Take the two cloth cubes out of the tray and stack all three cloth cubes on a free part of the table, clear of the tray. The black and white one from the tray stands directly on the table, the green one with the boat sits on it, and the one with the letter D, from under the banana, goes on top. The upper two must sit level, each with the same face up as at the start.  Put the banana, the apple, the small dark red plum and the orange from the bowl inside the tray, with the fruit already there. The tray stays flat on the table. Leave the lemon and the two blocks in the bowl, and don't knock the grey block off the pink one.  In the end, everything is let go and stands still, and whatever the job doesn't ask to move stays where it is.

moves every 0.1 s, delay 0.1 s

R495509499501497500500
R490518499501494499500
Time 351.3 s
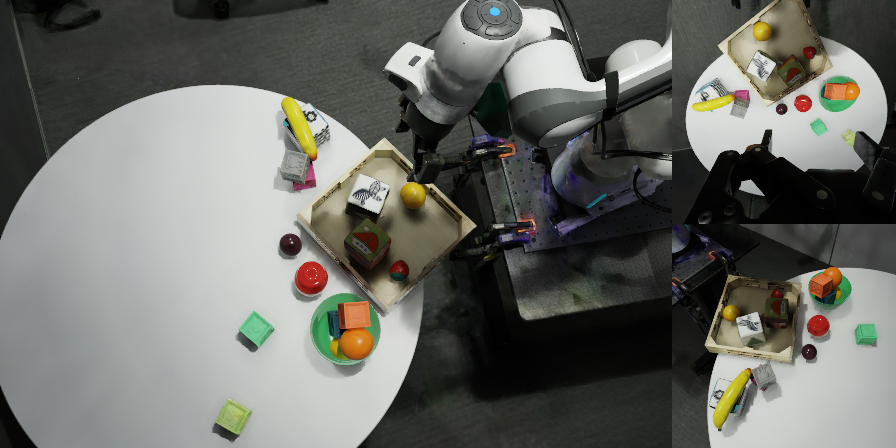C574 R524755349480597489515492402084e655684380

R483530498502490499500
R477539497502487500500
R477539497502487500500
R476540496502486500500
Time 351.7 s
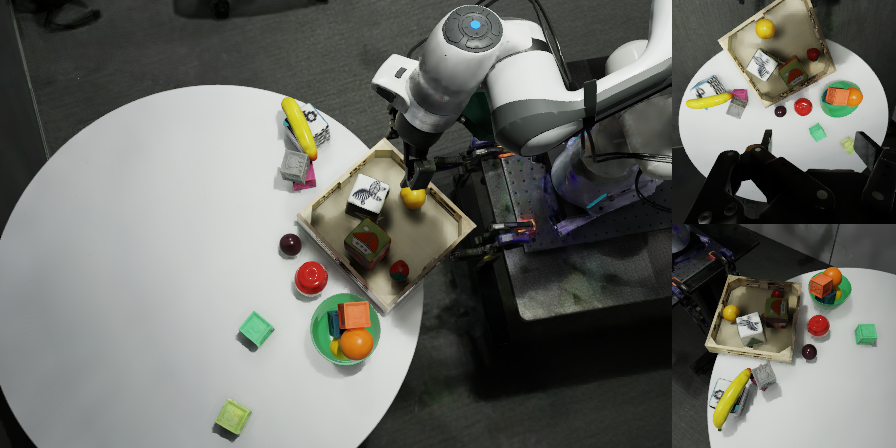C574 R520762348483598489523493403084e649683379

R475540496502486500500
R477536496502486500500
R476537496502486500500
R474538496502485500500
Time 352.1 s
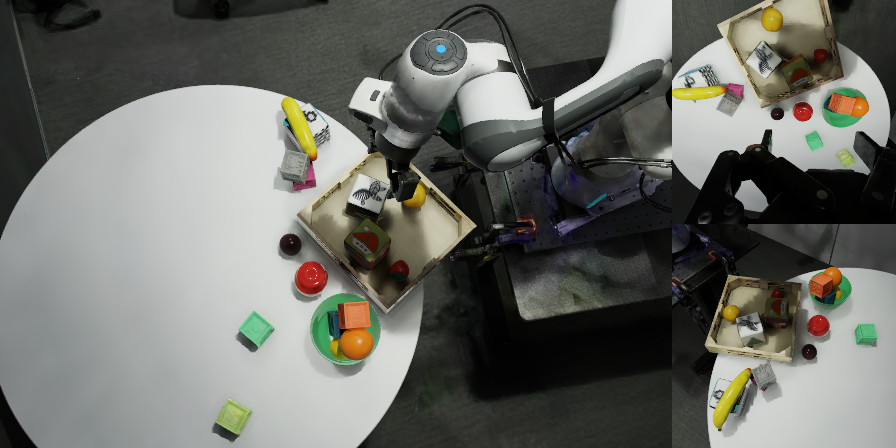C574 R515775348485598489534495406084e639681377

R474534496502486500500
R472536495502486500500
R471537495501485500500
R472534494501486500500
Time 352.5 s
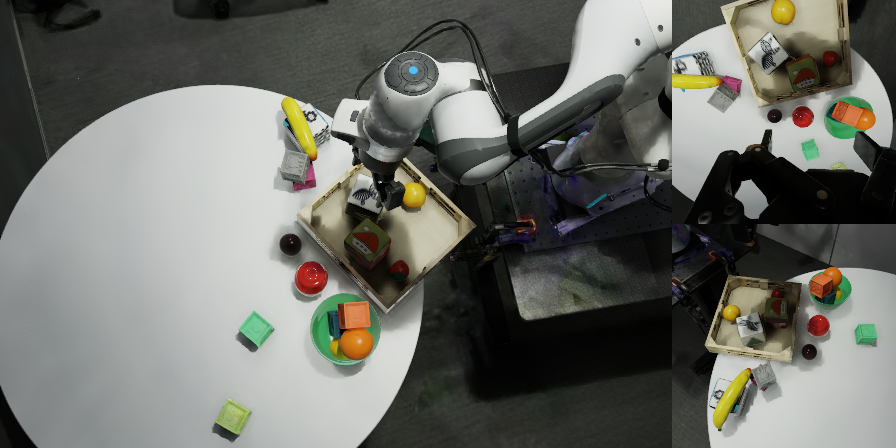C574 R510785347488599490545496411084e630681376

R471536494501486500500
R470537493501486500500
R472534493500487500500
R471536493500487500500
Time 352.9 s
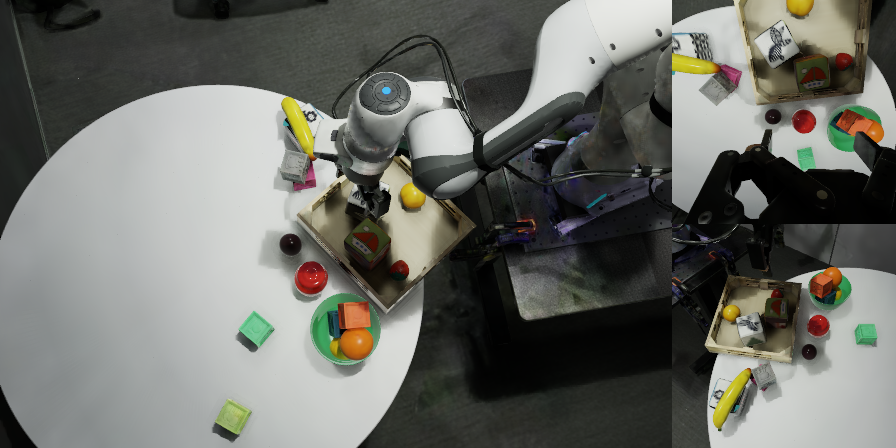C574 R504796347490599491556498417084e618683373

R469538493501486500500
R471534494501487500500
R470537493501486500500
R469538493501486500500
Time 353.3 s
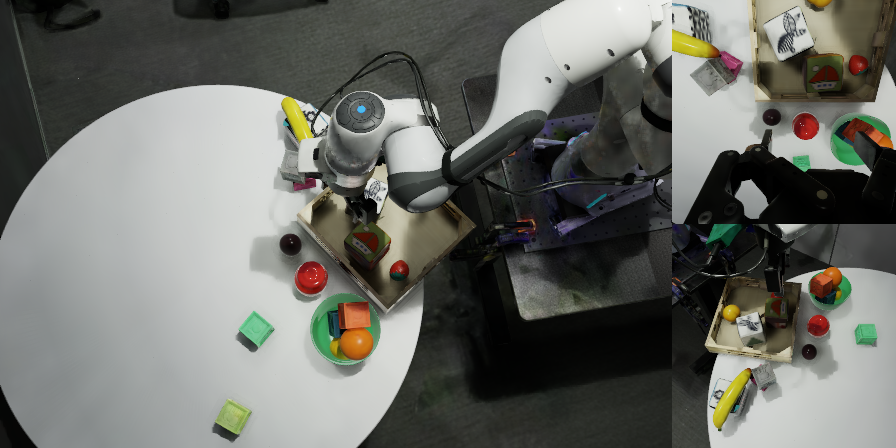C574 R498807346493599492566499425084e606686370

R471535493500487500500
R470537493500486500500
R469539493500486500500
R470536493500487500500
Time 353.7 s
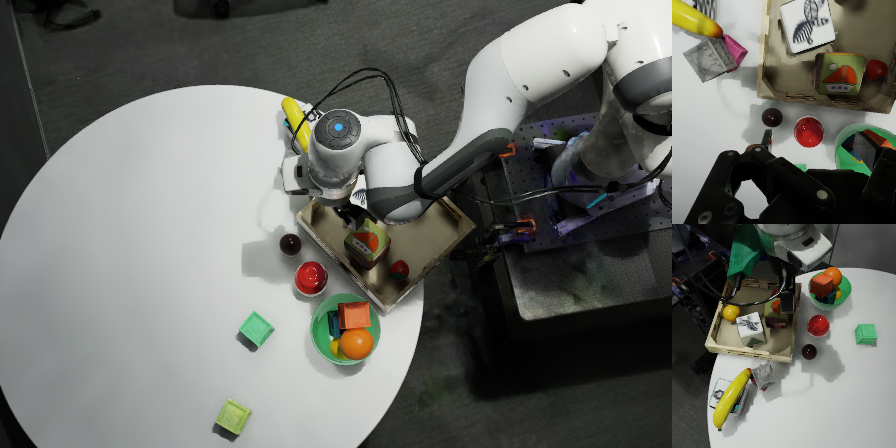C574 R492820345496600494576499435084e594692367

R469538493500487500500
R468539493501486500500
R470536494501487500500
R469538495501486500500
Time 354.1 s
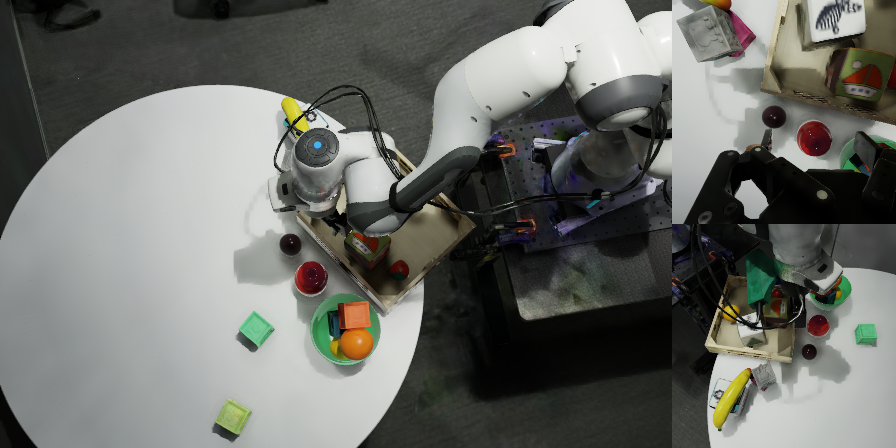C574 R486831344498600495583499445084e584699364

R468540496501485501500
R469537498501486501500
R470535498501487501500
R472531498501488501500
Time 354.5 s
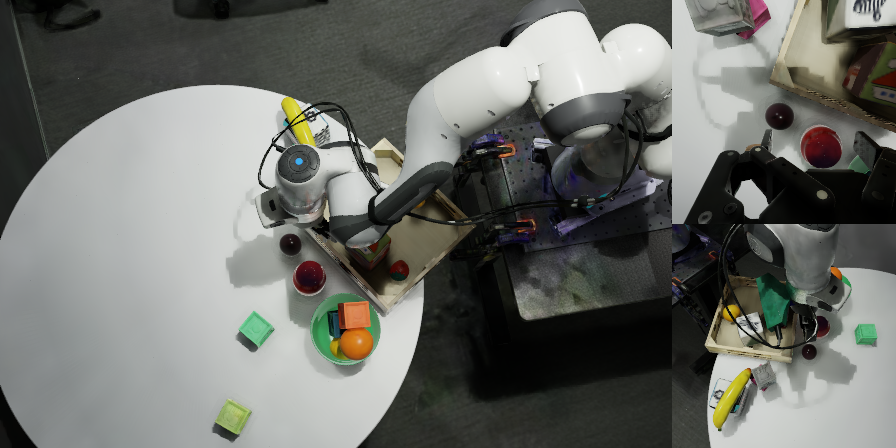C574 R480841343500600496589498454084e575707363

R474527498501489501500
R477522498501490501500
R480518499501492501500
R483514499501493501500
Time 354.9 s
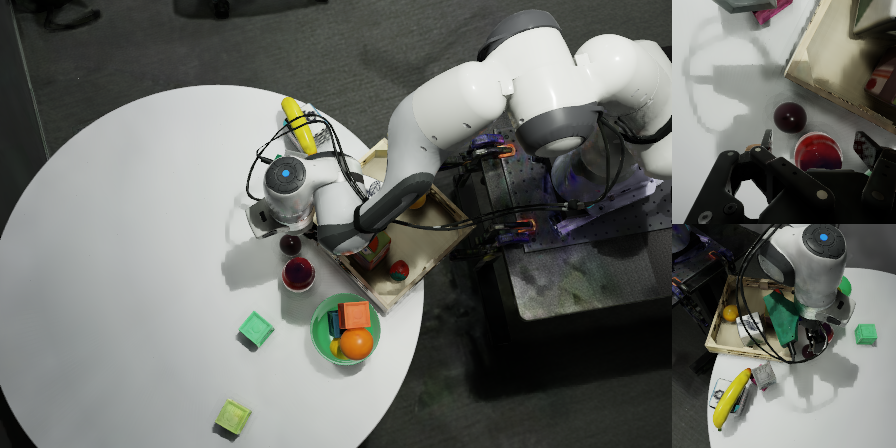C574 R475851342501600498593498464084e568715362

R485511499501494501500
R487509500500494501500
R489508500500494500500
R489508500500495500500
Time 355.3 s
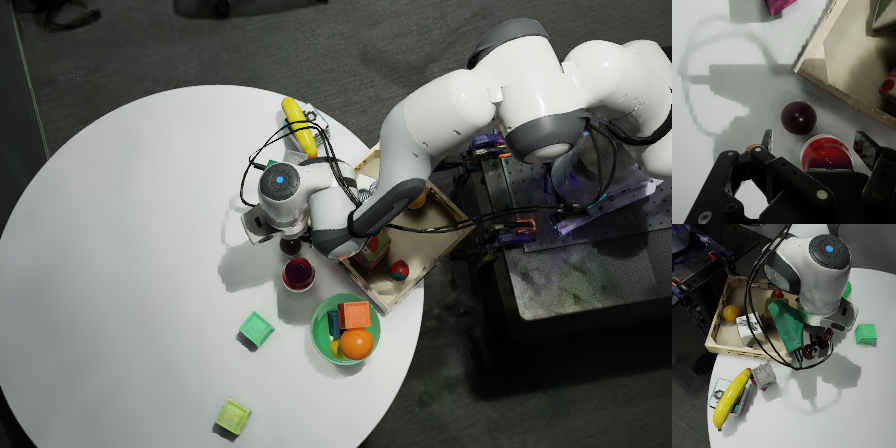C574 R472855342501600498595499468084e566720361

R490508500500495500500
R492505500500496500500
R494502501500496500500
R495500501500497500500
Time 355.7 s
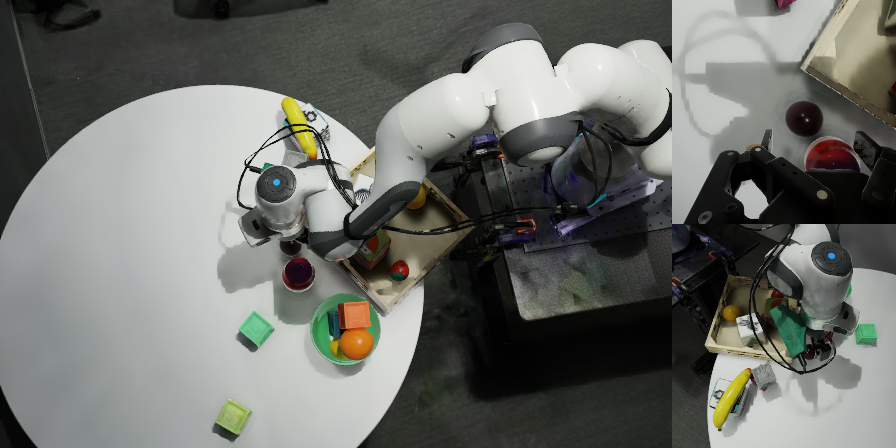C574 R470857342501600499595499470084e564722361

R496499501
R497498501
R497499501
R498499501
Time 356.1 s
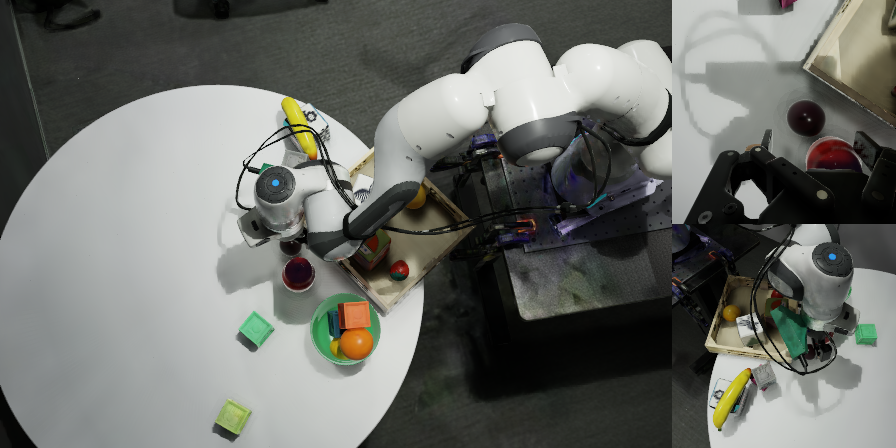C574 R469857342500600499596499471084e564722361

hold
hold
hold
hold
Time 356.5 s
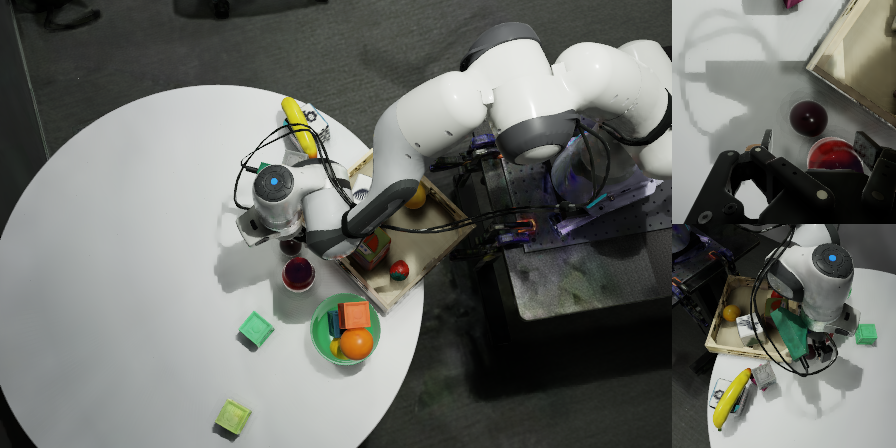C574 R469857342500600498596499472084e564723362

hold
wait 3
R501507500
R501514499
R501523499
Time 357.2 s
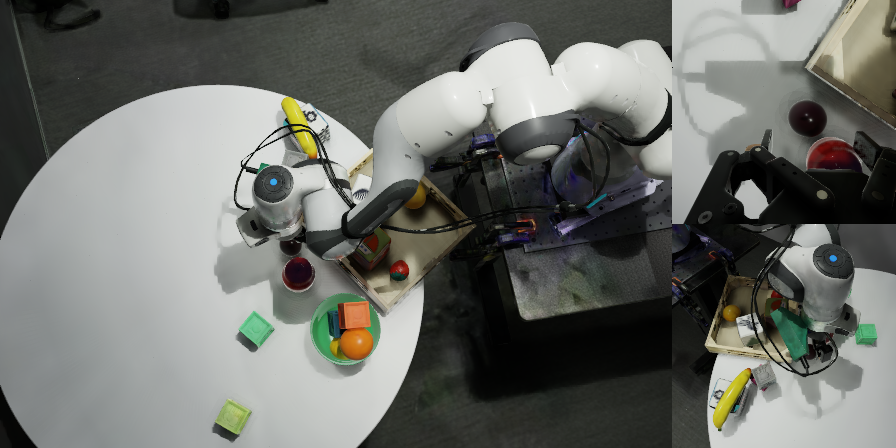C574 R469857342501600498596499472084e564723362

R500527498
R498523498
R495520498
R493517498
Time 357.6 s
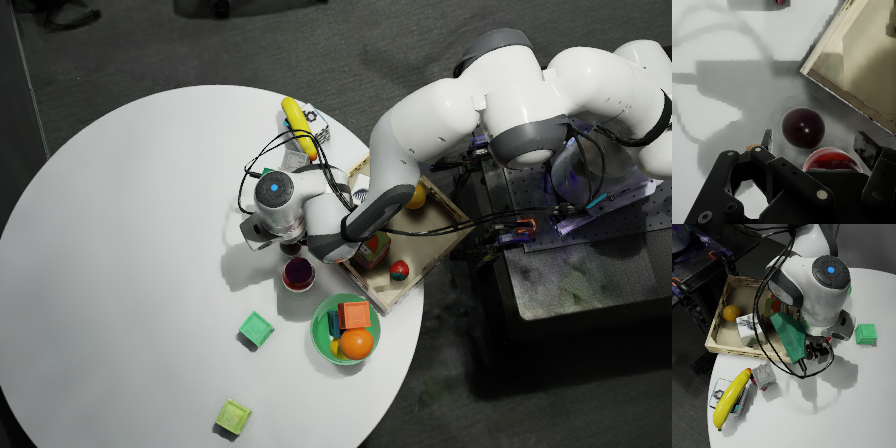C574 R471864342504600499596496472084e562727361

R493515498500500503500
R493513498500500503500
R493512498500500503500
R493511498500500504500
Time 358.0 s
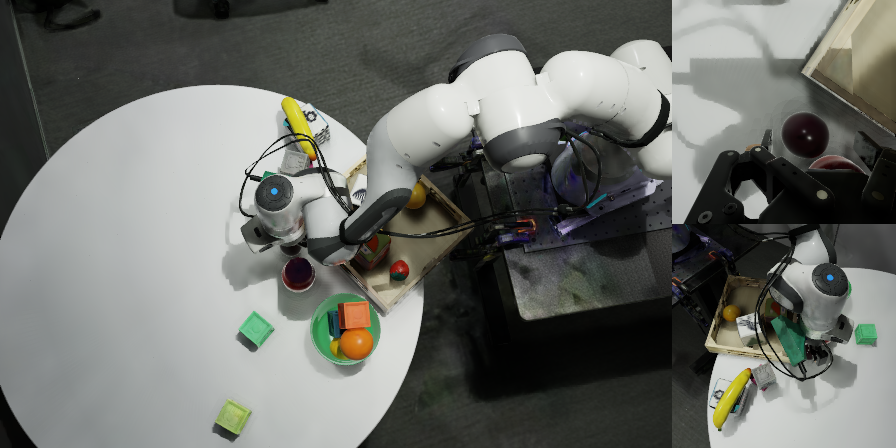C574 R471868342504600499596496473084e560729361

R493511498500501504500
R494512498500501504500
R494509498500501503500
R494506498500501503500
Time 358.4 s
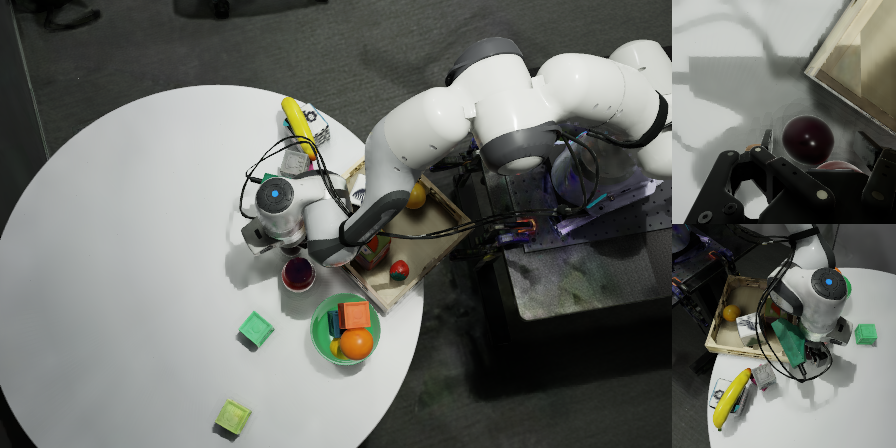C574 R471871342504600499596496473084e559732361

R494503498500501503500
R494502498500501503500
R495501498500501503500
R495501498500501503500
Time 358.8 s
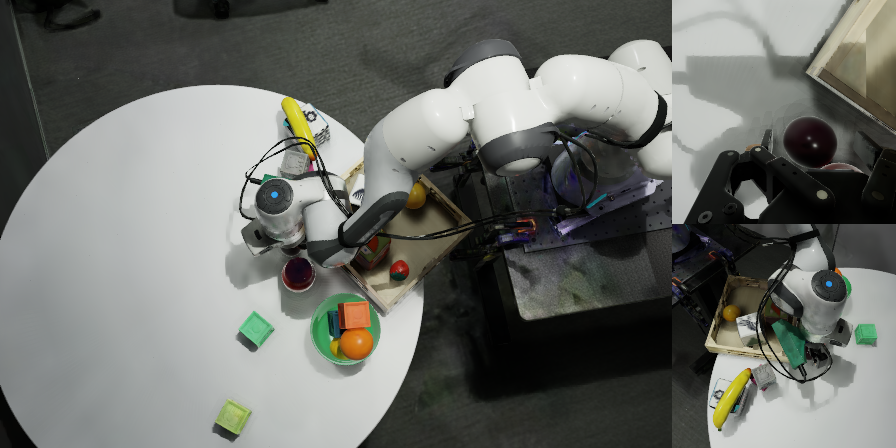C574 R471872342504600499596496473084e559733361

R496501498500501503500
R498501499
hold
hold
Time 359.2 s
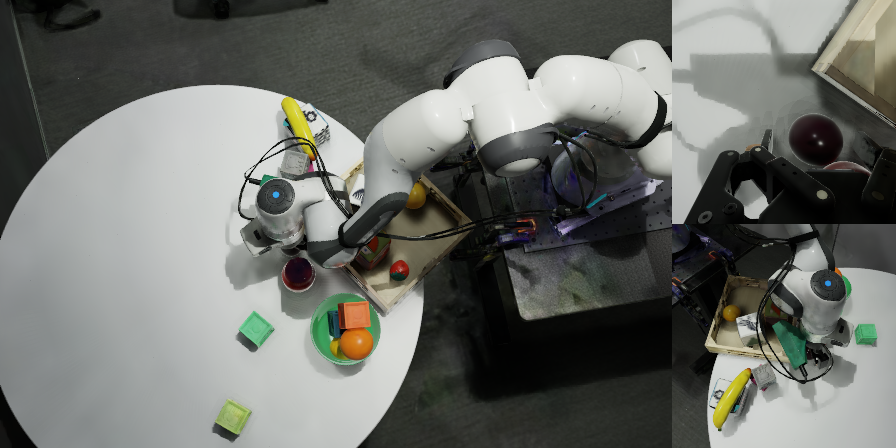C574 R469872341501600499596498473084e559733361

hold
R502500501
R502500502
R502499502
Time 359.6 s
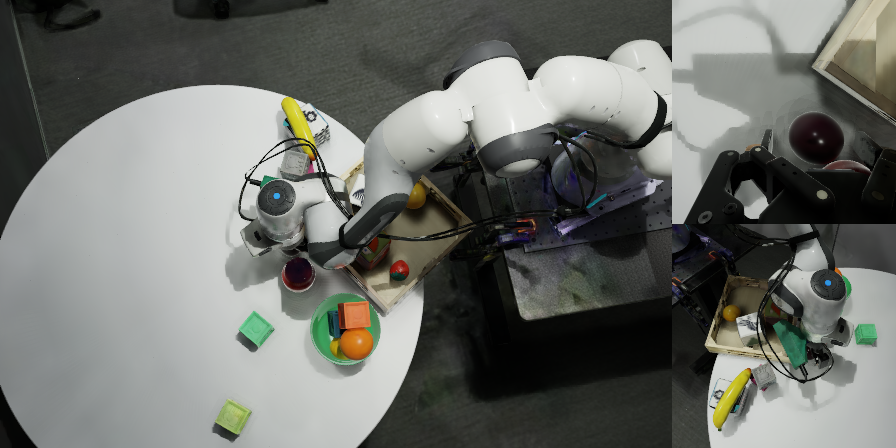C574 R469873341501600499596499472084e559733361

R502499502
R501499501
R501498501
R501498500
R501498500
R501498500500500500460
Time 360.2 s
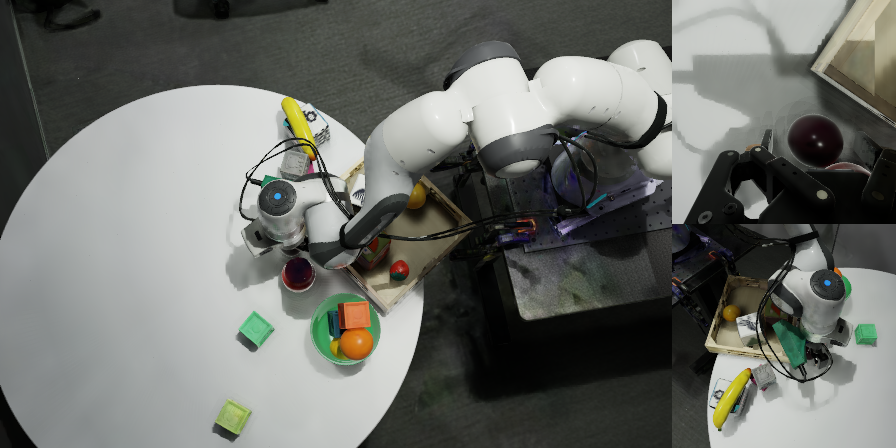C574 R469873341501600499596499472084e559733360

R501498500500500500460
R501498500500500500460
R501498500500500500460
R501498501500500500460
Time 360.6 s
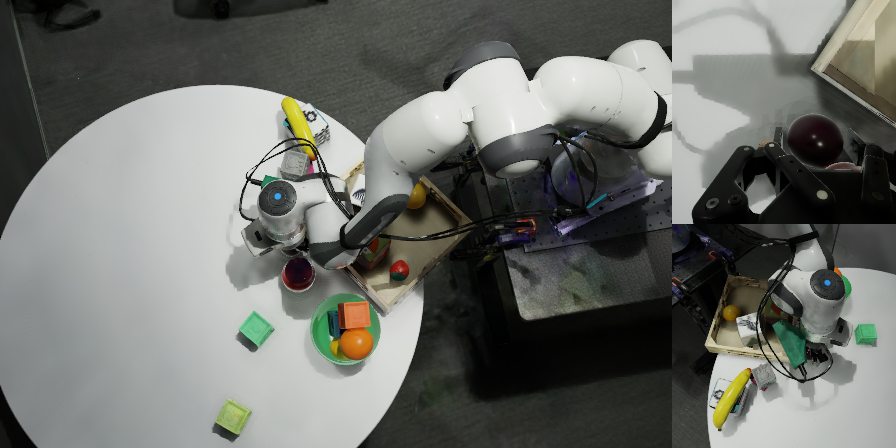C574 R469873341501600499596499472060e559733360

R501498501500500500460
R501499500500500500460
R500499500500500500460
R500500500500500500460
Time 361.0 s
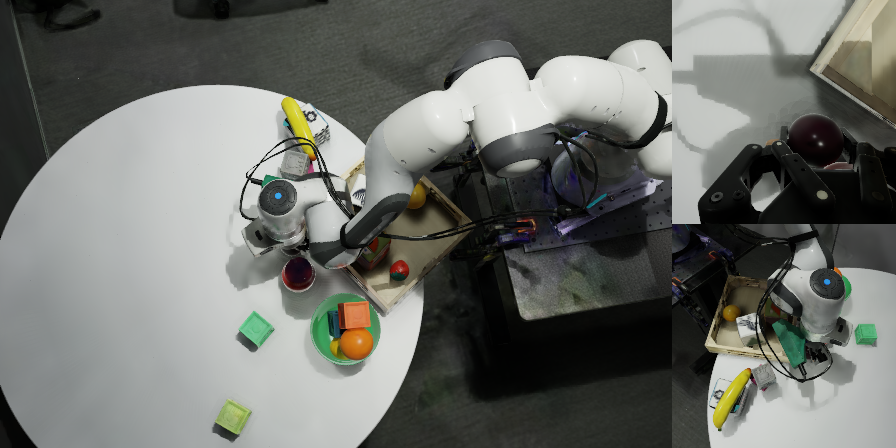C574 R470872342501600499596499472053e559732360

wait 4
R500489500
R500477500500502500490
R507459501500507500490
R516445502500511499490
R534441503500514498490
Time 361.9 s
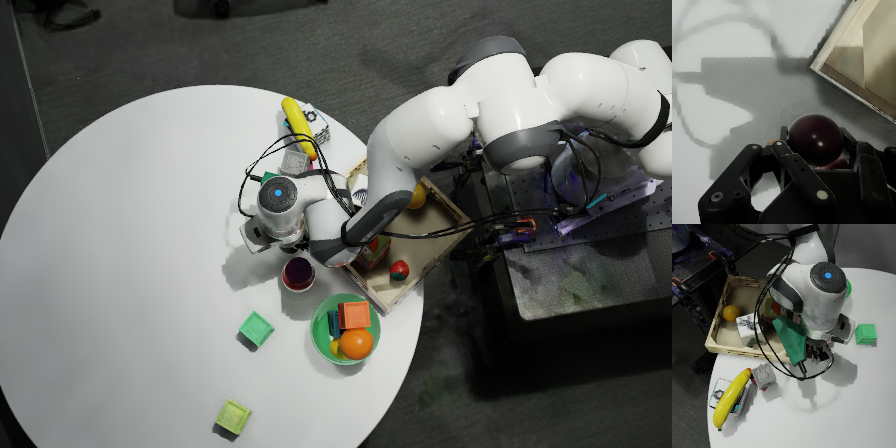C574 R469867341499600499595501468053e561728361

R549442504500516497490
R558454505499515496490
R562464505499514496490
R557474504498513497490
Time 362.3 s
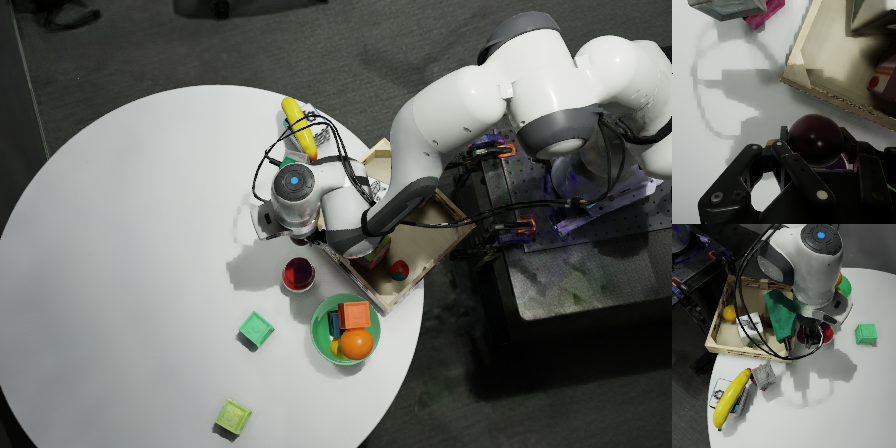C574 R476853342498600500590502457053e569715361

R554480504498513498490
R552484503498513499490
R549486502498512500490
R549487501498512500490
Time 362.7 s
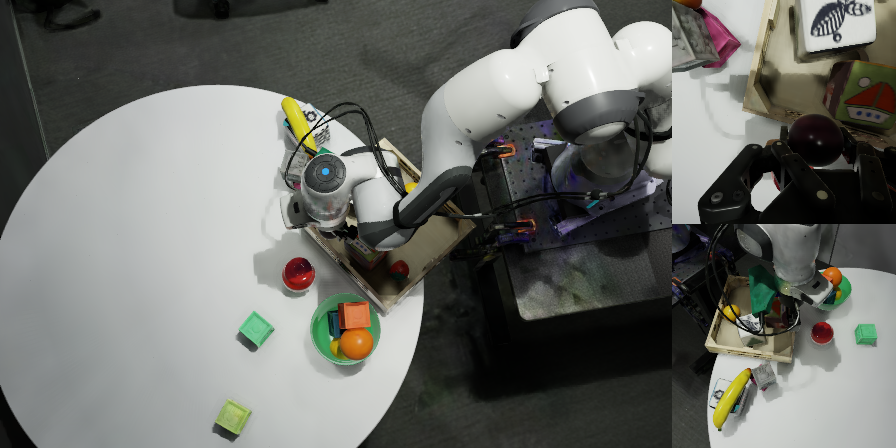C574 R494846345501600501583499444053e580703362

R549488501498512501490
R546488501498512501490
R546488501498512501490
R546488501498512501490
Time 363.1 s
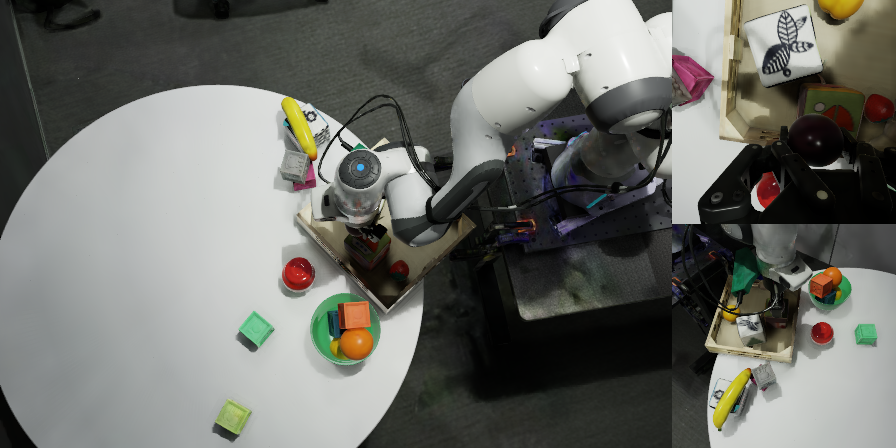C574 R508844346501600501576500435053e588696363

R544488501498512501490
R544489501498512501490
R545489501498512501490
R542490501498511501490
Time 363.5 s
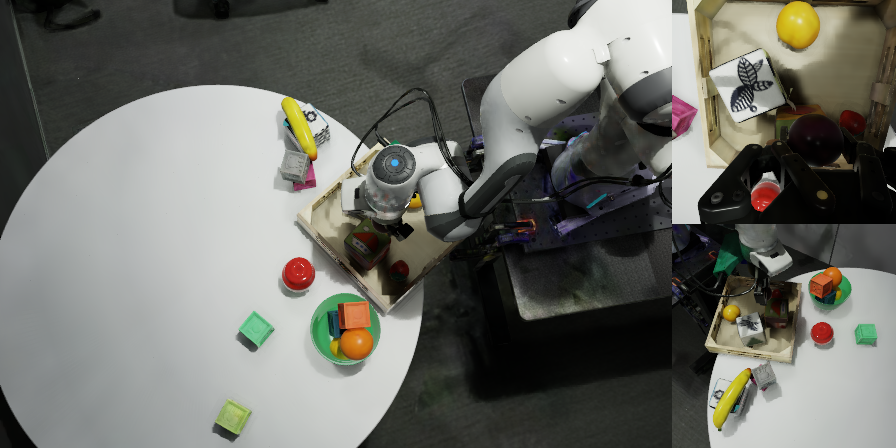C574 R522843347501600500568499427053e596691364

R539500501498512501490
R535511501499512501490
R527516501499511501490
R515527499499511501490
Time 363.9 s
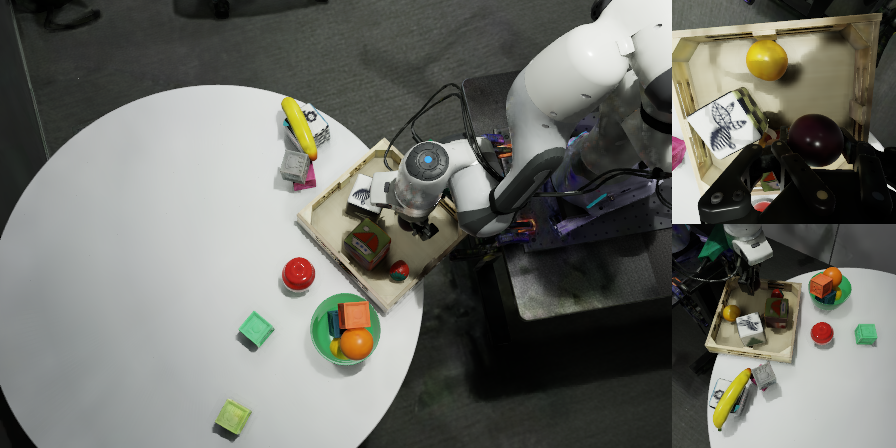C574 R534844348501600500560499420053e603688366

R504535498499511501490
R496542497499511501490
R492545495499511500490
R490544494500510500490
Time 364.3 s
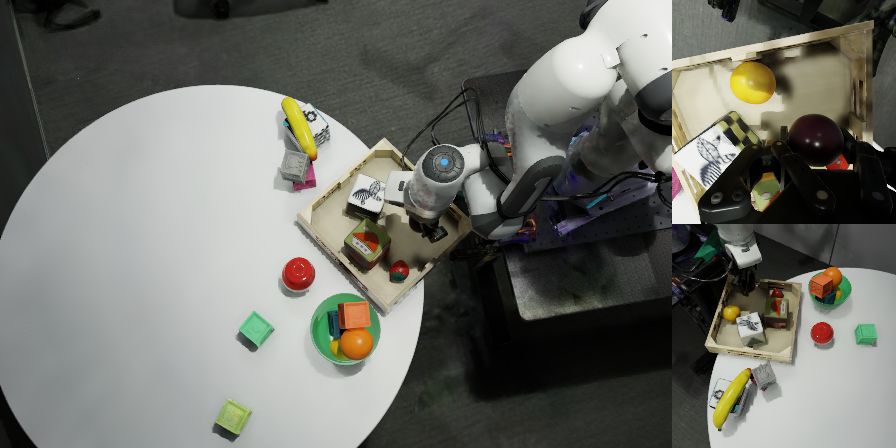C574 R541851349500600499551499414053e599690364

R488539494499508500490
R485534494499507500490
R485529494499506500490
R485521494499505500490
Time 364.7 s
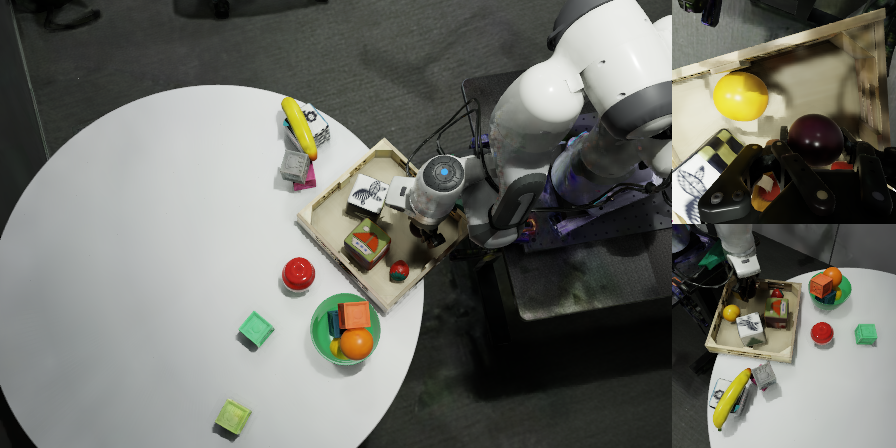C574 R542861349499600500545500410053e590696360

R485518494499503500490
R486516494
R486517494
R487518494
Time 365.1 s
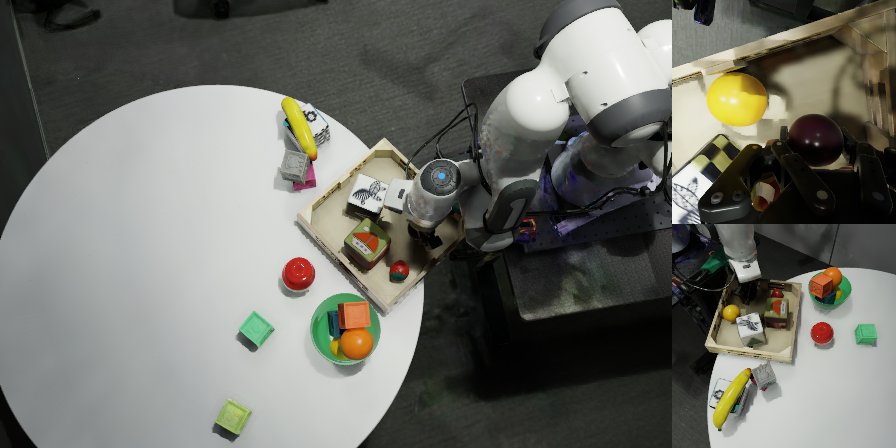C574 R542865349499600500542500409053e586699358

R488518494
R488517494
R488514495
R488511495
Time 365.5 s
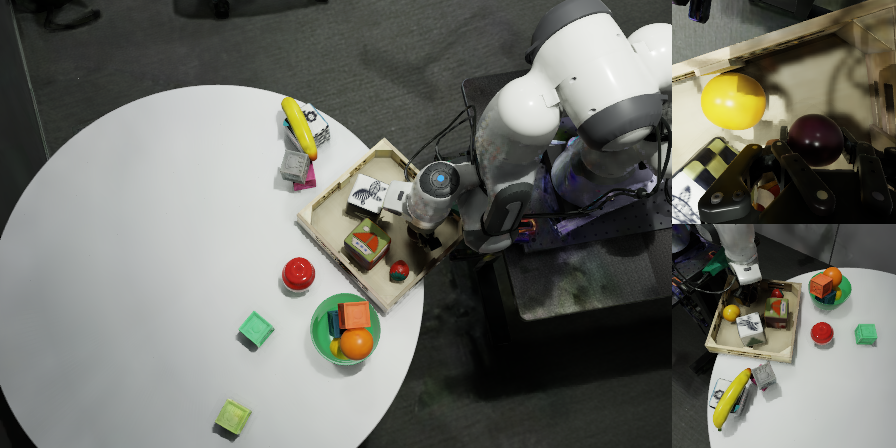C574 R542868349499600500542500409053e583701358

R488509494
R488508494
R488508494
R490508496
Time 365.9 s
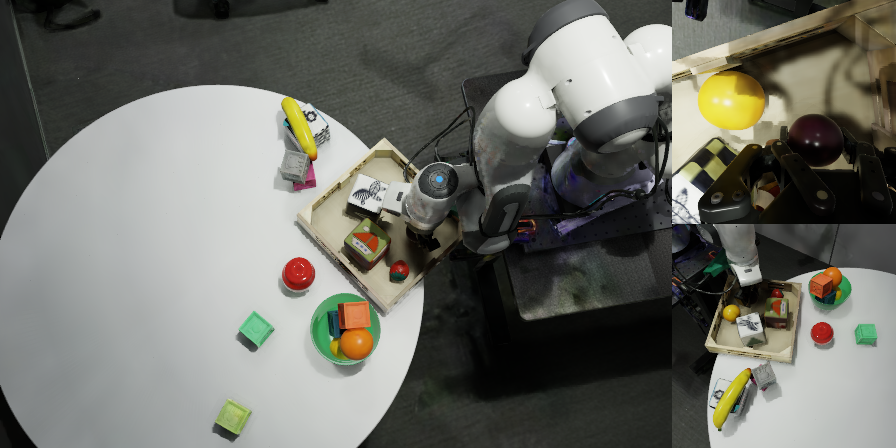C574 R541869349499600500541500409053e582702358

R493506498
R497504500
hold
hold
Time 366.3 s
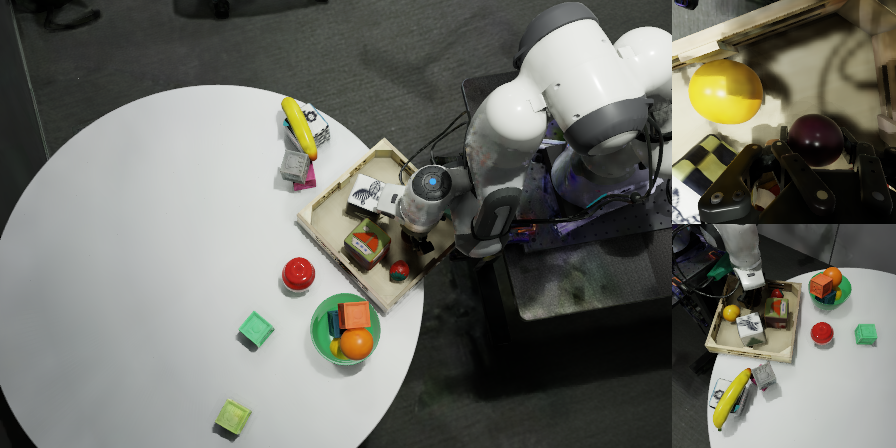C574 R538871348499600499540499408053e580704357

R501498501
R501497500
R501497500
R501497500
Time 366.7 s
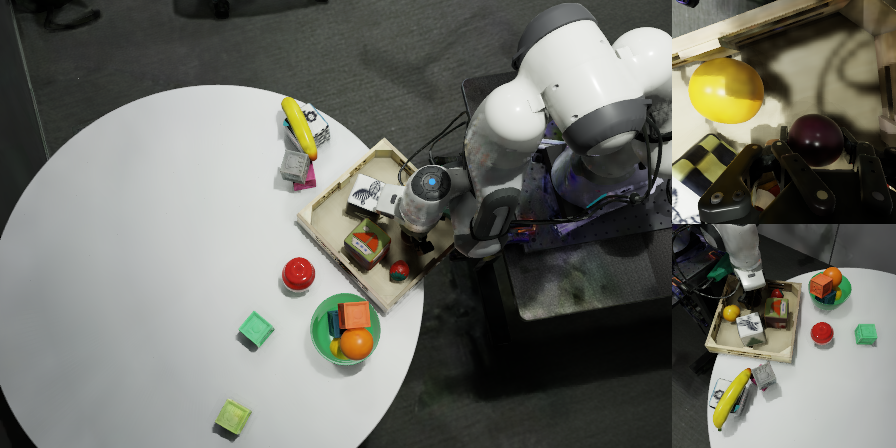C574 R538871348499600499541499409053e580704357

R501497500
R501497500
R501497500
R501497500
R501497500500501500531
R501498500500501499531
R502498500500501499531
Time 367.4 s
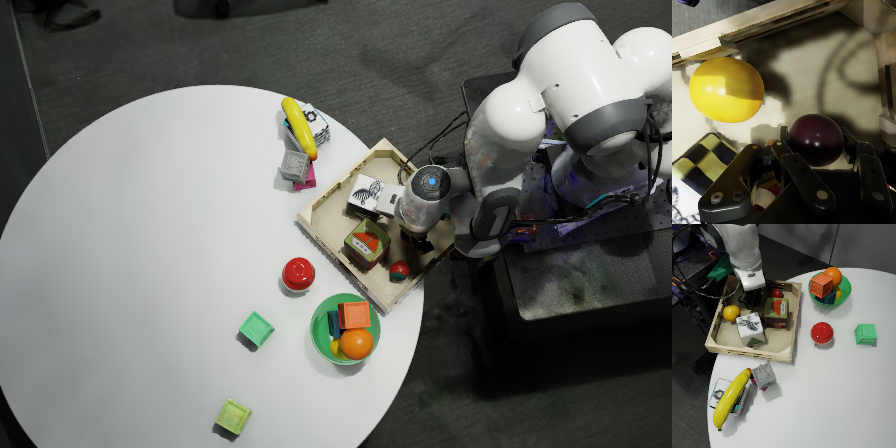C574 R538871348499600499541499409056e580704357

R502499500500500499525
R503499501500500499517
R503500501500500499509
R503500501
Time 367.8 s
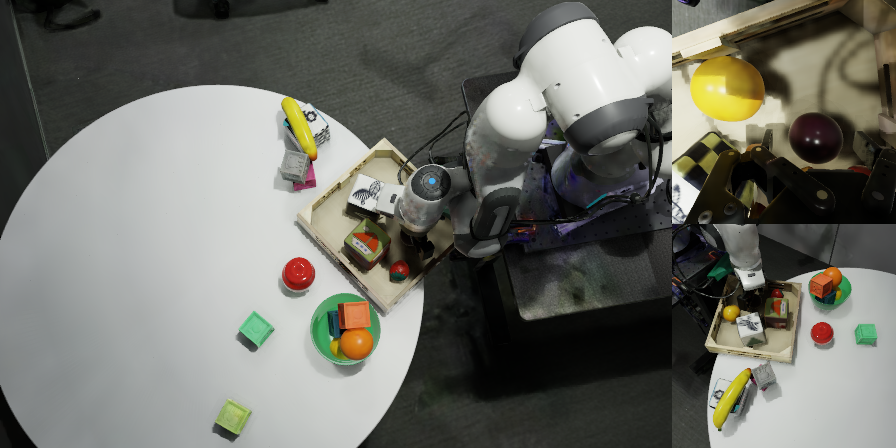C574 R538870348499600499541499409084e580704358

hold
hold
hold
hold
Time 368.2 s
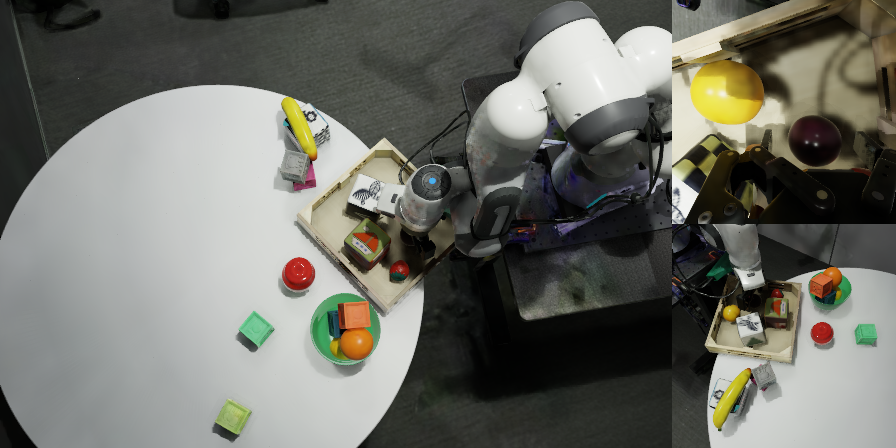C574 R539870348500600499541499409084e580703358

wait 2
R499490499
R499481499500498500500
R498465501498491499500
R496453503497483498500
R491446510497478497500
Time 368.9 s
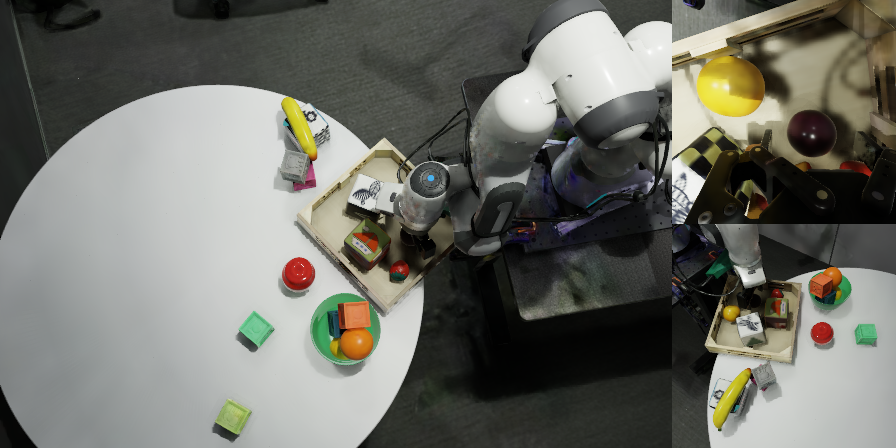C574 R538867347501600498542498409084e583701359

R485444516496476497500
R477451523496475497500
R470460527496475497500
R464474529497475497500
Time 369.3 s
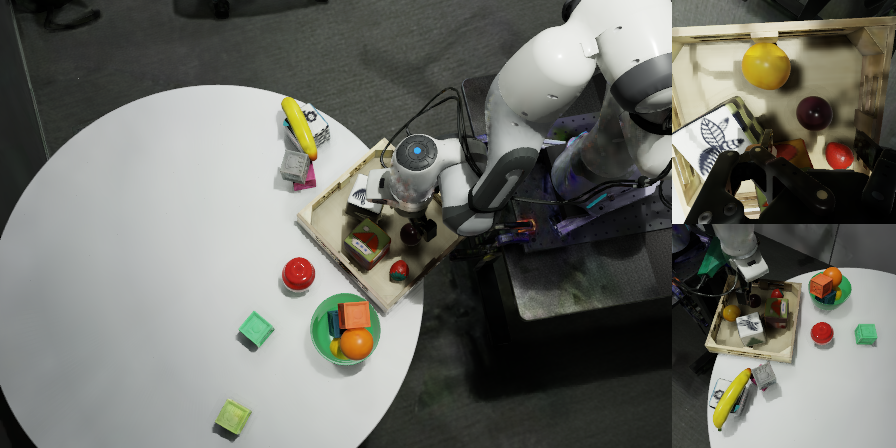C574 R534850352506600494564491423084e594692368

R460486528497476497500
R466497520498481497500
R468505517498483497500
R470511514498485497500
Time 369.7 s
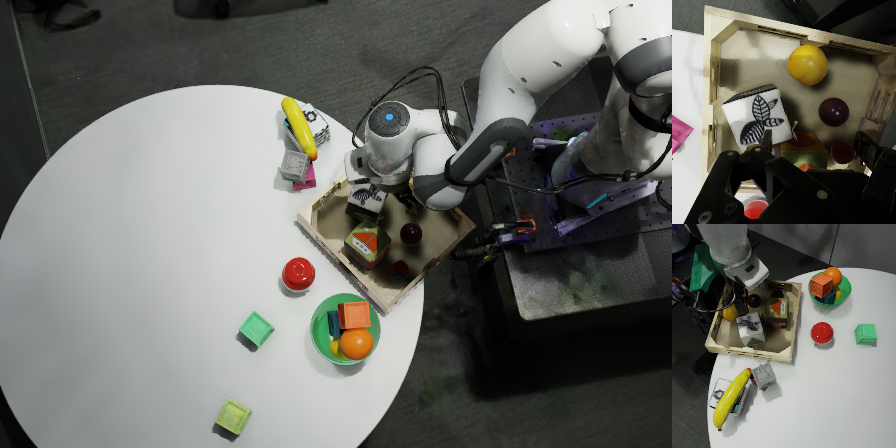C574 R527843360510599492577487437084e597690373

R471514513499486497500
R473515512499488498500
R476515510500490498500
R479515508500492498500
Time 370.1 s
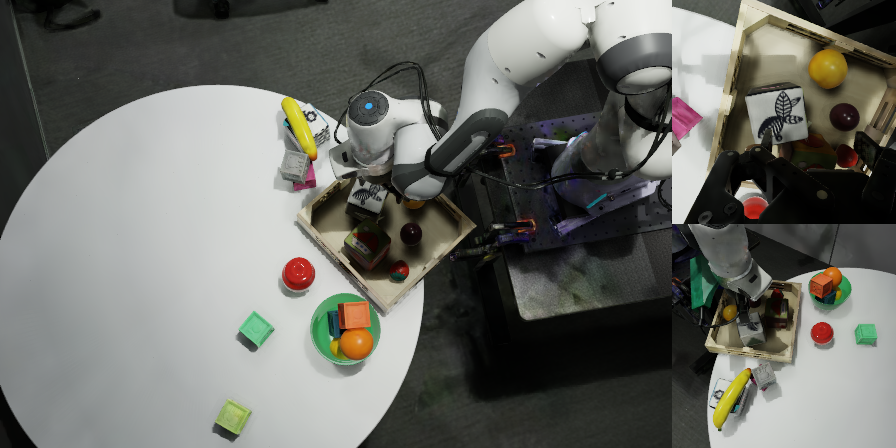C574 R520842365514599491585484450084e593692375

R481514507500493498500
R482513506500494499500
R483513507500494499500
R483513507500494499500
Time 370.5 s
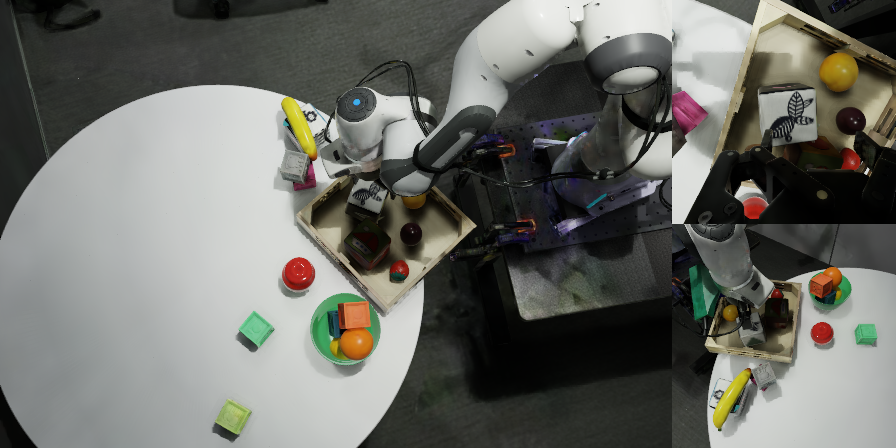C574 R517843367515598491587482455084e590694376

R484513507500494499500
R486513505501496499500
R488513503501497499500
R490512502
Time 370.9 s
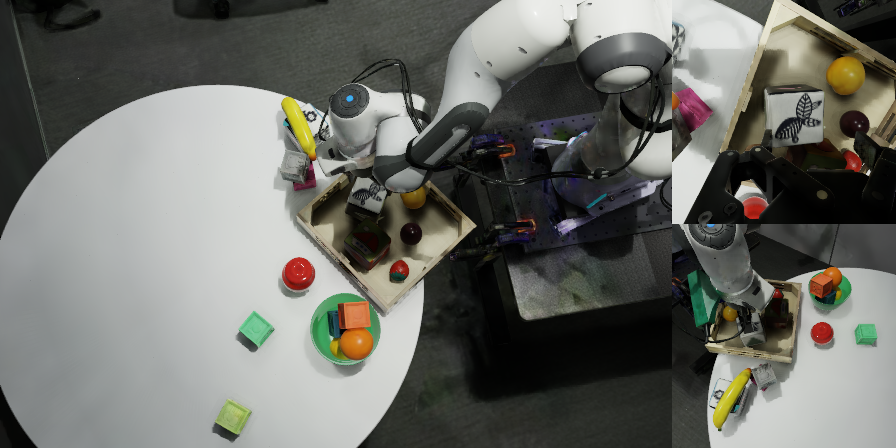C574 R515844368516598491589481458084e588695377

R491512501
R491511501
R492511502
R493510501
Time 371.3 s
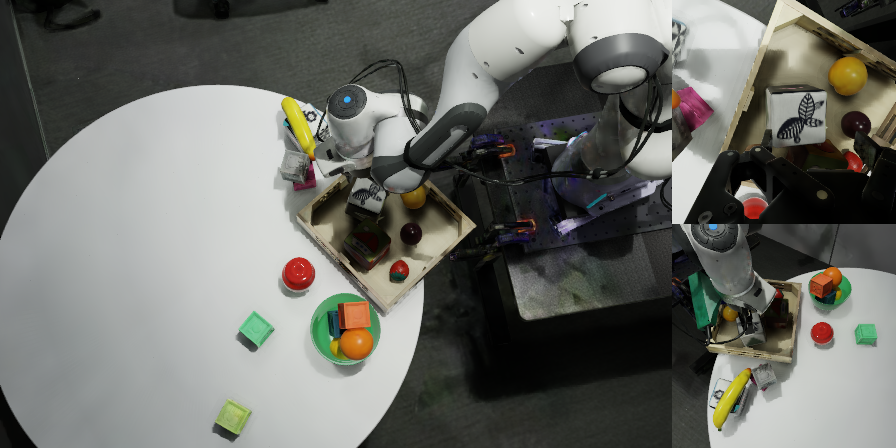C574 R515844368517598491589481459084e587696377

R494508501
R496505500
R498501500
R499499500
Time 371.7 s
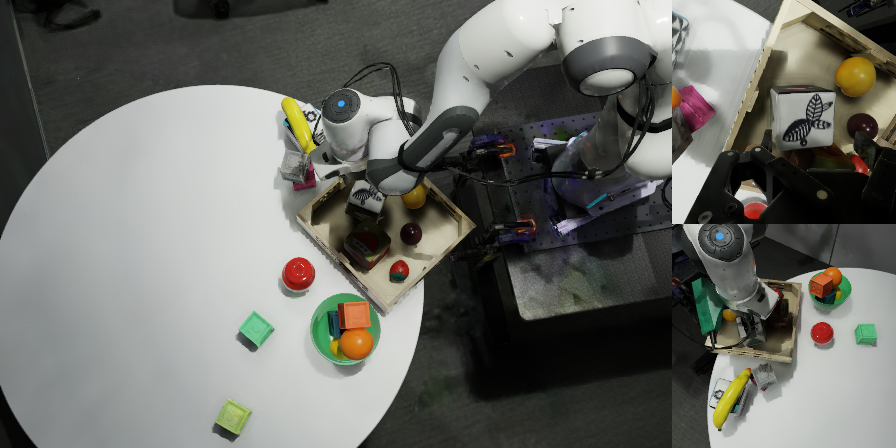C574 R513847369518598492590481461084e584698377

R500498501
R501498501
R501498500
R501498500
R501498500
R501498500
R501498500
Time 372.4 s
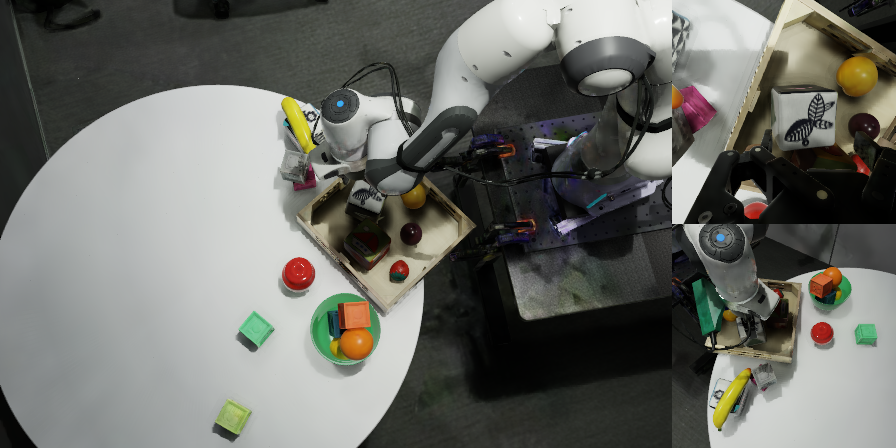C574 R513847369517598492590481460084e584698377

R501498500
R502505500500498501500
R503513500500497501500
R503519499500497501500
R503524499
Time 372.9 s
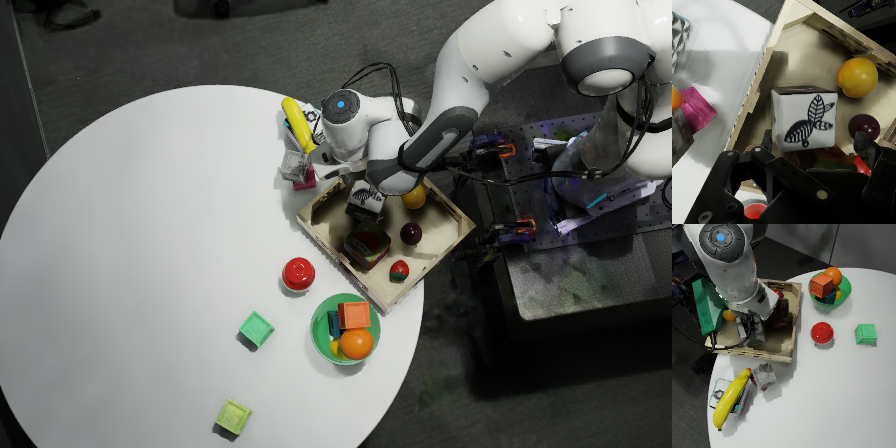C574 R513848369517598492590481460084e584698377

R502525498
R502524497
R503521496
R505518495
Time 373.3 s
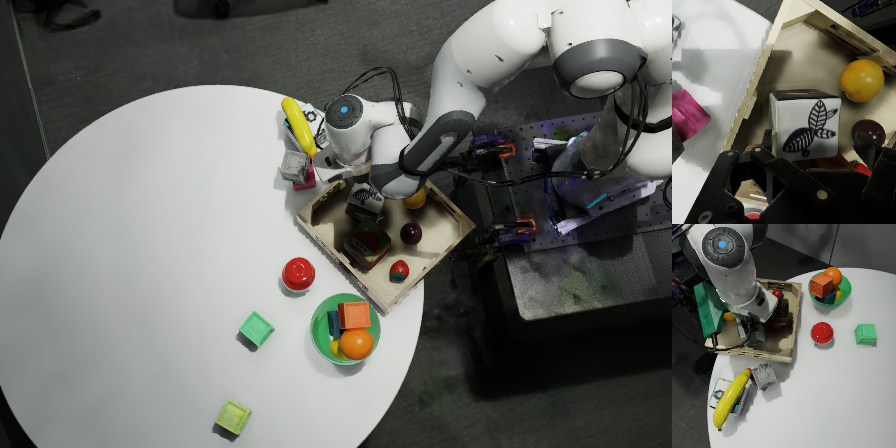C574 R514852369517598493590481461084e582699377

R504517496
R503516497500498502500
R500517498501498504500
R500519498502498506500
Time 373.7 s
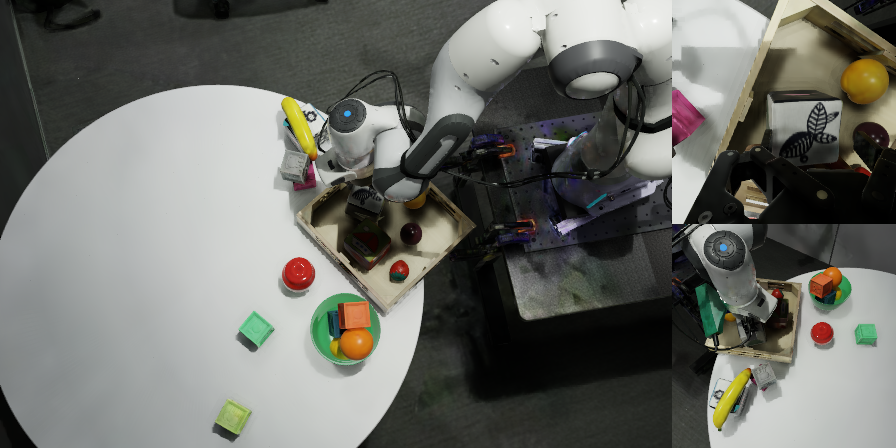C574 R515855368516598493590482461084e581701377

R501518498502499505500
R500517498503499507500
R498516500504500509500
R498514501504500508500
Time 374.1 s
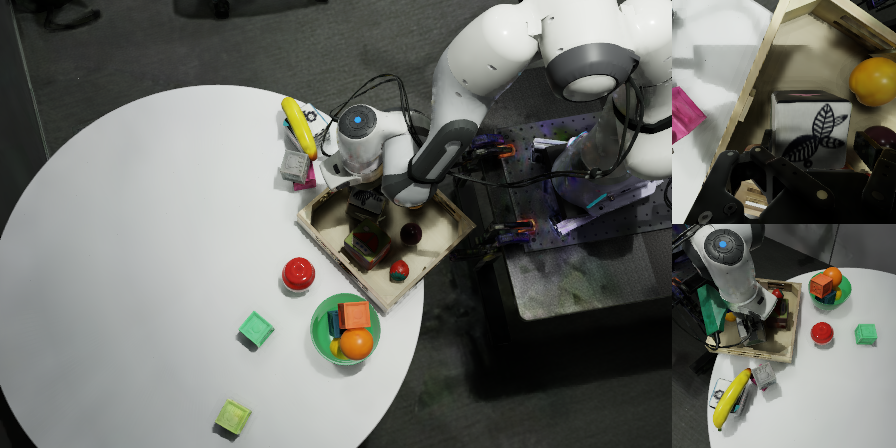C574 R515858368510599495592489462084e580701377

R500513501503500507500
R499512502503500507500
R499510502503500505500
R500509502502500503500
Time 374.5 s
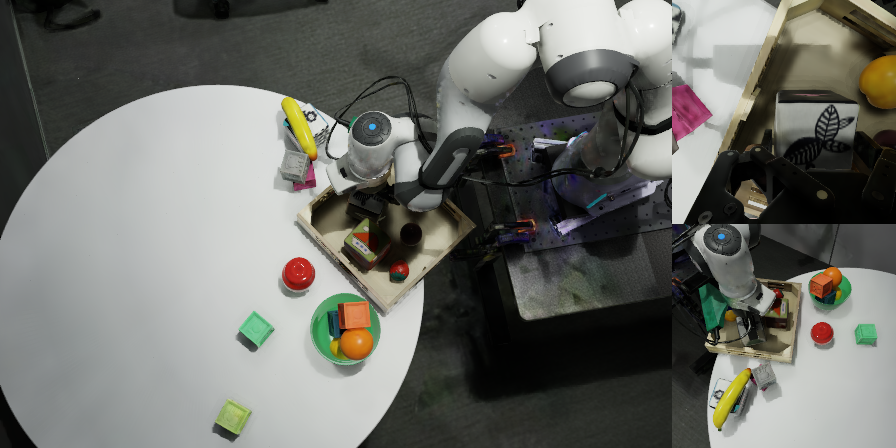C574 R514860368503600497592496462084e579702375

R500508502
R499507502
R499507502
R499507502
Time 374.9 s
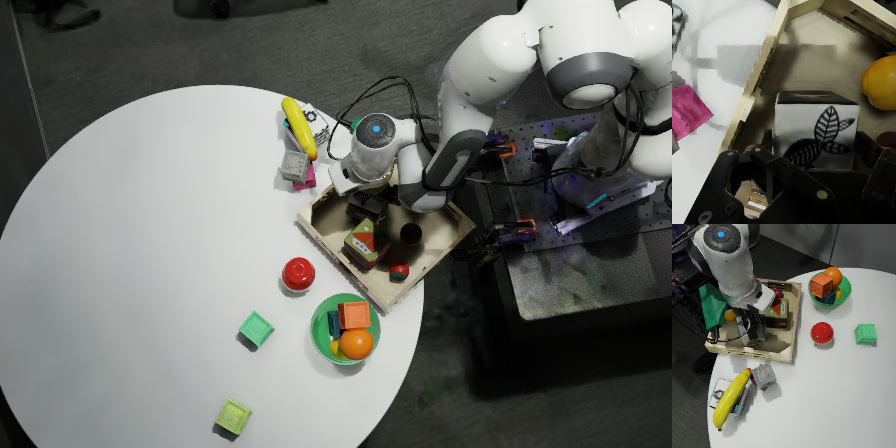C574 R514860368501600498592498462084e579702374

R500506501
R500505500
R500503500
hold
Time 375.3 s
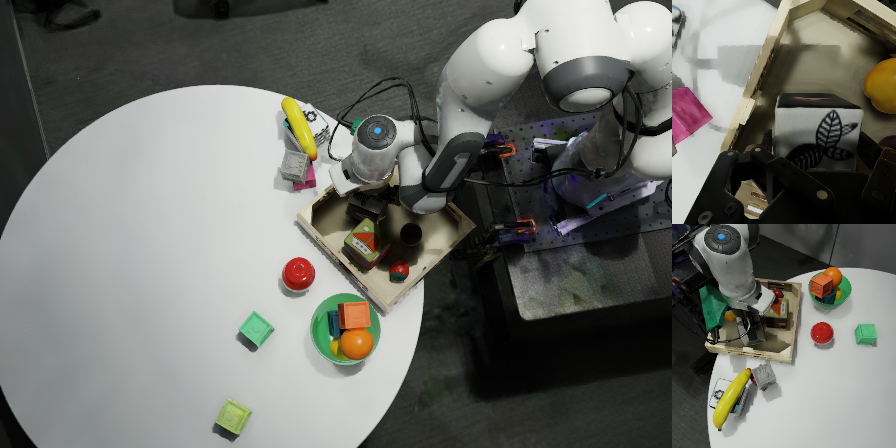C574 R515862368501600499592499462084e578703374

hold
hold
hold
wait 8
R500499500500500500460
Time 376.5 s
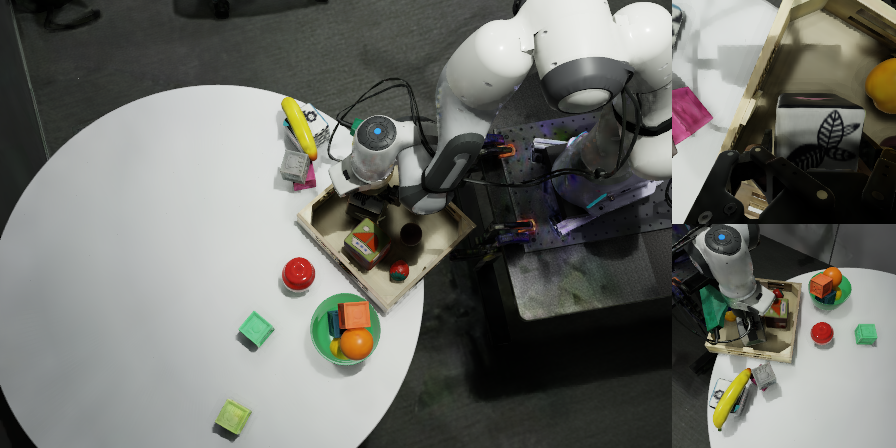C574 R514862368501600499592499462084e578703373

R500499500500500500460
R500499500500500500460
R501500500500500500460
R501500500500500500460
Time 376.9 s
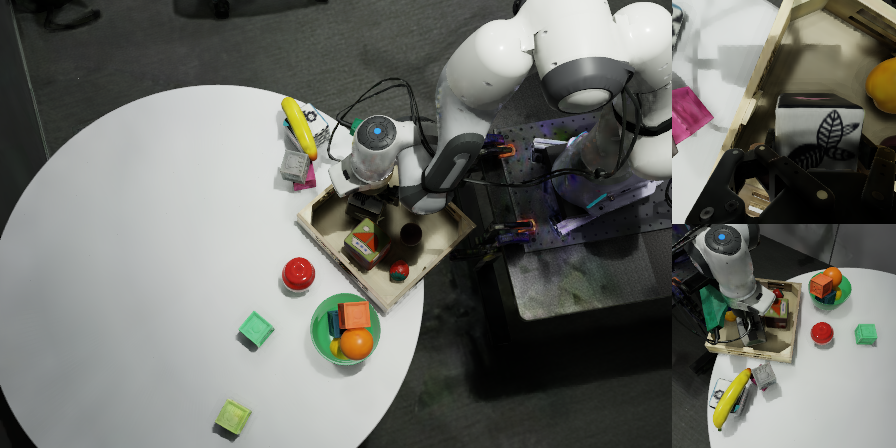C574 R514862368500600499592499462078e578703373

R501500500500500500460
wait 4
R503490502
R504481505
R506470507
R509460509
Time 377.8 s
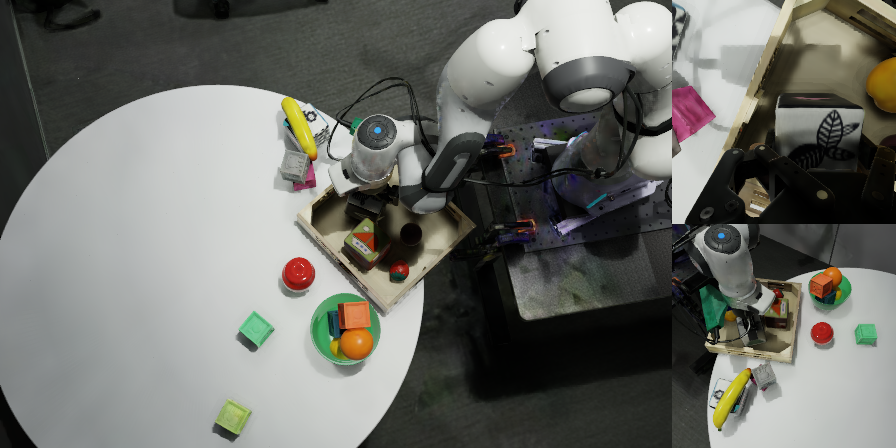C574 R514861368500600499592500462078e579702374

R508449508500502498490
R506441505500505498490
R493439497500508498490
R481441491500511499490
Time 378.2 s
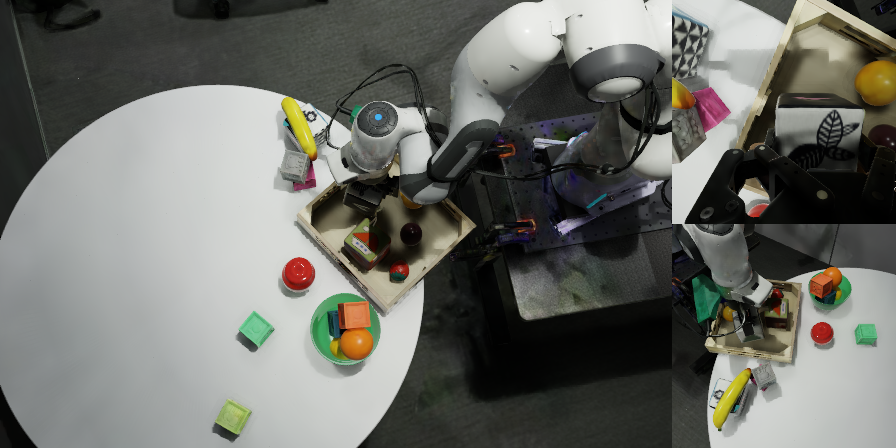C574 R513849370499600499591500459078e587696374

R470458485499511499490
R462474481499511498490
R461489481499509498490
R458501481499509497490
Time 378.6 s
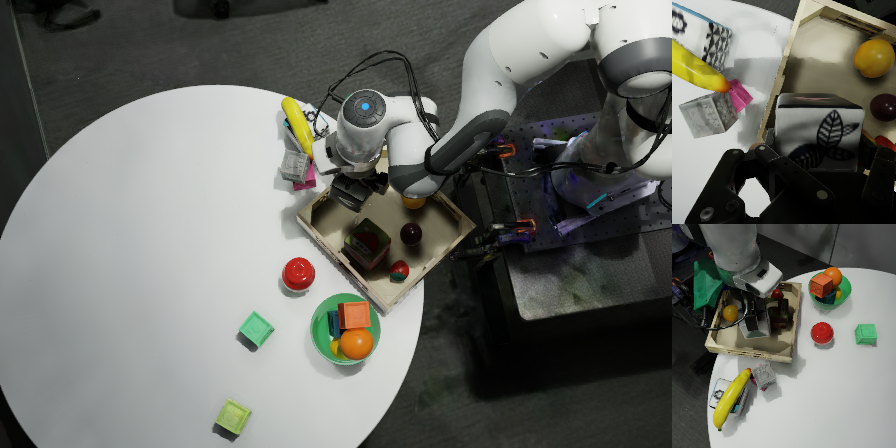C574 R504835367498600499586502449078e593692373

R455510481499509497490
R456515482499509497490
R454518482499509497490
R453520483500509497490
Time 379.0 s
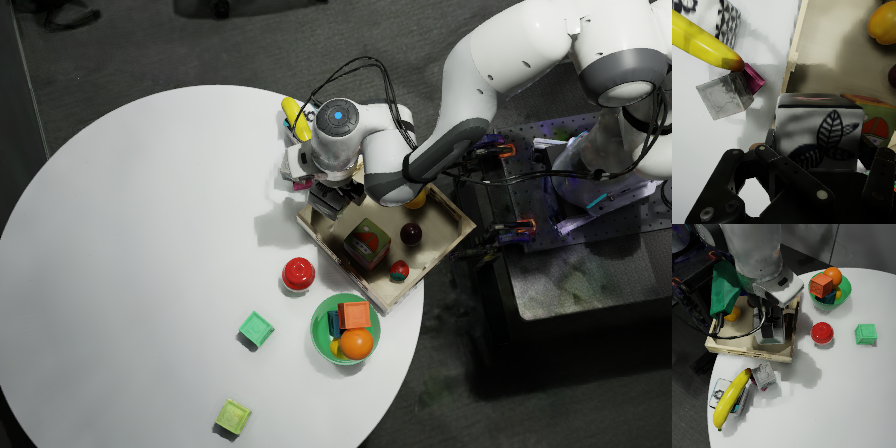C574 R493834362498600499581501442078e587696372

R455520484500509497490
R453521483500509497490
R453522483500509497490
R455522484499509497490
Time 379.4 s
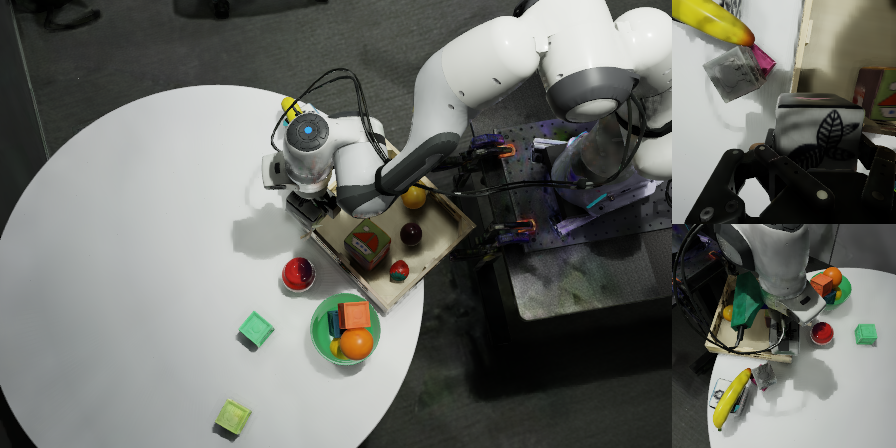C574 R480838358498600499575501434078e578704369

R454523483499509497490
R453525483499509497490
R455525483499509497490
R455527482499509498490
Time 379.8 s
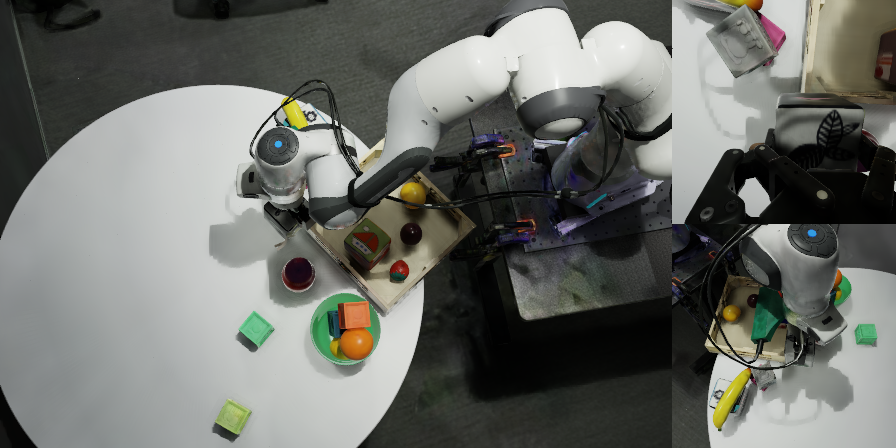C574 R468843354498600500569501428078e569713367

R455530481499510498490
R458530482499509498490
R464532484499508497490
R470532487498507497490
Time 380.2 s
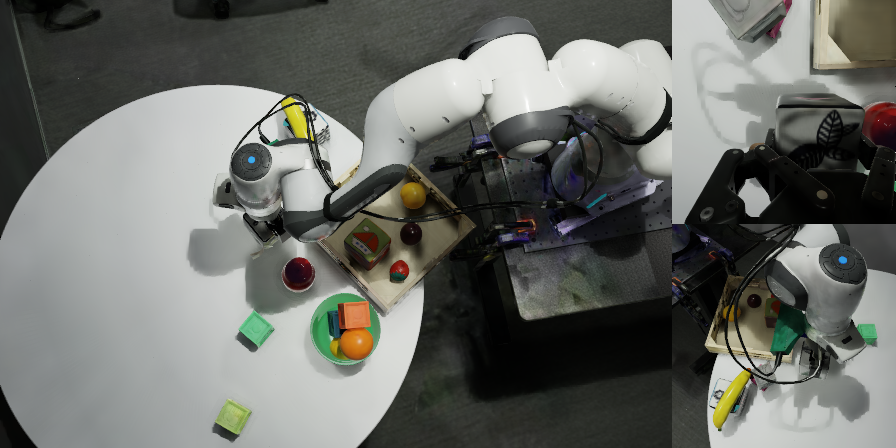C574 R457849349498600500563501422078e562725364

R476530489498506498490
R480526491498505498490
R485522492499505498490
R490516494499503498490
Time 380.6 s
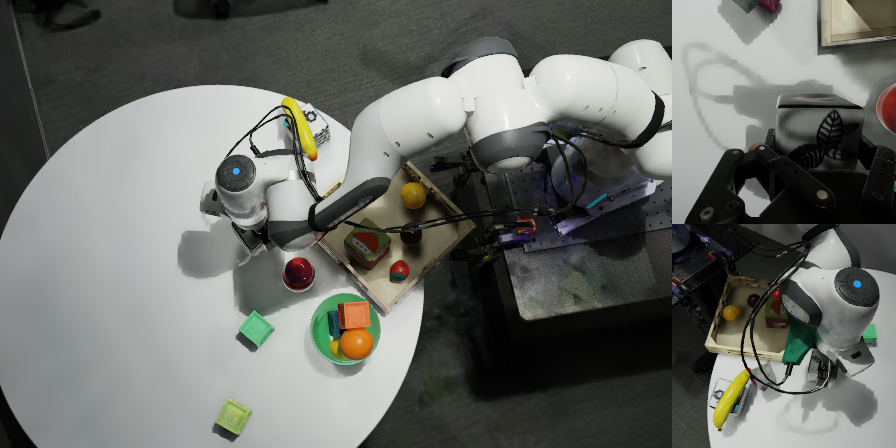C574 R450856347498600500558501419078e558736363

R494514494499502498490
R497514495498501497490
R499514496498501497490
R500516497498501497490
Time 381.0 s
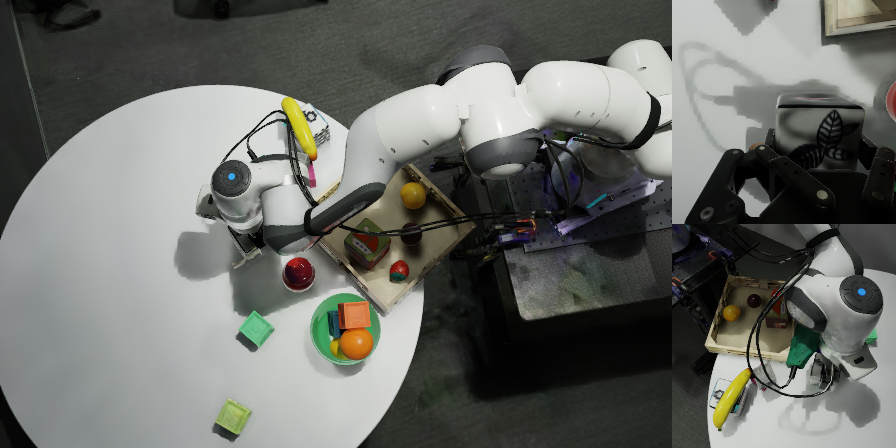C574 R448858346498600500557501418078e556740362

R501516498499501497490
R502515498499501497490
R502512498
R501509497
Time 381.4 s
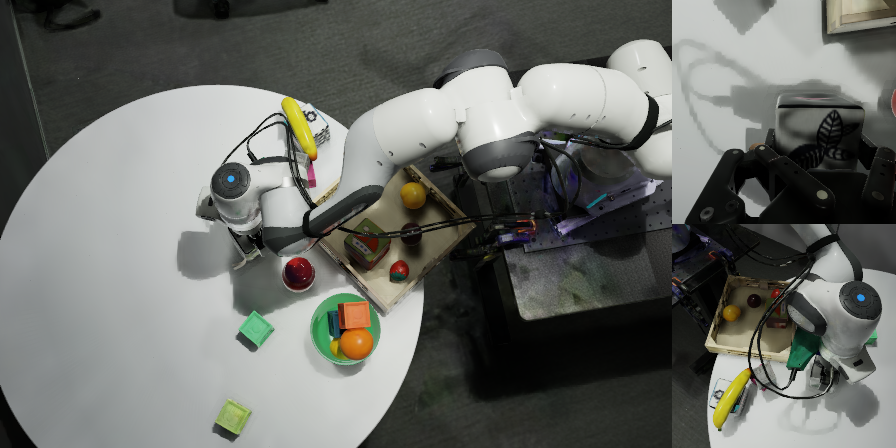C574 R448861346498600500556501417078e556742362

R501507497
R502506497
R502506498
R503506498
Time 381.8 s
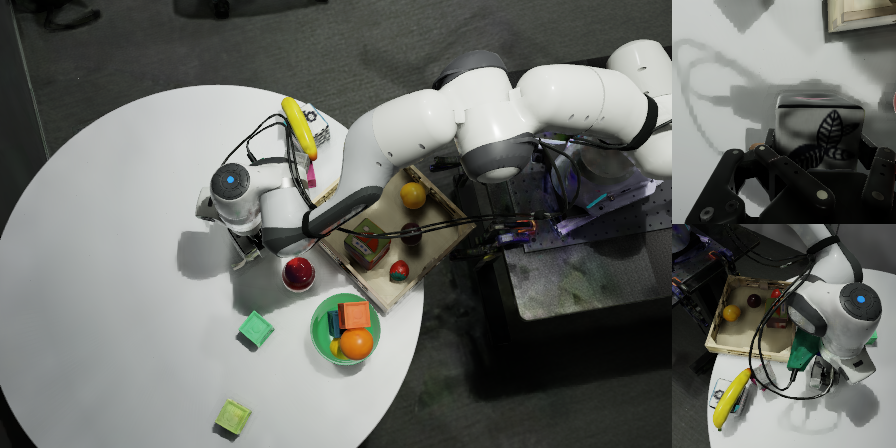C574 R448862346498600500556501417078e555743362

R502505498
R501504498
R500502499
hold
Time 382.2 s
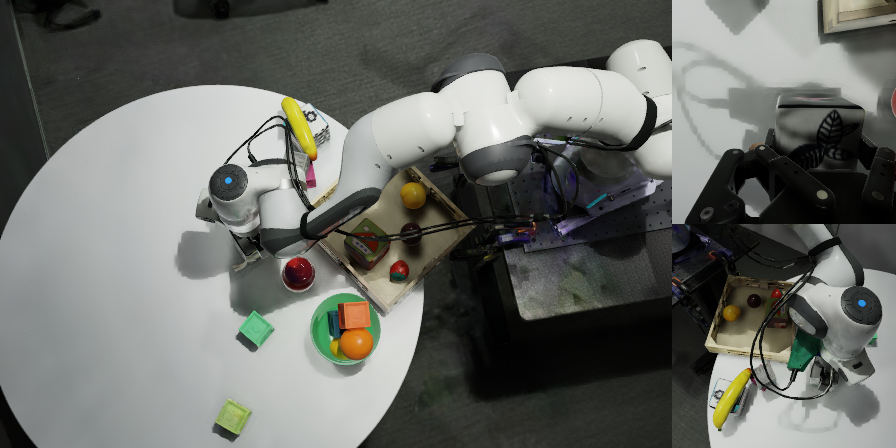C574 R448863346500600499555499417078e555745362

hold
hold
hold
R501500500499499500514
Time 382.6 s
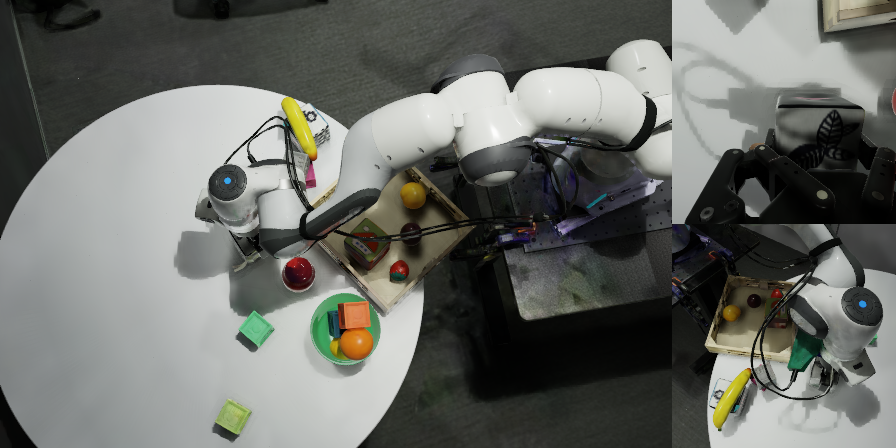C574 R448863346500600499555499417078e555745362

R501500500499499500506
R500500501500499500506
R500500501
hold
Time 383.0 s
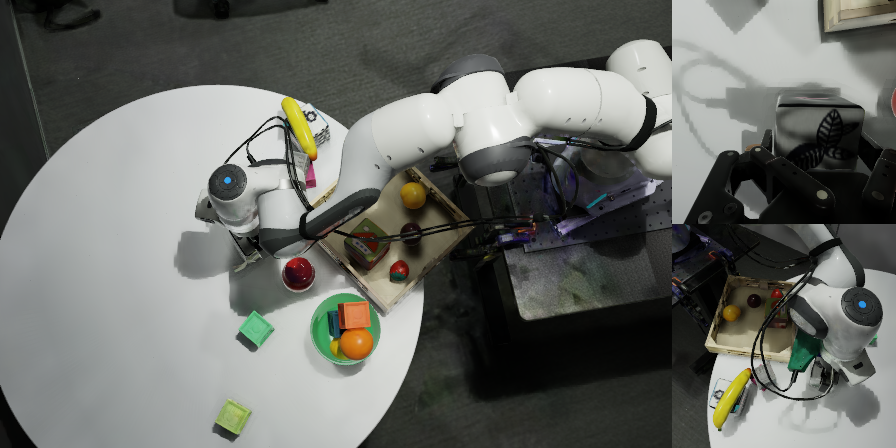C574 R448863346500600499556499417084e555745362

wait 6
R500491501
R500482501
R503470499500504500500
R507460497500507500500
R520460488500512500500
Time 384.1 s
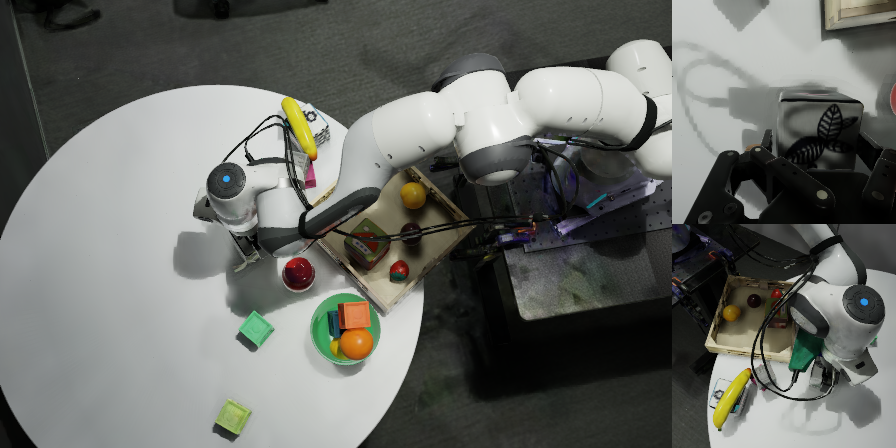C574 R447860345499600499556499417084e555744362

R533464480500516499500
R539473477500515498500
R544482473500516499500
R546489473501518500500
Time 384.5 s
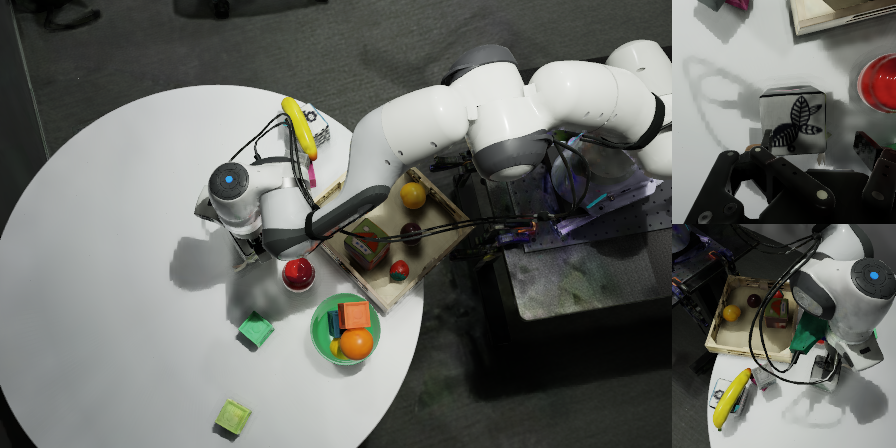C574 R452851340500600498547498412084e558735360

R543494476501518501500
R541496477501517501500
R537497480500515502500
R533496484500514502500
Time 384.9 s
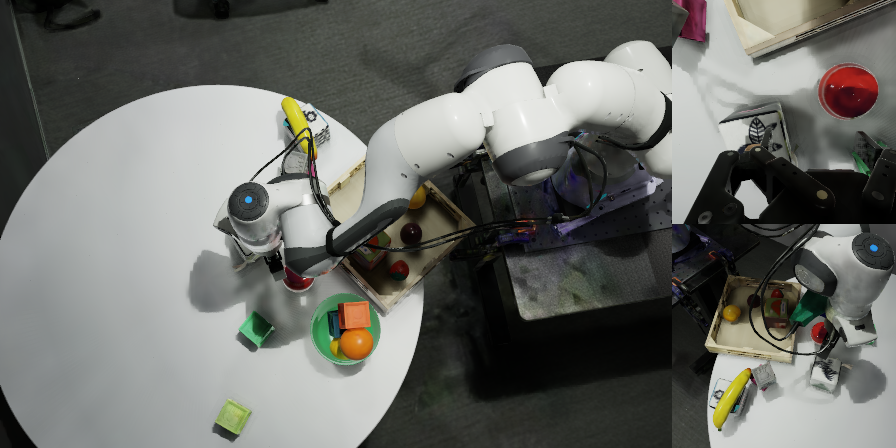C574 R462851332502600499534499406084e563728355

R528496487500513502500
R524495490500511502500
R520495491500510502500
R517495492500508503500
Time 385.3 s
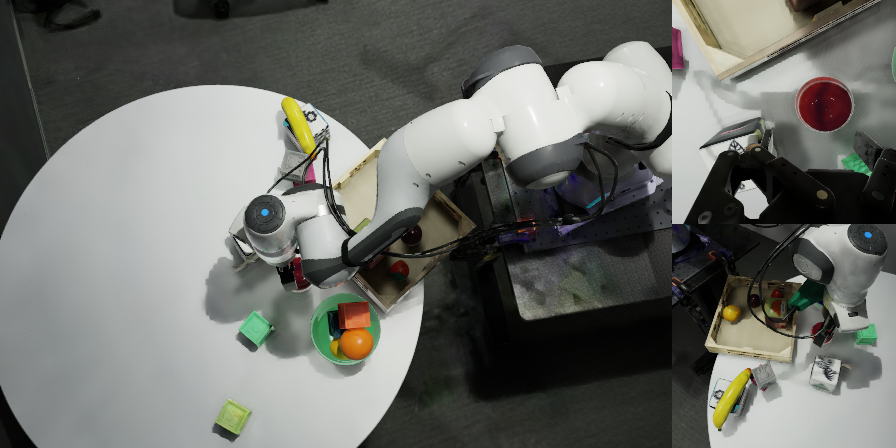C574 R468852328502600499526499403084e565724353

R515495493499508503500
R514495493499507503500
R513495493499507502500
R513495493500507502500
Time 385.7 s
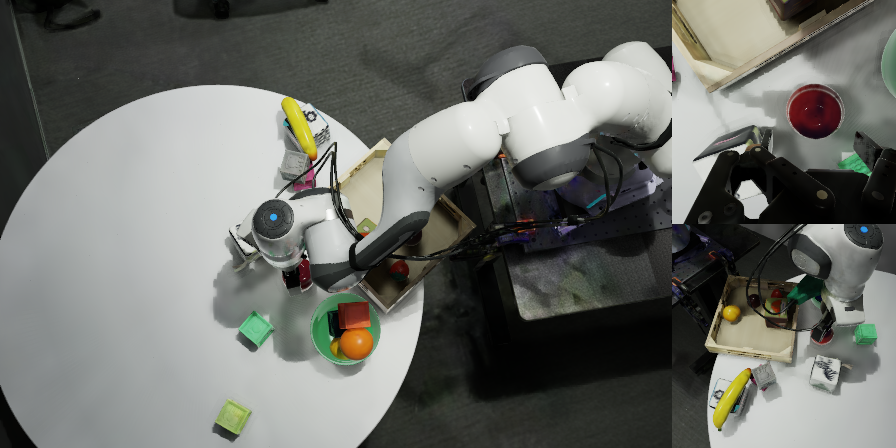C574 R471853325501600499521499402084e567722351

R511494494500506502500
R508494496500505503500
R506493497500504503500
R505493498500504502500
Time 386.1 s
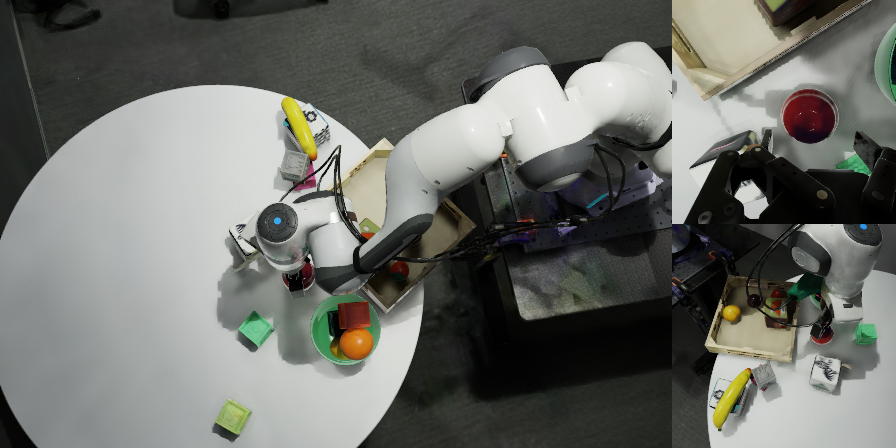C574 R473853324502600499519499402084e568721351

R505494499499504502500
R505494498499504502500
R505494498500503502500
R504496499
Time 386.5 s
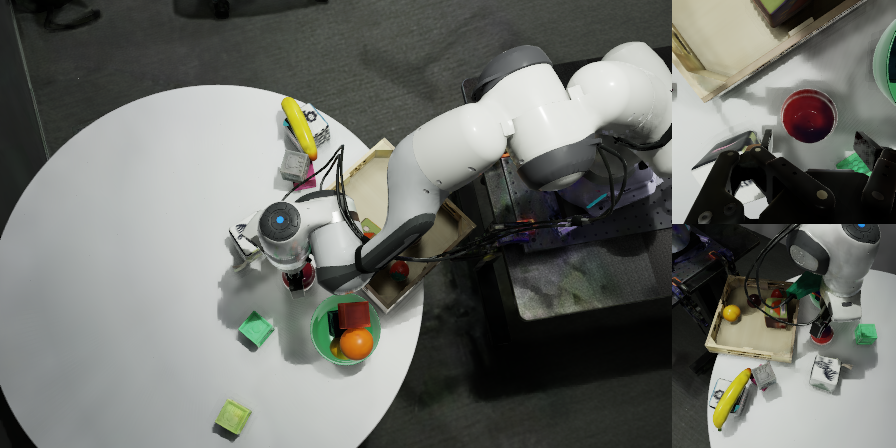C574 R473852324500600499517499401084e568720351

R503497499
hold
hold
R498502501
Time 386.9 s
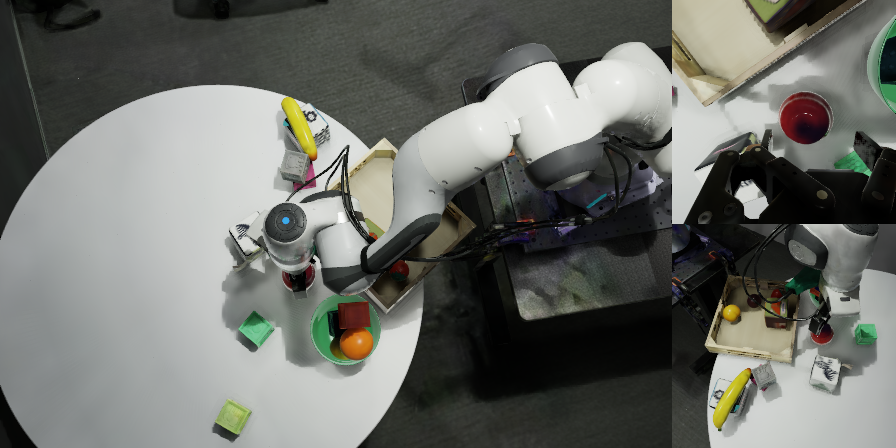C574 R475851324500600499515499401084e570718350

R498502500
R498502499
R498502499
R498502499
R498502499
R498502499
R498502499
R498511499
R498520499
R498530499
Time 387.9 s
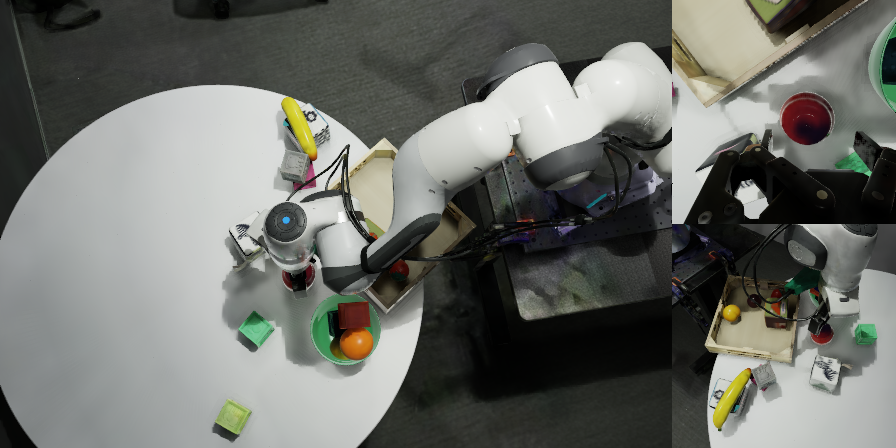C574 R475852324500600499515499401084e570719350

R498535498
R497528498
R495525497
R494520496
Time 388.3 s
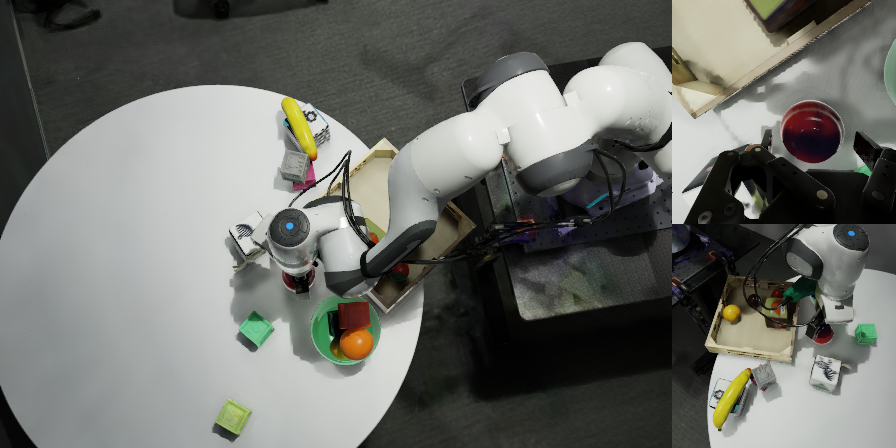C574 R476860325500600500515500401084e567723349

R494518496
R495516496
R495514497
R495513497
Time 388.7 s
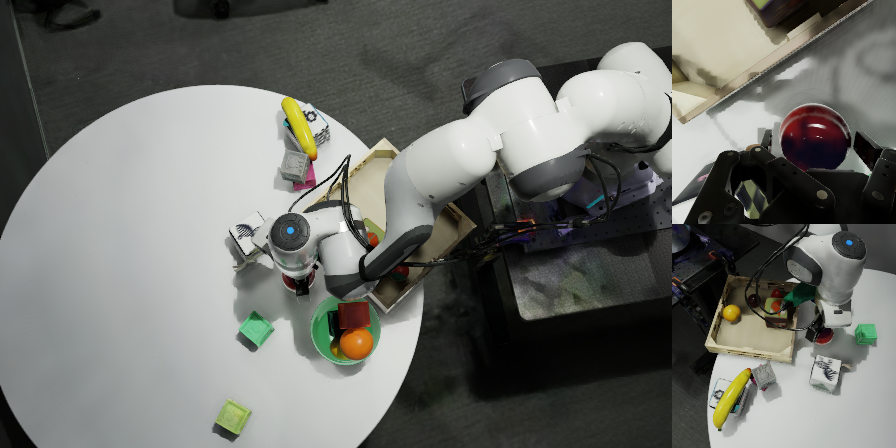C574 R476865324499600501516501401084e566726348

R495512497
R496512497
R496513497
R496511497
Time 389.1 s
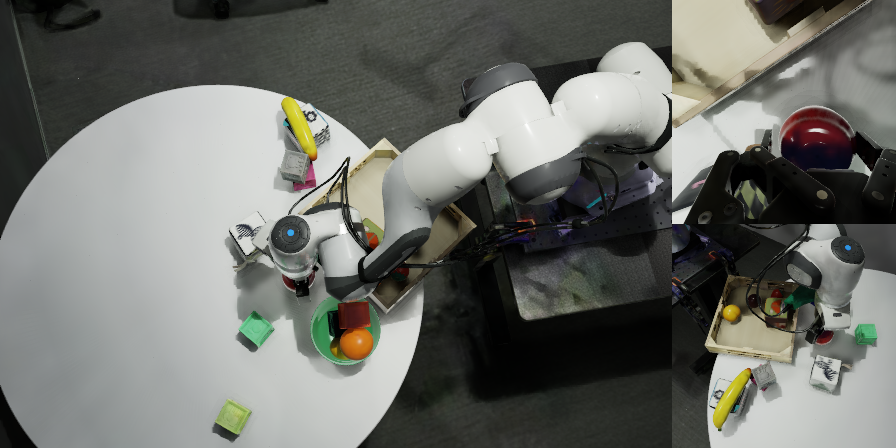C574 R475868324499600501516501401084e565728348

R496508497
R496505497
R496503497
R496502497
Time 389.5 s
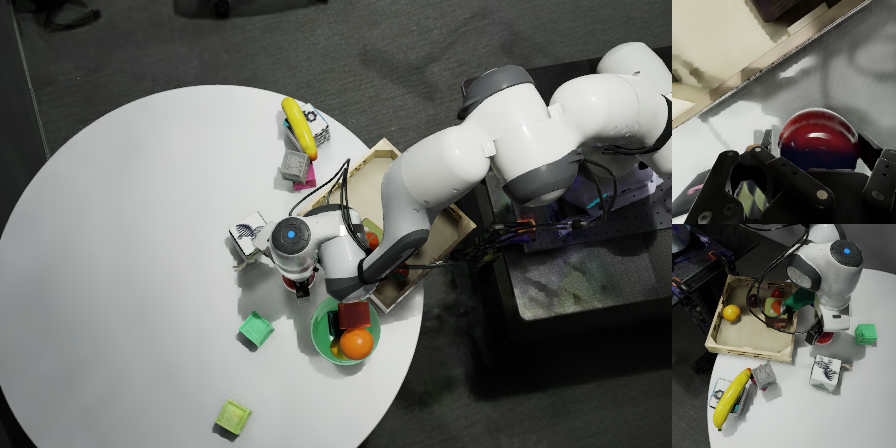C574 R475869324499600501516501401084e564730348

R496502497
R497502498
R498502499
R499502500
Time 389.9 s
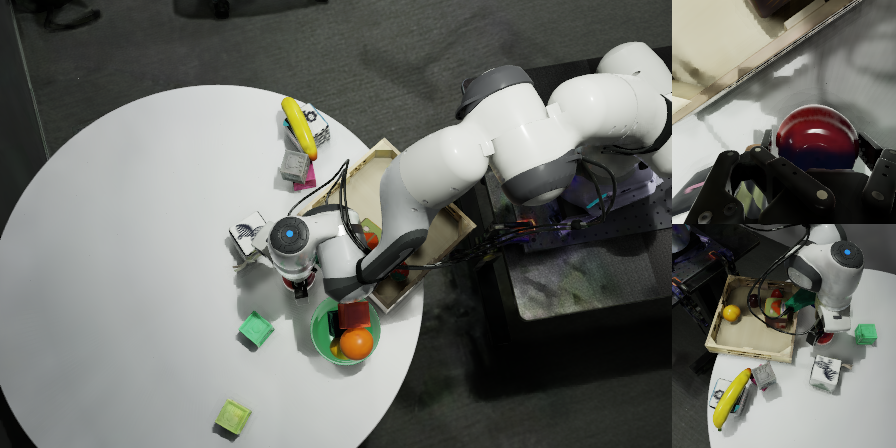C574 R475869324499600500515500401084e564730348

hold
hold
hold
hold
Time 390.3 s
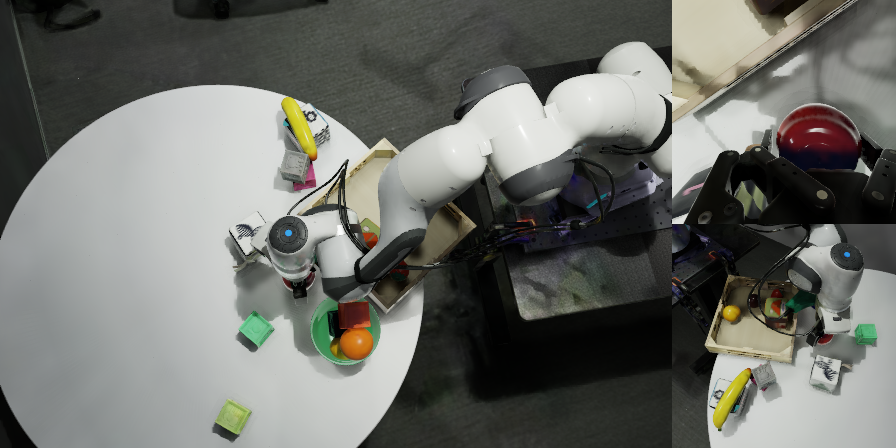C574 R474870324499600499515499401084e563731348

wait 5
R501499500500499500460
R501499500500499500460
R501499500500500500460
R502500501500500499460
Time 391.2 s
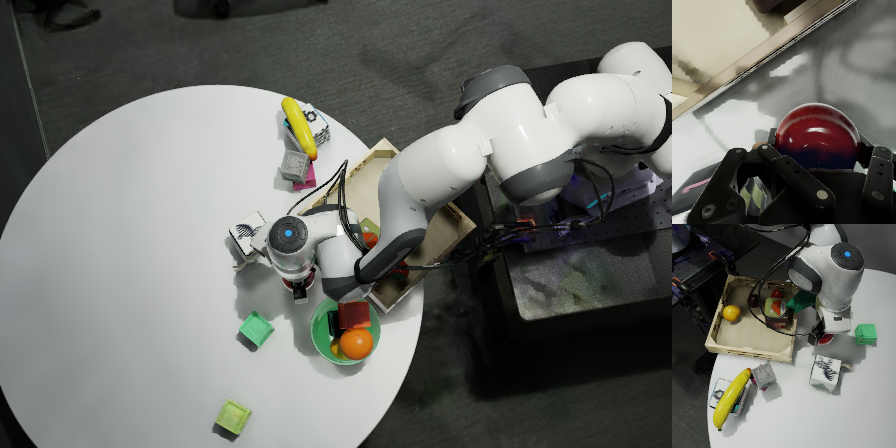C574 R474870323499600499516499401074e563731348

R503500501500500499460
R503500501500500499460
R503500501500500499460
R503500501
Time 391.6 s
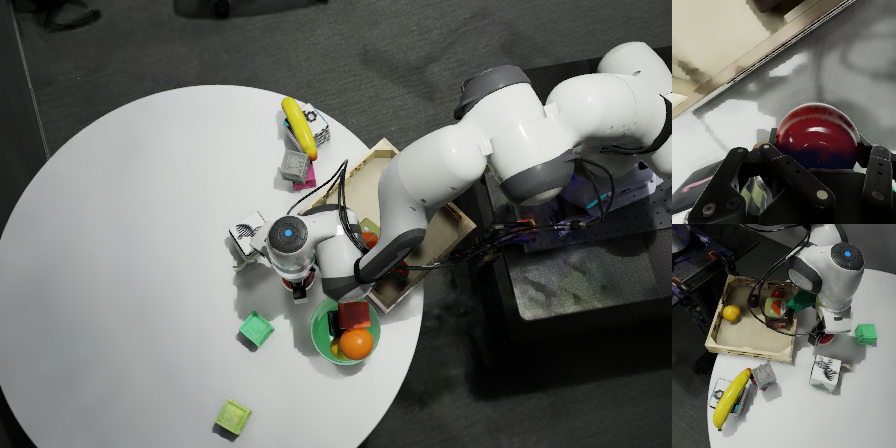C574 R474870323499600499516499401072e563731348

R503500501
R503500501
R503500501
R502490501
R502480501500501500490
R504462505500504500490
R507446510500507501490
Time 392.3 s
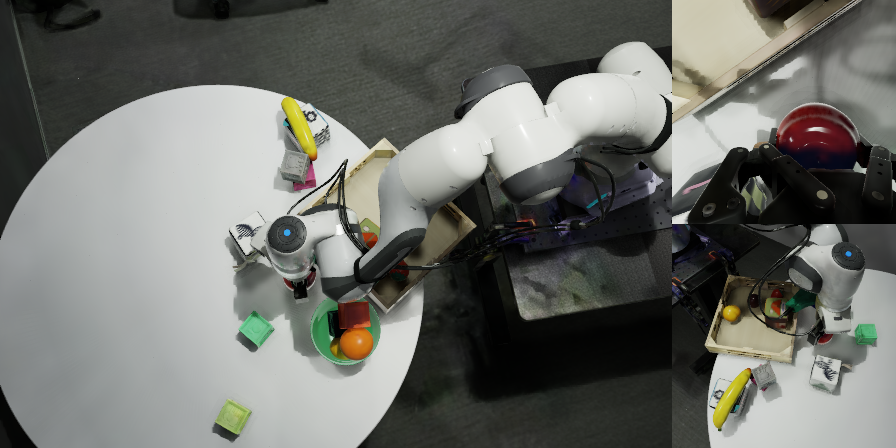C574 R475869324500600499516499401072e564730349

R516438521500510501490
R525438530500512501490
R532449536501512501490
R537460538501512501490
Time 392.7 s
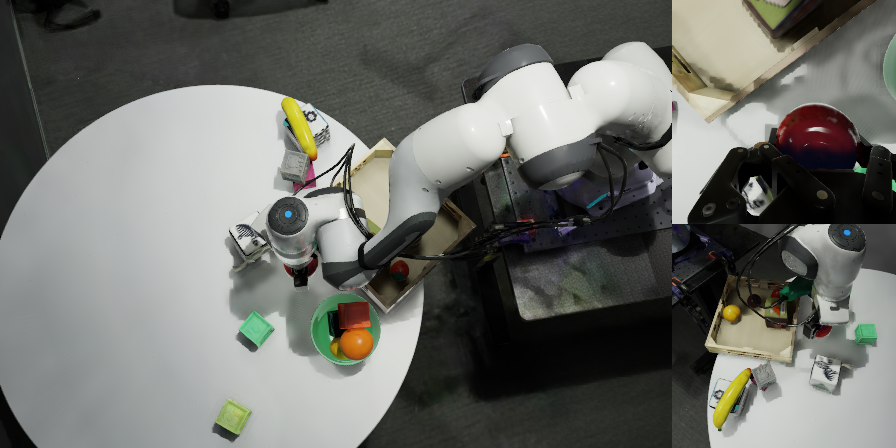C574 R476856327501600498511498401072e568720351

R534471533501511501490
R533477533500510502490
R530481533500510503490
R525483531500510505490
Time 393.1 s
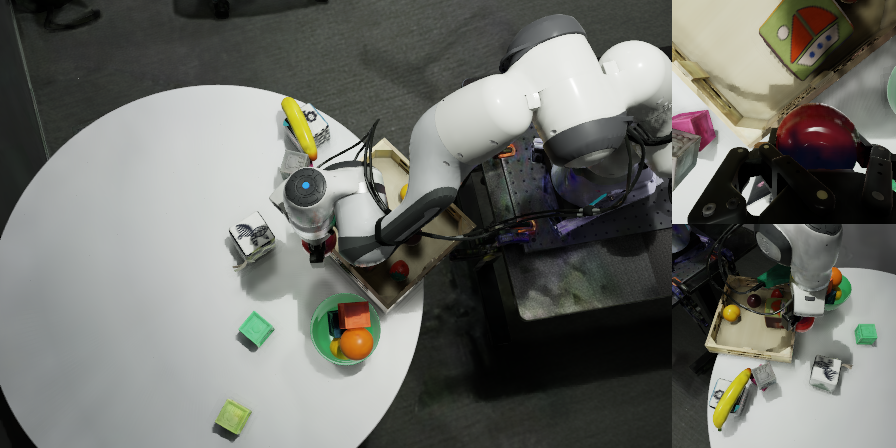C574 R488847339504600499502499400072e576708356

R525485532500510505490
R526486533500511505490
R523487530500510505490
R523488532500510506490
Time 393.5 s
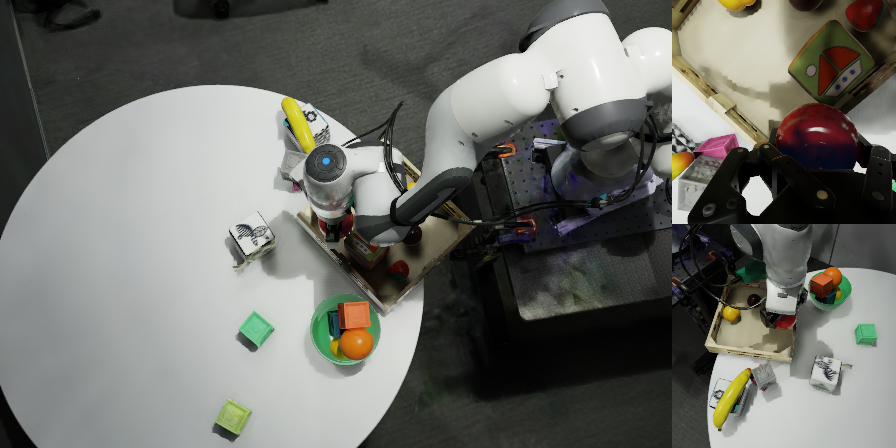C574 R497846349504600499494500400072e581702360

R523490533500510506490
R521491531500510506490
R522493532500510506490
R522495533500510506490
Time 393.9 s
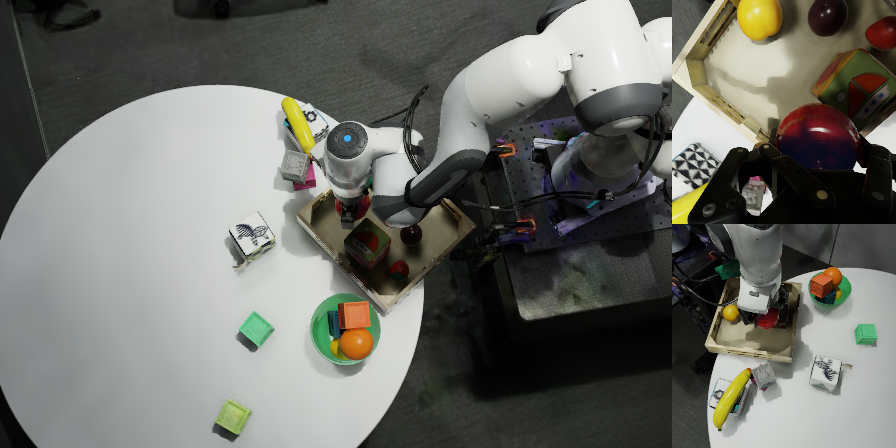C574 R505846359504600499487500401072e586698363

R519495530500509506490
R519500530500509505490
R519504531500509505490
R515505528500508506490
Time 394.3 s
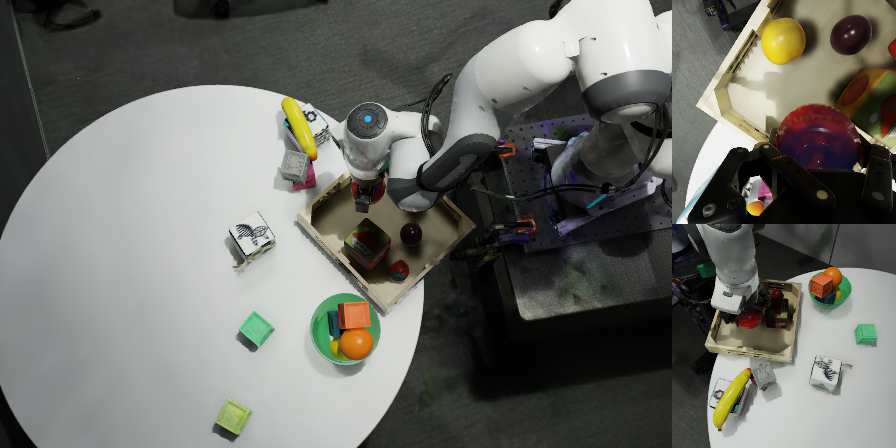C574 R513847368504600499480500402072e589695366

R513513527501508506490
R510519525501507506490
R507521521501507506490
R500526516501506505490
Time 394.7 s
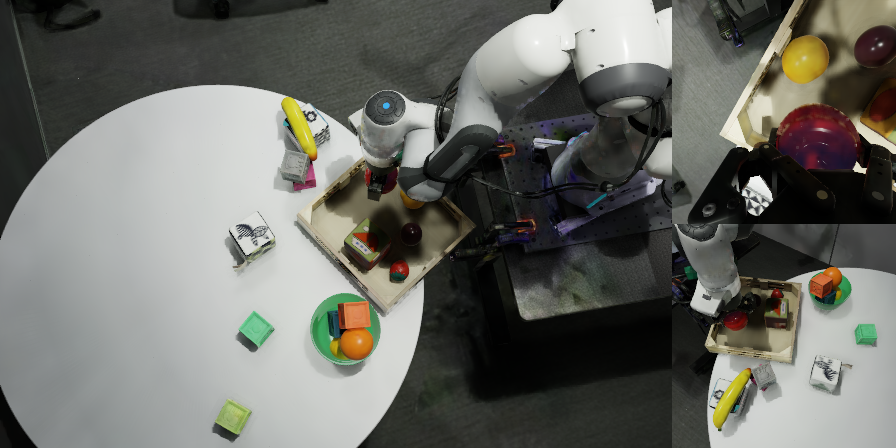C574 R521852376504600499472500404072e589695369

R495527511501505505490
R490525507501504505490
R488522506502503505490
R486518505502502505490
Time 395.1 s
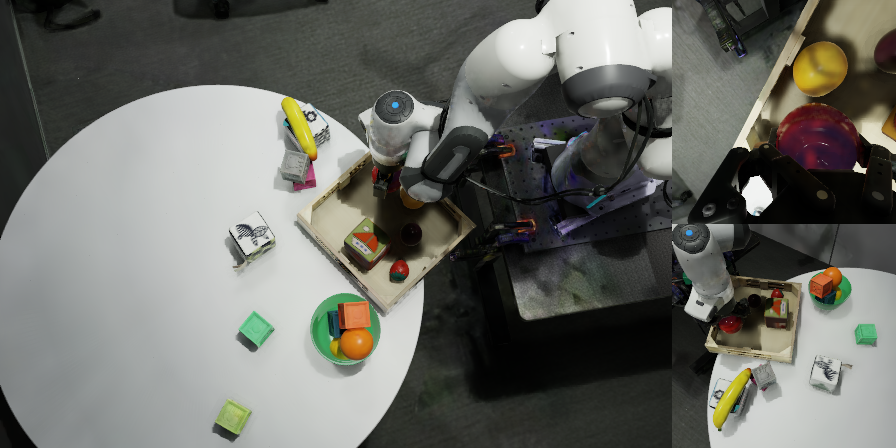C574 R525860379503600498466499406072e584698370

R484512504501501505490
R482509503501501505490
R481508503501501505490
R481509504501500505490
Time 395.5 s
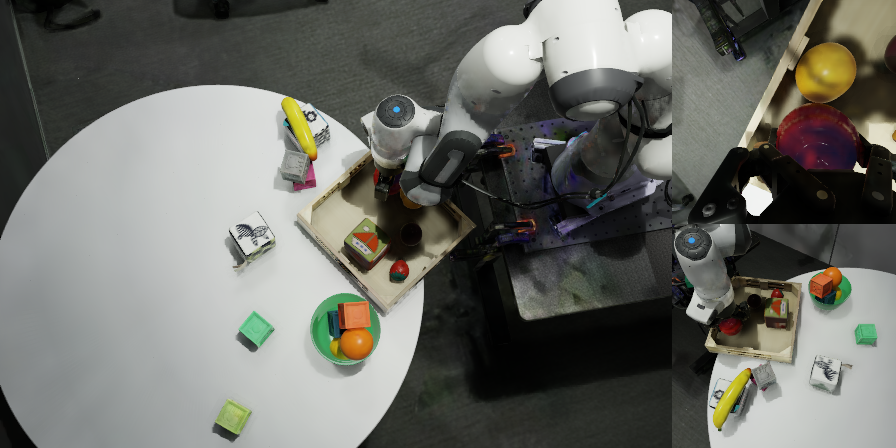C574 R526864379503600498464500407072e581701370

R482510503501500505490
R482512503501500505490
R482509503502500505490
R482506503502500505490
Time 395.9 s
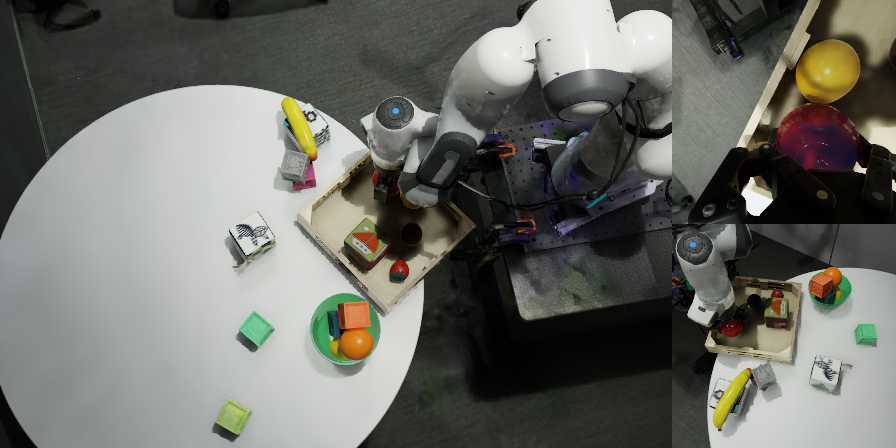C574 R526867379503600498464499407072e579703370

R482503503502500505490
R482502503501500505490
R483501502501500505490
R483501502501500505490
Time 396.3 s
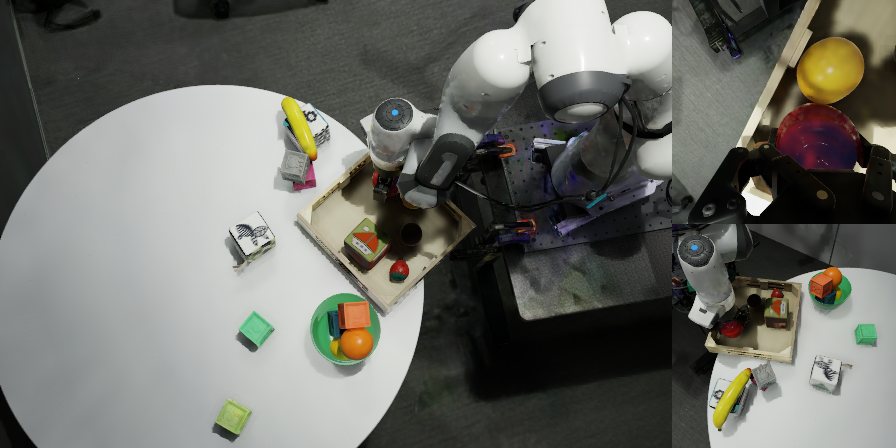C574 R526868380503600498464500407072e578704370

R487501502501500504490
R491501502
R496501501
hold
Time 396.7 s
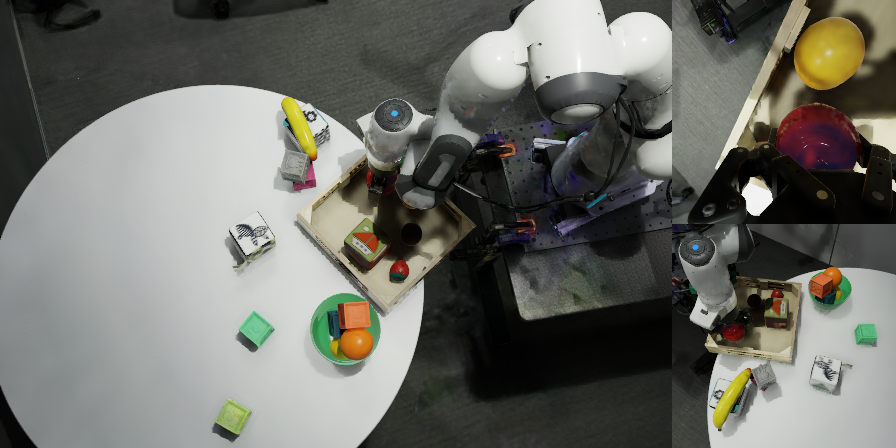C574 R522868380499600499464499407072e577704370

hold
hold
hold
R501499500500500500514
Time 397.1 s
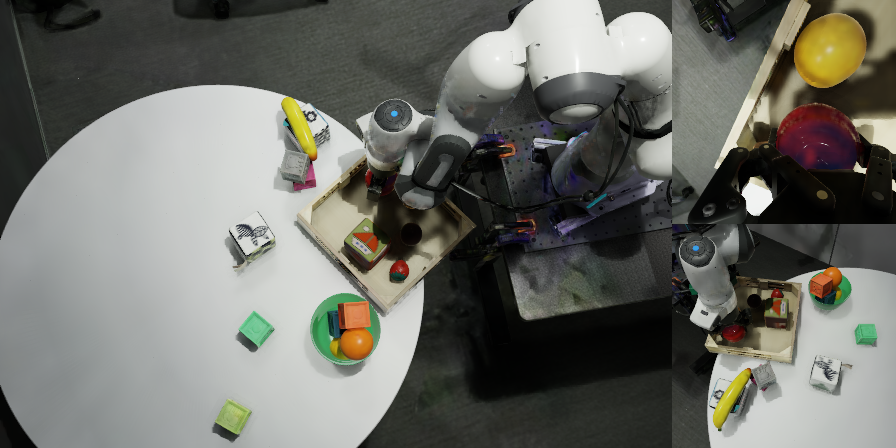C574 R522868380499600499464499407072e576705370

R501499500500500500512
R500499500500500500512
R501499500500500500507
hold
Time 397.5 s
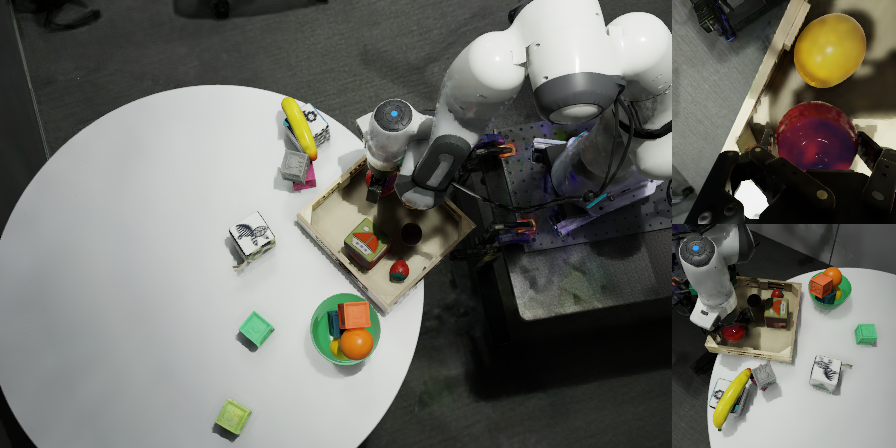C574 R522868380499600499464499407084e576705370

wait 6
R501490500
R501481500500501500500
R500464496502505499500
R501449491503508497500
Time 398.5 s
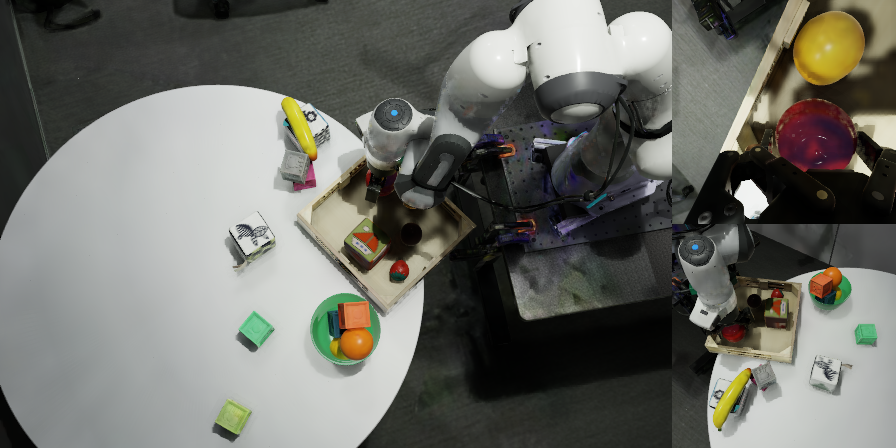C574 R521866381498600500464499407084e578704370

R501444475504511495500
R501443460505513495500
R501456453505514495500
R501468452505514495500
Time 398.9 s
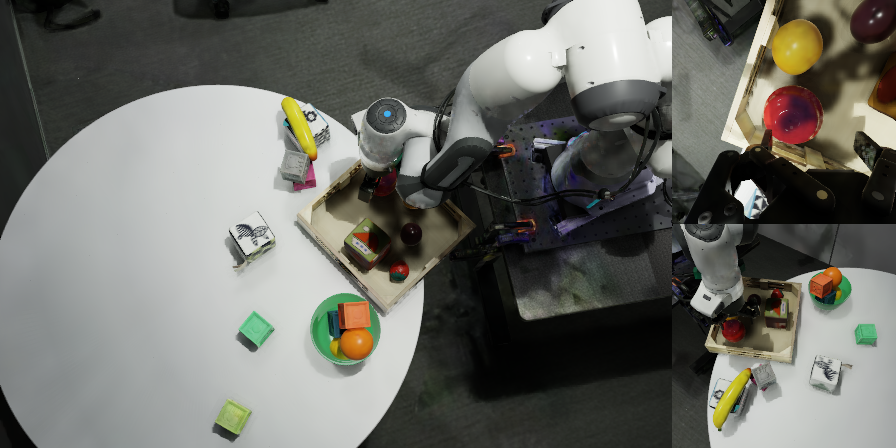C574 R518853374500600503456503410084e587697364

R500480463505512495500
R497488467506511495500
R494493467507512495500
R493495471507511496500
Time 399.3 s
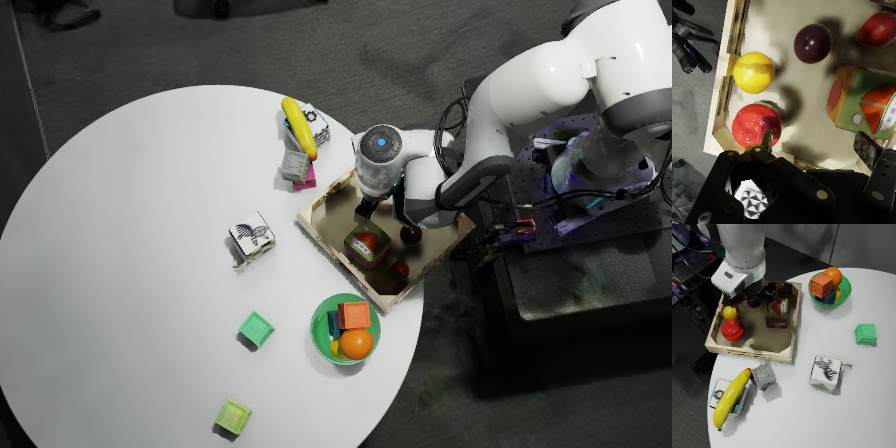C574 R517846360503600504447505415084e593694359

R491499472507510496500
R491503477508509496500
R491505481508508496500
R492505485508507496500
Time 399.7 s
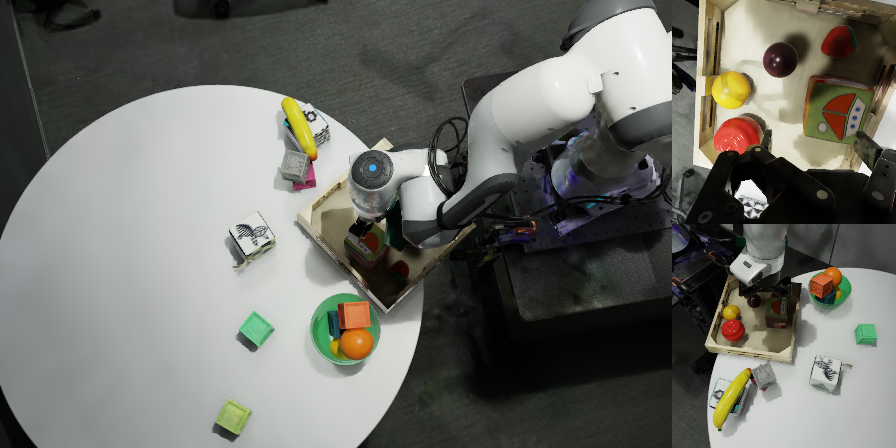C574 R516845349506600506440508420084e593695355

R493505488507506497500
R494503495506505497500
R495503497506505497500
R496502497506504497500
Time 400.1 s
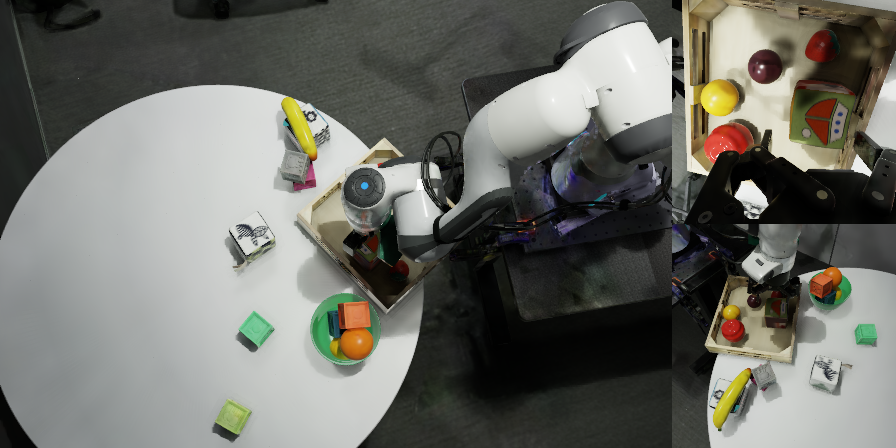C574 R514846344507599508437510423084e591697352

R497502495506504498500
R497503493506504498500
R497503493506504497500
R497503494506504497500
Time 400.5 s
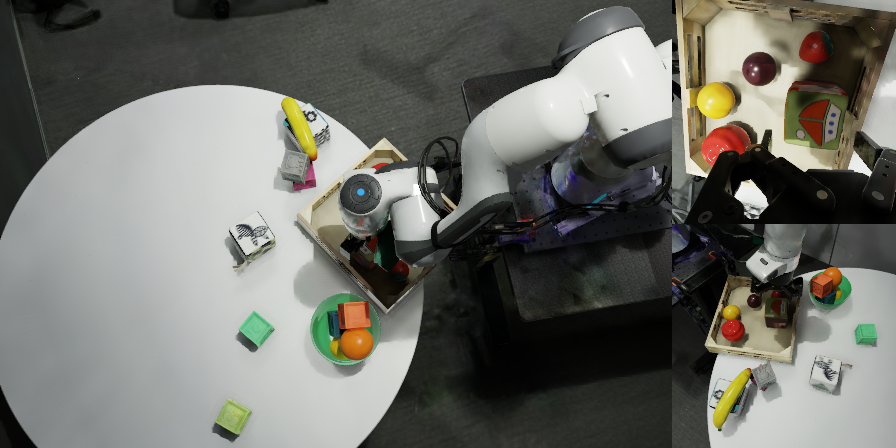C574 R513846342508599508436511424084e591698351

R497503497505504498500
R498502500505503498500
R500502502505503498500
R500501502505503498500
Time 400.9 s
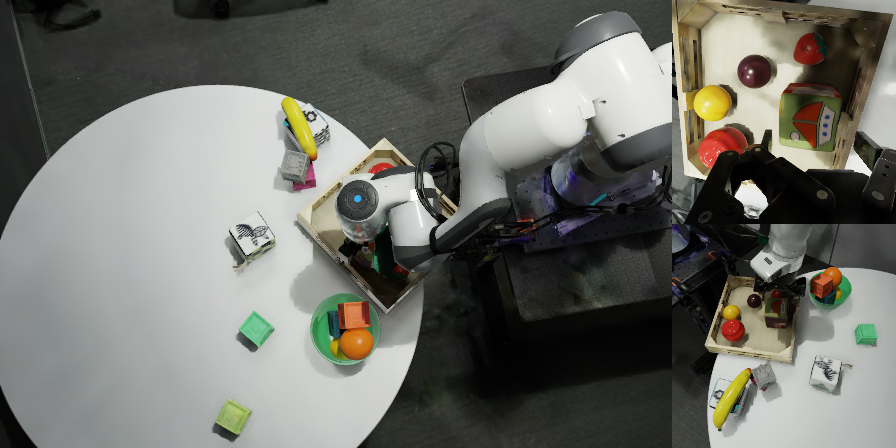C574 R513847341508599509435512425084e590699349

R500501502504502498500
R500501502504502498500
R499501502504502499500
R499501502503501499500
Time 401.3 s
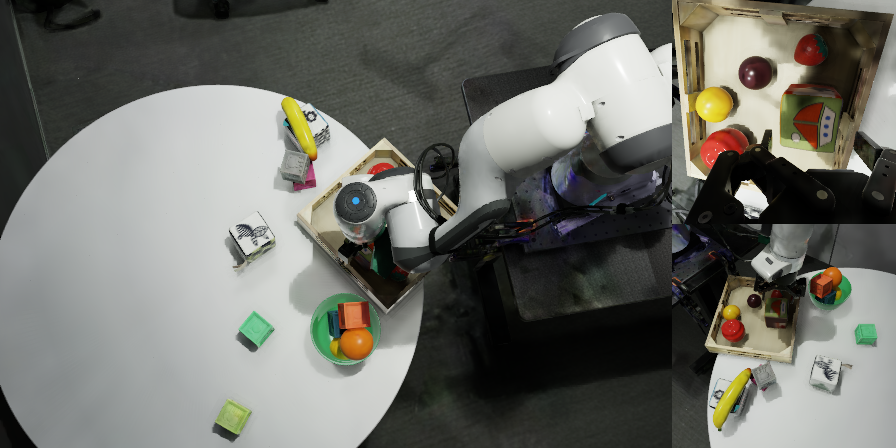C574 R513847340510599510434514426084e590699349

R499501502
R499500502
R499499502
R500499502
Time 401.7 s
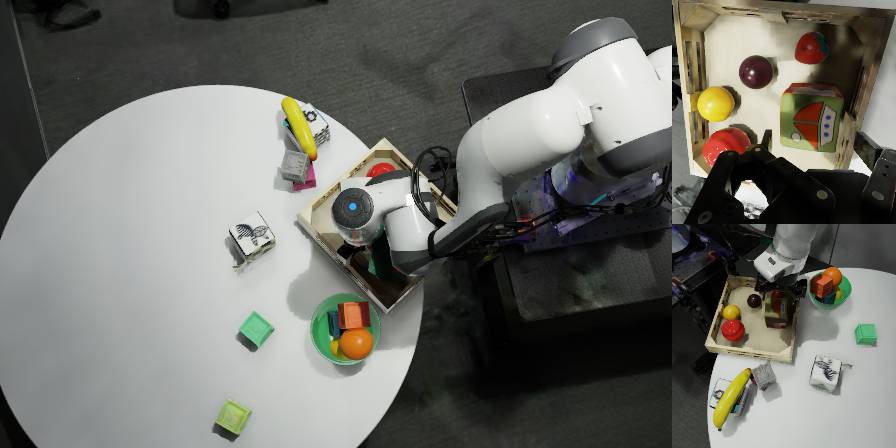C574 R513847341511599513434516427084e589700348

hold
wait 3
R502507499
R502514499500501500500
R502520499
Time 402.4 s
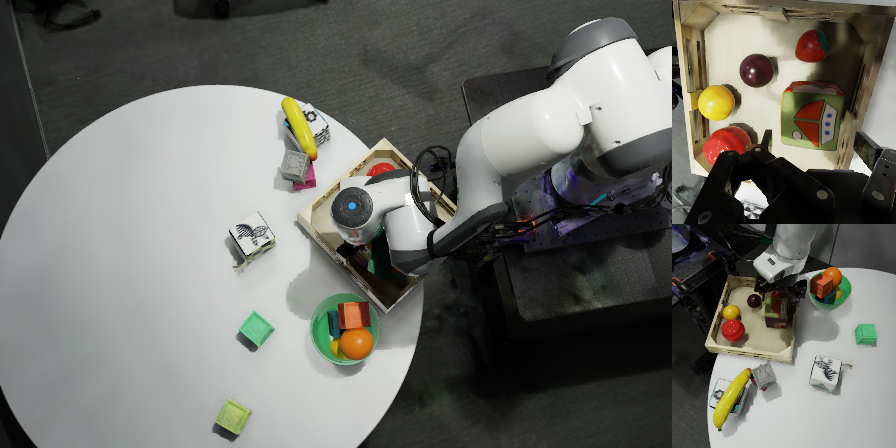C574 R512847341511599513434517427084e589700348

R501523499
R500523498
R498521498498501502500
R498518498498501503500
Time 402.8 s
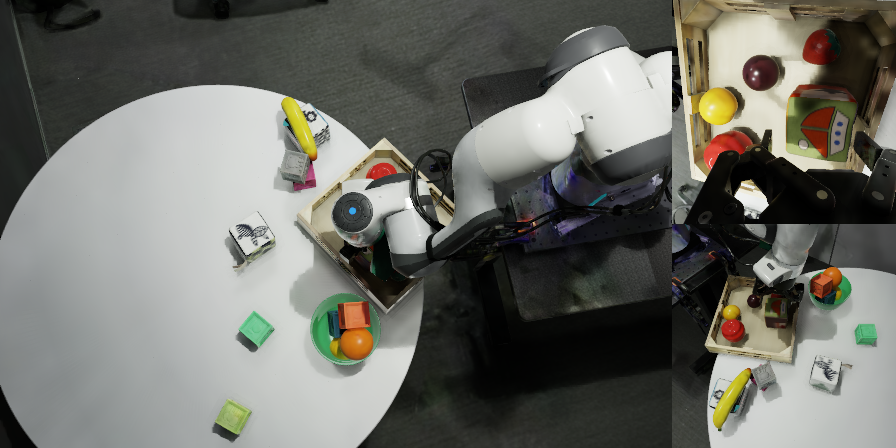C574 R514852343513598515434520427084e587702346

R499515499497502503500
R499514499496502503500
R500515499496502503500
R500518499494502504500
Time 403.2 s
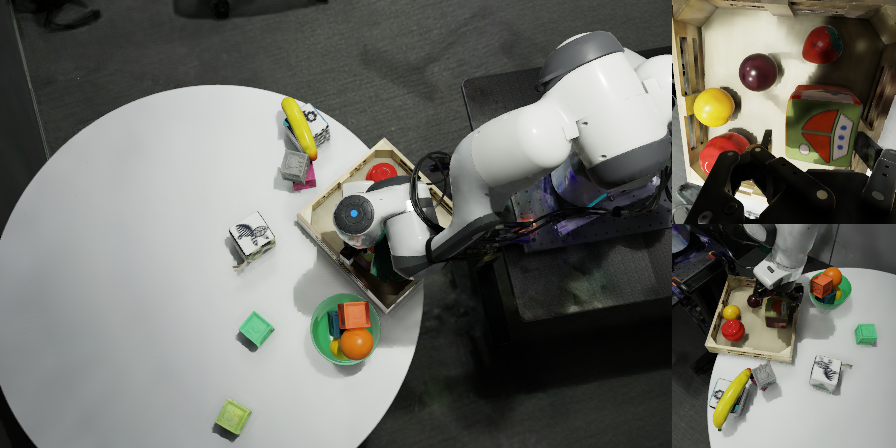C574 R514854343512598516434519427084e586704345

R500521499493501505500
R502521501493501505500
R504522503492500505500
R505524505491500506500
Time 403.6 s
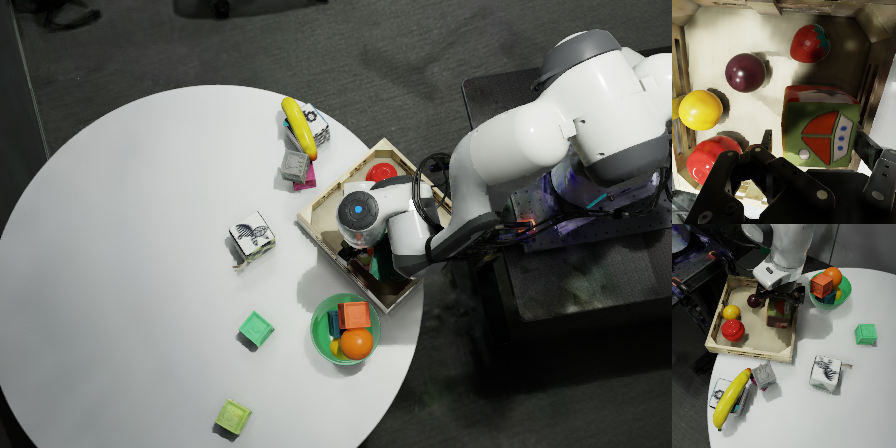C574 R512855341508599511433514427084e586704346

R508523506492500505500
R510522509493499504500
R512522510494499504500
R514520511495499502500
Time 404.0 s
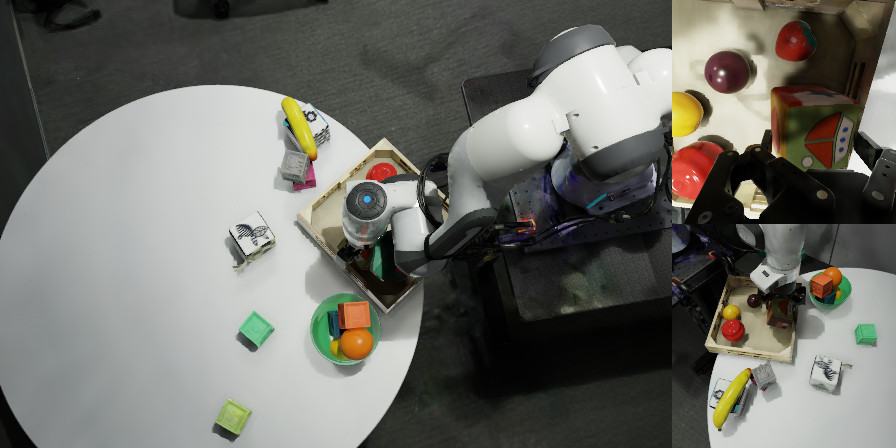C574 R510857339501600504432503427084e584704348

R515518512
R510513509
R509512508
R509512508
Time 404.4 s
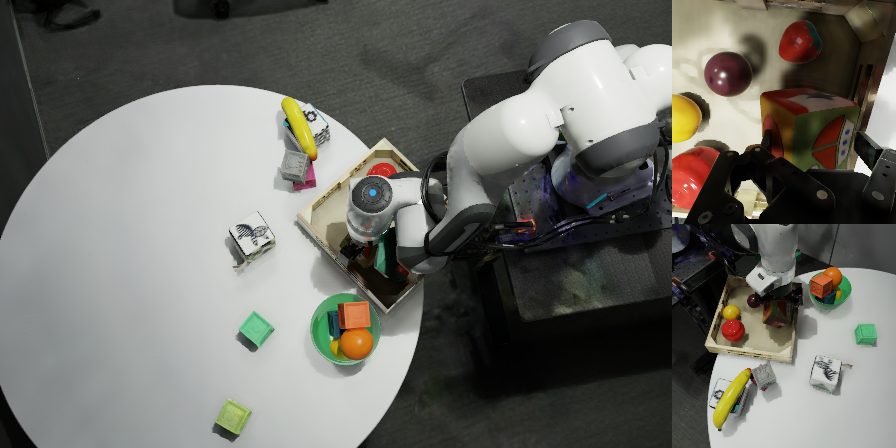C574 R511859340499600501432500427084e583704350

R509512508
R509512508
R509512508
R509512508
R509512508
R509512508
R509512508
R509512508
R506505506
R503498505
R504495506
R505493506
R507493509
R509492510
R512493512
R513494512
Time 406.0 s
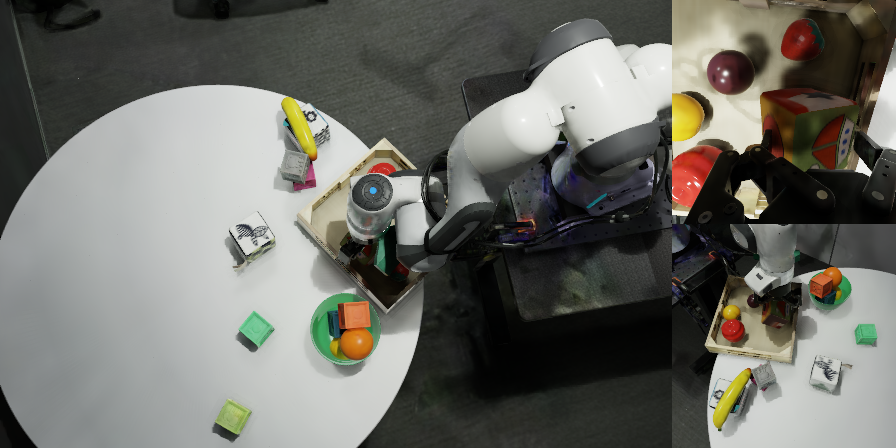C574 R511859341499600501432500427084e583704350

R511495510
R510496509
R509497510
R508497509
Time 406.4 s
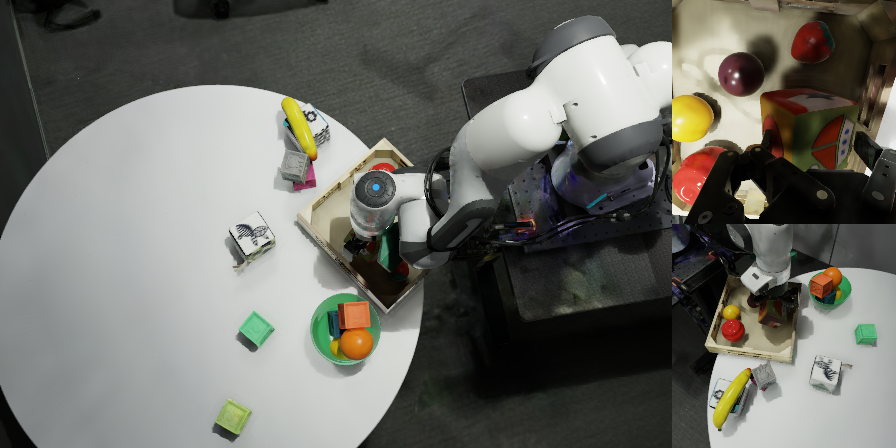C574 R514859343500600501432501427084e584703351

R508498510
R508499510
R507499508
R506499507
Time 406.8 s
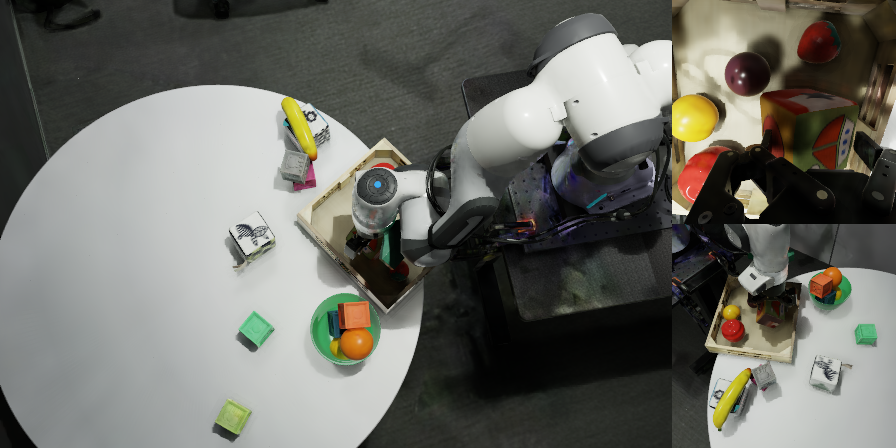C574 R515859344501600501432501427084e584702351

R505499506
R505499505
R505499505
R505498504
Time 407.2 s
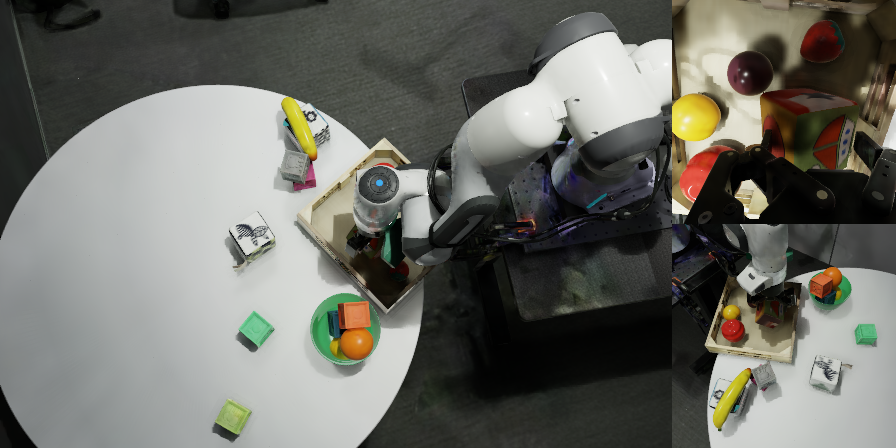C574 R515859345500600501432501426084e584702352

R504498502
R502498500
R500498498
R498498497
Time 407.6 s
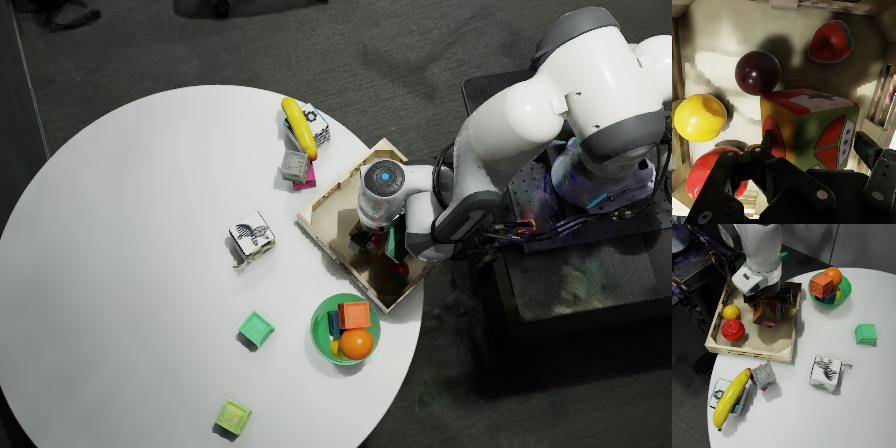C574 R517859346499600500432499426084e585701353

R497498497
R497498498
R497499498
R497499499
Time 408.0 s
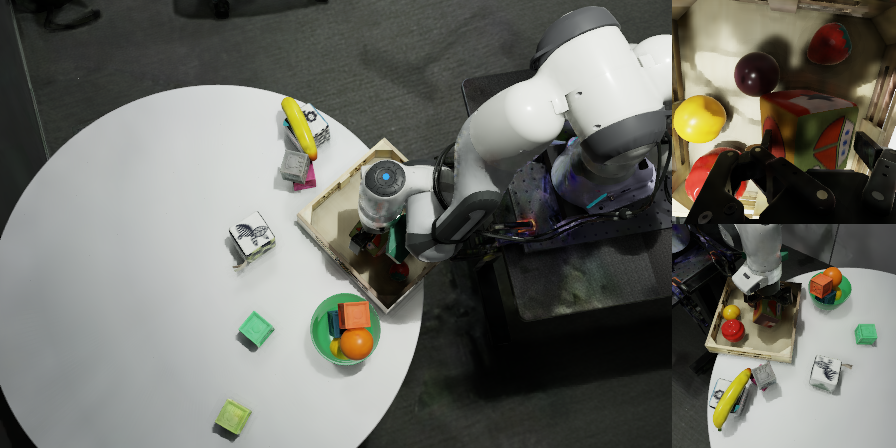C574 R517859346499600499433499426084e585701353

R498500499
R498500499
R498500500
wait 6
R500498501
R499495501
R499492501
R500490502
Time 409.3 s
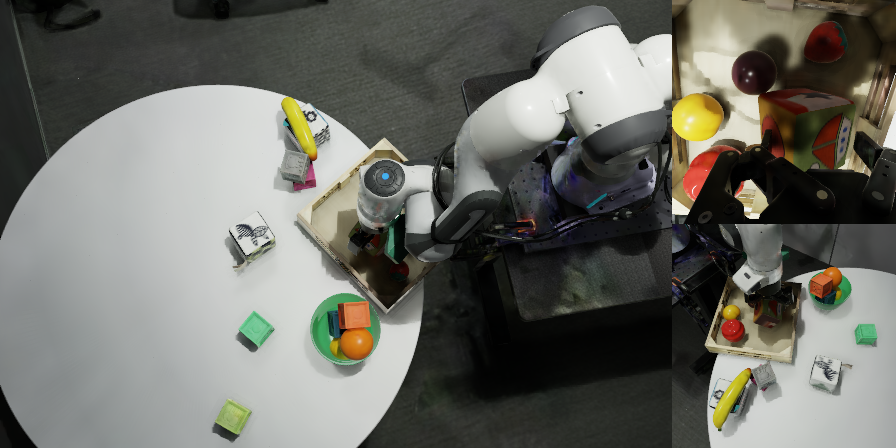C574 R516858345498600499433498426084e585701353

R501489503
R504490504
R507492506
R510494507
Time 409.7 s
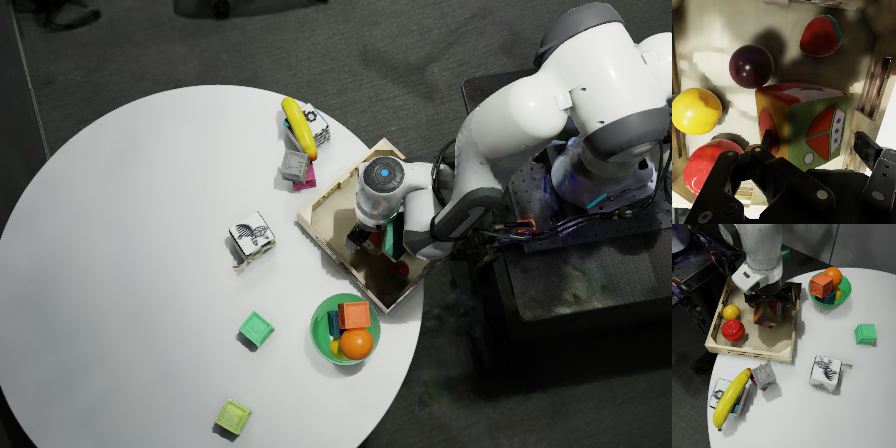C574 R514856346497600499432497427084e586700354

R511495507
R511496505
R510496504
R509496503
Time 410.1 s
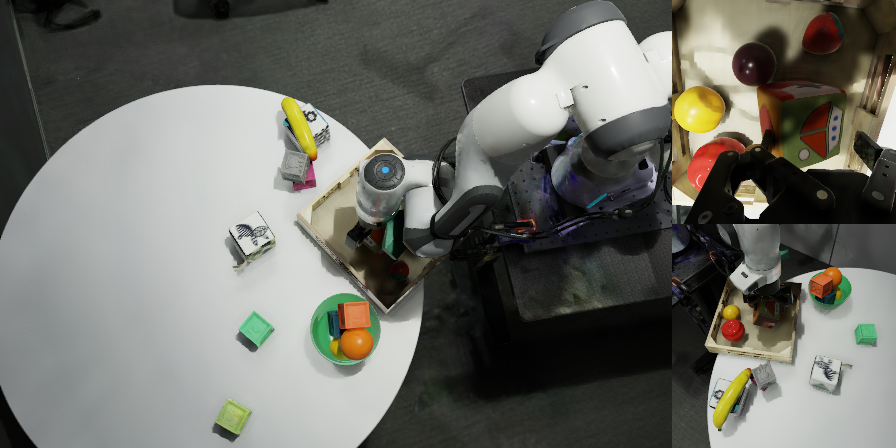C574 R514856347497600499431497427084e586700354

R509496503
R509496503
R508496502
R505497501
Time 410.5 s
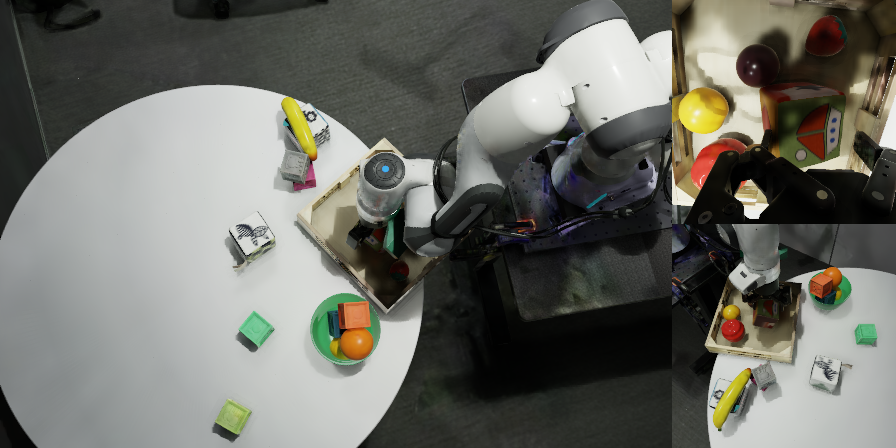C574 R516855348498600499432498427084e587699355

R503498500
hold
hold
hold
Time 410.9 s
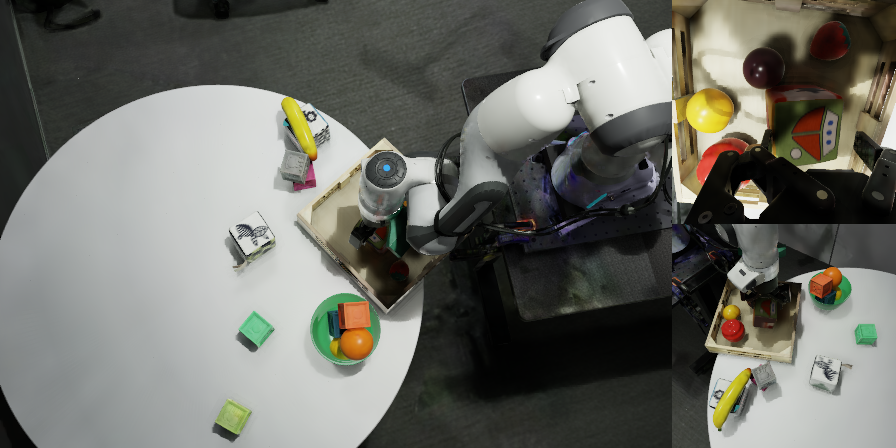C574 R517854348499600499433499426084e588698355

hold
R499502500
R499501500
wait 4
R499503501504501498500
R500505501507500495500
R500507501508500493500
R498508500508499493500
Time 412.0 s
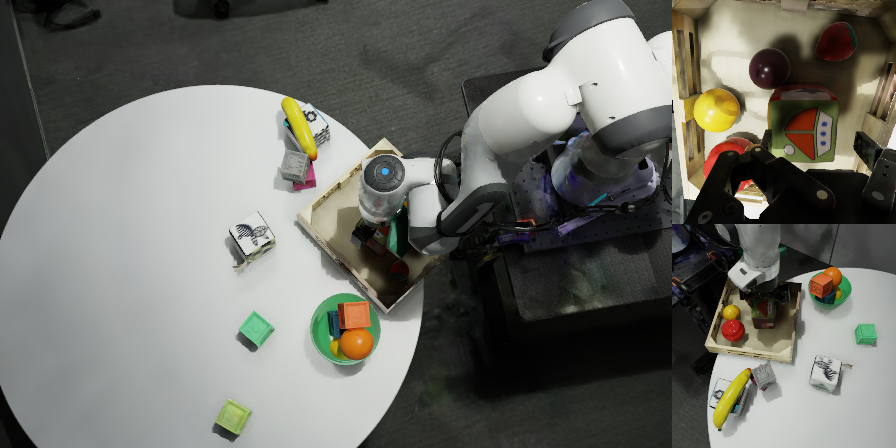C574 R518854349501600502433502426084e588698354

R498510503506499496500
R498512505504498498500
R501513507503499499500
R502512508
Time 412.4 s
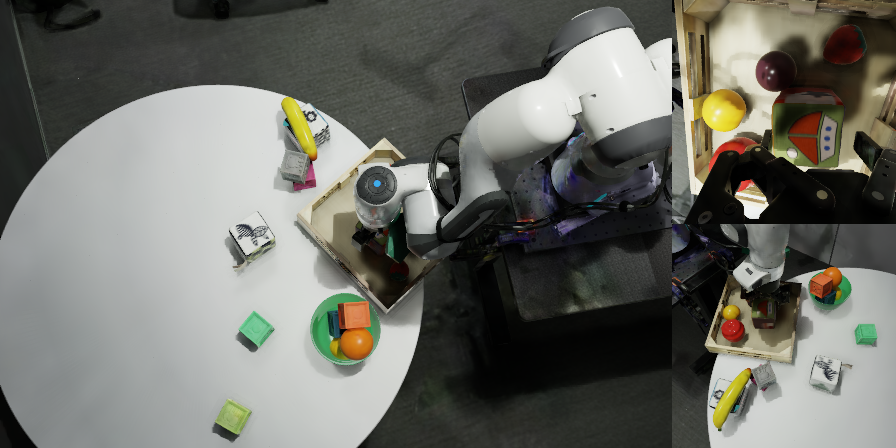C574 R519855349506600508434510425084e588699352

R503512508501499500500
R503511507
R502511505498498503500
R499512504496498505500
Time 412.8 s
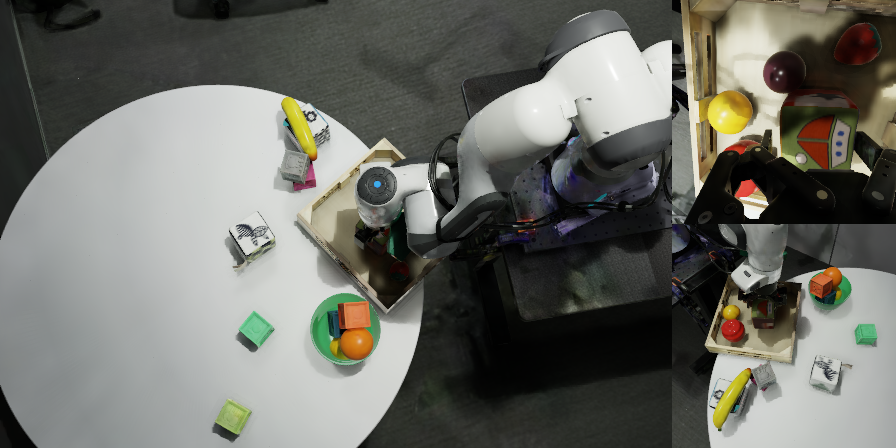C574 R521857351508599509434512426084e587700351

R498513503494498506500
R497514501492499506500
R496513500492499506500
R495512499492499507500
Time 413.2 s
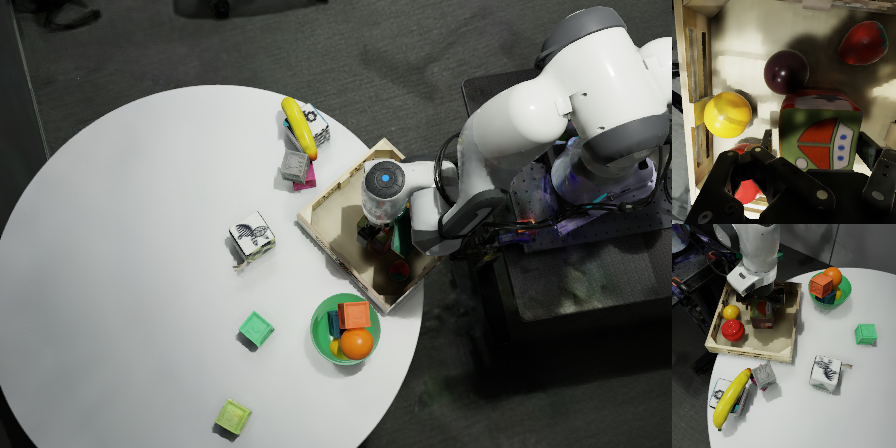C574 R522860352504600506434507425084e586701353

R495510499495499505500
R496508499496499504500
R496506499498498503500
R496505499498498503500
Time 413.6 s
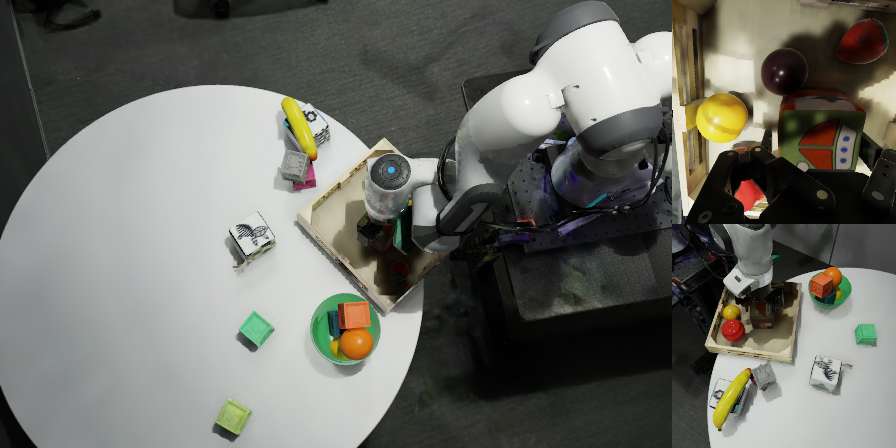C574 R521861352501600502434502425084e584701355

R497505499498499503500
R497505500498499503500
R498505500
R498504501
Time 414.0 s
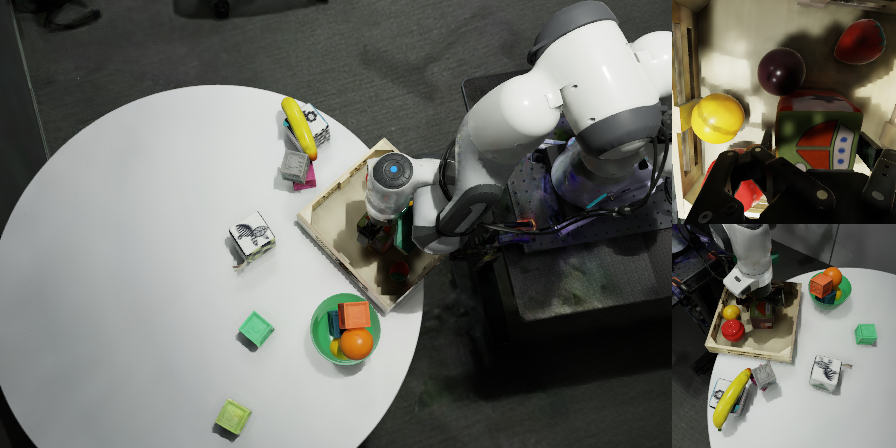C574 R521862351499600500434500425084e584701355

R498502501
hold
hold
hold
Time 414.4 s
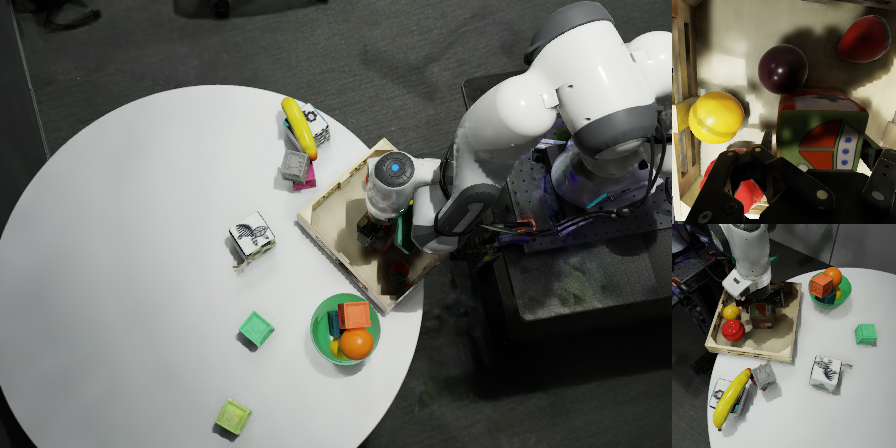C574 R521863352499600500435499424084e583702356

hold
hold
R499499499500500500460
R499499499500500500460
R499499499500500500460
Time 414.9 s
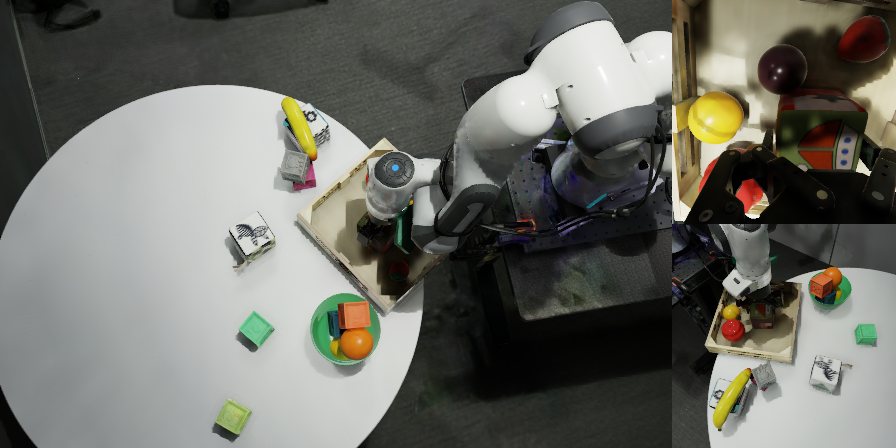C574 R521863352499600500435499424082e583702356

R500500499500500500460
R500500499500500499460
R500500499500500499460
hold
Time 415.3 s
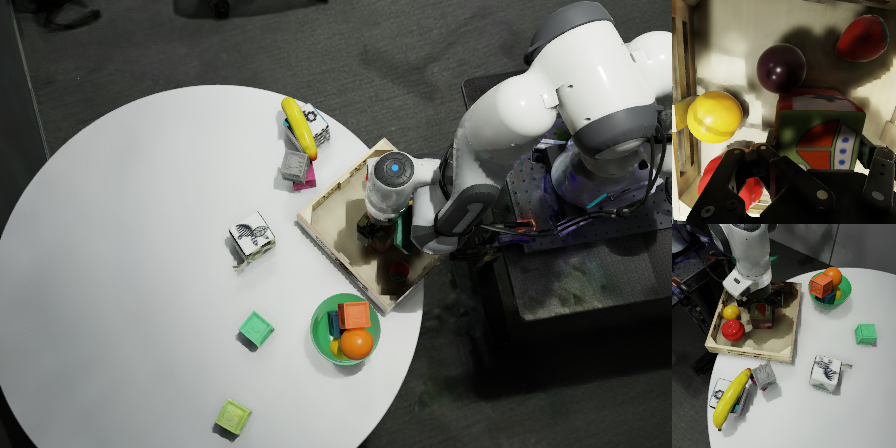C574 R520862352498600500435499424077e583702356

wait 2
R502500500
R500492502
R497483503
R495473505
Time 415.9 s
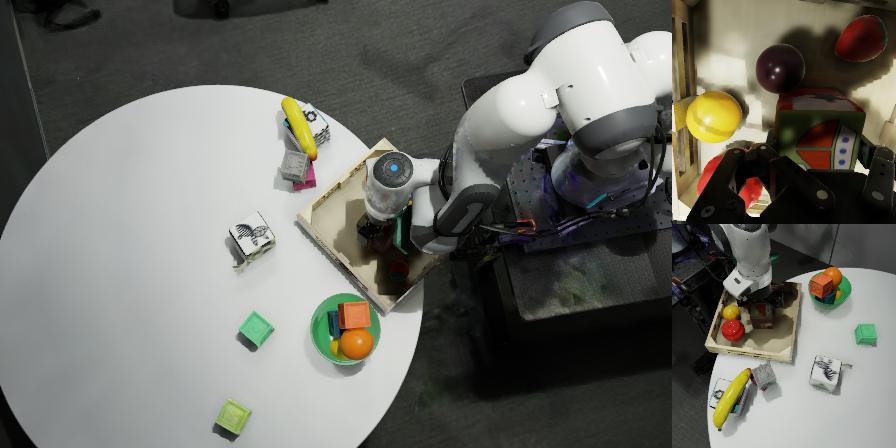C574 R520862351499600500435499424077e583702356

R494463506
R495452505500501500490
R496445503
R485445500501504500490
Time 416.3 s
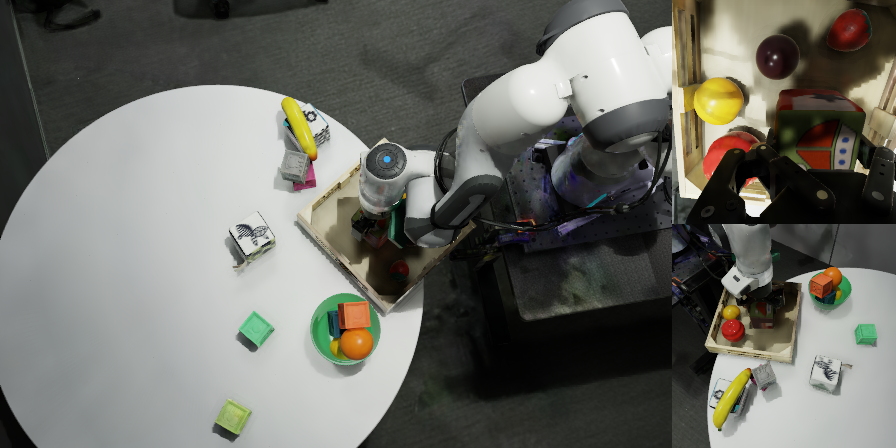C574 R517854353499600499435499424077e587698357

R474447497501506500490
R464460496501508500490
R458474497501508500490
R462486499502507500490
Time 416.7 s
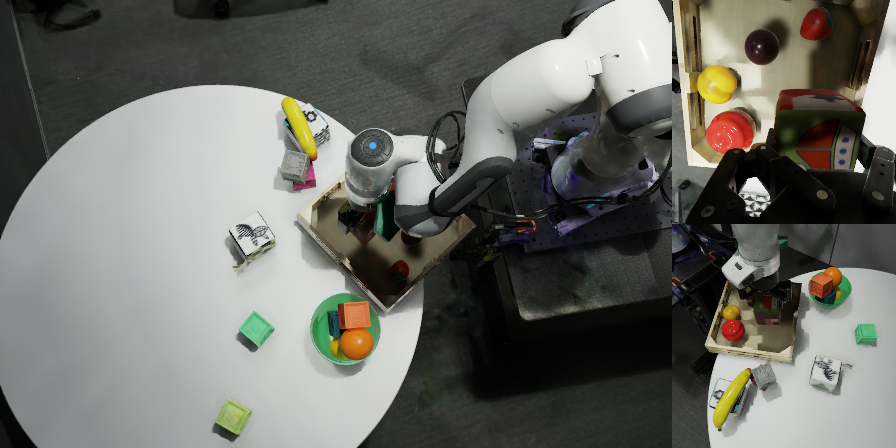C574 R510841351499600498432498426077e593694360

R459496500503506499490
R455503500503507499490
R456506501503507499490
R453507501503507499490
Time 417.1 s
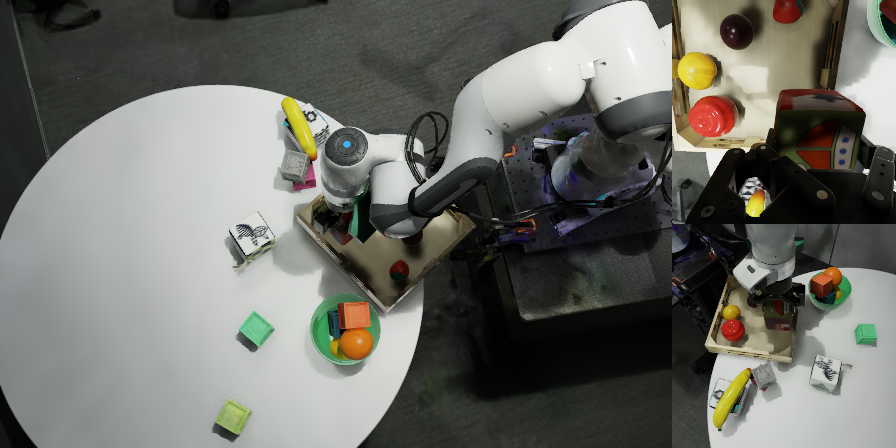C574 R499836349498600498429497429077e590696359

R451507500502507499490
R454506500501507499490
R452505499501508499490
R451505498501508499490
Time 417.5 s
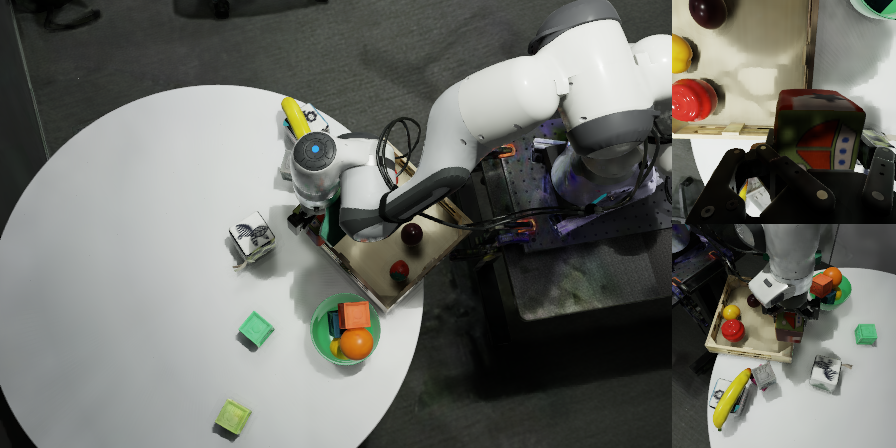C574 R486837349498600499426498432077e583702356

R454505497501508499490
R452506496501508499490
R450507496501508499490
R453507497500507499490
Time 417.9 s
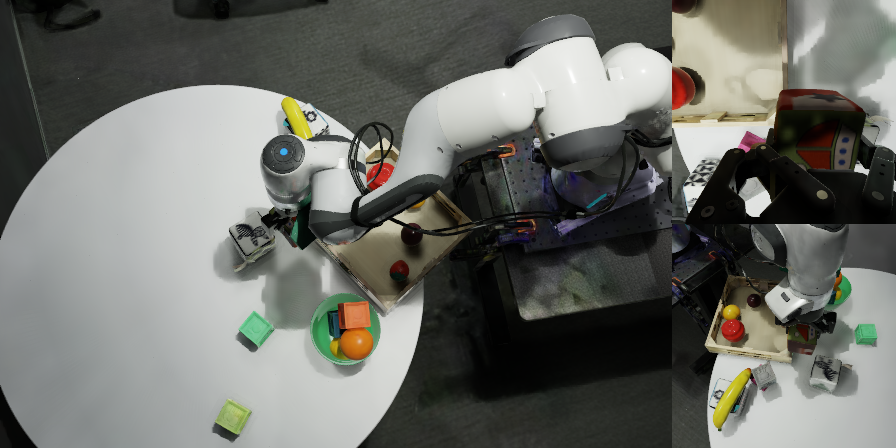C574 R472836348498600500423499437077e575710354

R455507497500507500490
R459507498500507500490
R464506498501507499490
R468505498501506499490
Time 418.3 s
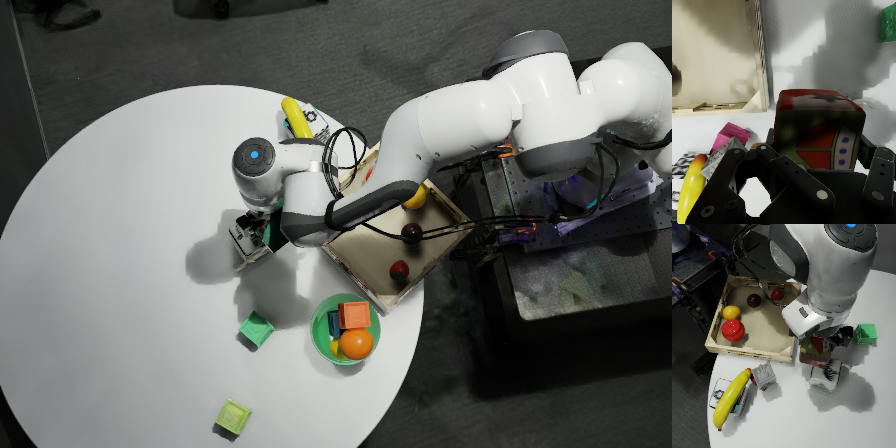C574 R461837347498600500420498440077e569718354

R473505498500506499490
R480505500500505500490
R484505501500505500490
R486504501500504500490
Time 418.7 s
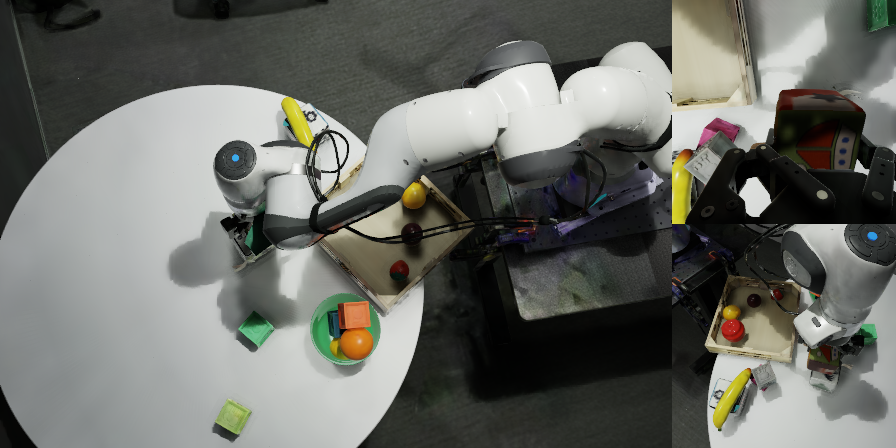C574 R454837346498600500419499441077e565724354

R487503500500504499490
R487503500500504499490
R487503501500505499490
R487504501500505500490
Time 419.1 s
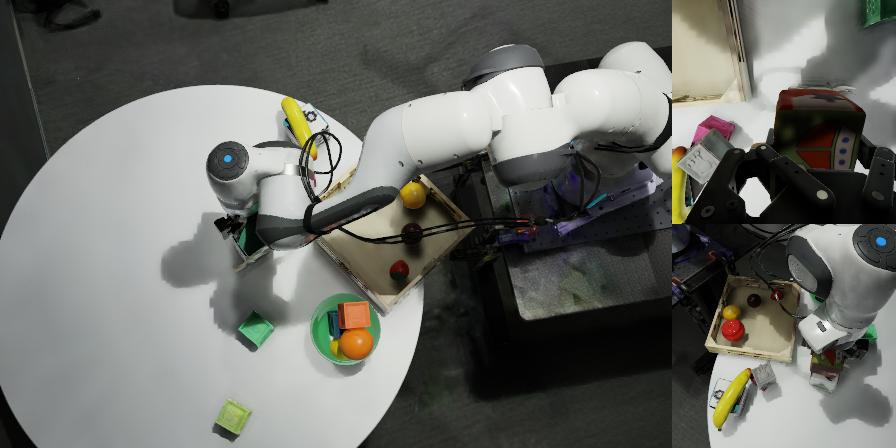C574 R451837346499600500419499442077e564727354

R490504501500504500490
R493504501500504500490
R496503502500504499490
R497503502500504499490
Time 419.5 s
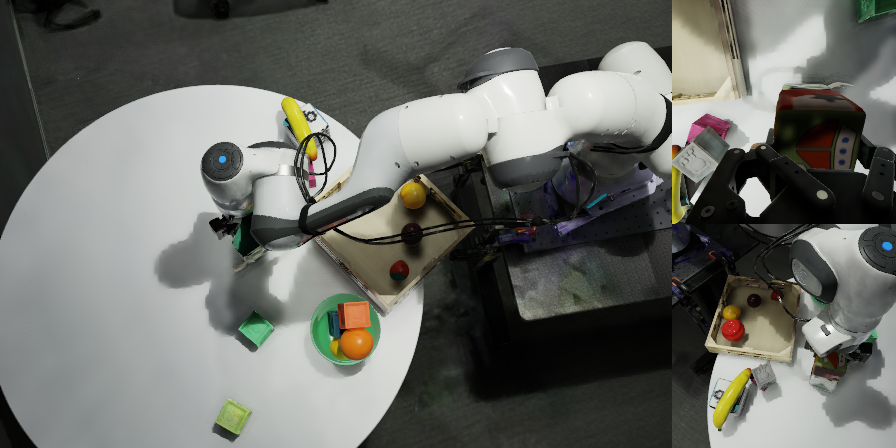C574 R449837345498600500418499443077e562729354

R498503502500504499490
R498503502500504500490
R498503502
R499502502
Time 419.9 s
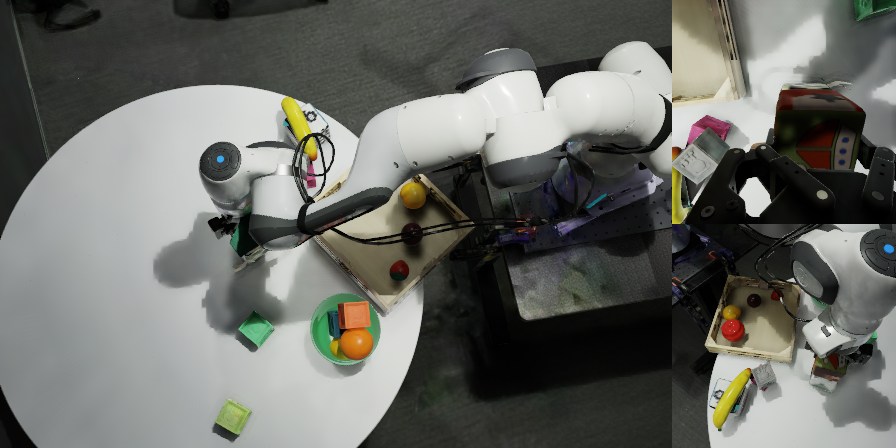C574 R448838346499600500417499444077e562730354

hold
hold
hold
hold
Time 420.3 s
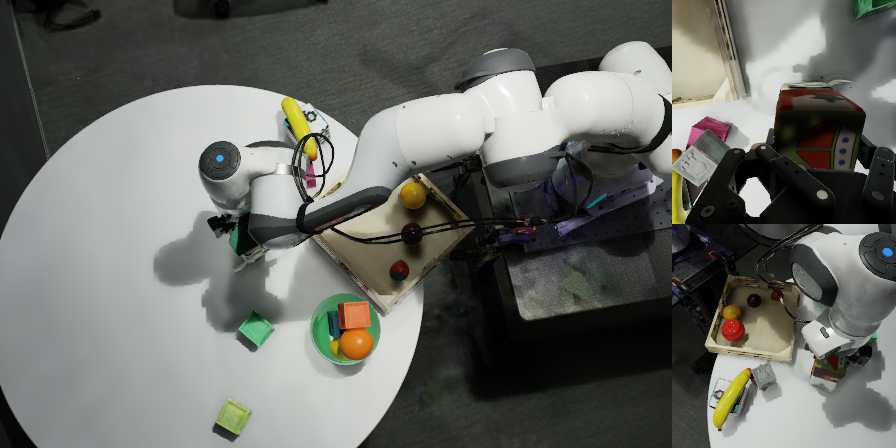C574 R448838346499600500416499446077e561731355

R500504499
R500507499
R499510499
R498509500
R497509500
R497509500
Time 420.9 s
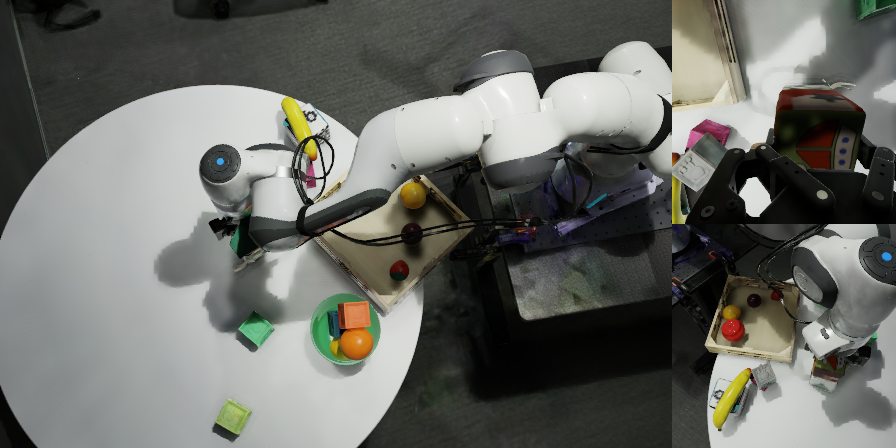C574 R449840345500600500416500446077e561732354

R496510499
R496509499
R495507500
R495504500
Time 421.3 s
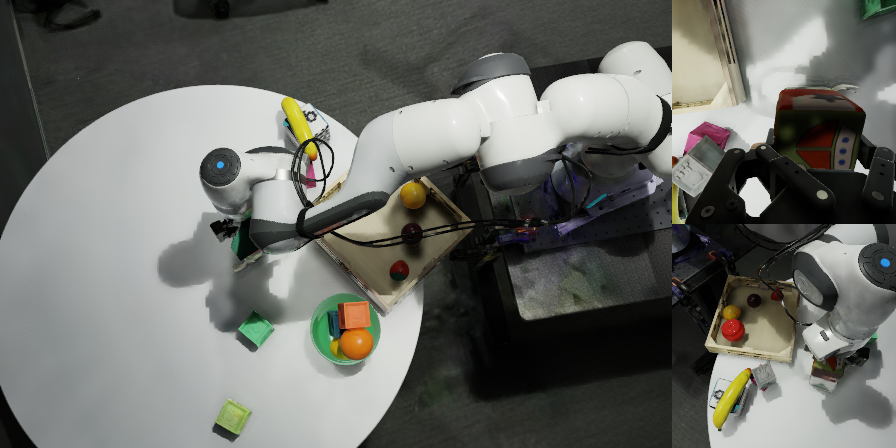C574 R449843345501600500416501446077e561733354

R494502500
R494501500
R495501500
R496501500
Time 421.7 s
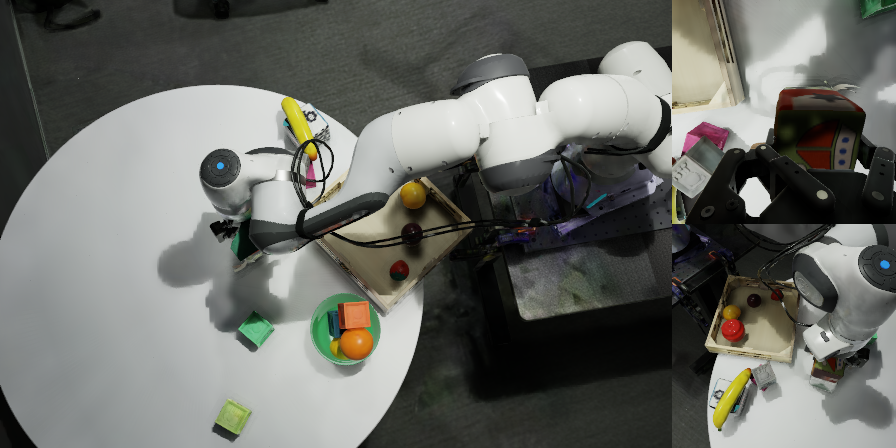C574 R449843345500600500416500446077e560734354

R498501500
hold
hold
hold
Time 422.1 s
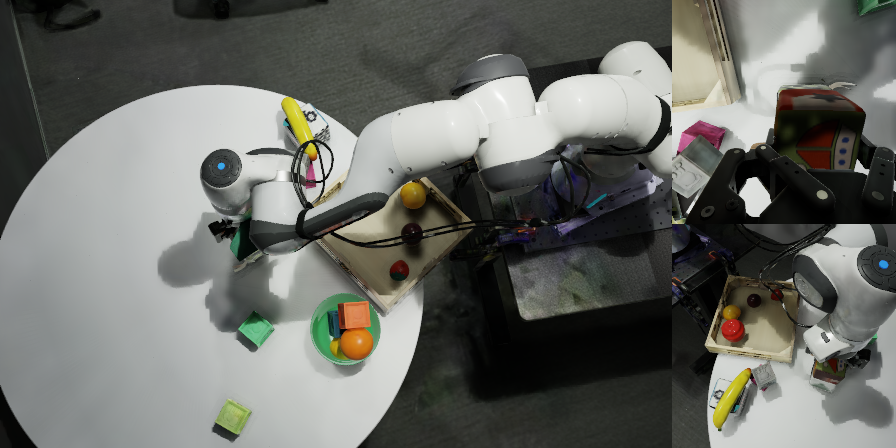C574 R448844345499600500416499446077e560734354

hold
R501500501500500499514
R501500501500500499507
R501500501500500499507
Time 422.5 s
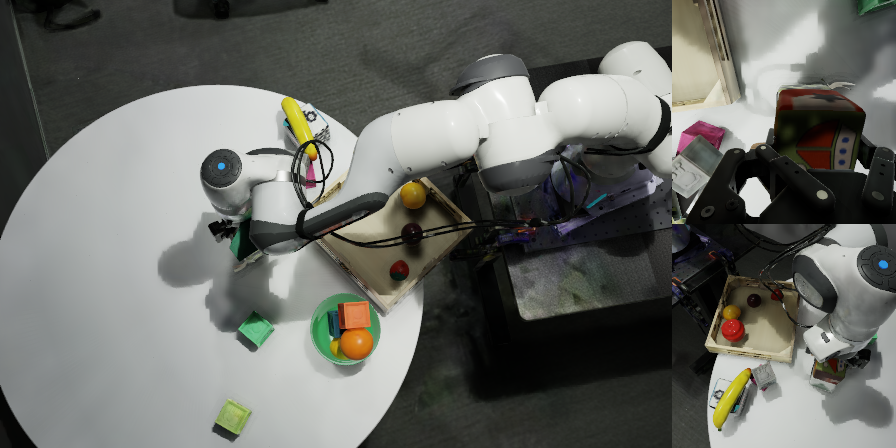C574 R448844345498600500416499446077e560734354

hold
hold
hold
hold
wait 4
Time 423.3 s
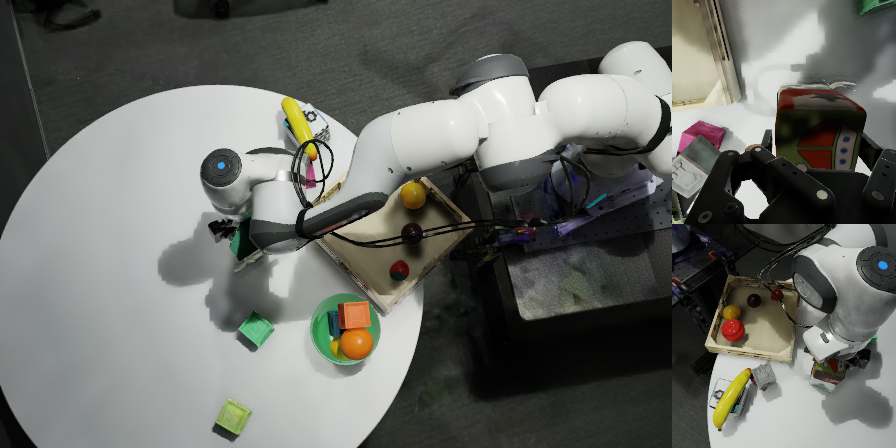C574 R448844345499600500416499446084e560734354

R500491500
R500482500
R503471497
R507462495501501500500
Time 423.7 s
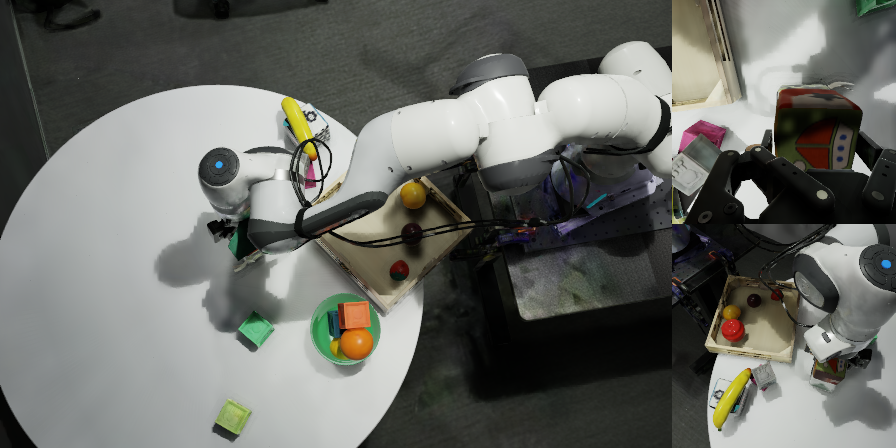C574 R447842345499600500416499446084e560734354

R518462487502502499500
R528465478502504498500
R534473476503504498500
R541482474503504498500
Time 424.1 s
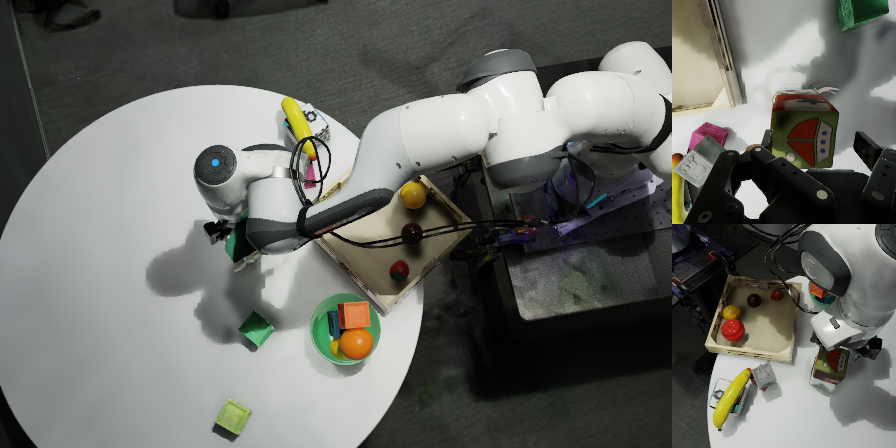C574 R448833340499600498415499447084e562729353

R545489475504504498500
R544493479504504498500
R543495478504504499500
R543497477503504499500
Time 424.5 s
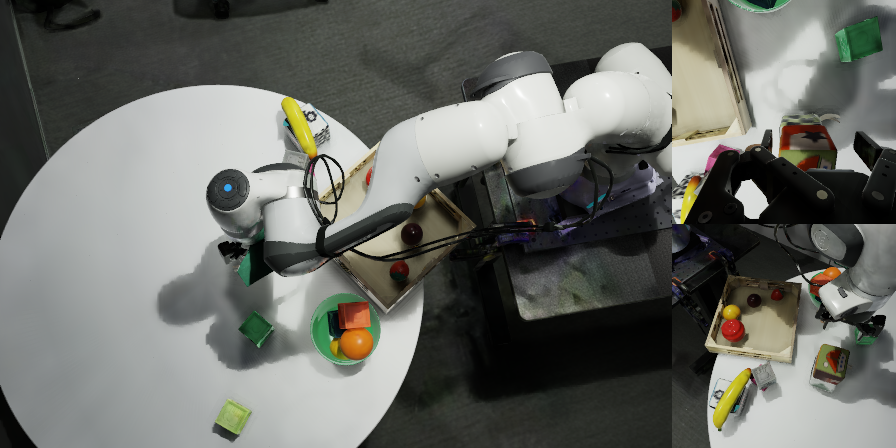C574 R458831329503600500413502450084e567723349

R539497480503504500500
R539499479503504501500
R539500478503504502500
R536500479503504502500
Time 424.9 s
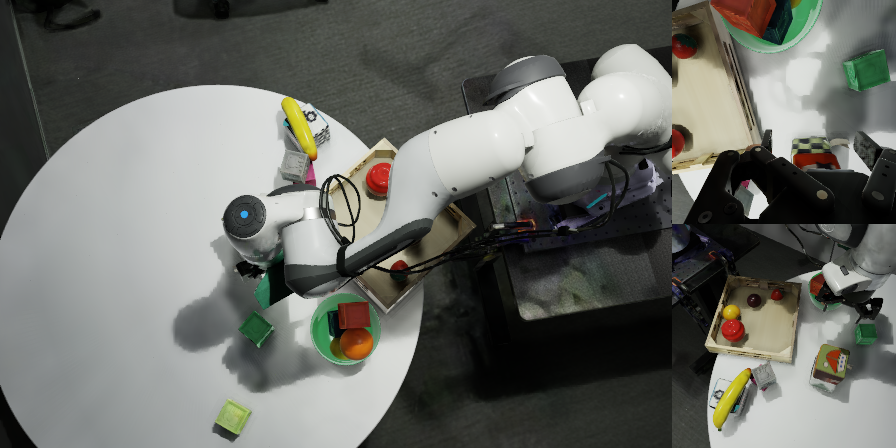C574 R468832320506600501412506454084e572719345

R537501478503504502500
R538501477503504502500
R535500479502504502500
R536500478502504502500
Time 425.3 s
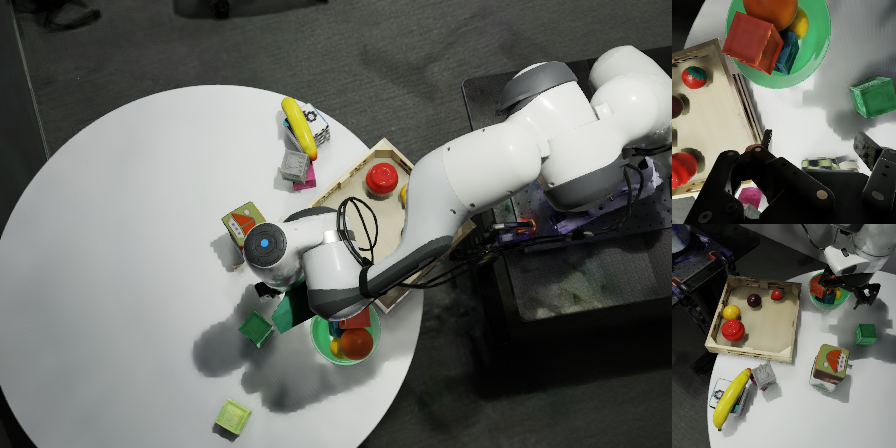C574 R477834310508600502410508457084e576717341

R537501477502504502500
R535500479502504502500
R536501477502504502500
R537501475501504502500
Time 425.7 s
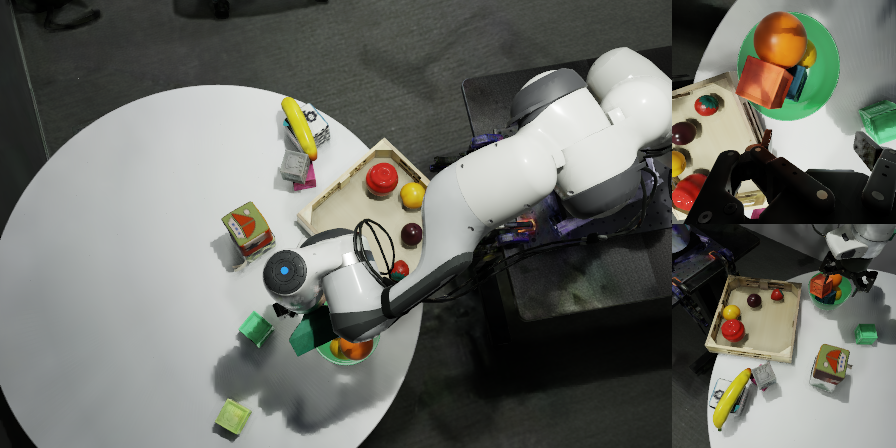C574 R485836302510599503409510460084e579715338

R534501477501504502500
R533501479501504502500
R529500482501503502500
R526499485501503502500
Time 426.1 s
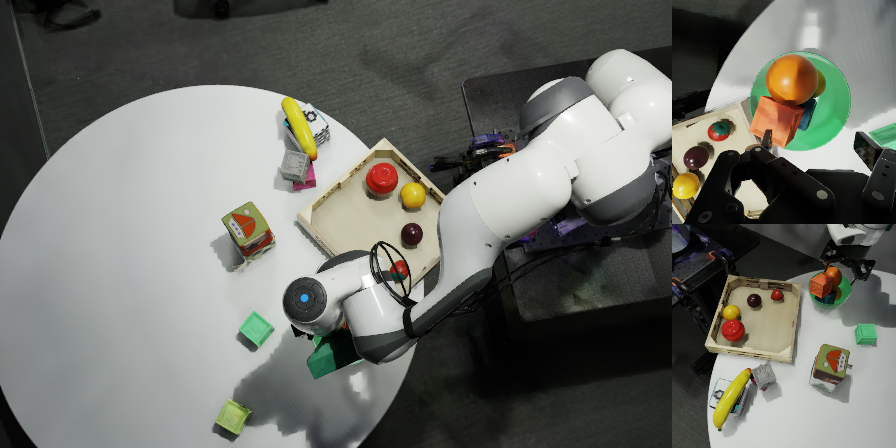C574 R496838292511599504408512464084e583714334

R522498488500503502500
R519498492500502503500
R516497494500502503500
R514497496500502503500
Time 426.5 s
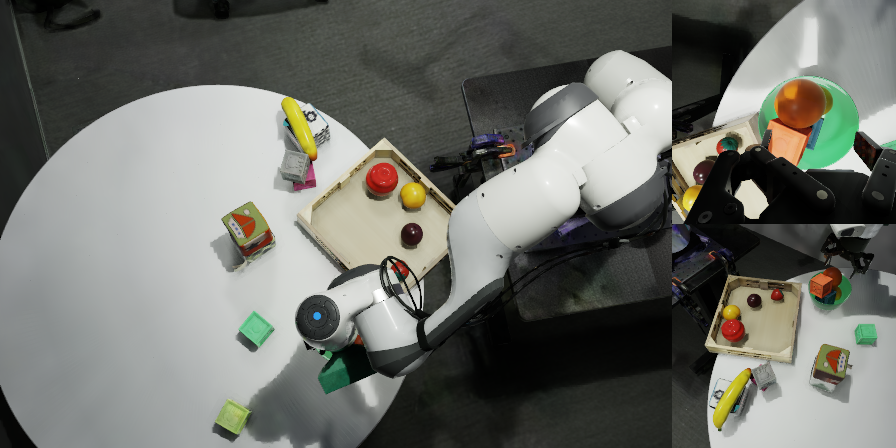C574 R501839287512599505407513466084e585714333

R513496497500502503500
R512496497500501503500
R512496497
R512497497499501503500
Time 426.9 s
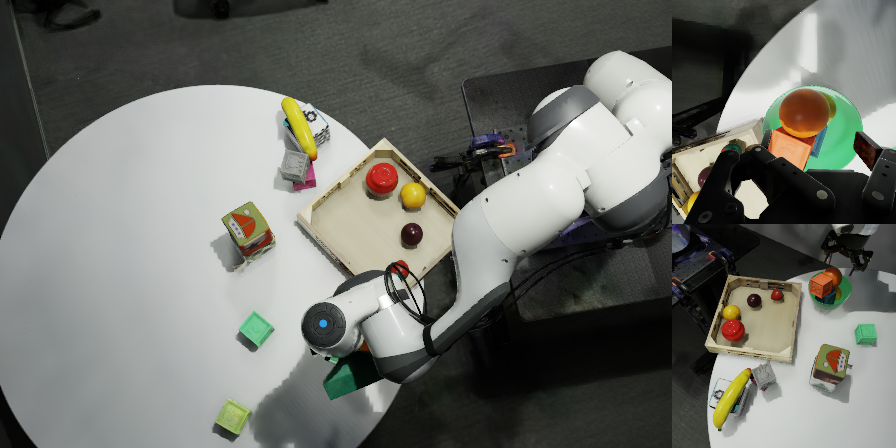C574 R503839284513599505407514467084e586713332

R510496499499501503500
R508496502499501503500
R506495503500501503500
R506495504500501503500
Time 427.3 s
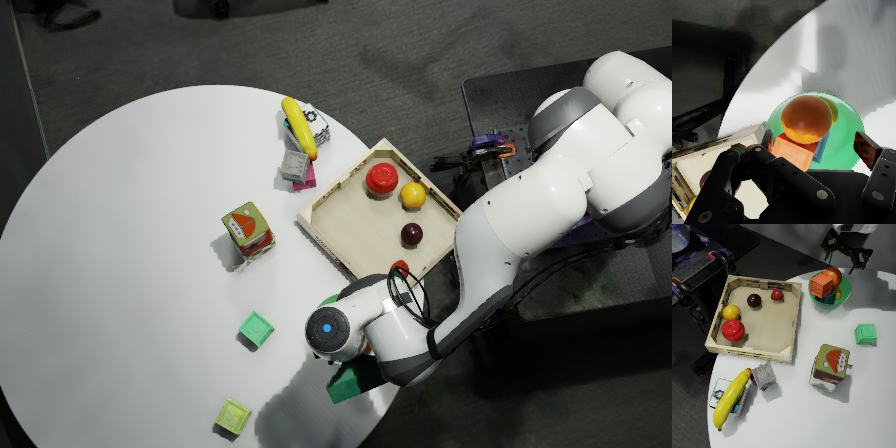C574 R505840283513599505407514467084e586713331

R506495504499501503500
R505495504
R506496505
R507498506
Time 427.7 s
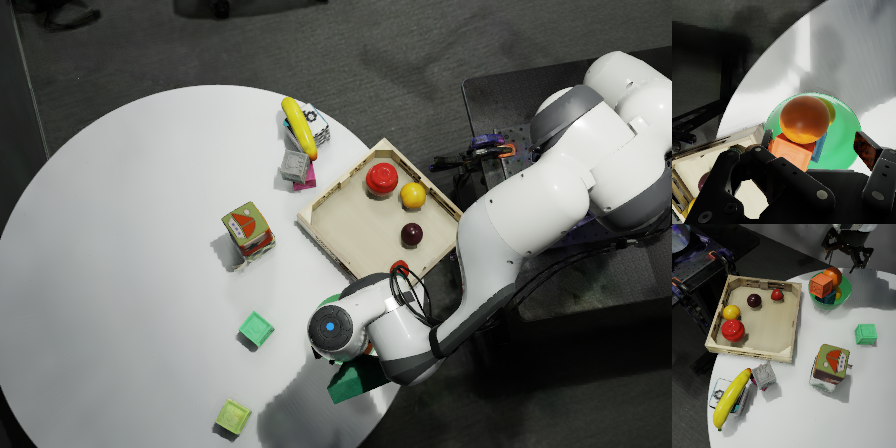C574 R504839283511599504406512468084e587713332

R505500506
R502502505
R499502503
R498502501
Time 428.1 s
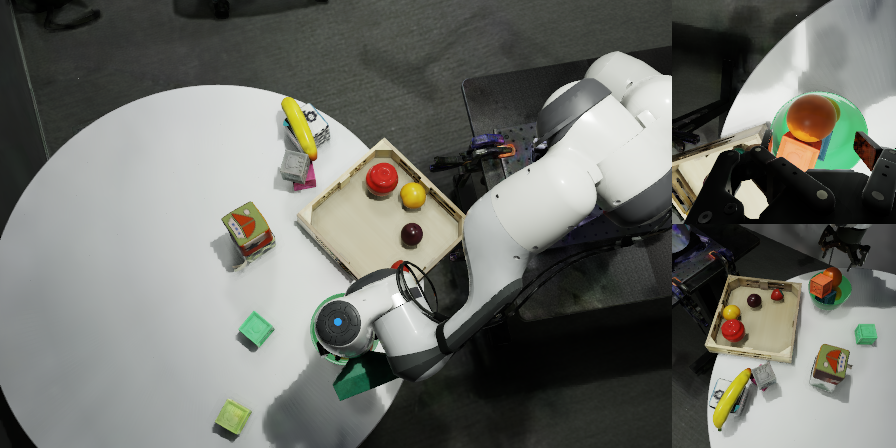C574 R507838284511599504406511468084e588710333

R497501499
R498501499
R498501498
R498501498
R498501498
R498501499
R497501499
R497501499
R498510500501498500494
R499519501501497500494
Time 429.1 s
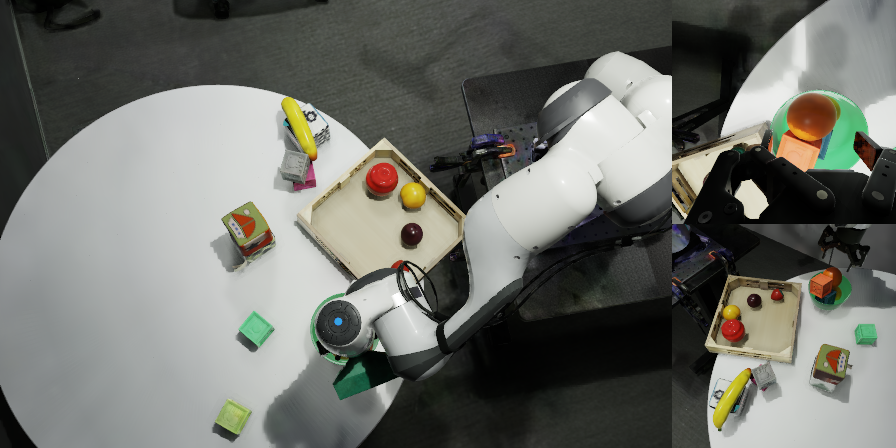C574 R506838284510599504406511468083e588710332

R499528501500497500495
R499534500500497500500
R500528499499497499500
R500525498499497499500
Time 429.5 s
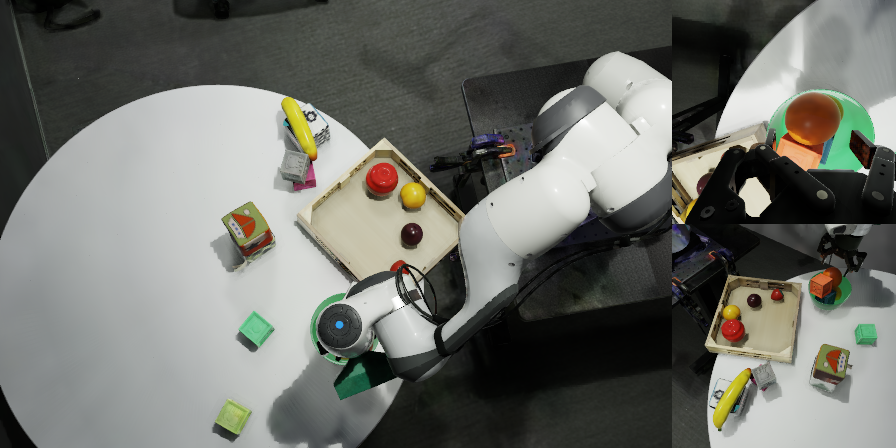C574 R506844285509599506406511468077e587713331

R500521496498497499500
R499518496498497499500
R499516496498497498500
R499514496497497498500
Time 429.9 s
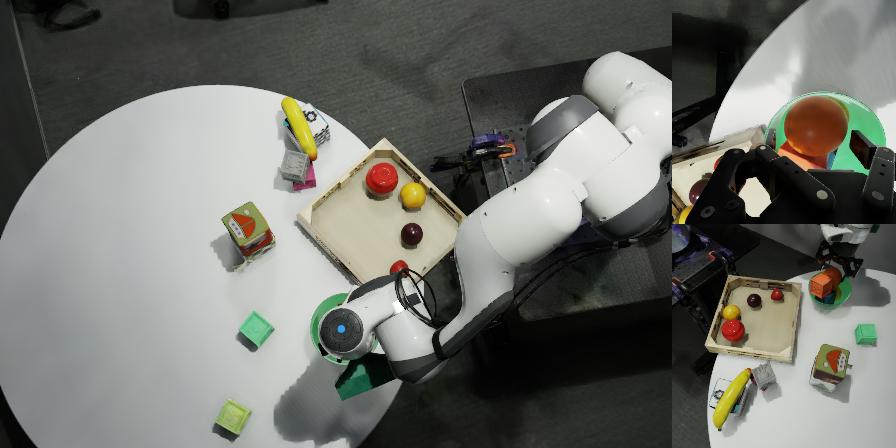C574 R507850286509599507406511467077e586716329

R499513495497498498500
R499513495497498498500
R499514495497498498500
R499514496497498498500
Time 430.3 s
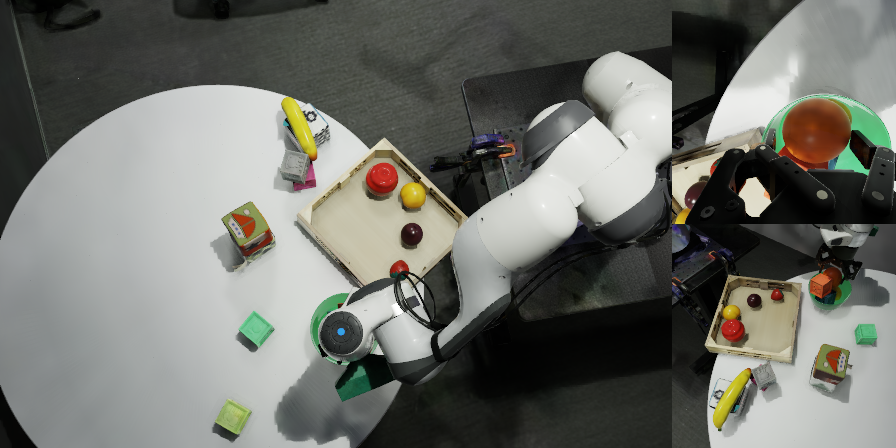C574 R506853286509599508406511467077e585717328

R499511496496498498500
R500508496496498498500
R500505495496498498500
R500504495496498498500
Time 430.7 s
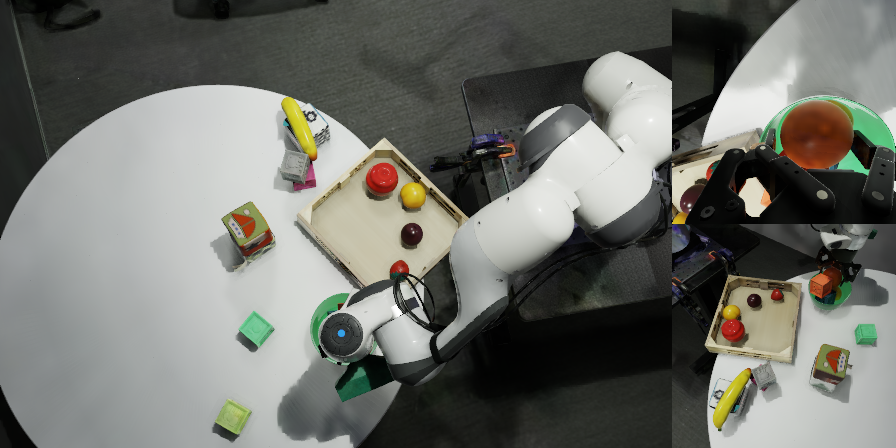C574 R506855286509599508406511467077e584719328

R500503495496499498500
R500504496496499498500
R500503497497499498500
R500503498
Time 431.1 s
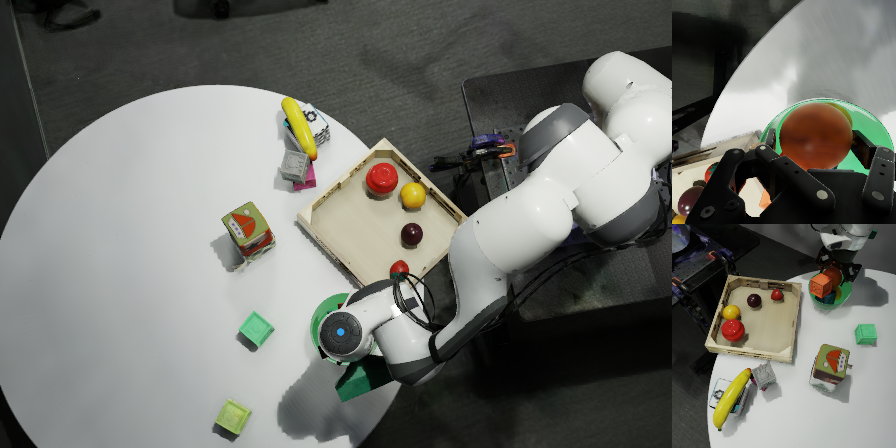C574 R506855285509599506407511466077e584719328

R500502498
R501501498
hold
hold
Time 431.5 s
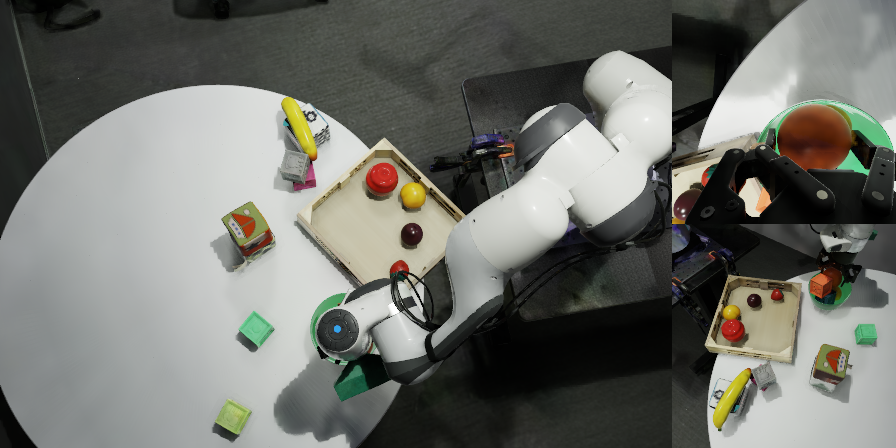C574 R506856285510599505407511465077e583719328

hold
hold
hold
R501499501500500500460
R501499501500500500460
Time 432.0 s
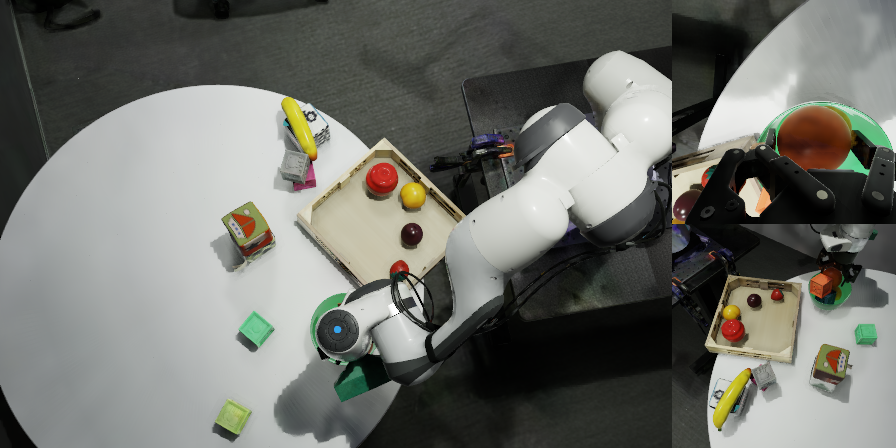C574 R506856284510599505407511465077e583720328

R501499501500500500460
R501500502500500500460
R501500502500500500460
R502500502500500500460
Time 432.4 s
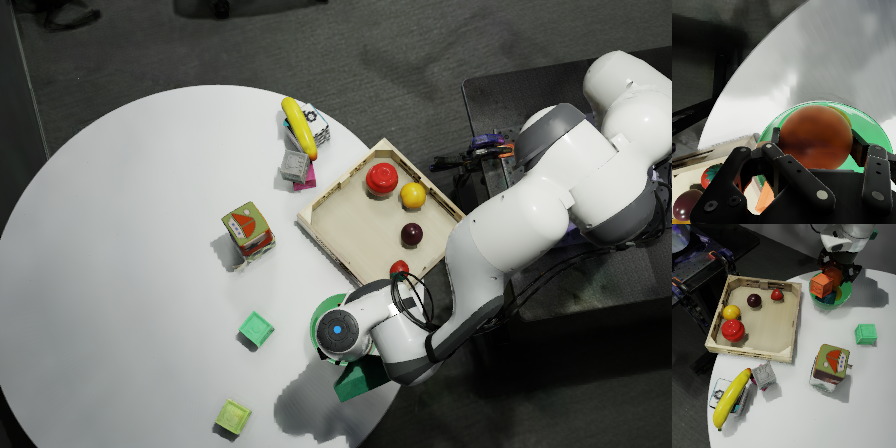C574 R506856284510599505407511465069e583719328

R502500502
R501500502
R501500502
R501500502
R502491499
R503482496
R504471494
R506460492
R507447495
R507439501
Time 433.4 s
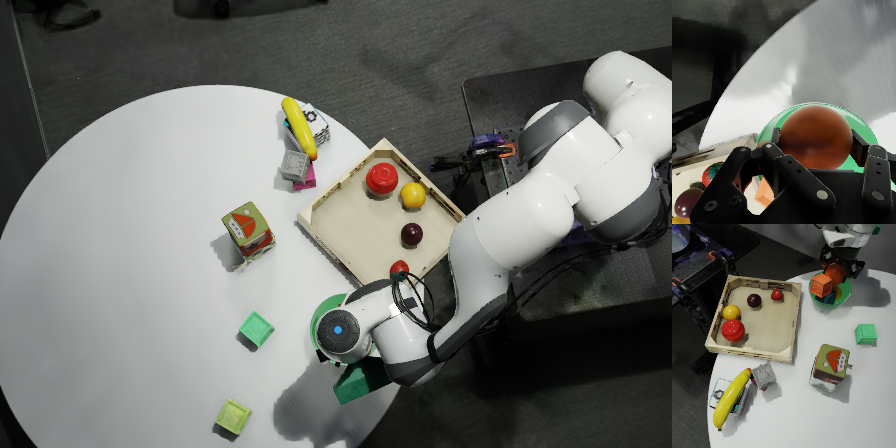C574 R505851282509600503407510464069e584717329

R506434514502500500490
R505433527
R505446541503500501490
R505460549
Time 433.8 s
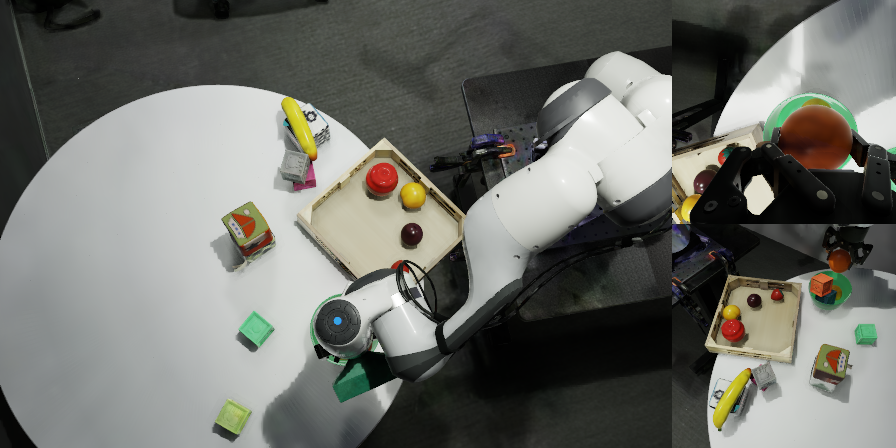C574 R505835283508600502407509464069e589709334

R506473548502499501490
R505486550
R503494550502498501490
R500498547501498502490
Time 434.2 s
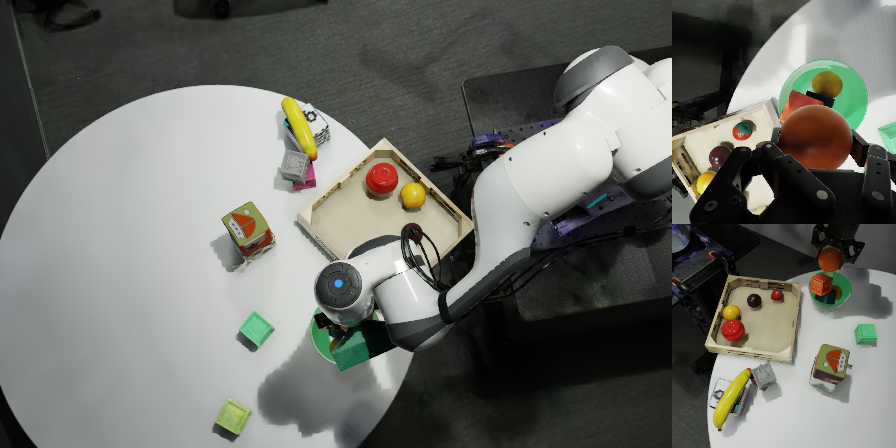C574 R505828297509600502407509465069e592702340

R498503546501498503490
R497505546500497504490
R496505543501497504490
R496506543500498503490
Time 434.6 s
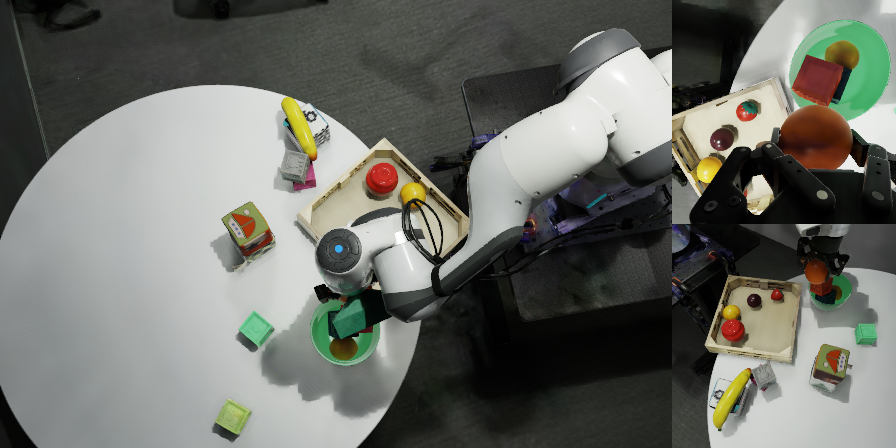C574 R504832311508600502407508464069e592700345

R496507543500498503490
R496506540500498503490
R496507540500498503490
R495508540500498503490
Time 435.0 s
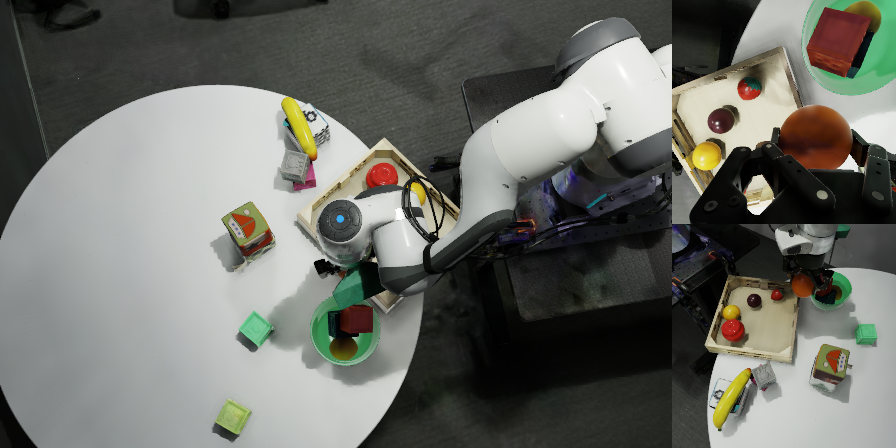C574 R504836322506600503407507463069e591699347

R495507537499498503490
R495509538499498503490
R494511539499498503490
R494512535499499503490
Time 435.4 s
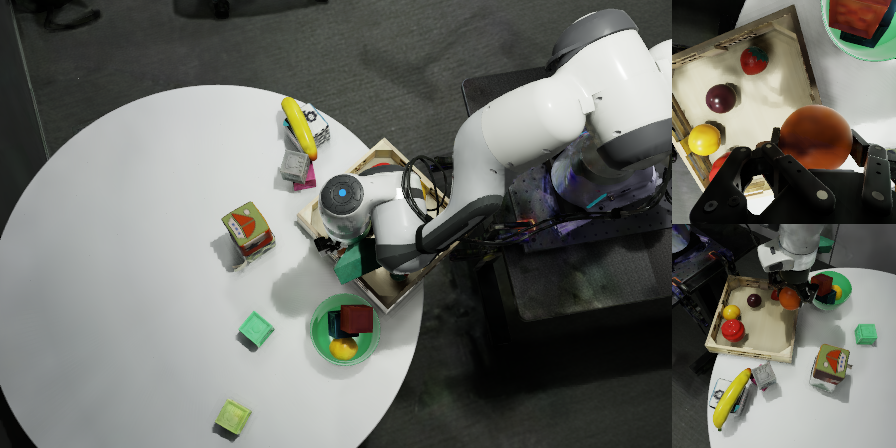C574 R503840335505600503408506462069e589699350

R493515535499499503490
R491519535499499503490
R491520533499499503490
R490525532499499503490
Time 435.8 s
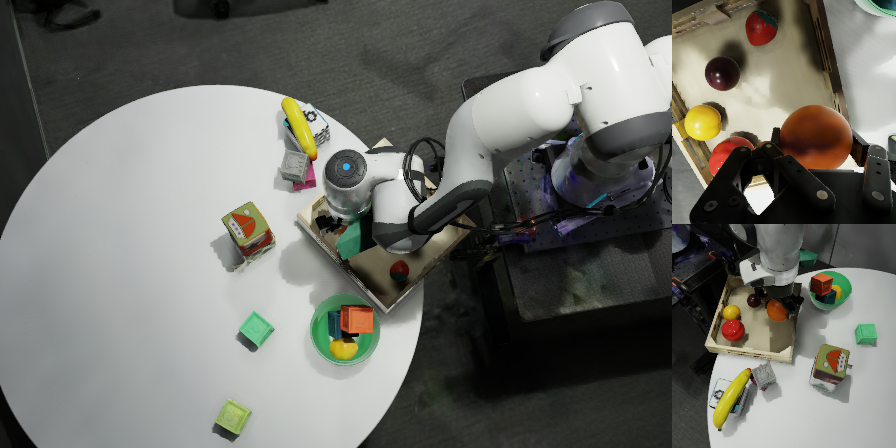C574 R503846349503600502408503461069e587700354

R490528531499498502490
R490528527499498502490
R490529520
R490528513
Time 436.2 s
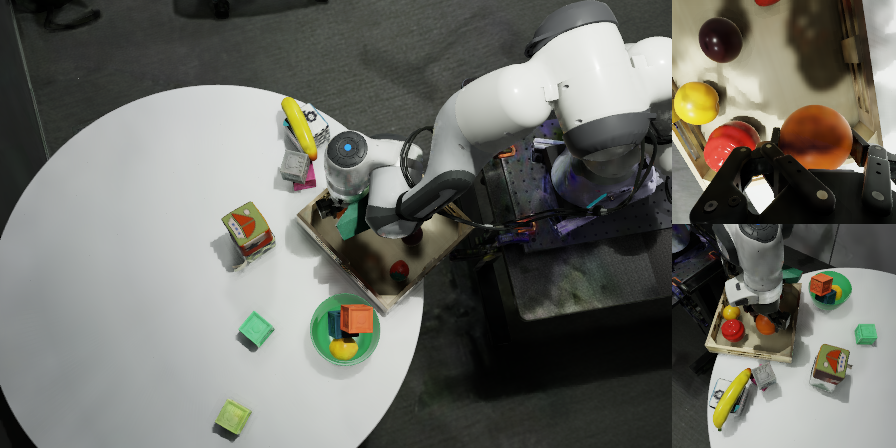C574 R502852359502600502408502461069e582702356

R489525506499499502490
R488522502499499502490
R487518500499499502490
R487512498
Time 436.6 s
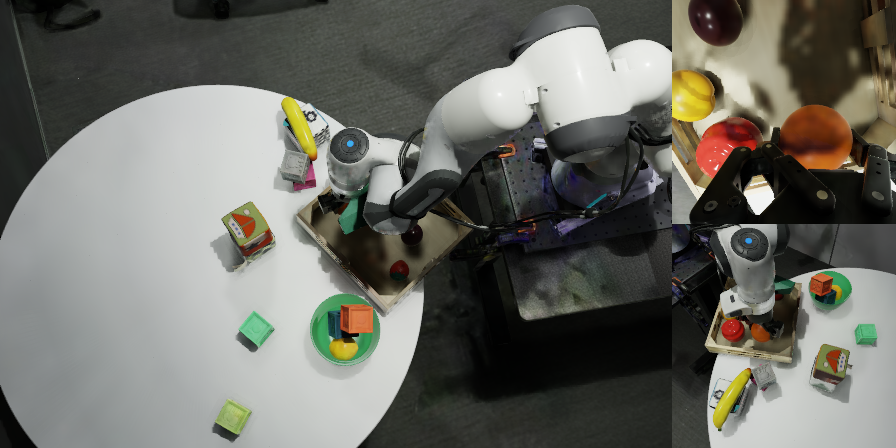C574 R503860364501600502408502460069e577706357

R487510497
R487509496
R487509495
R487511495
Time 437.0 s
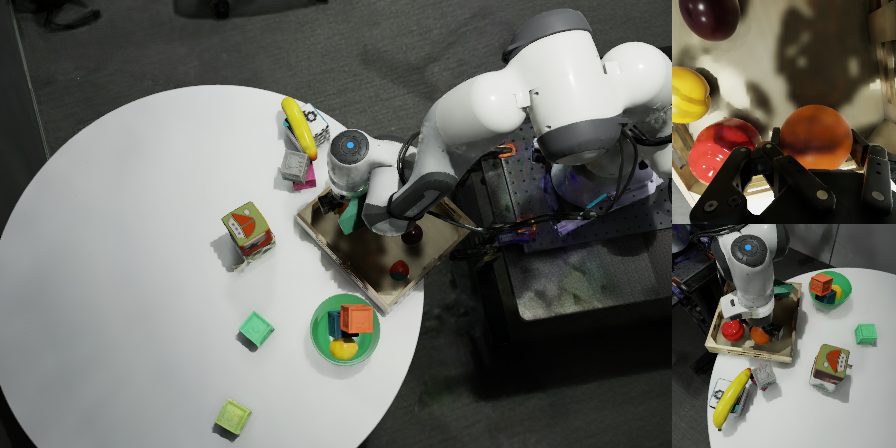C574 R503864364501600502408501460069e575709357

R487512495
R488510496
R488507496
R488504496
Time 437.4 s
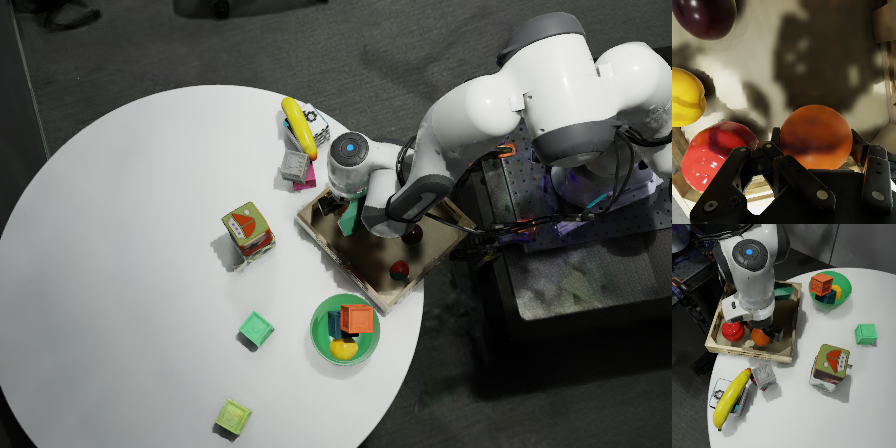C574 R503866364501600502408501460069e574710357

R487502495
R488501495
R490502496
R494502498
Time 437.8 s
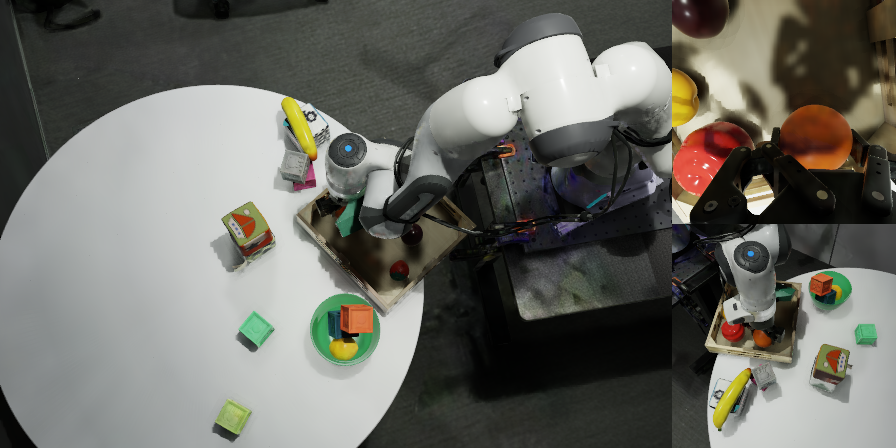C574 R501866364500600501408500460069e573711357

R497502499
hold
hold
hold
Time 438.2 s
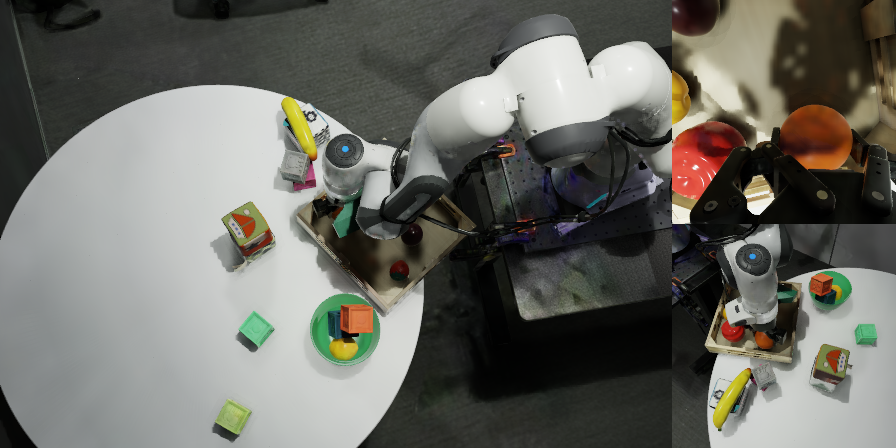C574 R500867363499600501409500460069e572712357

hold
hold
R501499500500500500514
R501499500500500500511
R501499500500500500511
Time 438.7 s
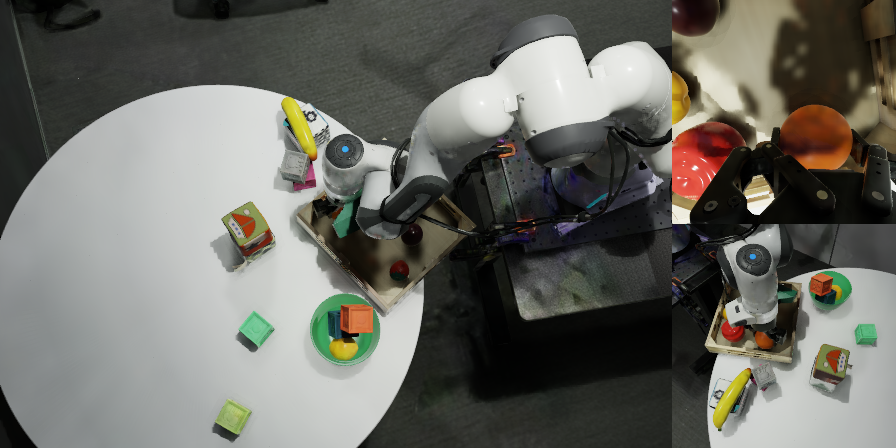C574 R500867363499600501409500460071e572712357

R501499500500500500507
hold
hold
hold
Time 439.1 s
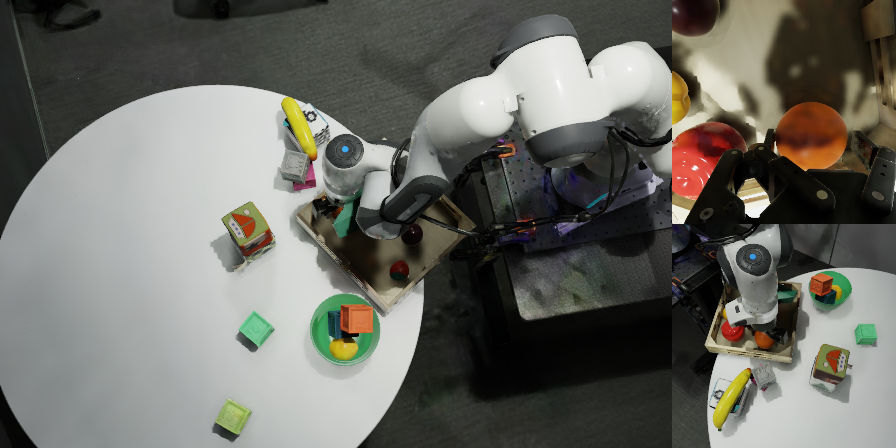C574 R500867363499600501409500460080e572712357

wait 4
R501489500
R501479500
R498463506
R496449513
R493445525
R490446534
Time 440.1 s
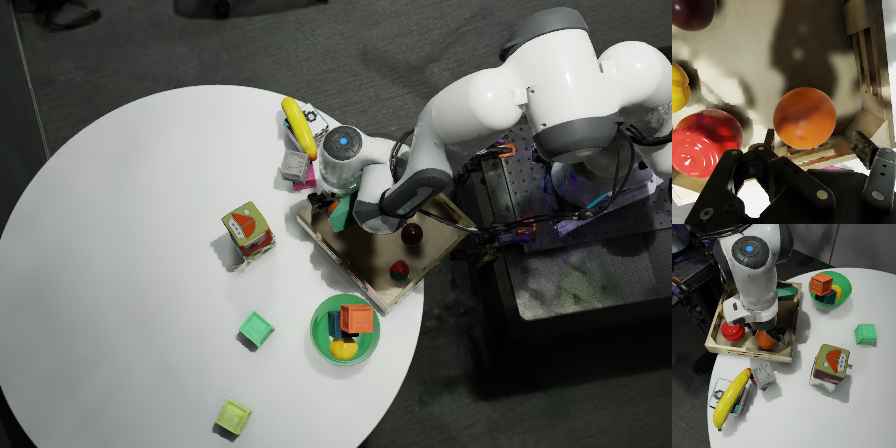C574 R496859365497600500408497460080e575708358

R488456540500498497500
R485467542500498497500
R486478538501498497500
R484484538501498497500
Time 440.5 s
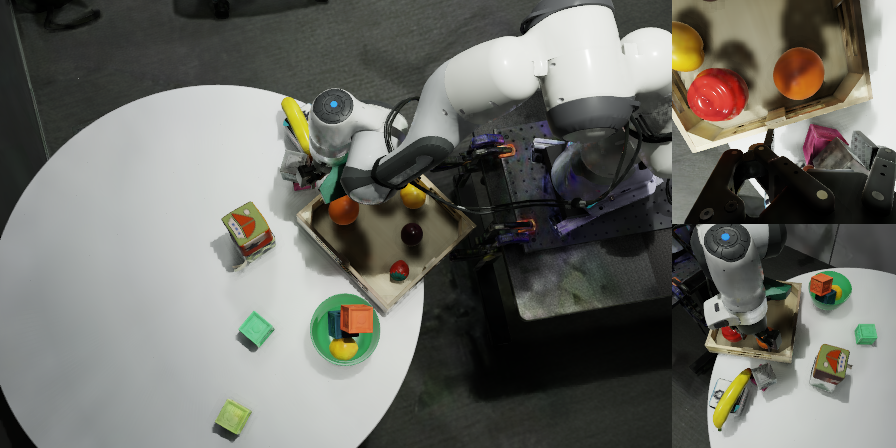C574 R491846376496600499408496460080e579703363

R482487538502498496500
R482489535502498496500
R479492539502498496500
R477495542502498497500
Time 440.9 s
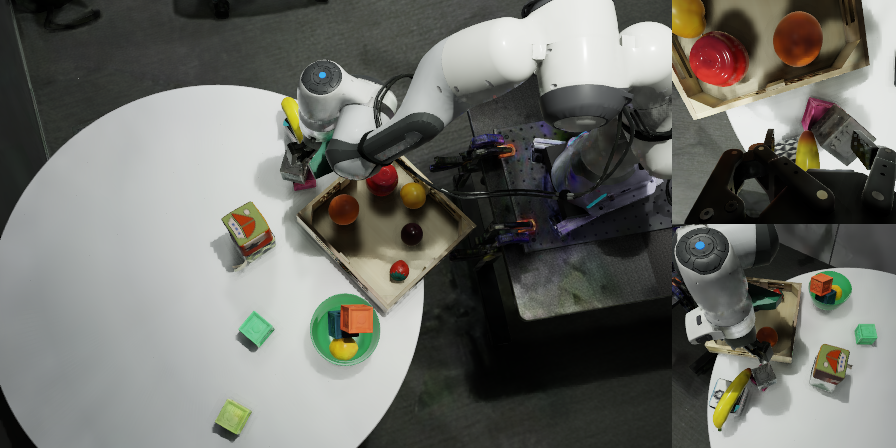C574 R486841386496600498409496460080e579703367

R478498540502499496500
R479500539503499496500
R480501534502499496500
R482502530502498496500
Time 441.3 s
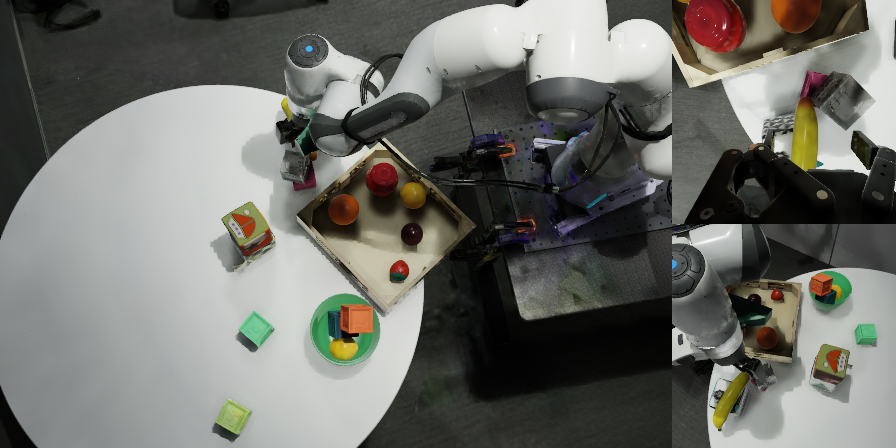C574 R480839396496600498409495459080e576705371

R485502526502498496500
R487503522502499496500
R490503518502499496500
R492503515502499496500
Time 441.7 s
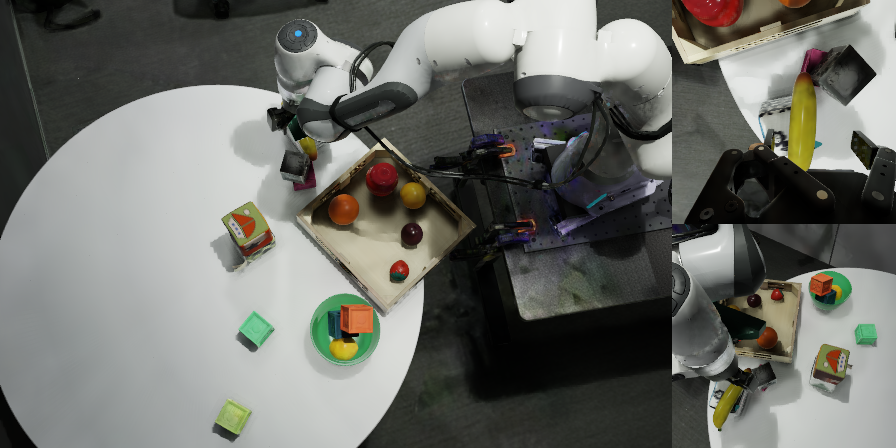C574 R476838403496600499409496459080e573708374

R493503514502499496500
R494502514502499496500
R495502514502499497500
R495502514502499497500
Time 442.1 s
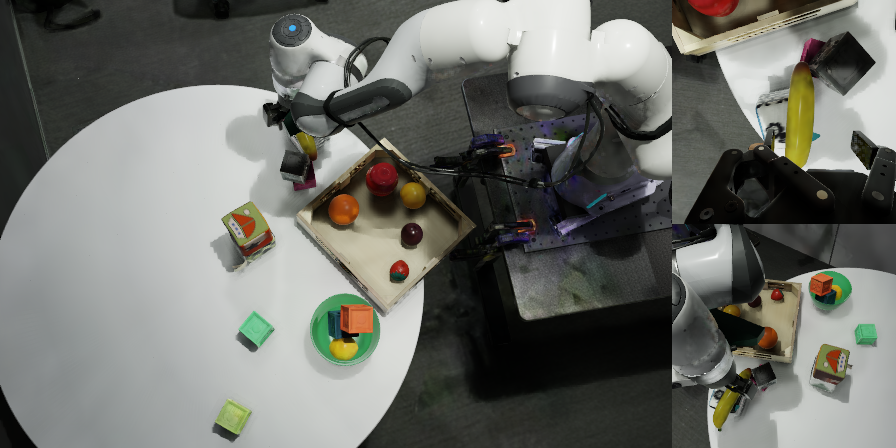C574 R473838406496600499409496458080e572709374

R497503512502499496500
R499503509502499496500
R500503507501499496500
R501504506502500496500
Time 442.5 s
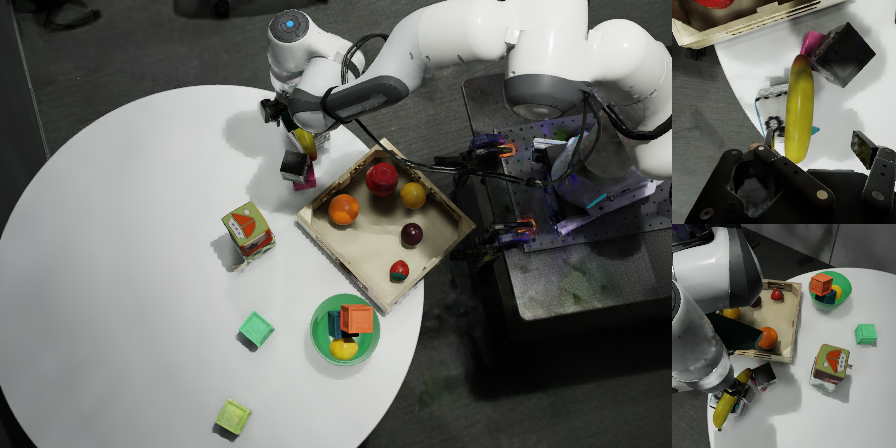C574 R472838407496600499409496458080e571710375

R501503506502500496500
R501503506502500496500
R500503506502500497500
R500502505
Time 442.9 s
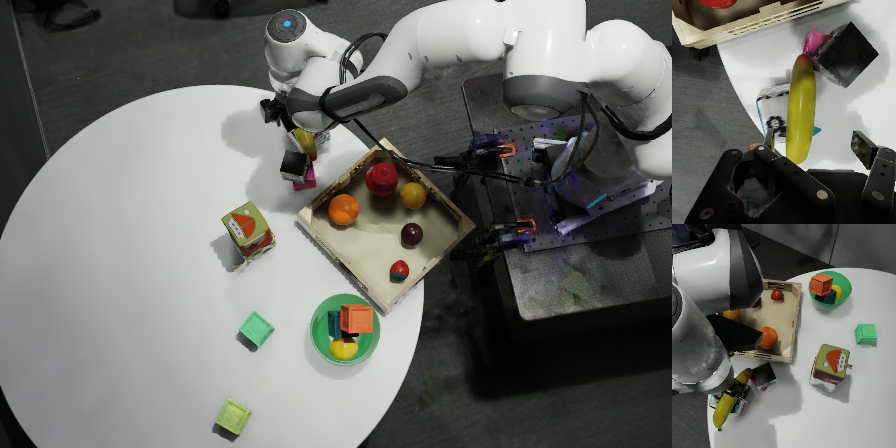C574 R473838408497600499409497458080e571711375

R500502503
hold
hold
hold
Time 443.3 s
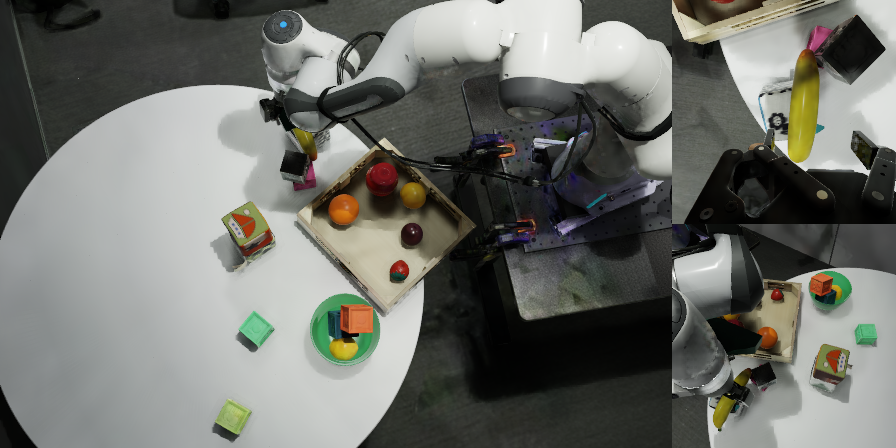C574 R472839409499600501410499457080e570712375

hold
hold
hold
hold
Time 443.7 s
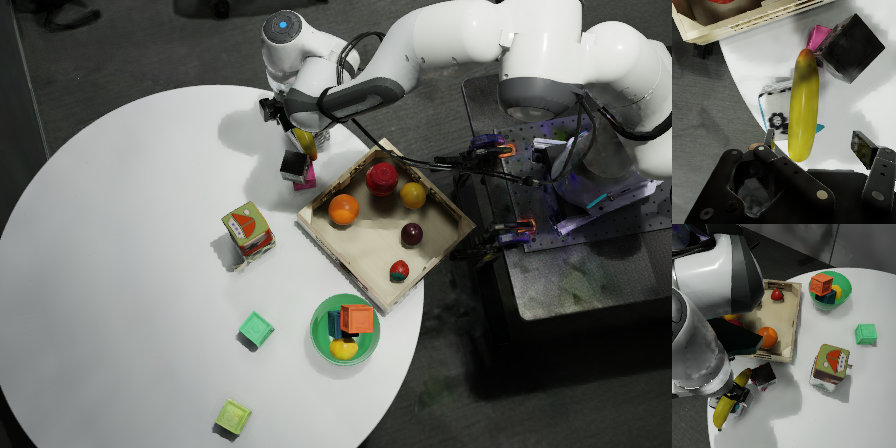C574 R472839409499600501409500458080e570712375

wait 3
R503508500500500500482
R505517501499500500482
R504517502500500500484
R503521502500500501493
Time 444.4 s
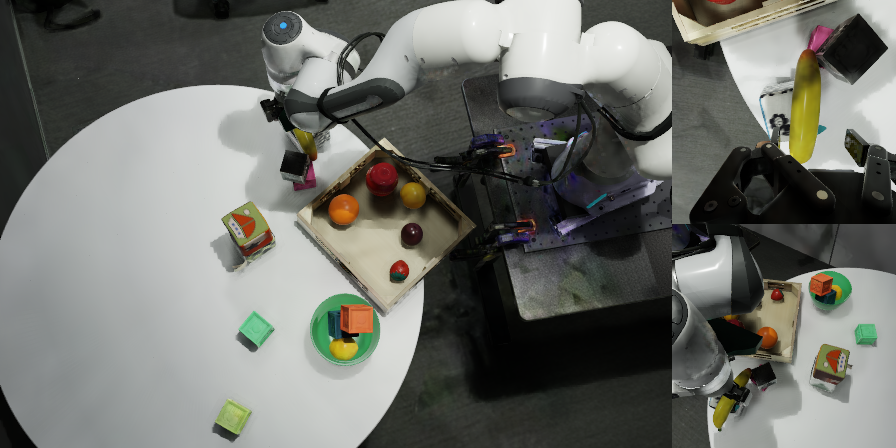C574 R473840409500600501409500458065e569712375

R500522502
R498522501
R497521501499500503500
R496519501499500503500
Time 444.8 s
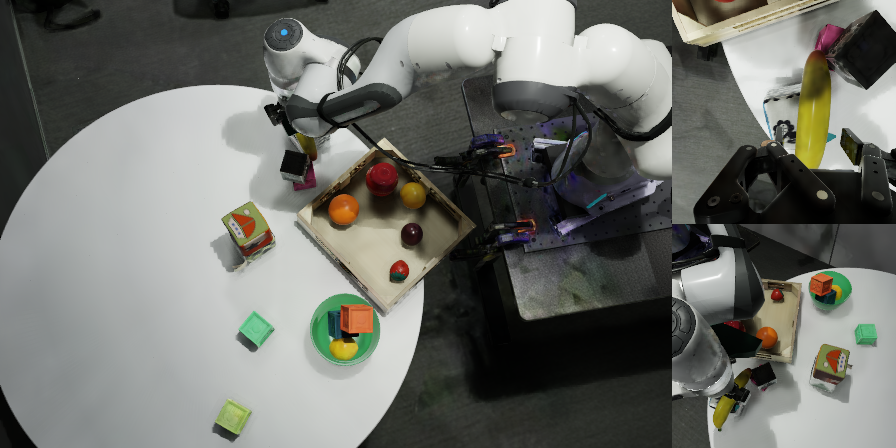C574 R475845410502600501409502458061e568714375

R495516501499500503500
R494515501499500504500
R493514501499500504500
R493514500499500504500
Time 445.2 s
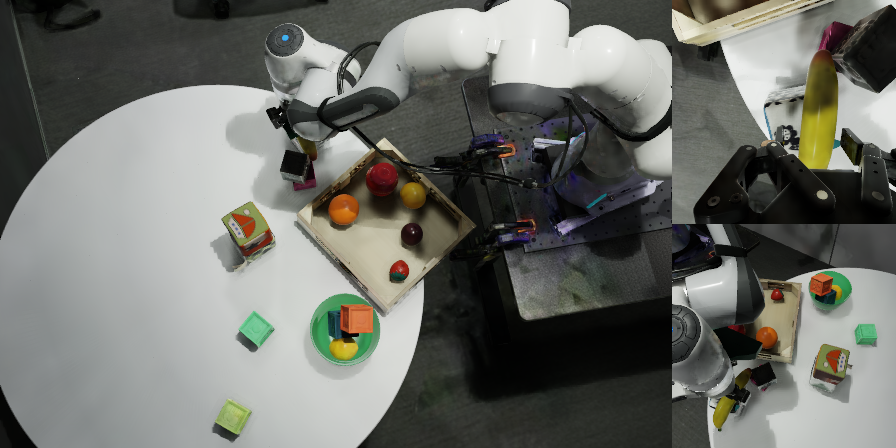C574 R475849410502600502409503458061e567716375

R493512500498500504500
R493510500498500504500
R493507500498500504500
R492505501498500504500
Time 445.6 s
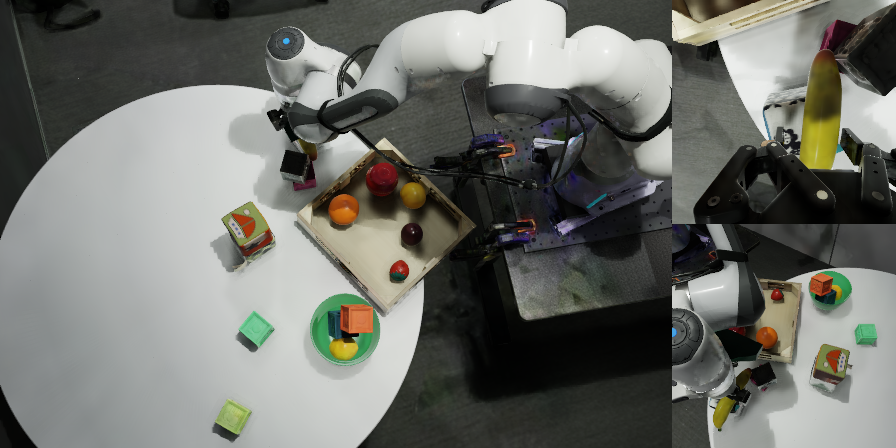C574 R476851410502600502409503458061e566717376

R492505500498500504500
R492505500498500504500
R494505500499499503500
R496504501
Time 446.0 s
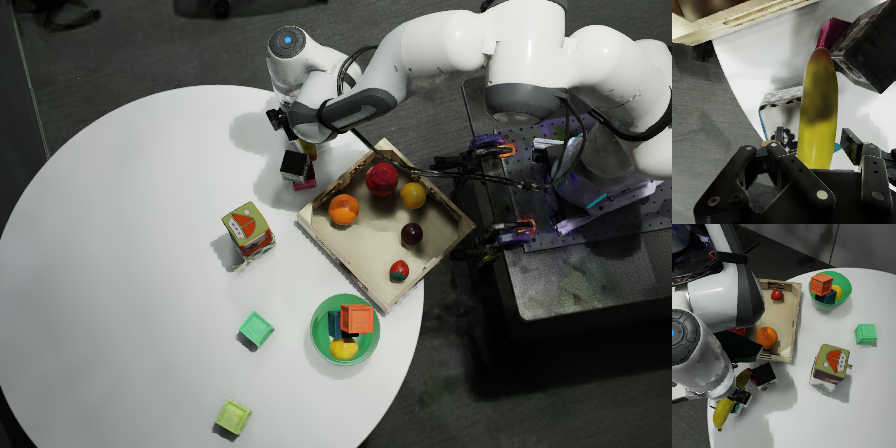C574 R474852410500600501409500459061e566717376

R498502501
hold
hold
hold
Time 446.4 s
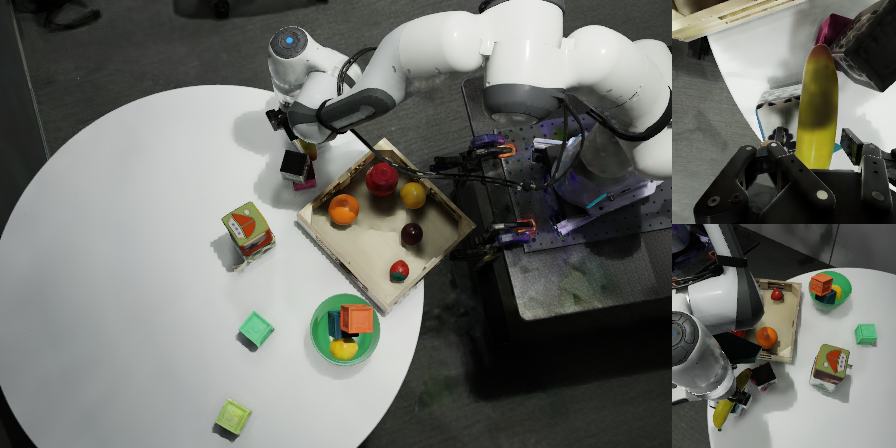C574 R474853410499600500409499458061e565718376

hold
hold
hold
R501500500500500500460
R501500499500500500460
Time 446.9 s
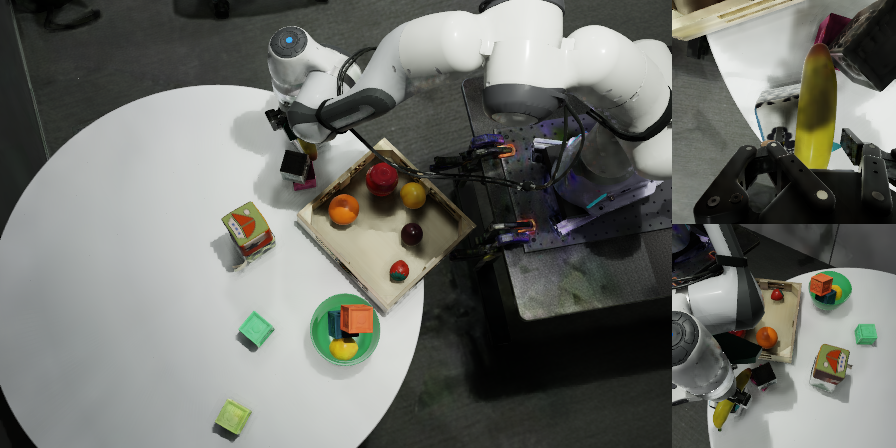C574 R474852410499600500409499458061e565718376

R501500500500500500460
R501500500500500500460
R501500500500500500460
R501500500500500500465
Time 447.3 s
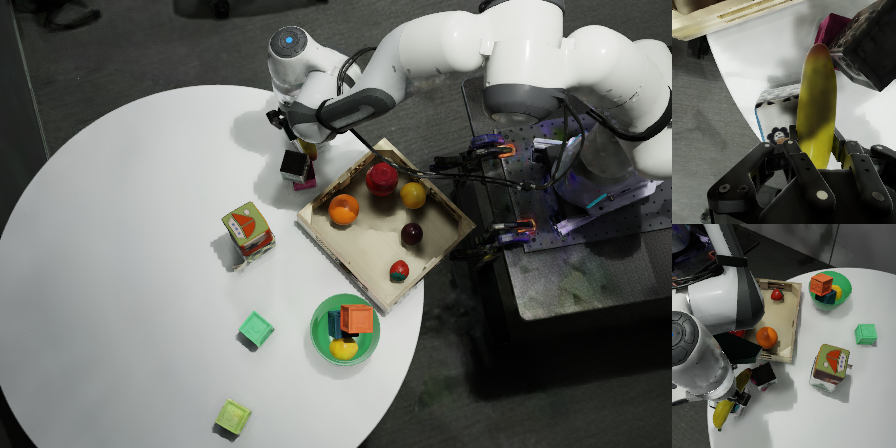C574 R473852410499600500409499458034e565718376

R502500500500500499466
R502500500500500499466
R502500499500500499466
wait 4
R504491501
R507482502
R509471503
R512461504
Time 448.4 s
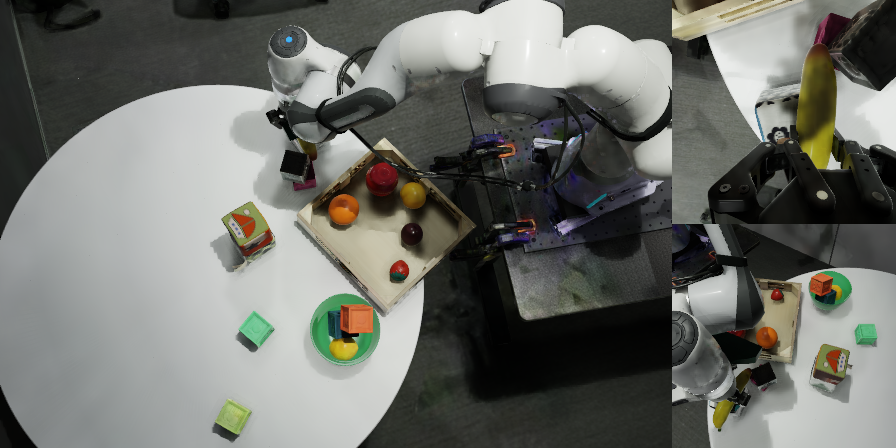C574 R473852410499600500409499458034e565718376

R515453498501502499490
R518450493501504497490
R526457479502507496490
R531466468503509495490
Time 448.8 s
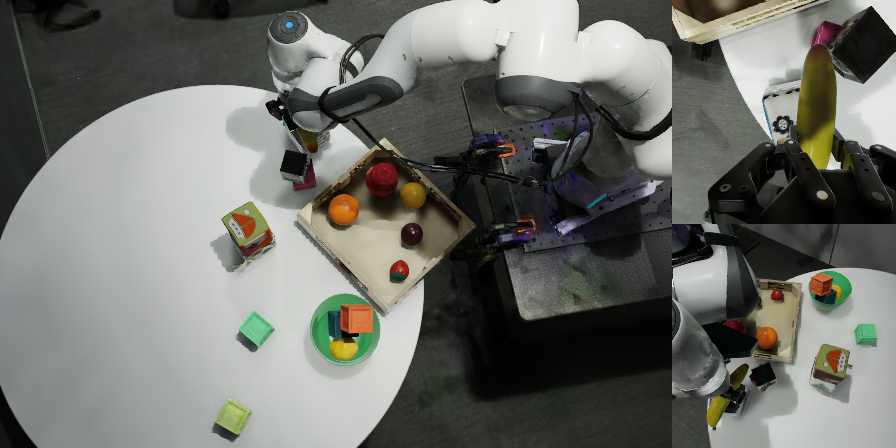C574 R475842410499600500409499459034e570712376

R533476466504510495490
R535484464504511494490
R537488464504511494490
R535489469504511495490
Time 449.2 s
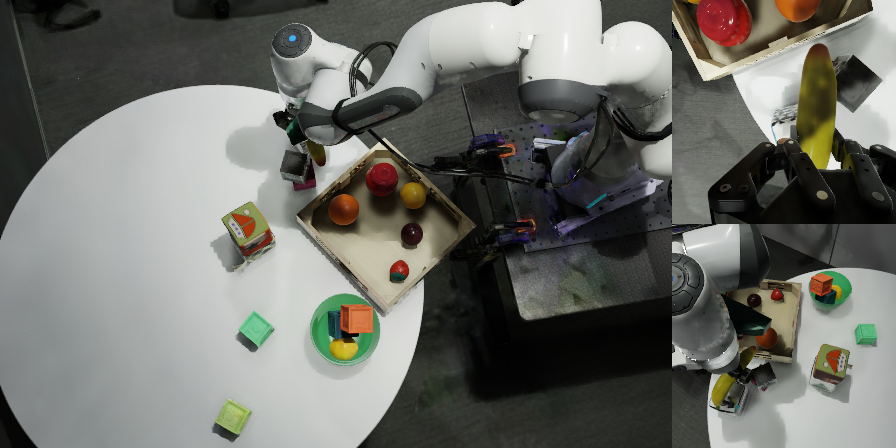C574 R481836399504600501406504467034e575706371

R535490468504511495490
R535490467504512495490
R533490469504511495490
R533490468504511495490
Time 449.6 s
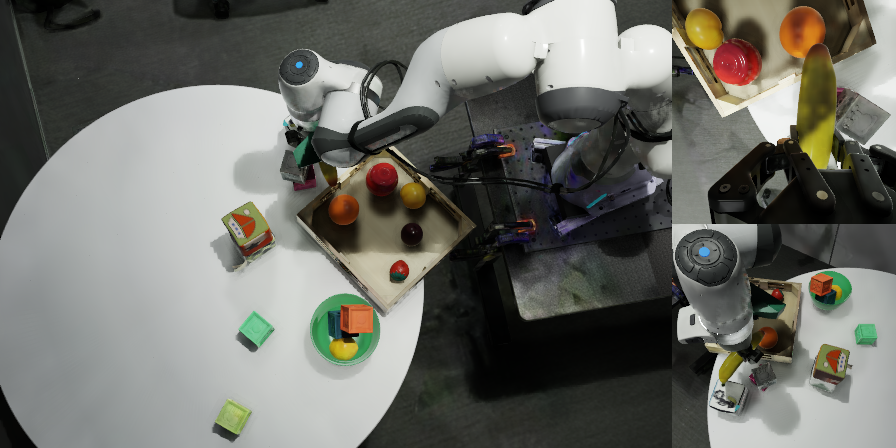C574 R489837388509600502403509476034e579703366

R534491467504512495490
R532491470504511496490
R532492469505511496490
R533492468505512496490
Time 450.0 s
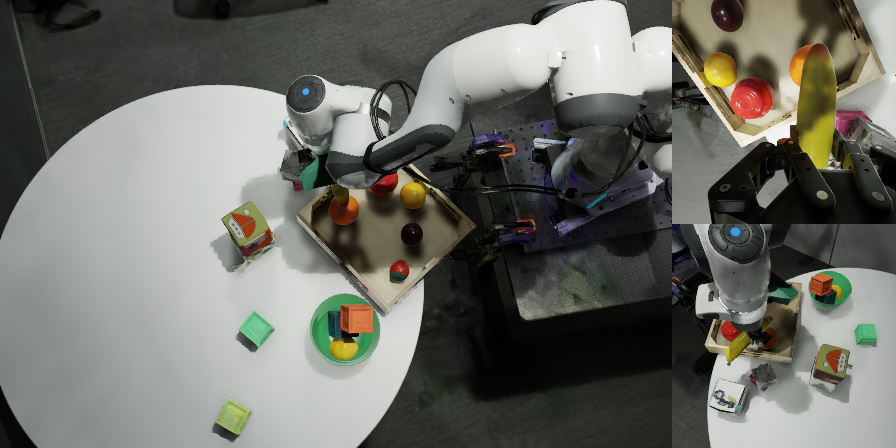C574 R497837377514599503402514485034e582700363

R531492470505511496490
R531492469504511496490
R531492468504512496490
R529492471504511496490
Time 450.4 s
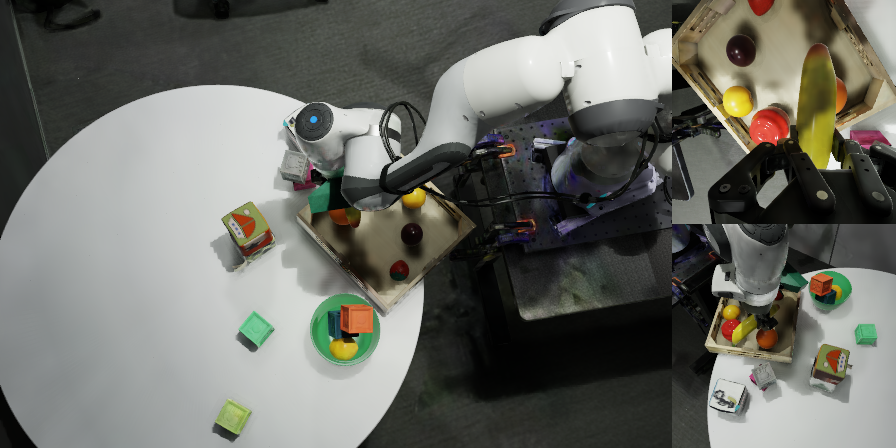C574 R504838366519598504402519494034e585699359

R530492468504511496490
R531493466504512496490
R529493467504511497490
R528500467503512496490
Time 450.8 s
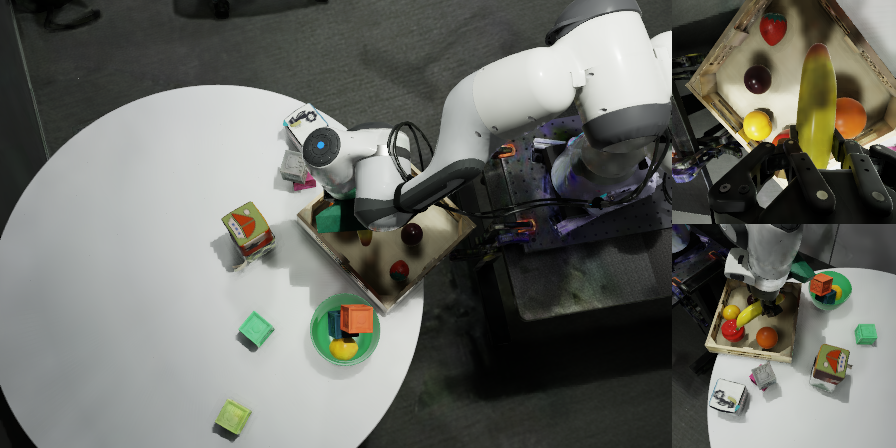C574 R512839356524597505403524504034e588698357

R528507467503512496490
R524510472503512496490
R518521479503512496490
R512532486503513496490
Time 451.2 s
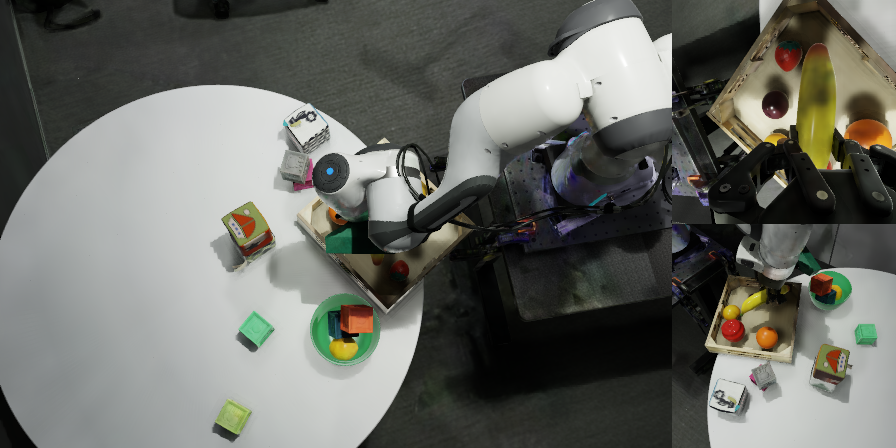C574 R520842347528596505405528513034e589698354

R507537491503512496490
R500538496503511497490
R493535497503510499490
R489530498503509500490
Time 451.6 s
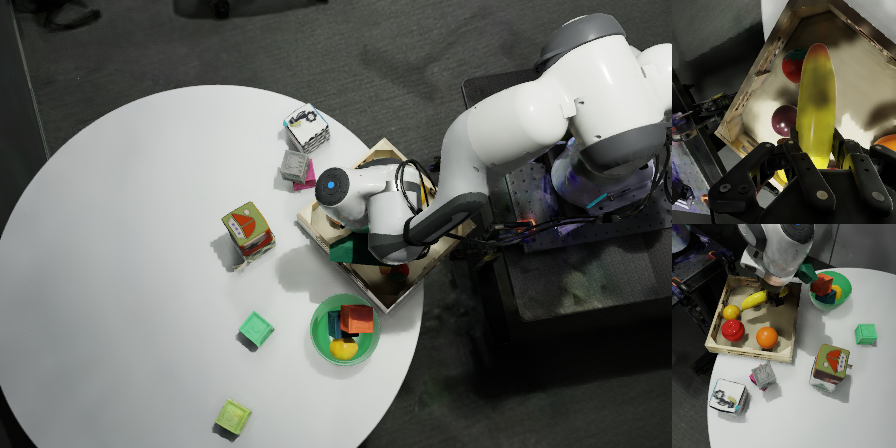C574 R525851344535594504408533521034e585702350

R488525498503508500490
R488520498502507501490
R489513497501506501490
R489511497501505502490
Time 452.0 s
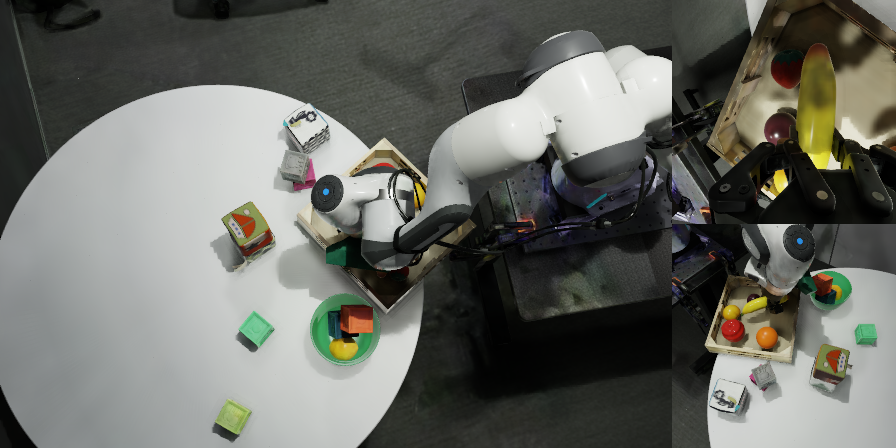C574 R525858344537593504410535526034e580707347

R490510497501505502490
R490510497501504502490
R491511497501504502490
R491512498501504503490
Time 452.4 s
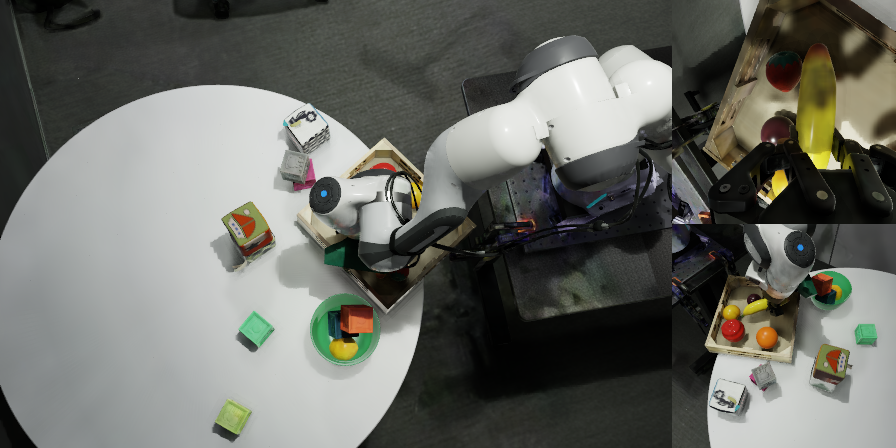C574 R525861344538593504410535527034e579709347

R491510498501504503490
R491507498501503503490
R491504498501503502490
R490503498501503502490
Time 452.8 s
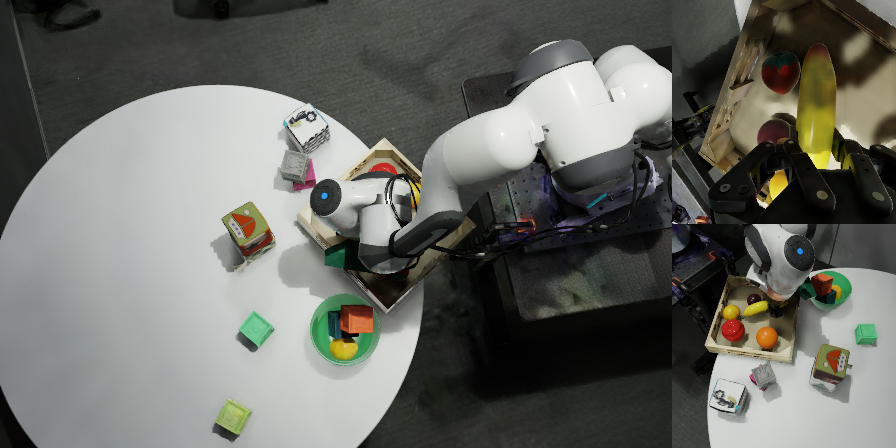C574 R525863344537593504410535528034e578711346

R491502498500503502490
R491502498500503502490
R493502499500503502490
R495501499
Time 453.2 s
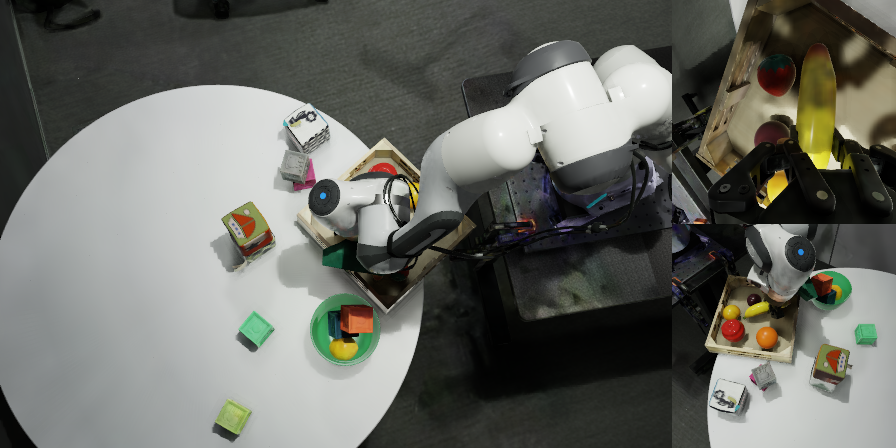C574 R523863344537593503410534529034e577711346

R498501499
hold
hold
hold
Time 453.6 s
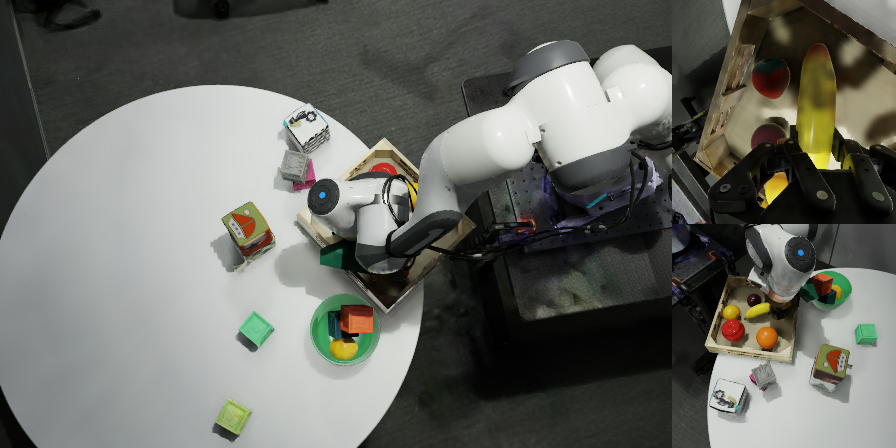C574 R522863343536593503411533530034e577712347

hold
hold
R492503503500499507518
R483506505500499514518
R480513506499498519518
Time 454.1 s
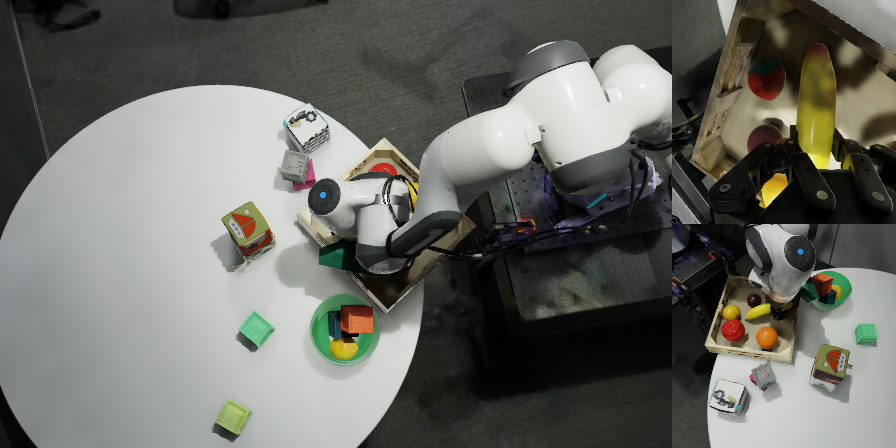C574 R520864344532595503409530530036e577712346

R482516507497497522513
R489514506497497519505
R495510507497496516500
R500491506498495509500
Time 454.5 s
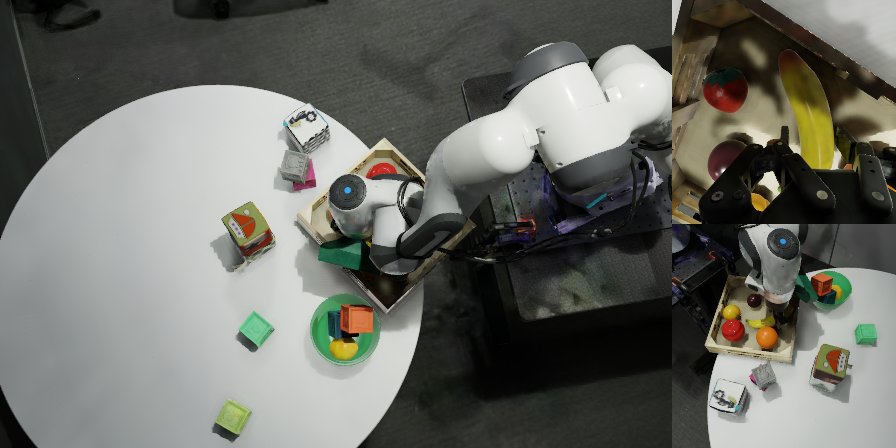C574 R512868344513599501406511531052e577712346

R502474505498494504500
R499454509499489501500
R496439516499483499500
R494436530500479497500
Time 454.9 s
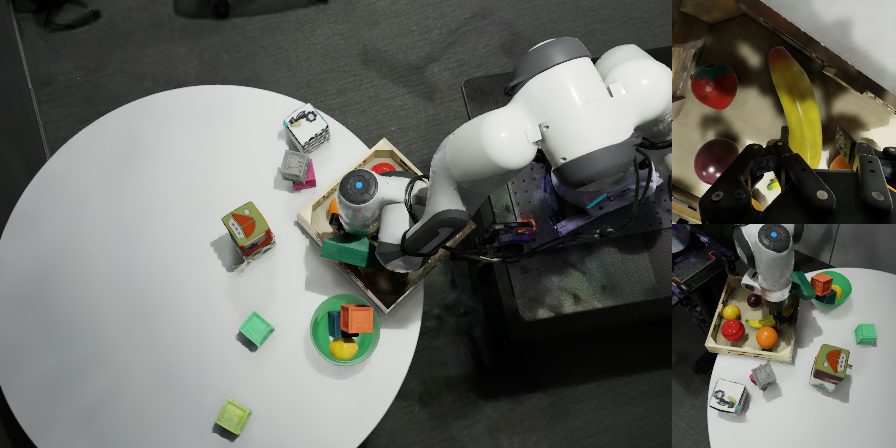C574 R510867346504600501404504529052e578710347

R493440540500476495500
R493453545500477494500
R492465546500478494500
R491475542500481494500
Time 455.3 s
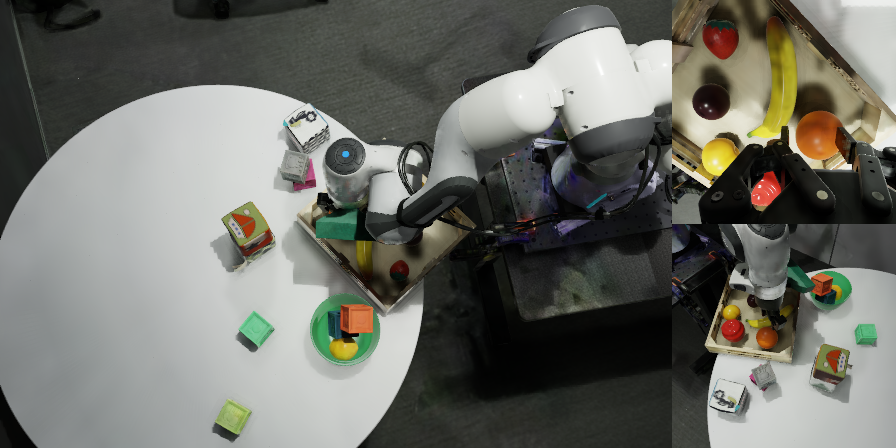C574 R503850357504600502400504509052e583702355

R489481541501481494500
R487484540501481495500
R487486538501481495500
R485489541501481495500
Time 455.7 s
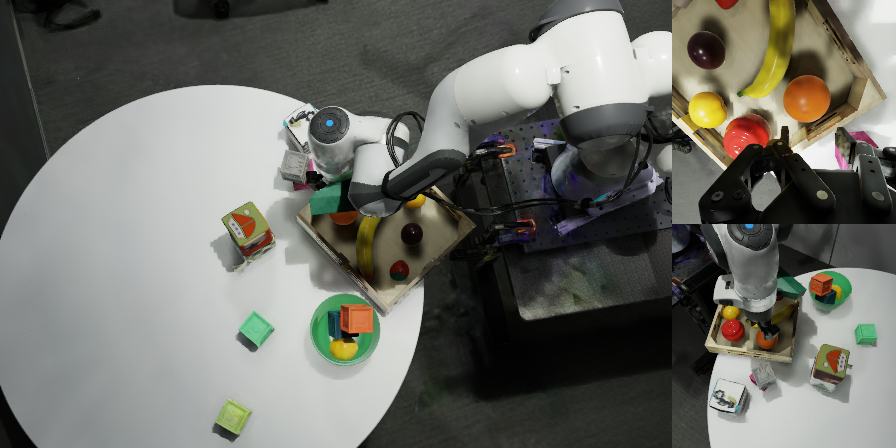C574 R498845369506600502400506493052e582701360

R484491543502481494500
R484494542502482494500
R482496543503481494500
R481497544503481494500
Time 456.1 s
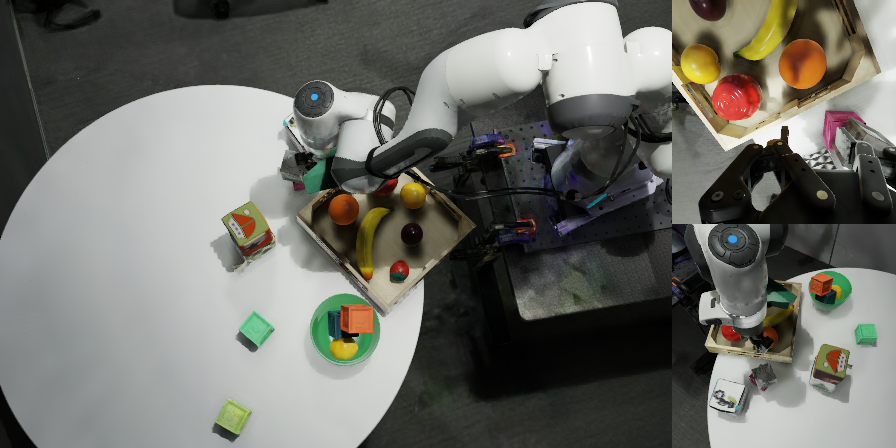C574 R492842380507600503403508479052e580703364

R482497542502481494500
R482498543502481494500
R481499544502481494500
R482500542502482494500
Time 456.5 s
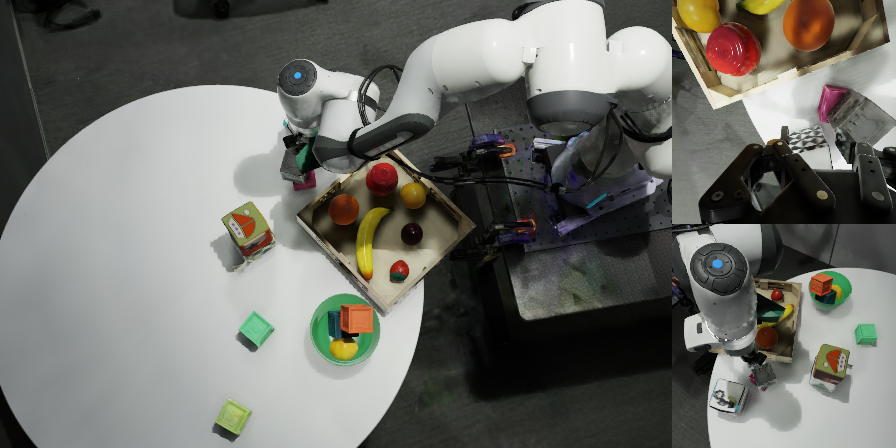C574 R486841392508600506407510465052e575706368

R483503539502482494500
R485505534502483494500
R487506529502485494500
R489505525502487495500
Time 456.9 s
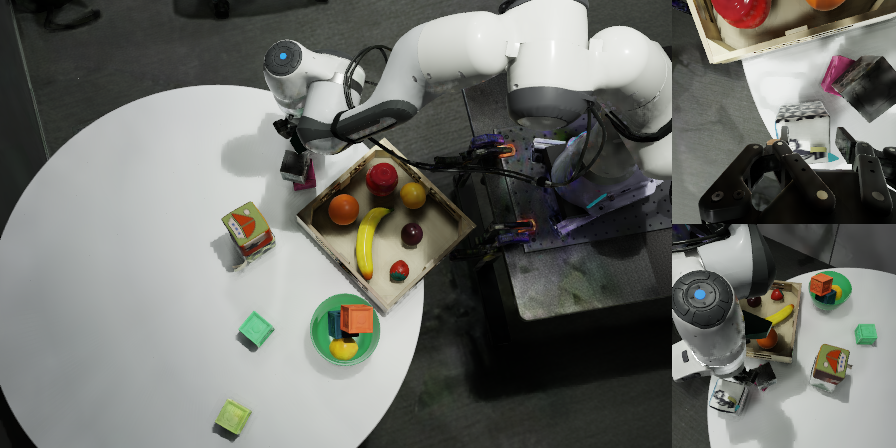C574 R480842403509599508413511453052e571711371

R492504521501488495500
R496502514501491495500
R499503511501492495500
R500504509501492495500
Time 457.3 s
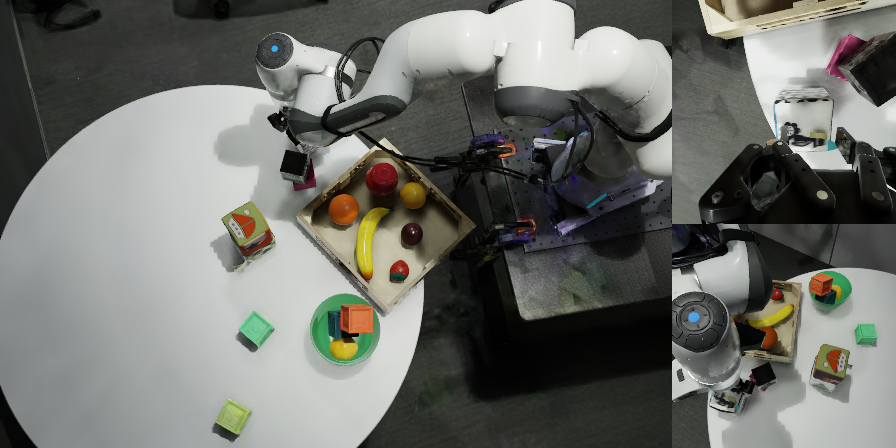C574 R477844408509599509416512447052e568714373

R501505508501492495500
R501506509501492495500
R501506509502492496500
R501506510502492496500
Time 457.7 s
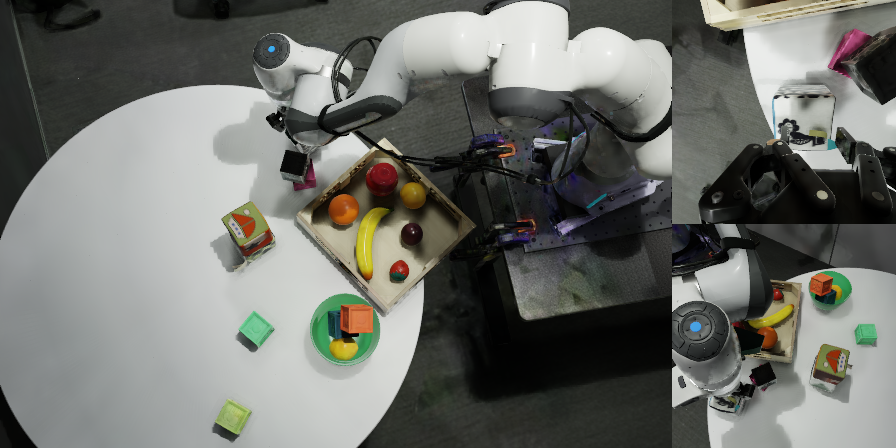C574 R476846410509599509418513444052e566716374

R502504508501493496500
R502501507501494496500
R502499506501495497500
R503498505501495497500
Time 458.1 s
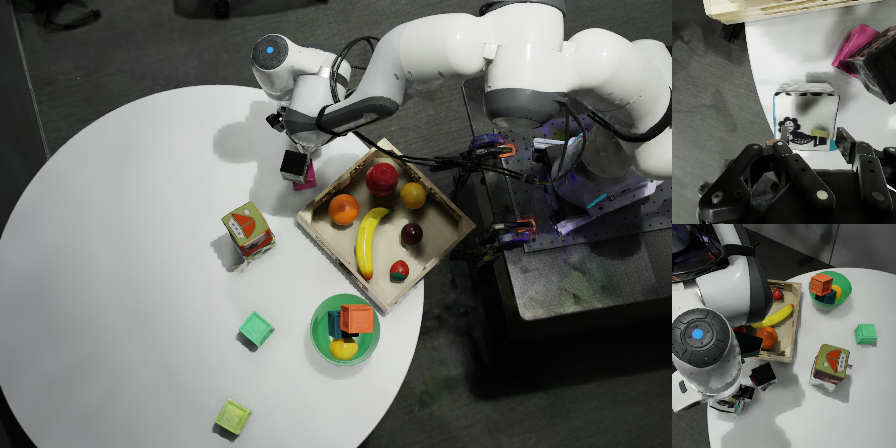C574 R476848411510599510419514442052e565718375

R503498504501495497500
R504498503501495497500
R504498503501496497500
R503498502501498497500
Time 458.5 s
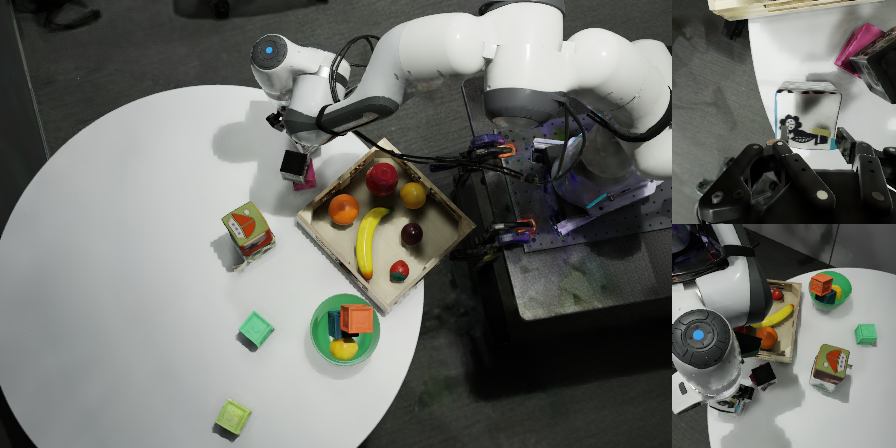C574 R476848412511599510421515440052e565718375

R502499501
hold
hold
hold
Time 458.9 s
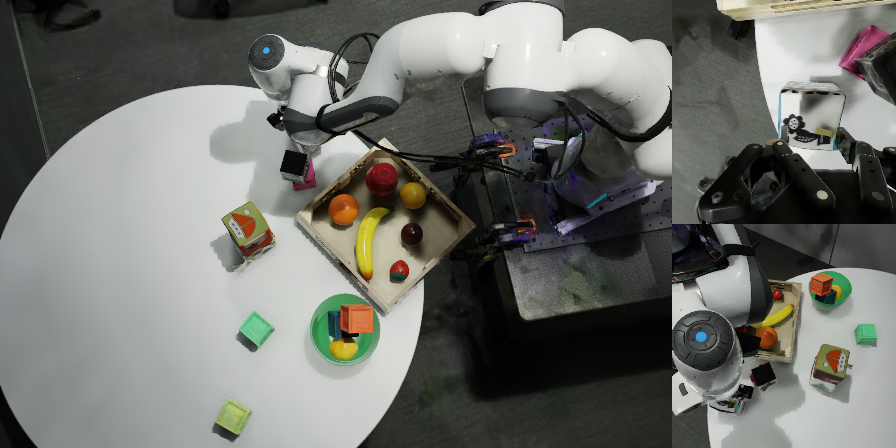C574 R476847412513599511423517439052e565718375

hold
hold
hold
hold
R501501500500500500532
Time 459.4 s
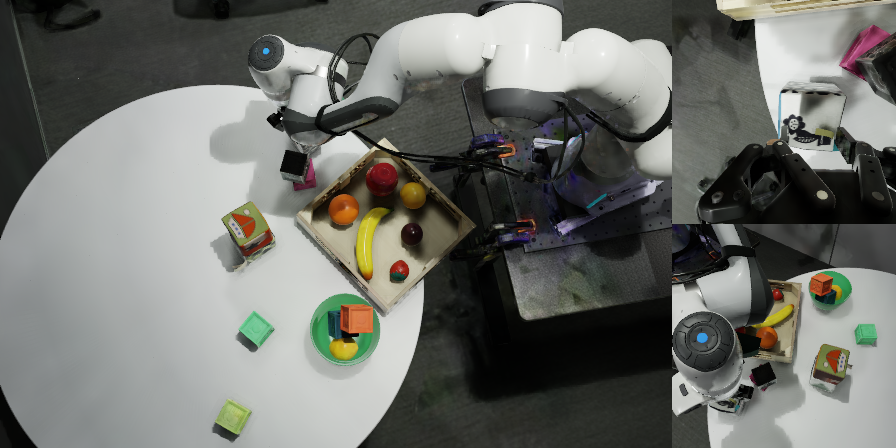C574 R477848412513599511423517439052e565719375

R502503500500500500532
R502505500500500500530
R502507500500500501522
R501509500500500500514
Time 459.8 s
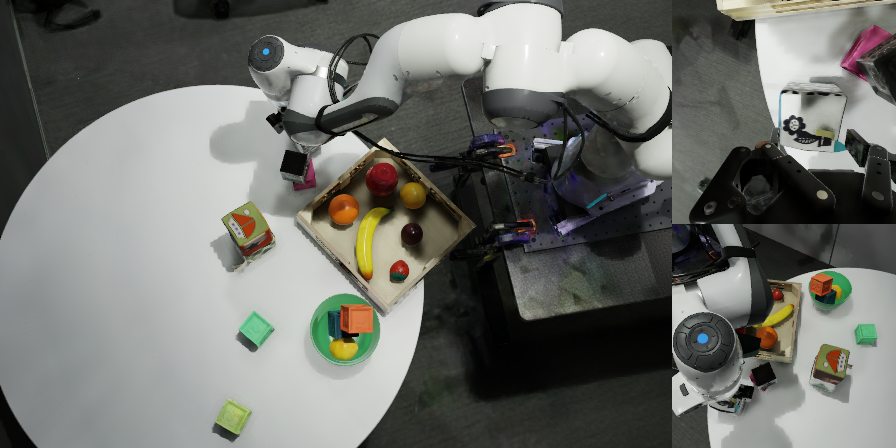C574 R477848412513598511423517439074e565719375

R500511499500500500506
R498514499501500500500
R497517499502500500500
R497518499
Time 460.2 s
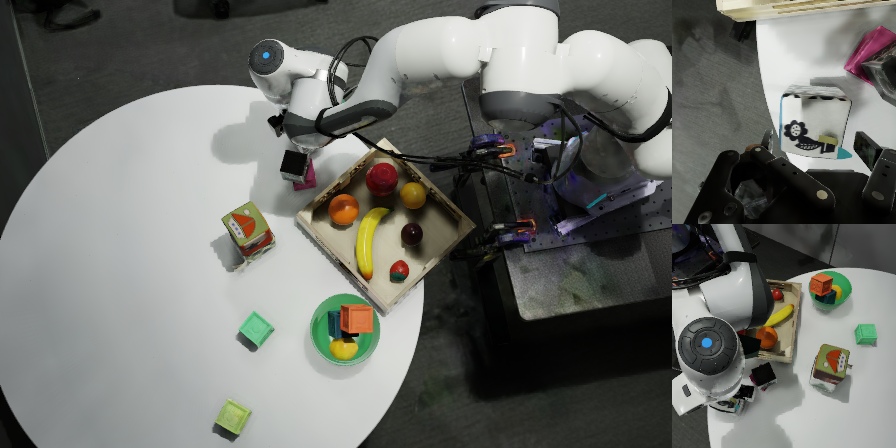C574 R478850412515598511423519439084e564720375

R496517500502501500500
R497514501
R497511502
R499508503
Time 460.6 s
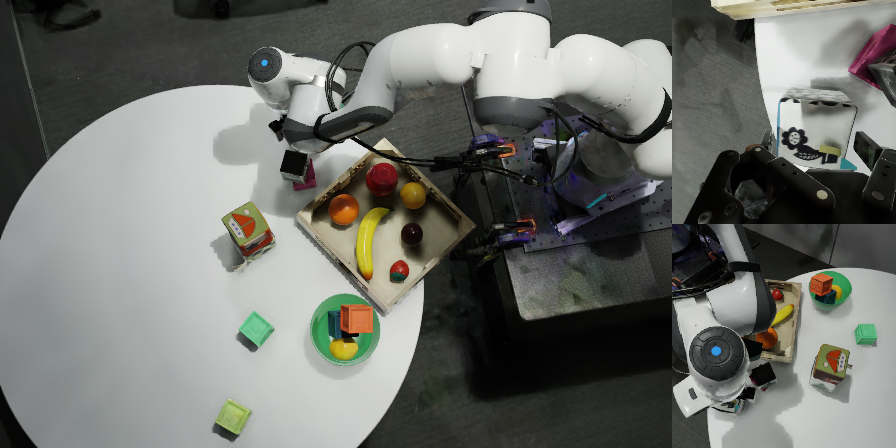C574 R478856412517598512424521438084e562723375

R500506505
R500506505501502503500
R500506505500502504500
R499509504498501507500
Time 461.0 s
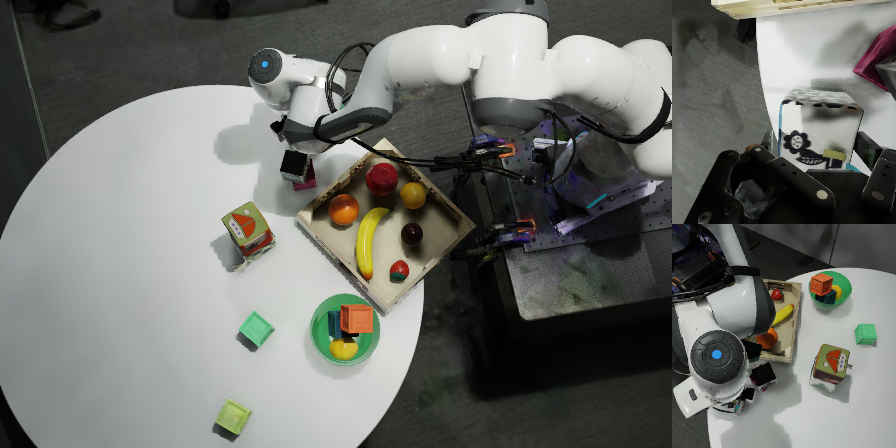C574 R479857413517598512424521439084e561724375

R499511501496501509500
R500510499495501509500
R500509496493501510500
R499508495492501511500
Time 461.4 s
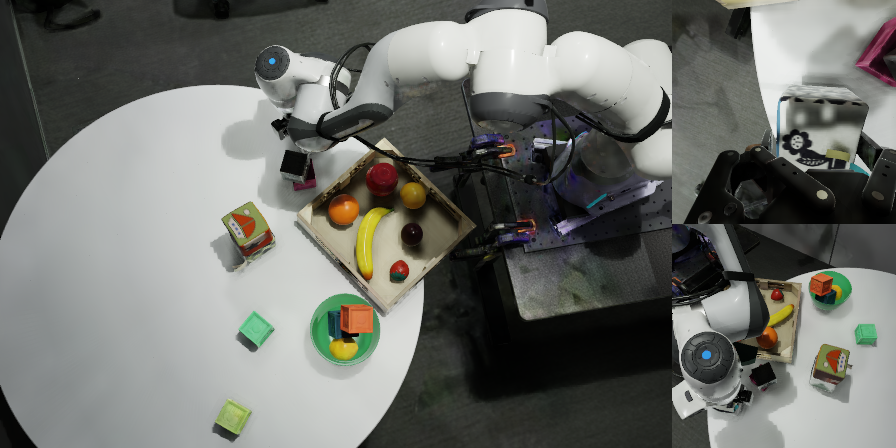C574 R478860414513599511423517439084e561725377

R500505494492501510500
R501502494492501510500
R501500494492501510500
R502497494494501509500
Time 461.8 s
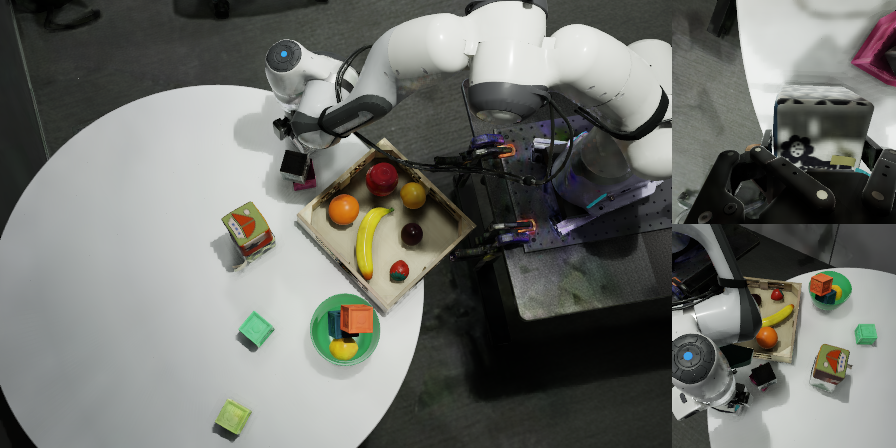C574 R477864414506600504422507438084e561725380

R504494495496501507500
R504493495498501505500
R504492494498501504500
R504492494498501504500
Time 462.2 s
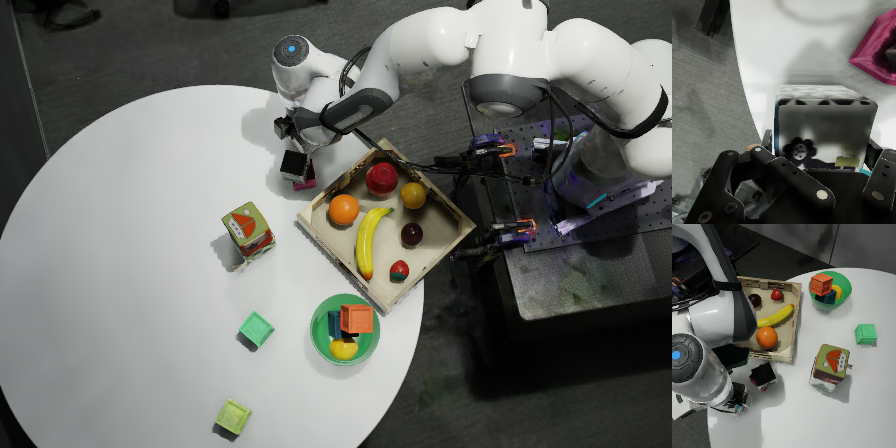C574 R477865414502600502422503438084e562724382

R504493495499501504500
R506494496
R508497497
R507499498
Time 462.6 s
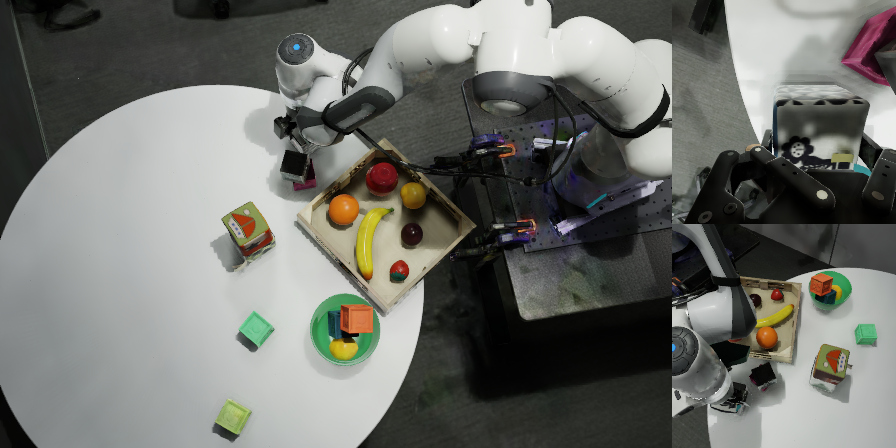C574 R476863413499600501421499438084e563722382

R504501499
R501502500
R499502500
R498502500
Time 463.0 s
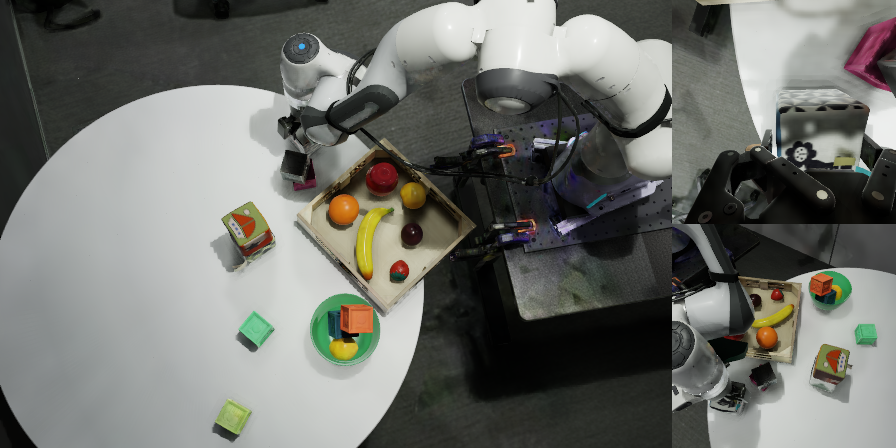C574 R478862412498600500421499439084e564721382

R497501500
R497501501
R498501502
R498501502
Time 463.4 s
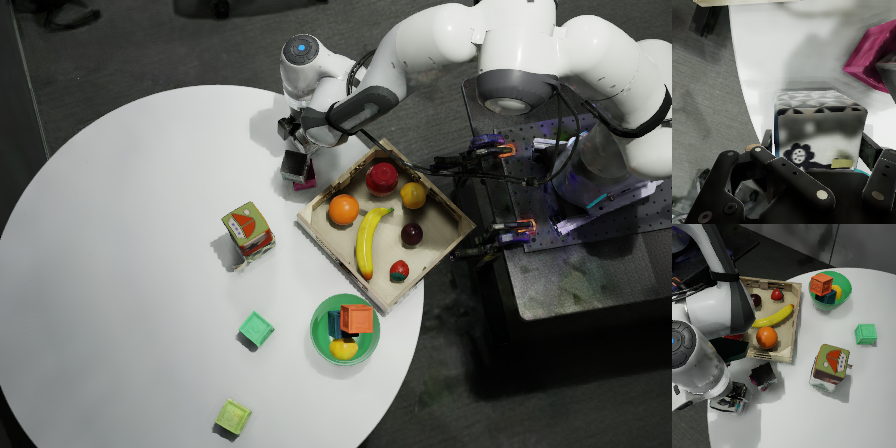C574 R478862412499600500421499438084e564721382

R498501502
R498501502
R498501502
R498502501
R498502501
R498502500
R499502500
R499503500
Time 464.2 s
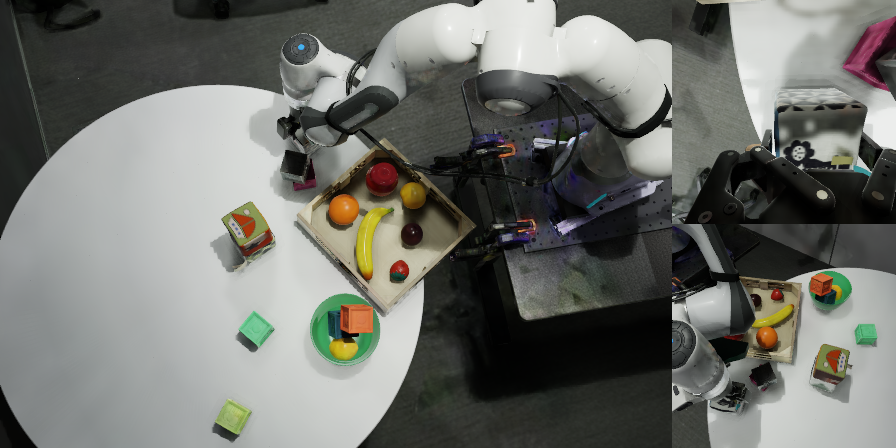C574 R478862412498600501421499438084e564721382

R500502501
hold
hold
hold
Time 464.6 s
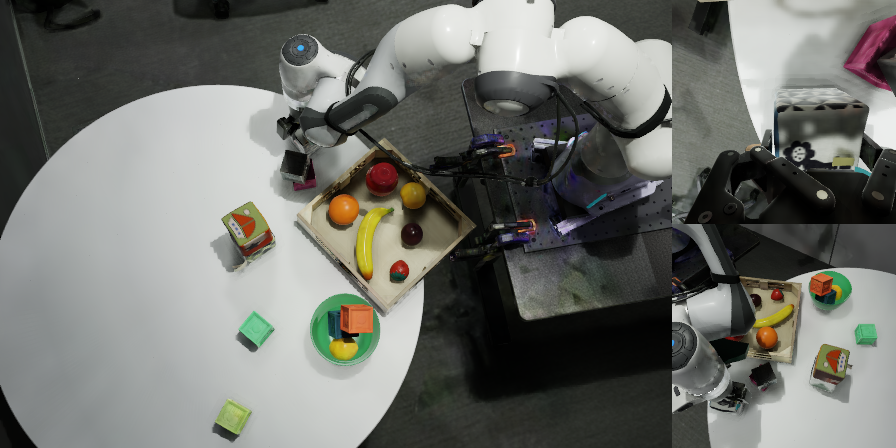C574 R478863413498600501421499438084e563721382

hold
hold
R501500499499500499460
R501500499499500499460
R501500499499500499460
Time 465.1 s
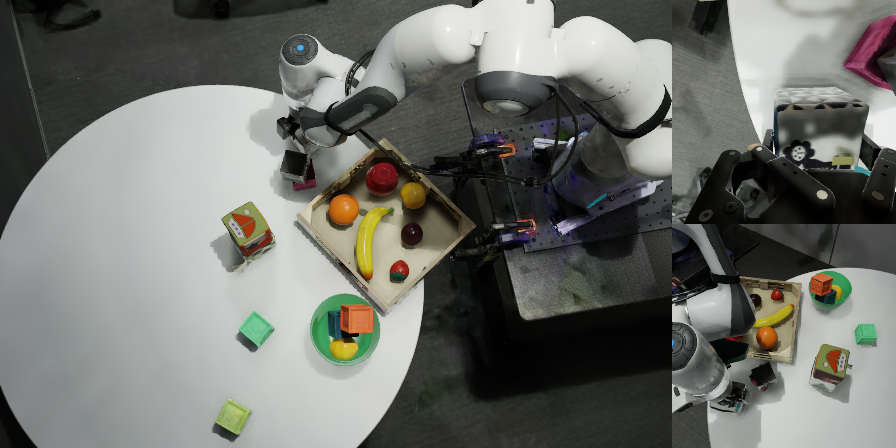C574 R478863413498600501421499438082e563721382

R501500499499500499460
R502500499499500499460
R502500499499500499460
hold
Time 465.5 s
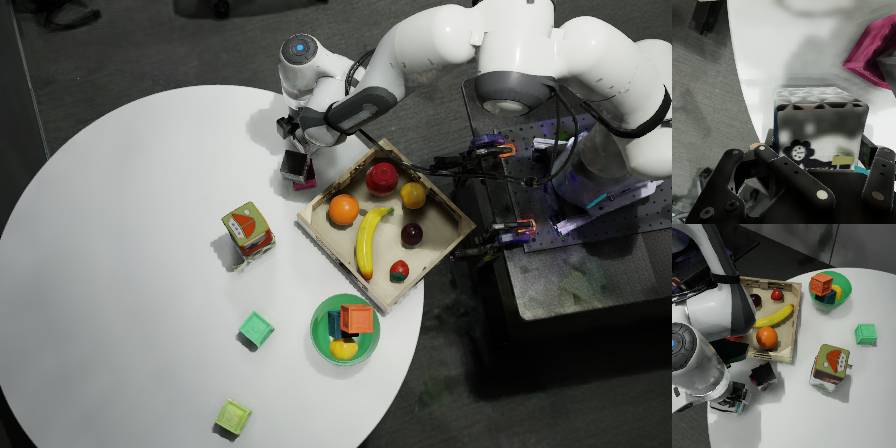C574 R478863413498600501421499438078e563721382

hold
hold
hold
R500489500
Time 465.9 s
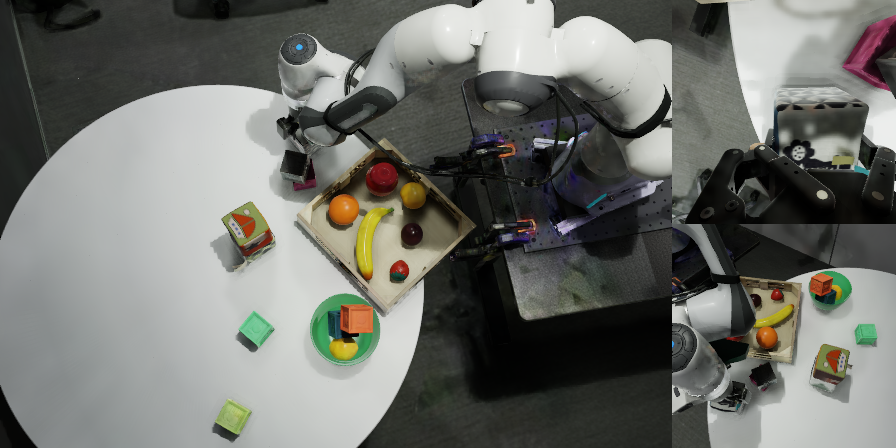C574 R478863412499600500421499439078e563721382

R500478500
R500458500
R501439500500501501490
R502425499
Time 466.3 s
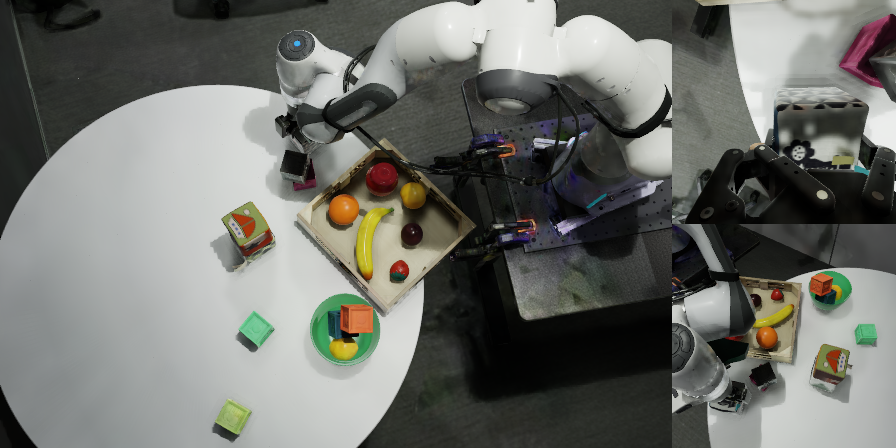C574 R477859413499600499421499439078e565719382

R505419497
R506419492502501499490
R508423487503502499490
R504430478503502499490
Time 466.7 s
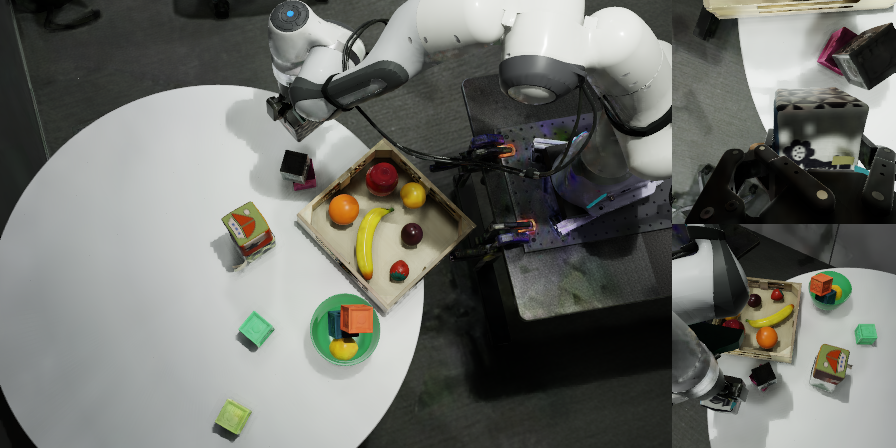C574 R474837412498600497421497439078e572710381

R500435471503502499490
R496448466504502499490
R492459465504502500490
R491470469504502500490
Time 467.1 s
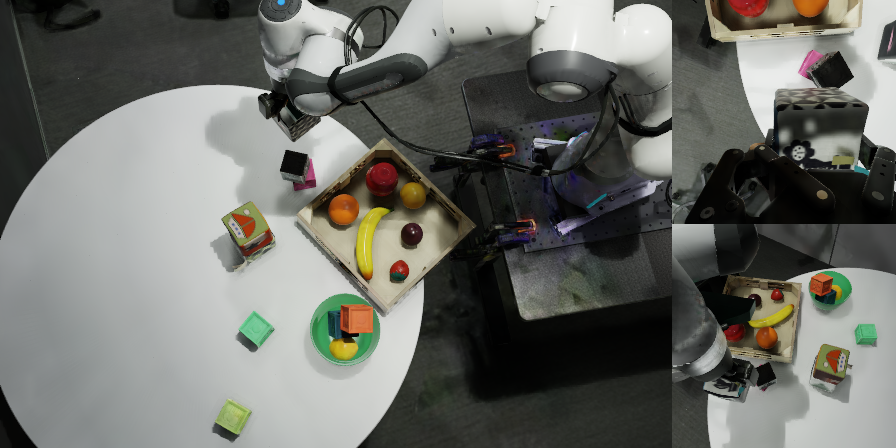C574 R473821404499600497420497440078e578703378

R489479468504503500490
R487484467504503499490
R486487467504503499490
R483493465504502500490
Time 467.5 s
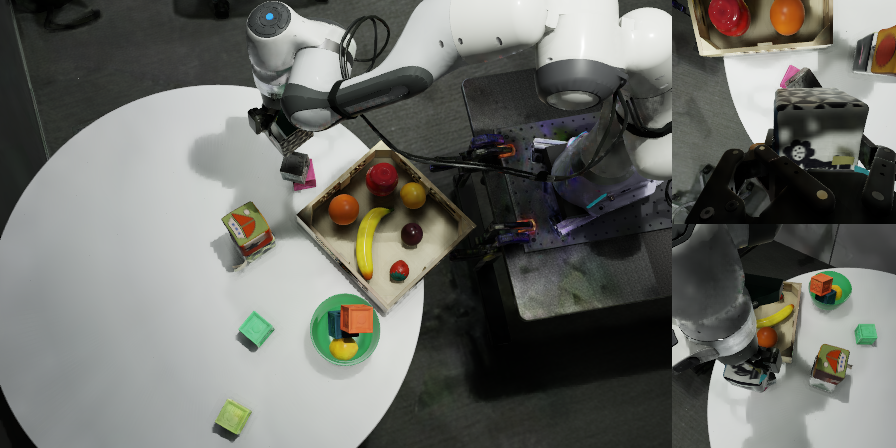C574 R469814392499600497420497441078e579702375

R480498464504502500490
R479503466505502500490
R478505465505502500490
R476507464505503500490
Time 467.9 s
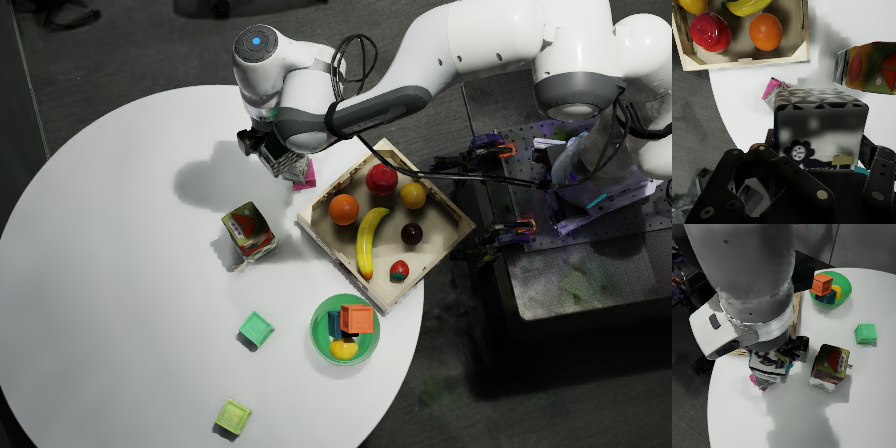C574 R464812378499600496419497441078e577704371

R477506465504503500490
R476506464504502500490
R476506464504502500490
R476505465504502501490
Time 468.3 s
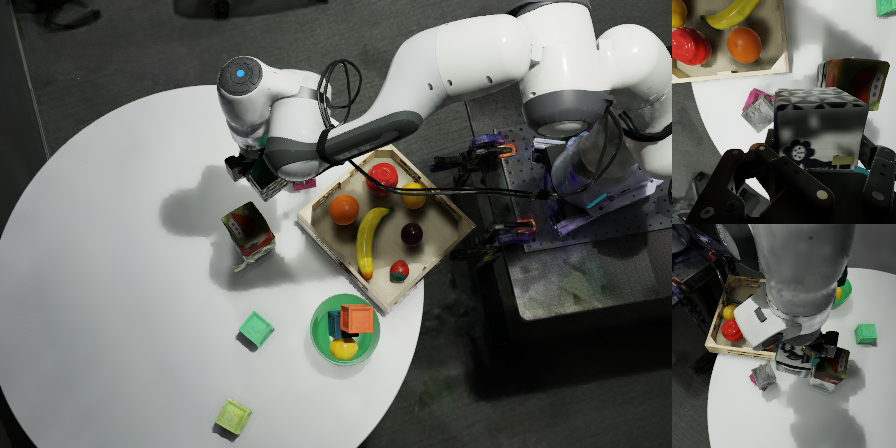C574 R459814366500600496419498442078e573709367

R476505466504503501490
R478505470504503501490
R480504474504503501490
R482503479504502501490
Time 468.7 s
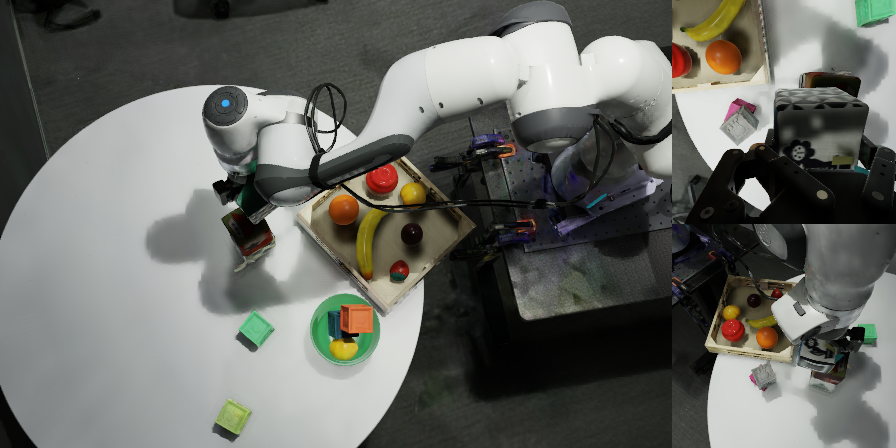C574 R454815355500600497418498443078e569714363

R485503484504502501490
R487502487504502501490
R488501490504502501490
R490501491504502501490
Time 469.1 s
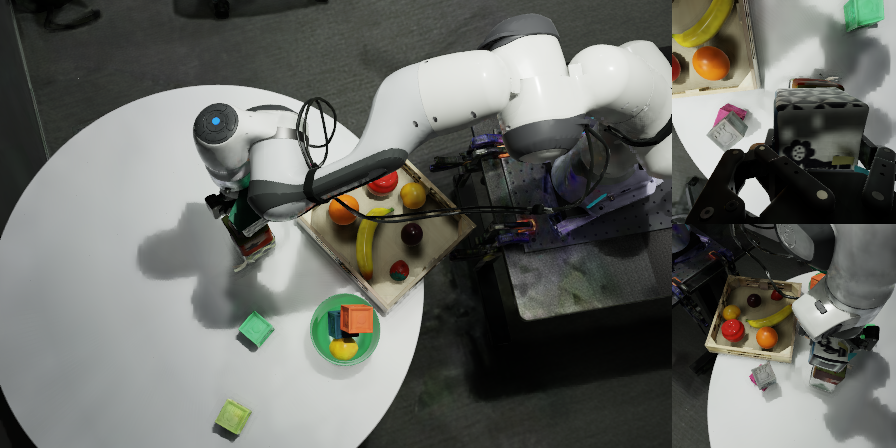C574 R451816349500600497418498443078e567718361

R490500492504502501490
R491500492504502501490
R491500492504502501490
R492500494504502501490
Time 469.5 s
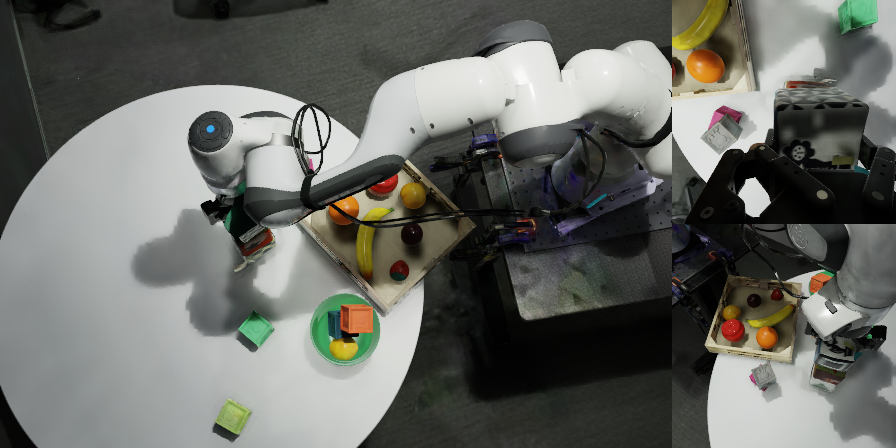C574 R449817347500600497418498443078e565721360

R494500496504502501490
R495500499504502501490
R496500500504502501490
R497499501504502501490
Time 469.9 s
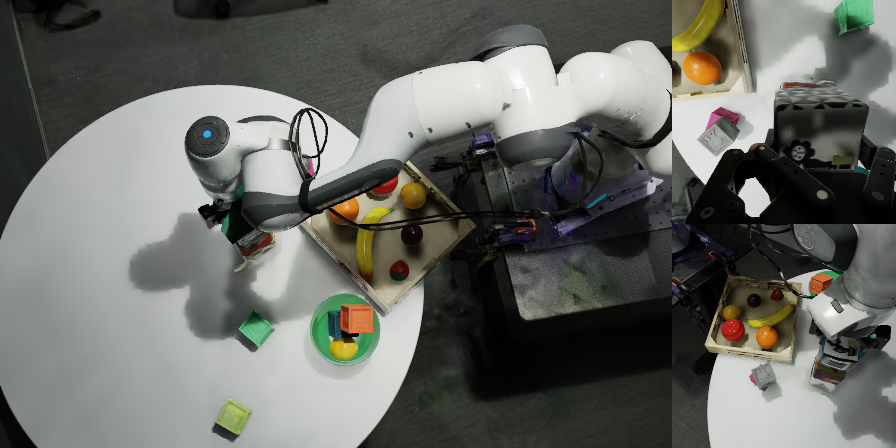C574 R448817345500600497418499443078e564722360

R497499501504502501490
R498499501503501501490
hold
hold
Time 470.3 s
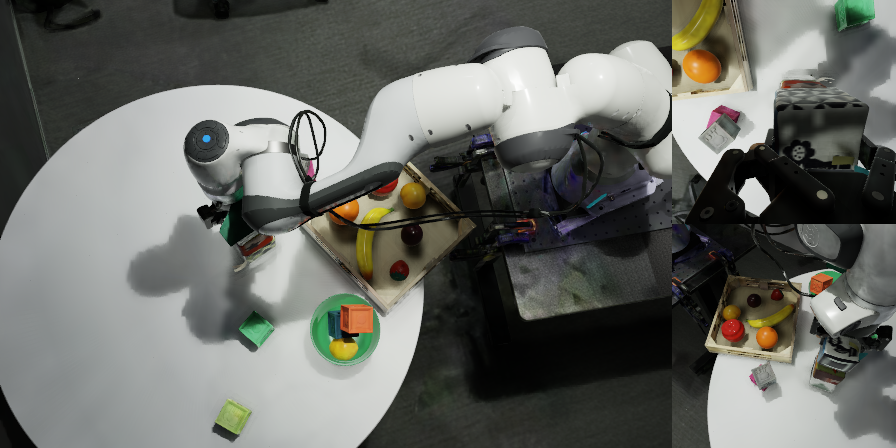C574 R448817345499600500417499444078e564723359

hold
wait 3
R499505501
R499508501
R499511501
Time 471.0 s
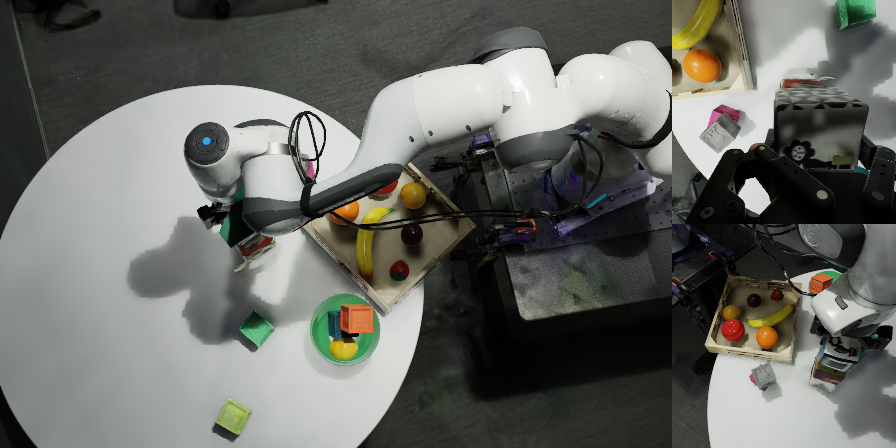C574 R448817345500600501417500444078e564723359

R498509501
R497509501
R496508501
R495509501
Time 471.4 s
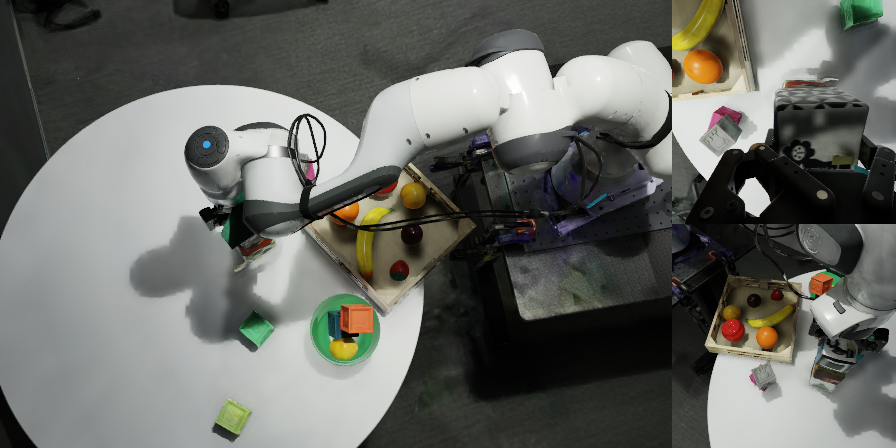C574 R448820345501600501417501444078e564724359

R494509501
R494506500
R494504500
R494502500
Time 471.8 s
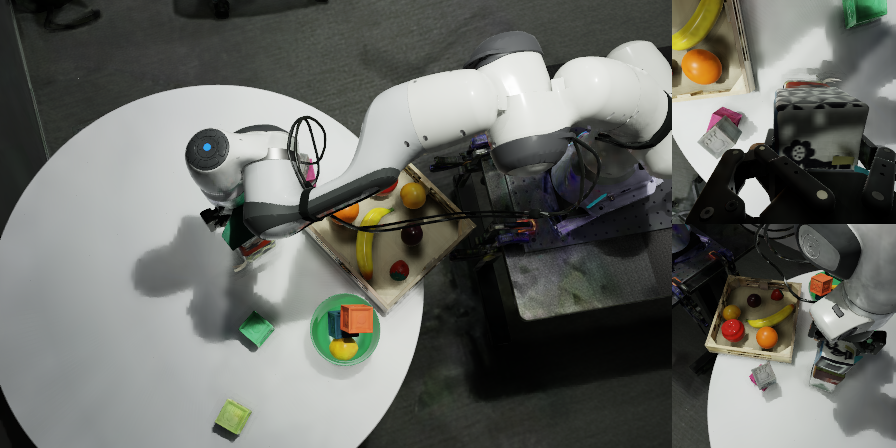C574 R449822345501600501417502444078e563725359

R494500500
R494500500
R496501500
R498501500
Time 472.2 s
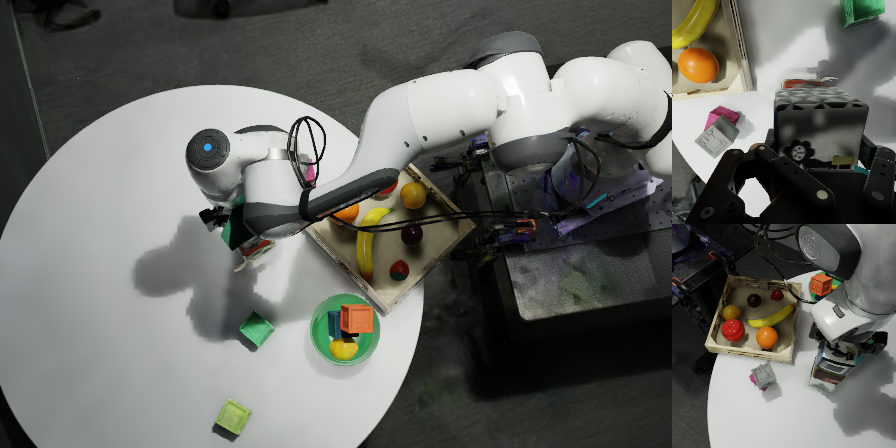C574 R447822345500600501417501444078e563725359

hold
hold
hold
hold
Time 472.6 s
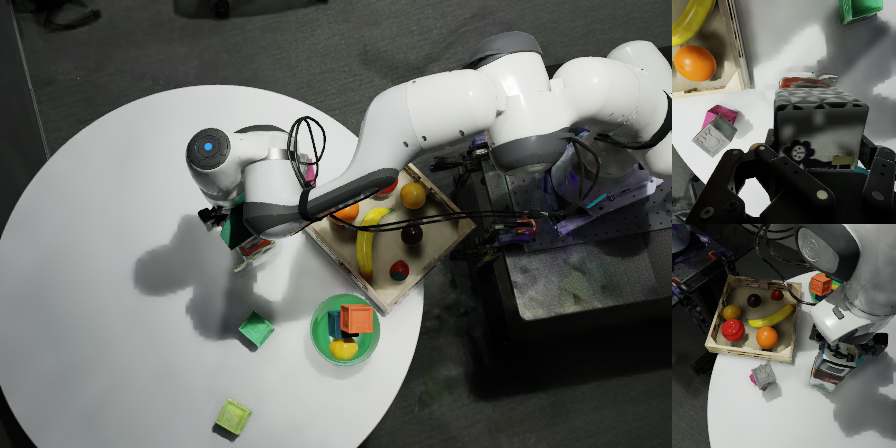C574 R447822346499600501417500445078e563725359

R502500499
R502500499
R502500499
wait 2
R501499499499500500514
R501499499499500500506
R501499499499500500506
hold
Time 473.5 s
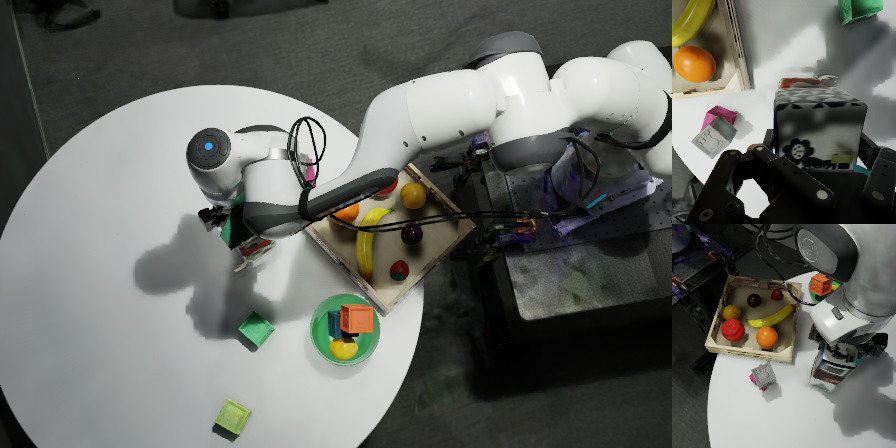C574 R447823345499600501417499445083e563725359

hold
R502499500
R502499500
R502498500
R501498500
R501498500
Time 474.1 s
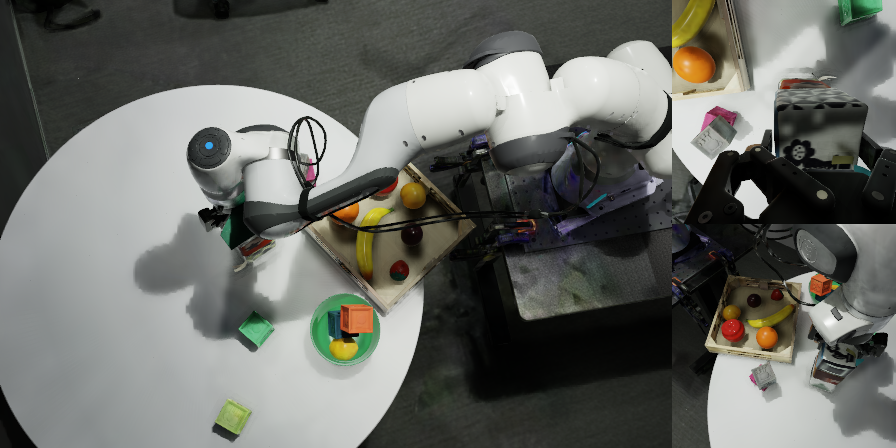C574 R447823345499600500417499445084e563725359

hold
R501492500
R500484500
R503474501
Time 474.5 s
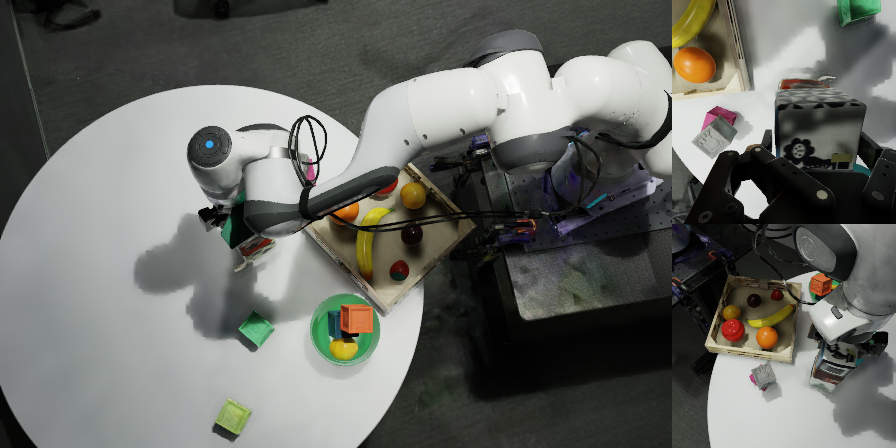C574 R447822345498600500417499445084e564724359

R507467501
R524463504
R539462507
R551467509502499497500
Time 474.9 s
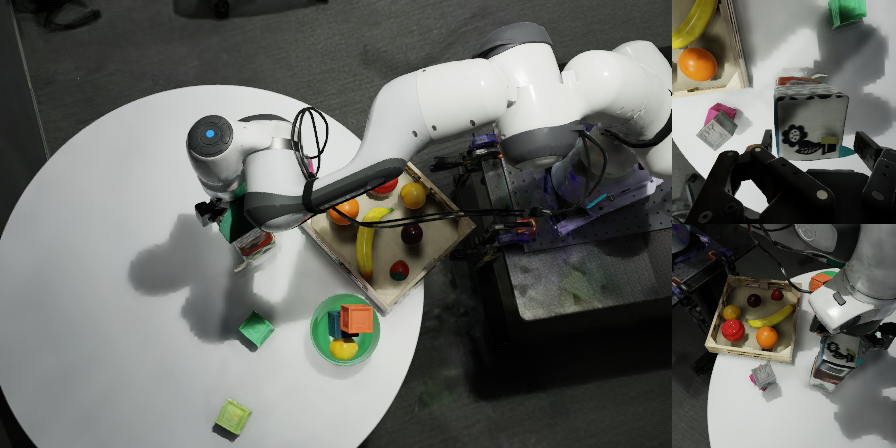C574 R447813345496600499417496445084e567719360

R557472510502499497500
R551479510503499498500
R545485511504500499500
R538490512504500500500
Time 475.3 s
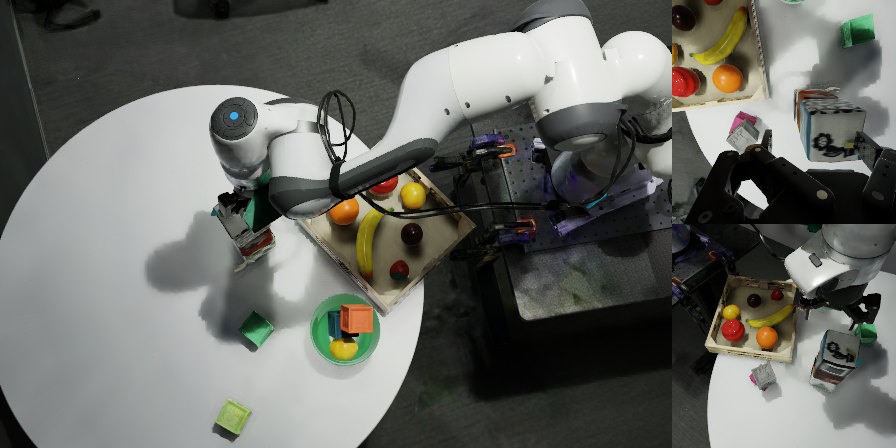C574 R461804346499600497417498444084e576706362

R531493512504500501500
R525493512504500501500
R520493511504500502500
R512494509504500502500
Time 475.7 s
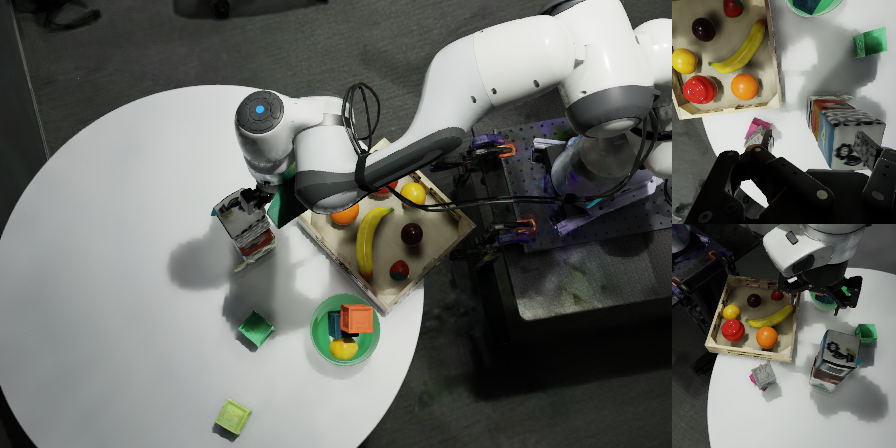C574 R471802347500600497417498444084e584699363

R508495509504501502500
R506496509504501501500
R505496509505501501500
R504495509505501502500
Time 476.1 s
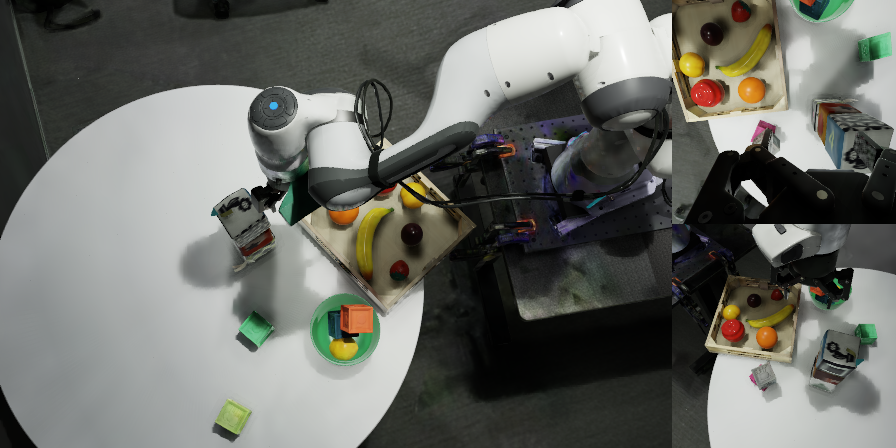C574 R475801348500600496417498444084e588696364

R504495508504501502500
R503494508504501502500
R500495508504501502500
R497496508504501502500
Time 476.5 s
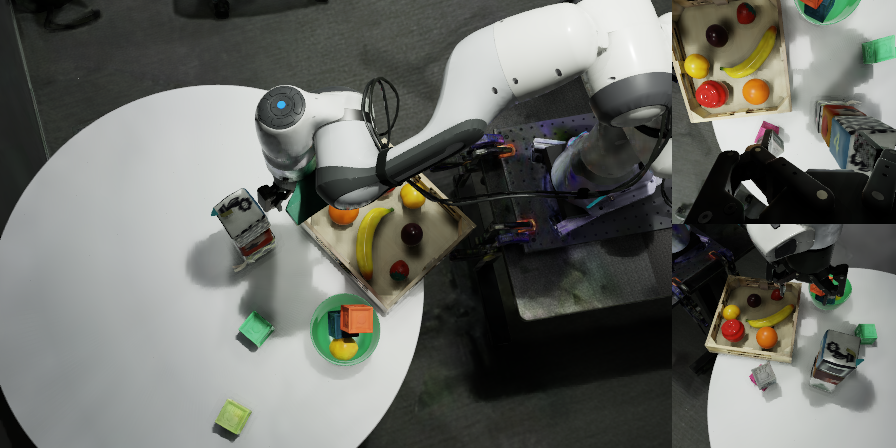C574 R478801348500600497418498443084e590695365

R495496507504501502500
R494497507504501501500
R494497507504501501500
R494497505504502501500
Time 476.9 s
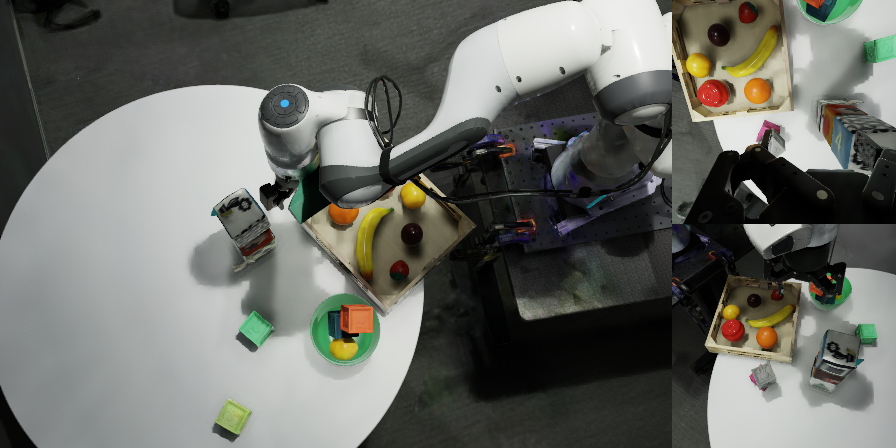C574 R478800349500600497418498443084e591694365

R494498503503502501500
R495498500
R496499499
R497500500
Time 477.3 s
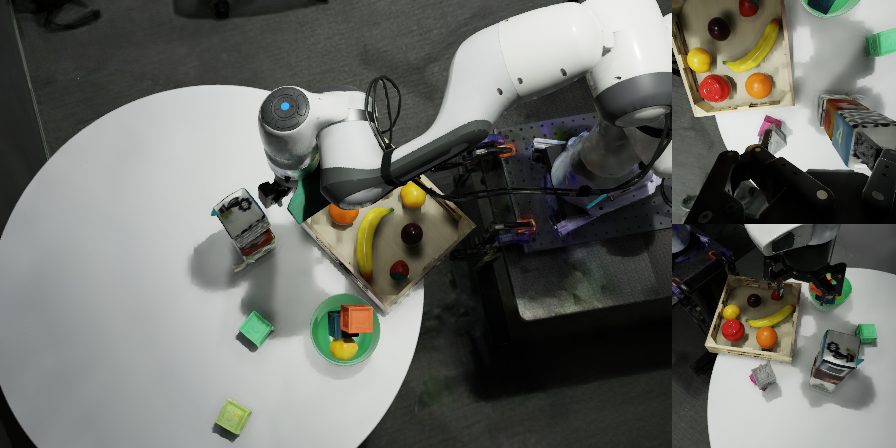C574 R477800350499600500417499444084e591694364

R498501500
R499502501
R499502500
R499502500
R499502500
R499502500
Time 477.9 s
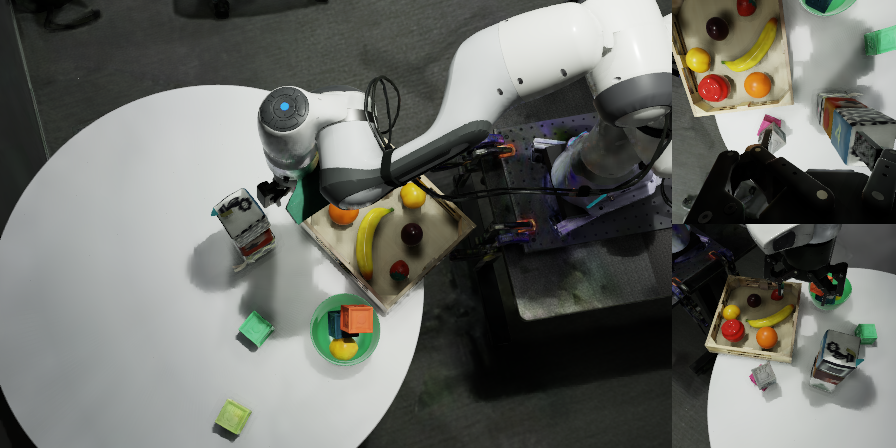C574 R477799350498600500417499444084e591694364

hold
hold
hold
hold
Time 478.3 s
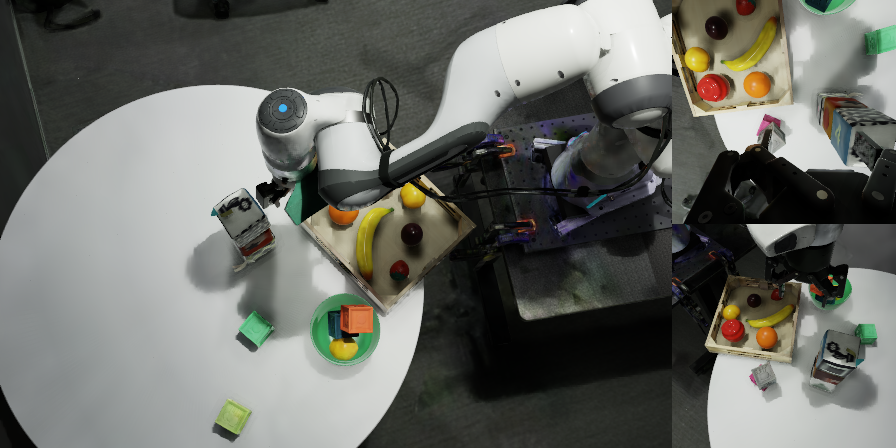C574 R476800350498600501417499444084e590695364

hold
R502499500
R502500500
R502500500
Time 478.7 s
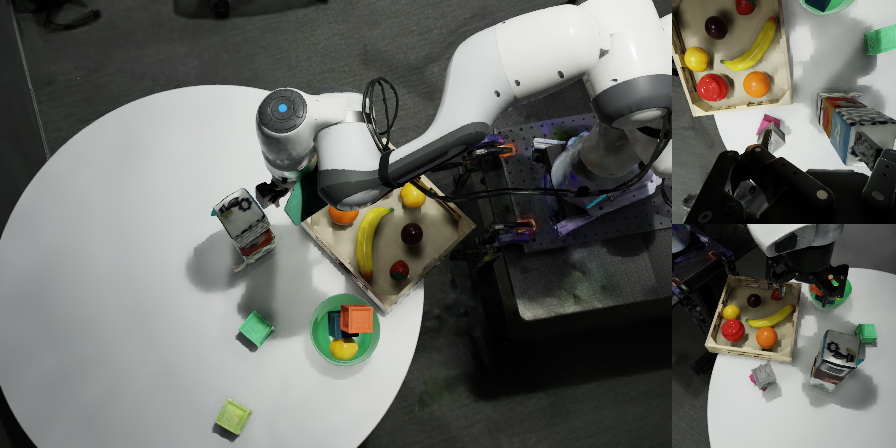C574 R476800350498600501417499444084e590695364

hold
hold
hold
hold
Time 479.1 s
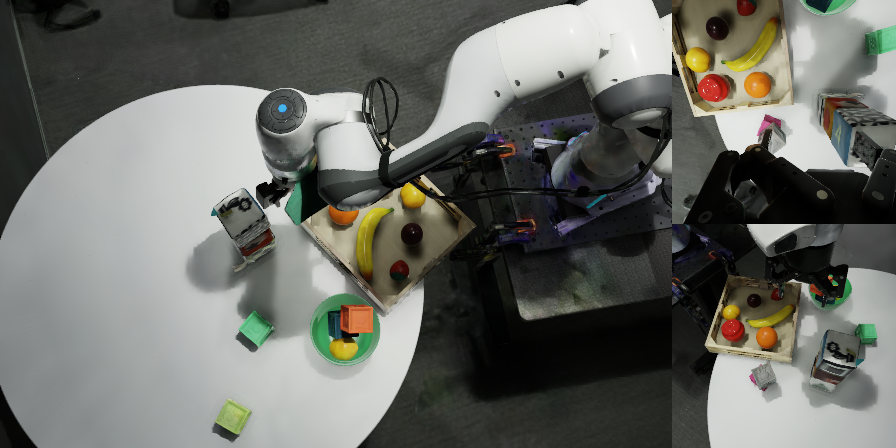C574 R477800350499600501417499444084e590695364

hold
hold
hold
hold
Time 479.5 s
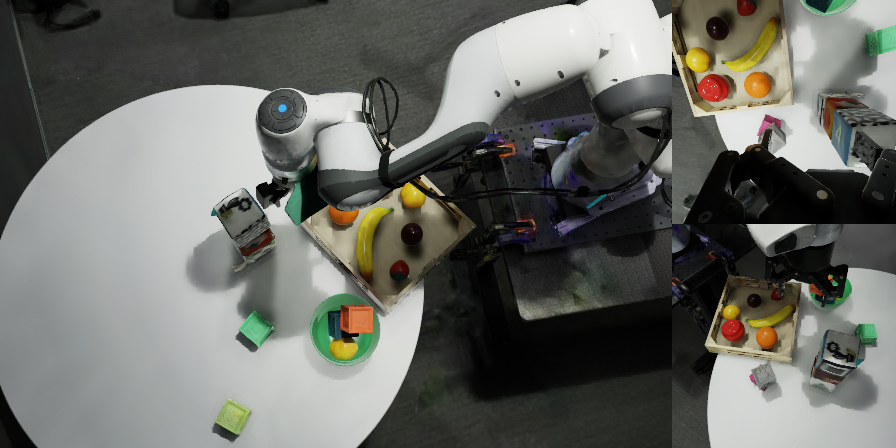C574 R477800350499600501417500444084e590695364

done
